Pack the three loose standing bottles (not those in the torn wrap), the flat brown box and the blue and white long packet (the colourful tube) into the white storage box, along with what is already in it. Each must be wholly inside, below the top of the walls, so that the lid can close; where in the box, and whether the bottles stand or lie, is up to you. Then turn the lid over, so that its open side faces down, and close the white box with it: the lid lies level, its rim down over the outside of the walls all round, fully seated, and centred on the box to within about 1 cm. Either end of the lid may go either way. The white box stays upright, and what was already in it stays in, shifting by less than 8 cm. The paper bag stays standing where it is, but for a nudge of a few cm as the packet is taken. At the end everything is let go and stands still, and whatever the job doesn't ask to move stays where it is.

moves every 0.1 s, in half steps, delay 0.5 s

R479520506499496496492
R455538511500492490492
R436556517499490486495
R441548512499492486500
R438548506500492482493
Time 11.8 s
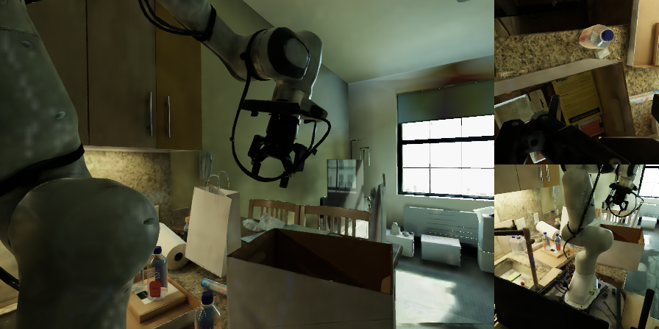C501 R511516392471596505432476569088e442438308

R438548504500494480493
R431554504502492477493
R443544501500494482500
R443546501500494482493
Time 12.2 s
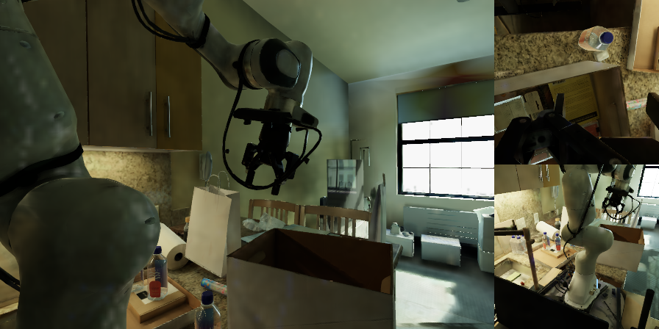C501 R504523395473596503428478565080e440438307

R443548501500494480493
R438554504502492477495
R449544502500494480500
R451550502500496482493
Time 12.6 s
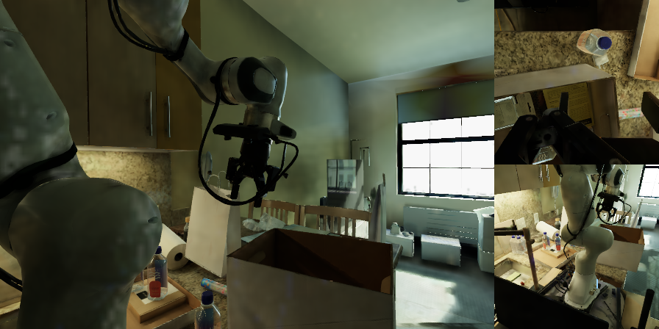C501 R495530397480598501423483561073e436439304

R454556503502496481493
R450566506502494481500
R460554502501496484500
R467560500501496485500
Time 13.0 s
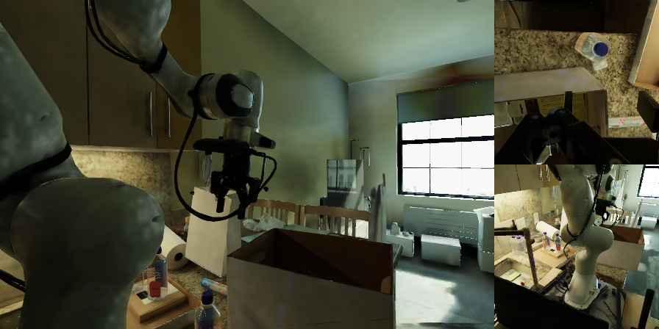C501 R486538399487599500419489558066e433440301

R476568501502498487500
R478576502502498489500
R482568502500500492500
R486564503501500494500
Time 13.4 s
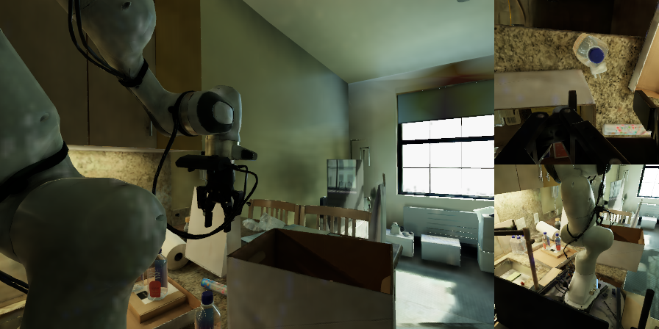C501 R478547401493600499416495554059e432441300

R493556504
R497552505
R499546504
R497538505
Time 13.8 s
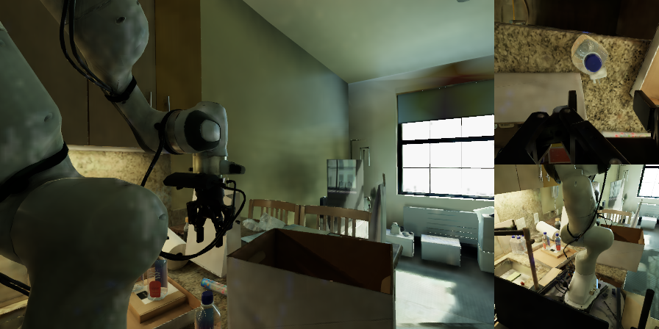C501 R474557401497600500415498552059e432440302

R497530505
R497526505
R497522505
R497522505
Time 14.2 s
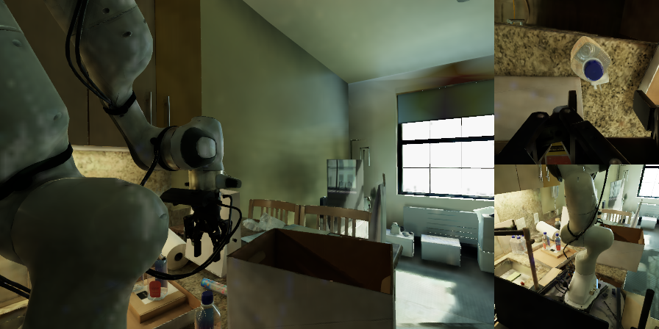C501 R474564401499600500414499552059e434439305

R497522505
R496518503
R496512503
R496506503
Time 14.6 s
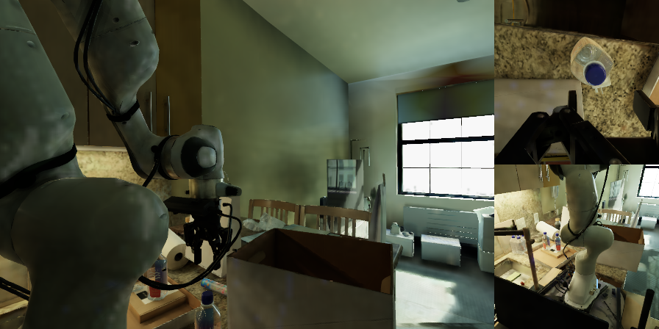C501 R474569401499600500414499552059e436438309

R497502505
R497500505
hold
hold
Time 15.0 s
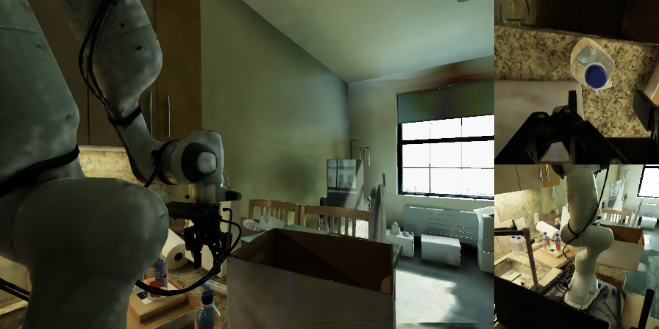C501 R474571401498600499414499552059e437438311

hold
hold
hold
hold
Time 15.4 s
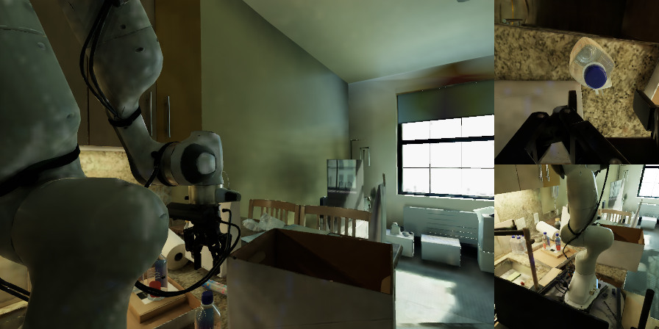C501 R473572401499600500415499552059e437438312

R502528498
R502550498
R502566498
R502568498
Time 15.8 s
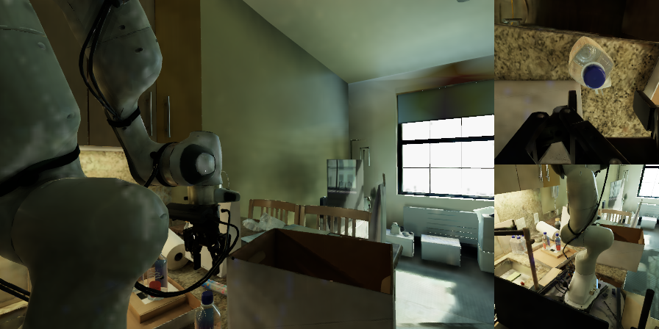C501 R473572401499600500415499553059e437438313

R502558500
R504548501
R505538503
R506532501
R506526501
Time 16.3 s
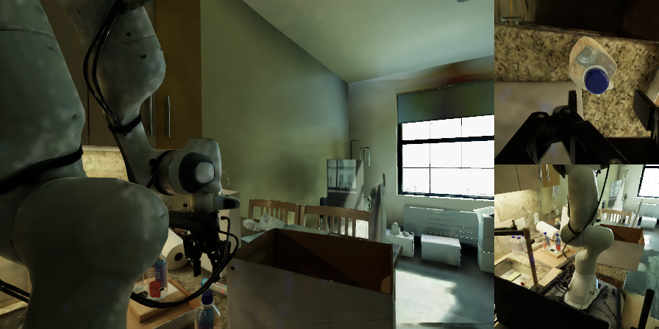C501 R473577401500600501415499553059e439437316

R508522500
R508522500
R508522500
R508518498
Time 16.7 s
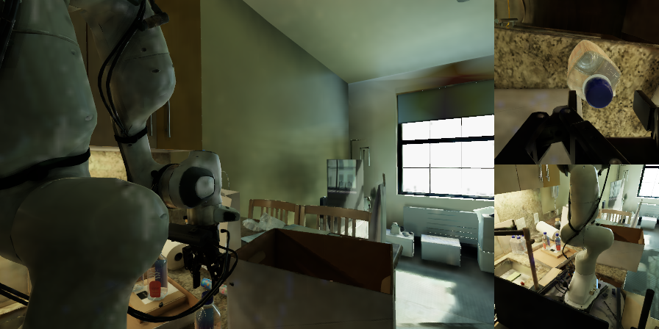C501 R473585401499600501415499553059e443437324

R510514498
R510508498
R510504500498500498460
R510502500498500498460
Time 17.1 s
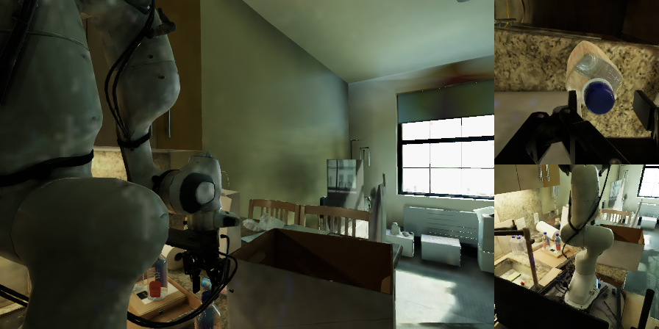C501 R472587401499600501415499553059e445437327

R510502500498500498460
R508502500498500498460
R506502501500500498463
R503500504500500500470
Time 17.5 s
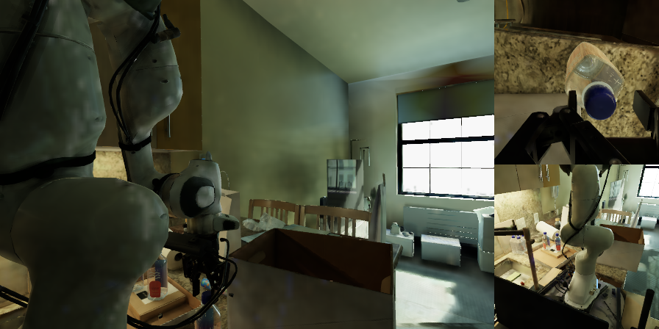C501 R472589401499600501415499553056e446437329

R501500504500500500470
R501500504500500500470
hold
hold
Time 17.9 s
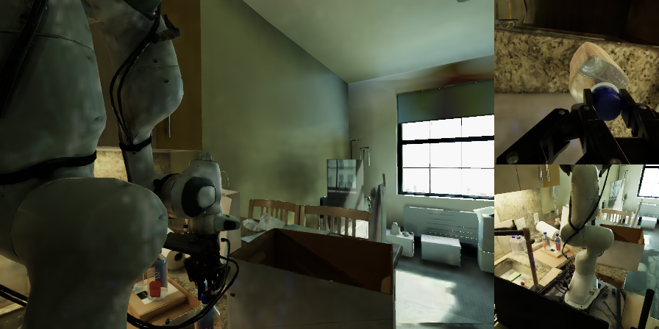C501 R473589401500600500415500553030e446437329

hold
hold
hold
hold
hold
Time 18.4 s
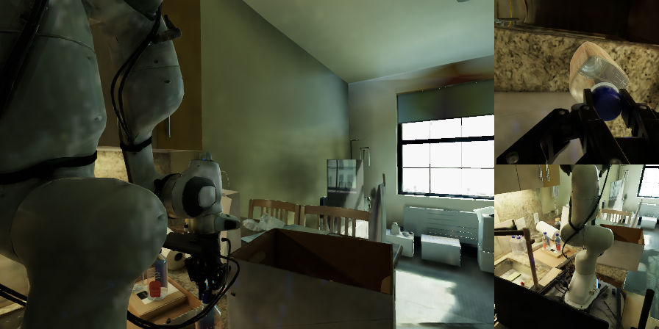C501 R474589401500600500415500553030e446437329

hold
R500454498
R500408498
R500362498
R499330496
R494316493
R489316488
R485320487505498505490
R481326487505496505490
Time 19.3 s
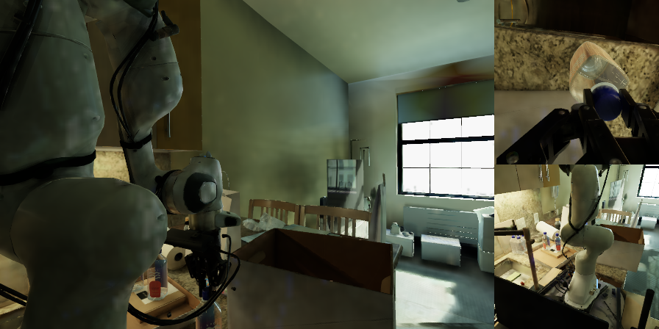C501 R474585402500600499415501553030e444437326

R482330489504496507490
R482332491504494507490
R498336498504494507490
R515340505504492507490
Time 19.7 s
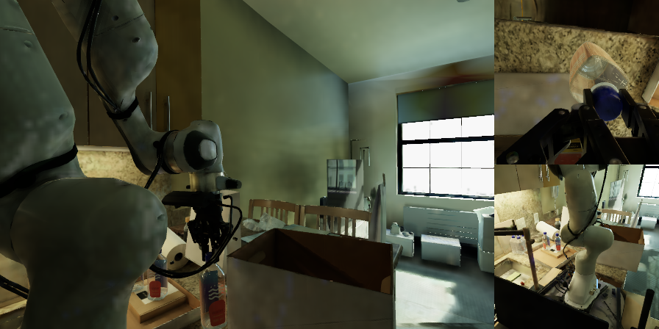C501 R476561403503600498416504554030e434439308

R552362516502492508490
R583384526499490506490
R596428532497492507490
R597464535496492509490
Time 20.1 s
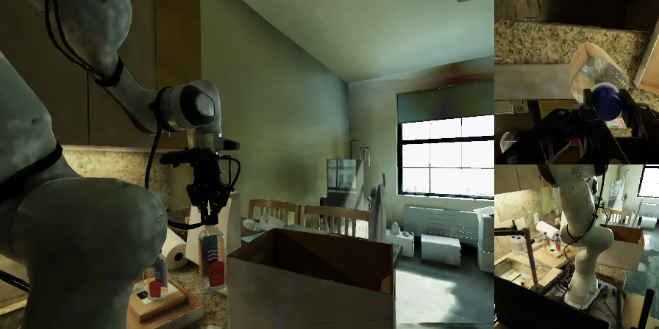C501 R476537402503600499417503556030e428443296

R593490538496490509490
R563498528496490509490
R557516529497490507490
R555530530501490506490
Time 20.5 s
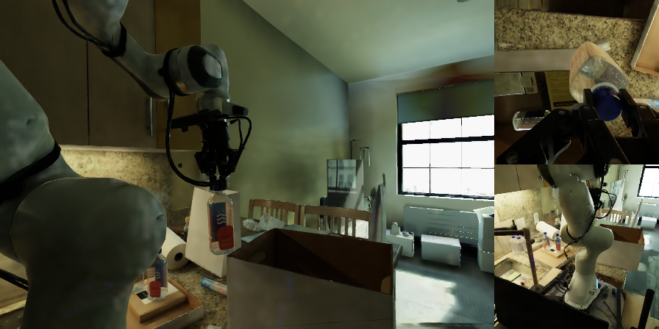C501 R483517404504600501417502556030e428443295

R559542529503490504490
R549562523503490504490
R536576517503490504490
R521580514503490504490
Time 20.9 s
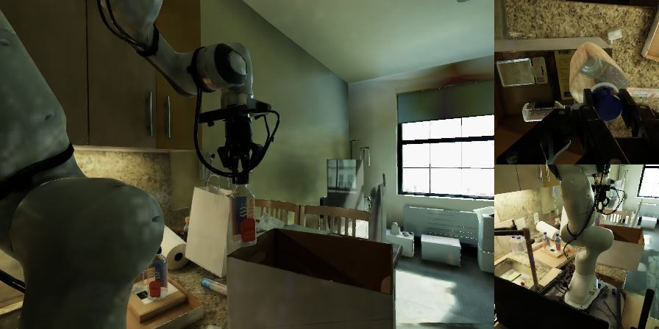C501 R498516409502600499417502556030e435439306

R507590507503490504490
R500592500503492504490
R497590496502492502490
R495590495502492502490
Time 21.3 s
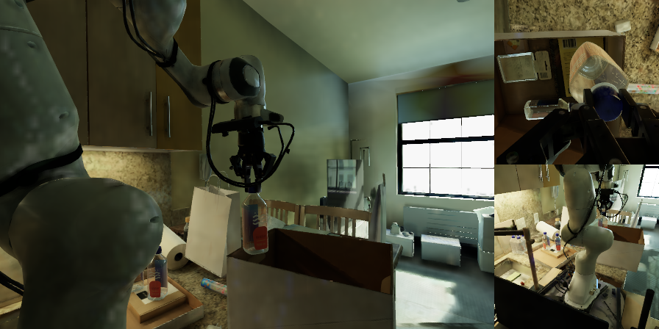C501 R505523412502600499417502556030e439438312

R495592495504492501490
R495588495504492501490
R493592495504492501490
R493594495502492502490
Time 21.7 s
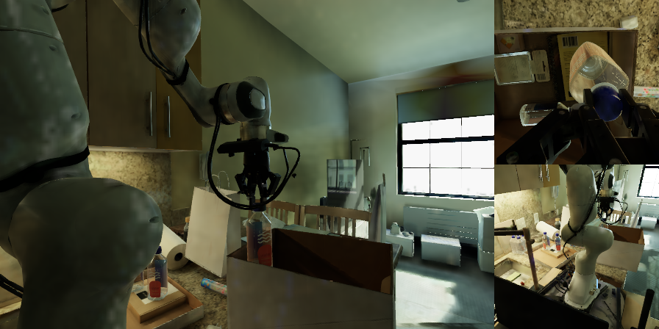C501 R507536414501600498417502556030e443437318

R495590495502492502490
R495584497502492502490
R495574497502492502490
R495562497502494502490
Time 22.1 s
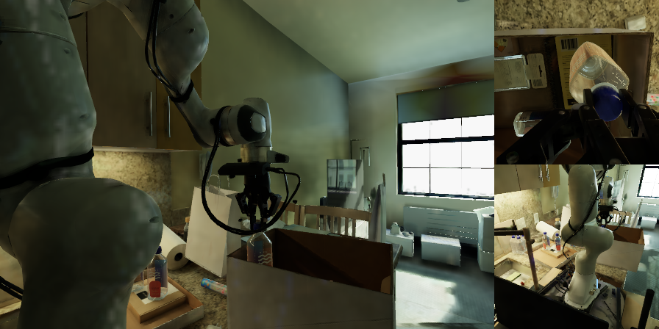C501 R507552414501600499417501555030e447437323

R495550497504494501490
R495540497504494501490
R495530497504494501490
R495524497502494502490
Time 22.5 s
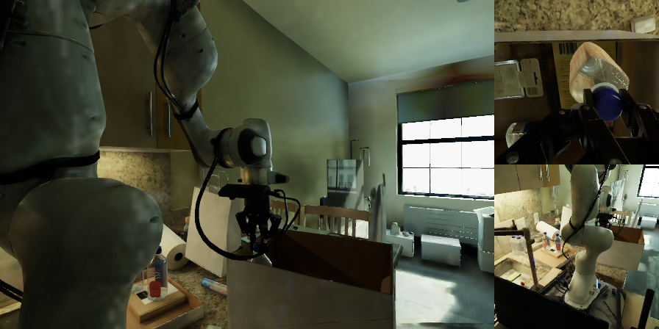C501 R507565413500600498417501555030e451437329

R495518497502494502490
R495518497504494499490
R495516497504494499490
R495518495504494499490
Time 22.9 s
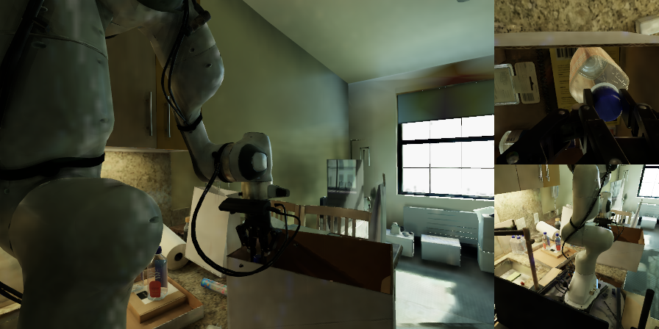C501 R507572413500600498416501555030e454438333

R495512495502494500490
R495506495502494500490
R495502495502494502490
R495498495502494502490
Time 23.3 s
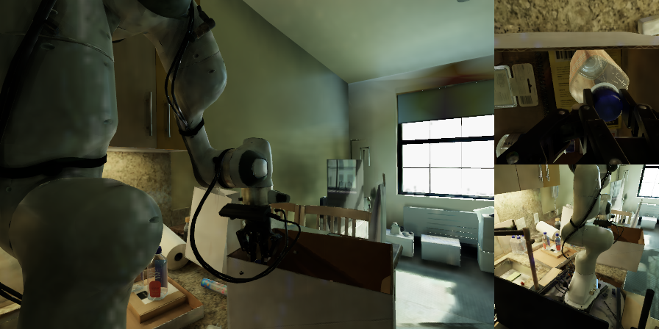C501 R507576414500600499416501555030e456439336

R495496497502494500490
R495496497502494500522
R495496497502494500522
R495496495502496502522
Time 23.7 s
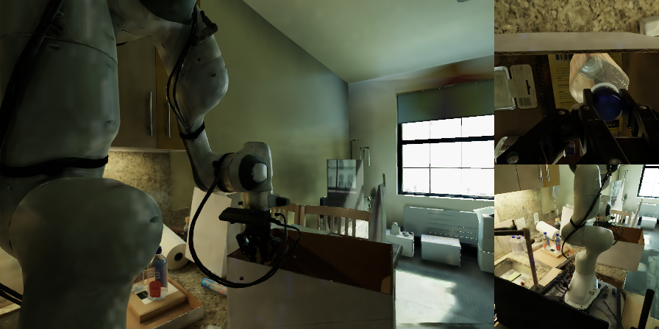C501 R507578413500600499416501555030e456439337

R495496495502498502514
R497496496502500502506
R495494497
R494494499
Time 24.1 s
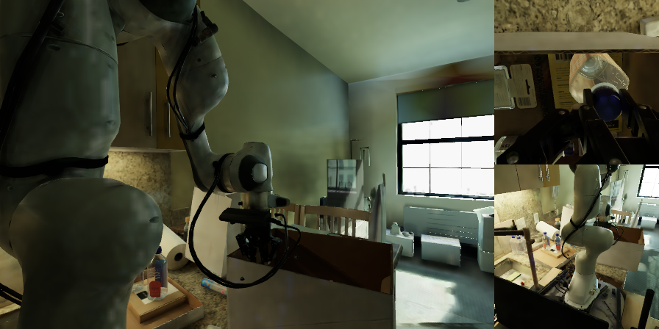C501 R507578414500600499416501554034e456439337

R496496501
hold
hold
hold
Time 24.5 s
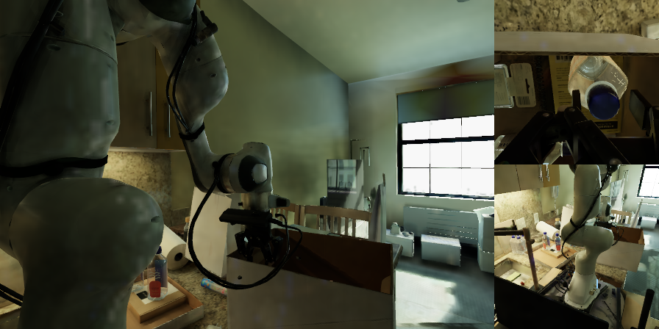C501 R507578413500600499415501552052e456439336

hold
hold
hold
hold
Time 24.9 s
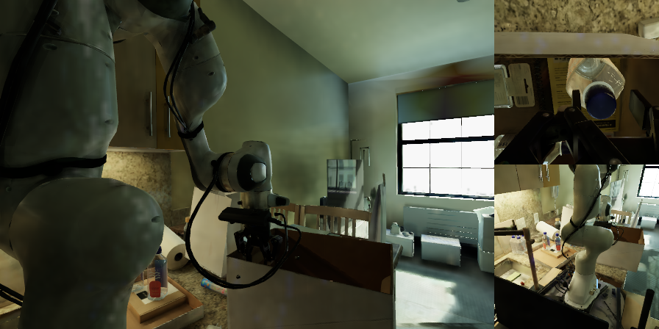C501 R507577413500600500415500553052e455439335

hold
R500456500
R500410500
R496366503
R493336506
R464342522
R434362536500498500500
R413412546
R406452552496500499500
R409482553
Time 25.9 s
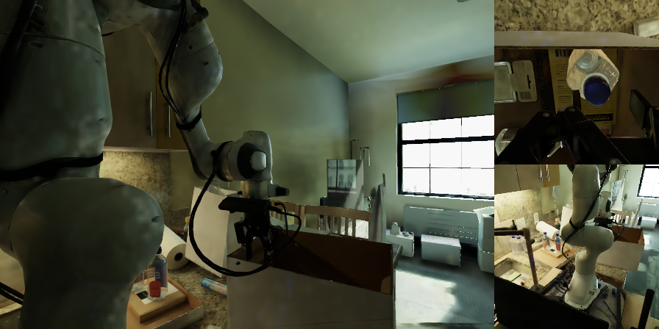C501 R507564414500600500415500553052e451438329

R439494539496504499500
R441498541496504499500
R440498545496504499500
R430500555496504501500
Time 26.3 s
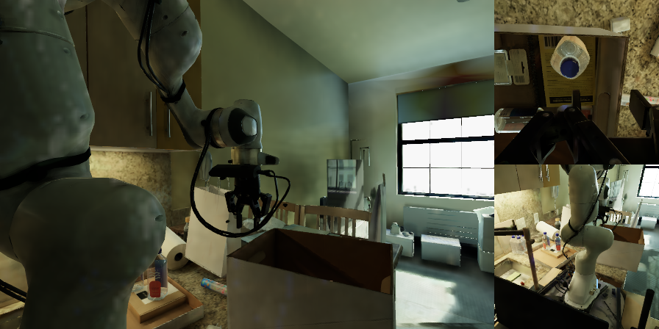C501 R498548418499600502413498550052e445437320

R442500548496506501500
R439502551496506501500
R437502554496506499500
R426502560496504499500
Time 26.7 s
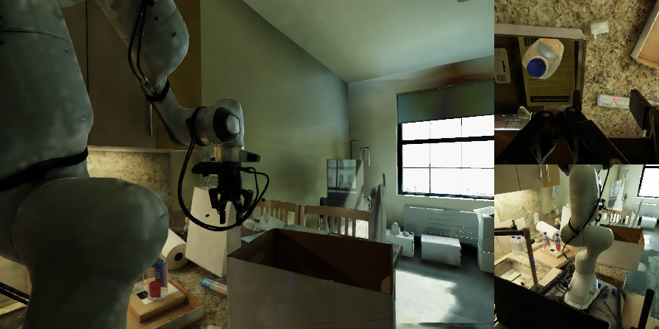C501 R486547424500600502412499548052e443437320

R441502551496504499500
R437502554496504501500
R436504556496504501500
R425504562496504501500
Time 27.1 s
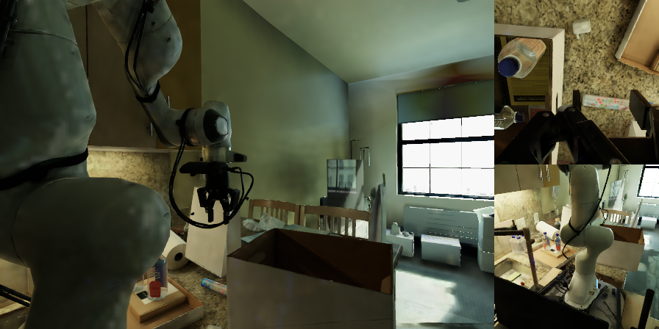C501 R476547430500600502412499547052e443437322

R439504551496506501500
R435504554496506499500
R434504556496506499500
R425502562496504499500
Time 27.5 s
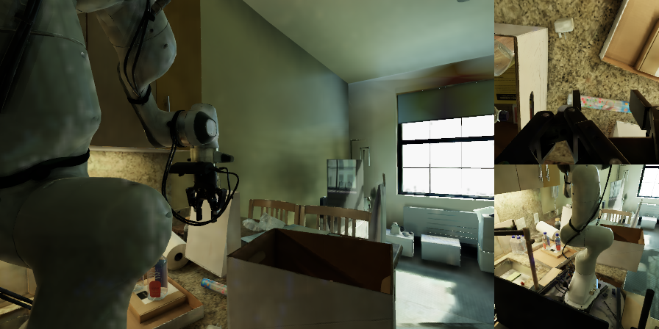C501 R466547436500600502411499546052e443437325

R441502551496504499500
R441504551493504497500
R439504553493504497500
R430504559495502495500
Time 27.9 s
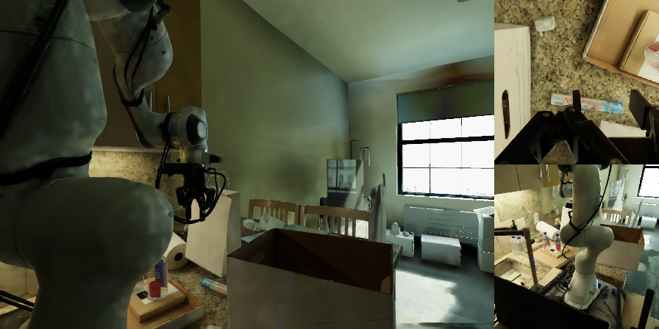C501 R456548442499600502411498545052e444437330

R445504550495502495500
R441506553495504495500
R440506555495504495500
R431506561495504495500
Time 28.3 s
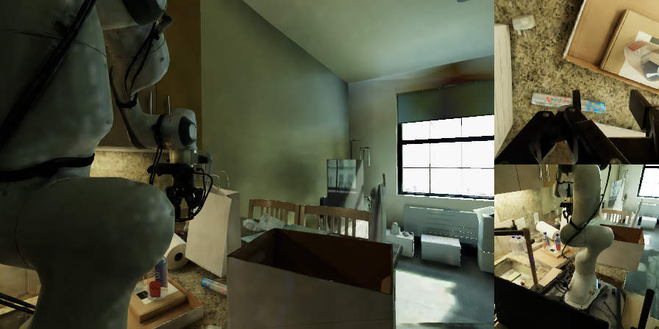C501 R446548448498600502410497544052e444438335

R445506552495504495500
R443518552495504495500
R444530554495504495500
R440538555495504497500
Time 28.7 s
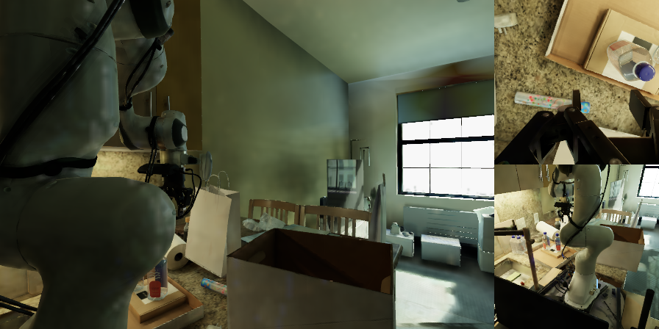C501 R437548453498600502410497543052e444439340

R448534547495504497500
R465542540497504496500
R480544535497504496500
R488544531499506496500
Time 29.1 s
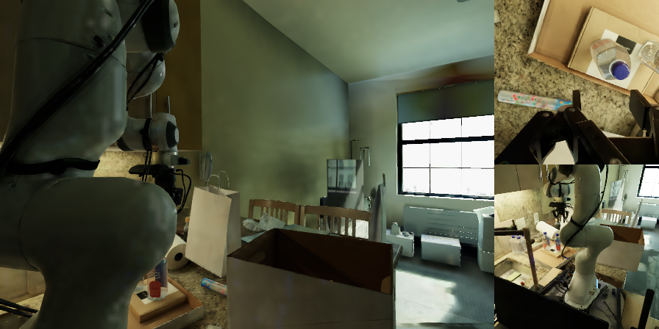C501 R428549459498600502409498542052e445441346

R489542529501506496500
R489536527501506496500
R491530524501506496500
R491526524501506496500
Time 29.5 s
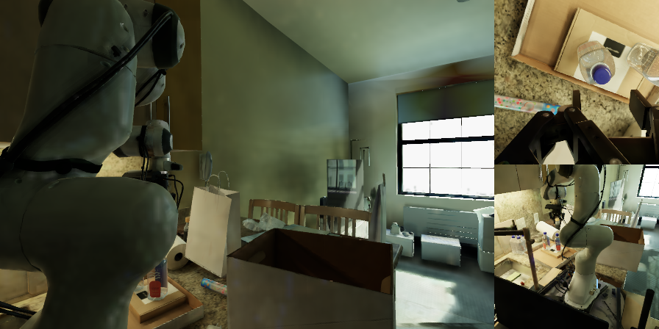C501 R420555463498600500409499541052e445444354

R493524524501504496500
R493522524503504495500
R495524524504506497500
R497518523504506497500
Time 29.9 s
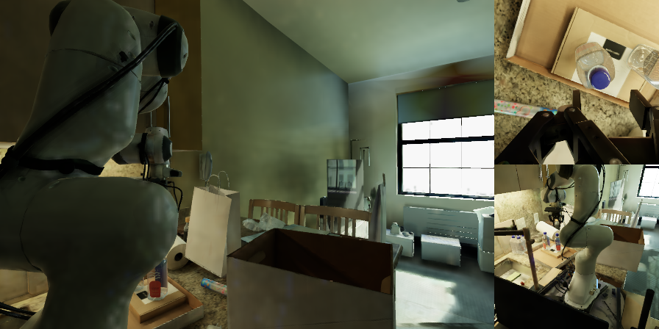C501 R419560464498600499409499541052e446446358

R498514521501506496500
R500508518501506496500
R500506518501506496500
R500504518501506496500
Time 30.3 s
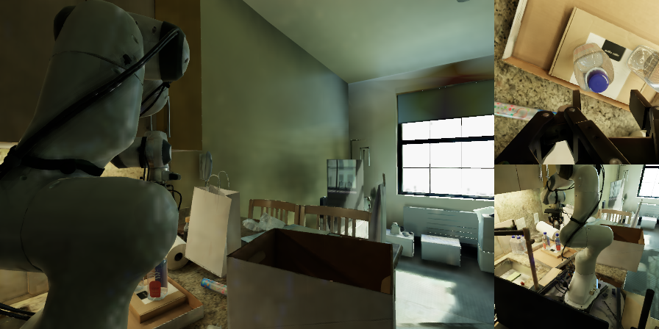C501 R418563465498600499409499541052e446447360

R500504518501506496500
R499506515
R498504509
R499504504
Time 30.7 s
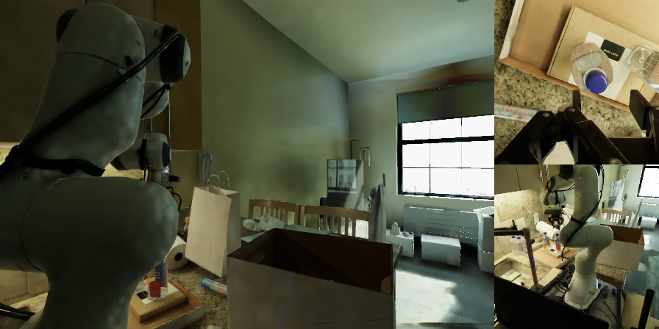C501 R418564465498600499409499541052e446448361

hold
hold
R499496496
R499496494
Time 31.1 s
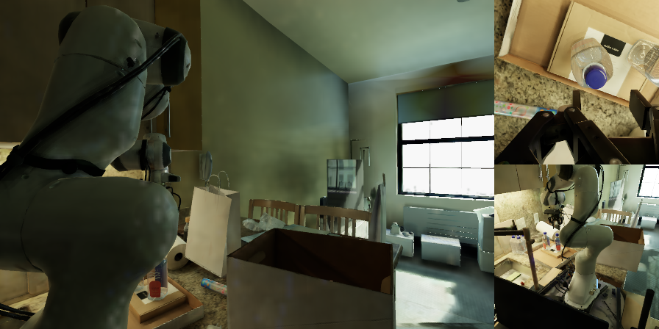C501 R418564467500600500410500543052e446448362

R501496494
R503498495
R503498495
R504496497
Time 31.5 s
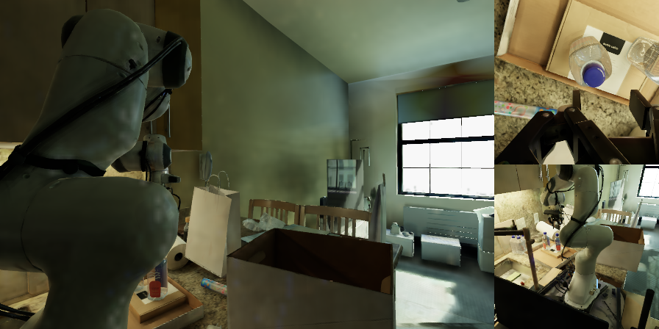C501 R418565468500600500410500544052e446449363

R504496497
R504496497
R504526497
R505550497
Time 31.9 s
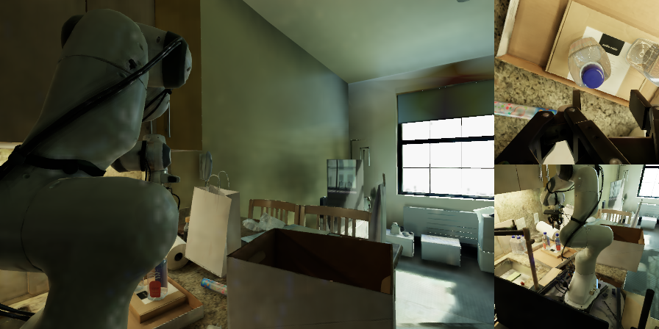C501 R417565468500600500410500544052e446449363

R505568497
R504562499
R502562502
R501554504
R501550504
R501546504
R501540504
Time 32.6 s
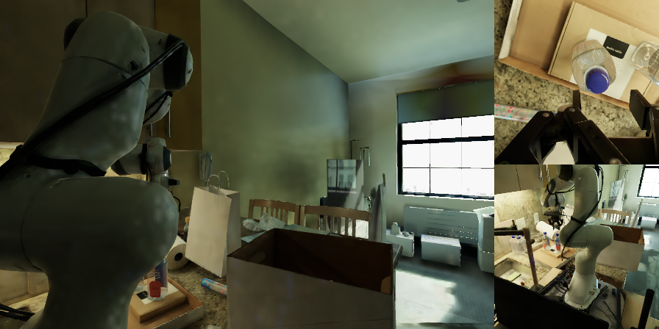C501 R418569467501600498410501544052e446450364

R501534504
R501530504
R501530504
R498532502
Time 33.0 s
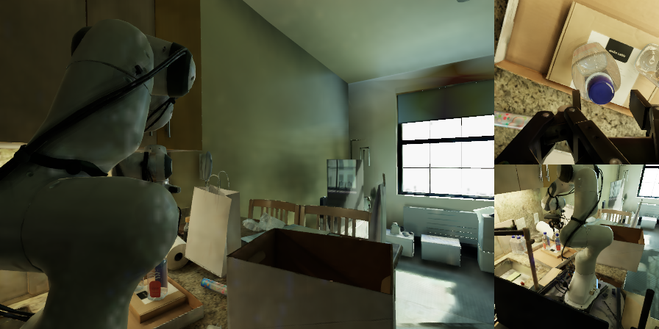C501 R418575467500600498410501544052e447452367

R498532502
R498528502
R498524502
R498518502506500499460
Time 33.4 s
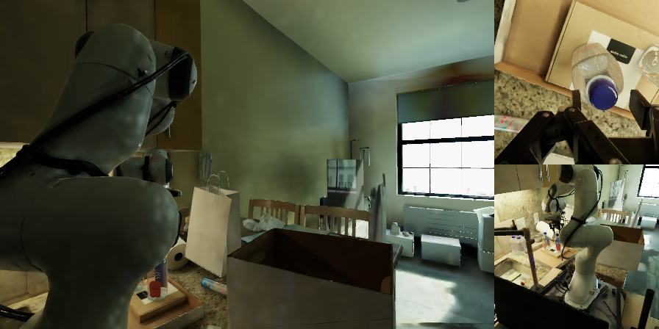C501 R418578467500600497410501544052e448453369

R498516502506500499460
R498514502504500499460
R498514500504500501461
R500514500504500501470
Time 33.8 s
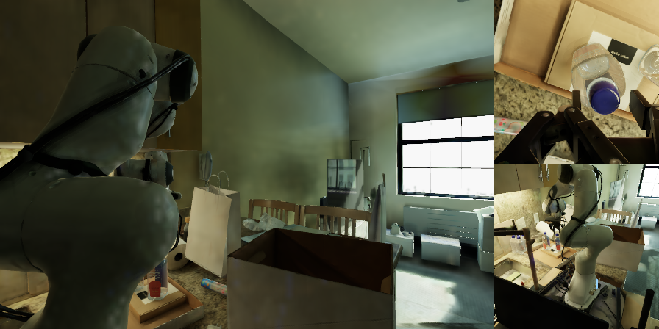C501 R418581467500600497410501544052e448454370

R500512498502500502470
R499510496502500500470
R499510496
R499510496
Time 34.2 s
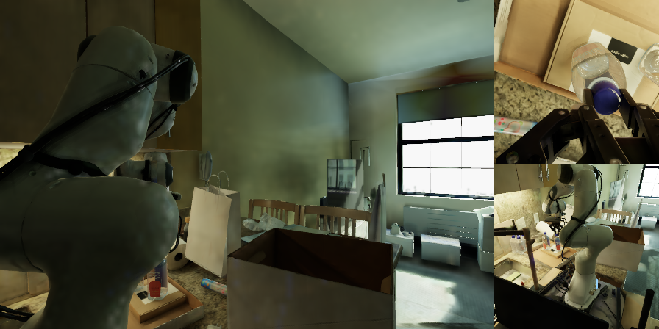C501 R418581467500600499410501544030e447454370

R499510494
R499510496
R501510494
R501510496
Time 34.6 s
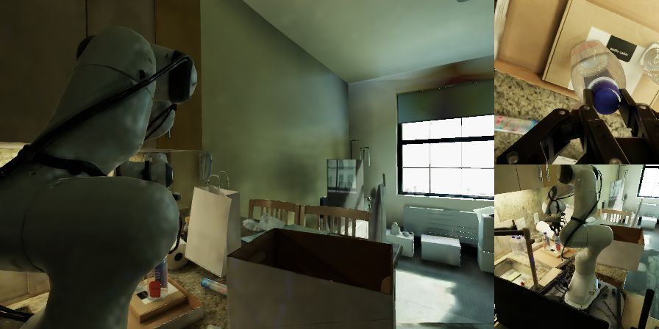C501 R418581468500600500410500544030e447454370

R501510494
R499510494
R499510494
R499510494
R499510494
R499510494
R501510494
R499510494
R499510494
R499510494
R499510494
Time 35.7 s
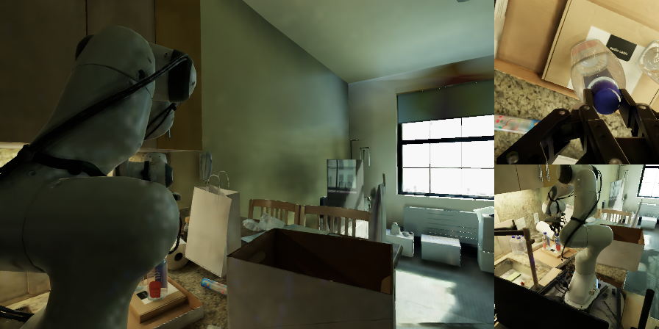C501 R418581468500600501410500544030e447453369

R499462494
R499414494
R500368492
R498330490
R496358489
R493356487495496503490
R493356487493494506490
R494342489493494506490
R494328491493494506490
R505322487495494505490
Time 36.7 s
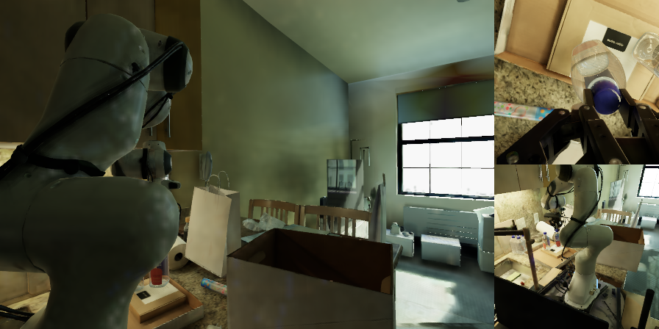C501 R419568469502600502411501545030e446450364

R515324485495494507490
R548344476493494507490
R578362470493494507490
R593404467493496507490
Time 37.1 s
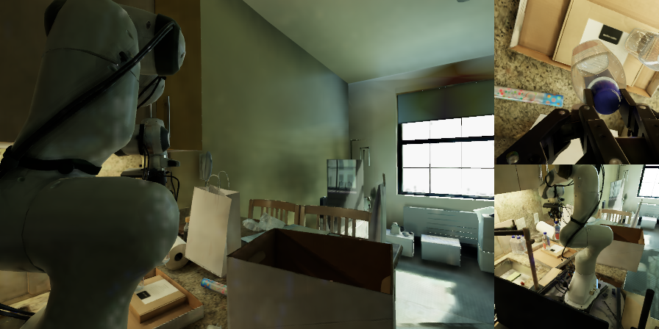C501 R419545468503600502411502546030e444445355

R595436466493496507490
R589462466493496507490
R559476470493494507490
R558484466495494507490
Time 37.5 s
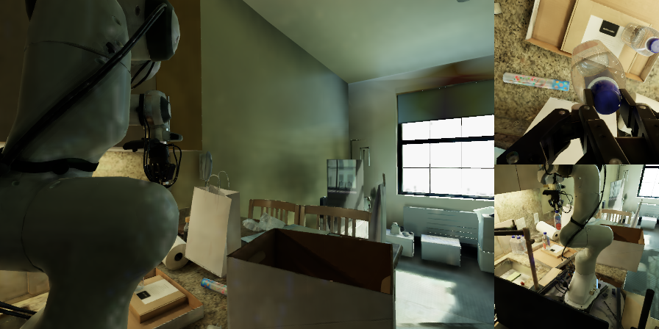C501 R424525467503600502412502547030e444442349

R562486463495494507490
R573488459495494507490
R560486461497494507490
R561486461497494507490
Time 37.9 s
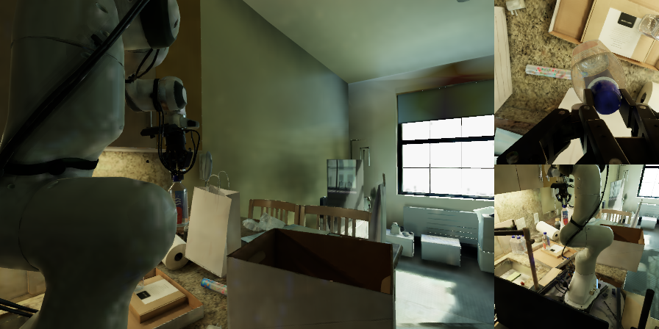C501 R441516465503600502413502548030e446440344

R563486461497494507490
R572488461497494507490
R556488466500494508490
R558488466500494508490
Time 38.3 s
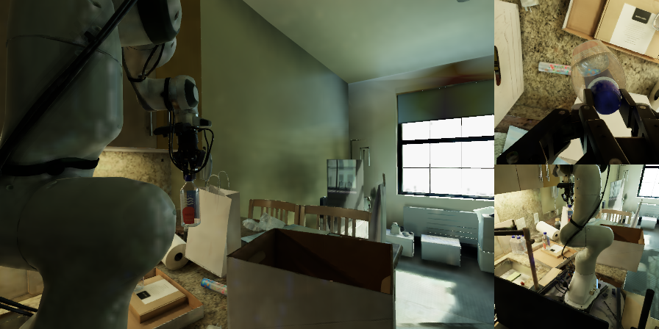C501 R451516463503600501413502549030e447440342

R561488467500494508490
R571488467499494506490
R556488472499494506490
R558488472499494506490
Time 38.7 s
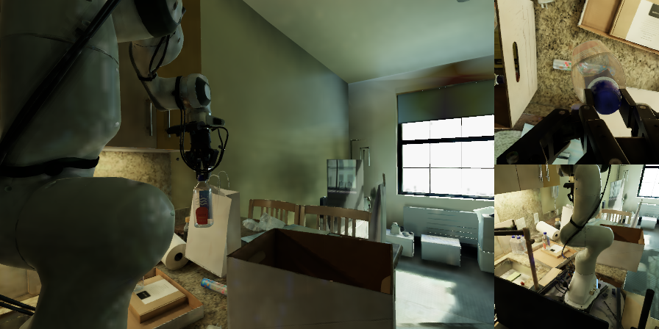C501 R465516459503600500413503550030e448439340

R562488471501494506490
R571488469501496506490
R558488474501494506490
R560488474501494506490
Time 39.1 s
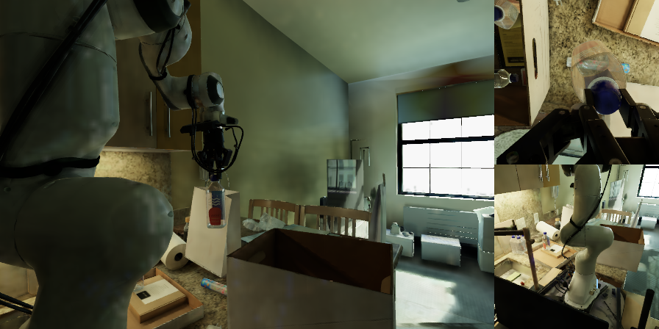C501 R477515456503600499414503551030e449439339

R562488475501494506490
R572488475501494506490
R558490482501494506490
R562490483501494506490
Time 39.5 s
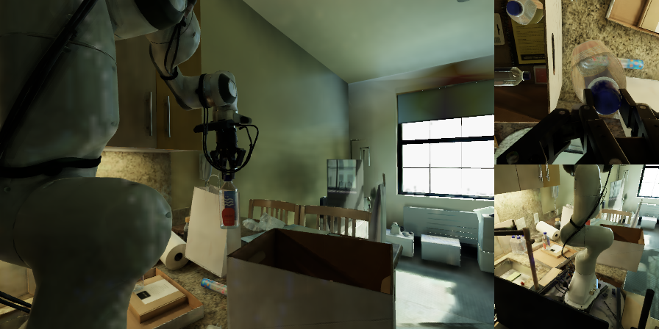C501 R488515452503600499415503552030e451439338

R567490486501494506490
R577492488501494506490
R564490495501494506490
R567502499503494505490
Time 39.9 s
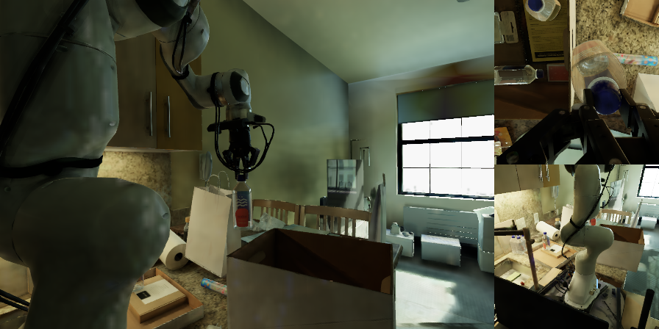C501 R499515448503600499415503553030e453439338

R569514500503494505490
R577524499503494505490
R558516503501494506490
R544534505501492506490
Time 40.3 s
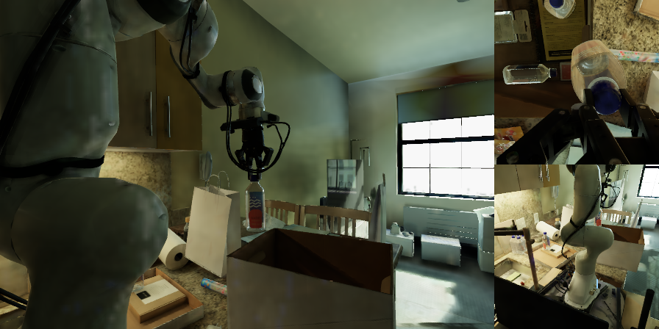C501 R510516444502600499416503554030e455439338

R531550510501492506490
R527564511503492505490
R520582508503492505490
R511590504503494505490
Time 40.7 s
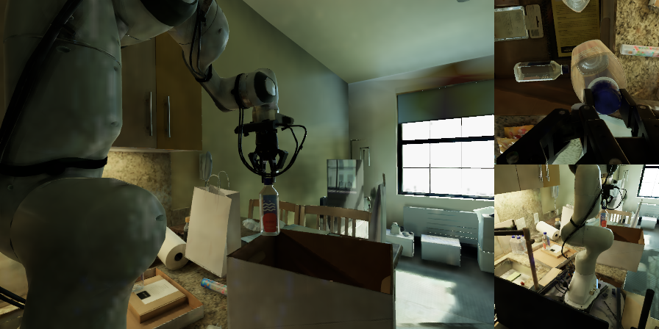C501 R521520442502600499416503555030e457440340

R501590504503494505490
R495588503503494505490
R495588503503494505490
R495586503503494505490
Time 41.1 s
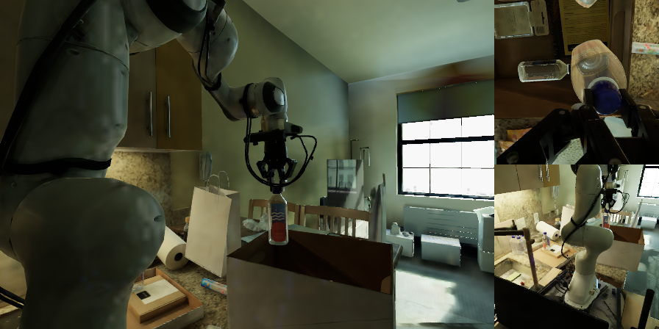C501 R526529442502600499416503555030e460441343

R495588505503494505490
R495590505503494505490
R495586505503494505490
R495582507503494505490
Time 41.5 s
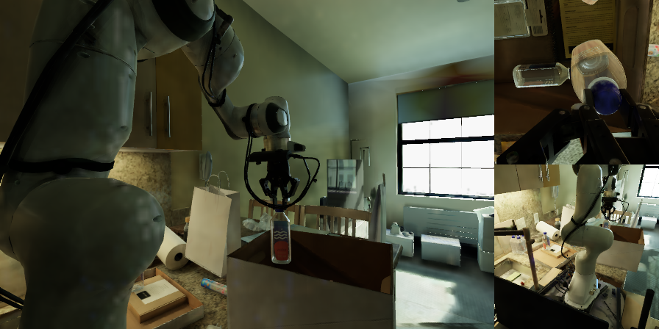C501 R527543442502600499416503555030e462443346

R497574507503494505490
R497562507503494505490
R497550507503494504490
R497538507503494504490
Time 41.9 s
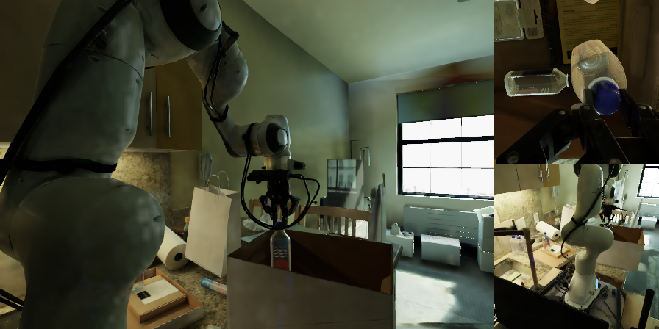C501 R526556442502600499416502554030e465444349

R497522507503494504490
R497516507503494504490
R498512509503494504490
R497514507503494504490
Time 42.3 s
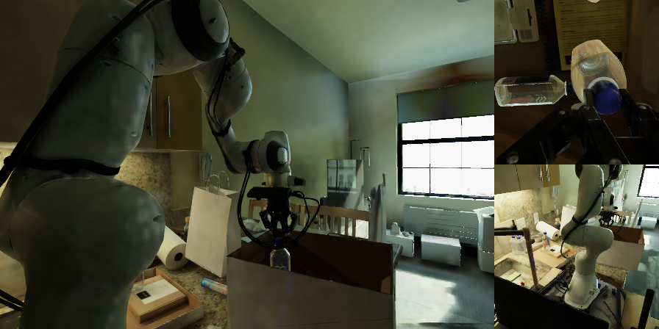C501 R526569442502600499416502554030e467447354

R497516507501494504490
R497516507501496504490
R497516507501496504490
R498512509503496504490
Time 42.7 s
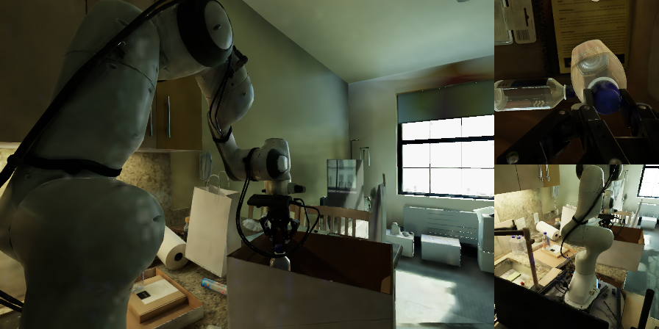C501 R526573442502600499416502554030e468448356

R498506509503496504490
R497502507503496504490
R497498507503496504490
R497500507501496504490
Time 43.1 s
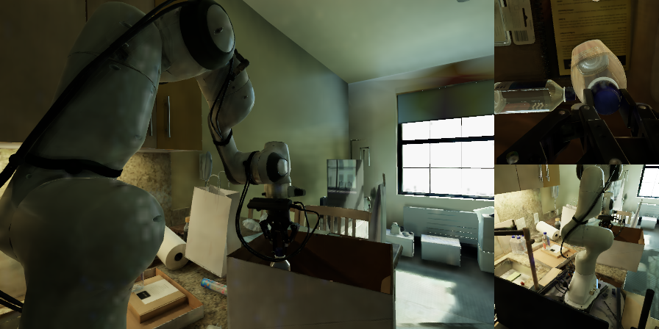C501 R526576442502600499416502554030e469449357

R497500505501496504522
R497500505501496504522
R497500505501496504522
R497498505501498504515
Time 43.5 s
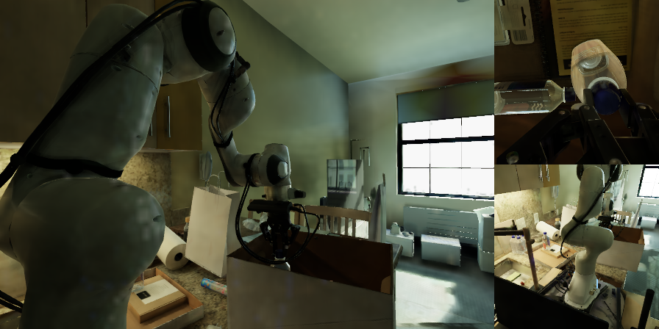C501 R526577442502600499416502554030e469449357

R499498504500498502506
R501498504
R501498504
R501498504
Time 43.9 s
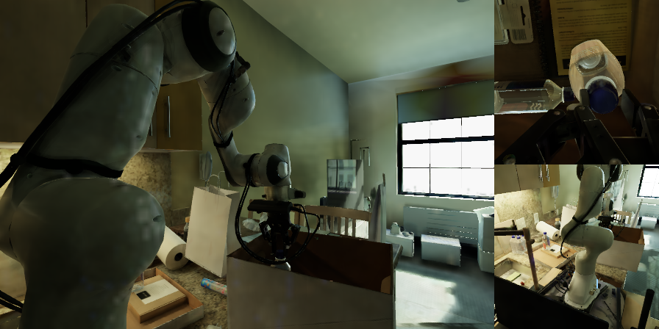C501 R526577442501600499415501553041e469449357

R502498502
hold
hold
hold
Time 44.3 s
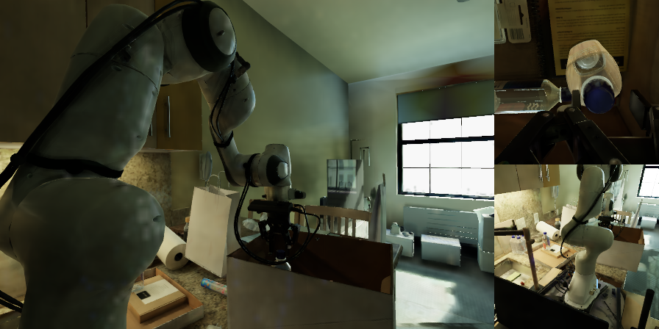C501 R526577442500600500415500552052e470449357

hold
hold
hold
hold
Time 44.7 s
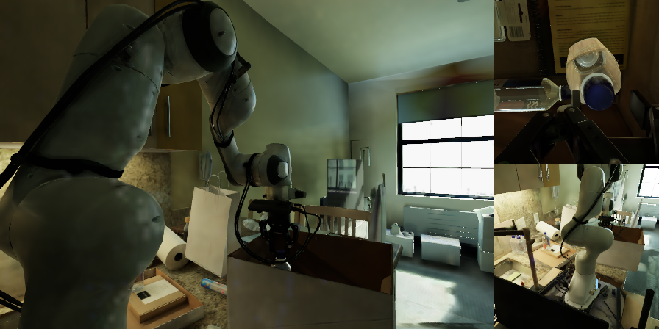C501 R526577443500600500415500552052e470450357

R500454500
R500408500
R498370500502508502500
R494346499504516501500
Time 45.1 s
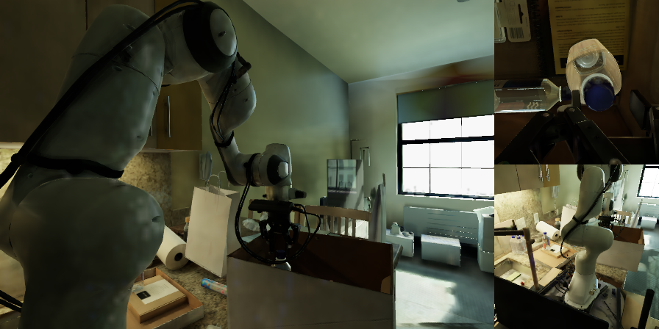C501 R526577443500600500415500552052e470449357

R487370497507530503500
R483404497509544502500
R481446498509552502500
R484472499507558505500
R481488498507558505500
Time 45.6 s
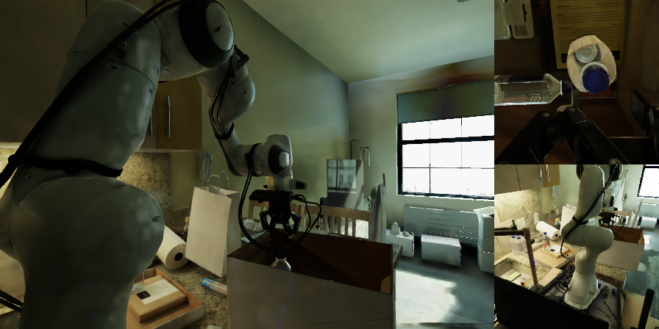C501 R527564444499600500415499553052e468447354

R481494498507560505500
R481496498509560504500
R482498500511560504500
R482500500513560502500
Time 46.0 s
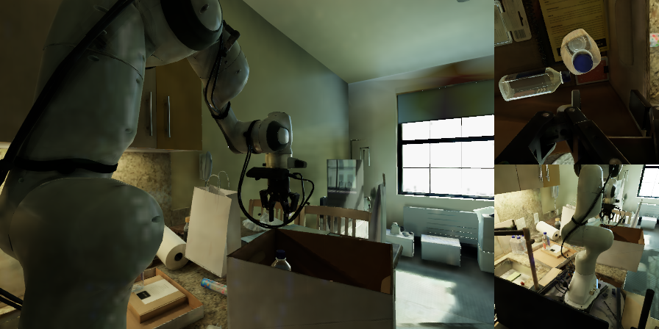C501 R526551445498600504425496567052e464444349

R481504498513560502500
R479506498513562502500
R479506496513562502500
R479508496513562502500
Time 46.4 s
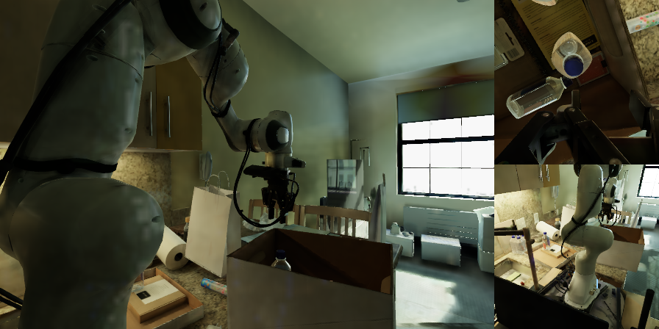C501 R524551447496600507446492584052e464444348

R481508496511560502500
R479510496511560502500
R479510498513560502500
R477512498513562502500
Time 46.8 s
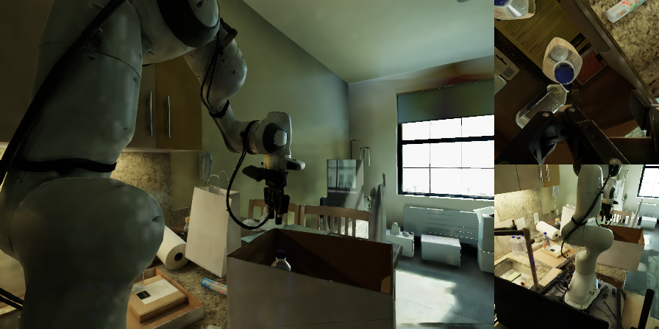C501 R522552449496599513474487596052e463443347

R475514499513562502500
R471516500513562503500
R470518502513560503500
R464524505513560503500
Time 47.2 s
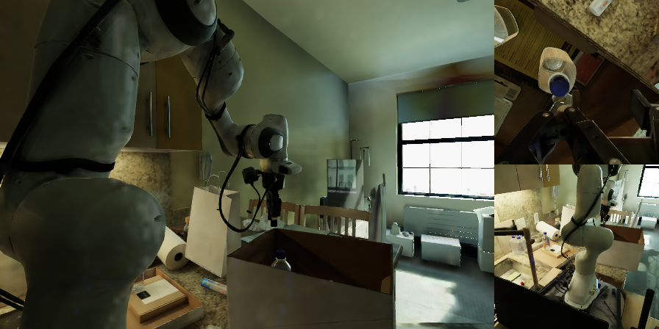C501 R521554451499598517500483599052e462443347

R461528510513560503500
R451540518511552502500
R444552528508544500500
R447556529506536499500
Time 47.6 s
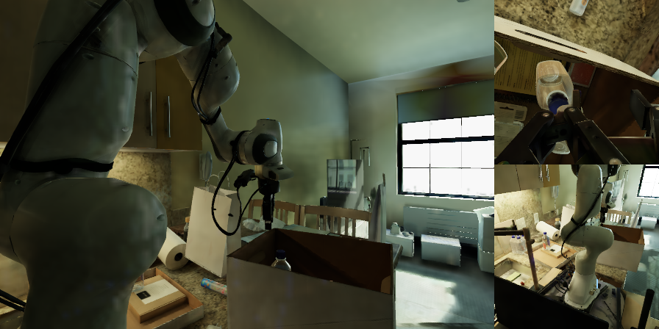C501 R518556453502598521524479595052e461443347

R448564533504524497500
R448566535504516497500
R447566539503510495500
R461548530503508495500
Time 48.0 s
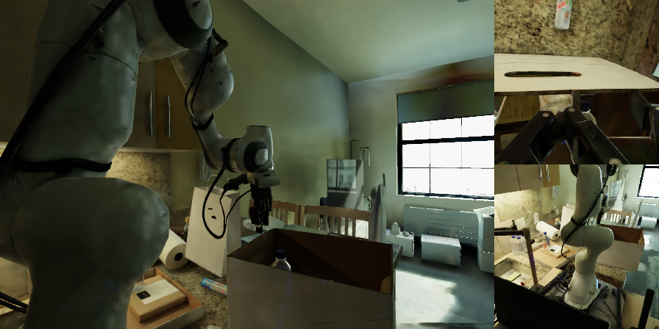C501 R511561457505597525550476583052e460443349

R460548535503506495500
R457548541504506497500
R454552546504506497500
R463544540504506497500
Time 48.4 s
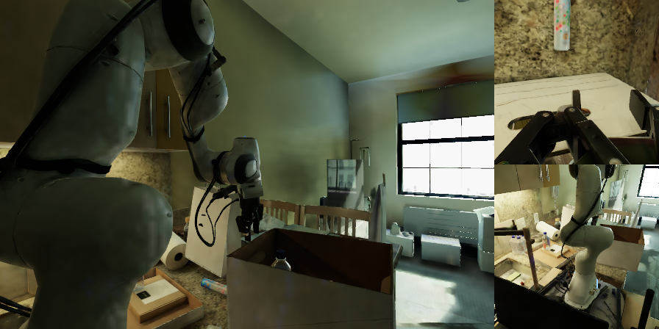C501 R503569461506597525556476579052e460445354

R467542537503506495500
R474534534503506495500
R478530531503506495500
R483526528503504495500
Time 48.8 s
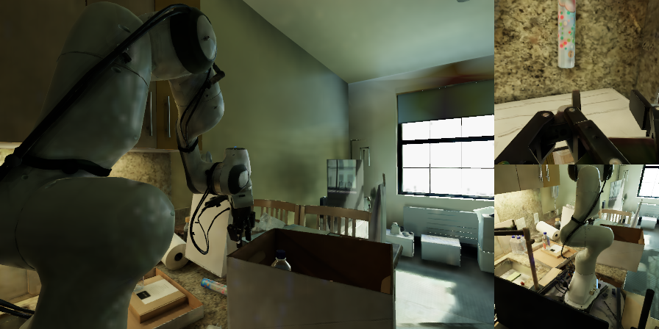C501 R495578466507597525557476579052e460449361

R486522523503504495500
R492518520505504495500
R493514518505506495500
R495512515505506495500
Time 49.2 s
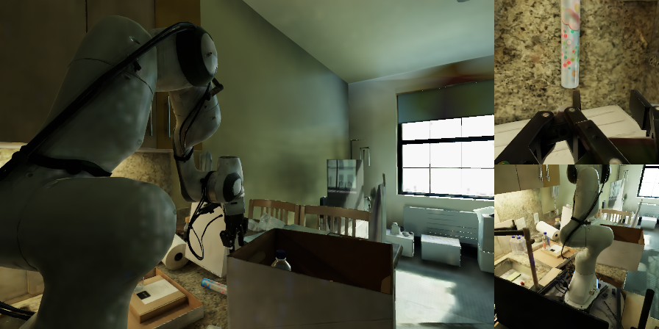C501 R489584471506597524557476578052e459452366

R495512515503504495500
R493512516503504495500
R497508513503504495500
R500504510503504495500
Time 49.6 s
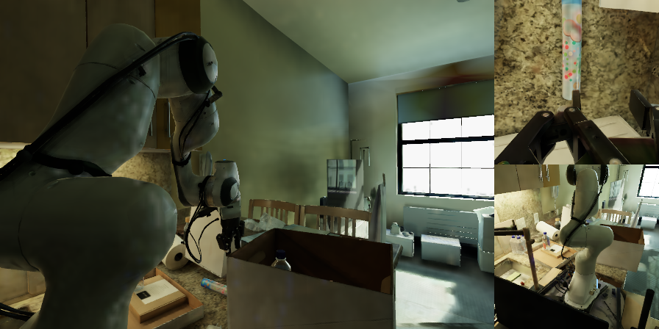C501 R487587473506597525557476578052e459454369

R504502507503504495500
R505500505503506495500
R505500503503506495500
R505500503503504495500
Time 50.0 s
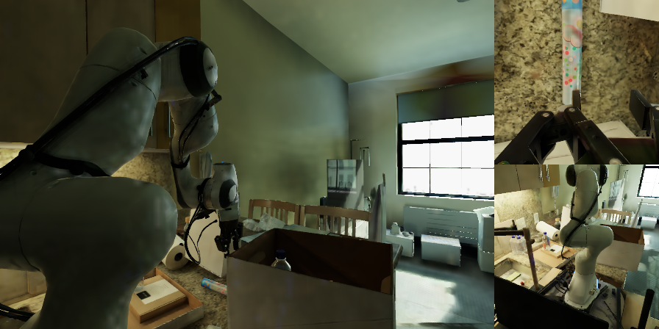C501 R485588474506597525557476578052e458455370

R501500504503504495500
hold
hold
hold
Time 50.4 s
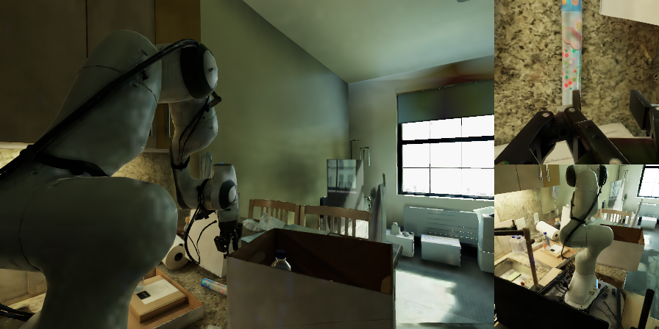C501 R485589475507597525558476578052e458456371

R501500496
R503500493
R501500494
R499500494
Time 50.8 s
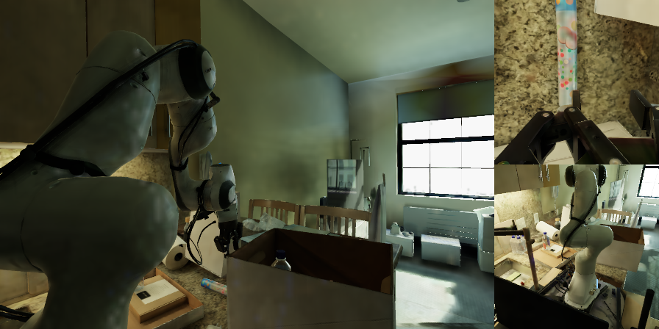C501 R485589476509596526558474577052e457456372

R499498496
R499498496
R500496498
R500496498
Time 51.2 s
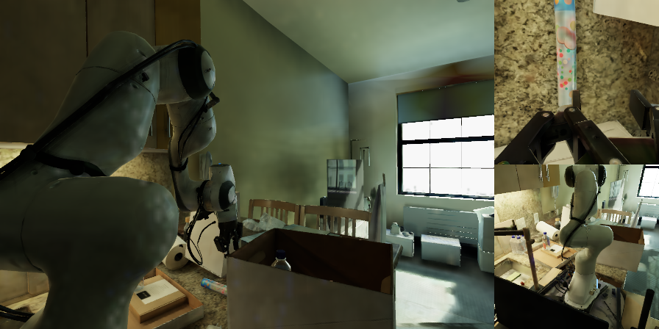C501 R486589476509596526559474577052e457456372

R484522501
R468548504500496502500
R453572508
R459564510
R458574515
R461576520500498502500
R460584524
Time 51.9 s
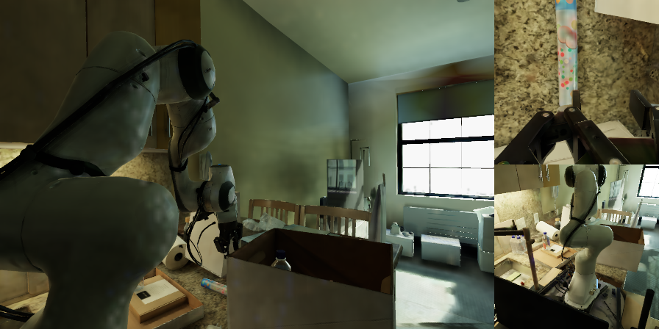C501 R485590475509596526559474577052e457457372

R470594533
R481598538
R492594542
R500574541
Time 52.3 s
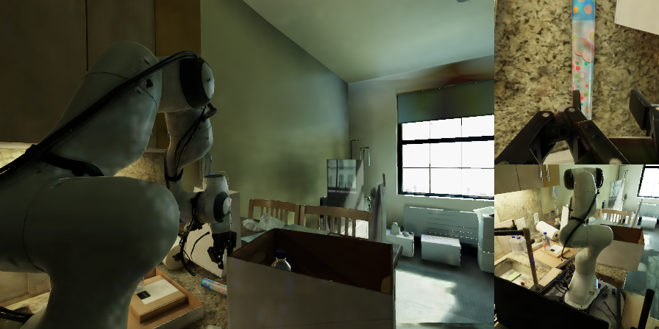C501 R478600475508596526557474578052e456461377

R502564538
R503552536
R503546534
R502542532
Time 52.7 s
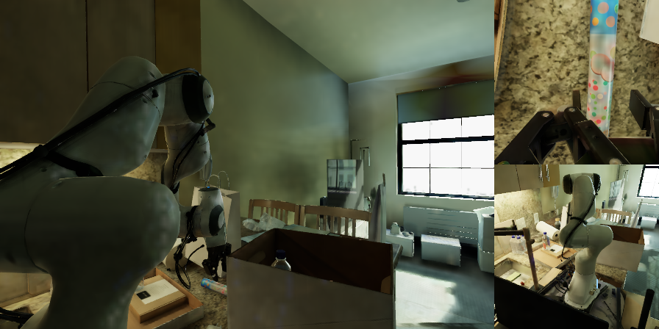C501 R474612476508596526556475579052e455468383

R502538530
R501534526
R501532526
R501530524
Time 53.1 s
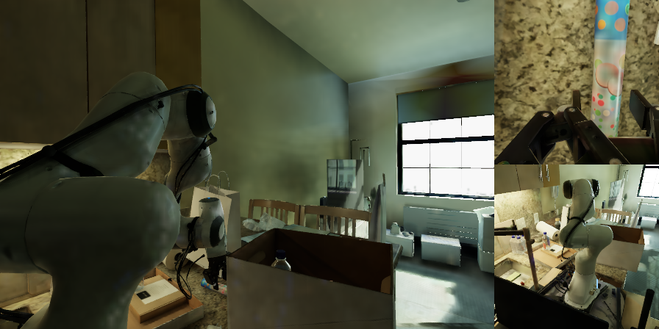C501 R474620478508596526555474579052e455474388

R501530524
R500526522
R500520520
R500516518
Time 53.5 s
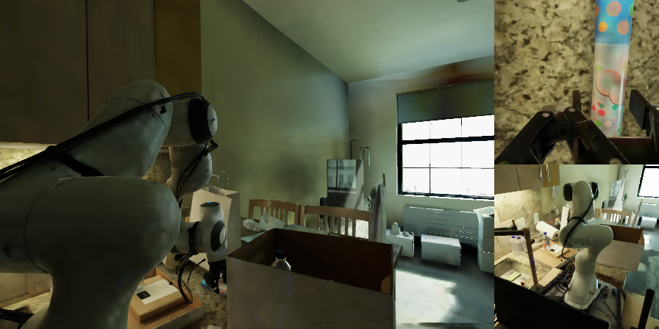C501 R475623480508596526555474579052e456478390

R499512516
R499512516
R499510516
R499510515
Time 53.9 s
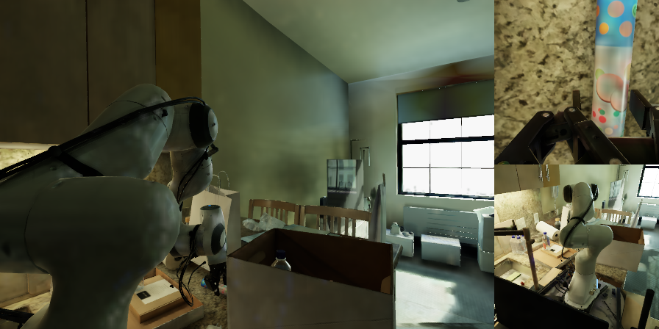C501 R475625481508596526555474579052e456480391

R498510509
R497506505
hold
hold
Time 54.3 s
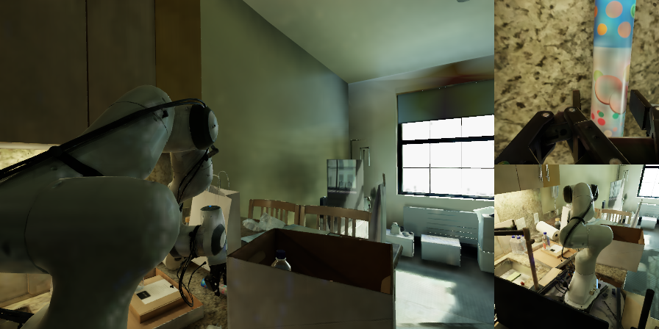C501 R475626482508596526556474578052e456481392

hold
R499500496
R499500496
R499500496
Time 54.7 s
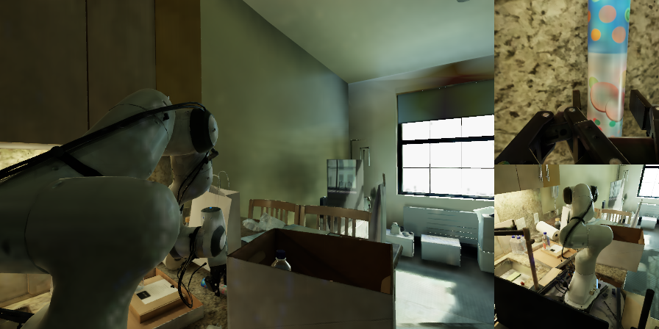C501 R475627483508596527558474578052e456482393

R499500496
R501500496
R501500496
R501500496
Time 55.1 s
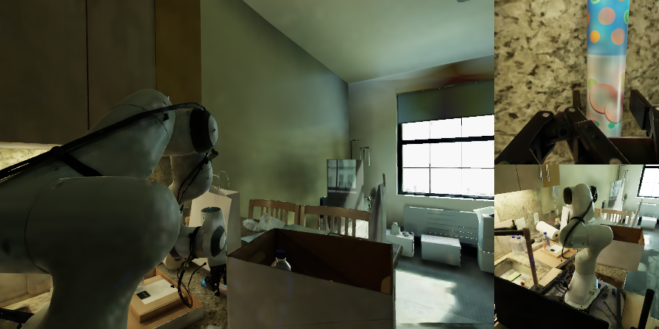C501 R475627483508596527557474578052e455483393

R501500496498498500460
R501500496498498500460
R501500496500500500460
R502500498500500500461
R502498498500500500470
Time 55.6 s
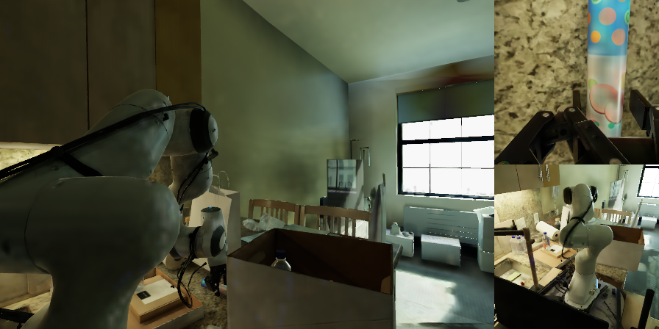C501 R475627483508596527557474578052e455483393

R502498498502500500474
R502498498502500500474
R502498498502500500474
hold
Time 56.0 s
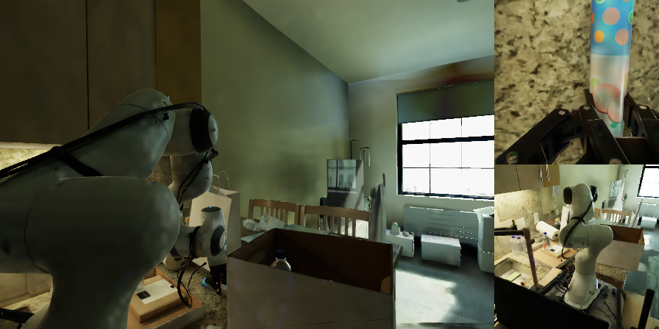C501 R475627483507596526556475579028e455482393

hold
hold
hold
hold
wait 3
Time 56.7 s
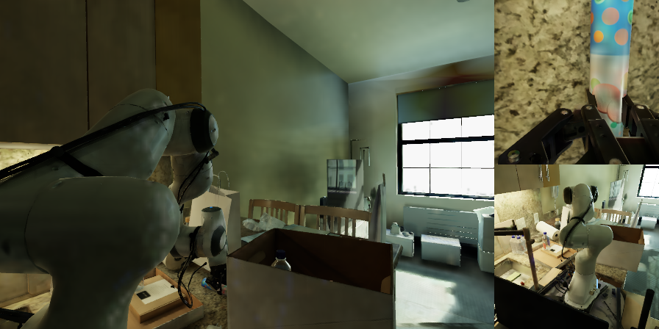C501 R475627483507596526556474579026e456482393

hold
R500462488
R501424475
R506380468
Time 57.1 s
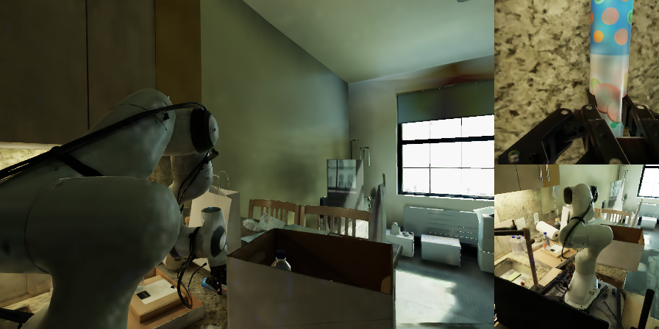C501 R475627483508596527556474578026e456482393

R511344463
R514328456
R514324450
R514326446
R513330444
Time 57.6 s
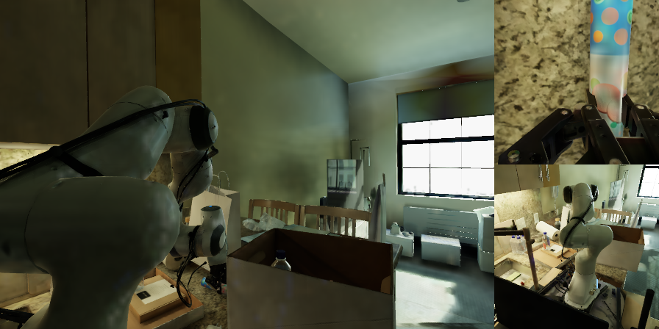C501 R475622481508596527556473578026e456477389

R514332446
R514334448
R514334450
R516336450
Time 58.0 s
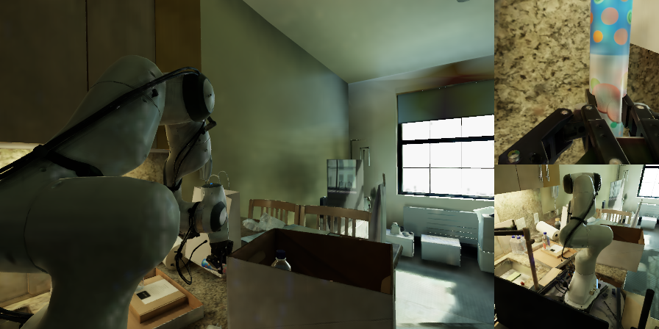C501 R477599478508596528555473579026e455462378

R538358435495500503490
R561380420493500504490
R579420417493500504490
R584450420493500506490
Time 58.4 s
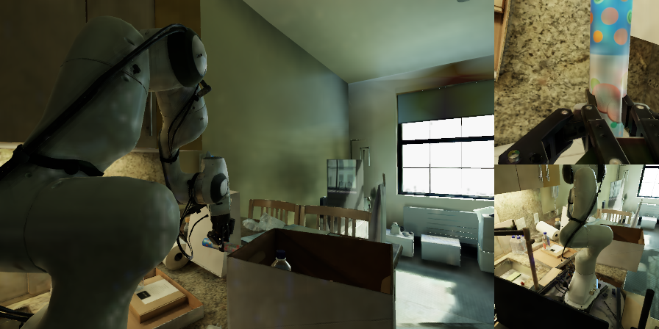C501 R479579472507596527556473579026e453450364

R577470427493500507490
R552482453495500507490
R550482457495500507490
R552478457495500507490
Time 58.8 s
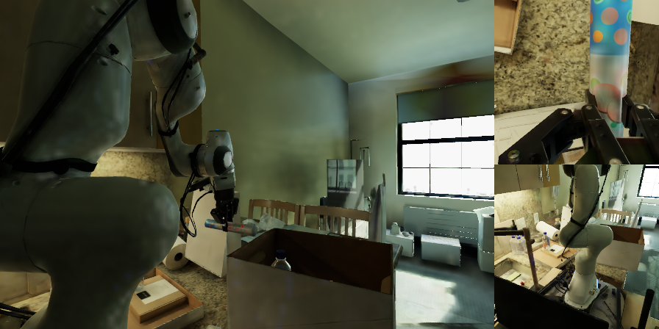C501 R485560464507597525555475580026e453442349

R565476448493500507490
R553474461495502505490
R557474458497502505490
R556474456497500507490
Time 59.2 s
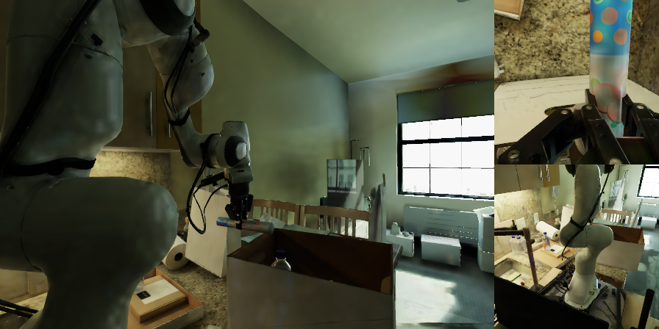C501 R496557453505597522555479581026e454440341

R565474448495500507490
R553474461497502507490
R557474460497502507490
R559472459497500507490
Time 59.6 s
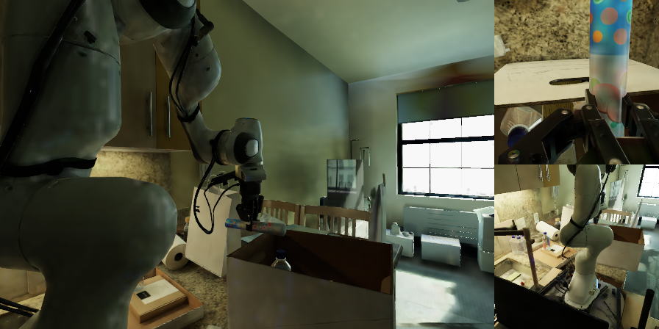C501 R505556445503598518555483582026e455439338

R570472453495500507490
R558472466497500507490
R563470467497502507490
R565468466495500507490
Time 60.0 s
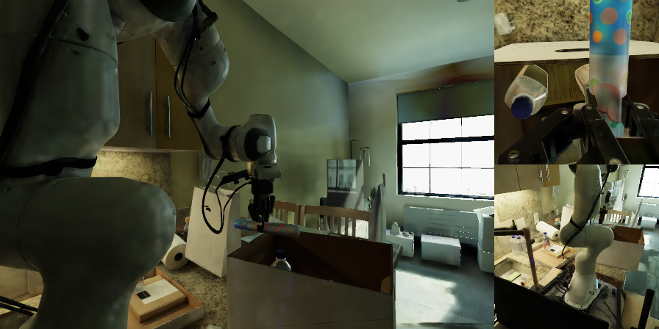C501 R513555437501599516554486583026e456439336

R575468458495500507490
R563470471497500505490
R567472470497502505490
R571474467495502505490
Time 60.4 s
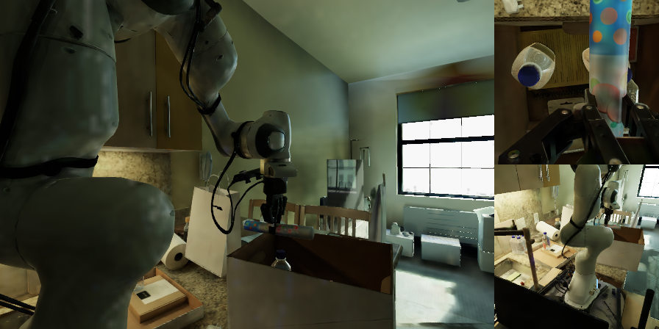C501 R521554429499599513554489584026e457439334

R576474464493500506490
R570476474495500505490
R569480478495502505490
R562482483495502503490
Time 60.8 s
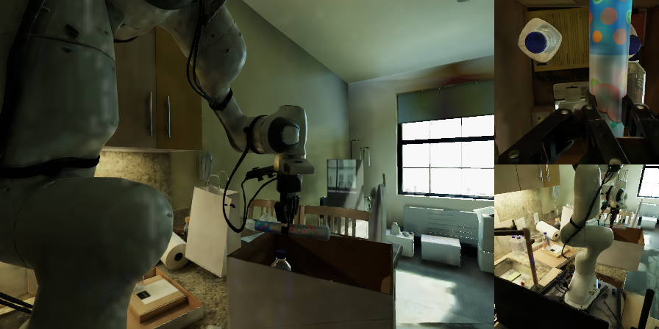C501 R530552421497599511553493585026e459439333

R557484488495502503490
R551484492
R548484494
R542484498496502503490
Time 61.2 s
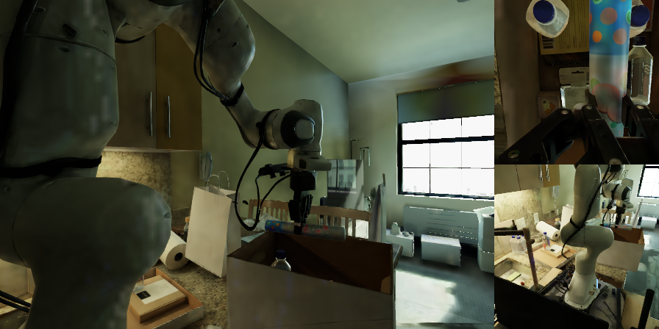C501 R538550414494599508552496585026e460439333

R540484498
R539484500
R539484500
R539484500496502503490
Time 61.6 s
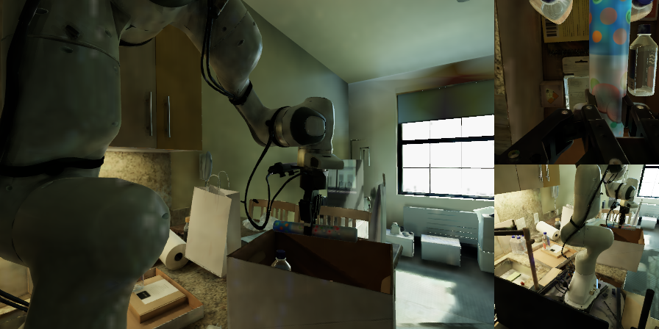C501 R542550410494600507552497585026e462439334

R533486503
R530486506
R525486511
R523486512
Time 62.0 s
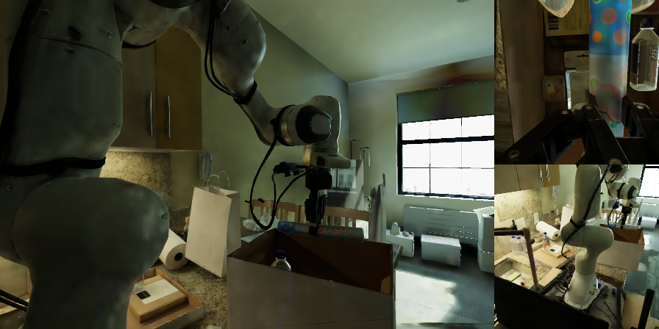C501 R545550408493600506552499586026e462440335

R523486512
R521486512
R517490511
R510494508
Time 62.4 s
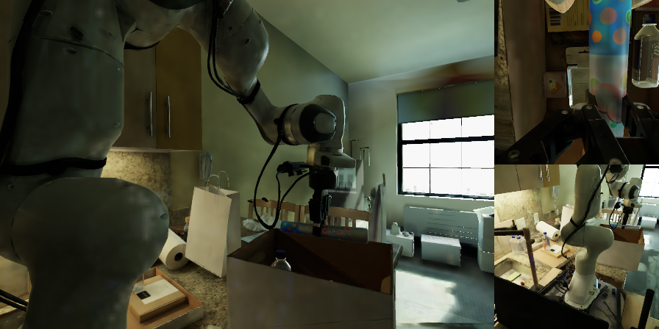C501 R546550407492600505551500586026e463440335

R503498505
R498498502
R496500501
R496498499
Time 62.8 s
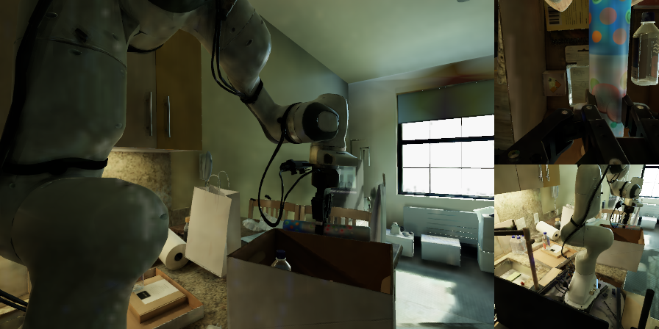C501 R549549407492600505552500585026e464440337

R498498498
hold
R498498498
R496498499
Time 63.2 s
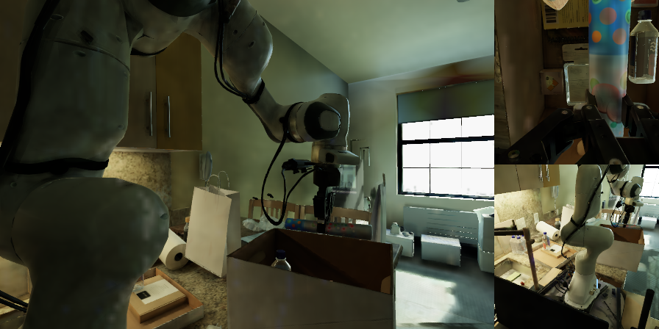C501 R550548408492600504552501585026e465441338

R496498499
R496498499
R496500499
R498528498
R498558498
R500588498
R504582499
R508592500
R511594502
R511602502
R510582500
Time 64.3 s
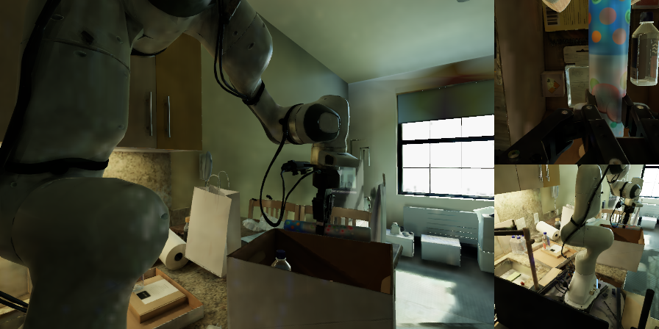C501 R549551408491599504553501585026e465441339

R510588500
R511590502
R511602502
R510584500
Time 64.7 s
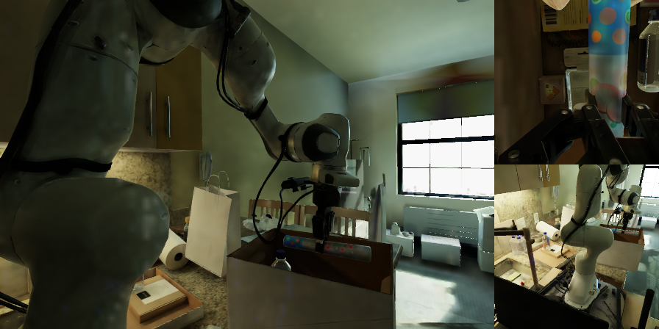C501 R549564408490599504553501585026e468443344

R514588497
R516592497
R517598494
R521608492
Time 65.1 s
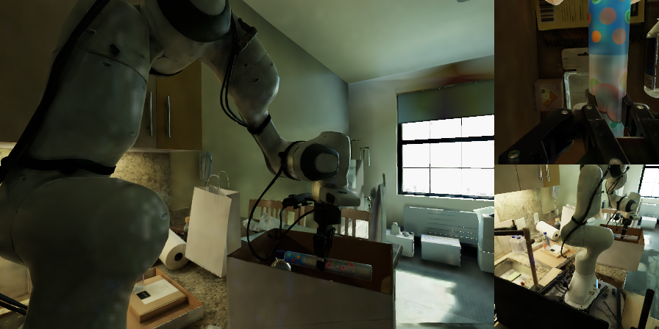C501 R549575408491599504553501585026e471446350

R524612489
R527608491
R529604492
R530594496
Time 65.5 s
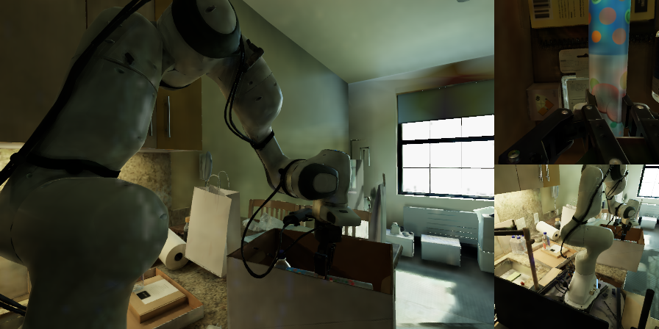C501 R550587407491599504553501585026e475451356

R531582500
R527572501
R525558503
R519550504
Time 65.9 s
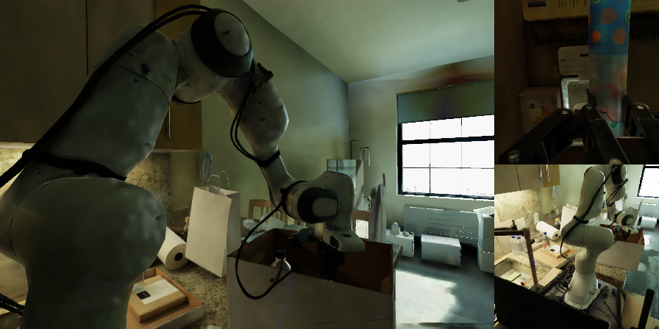C501 R551601405491600504553502585026e480457362

R518544507
R513538505
R513534505
R511534506
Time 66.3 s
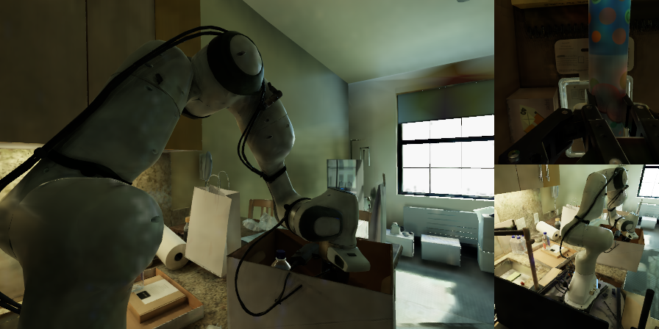C501 R553609404491600503553502585026e484462365

R511534504
R511534504
R511530504
R511526504
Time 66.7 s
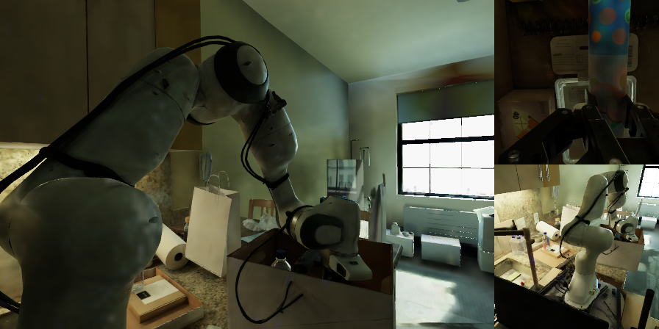C501 R554614404491600503553502585026e486465367

R511520504
R509518504
R509516504
R509516504504500497526
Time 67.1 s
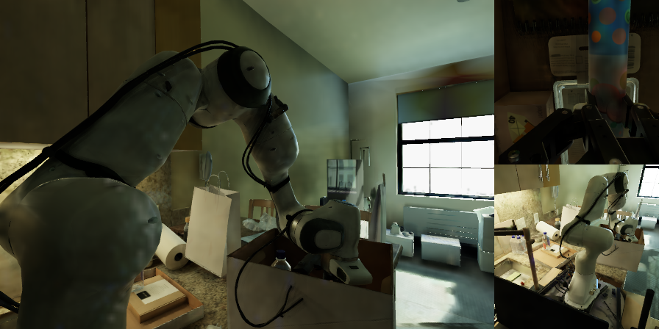C501 R554616404491600503553502585026e487466368

R509514502504500499526
R506510501502500500526
R504506499500500500518
R500502502500500500510
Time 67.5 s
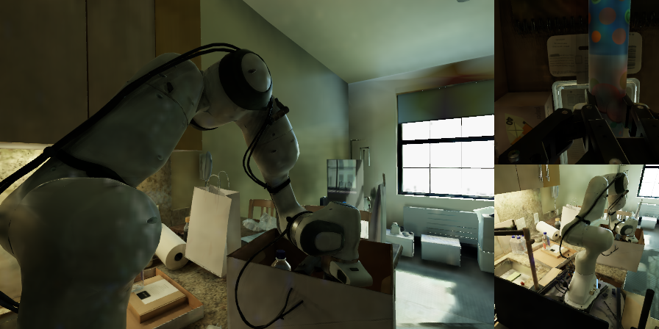C501 R554617404491600503553502585026e488467369

hold
hold
hold
hold
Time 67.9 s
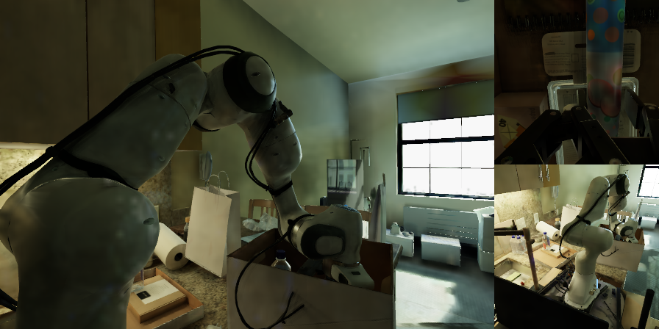C501 R556619404492600505553500585051e489468368

hold
hold
hold
hold
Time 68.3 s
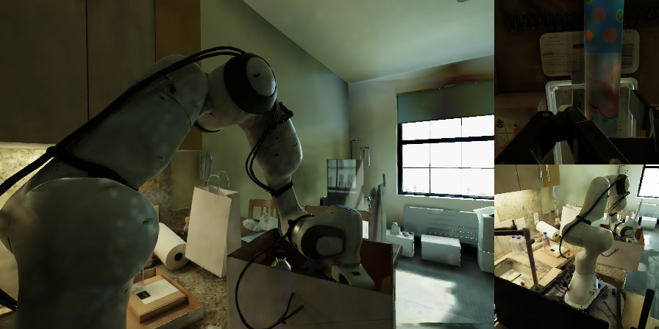C501 R555619405492600505553500585052e489468368

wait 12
R498452498
R498404498
R494360499
R483330497
R476318493498498502500
R471320488
R469326486496492501500
R469332486496486499500
R469334488493480495500
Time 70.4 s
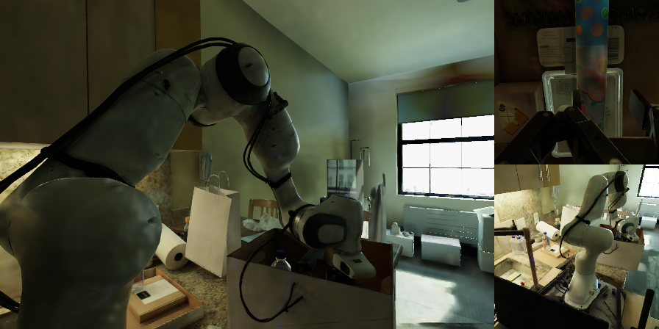C501 R558610406493600505552499585052e486464366

R469336488493476493500
R458340494493472493500
R447344501492470491500
R432378508493472493500
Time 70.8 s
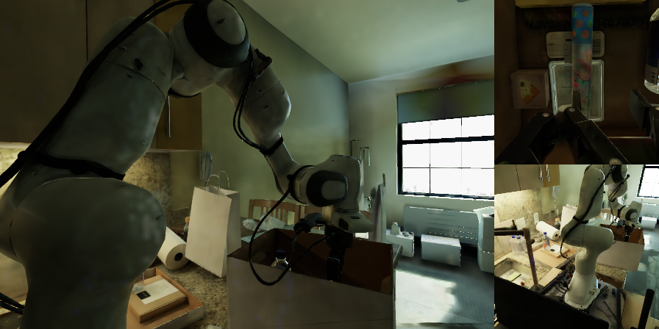C501 R557581407494600506549498587052e475450354

R424408515493474495500
R416436519493476497500
R436464509493484497500
R435482509493486497500
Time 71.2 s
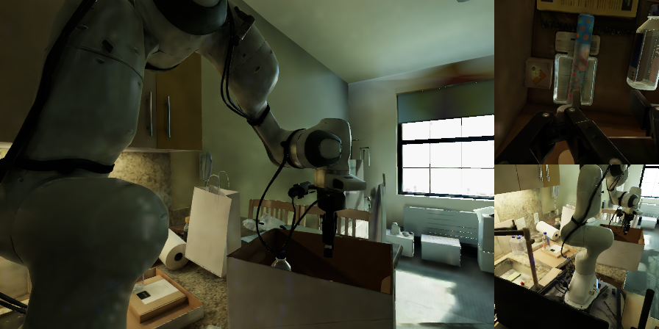C501 R552558409496600503536498593052e467443343

R431492510494488499500
R417494515494486499500
R433494510494490499500
R431492512495490497500
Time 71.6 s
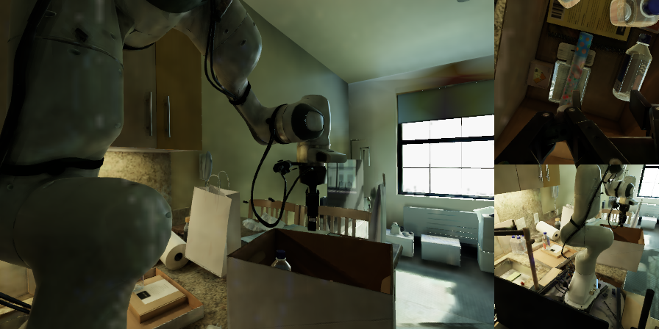C501 R542547413497600502524498597052e462440336

R429492512495488497500
R420492516495486497500
R435492509495490497500
R433492512495490497500
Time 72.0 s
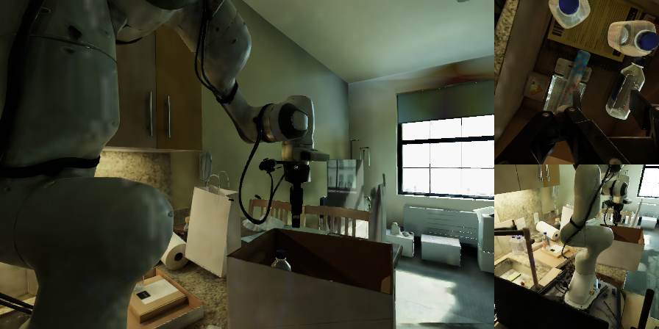C501 R532547418496600502517499599052e459439334

R431494512495490497500
R422494518496488499500
R437494513496490499500
R436494515496490499500
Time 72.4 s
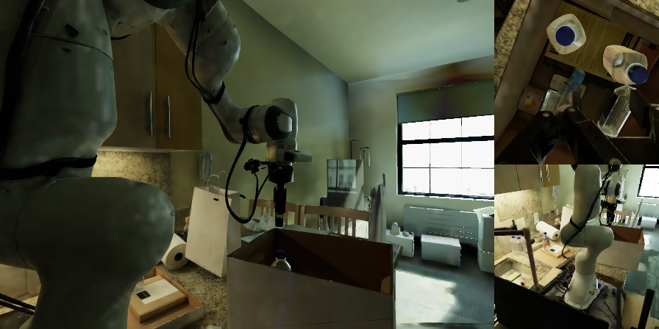C501 R521547423495600501510500599052e457438332

R430494516496490499500
R418494521498488500500
R434492515498492500500
R430492516498492500500
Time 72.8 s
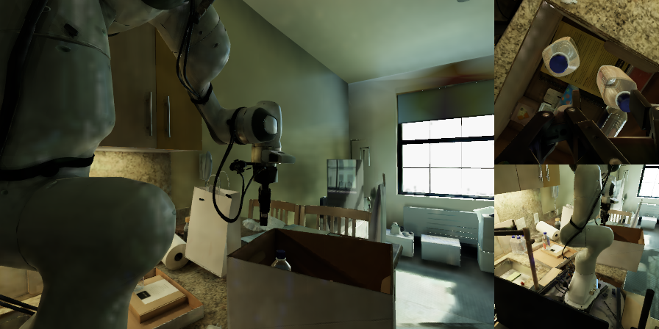C501 R509548428494600500503500600052e455438332

R428494519498492500500
R417494525498490502500
R432494518498492502500
R431496520498492502500
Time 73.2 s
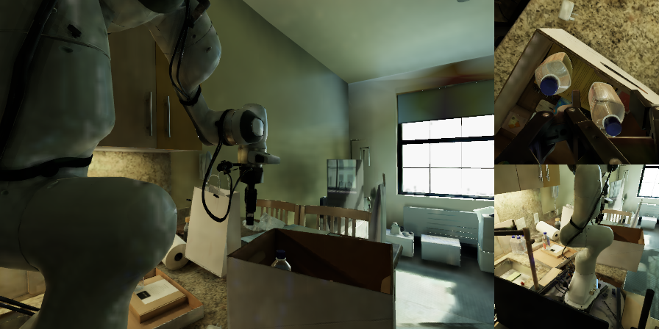C501 R500548431494600499497501600052e454438332

R429496523498490502500
R420498528496488503500
R435498523496492501500
R434500528496492501500
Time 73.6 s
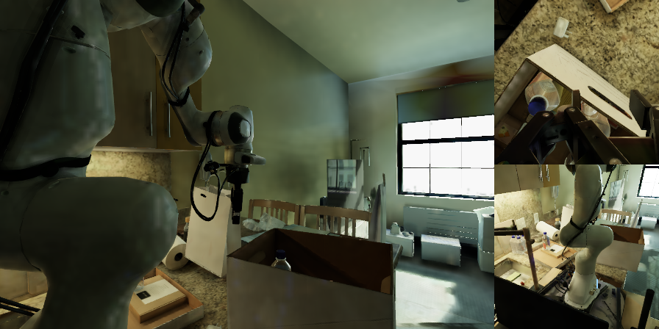C501 R487548436493600498489501599052e452438333

R431500534496492501500
R423500542496490503500
R440500539496492501500
R439500541496492501500
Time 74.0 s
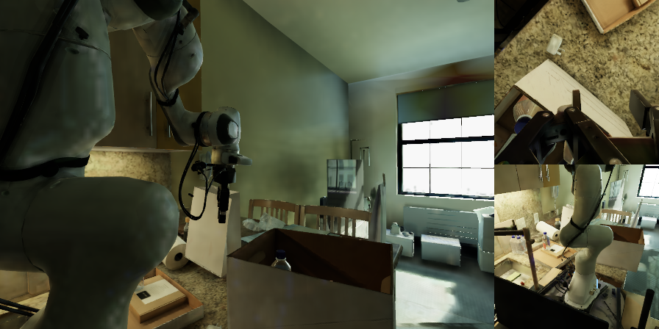C501 R478548439492600498484500599052e451438334

R435500542496490501500
R424500546496488503500
R437498539496492503500
R435500542496492501500
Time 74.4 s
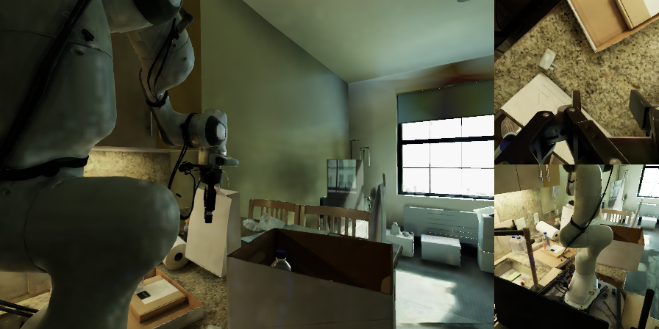C501 R465549443491600498477500597052e449438336

R433500542496490501500
R422500546496488503500
R437498539495492503500
R435500542494492501500
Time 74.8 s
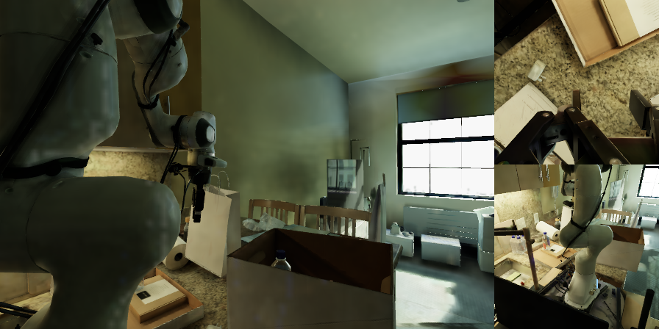C501 R455549448490599497470500595052e448439339

R431500545494492501500
R420500549494490501500
R435500540494492501500
R433500542495492503500
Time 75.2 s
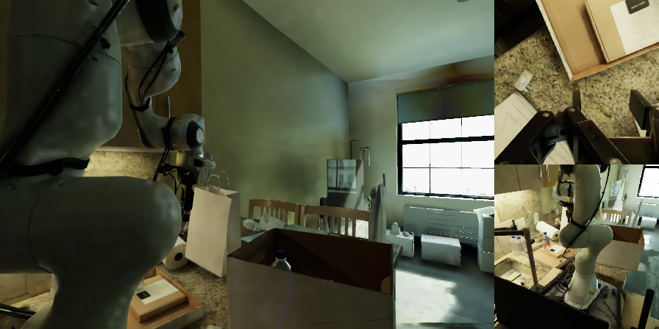C501 R445550452490599497465499594052e447440343

R431500545496490503500
R422500548496488503500
R437500539496490501500
R433504540494490501500
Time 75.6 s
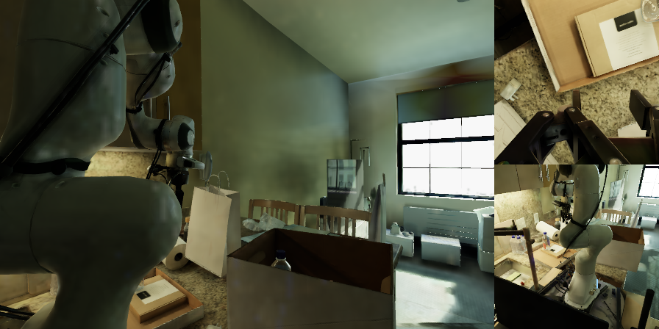C501 R435550457489599496459500591052e446442348

R430506545494492501500
R422508550494490501500
R437506543496492501500
R438516545496494501500
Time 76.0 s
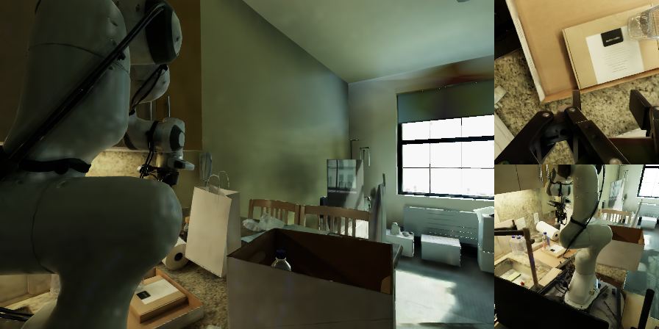C501 R424551462488599495453499588052e444444353

R440526547496494499500
R437530550496494499500
R448528545496496499500
R458530543
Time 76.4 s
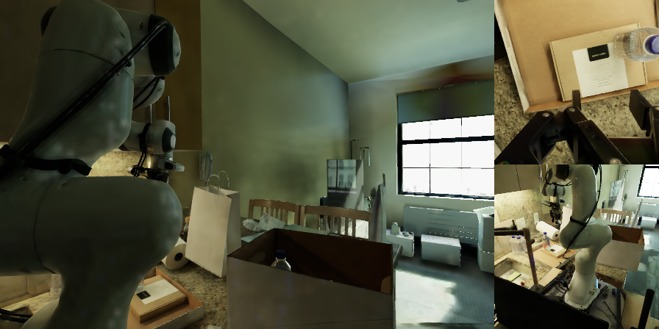C501 R413552466487599494448499585052e442447359

R469530539
R477528537
R482526532497500495500
R486522531
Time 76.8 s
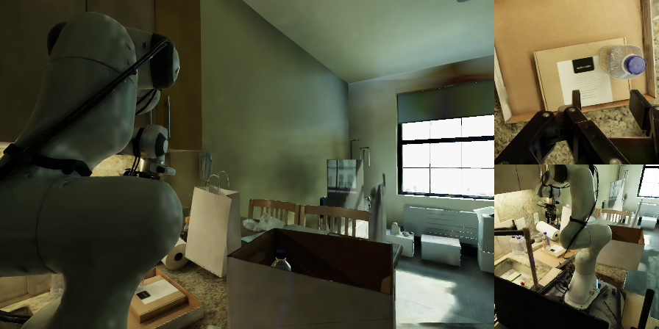C501 R403555471485599493444498583052e439451365

R489518527
R491514524
R493512524
R494512522
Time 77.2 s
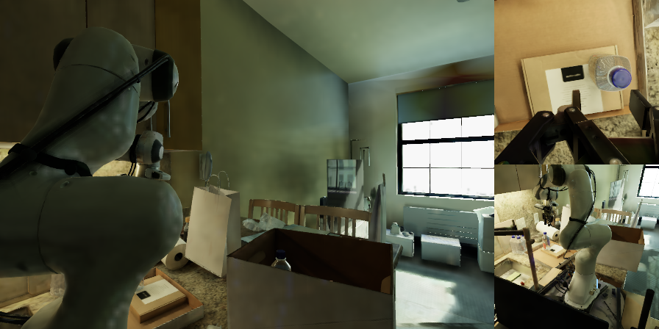C501 R397560475485598491443498582052e437455371

R494512522
R498508519
R500504518
R503502516
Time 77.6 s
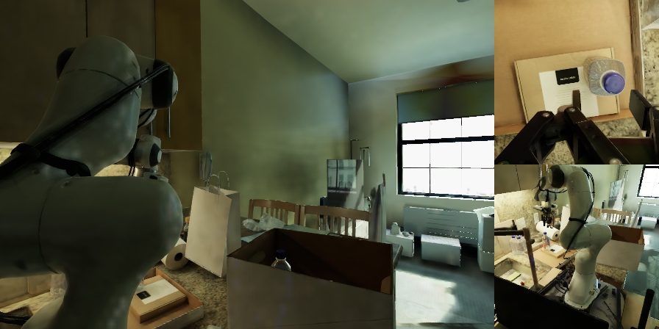C501 R394563477485598491443499582052e436458374

R505500513
R506500511
R506498511
R504500509
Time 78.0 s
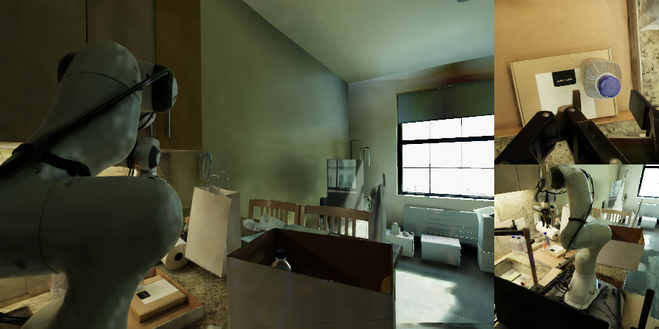C501 R393565477485598491443499582052e435459375

R504500507
R503500504
hold
hold
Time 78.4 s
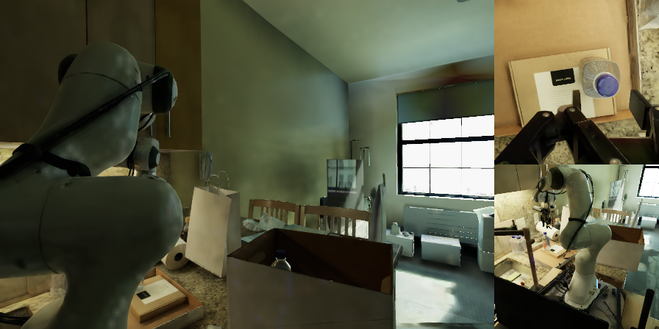C501 R393565479486599491443499582052e435460376

hold
hold
hold
hold
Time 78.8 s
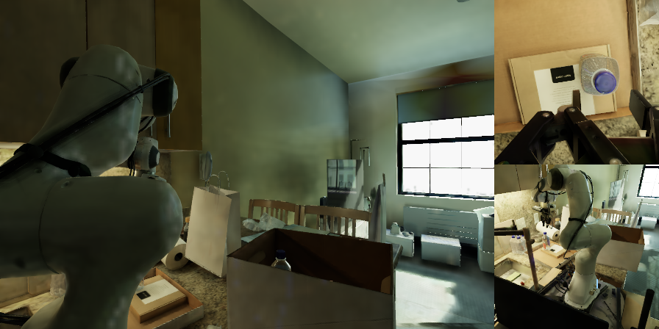C501 R393565480487599491443501582052e435461377

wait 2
R495526503
R487548509
R482564514
R483556518
R486552519
R489542518
R491538516506500501500
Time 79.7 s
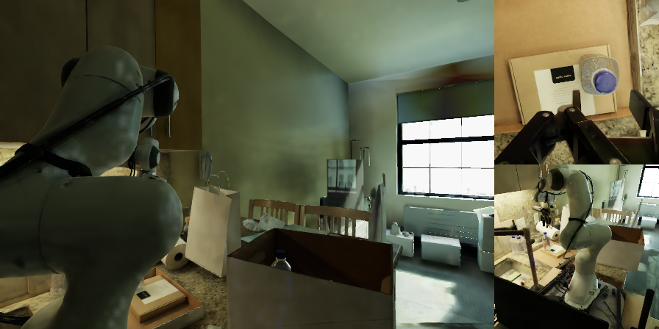C501 R393566479487599490443501582052e435462378

R491534516506500501500
R493530514
R492524512
R494522511
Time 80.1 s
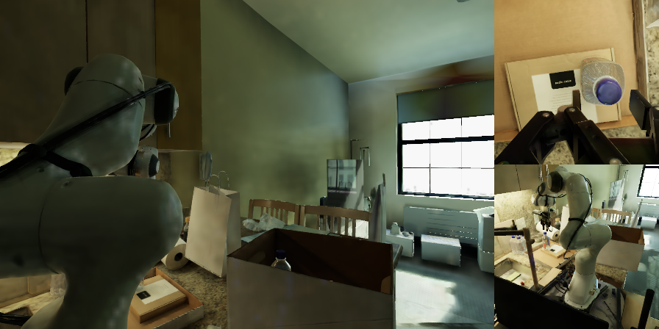C501 R392574479487598488443502582052e435465381

R494520511
R496522509
R496524509
R496520509
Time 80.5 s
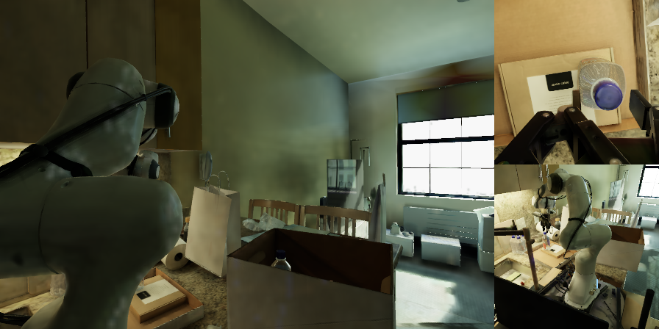C501 R392578480487598489443502582052e434467382

R496514509
R496510509506498499460
R496506509506498499460
R496506509506498499460
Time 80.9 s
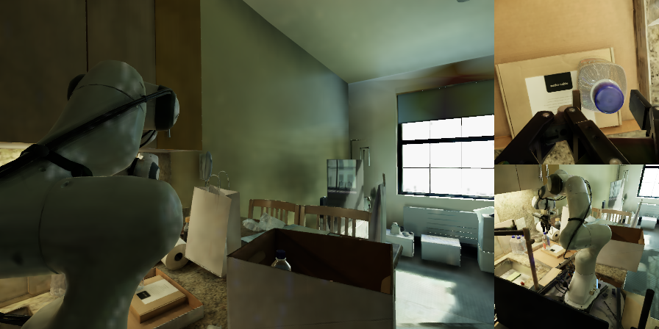C501 R391580480487598489444502583052e434468383

R496506509504498499461
R497506507504500499470
R499506504502500500470
R503506504502500500470
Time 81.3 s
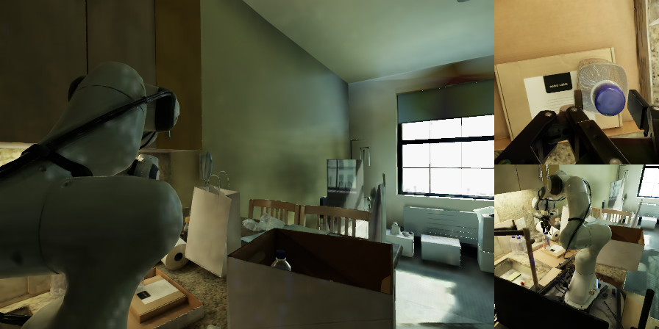C501 R391581480487599489443502582039e434468383

R502506502
R502506502
R502506500
R502504500
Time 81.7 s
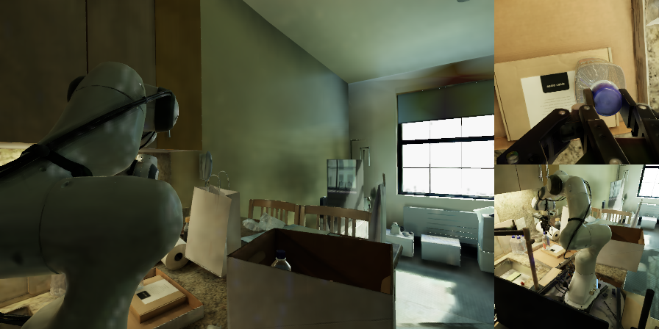C501 R390581481487599490443500582030e434468383

R502504500
R502504498
R502504498
R502504498
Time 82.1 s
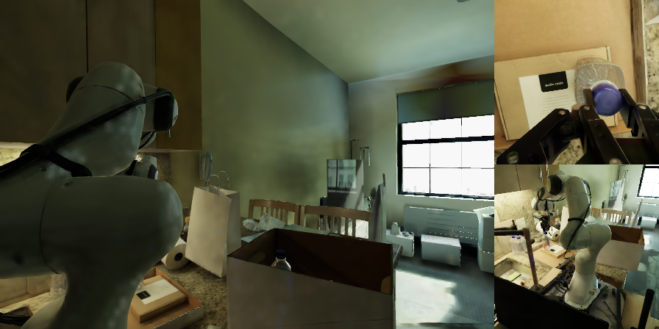C501 R390582481487599491443500582030e433468383

R502504498
R502504498
R502504498
R500504498
R499502496
R499502496
R499502496
R499502496
R499502496
R509458492498494500490
R518414488498488500490
R544410477498472500490
R568412464498458500490
R584430452498448500490
R594450440496444499490
R593462434496440499490
R590466433498440498490
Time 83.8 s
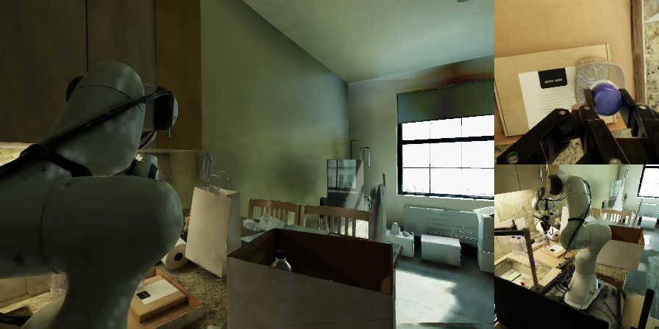C501 R392579482488599491439499580030e434467382

R588466433498438498490
R587464433498438498490
R587462435500438498490
R585462438500438498490
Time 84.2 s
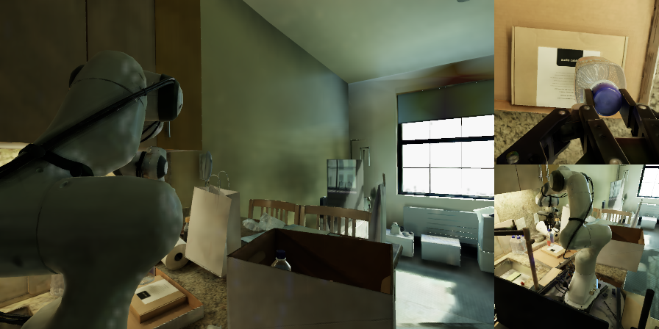C501 R404574479489599489424498565030e438463379

R586462440500438498490
R586464442502438498490
R585466444502438498490
R585466446504438497490
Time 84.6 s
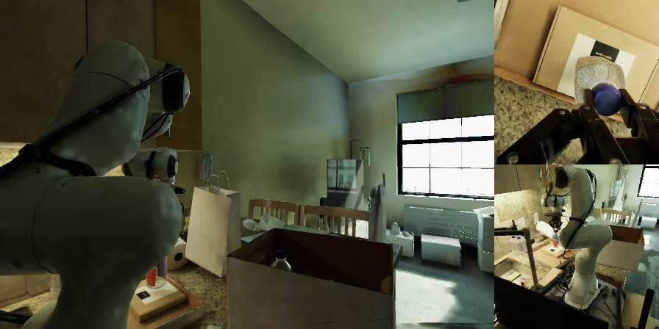C501 R419575472493599485407499537030e443458375

R585466446504440497490
R585466446504440497490
R585466448504438497490
R585466448504438497490
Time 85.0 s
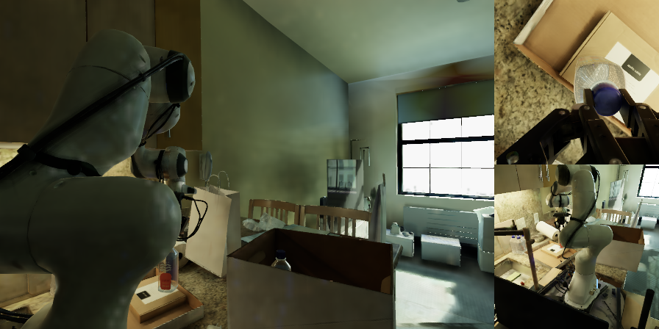C501 R431575466496599483401499512030e446455371

R586466450504438497490
R586468450503438495490
R586468450503438495490
R586468452503438495490
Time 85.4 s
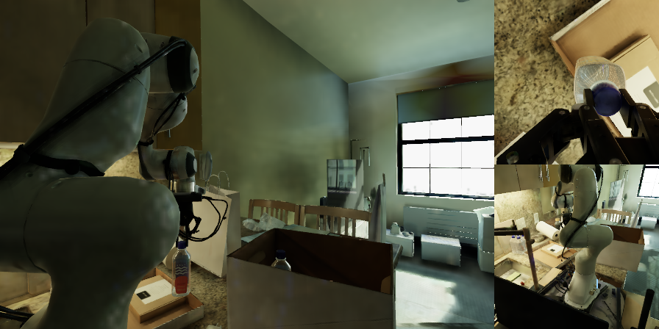C501 R446575460501599483402498480030e450451366

R588468452504440497490
R590468453503440495490
R590474451503444495490
R590482451503448495490
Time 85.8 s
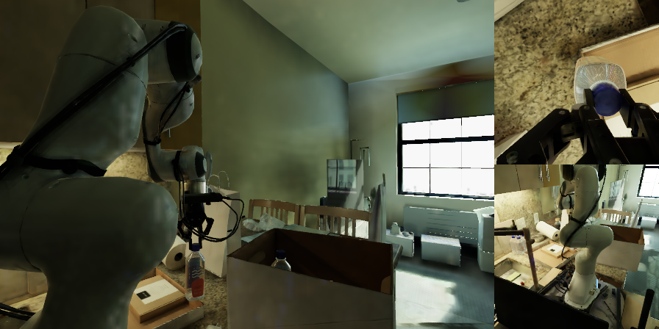C501 R457575454505599485411498455030e452448362

R573484457503460495490
R567500458503472495490
R558508462503482495490
R545506470503486495490
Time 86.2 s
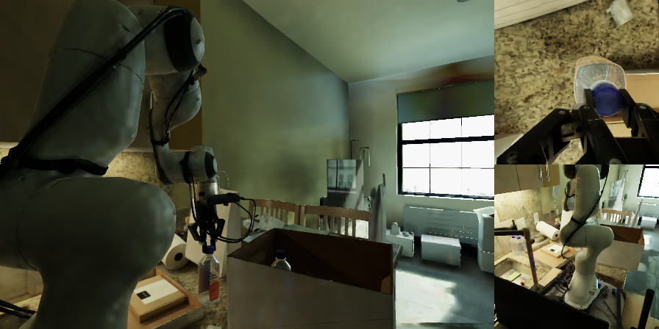C501 R472576448509599487429497430030e454446356

R540508476503490495490
R533508483503492495490
R530508488501494496490
R525504493501496496490
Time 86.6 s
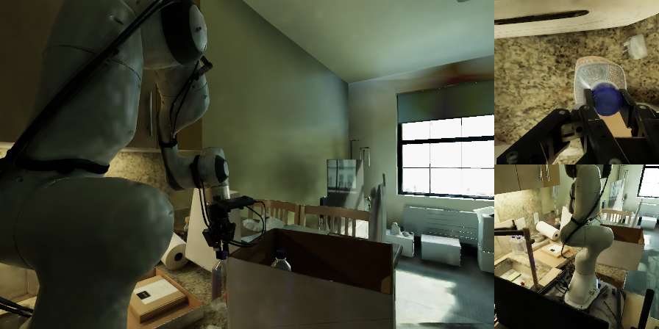C501 R482580442510599490440498420030e456445354

R518504500501496496490
R515502503501496496490
R511502506501496496490
R511502506501496496490
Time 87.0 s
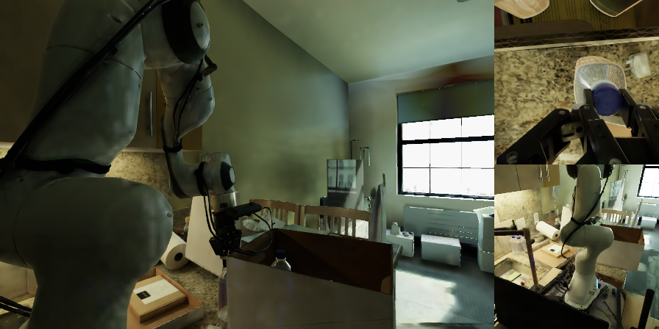C501 R487584438511599490442498418030e458445354

R511502506
R511502506
R511498506
R509498506
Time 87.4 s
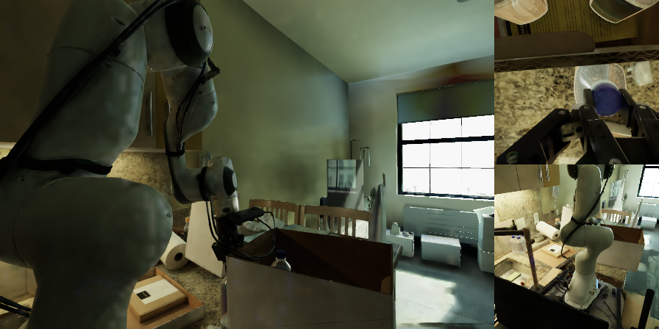C501 R488587436511599490442498418030e459446355

R509498504
R509498504
R509498504
R509498504502498498522
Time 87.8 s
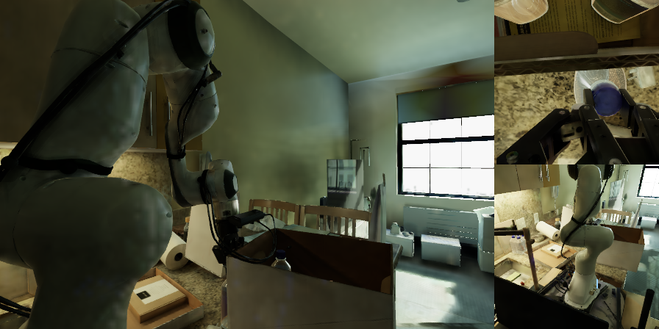C501 R488589437511599490443498418030e459446356

R507498505502500498522
R505498503502500498522
R499496504500500498515
R495490505500502500506
R495488505
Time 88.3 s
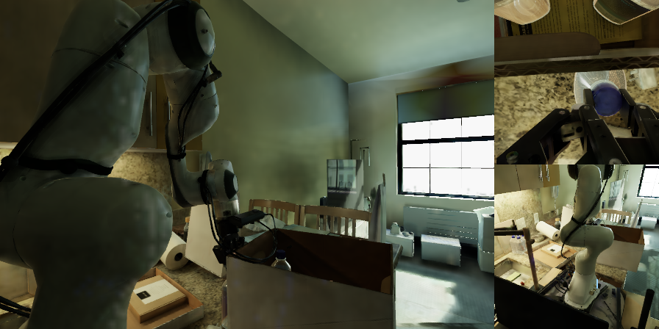C501 R489589437512599491444499417030e459446356

R497488505
R501488504
R500490502
R500492498
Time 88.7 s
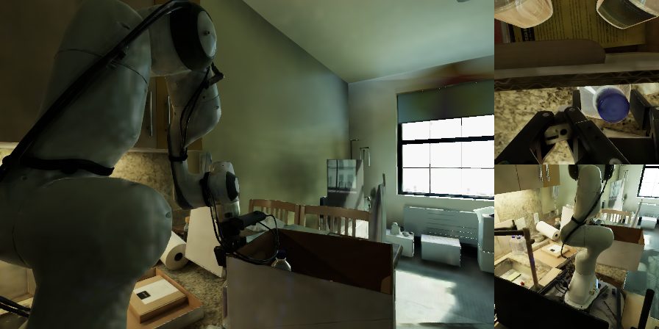C501 R490590437513599491444499417052e460447357

R499494496
R497496495
R497498496
R497500496
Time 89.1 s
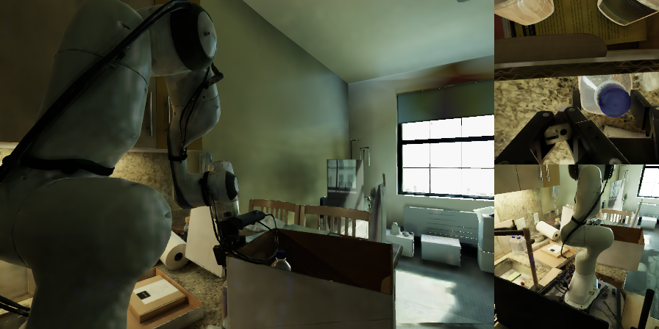C501 R490589438513599492444500417052e460447357

hold
hold
hold
hold
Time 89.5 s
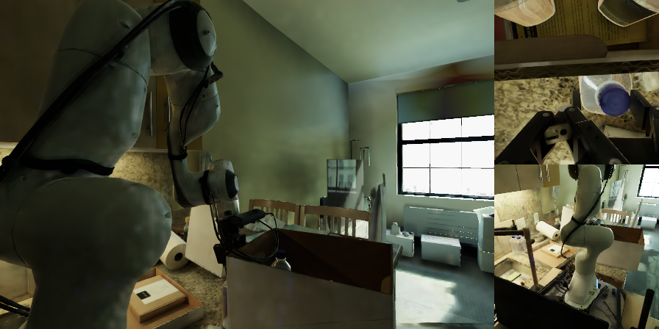C501 R490588437513599491444500417052e460447356

R483456506
R467412511
R441412510502502502500
R419430504
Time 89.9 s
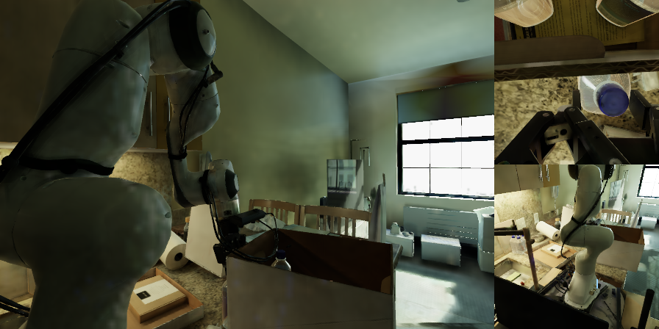C501 R490588437513599491443500418052e460446356

R405460495504504501500
R424488487
R423502483502506502500
R423508481503508504500
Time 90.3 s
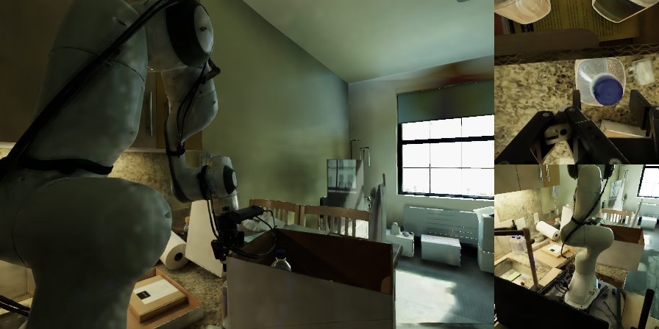C501 R487583438512599490442499418052e458445354

R413506483505510503500
R426504486504508501500
R422502489506506501500
R420502490507508503500
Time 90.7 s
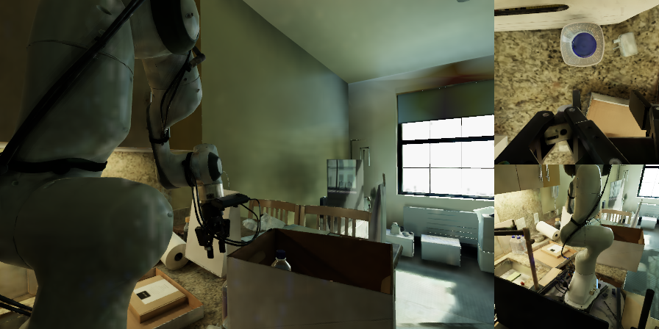C501 R473576439511599492441499419052e453442348

R410504490509508502500
R427504492509508502500
R425504493509508502500
R421504494509508502500
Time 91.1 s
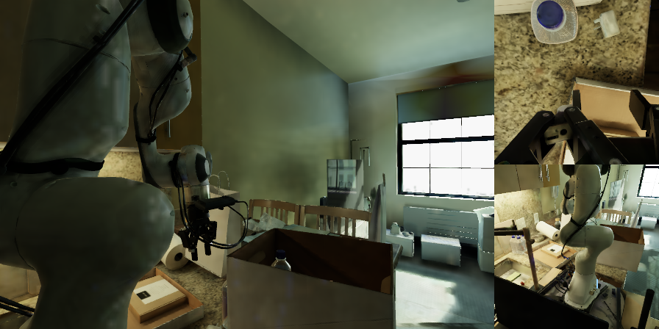C501 R463577438509599491438498421052e450442347

R413506493509508502500
R425506495509506502500
R423506493509508502495
R421504494509508502495
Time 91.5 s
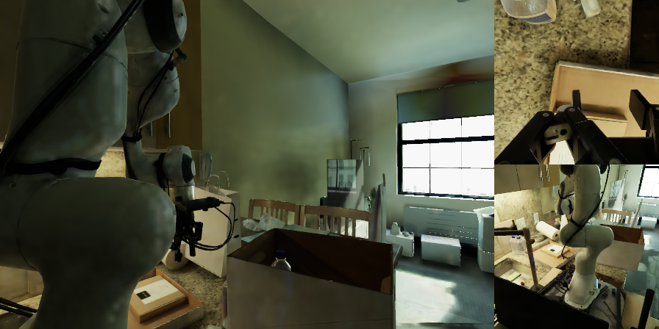C501 R450577437507599492436498423052e448441346

R413504493509510504500
R427504494509508502500
R425506495509508502500
R422508496509508502500
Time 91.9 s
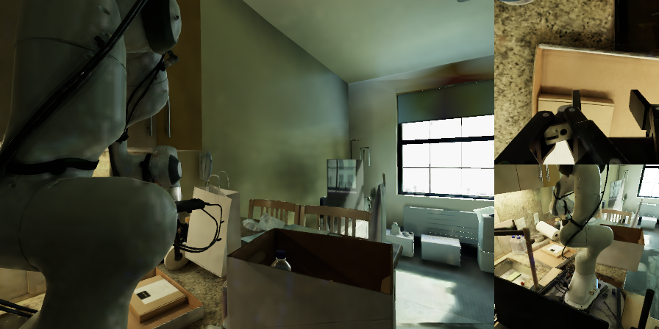C501 R438577436505600493433498425051e445441345

R411510496509508504500
R424510497507506505500
R422518497507506505500
R420526500507506505500
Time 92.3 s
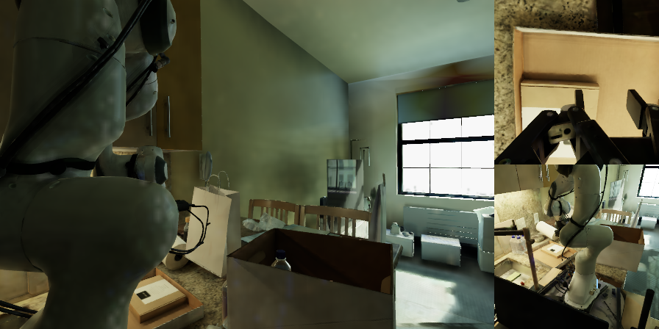C501 R425578434504600495430499428047e443441345

R409532502505508505500
R423530503505506503500
R422536508505504503500
R421542514504502501500
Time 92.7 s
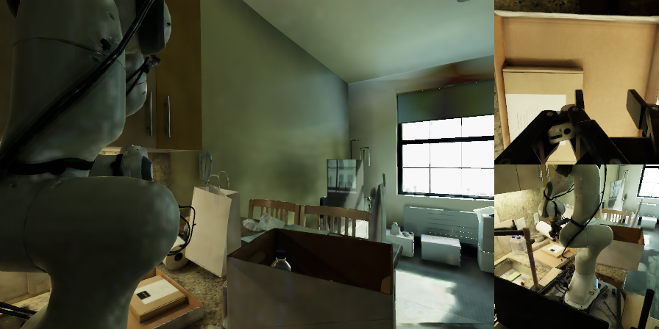C501 R413577433503600497428500430047e441441345

R413548516504502501500
R426544517
R424552515
R422558518
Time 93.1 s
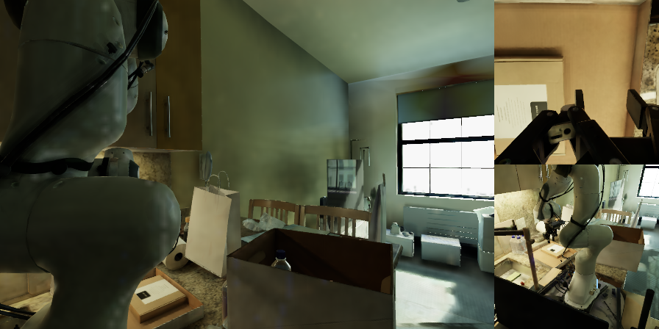C501 R403580431501600497426499433047e439442347

R418562517
R428558517
R436556517
R447552519
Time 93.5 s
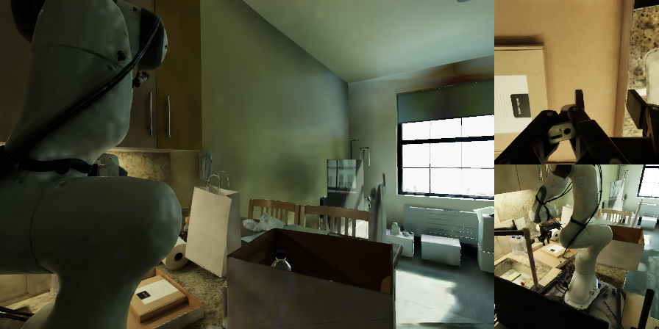C501 R391585430501600498425499434047e437445353

R455548521
R459544521
R465540519
R471534518506500501500
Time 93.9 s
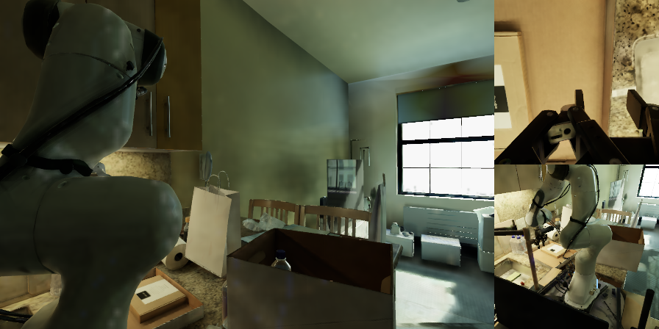C501 R381590429500600498425499434047e435448359

R475532517506500501500
R479530517506500501500
R481530516
R481530516
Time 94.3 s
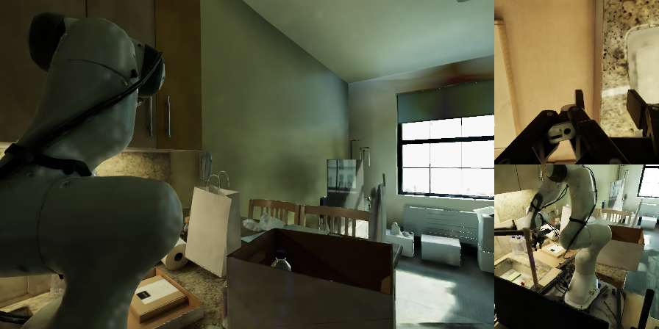C501 R375595429500600497425498434047e432451364

R483526516
R487524515
R491520514
R495518515
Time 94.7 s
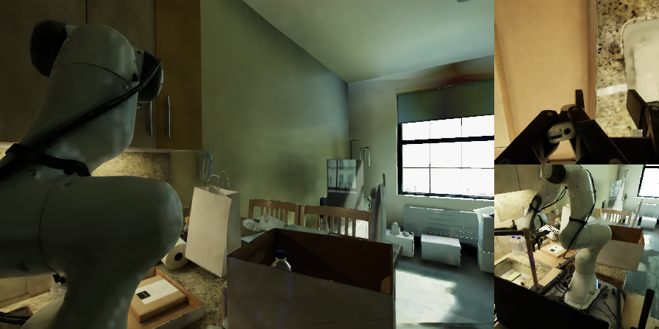C501 R372597430499600498425498434047e431453367

R497518515
R497518515
R496516511
R495512507
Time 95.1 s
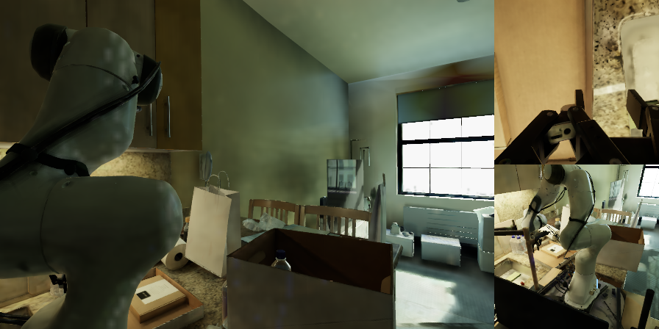C501 R370598430499600498424498435047e430454368

R497506505
hold
hold
hold
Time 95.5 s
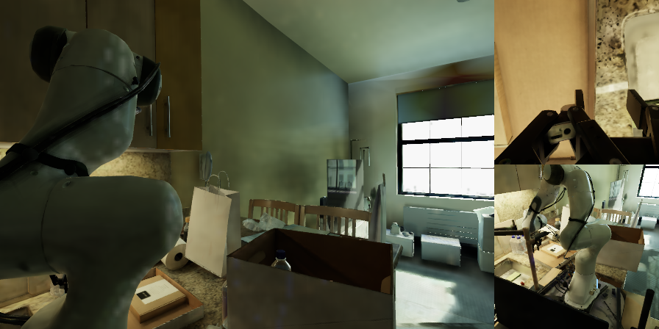C501 R370599431500600499425499434047e430455368

hold
R502498498
R502498498
R502498498
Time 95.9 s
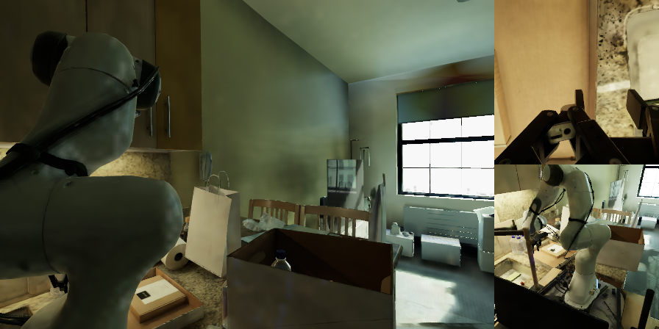C501 R369601432499600500425500434047e429456370

R502498498
R502498498
R502498498
R501528496
R501558496
R501586496
R499600494
R495596497
R493582504
R491566508
R490552510
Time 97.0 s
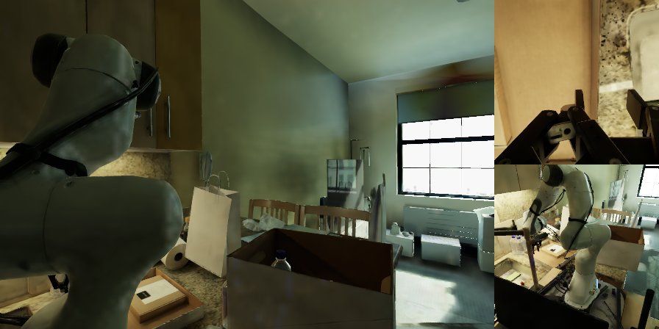C501 R370605432500600501425501434047e428458372

R492538510
R492532510
R493528507
R495528507
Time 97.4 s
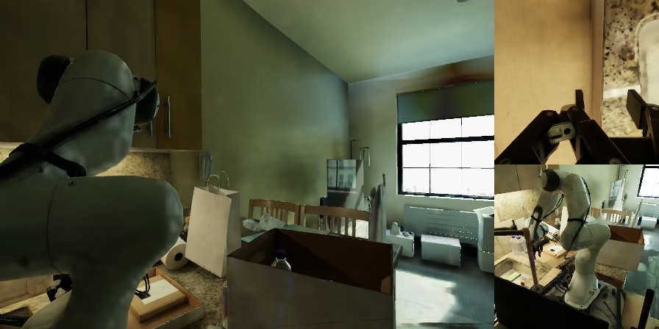C501 R371617430500600500425500434047e425464377

R495526507
R495526505
R495528505
R495524505
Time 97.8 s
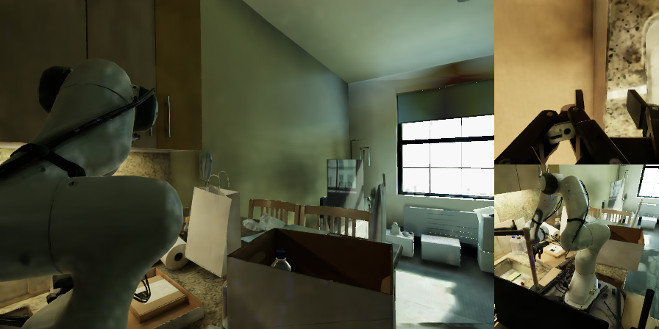C501 R370621430500600500425500434047e423467379

R495520505
R495514507
R495510507500500500460
R495508505500500500460
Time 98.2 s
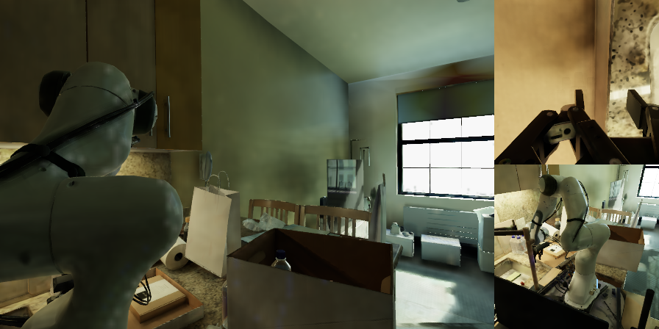C501 R370623430500600500425500434047e422469380

R496506503500500500460
R498504500500500500466
R500502500500500500475
R502500500500500500484
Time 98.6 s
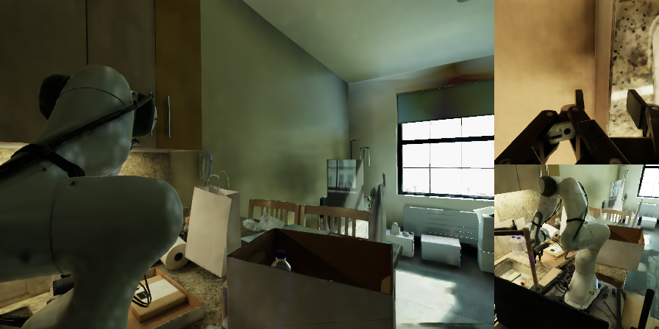C501 R370625431500600500425500434045e422470381

R502498500500500500494
hold
hold
hold
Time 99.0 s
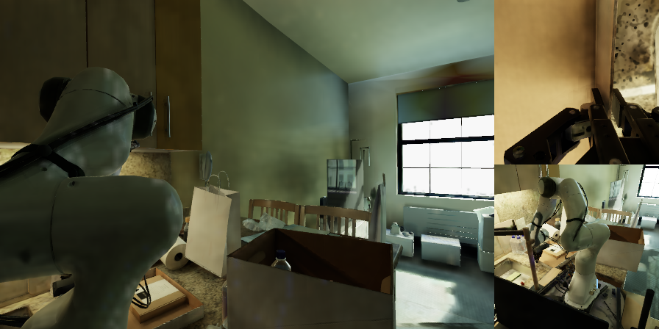C501 R369626431500600500425500434011e421471382

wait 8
R502494500
R502490500
R518488490500494500497
R537488482500490500497
R561488467500486500497
R579488455500484500497
R592488451500484500497
R599488447498484498497
R602488451498484498497
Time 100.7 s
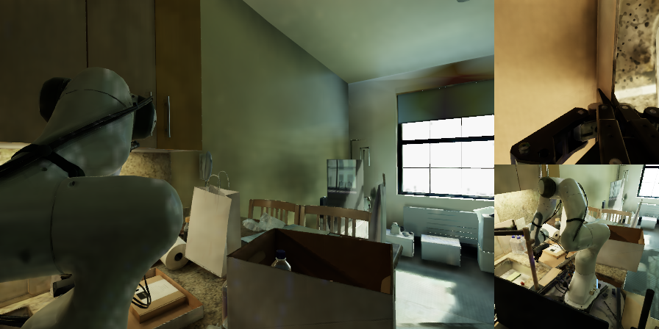C501 R370626431500600500425500433003e422471382

R601488455498484498497
R598488472500486498497
R591488486500488500497
R568488494500492500497
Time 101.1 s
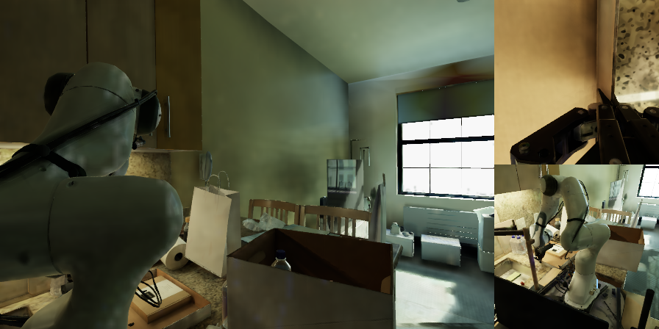C501 R380626427499600501429500429003e426468381

R556488505500494500497
R547488511
R539488512
R537488513500496500497
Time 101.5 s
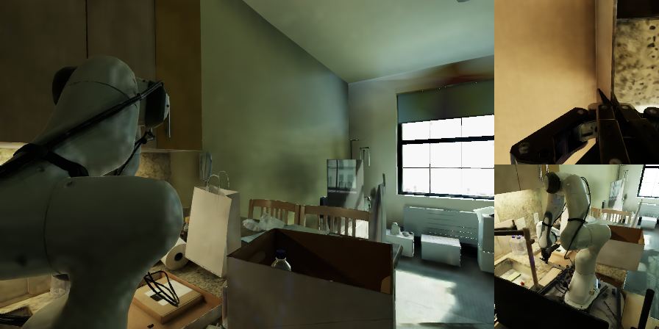C501 R393626423500600500433500426003e430465380

R533488512
R529490511500498500497
R524490509
R522490508
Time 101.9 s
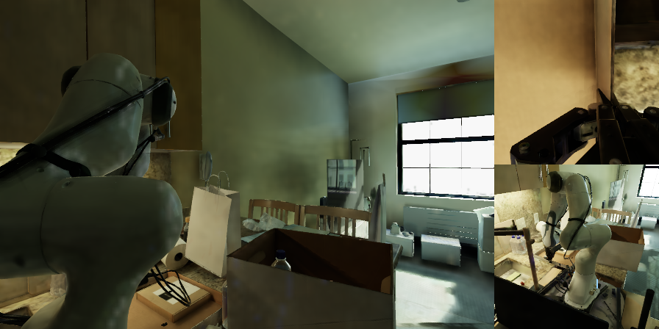C501 R399626424500600500433500426003e434464380

R522492508500498500497
R524492507
R520492506
R515492505
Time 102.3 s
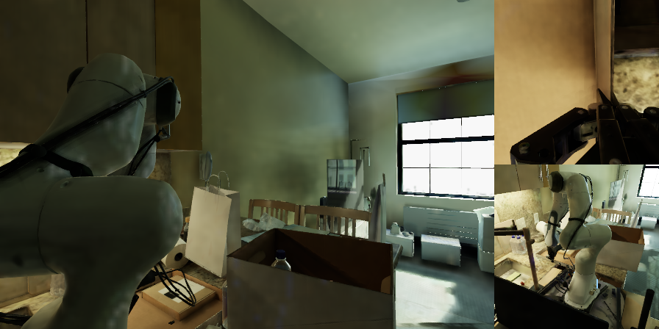C501 R403626426500600500433500426003e436464380

R511492502
R509492502
R506492501
R504492499
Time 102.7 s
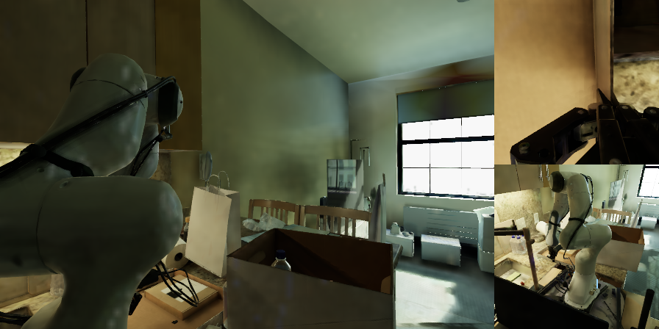C501 R405626427500600500432500427003e437464380

R502492498
R499494496
R497496496
R497496496
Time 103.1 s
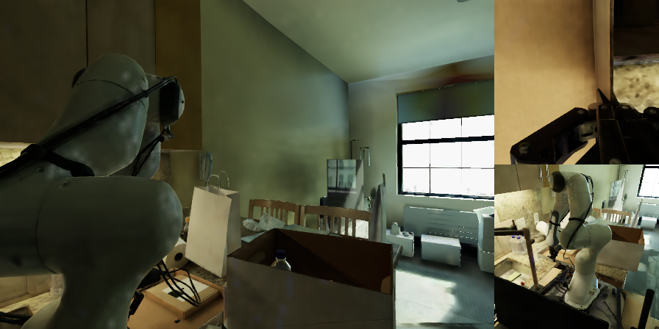C501 R406626427500600500433500426003e438464380

R495498497
R496498499
hold
hold
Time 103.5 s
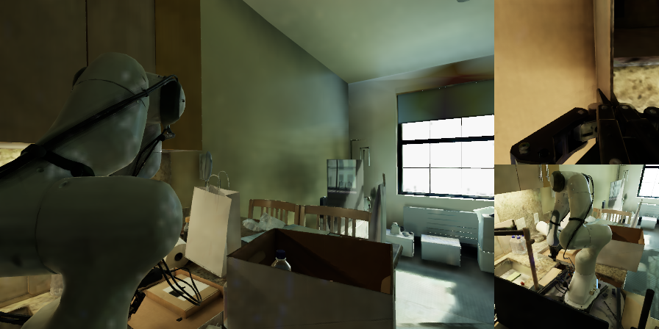C501 R407625427500600500434500425003e438464380

hold
hold
R502500500500502500527
R502500500500502500527
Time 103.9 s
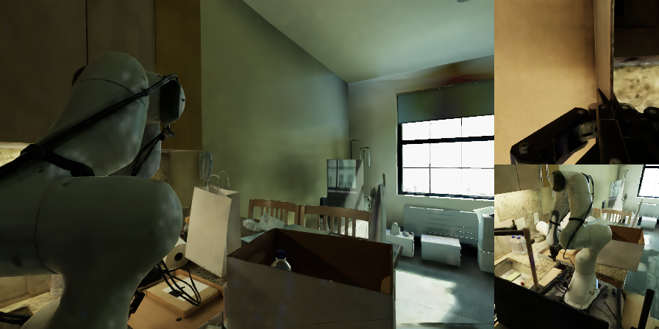C501 R406625427500600500434500425003e438464380

R502500500500502500525
R502504498498502498516
R501506496498502498507
R501506496
R500506498
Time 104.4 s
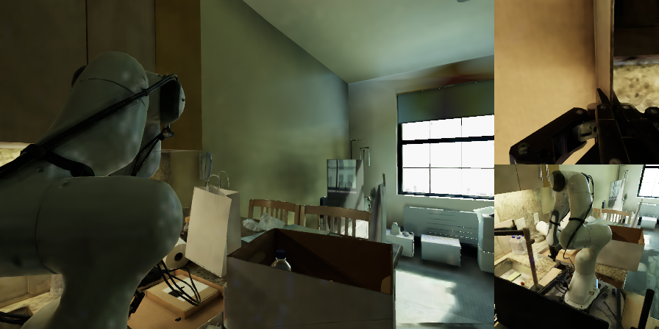C501 R406625427500600500433500425014e438463380

R498504498
R498504498
R498504500
R498504500
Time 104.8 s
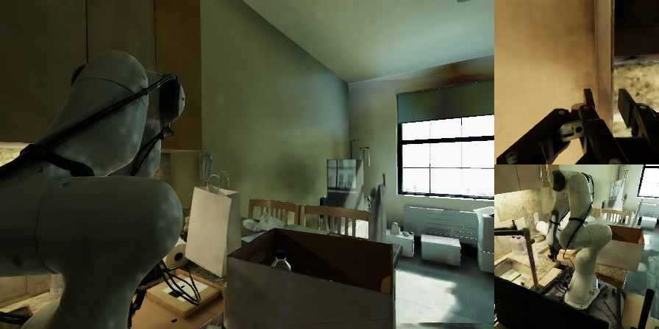C501 R407624427500600500433500426030e438463379

R498504500
R498456500
R498408500
R502380522502510500500
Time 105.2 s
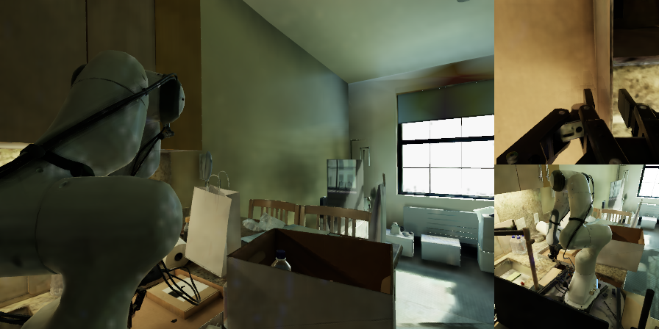C501 R407625427500600500433500426030e439462379

R514366540504520497500
R522396559503532495500
R522434567503540493500
R516470578501546494494
R508492588501550496494
R505502597501552496493
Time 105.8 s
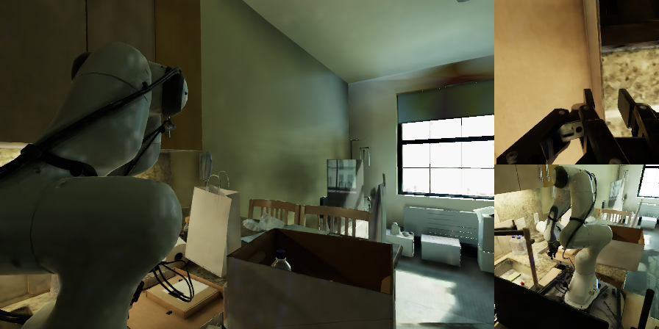C501 R404616429499600499429498430030e441459375

R505510603501554496500
R503512606499554494500
R501514608499556494500
R501514608501556494495
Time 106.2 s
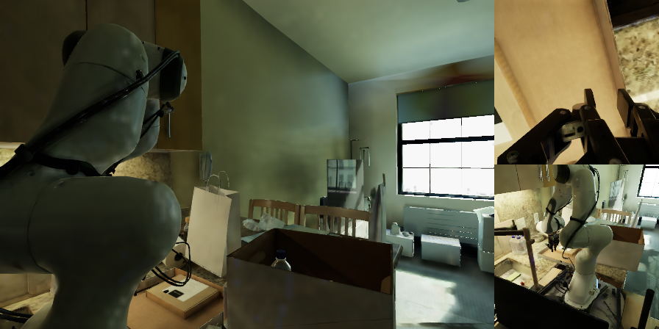C501 R407605437502600500416501446026e442454369

R502514610501556494495
R503514607501554494495
R504514609501554494500
R504514609501554494500
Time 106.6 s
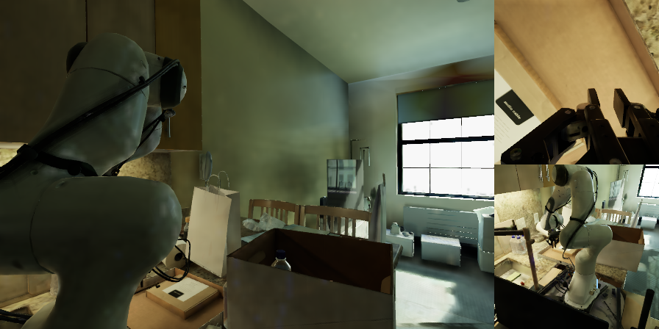C501 R409603449503600499404503471022e441457373

R504516611501556494500
R506516611501556494495
R506518611500556492495
R505518587501538494500
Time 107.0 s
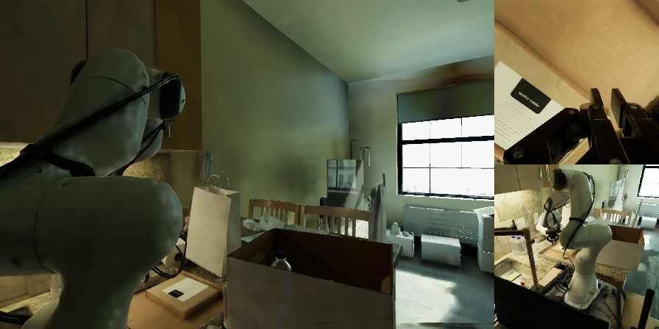C501 R409603464505600497400505502015e438464380

R504518581501534494500
R503516575501532494500
R505514575501534494500
R504512560501524494500
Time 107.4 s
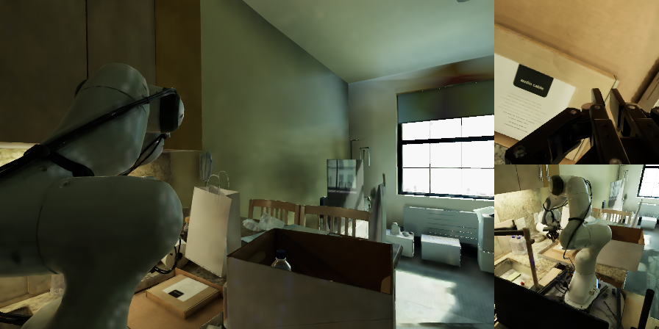C501 R410603477505600495405506531010e436471385

R505514554501520494500
R506514548501518494500
R505512546501518494500
R507512544503516493500
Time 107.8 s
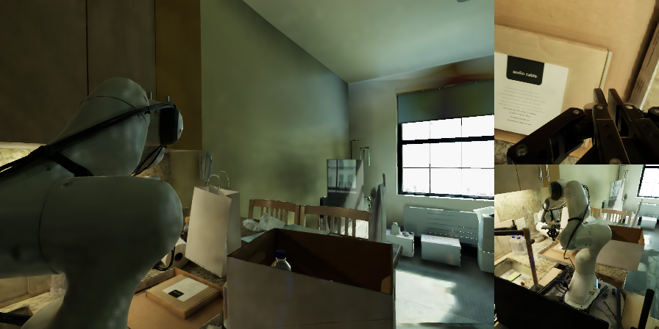C501 R410603484506600494411508545010e435477389

R506512542503514493500
R506512540503512493500
R506512538501512494500
R507512535501510496500
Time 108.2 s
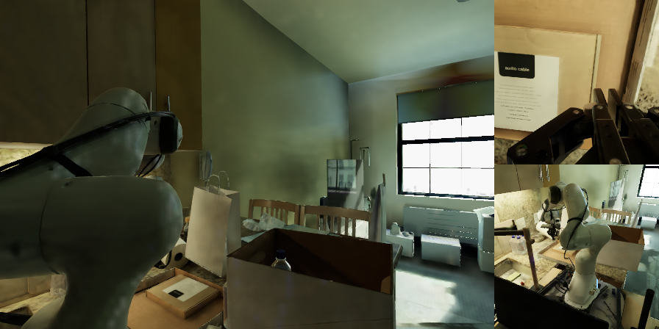C501 R410604490506600493417509555010e433483392

R506512529501508496500
R507512523501504496500
R506510519
R505510515
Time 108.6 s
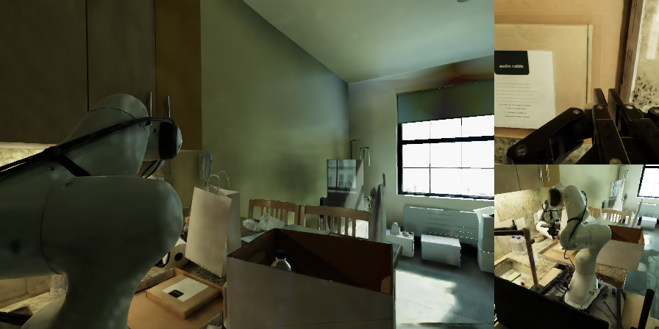C501 R410604493506600493421509560010e433486393

R505508515
R507508513
R504508511
R504508507
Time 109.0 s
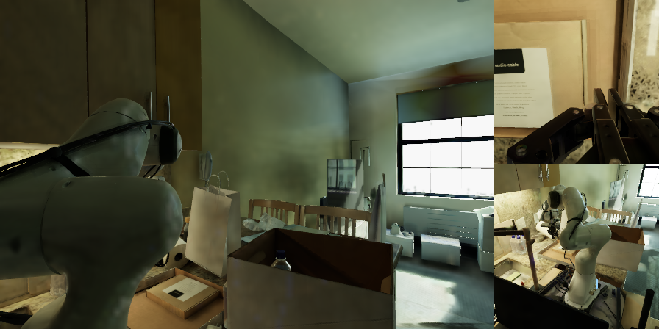C501 R410604495506600492423509563010e432488395

R501504506
hold
hold
hold
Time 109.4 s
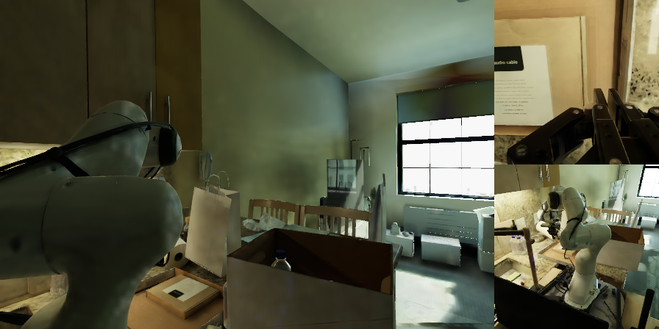C501 R411605497507599493423510563010e432490395

hold
hold
hold
hold
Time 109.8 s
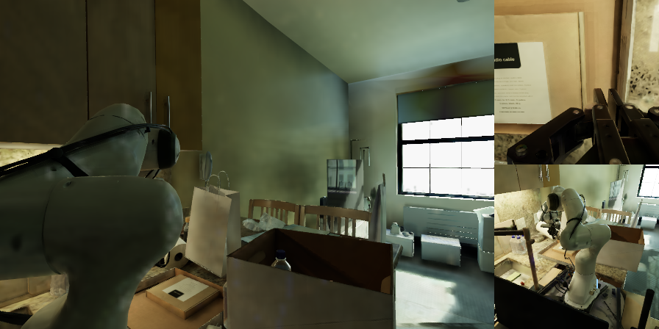C501 R411605498508599493423511563010e431491395

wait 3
R498528500
R495558505
R494576509
R493588514
R490588520
R494582520
R497574517
R510552508505500497500
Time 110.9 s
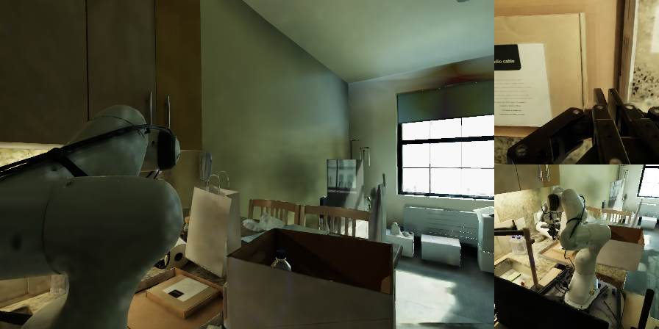C501 R411610496508599491423512563010e431494396

R520530500503500495500
R536514487503500493500
R546506476501500494500
R559506459500498492514
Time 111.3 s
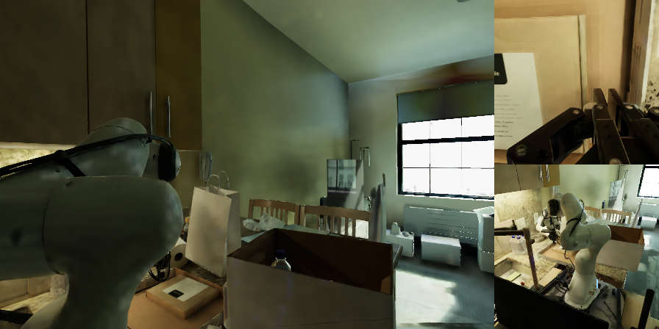C501 R411620496508599490423513563010e430501398

R567504446498498492514
R552496455499498494512
R551492451499496496506
R550494453
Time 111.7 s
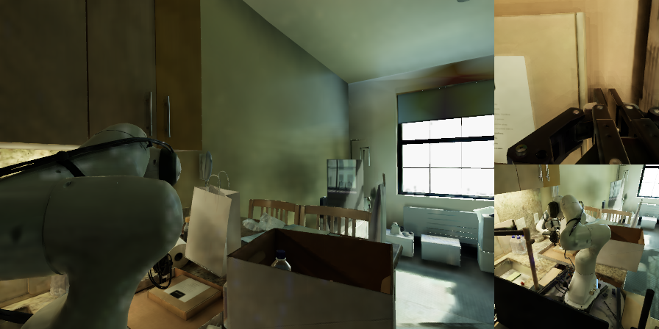C501 R415626495510599489424514564010e431503399

R543494459502494498500
R541494459502494498500
R537494462502492498500
R536494464502492498500
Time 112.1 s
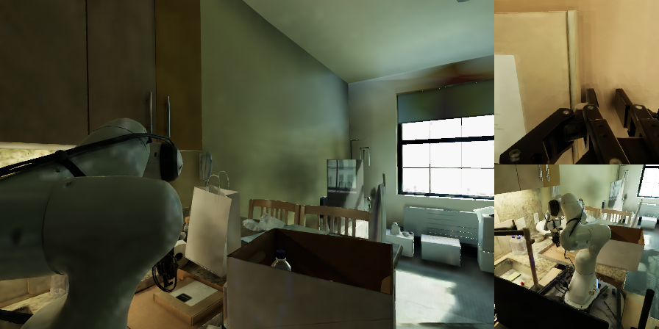C501 R422627490512598488426517564024e432499398

R531494469502490500500
R527494472502490500500
R525494474502490500500
R522494475502490500500
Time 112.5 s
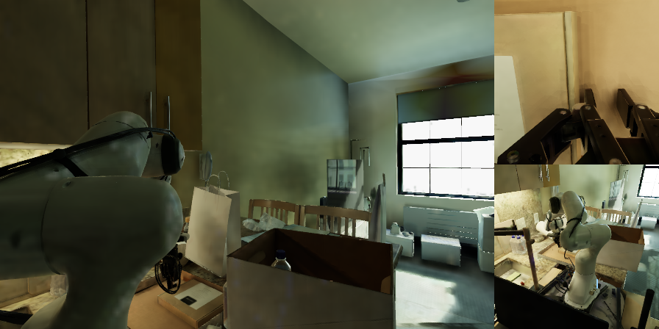C501 R426627487512598487427518566028e433496397

R522494477502490498500
R524494477502490498500
R522494479504490499500
R519494482504490499500
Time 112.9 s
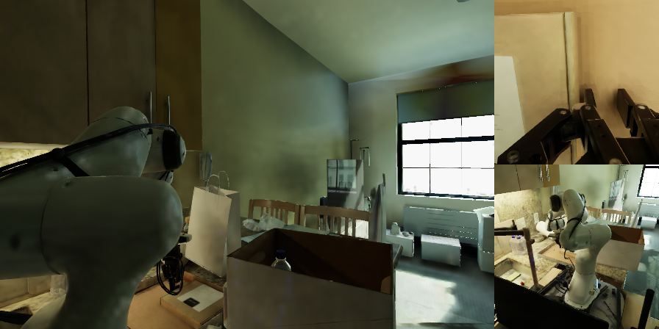C501 R429627484512598487427518566028e434493397

R515494485502490500500
R513494485502490500500
R512494487502490500500
R510494490502492500500
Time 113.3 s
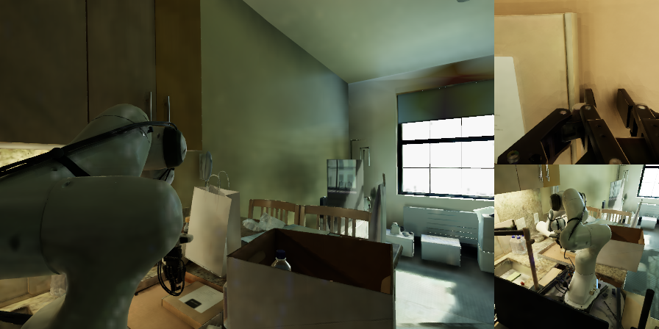C501 R431627482512598487427518566028e435491396

R508494490502494500500
R506494491
R503494493
R501496496
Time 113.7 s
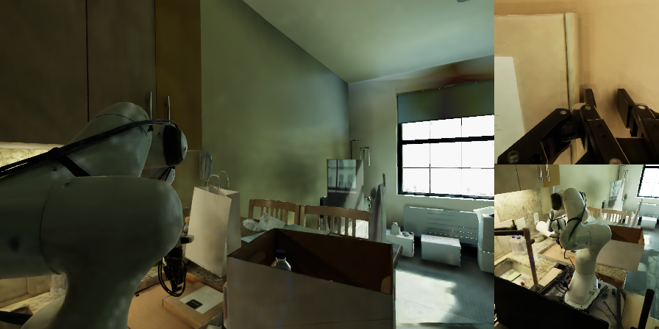C501 R431627481512598487426518565028e435490396

hold
hold
hold
hold
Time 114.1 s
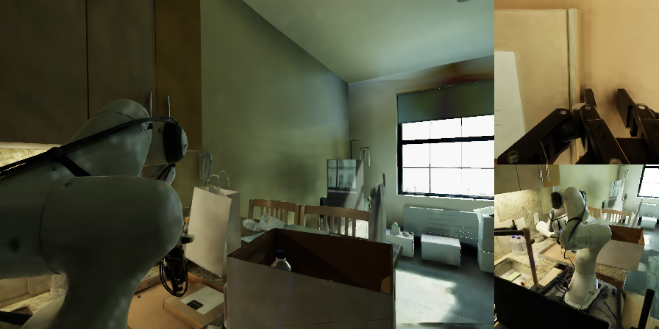C501 R433626480513599489424517563028e436488395

hold
hold
hold
hold
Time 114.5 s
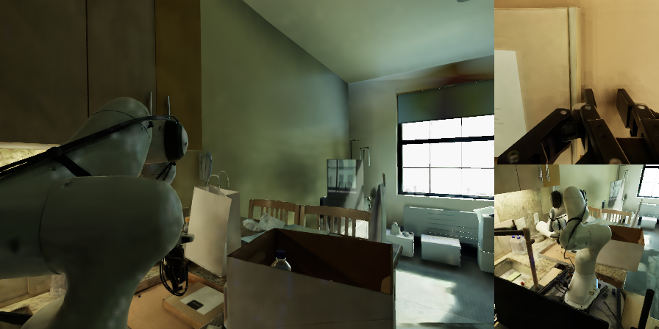C501 R433626480513599489424517563028e436487395

hold
R502504498
R505504497
R505504497
R505504497
R505504497
R505504497
R505504497
R504504497
R504502497
R504502497
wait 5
R502488498497498495500
R504478497494498491500
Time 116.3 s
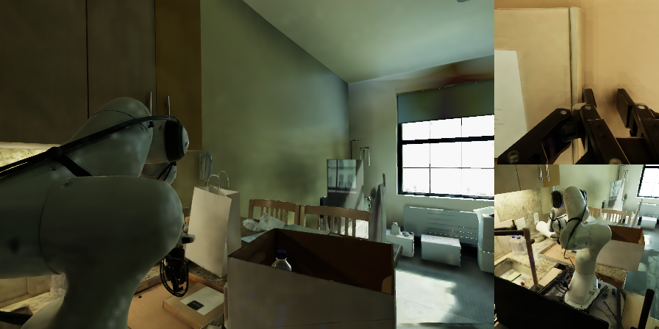C501 R433626480513599489424517563028e436487395

R505466495489500488500
R505454495487500484500
R507436496483502479500
R512424498482502473500
R515412495479502468500
R519404494476504464500
R522402489476504462500
R526404489476504460500
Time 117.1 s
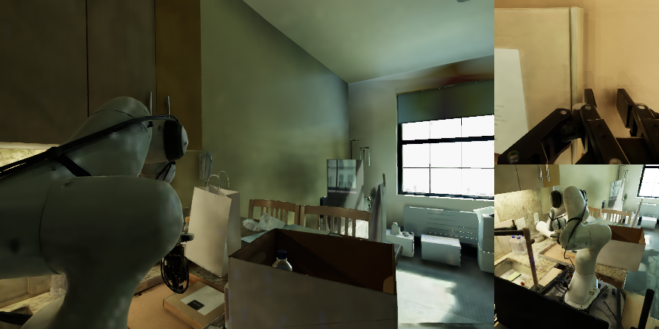C501 R434623478517597484424523561028e435487394

R531410483474502460500
R535416481474502460500
R538426478474502462500
R538434476476502462500
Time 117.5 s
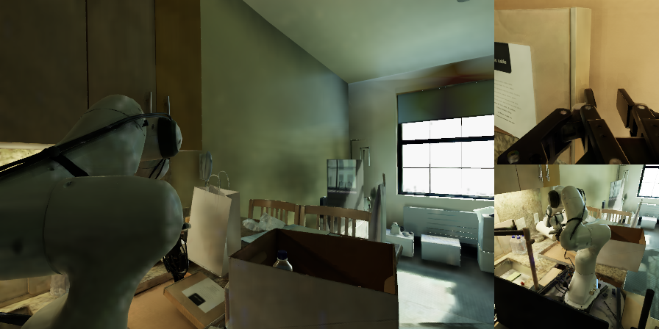C501 R436611476530592473428540557028e432486393

R542442473476502462500
R541446471474500464500
R543452469474500464500
R543456469475498466500
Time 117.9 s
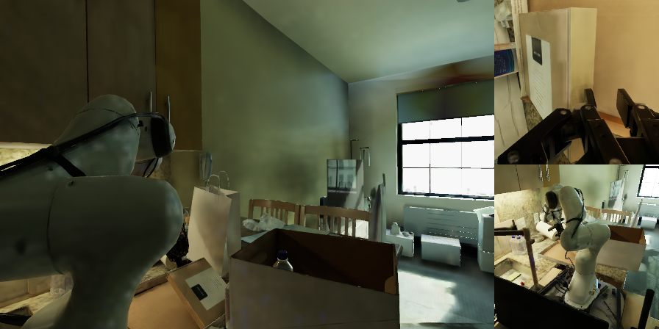C501 R441598472543582463435557551028e428486393

R541464469476498470500
R535472472478498474500
R527482480482498479500
R518490486484496483500
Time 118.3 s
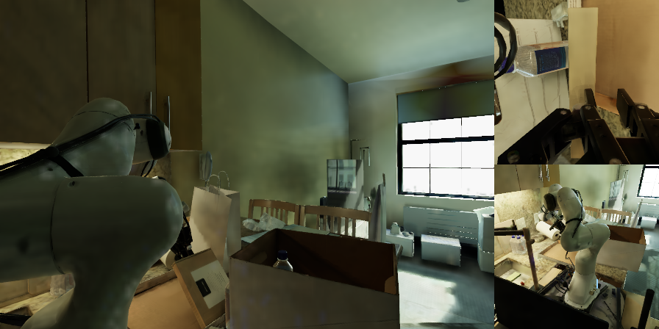C501 R450586465557566451449575542028e426488393

R511494492489496486500
R507498494490496490500
R502498498494496493507
R498496498497496496507
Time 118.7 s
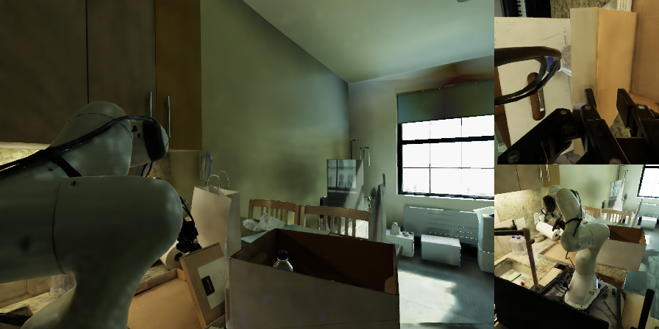C501 R459579459565550444462586533028e424490393

R494494501498494500513
R492488502500494502508
R492484500500494502513
R490480500503494504507
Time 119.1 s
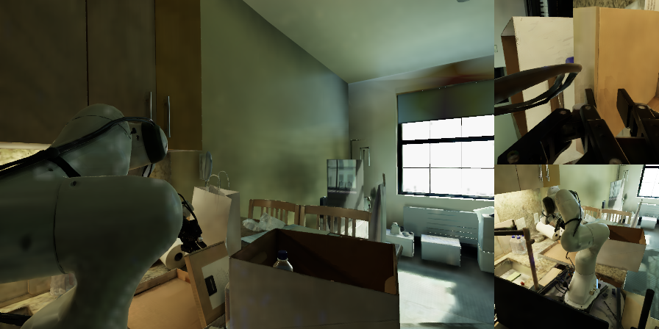C501 R463577456568543441468590528030e424492394

R490478500503494504513
R488476500503494505507
R486480503503494505506
R483486507505494505500
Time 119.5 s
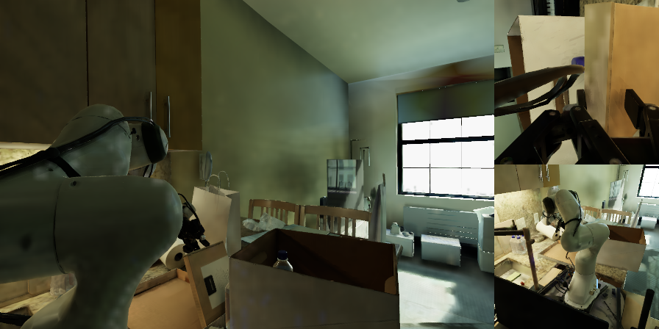C501 R465577454569540440470592526045e424491394

R483494507516494517500
R485502507524492528500
R486502501532494538500
R484500493538498545500
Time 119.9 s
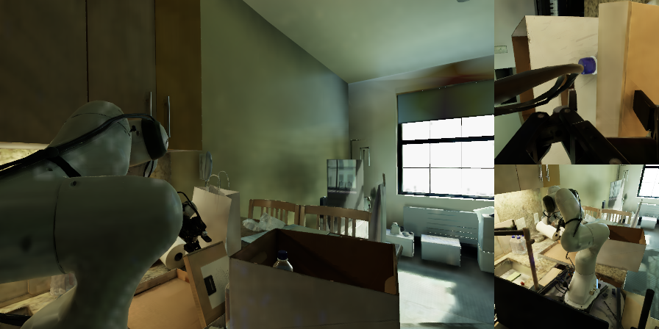C501 R467575453569540439470592526058e424489393

R479504486541502551500
R476508480541502553500
R471512479539502549500
R469514480536502546500
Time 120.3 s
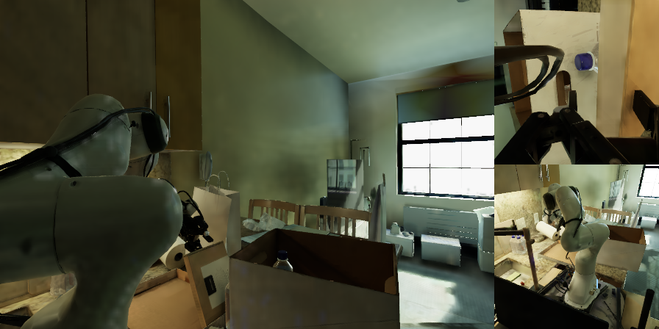C501 R468576454568546443465589530058e426484391

R466512484530500539500
R465512489528500537500
R466510495528498537500
R467508499528498537500
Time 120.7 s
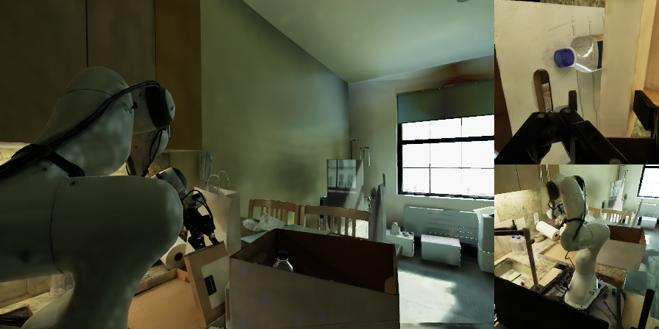C501 R471578454555570455446571545058e433468383

R469500500522500528500
R468492502515500522500
R465488507511500514500
R464490513508500511460
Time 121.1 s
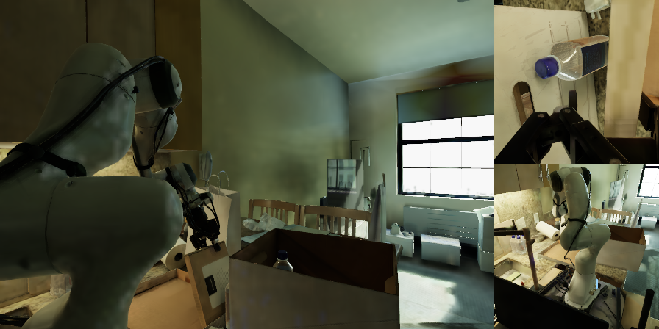C501 R472581451545581463438558552058e438460376

R465490517508500509460
R467492519506500509460
R475490515506500507460
R486492511503500505463
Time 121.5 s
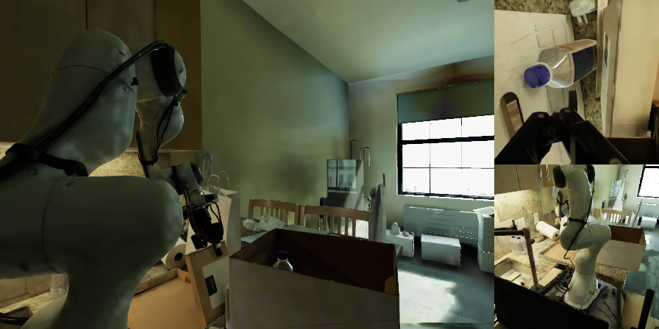C501 R472582449536588470432547557058e441455371

R495494507502500502472
R504496501500500500474
R504498501498500498475
R504498499498500498475
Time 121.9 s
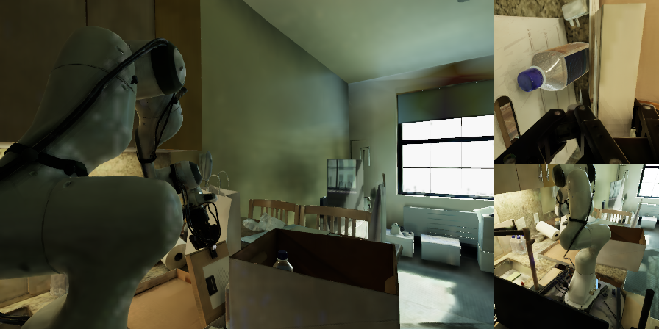C501 R469582450534590472431544558032e442454370

hold
hold
hold
hold
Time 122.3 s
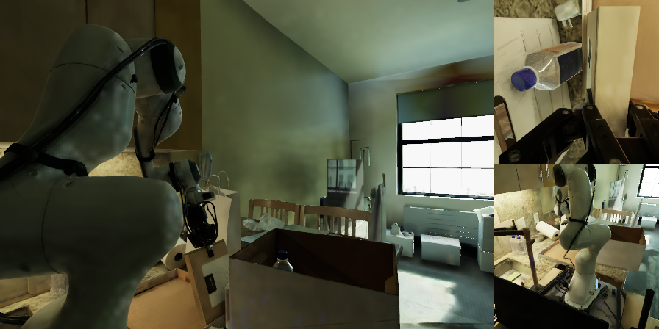C501 R468581451532591473430542558025e442454370

hold
hold
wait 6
R486458511500498500490
R471414520500496502490
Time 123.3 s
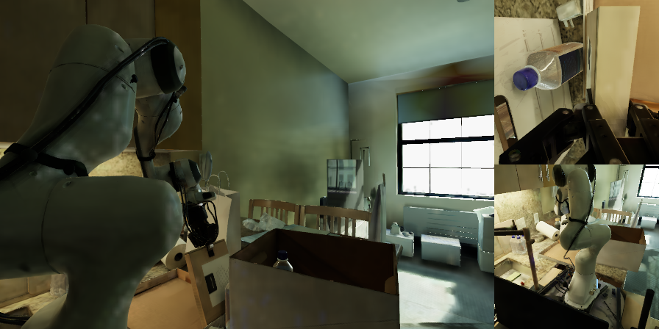C501 R468581451532591473430542558025e442454370

R471370518504486509490
R475340515510476518490
R484328503513468526490
R494326491515464532490
R499330484515462534490
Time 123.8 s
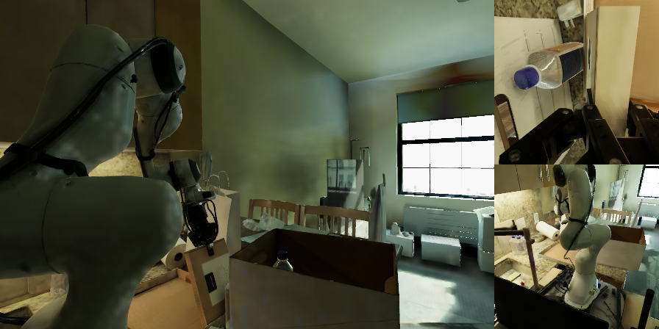C501 R467579451533590472430543558025e442453369

R500336482517460533490
R500342480517460533490
R496344480517458533490
R502346481517458533490
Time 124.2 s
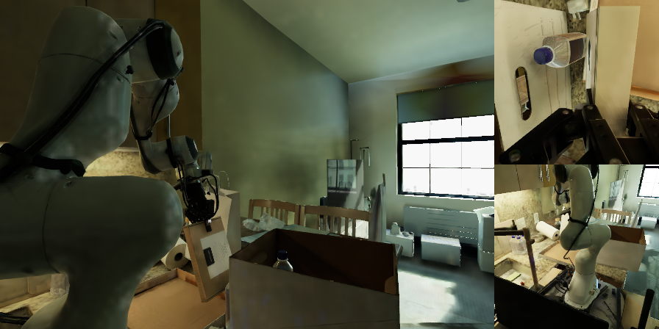C501 R465558455530593477422538550025e443448360

R509346486517456531490
R538366484514454528490
R565388481513450524490
R584430481509454516490
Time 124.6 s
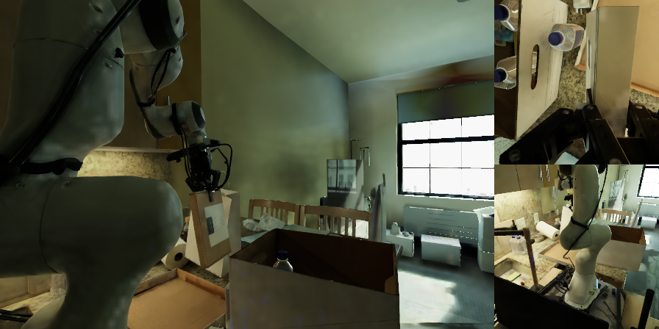C501 R467530453517598489408520533024e447441344

R592464481508460511490
R588486482506464507490
R562496492505474503490
R562498492505474503490
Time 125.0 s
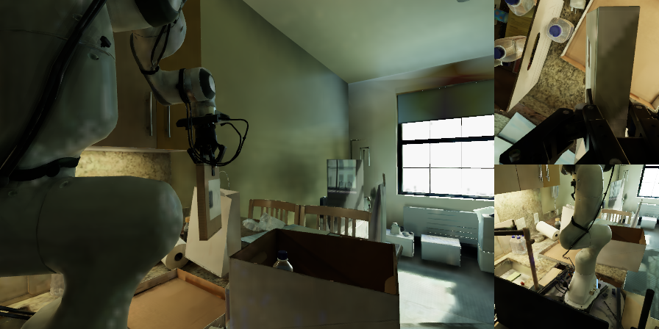C501 R471508449504600496401505511024e450438334

R567498490505474503490
R581498486507470503490
R569498490506478501490
R574498491506476501490
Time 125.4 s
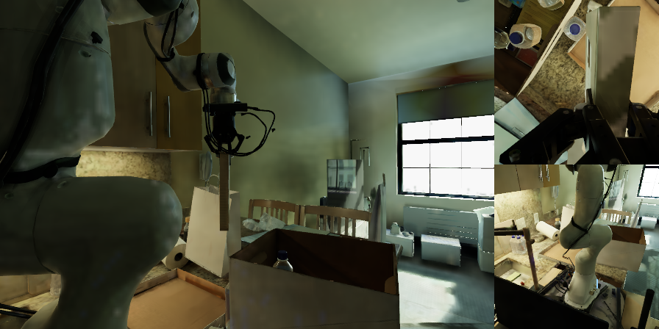C501 R486504444501600497400501492024e452438330

R576498491506474501490
R586498491506472501490
R575498495506478501490
R579498496506478501490
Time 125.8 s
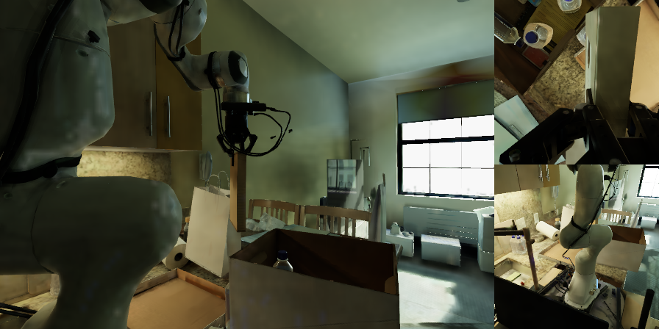C501 R496504441500600497402499478024e454438330

R581500498506474499490
R591500498506472499490
R576500503506478499490
R580500502506478501490
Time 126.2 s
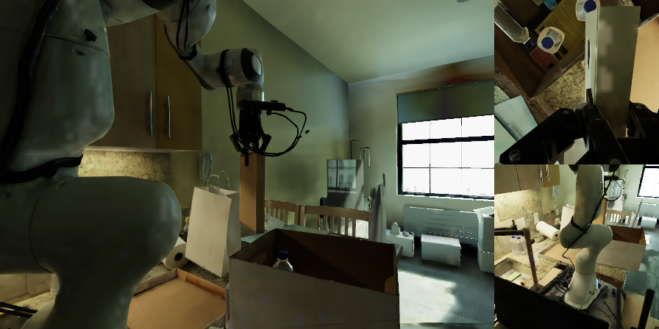C501 R505504437500600497406499467024e455438330

R584500501506474501490
R595498497506472499490
R582498502506478499490
R584498499506478499490
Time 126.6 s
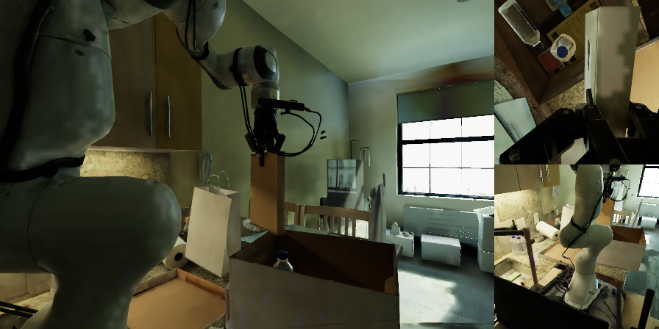C501 R517504432500600497411498455024e456438331

R586498499506476499490
R595500495506472499490
R582500500506478499490
R586500499504478499490
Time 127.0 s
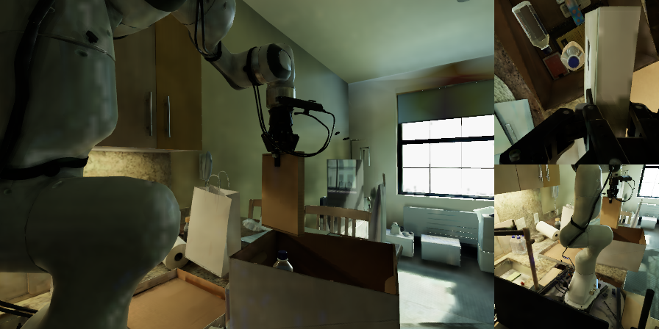C501 R529505428499600497418498443024e458439334

R589498498504474499490
R597498497504472497490
R587498499505478497490
R582500500505480497490
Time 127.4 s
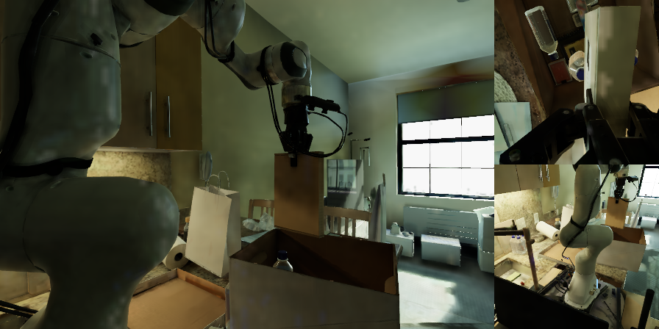C501 R540505425499600498426498433024e460440337

R572498504504484497490
R564498505504484497490
R558498507504488497490
R553498508505490497490
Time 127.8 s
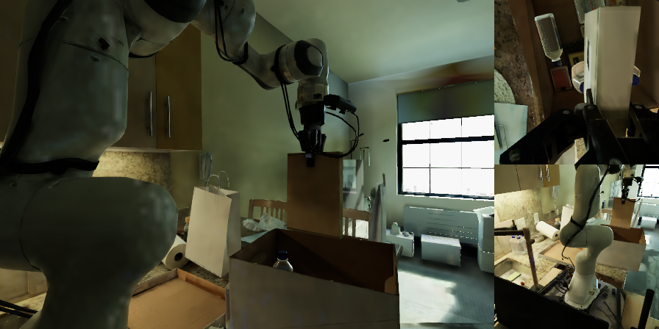C501 R550505422499600498435498424024e463441341

R547498509506492499490
R542498508506494499490
R540496508504494497490
R538498509504494497490
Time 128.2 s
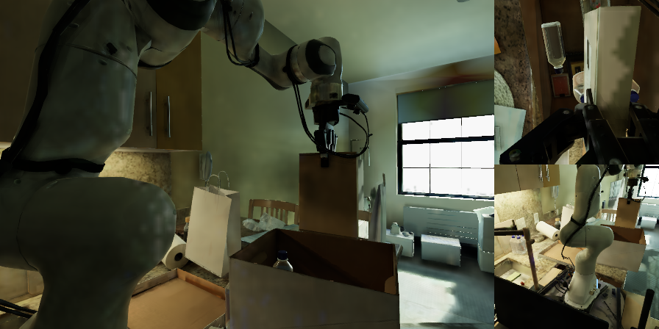C501 R559506420499600498443497418024e466443345

R538498509505494497490
R535498509505496497490
R529498511505500497490
R523498512
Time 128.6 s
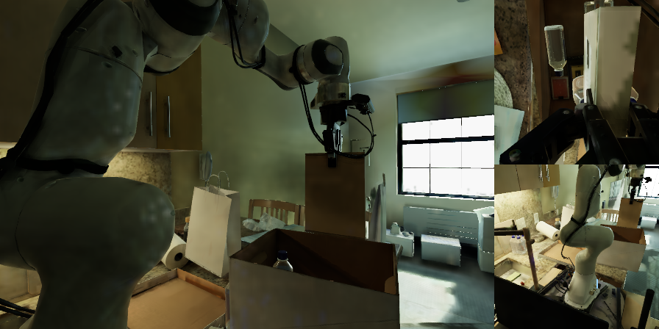C501 R563506419499600498446497416024e468445348

R519498513
R519498513
R519498513
R518498511
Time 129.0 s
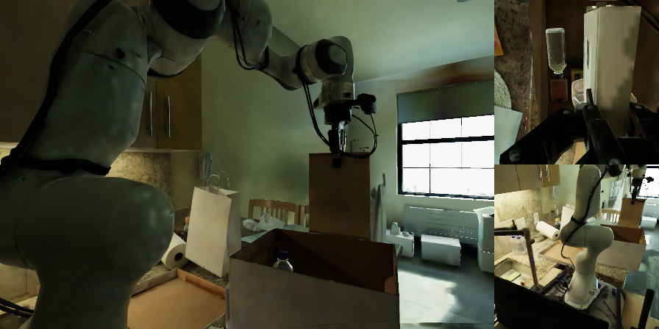C501 R565506418499600497449497414024e469445349

R516500509
R511500506
R507500505
R503500504
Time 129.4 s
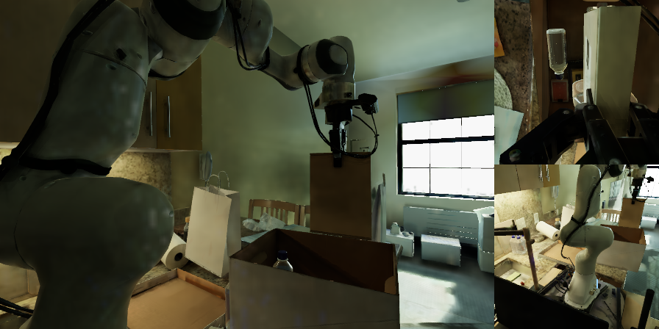C501 R566506418499600498449498414024e470446349

hold
hold
hold
hold
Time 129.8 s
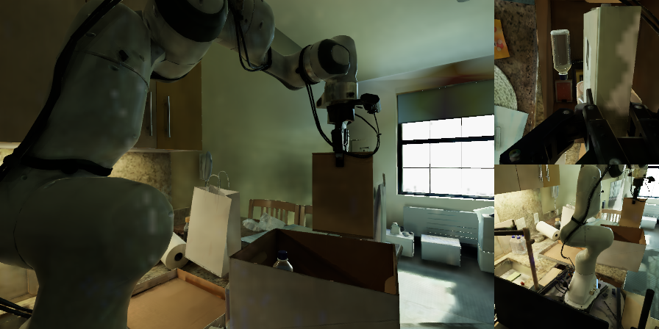C501 R567505419500600499448499415024e470446350

hold
R496530499
R496560499
R496586499
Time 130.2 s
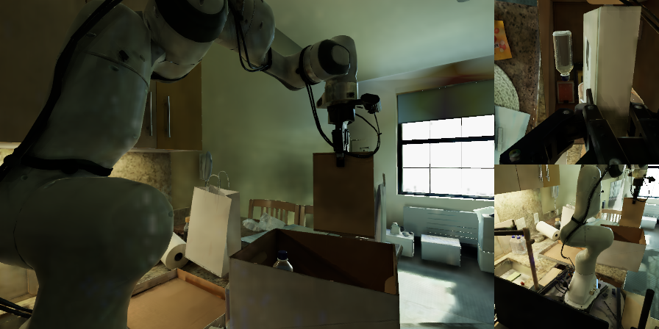C501 R568505420500600500448500415024e470446350

R491604498
R487608498
R485598497
R483596497
R483596497
R485590497
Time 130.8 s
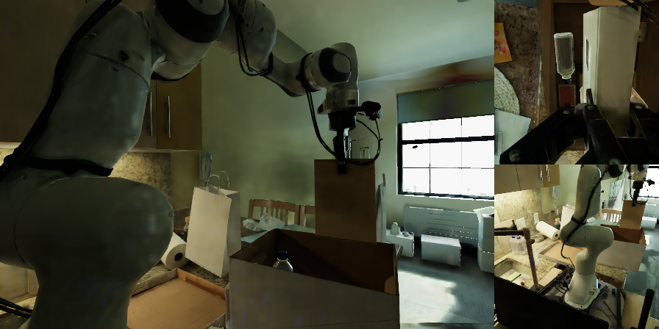C501 R569514420501600500448500415024e470447351

R485594497
R485596497
R485592497
R487594495
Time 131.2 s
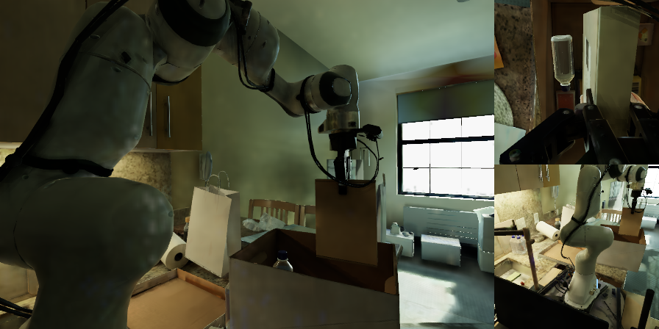C501 R570526420501600499448500415024e471447352

R487596495
R489590494
R489594496
R487596497
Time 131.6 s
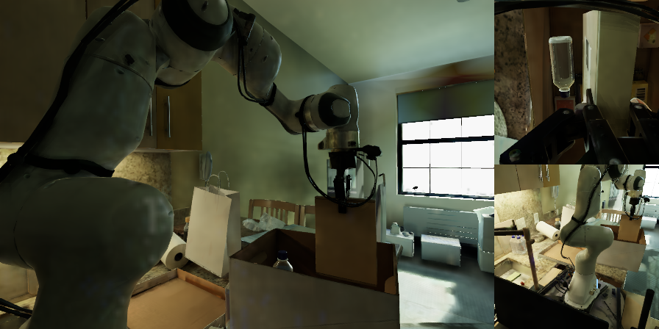C501 R569541420501600499448500415024e471449354

R487590497
R487584497
R489572496
R489560496
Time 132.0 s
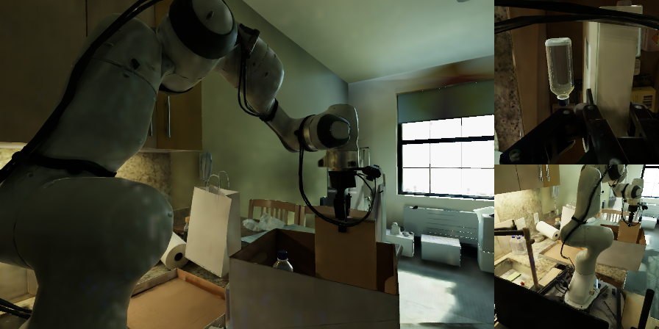C501 R569555420501600499448500415024e473451358

R489550496
R487538497
R487530498
R487526498
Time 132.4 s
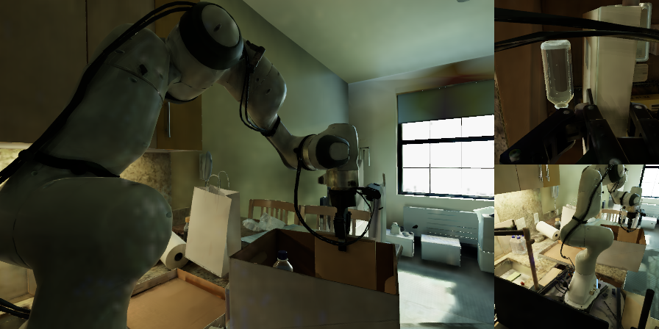C501 R569567420501600499448500415024e475454361

R487522498
R487524497
R487524497
R487524495
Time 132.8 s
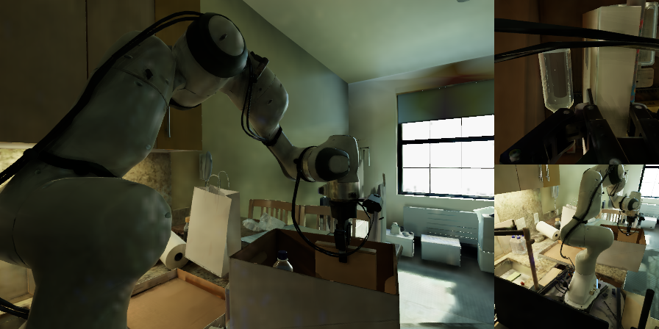C501 R569573420501600499448500415024e477456363

R487520497
R485514497
R485508497
R485504497
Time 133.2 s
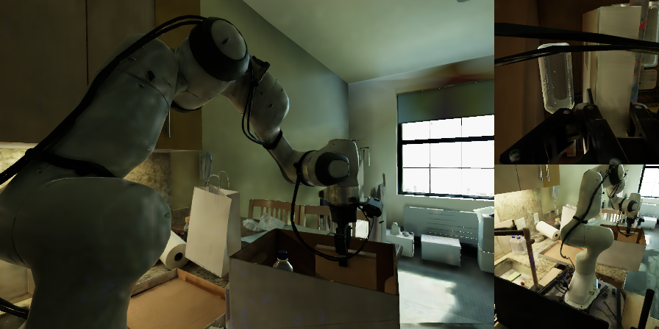C501 R569576420501600499448500415023e477457364

R485504497
R485504497502498502527
R487502497502498502527
R489500496500498502527
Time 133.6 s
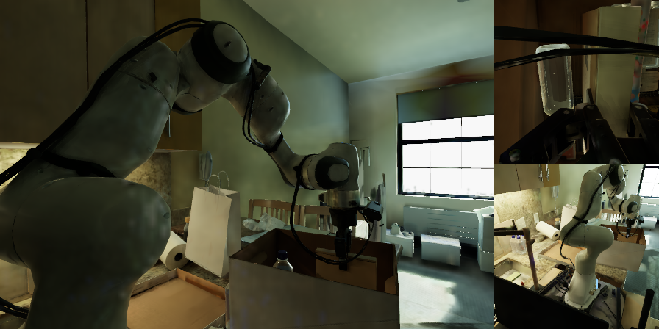C501 R569578420501600499448500415023e478458365

R491496496500500502518
R491494496500500502509
R493494497
R495496497
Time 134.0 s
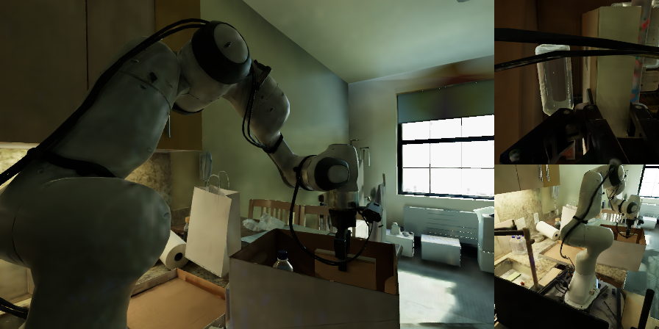C501 R569579420501600499448500415027e478458365

hold
hold
hold
hold
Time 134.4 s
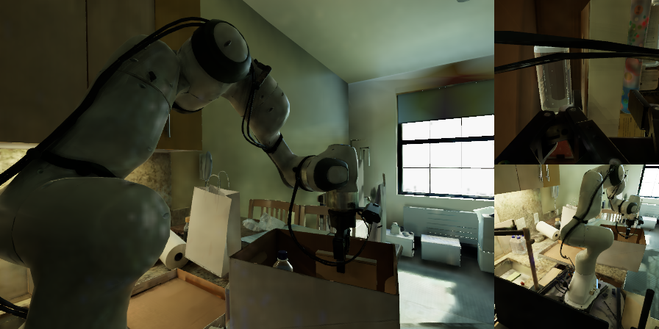C501 R568579420500600500448500414050e478457364

hold
hold
hold
hold
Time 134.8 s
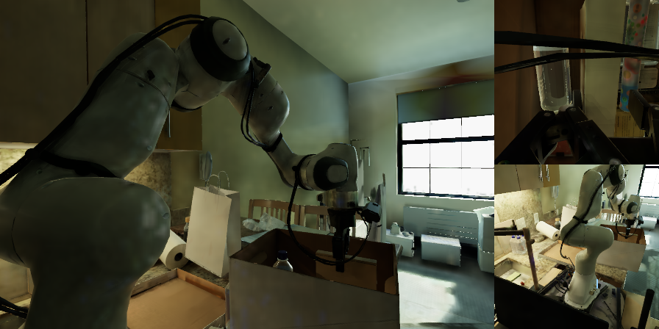C501 R567579420500600500448500414050e477457364

hold
R502472500
R502442500
R504406501
R506378501
R500356500
R492344500
R453362508497506495500
R417384515494506493500
R394430521494506493500
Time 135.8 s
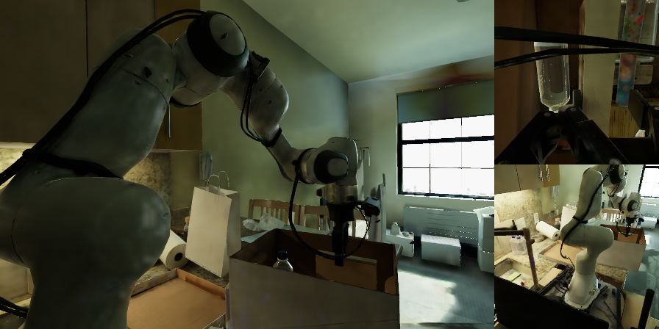C501 R567572420499600500450500413050e476455361

R386468521494506493500
R387496515495506495500
R417506505497506495500
R422508508499506494500
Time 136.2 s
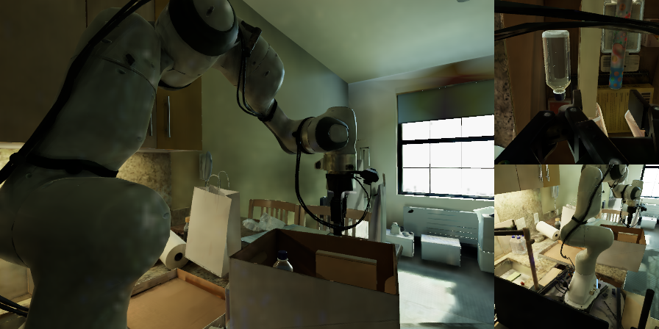C501 R565551420500600501451500413050e472448353

R422506510500508492500
R413504516500508490500
R427502515502506491500
R424502517502506491500
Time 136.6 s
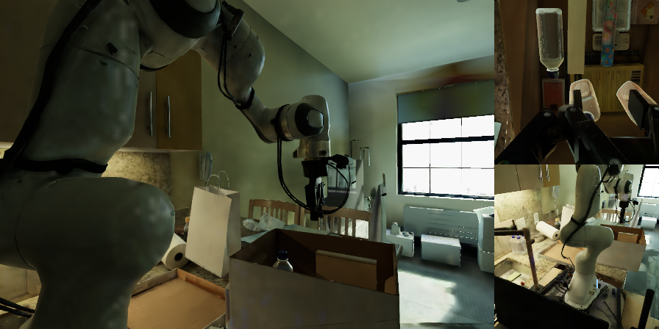C501 R547544425501600497451498413050e464443346

R422502516502506491500
R414504517502506491500
R430502516502506491500
R426502517502506491500
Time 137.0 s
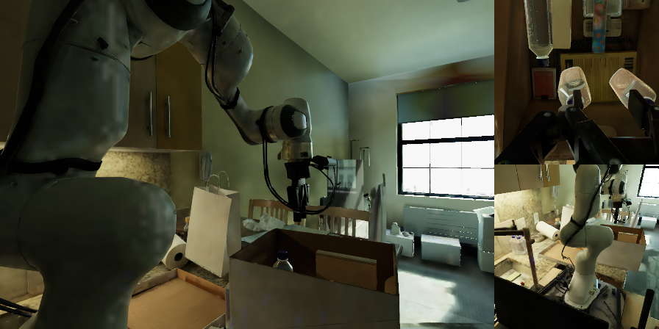C501 R538545426503600495451497413050e461441342

R424502517502506491500
R414504519502506491500
R430504516502506491500
R428504517502506491505
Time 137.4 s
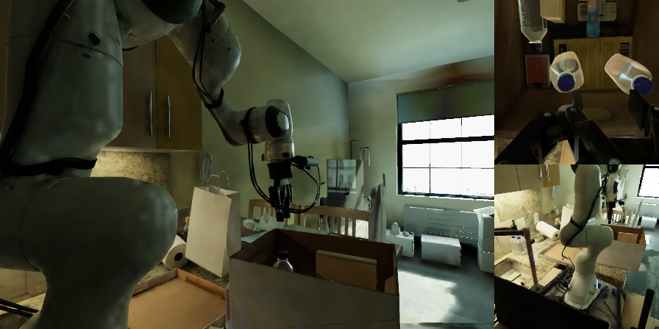C501 R524545429505600494451497413050e458440338

R426504517502506491505
R417504521502506491500
R430504518503506493500
R428508517503506493500
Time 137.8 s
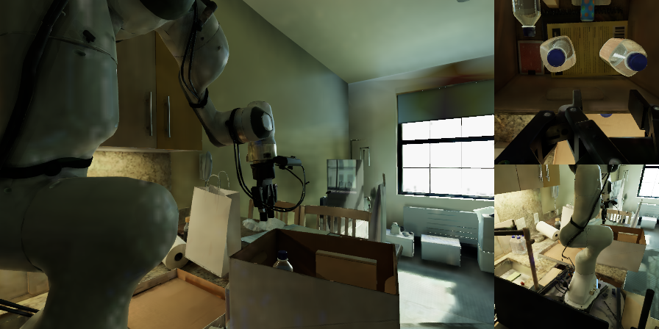C501 R514545431507600493451497413050e456439336

R426514515503506493500
R418520517500506492500
R436516515502506491500
R461542510503506493500
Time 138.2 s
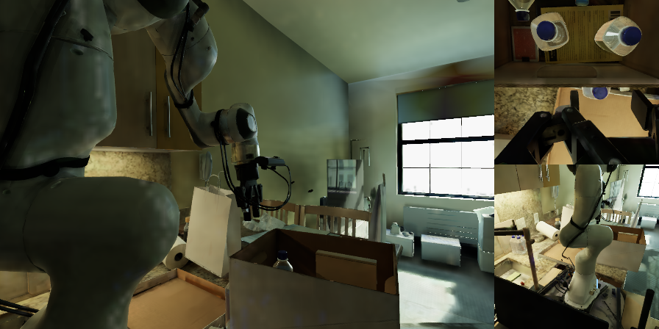C501 R502546433509599492451497413055e454438334

R484566503503506495500
R500586500503506495500
R503578504503506495500
R509574506503506495500
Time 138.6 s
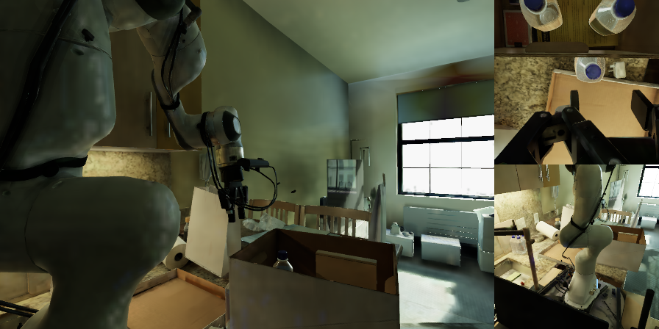C501 R489548435511599491451497413055e452438334

R512564508503506495500
R516558509505506497500
R516552507505506497500
R516544507505506497500
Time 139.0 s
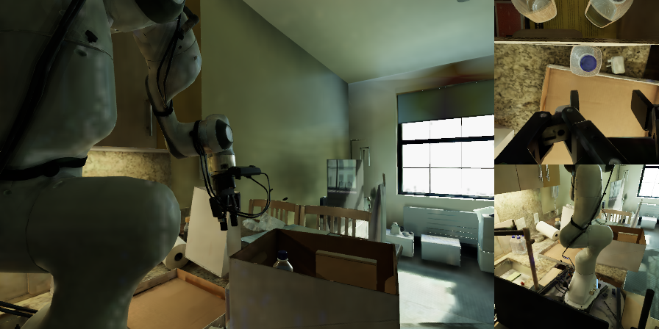C501 R486556434512599490451497413055e451438336

R514538507504506497500
R514532507504506497500
R514530509504506497500
R512530510504506497500
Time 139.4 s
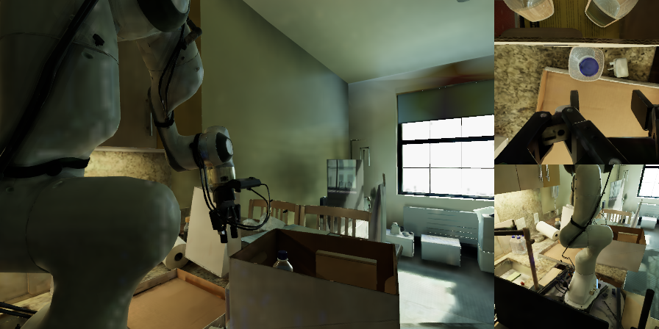C501 R487564434512599491451498413055e452439339

R512530508504506497500
R512526508504506497500
R512520508505506497500
R510514510505506497500
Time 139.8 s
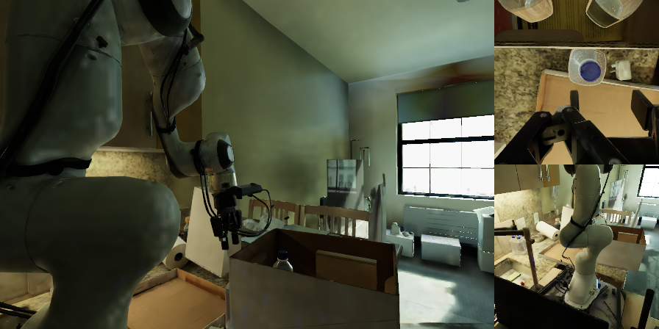C501 R487568434512599490451497413055e452440342

R510512510505504497500
R510510508504504497500
R510510508504506497500
R507510507504504497500
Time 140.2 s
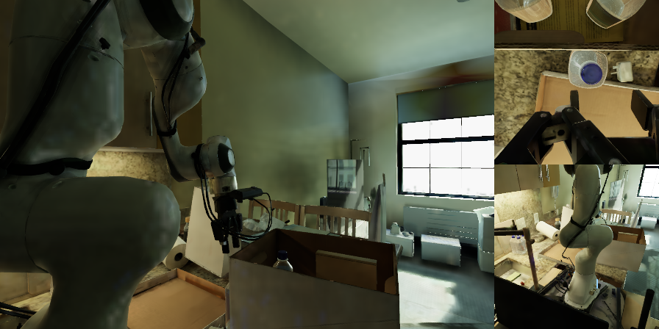C501 R488570433512599490450497413055e452440343

R503508505
R499504504
hold
hold
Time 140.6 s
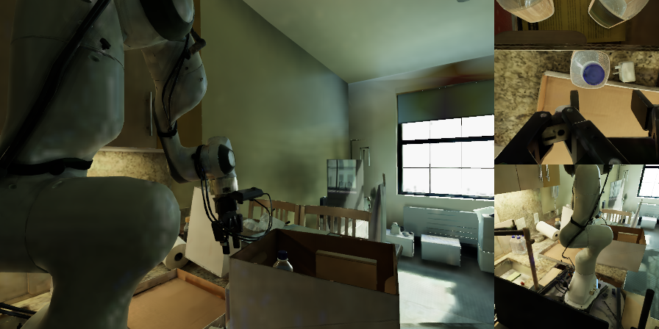C501 R489571434512599491450499414055e453441344

hold
hold
hold
hold
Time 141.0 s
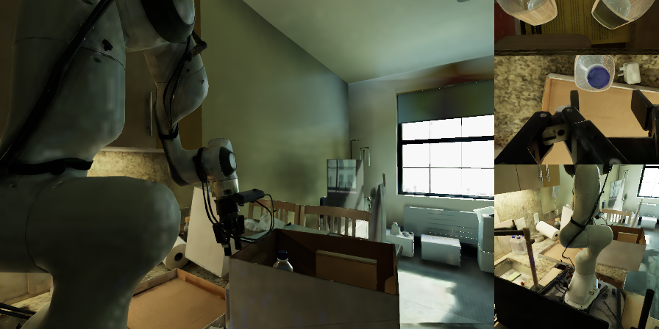C501 R489572435513599492449500414055e453441344

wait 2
R505526497
R509548494
R510564490
R512570489
R511562492
R511550494
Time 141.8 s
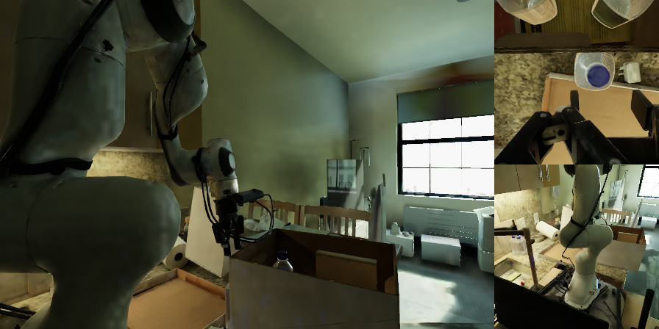C501 R489572435513599492449500414055e453441345

R509540496
R509532496
R507528496
R507526494
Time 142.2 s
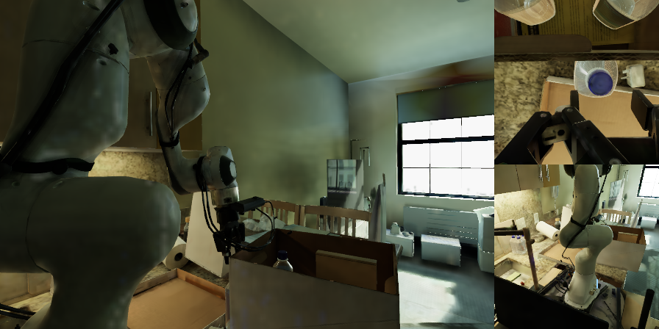C501 R490579434513599493449500414055e453442348

R505526495
R505526495
R505522495
R505518495
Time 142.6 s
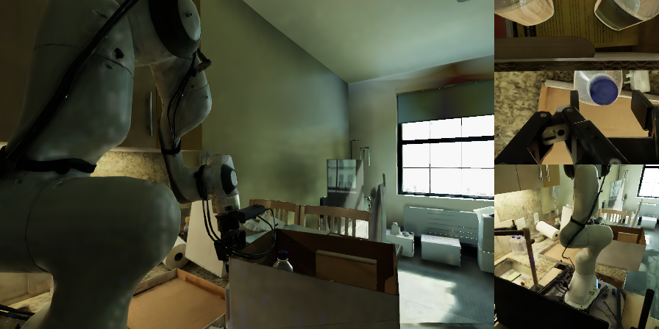C501 R491585434513599492449500414055e454444353

R505512497
R504508497498502500460
R504508497498502500460
R504506497498502500460
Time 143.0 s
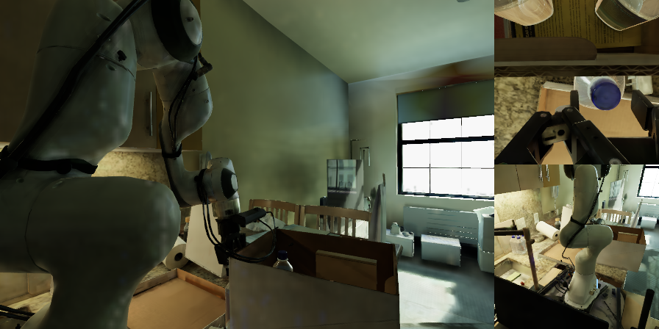C501 R491587433514599492449500414055e454445354

R504506497498500500460
R502504500500500500467
R500504500500500500470
R500504500500500500470
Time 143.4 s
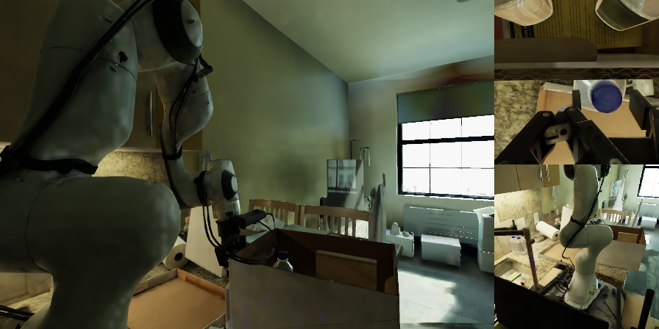C501 R491588433514599492449500414047e454445355

R500504500500500500470
hold
hold
hold
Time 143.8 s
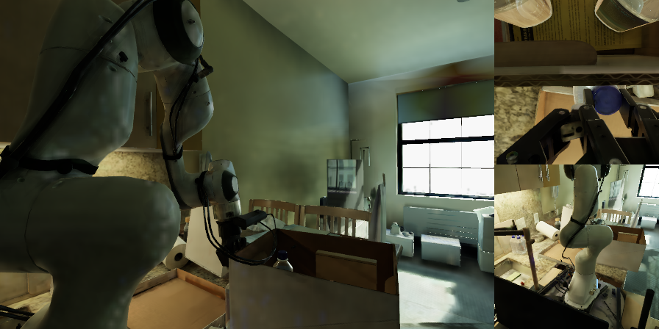C501 R491588433513599492449500414030e454445355

hold
hold
hold
hold
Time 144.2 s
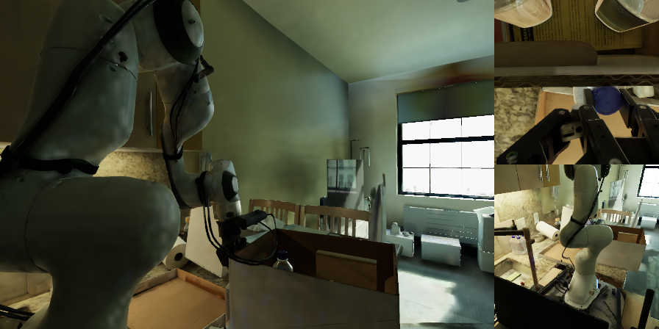C501 R491589433513599492449500414030e455445355

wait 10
R498470500
R498436500
R496398501
R496364501
R494330499
R493358495
R490352492
R486348491
R484334491
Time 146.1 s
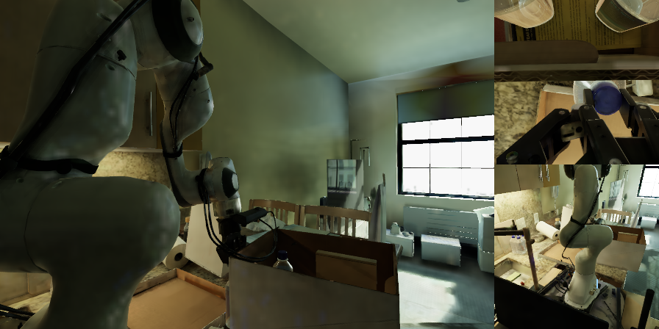C501 R491585434514599492449500414030e454444353

R484320493
R486360491
R486358491
R483356489499496504490
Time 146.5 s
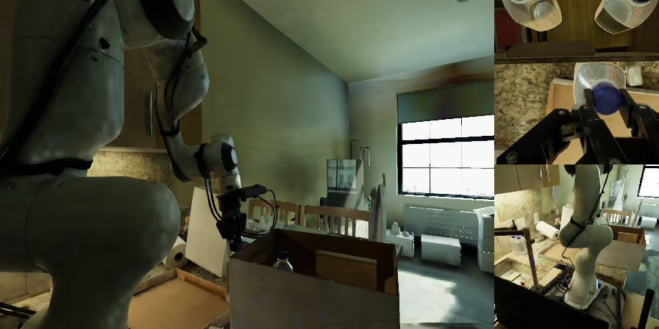C501 R492565435514599492448501415030e453440341

R482338491497494505490
R490324490499494504490
R496320489499494504490
R522356477499492506490
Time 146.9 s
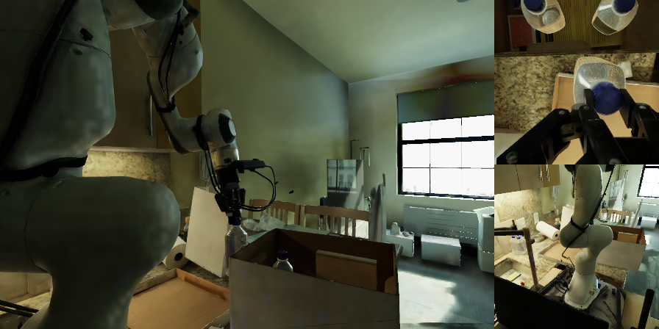C501 R491545436515599493447502415030e451438332

R547396468497492507490
R563430461497492507490
R575456456497492507490
R579468455497492507490
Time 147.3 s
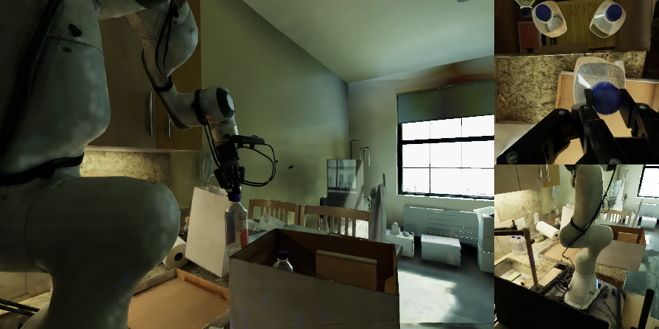C501 R491524436516598492446502416030e450437327

R581472455497492507490
R554474467499492506490
R555480470499492506490
R558486472499490504490
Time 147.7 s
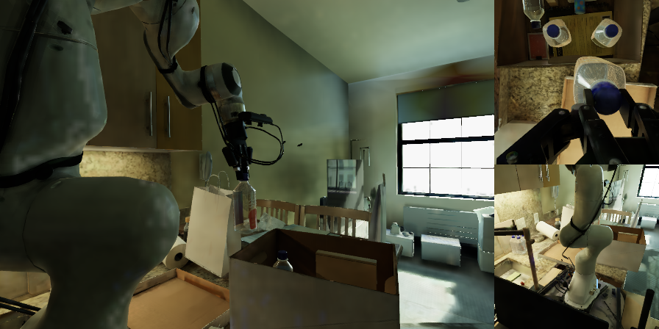C501 R501513433516598492446502416030e451437324

R572490471499490504490
R553488479501490504490
R544512487503492504490
R533534491503492504490
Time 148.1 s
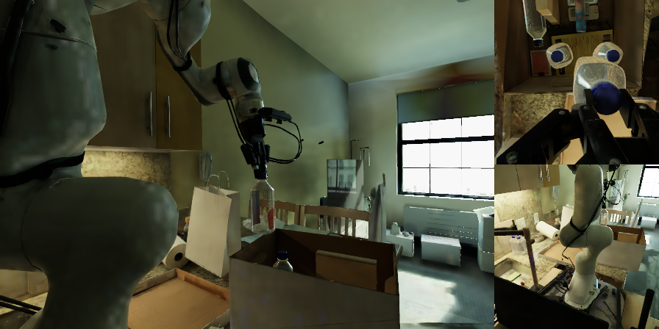C501 R512513427515599492445501416030e452437324

R527550492503490504490
R514570491501490504490
R504580491501490506490
R494578493503492505490
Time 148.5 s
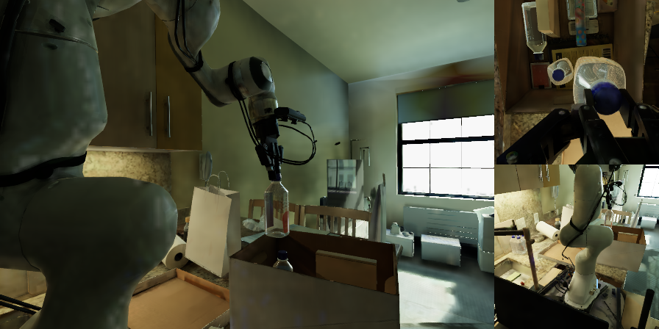C501 R523514423515598490445500416030e453437325

R491578496503492504490
R489578496505492503490
R489574496505492503490
R489578494503494504490
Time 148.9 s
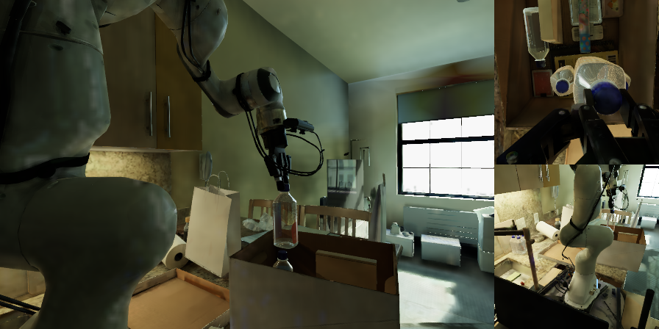C501 R527523422515598490445500416030e455438328

R491578494503494504490
R491574496503496504490
R491576498505496503490
R491578498505498503490
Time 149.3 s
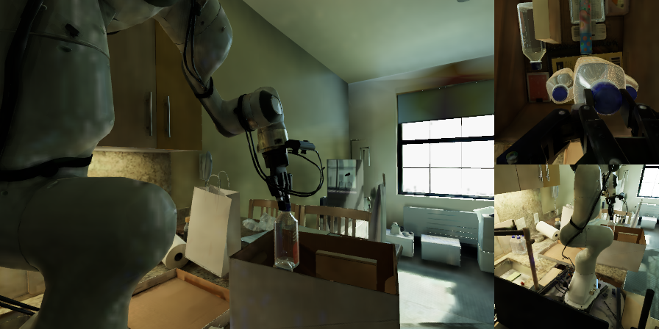C501 R528539422515598490447500415030e456438332

R491574498505498505490
R490570500505500505490
R490560502505500505490
R491548504505500505490
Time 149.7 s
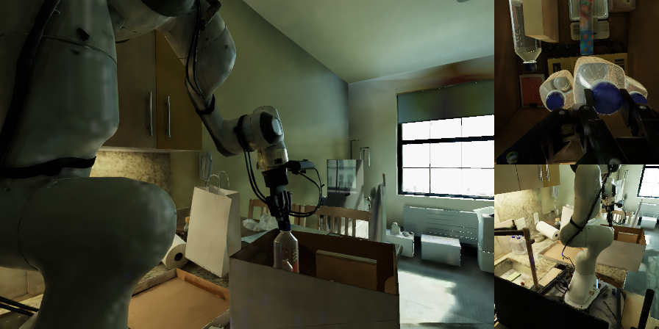C501 R527553422515598490448499415030e458439337

R491536504505500505490
R491524504505500505490
R491516504505500505490
R489510504505500505490
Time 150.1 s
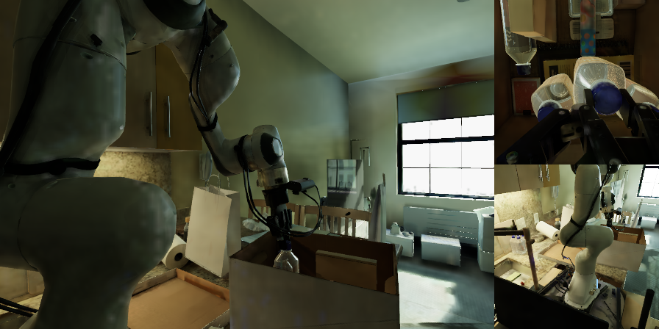C501 R527565421515598490449499414030e459441342

R489506504507500505490
R489504504507500505490
R489502504505500505490
R491502504505500505490
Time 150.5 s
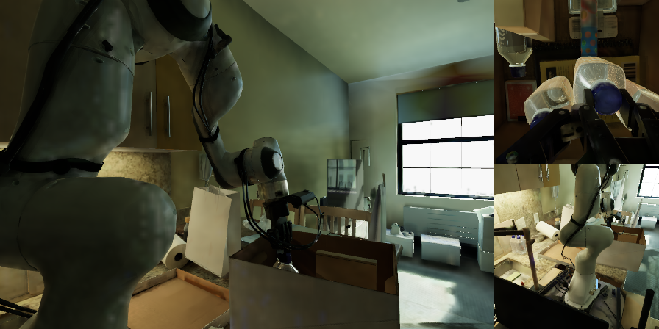C501 R528574421515598489449499414030e461443347

R491498504505500505490
R491496504505500505490
R489496504505500505490
R489496504505500505490
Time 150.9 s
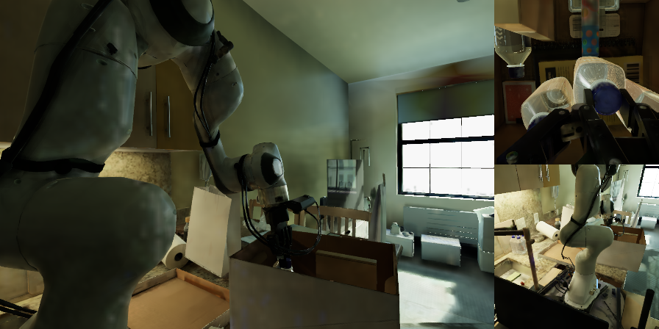C501 R527577421515598490449499414030e461443349

R489496504505500505490
R488496502505500505522
R490496502503500505522
R492494500503498504522
R494492499500498502515
R498490500500498500506
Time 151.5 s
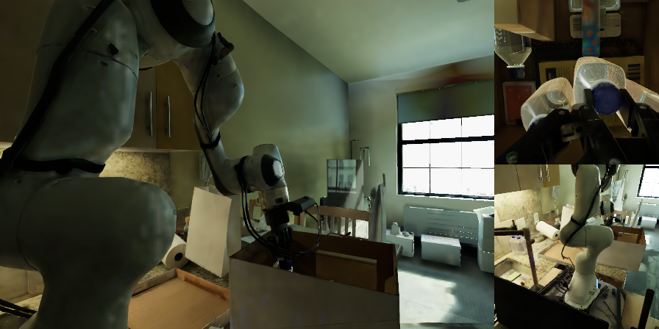C501 R528577421515598490448500414030e462444349

R498490500
R498490500
R498490500
R500492498
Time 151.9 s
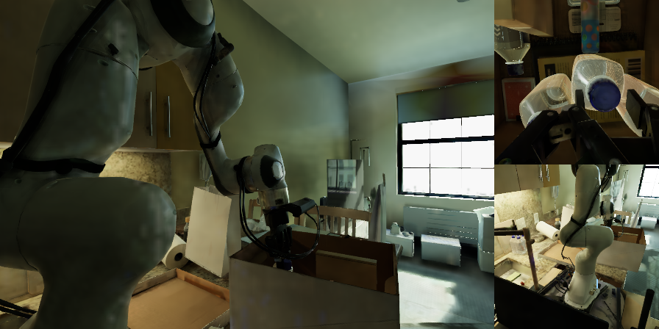C501 R526578421513599491448500415049e462444349

R499494496
R499498496
R499500494
R497500495
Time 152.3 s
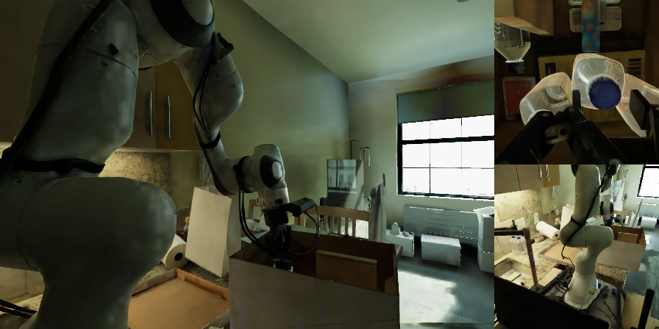C501 R526577422513599492448500414052e461444349

R497500496
hold
hold
hold
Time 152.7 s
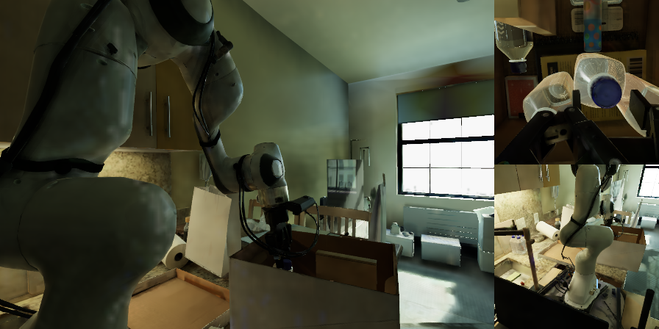C501 R526576422513599492448500414052e461443349

hold
R502454500
R502406500
R497362505
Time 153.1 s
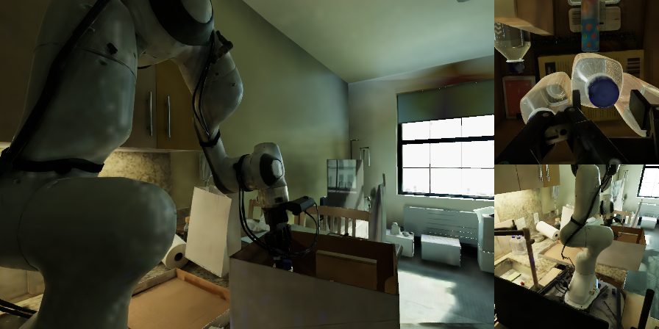C501 R526577422513599492448500414052e461443348

R494336509502504498500
R462350526504516497500
R431376543504528497500
R413426552503534495500
R410466559501536496500
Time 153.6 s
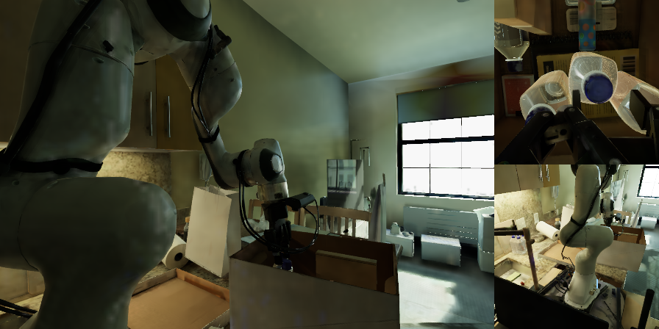C501 R525569421512599491448498414052e459441343

R416494558501538496500
R444504544499530496500
R446506546500532498500
R443506550502534498500
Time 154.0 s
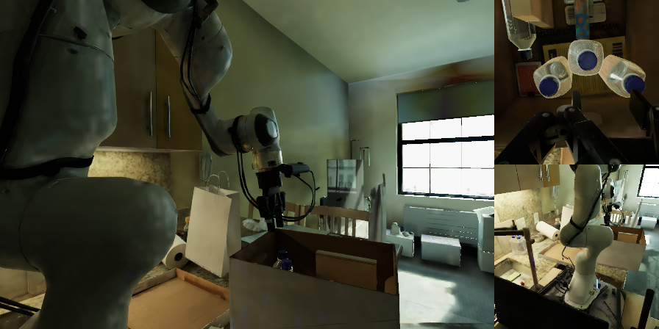C501 R519549424511599493443500418052e456438333

R430506559502538500500
R442506555502530500500
R438508557500530500500
R434508558500534500500
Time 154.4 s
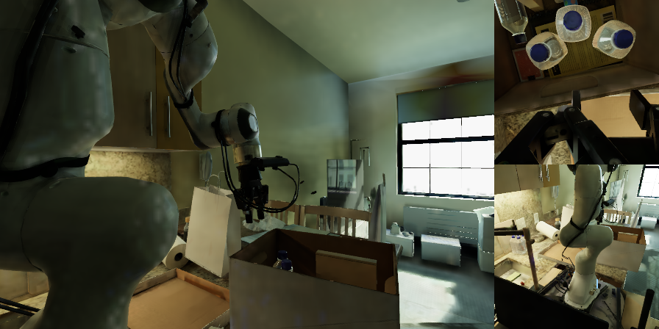C501 R505546430511599492431501427052e453438332

R425508564502538502500
R440508557502530502500
R438510557500532500500
R435510560500534500500
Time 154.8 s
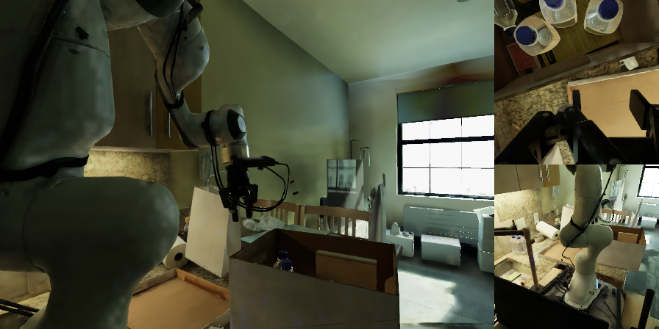C501 R495546435510599492422503437052e452438333

R423510565500538502500
R436510558500530502500
R434512558500530502500
R431512561500534500500
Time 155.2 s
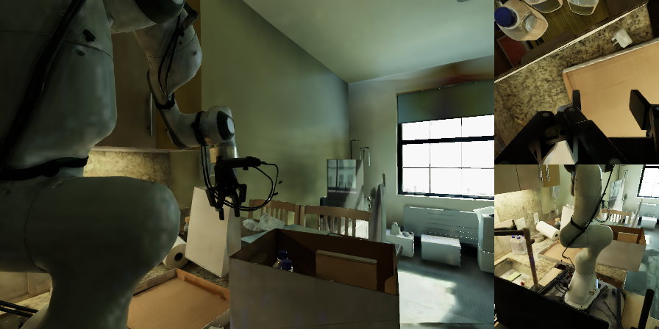C501 R484546440508599493415503448052e451438336

R421512565502538500500
R434512558500530500500
R430512559500532502495
R429512561500534502495
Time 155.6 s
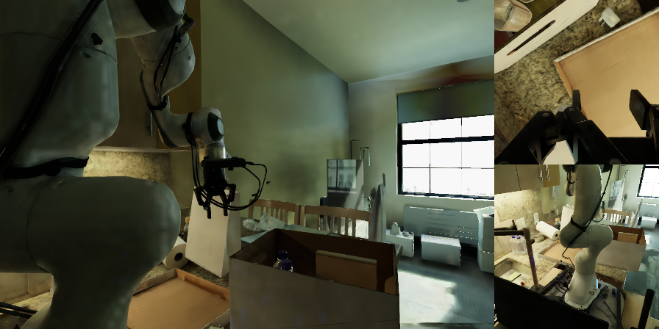C501 R475546445507599493409504459052e450439338

R419512565500538502500
R434514558500530502500
R428516559500530502500
R426516560500534502500
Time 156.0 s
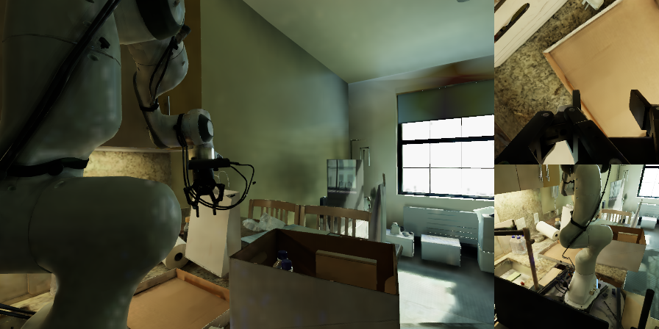C501 R464546451507600493404504472051e448440342

R415516566500538502500
R430516557500530502500
R428520557500532502500
R424526560498534502500
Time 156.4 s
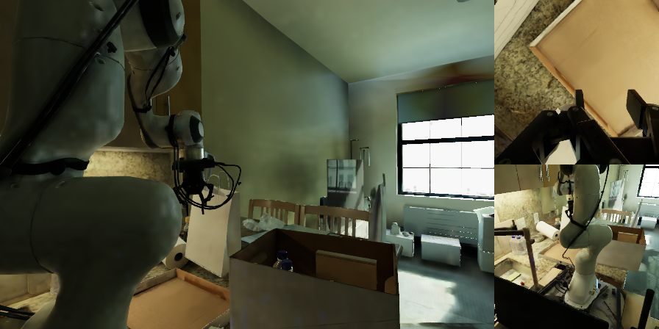C501 R455546456505600494401504484047e447441346

R415530564501538504500
R430528557498530502500
R428538557498532502500
R428544559500534502500
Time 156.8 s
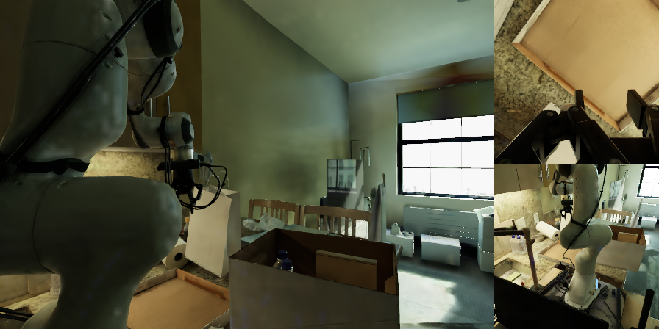C501 R444547461505600495400504497047e445443350

R421552563501538504500
R433546554501530504500
R432558557501530504500
R433566561503532504500
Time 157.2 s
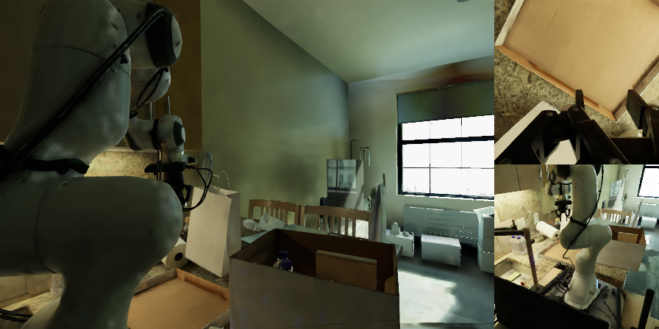C501 R434548467504600496401504510047e443445355

R427576564505534503500
R438568555503528504500
R439576553503528504500
R442580555503530504500
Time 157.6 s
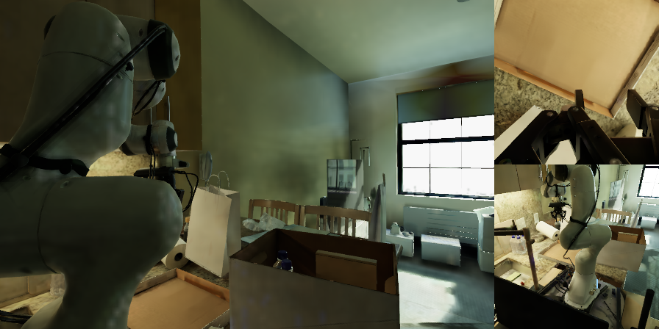C501 R424553471503600495403504524047e440449362

R438590555505532503500
R449578549503526504500
R446584548503526504500
R447588550503528504500
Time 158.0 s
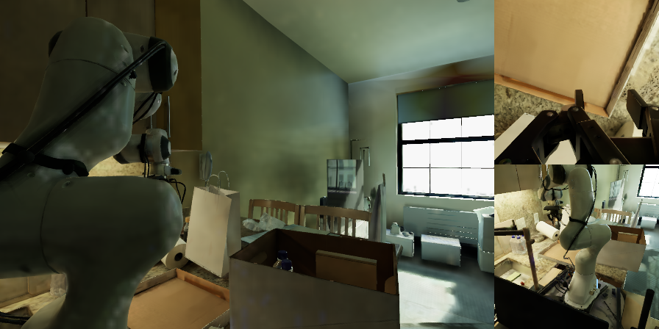C501 R416560476503600496407504536047e437453368

R445592552505530503500
R452582546503526504500
R456578544503524504500
R462570542503522504500
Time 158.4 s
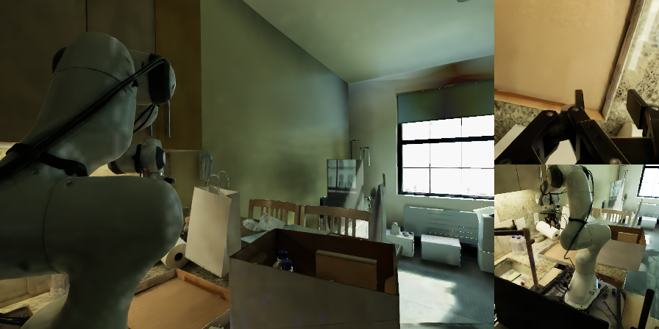C501 R410568479502600497410503544047e435457373

R467564539503520504500
R471558537503518504500
R474554534502516502500
R478548531502516502500
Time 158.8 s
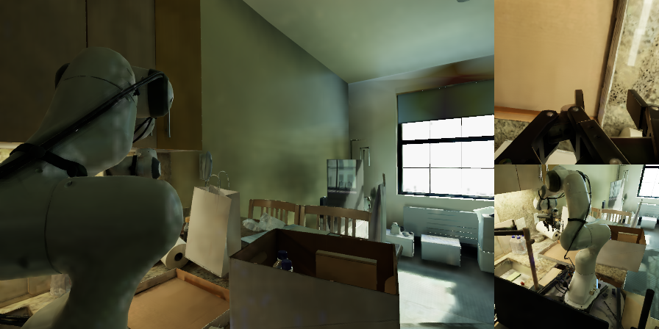C501 R403579482501600498416502554047e432463378

R477546529502514502500
R479544527502514502500
R481544526502514502500
R481544526502514502500
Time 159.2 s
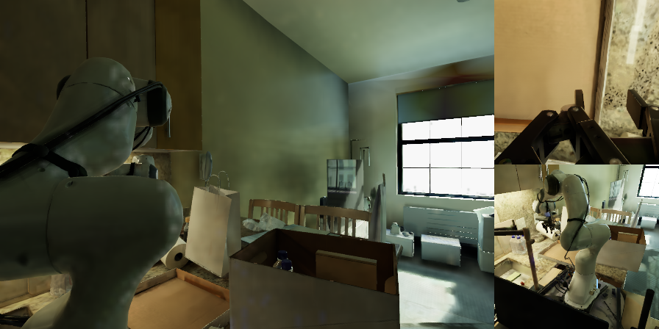C501 R400584485501600498419502558047e430467381

R484540524503512504500
R486536523503510504500
R490530520503510504500
R492528520502508502500
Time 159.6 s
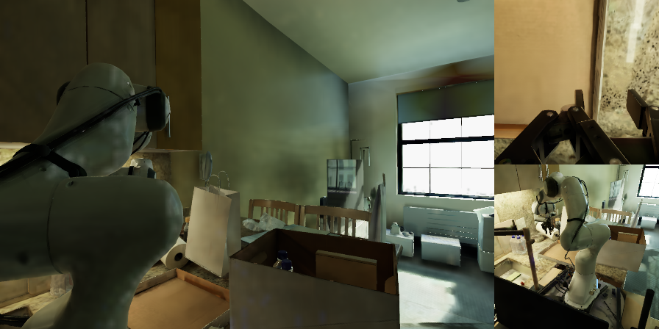C501 R398586486501600499420502560047e429470383

R491526518502508502500
R491526518500508502500
R493526514500508502500
R494520511
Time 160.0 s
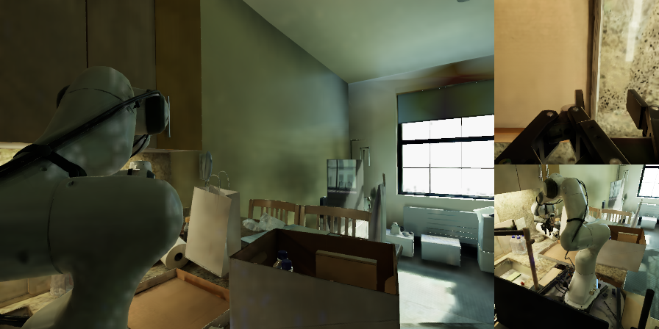C501 R397588487501600499421501562047e428471384

R498512509
R499502504
R500494500
R502492498
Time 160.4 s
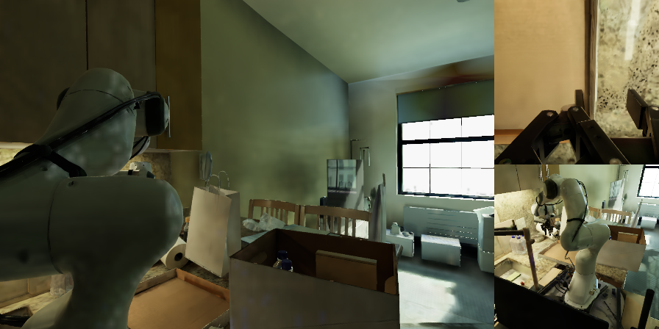C501 R397590488500600499423501563047e428472385

R501494496
R503496493
R502496491
R502496491
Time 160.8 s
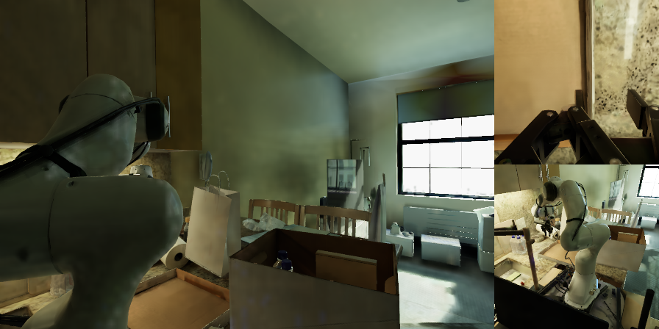C501 R396592490500600500424500565047e427475386

R502496491
R502496491
R502496491
R503526493
R503556493
R503580493
R500602502
R498614509
R497612513
R495602515
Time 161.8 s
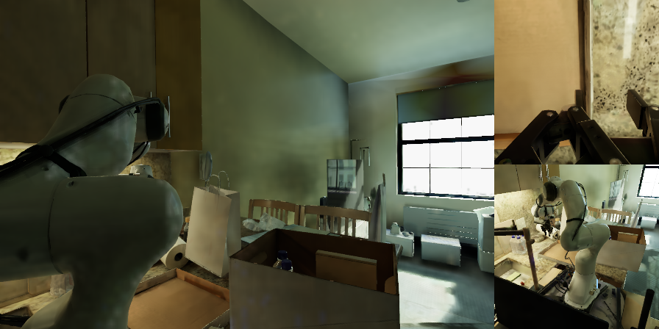C501 R396593489500600499424501565047e427476387

R494586520
R493572524
R493558526
R493550526
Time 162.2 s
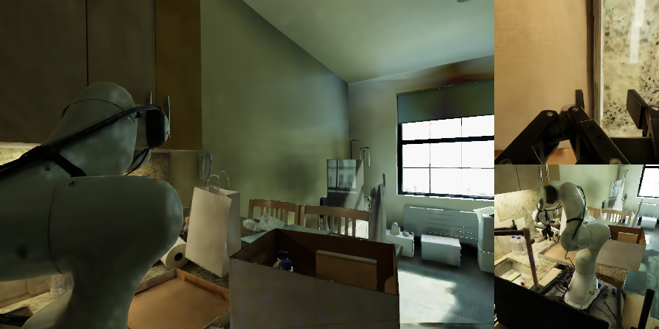C501 R397605487500600498424502565047e426480389

R493544524
R493534524
R492532522
R492532522
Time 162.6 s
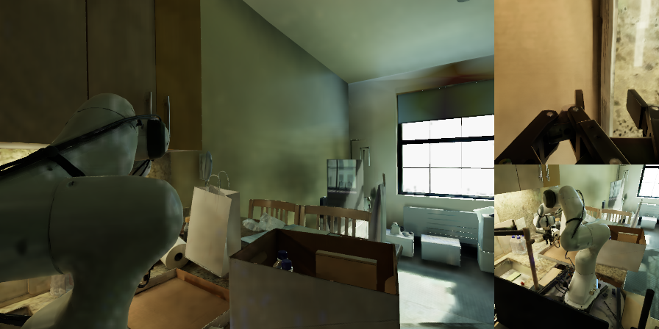C501 R397617486501600498424502565047e425486392

R492530522
R492532520
R494534520
R494530520
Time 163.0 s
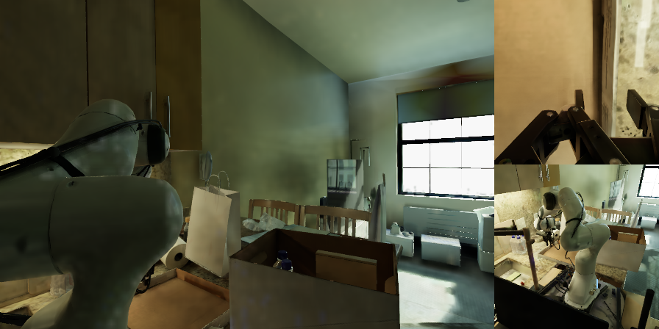C501 R397620486501600498424502565047e425489393

R494526520
R494520520
R494516520504500501460
R494516520504500501460
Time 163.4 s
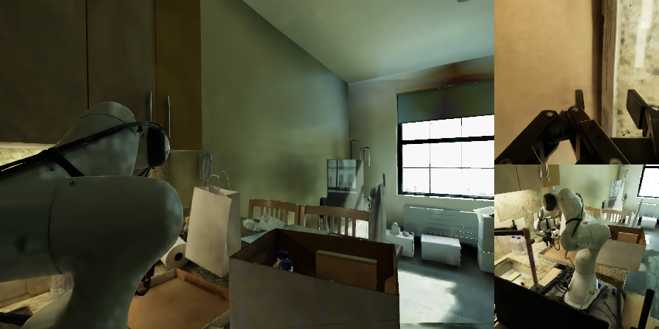C501 R397622487501600498424502565047e425491394

R493516518504500501460
R496512511502500502466
R497508507502500500475
R498502502500500500484
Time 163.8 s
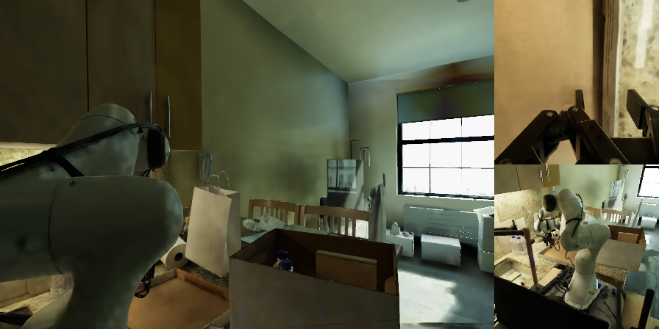C501 R397624487501600498424502565045e425492394

R502498500500500500493
R502498498500500500494
R502498498500500500494
hold
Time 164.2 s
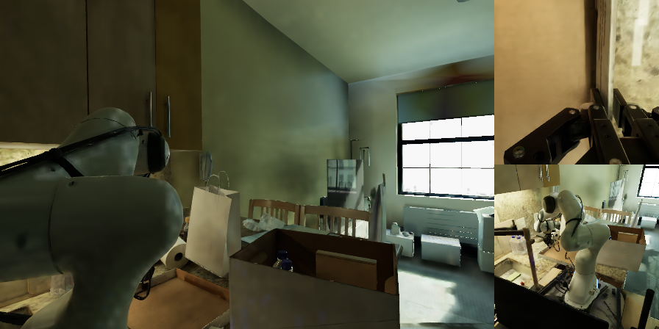C501 R396626489500600500424500565006e424494395

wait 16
R498466498
R496434501
R492392489
R489360476
R497342445494494499494
R505338424493490497494
R516340407491484498494
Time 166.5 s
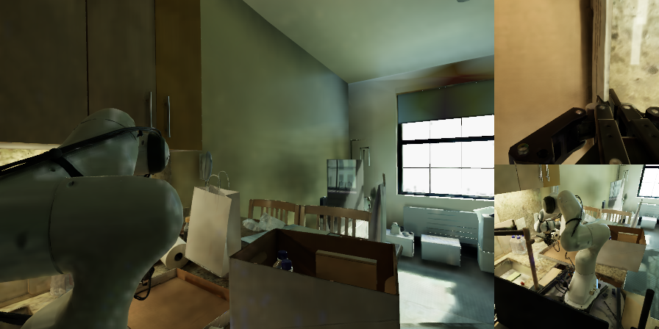C501 R396624490500600501424499565006e424492394

R522346400493478497494
R525344411493476497494
R524340426493478497494
R520336447494480499494
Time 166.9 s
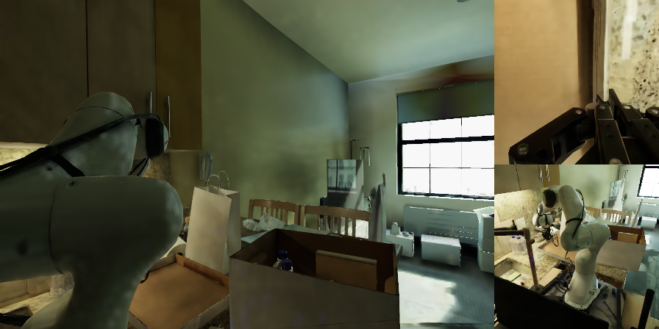C501 R394605489499600503423497564006e426480388

R517332462496480499494
R515340474496482499494
R512348479496484499494
R513370483496488499494
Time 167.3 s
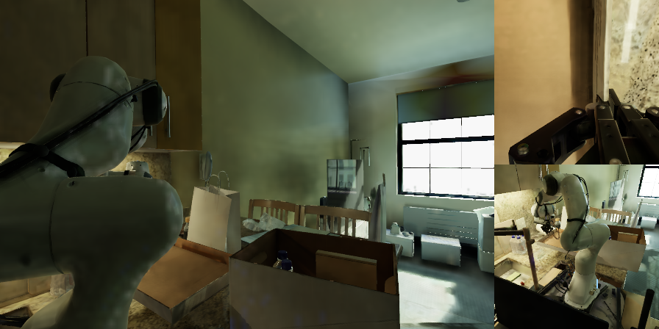C501 R396586481499600502420498559006e428465379

R512386487496490499494
R531420481496492499494
R550446474496492499494
R565472458496492499494
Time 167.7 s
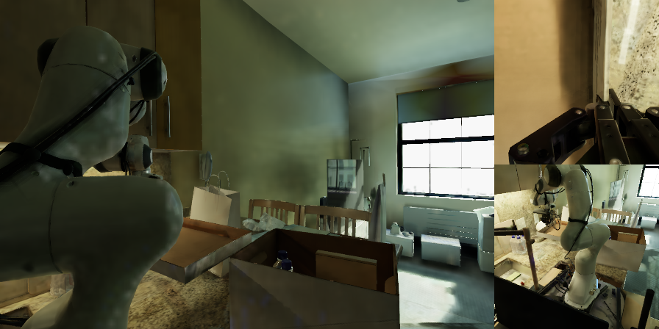C501 R399559475499600502416499554006e432453367

R576486442496492499494
R578492431496492499494
R554490446500492500494
R552490447502492502494
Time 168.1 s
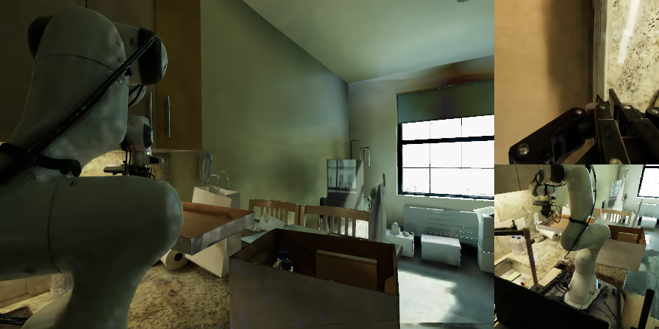C501 R401547473500600502415499552006e435449361

R556490446502492502494
R565492438502490502494
R555490450502492502494
R557488450502492502494
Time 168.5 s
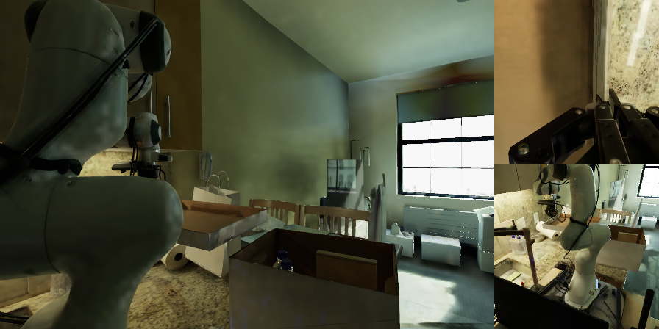C501 R413546465501600499414501552006e439445354

R559488447502492502494
R566488442502490502494
R552488455502492502494
R556486452504492501494
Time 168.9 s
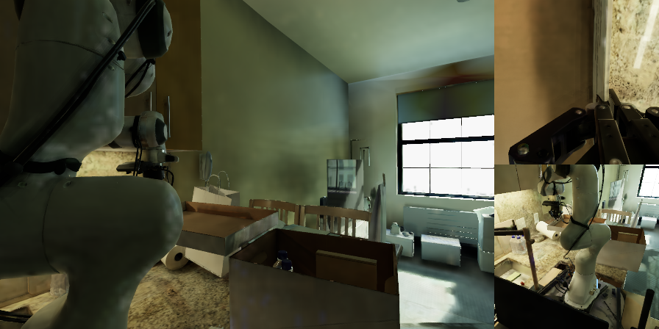C501 R420547458501600499414501550006e441442347

R558486452504492501494
R567488446504490501494
R557486458504492501494
R565486466504492501494
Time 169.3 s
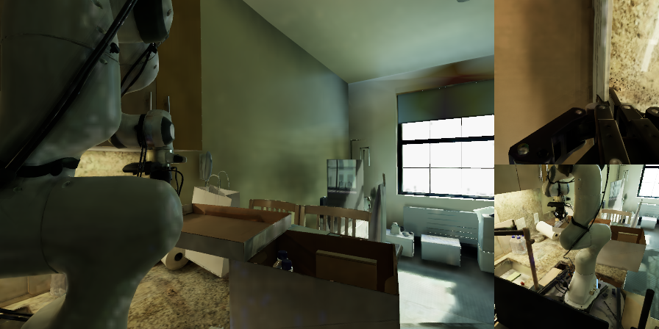C501 R429547450501600498413501549006e444439339

R574486471504490499494
R586488472504490499494
R572486483504490497494
R577486497504490497494
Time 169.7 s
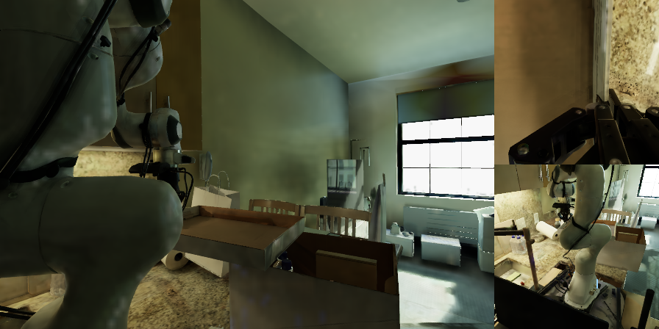C501 R438548442500600498412501548006e446438332

R583486508504490497494
R597488515503490495494
R583488518503490495494
R587490525503490493494
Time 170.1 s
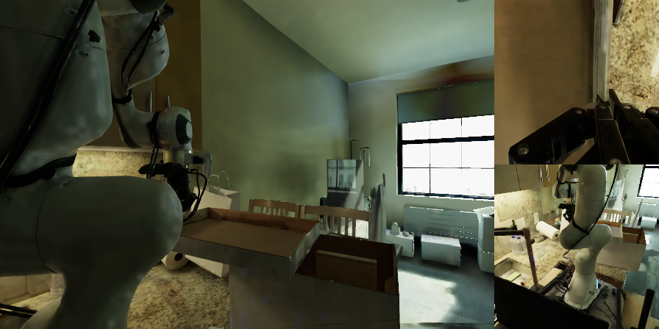C501 R448548435499600498412500547006e448437326

R590492533503490493494
R602492541503488493494
R590492541501490494494
R595492546500490492494
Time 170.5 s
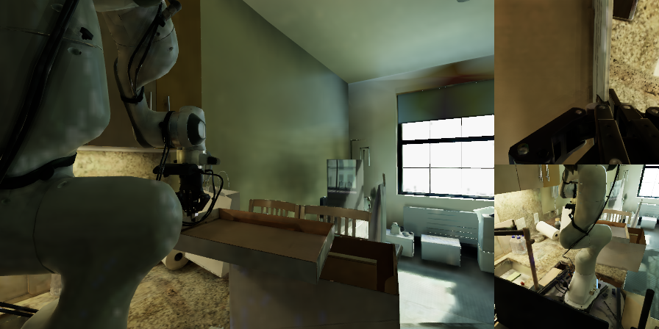C501 R460549433497600499411498546006e449437324

R598492550498490492494
R607492554498488492494
R593490548499490494494
R583508546499490494494
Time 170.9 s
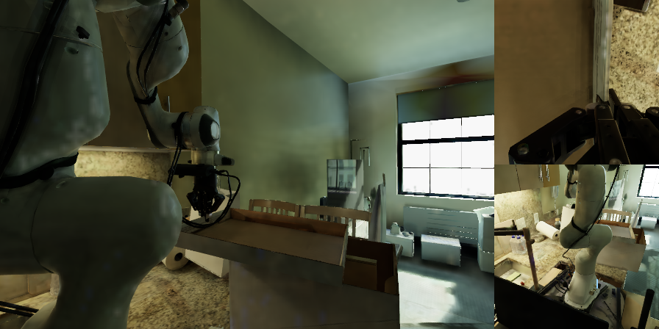C501 R469549434497600500411497545006e450437325

R566520544499492494494
R555528542499492496494
R549528541499492496494
R545522540499492496494
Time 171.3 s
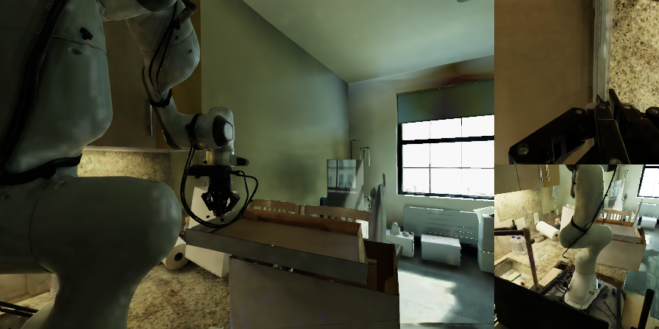C501 R482550436498600500410498543006e452438330

R537510540500492498494
R528506537502494498494
R523504534502494498494
R521506532502494498494
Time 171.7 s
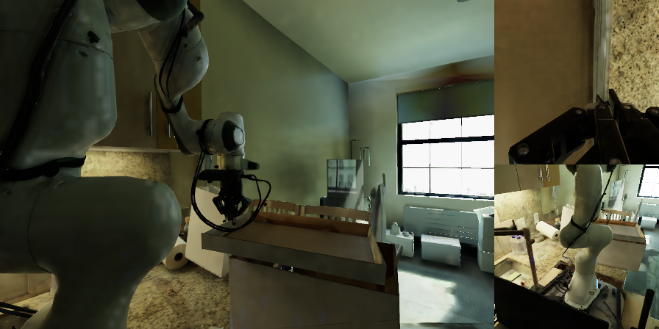C501 R488554438499600500409499542006e453438334

R518504529502494498494
R518506529500494498494
R518510527500494498494
R515510525500494500494
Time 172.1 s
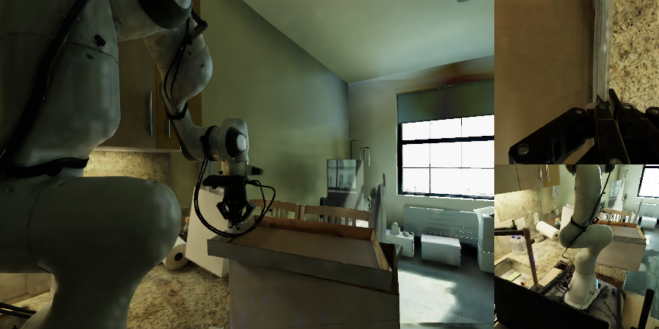C501 R491558439499600499409499541006e453439338

R516506527502494500494
R515502525502494500494
R515496525502494498494
R515494525502494498494
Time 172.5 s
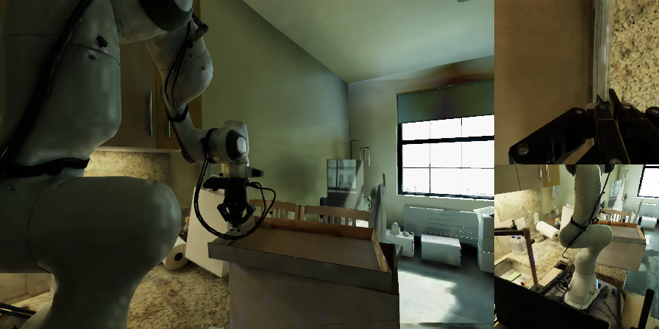C501 R491559439499600499409500541006e453439340

R515494525502494498534
R515494525502494498534
R515494523502496500532
R510496518500496500523
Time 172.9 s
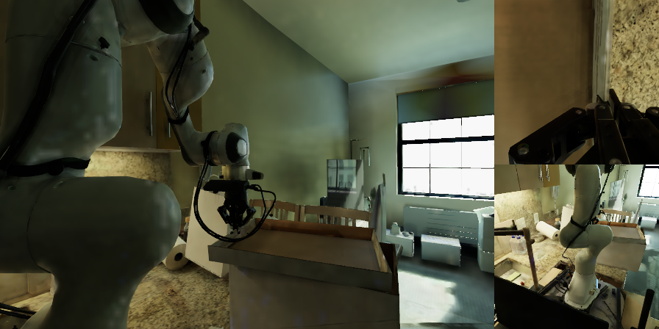C501 R491561439499600499409500541006e454440341

R504500511498498500514
R499502504498500500505
R496502499
R495500497
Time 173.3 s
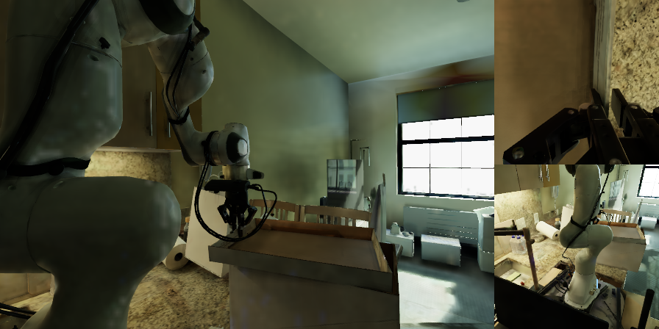C501 R493560441500600500408500540026e454440342

R495498495
R497496495
R497496495
R497496495
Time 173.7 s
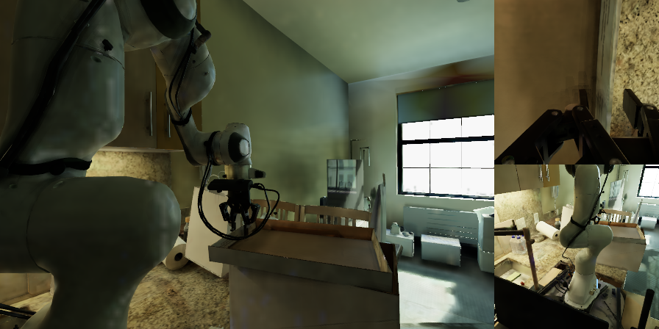C501 R494560443500600501408500539040e454441343

R497496496
R497496496
R498496498
R498496498
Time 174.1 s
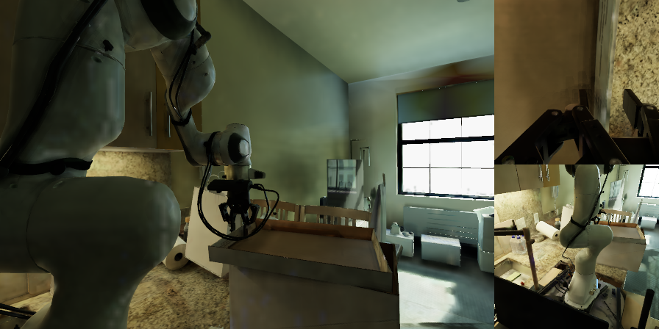C501 R494561443500600500408500539040e454441344

R500496498
hold
hold
hold
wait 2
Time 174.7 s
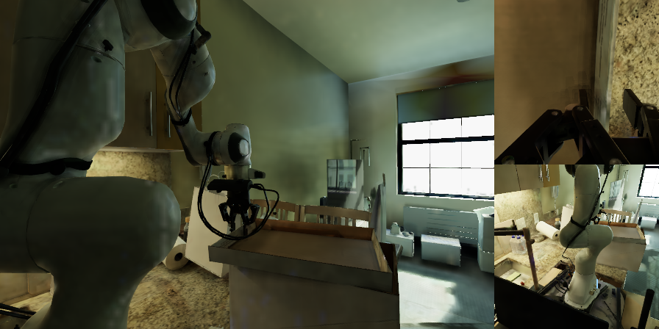C501 R493560443500600500408500539040e454441344

hold
hold
hold
hold
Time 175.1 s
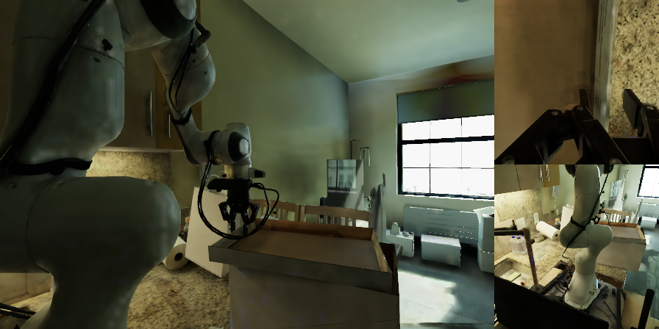C501 R493560443500600500408500539040e454441343

R499500496493500485513
R498496492488500470513
R498492492481500455523
R495490495479498449514
R497488496479498447520
R504488501479498447512
R511490506479500447508
R515496513479500447500
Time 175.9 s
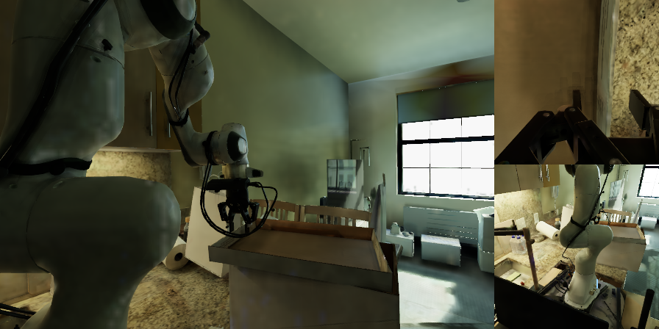C501 R494560441510599495409511540053e453441344

R518504519479498445500
R517508523477498446500
R517510525476498444500
R516510527476498444500
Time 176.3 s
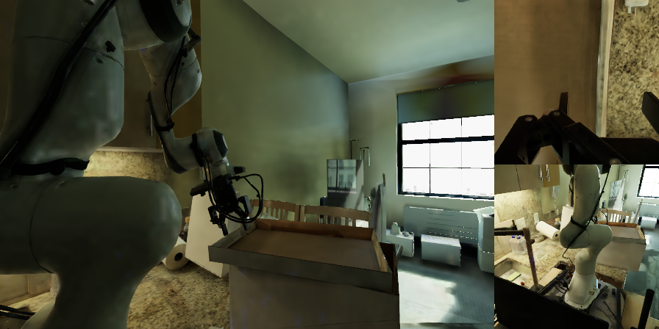C501 R492559439531594485414535537074e451441345

R516510529476496444500
R514510530476496444500
R514510530479496445500
R514508530479496445500
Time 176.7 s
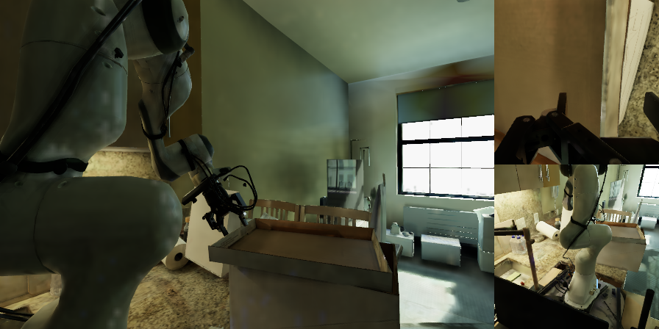C501 R493558437553581475426559533076e448443351

R512506530476496444500
R512506528476496444500
R510506531476496444500
R512508530476496444500
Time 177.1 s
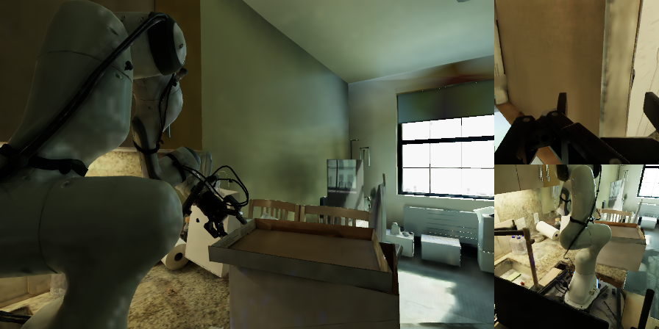C501 R495558437574558466447581523076e443449362

R512506530476496444500
R512506530476496444500
R510506531483496458500
R506506531491496473500
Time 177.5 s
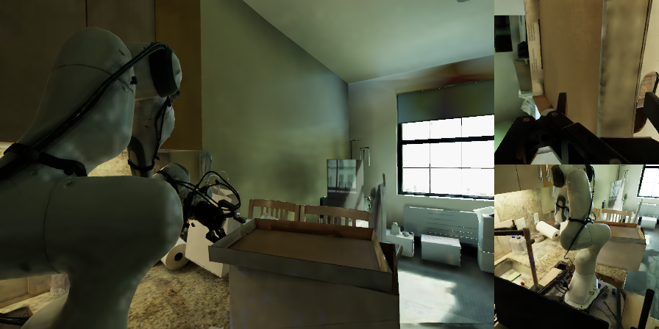C501 R496558436585536461467593514076e438456372

R504502530497496484500
R504496528498496492500
R503494526499494494460
R500498518499496496460
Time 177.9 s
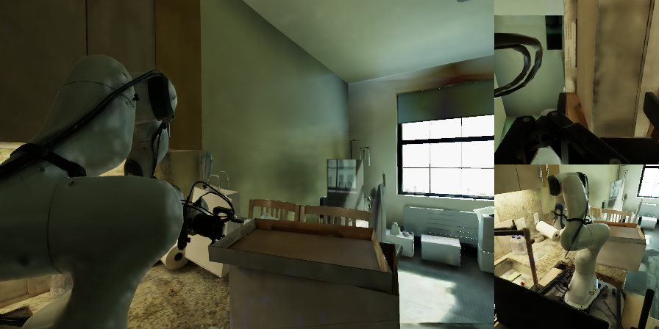C501 R498559436591507458493600502076e433467382

R498502511497496496460
R499506506498498498460
R500504502496498501460
R502502500498500500460
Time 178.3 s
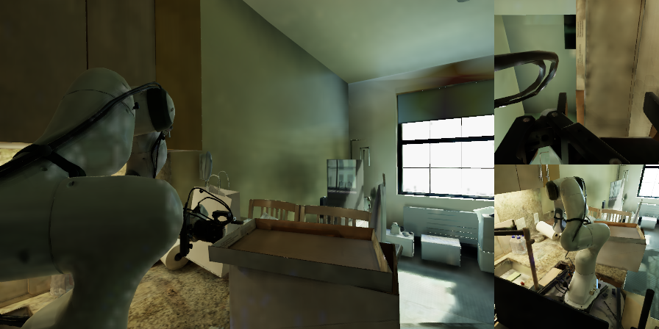C501 R498558439591502459499600501073e431472385

R502500500498500502460
R502498500498500502460
R502498500498500502460
hold
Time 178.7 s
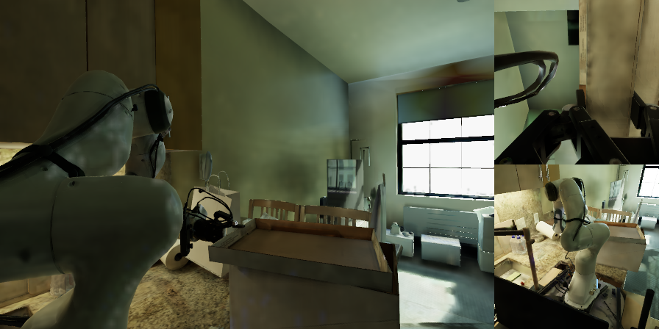C501 R498559440592500460501600501040e430473386

hold
hold
hold
hold
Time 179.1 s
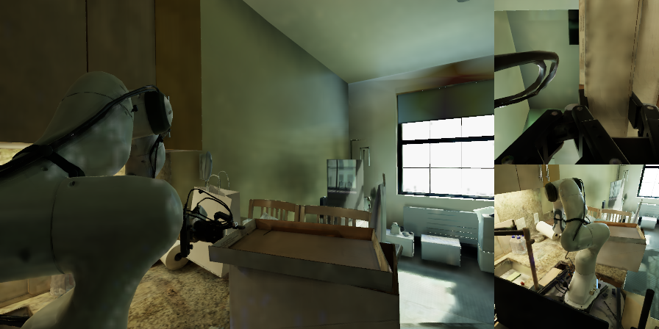C501 R498559440592499460501600500040e429473386

hold
hold
hold
R498452498503500504490
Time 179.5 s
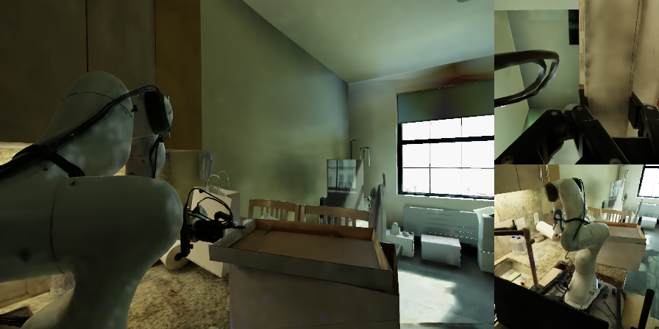C501 R498559440592499460501600499040e430473386

R493404497
R480362492507502513490
R468336482510504520490
R455328470513506526490
R445334460514506530490
R434346454515506536490
R427356454516506538490
R419364455519506541490
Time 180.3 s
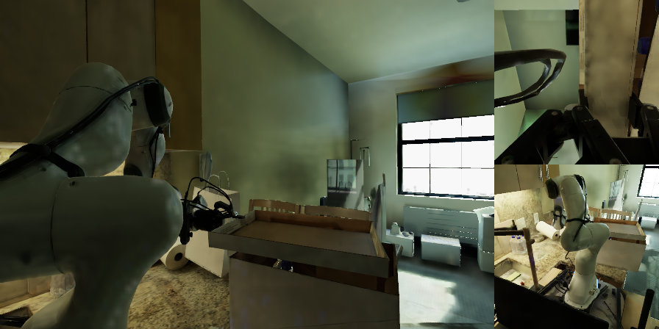C501 R497545443591505460496600502040e431465379

R414368458521506545490
R409376463524508548490
R406380468524508550490
R403386473524508550490
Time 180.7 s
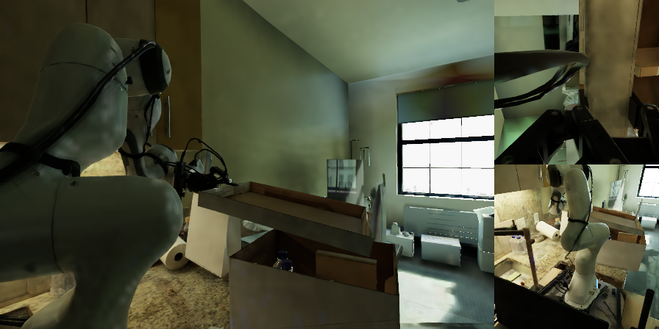C501 R490519441588523459480597511040e435451364

R401390477522508551490
R400392479522508549490
R399394484522508549490
R399394486522508549490
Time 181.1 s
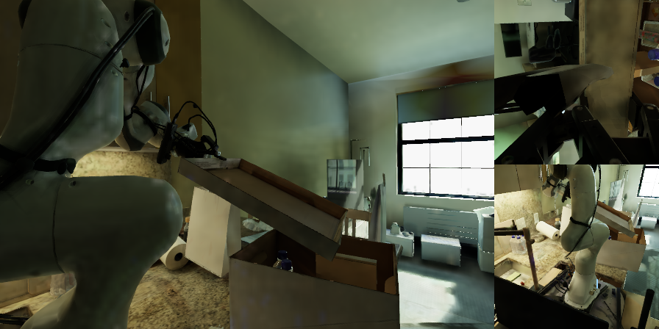C501 R479499436579548461458588523040e439443350

R397394486522506551490
R398392488522506551490
R398390488522506551490
R423424493495466546490
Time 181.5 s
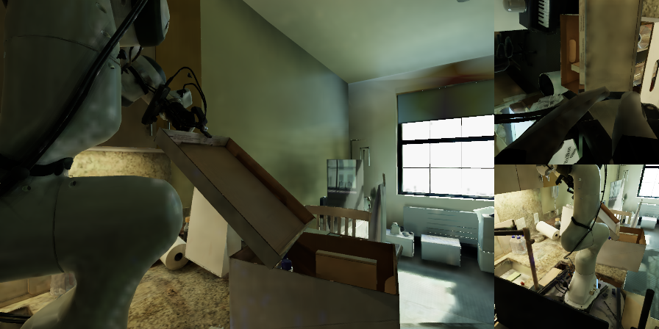C501 R466482433563571468439571535040e442440341

R451458500471424540490
R473490506454392534490
R482510510447376531490
R484514509445370530490
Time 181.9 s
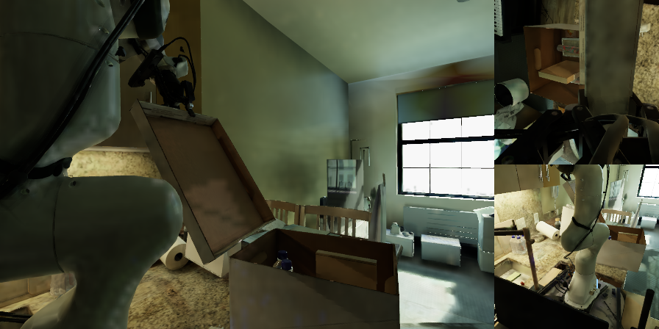C501 R455467431545586477426551543040e443439337

R484512509445366530490
R484510509445364532490
R482510510445364532490
R482510510445362532490
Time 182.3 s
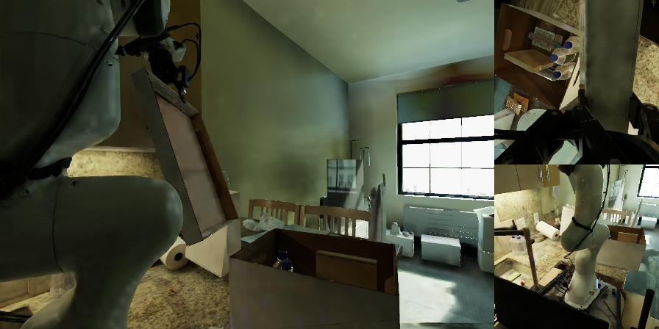C501 R449458429535592482406535497040e443439337

R482508510445362532490
R482508510445362532490
R484510509446362533490
R484510509446362533490
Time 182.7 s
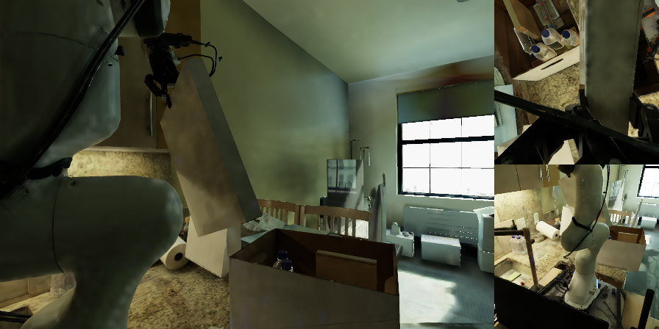C501 R449459429535592481430512430040e443439337

R484508509444362534490
R484508509445362532490
R482508510443362532490
R498532511450404514490
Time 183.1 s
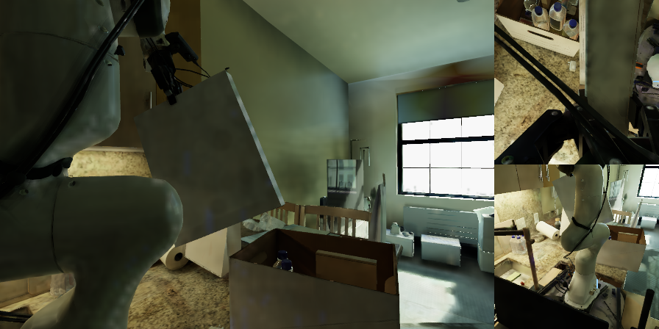C501 R449459429535592482495482402040e443439337

R517556513458446496490
R527568513470478484490
R539582512472492473490
R546588513475498468490
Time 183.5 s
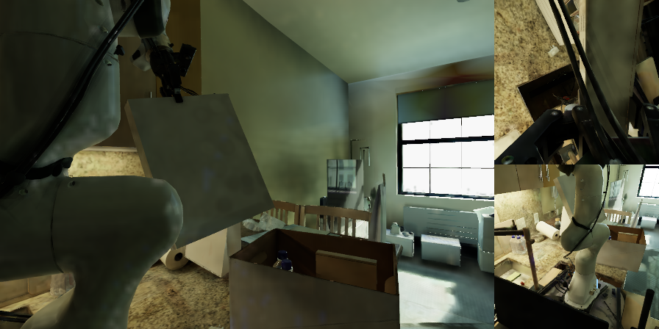C501 R449459429535592482562463431040e443439337

R541580512480498469490
R544584514479498468490
R547584513481500465490
R545578511481500467490
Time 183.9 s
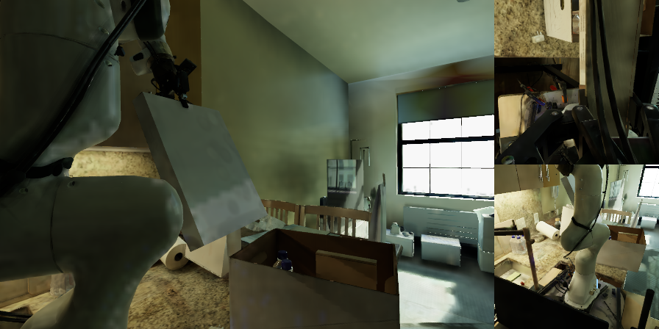C501 R452464430541588476575453453040e443439339

R545582511481500467490
R547584511483500465490
R543578512485500466490
R545582511485502464490
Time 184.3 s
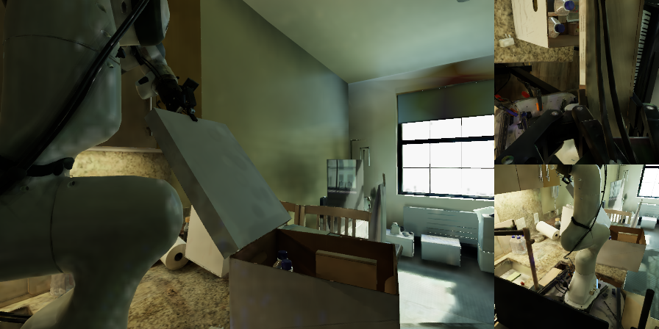C501 R461476431555576466565435461040e441440342

R545584509484502462490
R541578510487502464490
R543582510487502464490
R545584511487502464490
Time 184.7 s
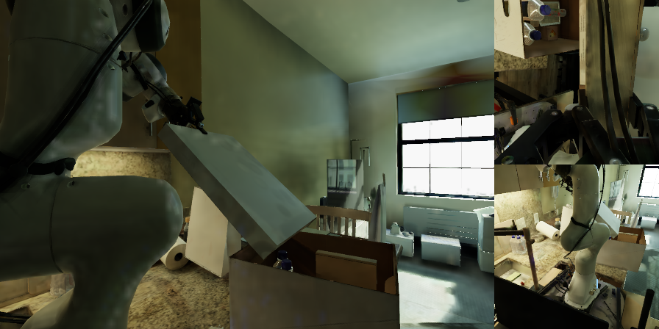C501 R467485432565564460556424469040e441441346

R545584511487502464490
R545588511487502464490
R546590513489500464490
R546592513489500464490
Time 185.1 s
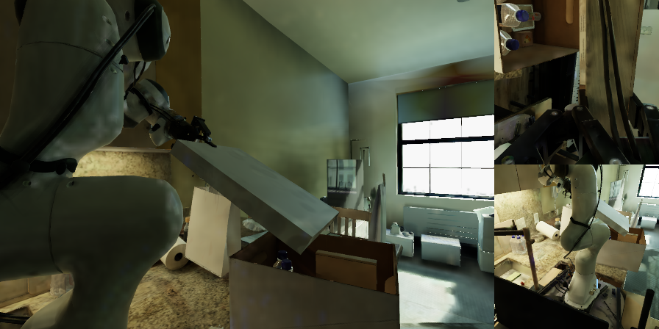C501 R475495433574549455544413477040e439443351

R533570510492500471490
R533570510492500473490
R535574511492500473490
R541582510492500469490
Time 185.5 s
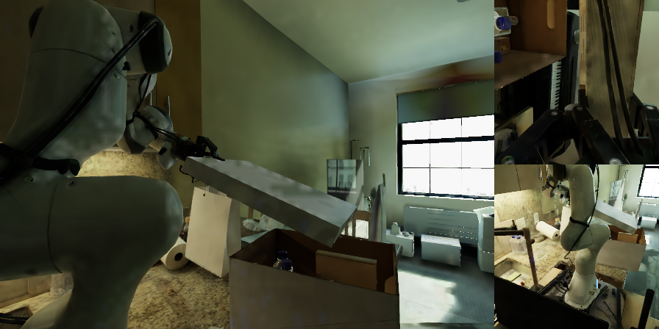C501 R483508434581531450529405487040e438447359

R532568508495500475490
R533574510494500473490
R533578512494500473490
R535582513494500473490
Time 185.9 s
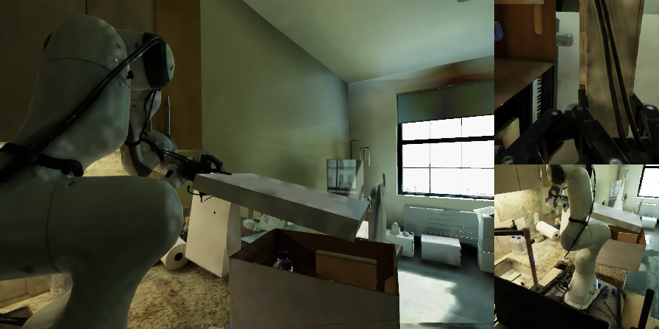C501 R487517435584519449519402493040e437452366

R529570512495500476490
R526564515496500478490
R520554516498500480490
R518548517500500480490
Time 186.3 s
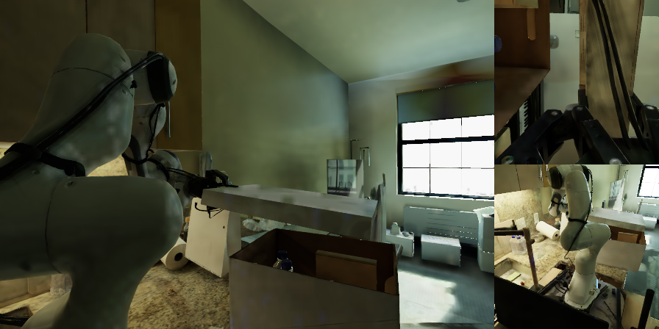C501 R493527436585508449509400499040e436458374

R515542515500500482490
R513536514503500483490
R511530512503500485490
R508526511503500485490
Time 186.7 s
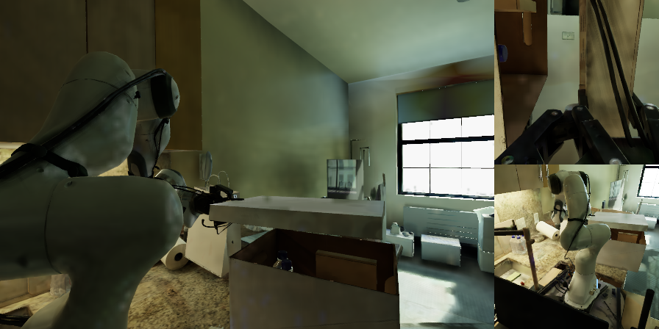C501 R498538437586497449500400506040e435465381

R508524511503500485490
R508524509503500485490
R508524509503500485490
R506518507503500487490
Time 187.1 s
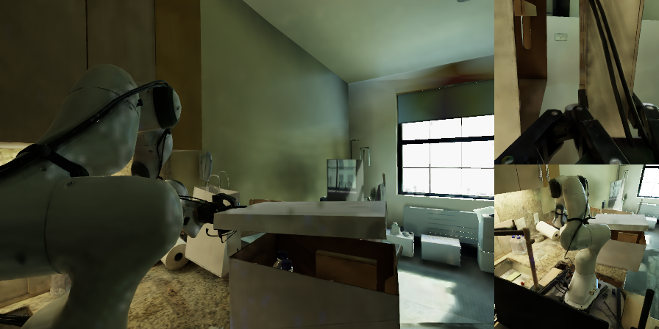C501 R500543438586492449495400508040e435470385

R501512506504500489490
R499508506504500489490
R499504504504500491490
R499502504504500491490
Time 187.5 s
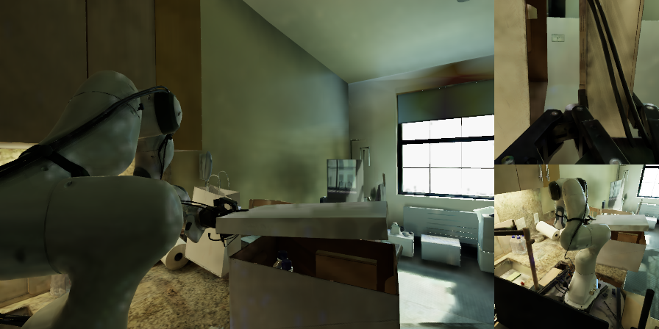C501 R501545438586490449493401509040e435473387

R498502502504500491490
R498504502504500491490
R498502500502500491490
hold
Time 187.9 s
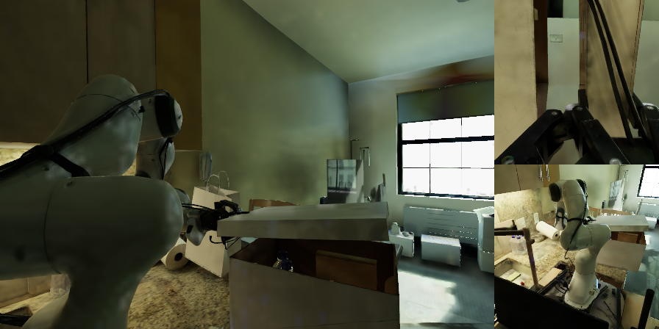C501 R502547439585489449492401509040e435475388

hold
R498496500
R498496500
R498496498
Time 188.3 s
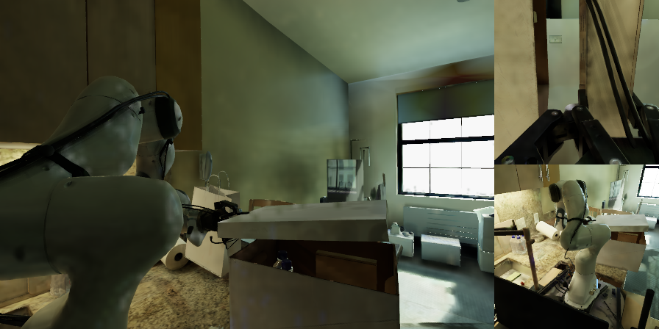C501 R502547439585487449489401507040e435476389

hold
hold
hold
R497516495508502498490
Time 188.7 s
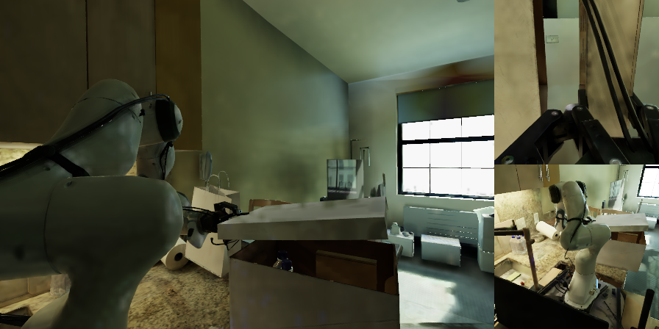C501 R502548439585486449487401507040e434477389

R494534493515504495490
R494548491519504492490
R492560491517506494490
R495562495512504498490
R495560497508504500490
R498556498507504503490
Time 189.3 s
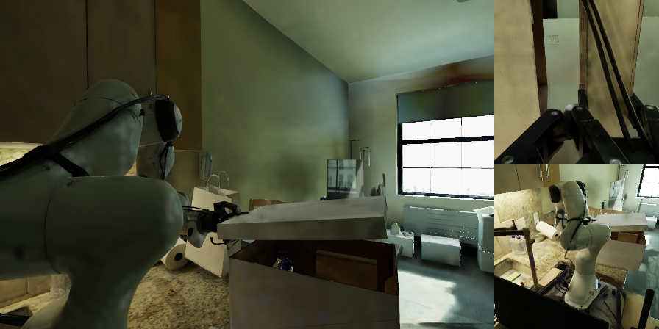C501 R502548439585486449486401505040e434478390

R498556500505504505490
R498546500505504505490
R498536500505504505490
R503528505505504505490
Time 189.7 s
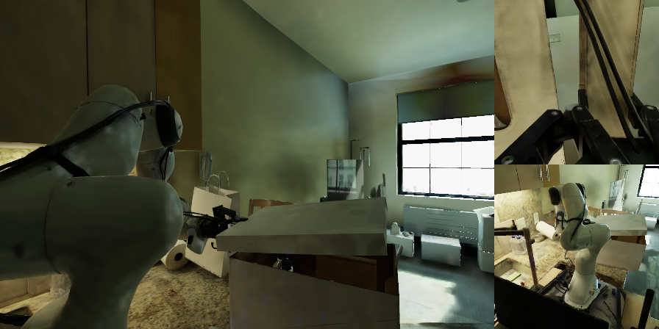C501 R501554438584484448482402500040e434481391

R507524513505504505490
R511522516506504507490
R514522520504504507490
R513522516504504507490
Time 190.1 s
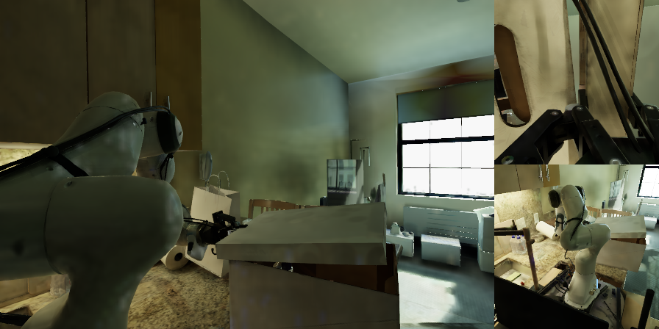C501 R501558438584484448481402499040e433484393

R512522510502504508490
R509530506492504512490
R507536507487504515490
R507536507485502515490
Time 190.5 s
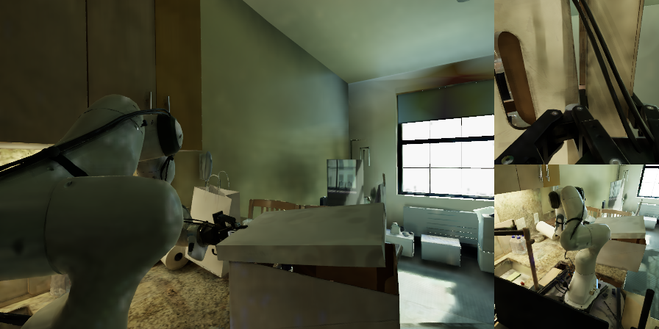C501 R501558440584484448480402498040e433486394

R507538505489502517490
R507538503491502516490
R505534503493502516490
R504536501495502515490
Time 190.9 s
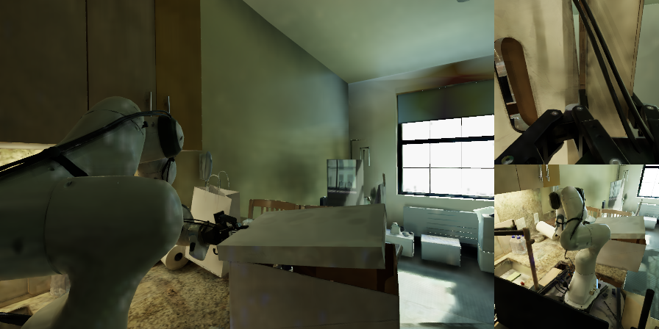C501 R502559441584485447481402499040e434487394

R502538502499502515490
R502536500499504515490
R502532500501504514490
R502530500500504512490
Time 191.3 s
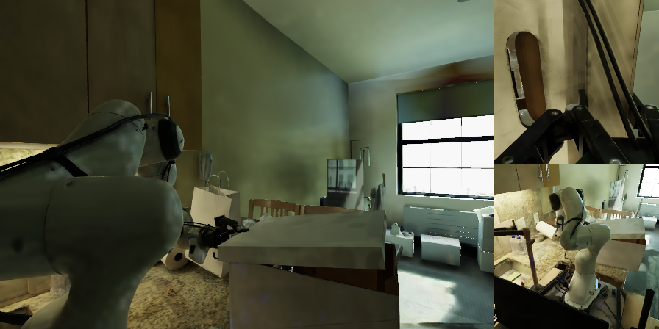C501 R502562441584484448484401504040e434489395

R502526500500504512490
R502526500500504512490
R502526500500504512490
R502522500500504510490
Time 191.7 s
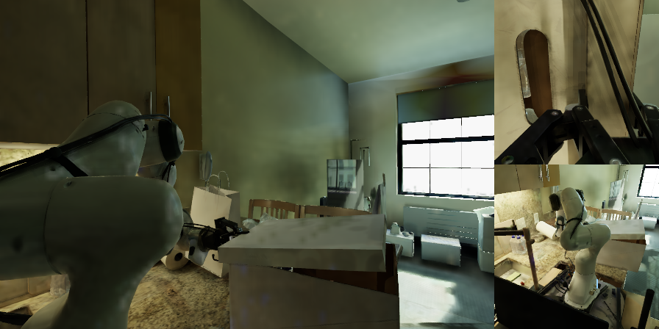C501 R502563441585485449485401505040e434489395

R502514500499502506490
R500506500
hold
hold
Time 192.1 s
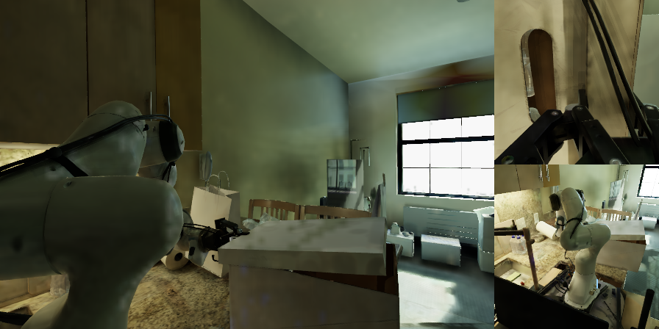C501 R502565441585487448488401505040e434489395

hold
hold
hold
hold
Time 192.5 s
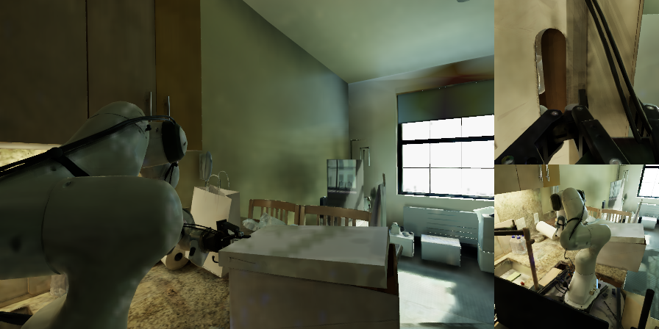C501 R503567441584490447491401505040e436490396

R500498500500500500524
R500498500500500500524
R500498500500500500524
R500498500500500500517
R500498500500500500508
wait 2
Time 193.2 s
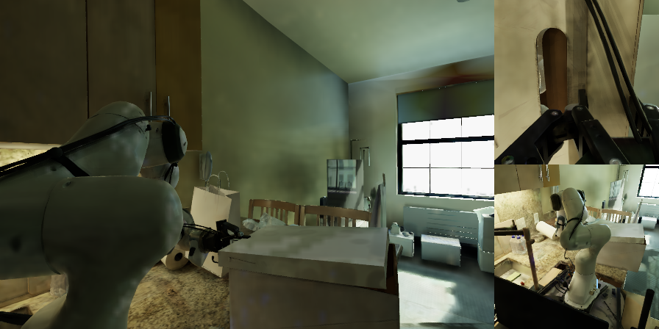C501 R502567441584490447491401505043e435490396

hold
hold
hold
hold
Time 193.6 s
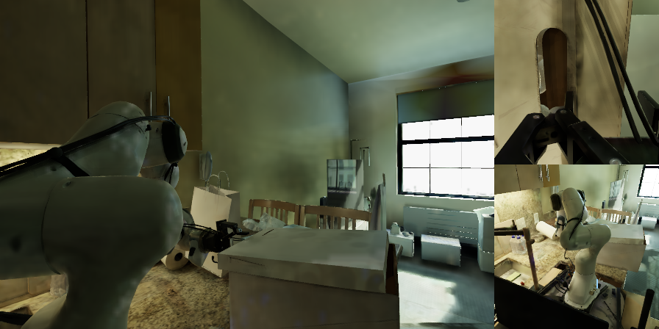C501 R502567441585490448491400505064e435490396

hold
R482502510500498502500
R464506522503496505500
R447510531504494507500
R438514535504494509500
R457516527504494509460
R481516518504496509460
R506516509504498507460
R518518507504498509462
R524516505504496511472
R526514505506496511481
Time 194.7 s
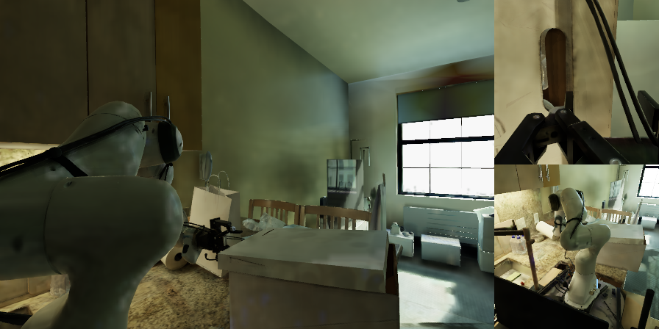C501 R496567445587493450494400503063e433490395

R527508501504494509491
R528504496504494509500
R529504490504494507500
R529502484501494506500
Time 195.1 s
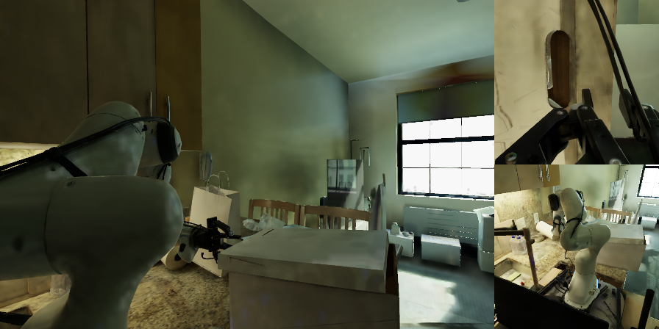C501 R495568447587496452497400502023e432490395

R529502482501494504500
R529500482
R527500484500494502500
R527500484502494500500
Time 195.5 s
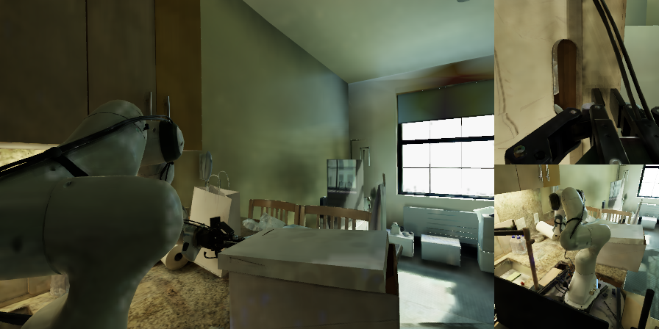C501 R498569448588500452500400500014e434488395

R527500484502494500500
R528502486502494500500
R522502489504494501500
R519502492504494501500
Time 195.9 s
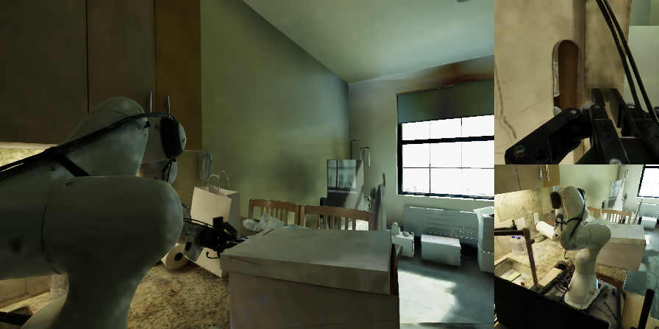C501 R500569446587501451501400500014e435487394

R515500493504494501500
R511500494504494499500
R511500494504494499500
R511502494504494499500
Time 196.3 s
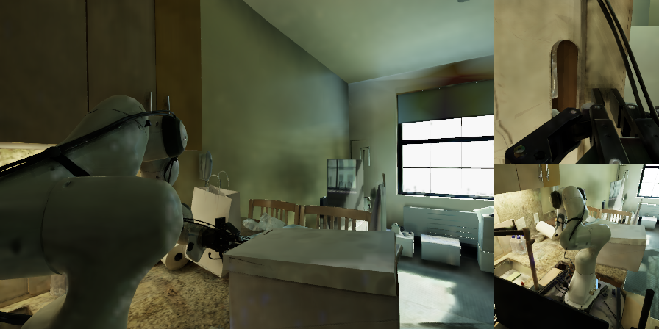C501 R502569445587501451501400501014e436486394

R509502494504494499500
R505500495
hold
hold
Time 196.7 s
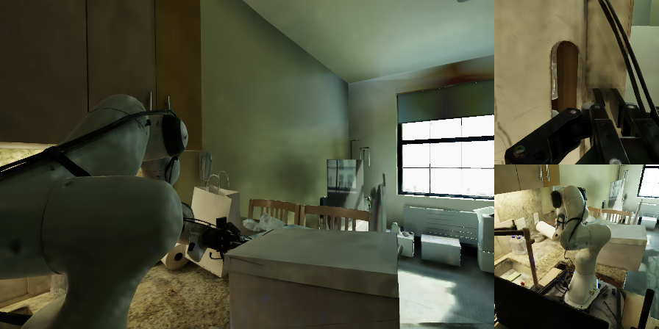C501 R503569445587501451502400501014e437485394

hold
hold
R498502502
hold
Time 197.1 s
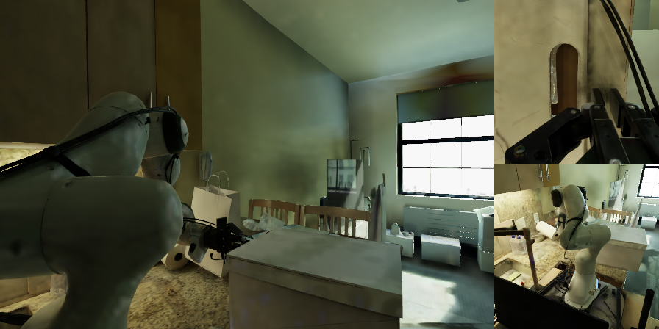C501 R505569444589501454501400500014e437484393

hold
hold
hold
hold
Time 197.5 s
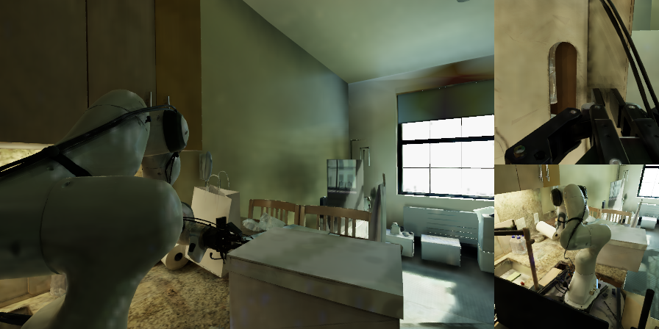C501 R504569444589502454501400499014e437483393

R473494508
R443486512500500502500
R435484513
R413456503506502511524
R400434490510504520524
R391414475514506530540
R389398463515506536537
R390392451516506540540
R393392446515504542540
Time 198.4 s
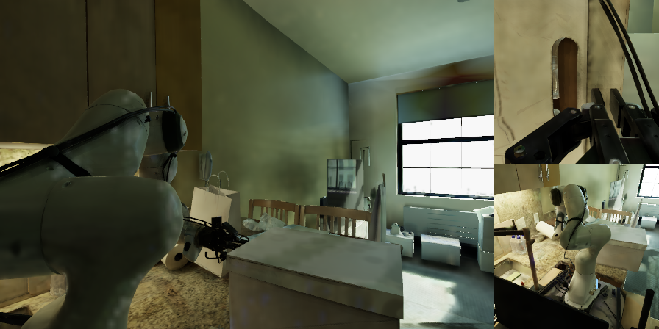C501 R499569446590503456503400499015e436481392

R427424452508502531536
R458458462502500520527
R484492471497500513518
R496514478493502507509
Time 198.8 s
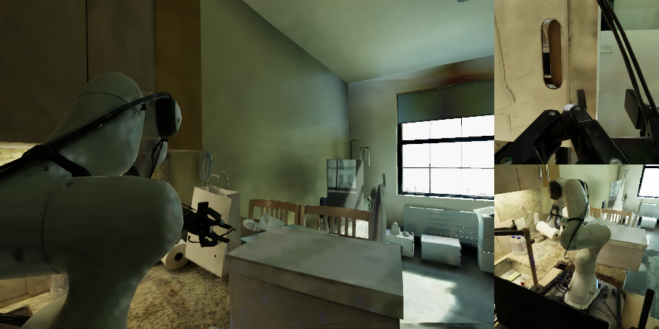C501 R484559446588518456515402489048e434472385

R497522484491502508500
R496518489493502507500
R497512495495502507500
R500506498
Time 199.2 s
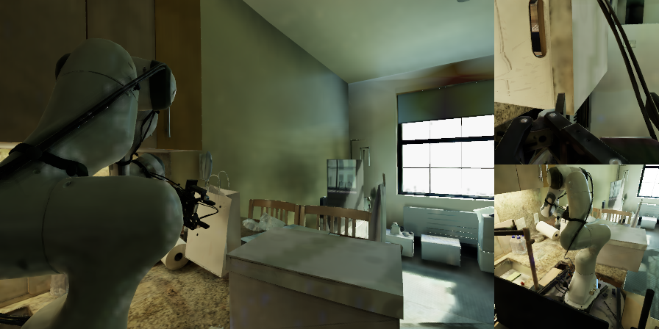C501 R473544442585533458527406481087e435458374

hold
hold
R496496503
R495496503
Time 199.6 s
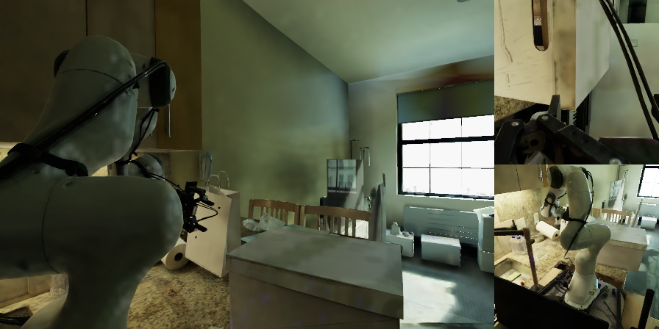C501 R472547440584534457530406483088e435458373

R496496503
R498496502
hold
hold
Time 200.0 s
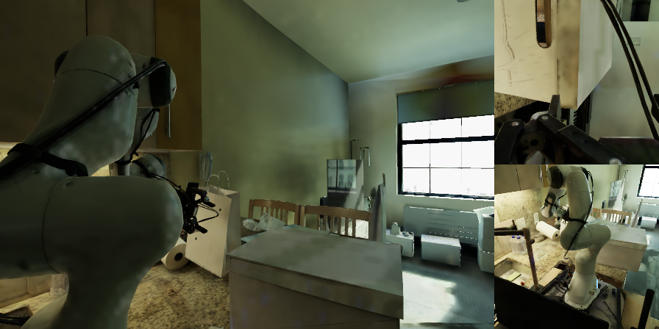C501 R473548440583535456531406484088e435458373

hold
hold
hold
hold
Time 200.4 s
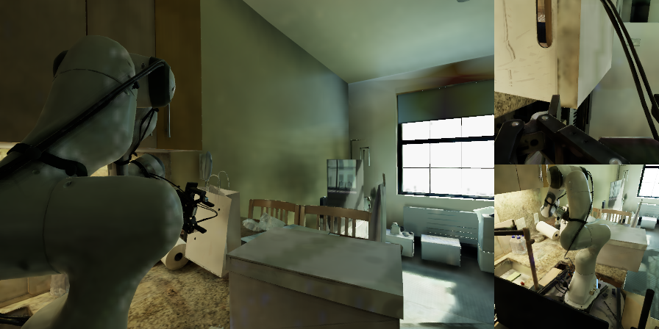C501 R472547440583534457531406484088e435458373

hold
hold
hold
hold
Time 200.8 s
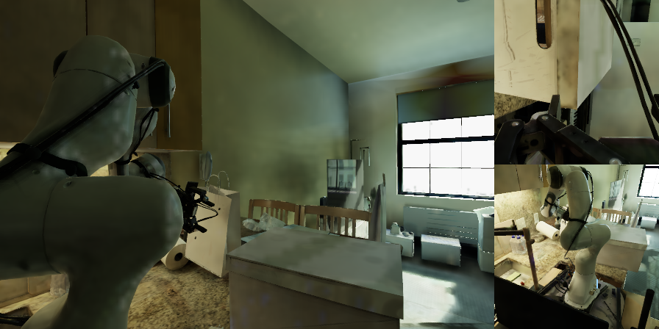C501 R472547440583535457531406484088e435458373

hold
hold
hold
hold
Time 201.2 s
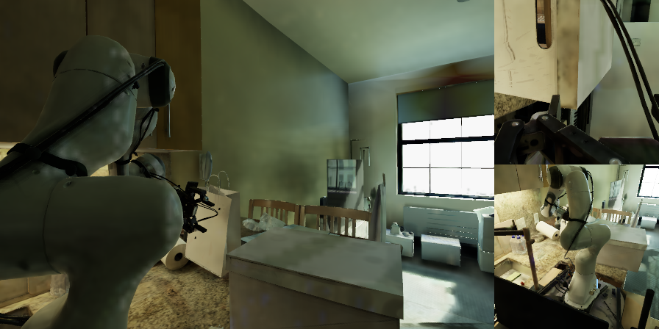C501 R472547440583535457531406484088e435458373

hold
hold
hold
hold
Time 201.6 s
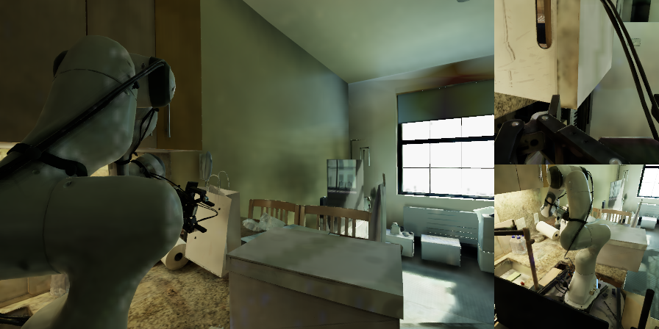C501 R472547440583535457531406484088e435458373

done
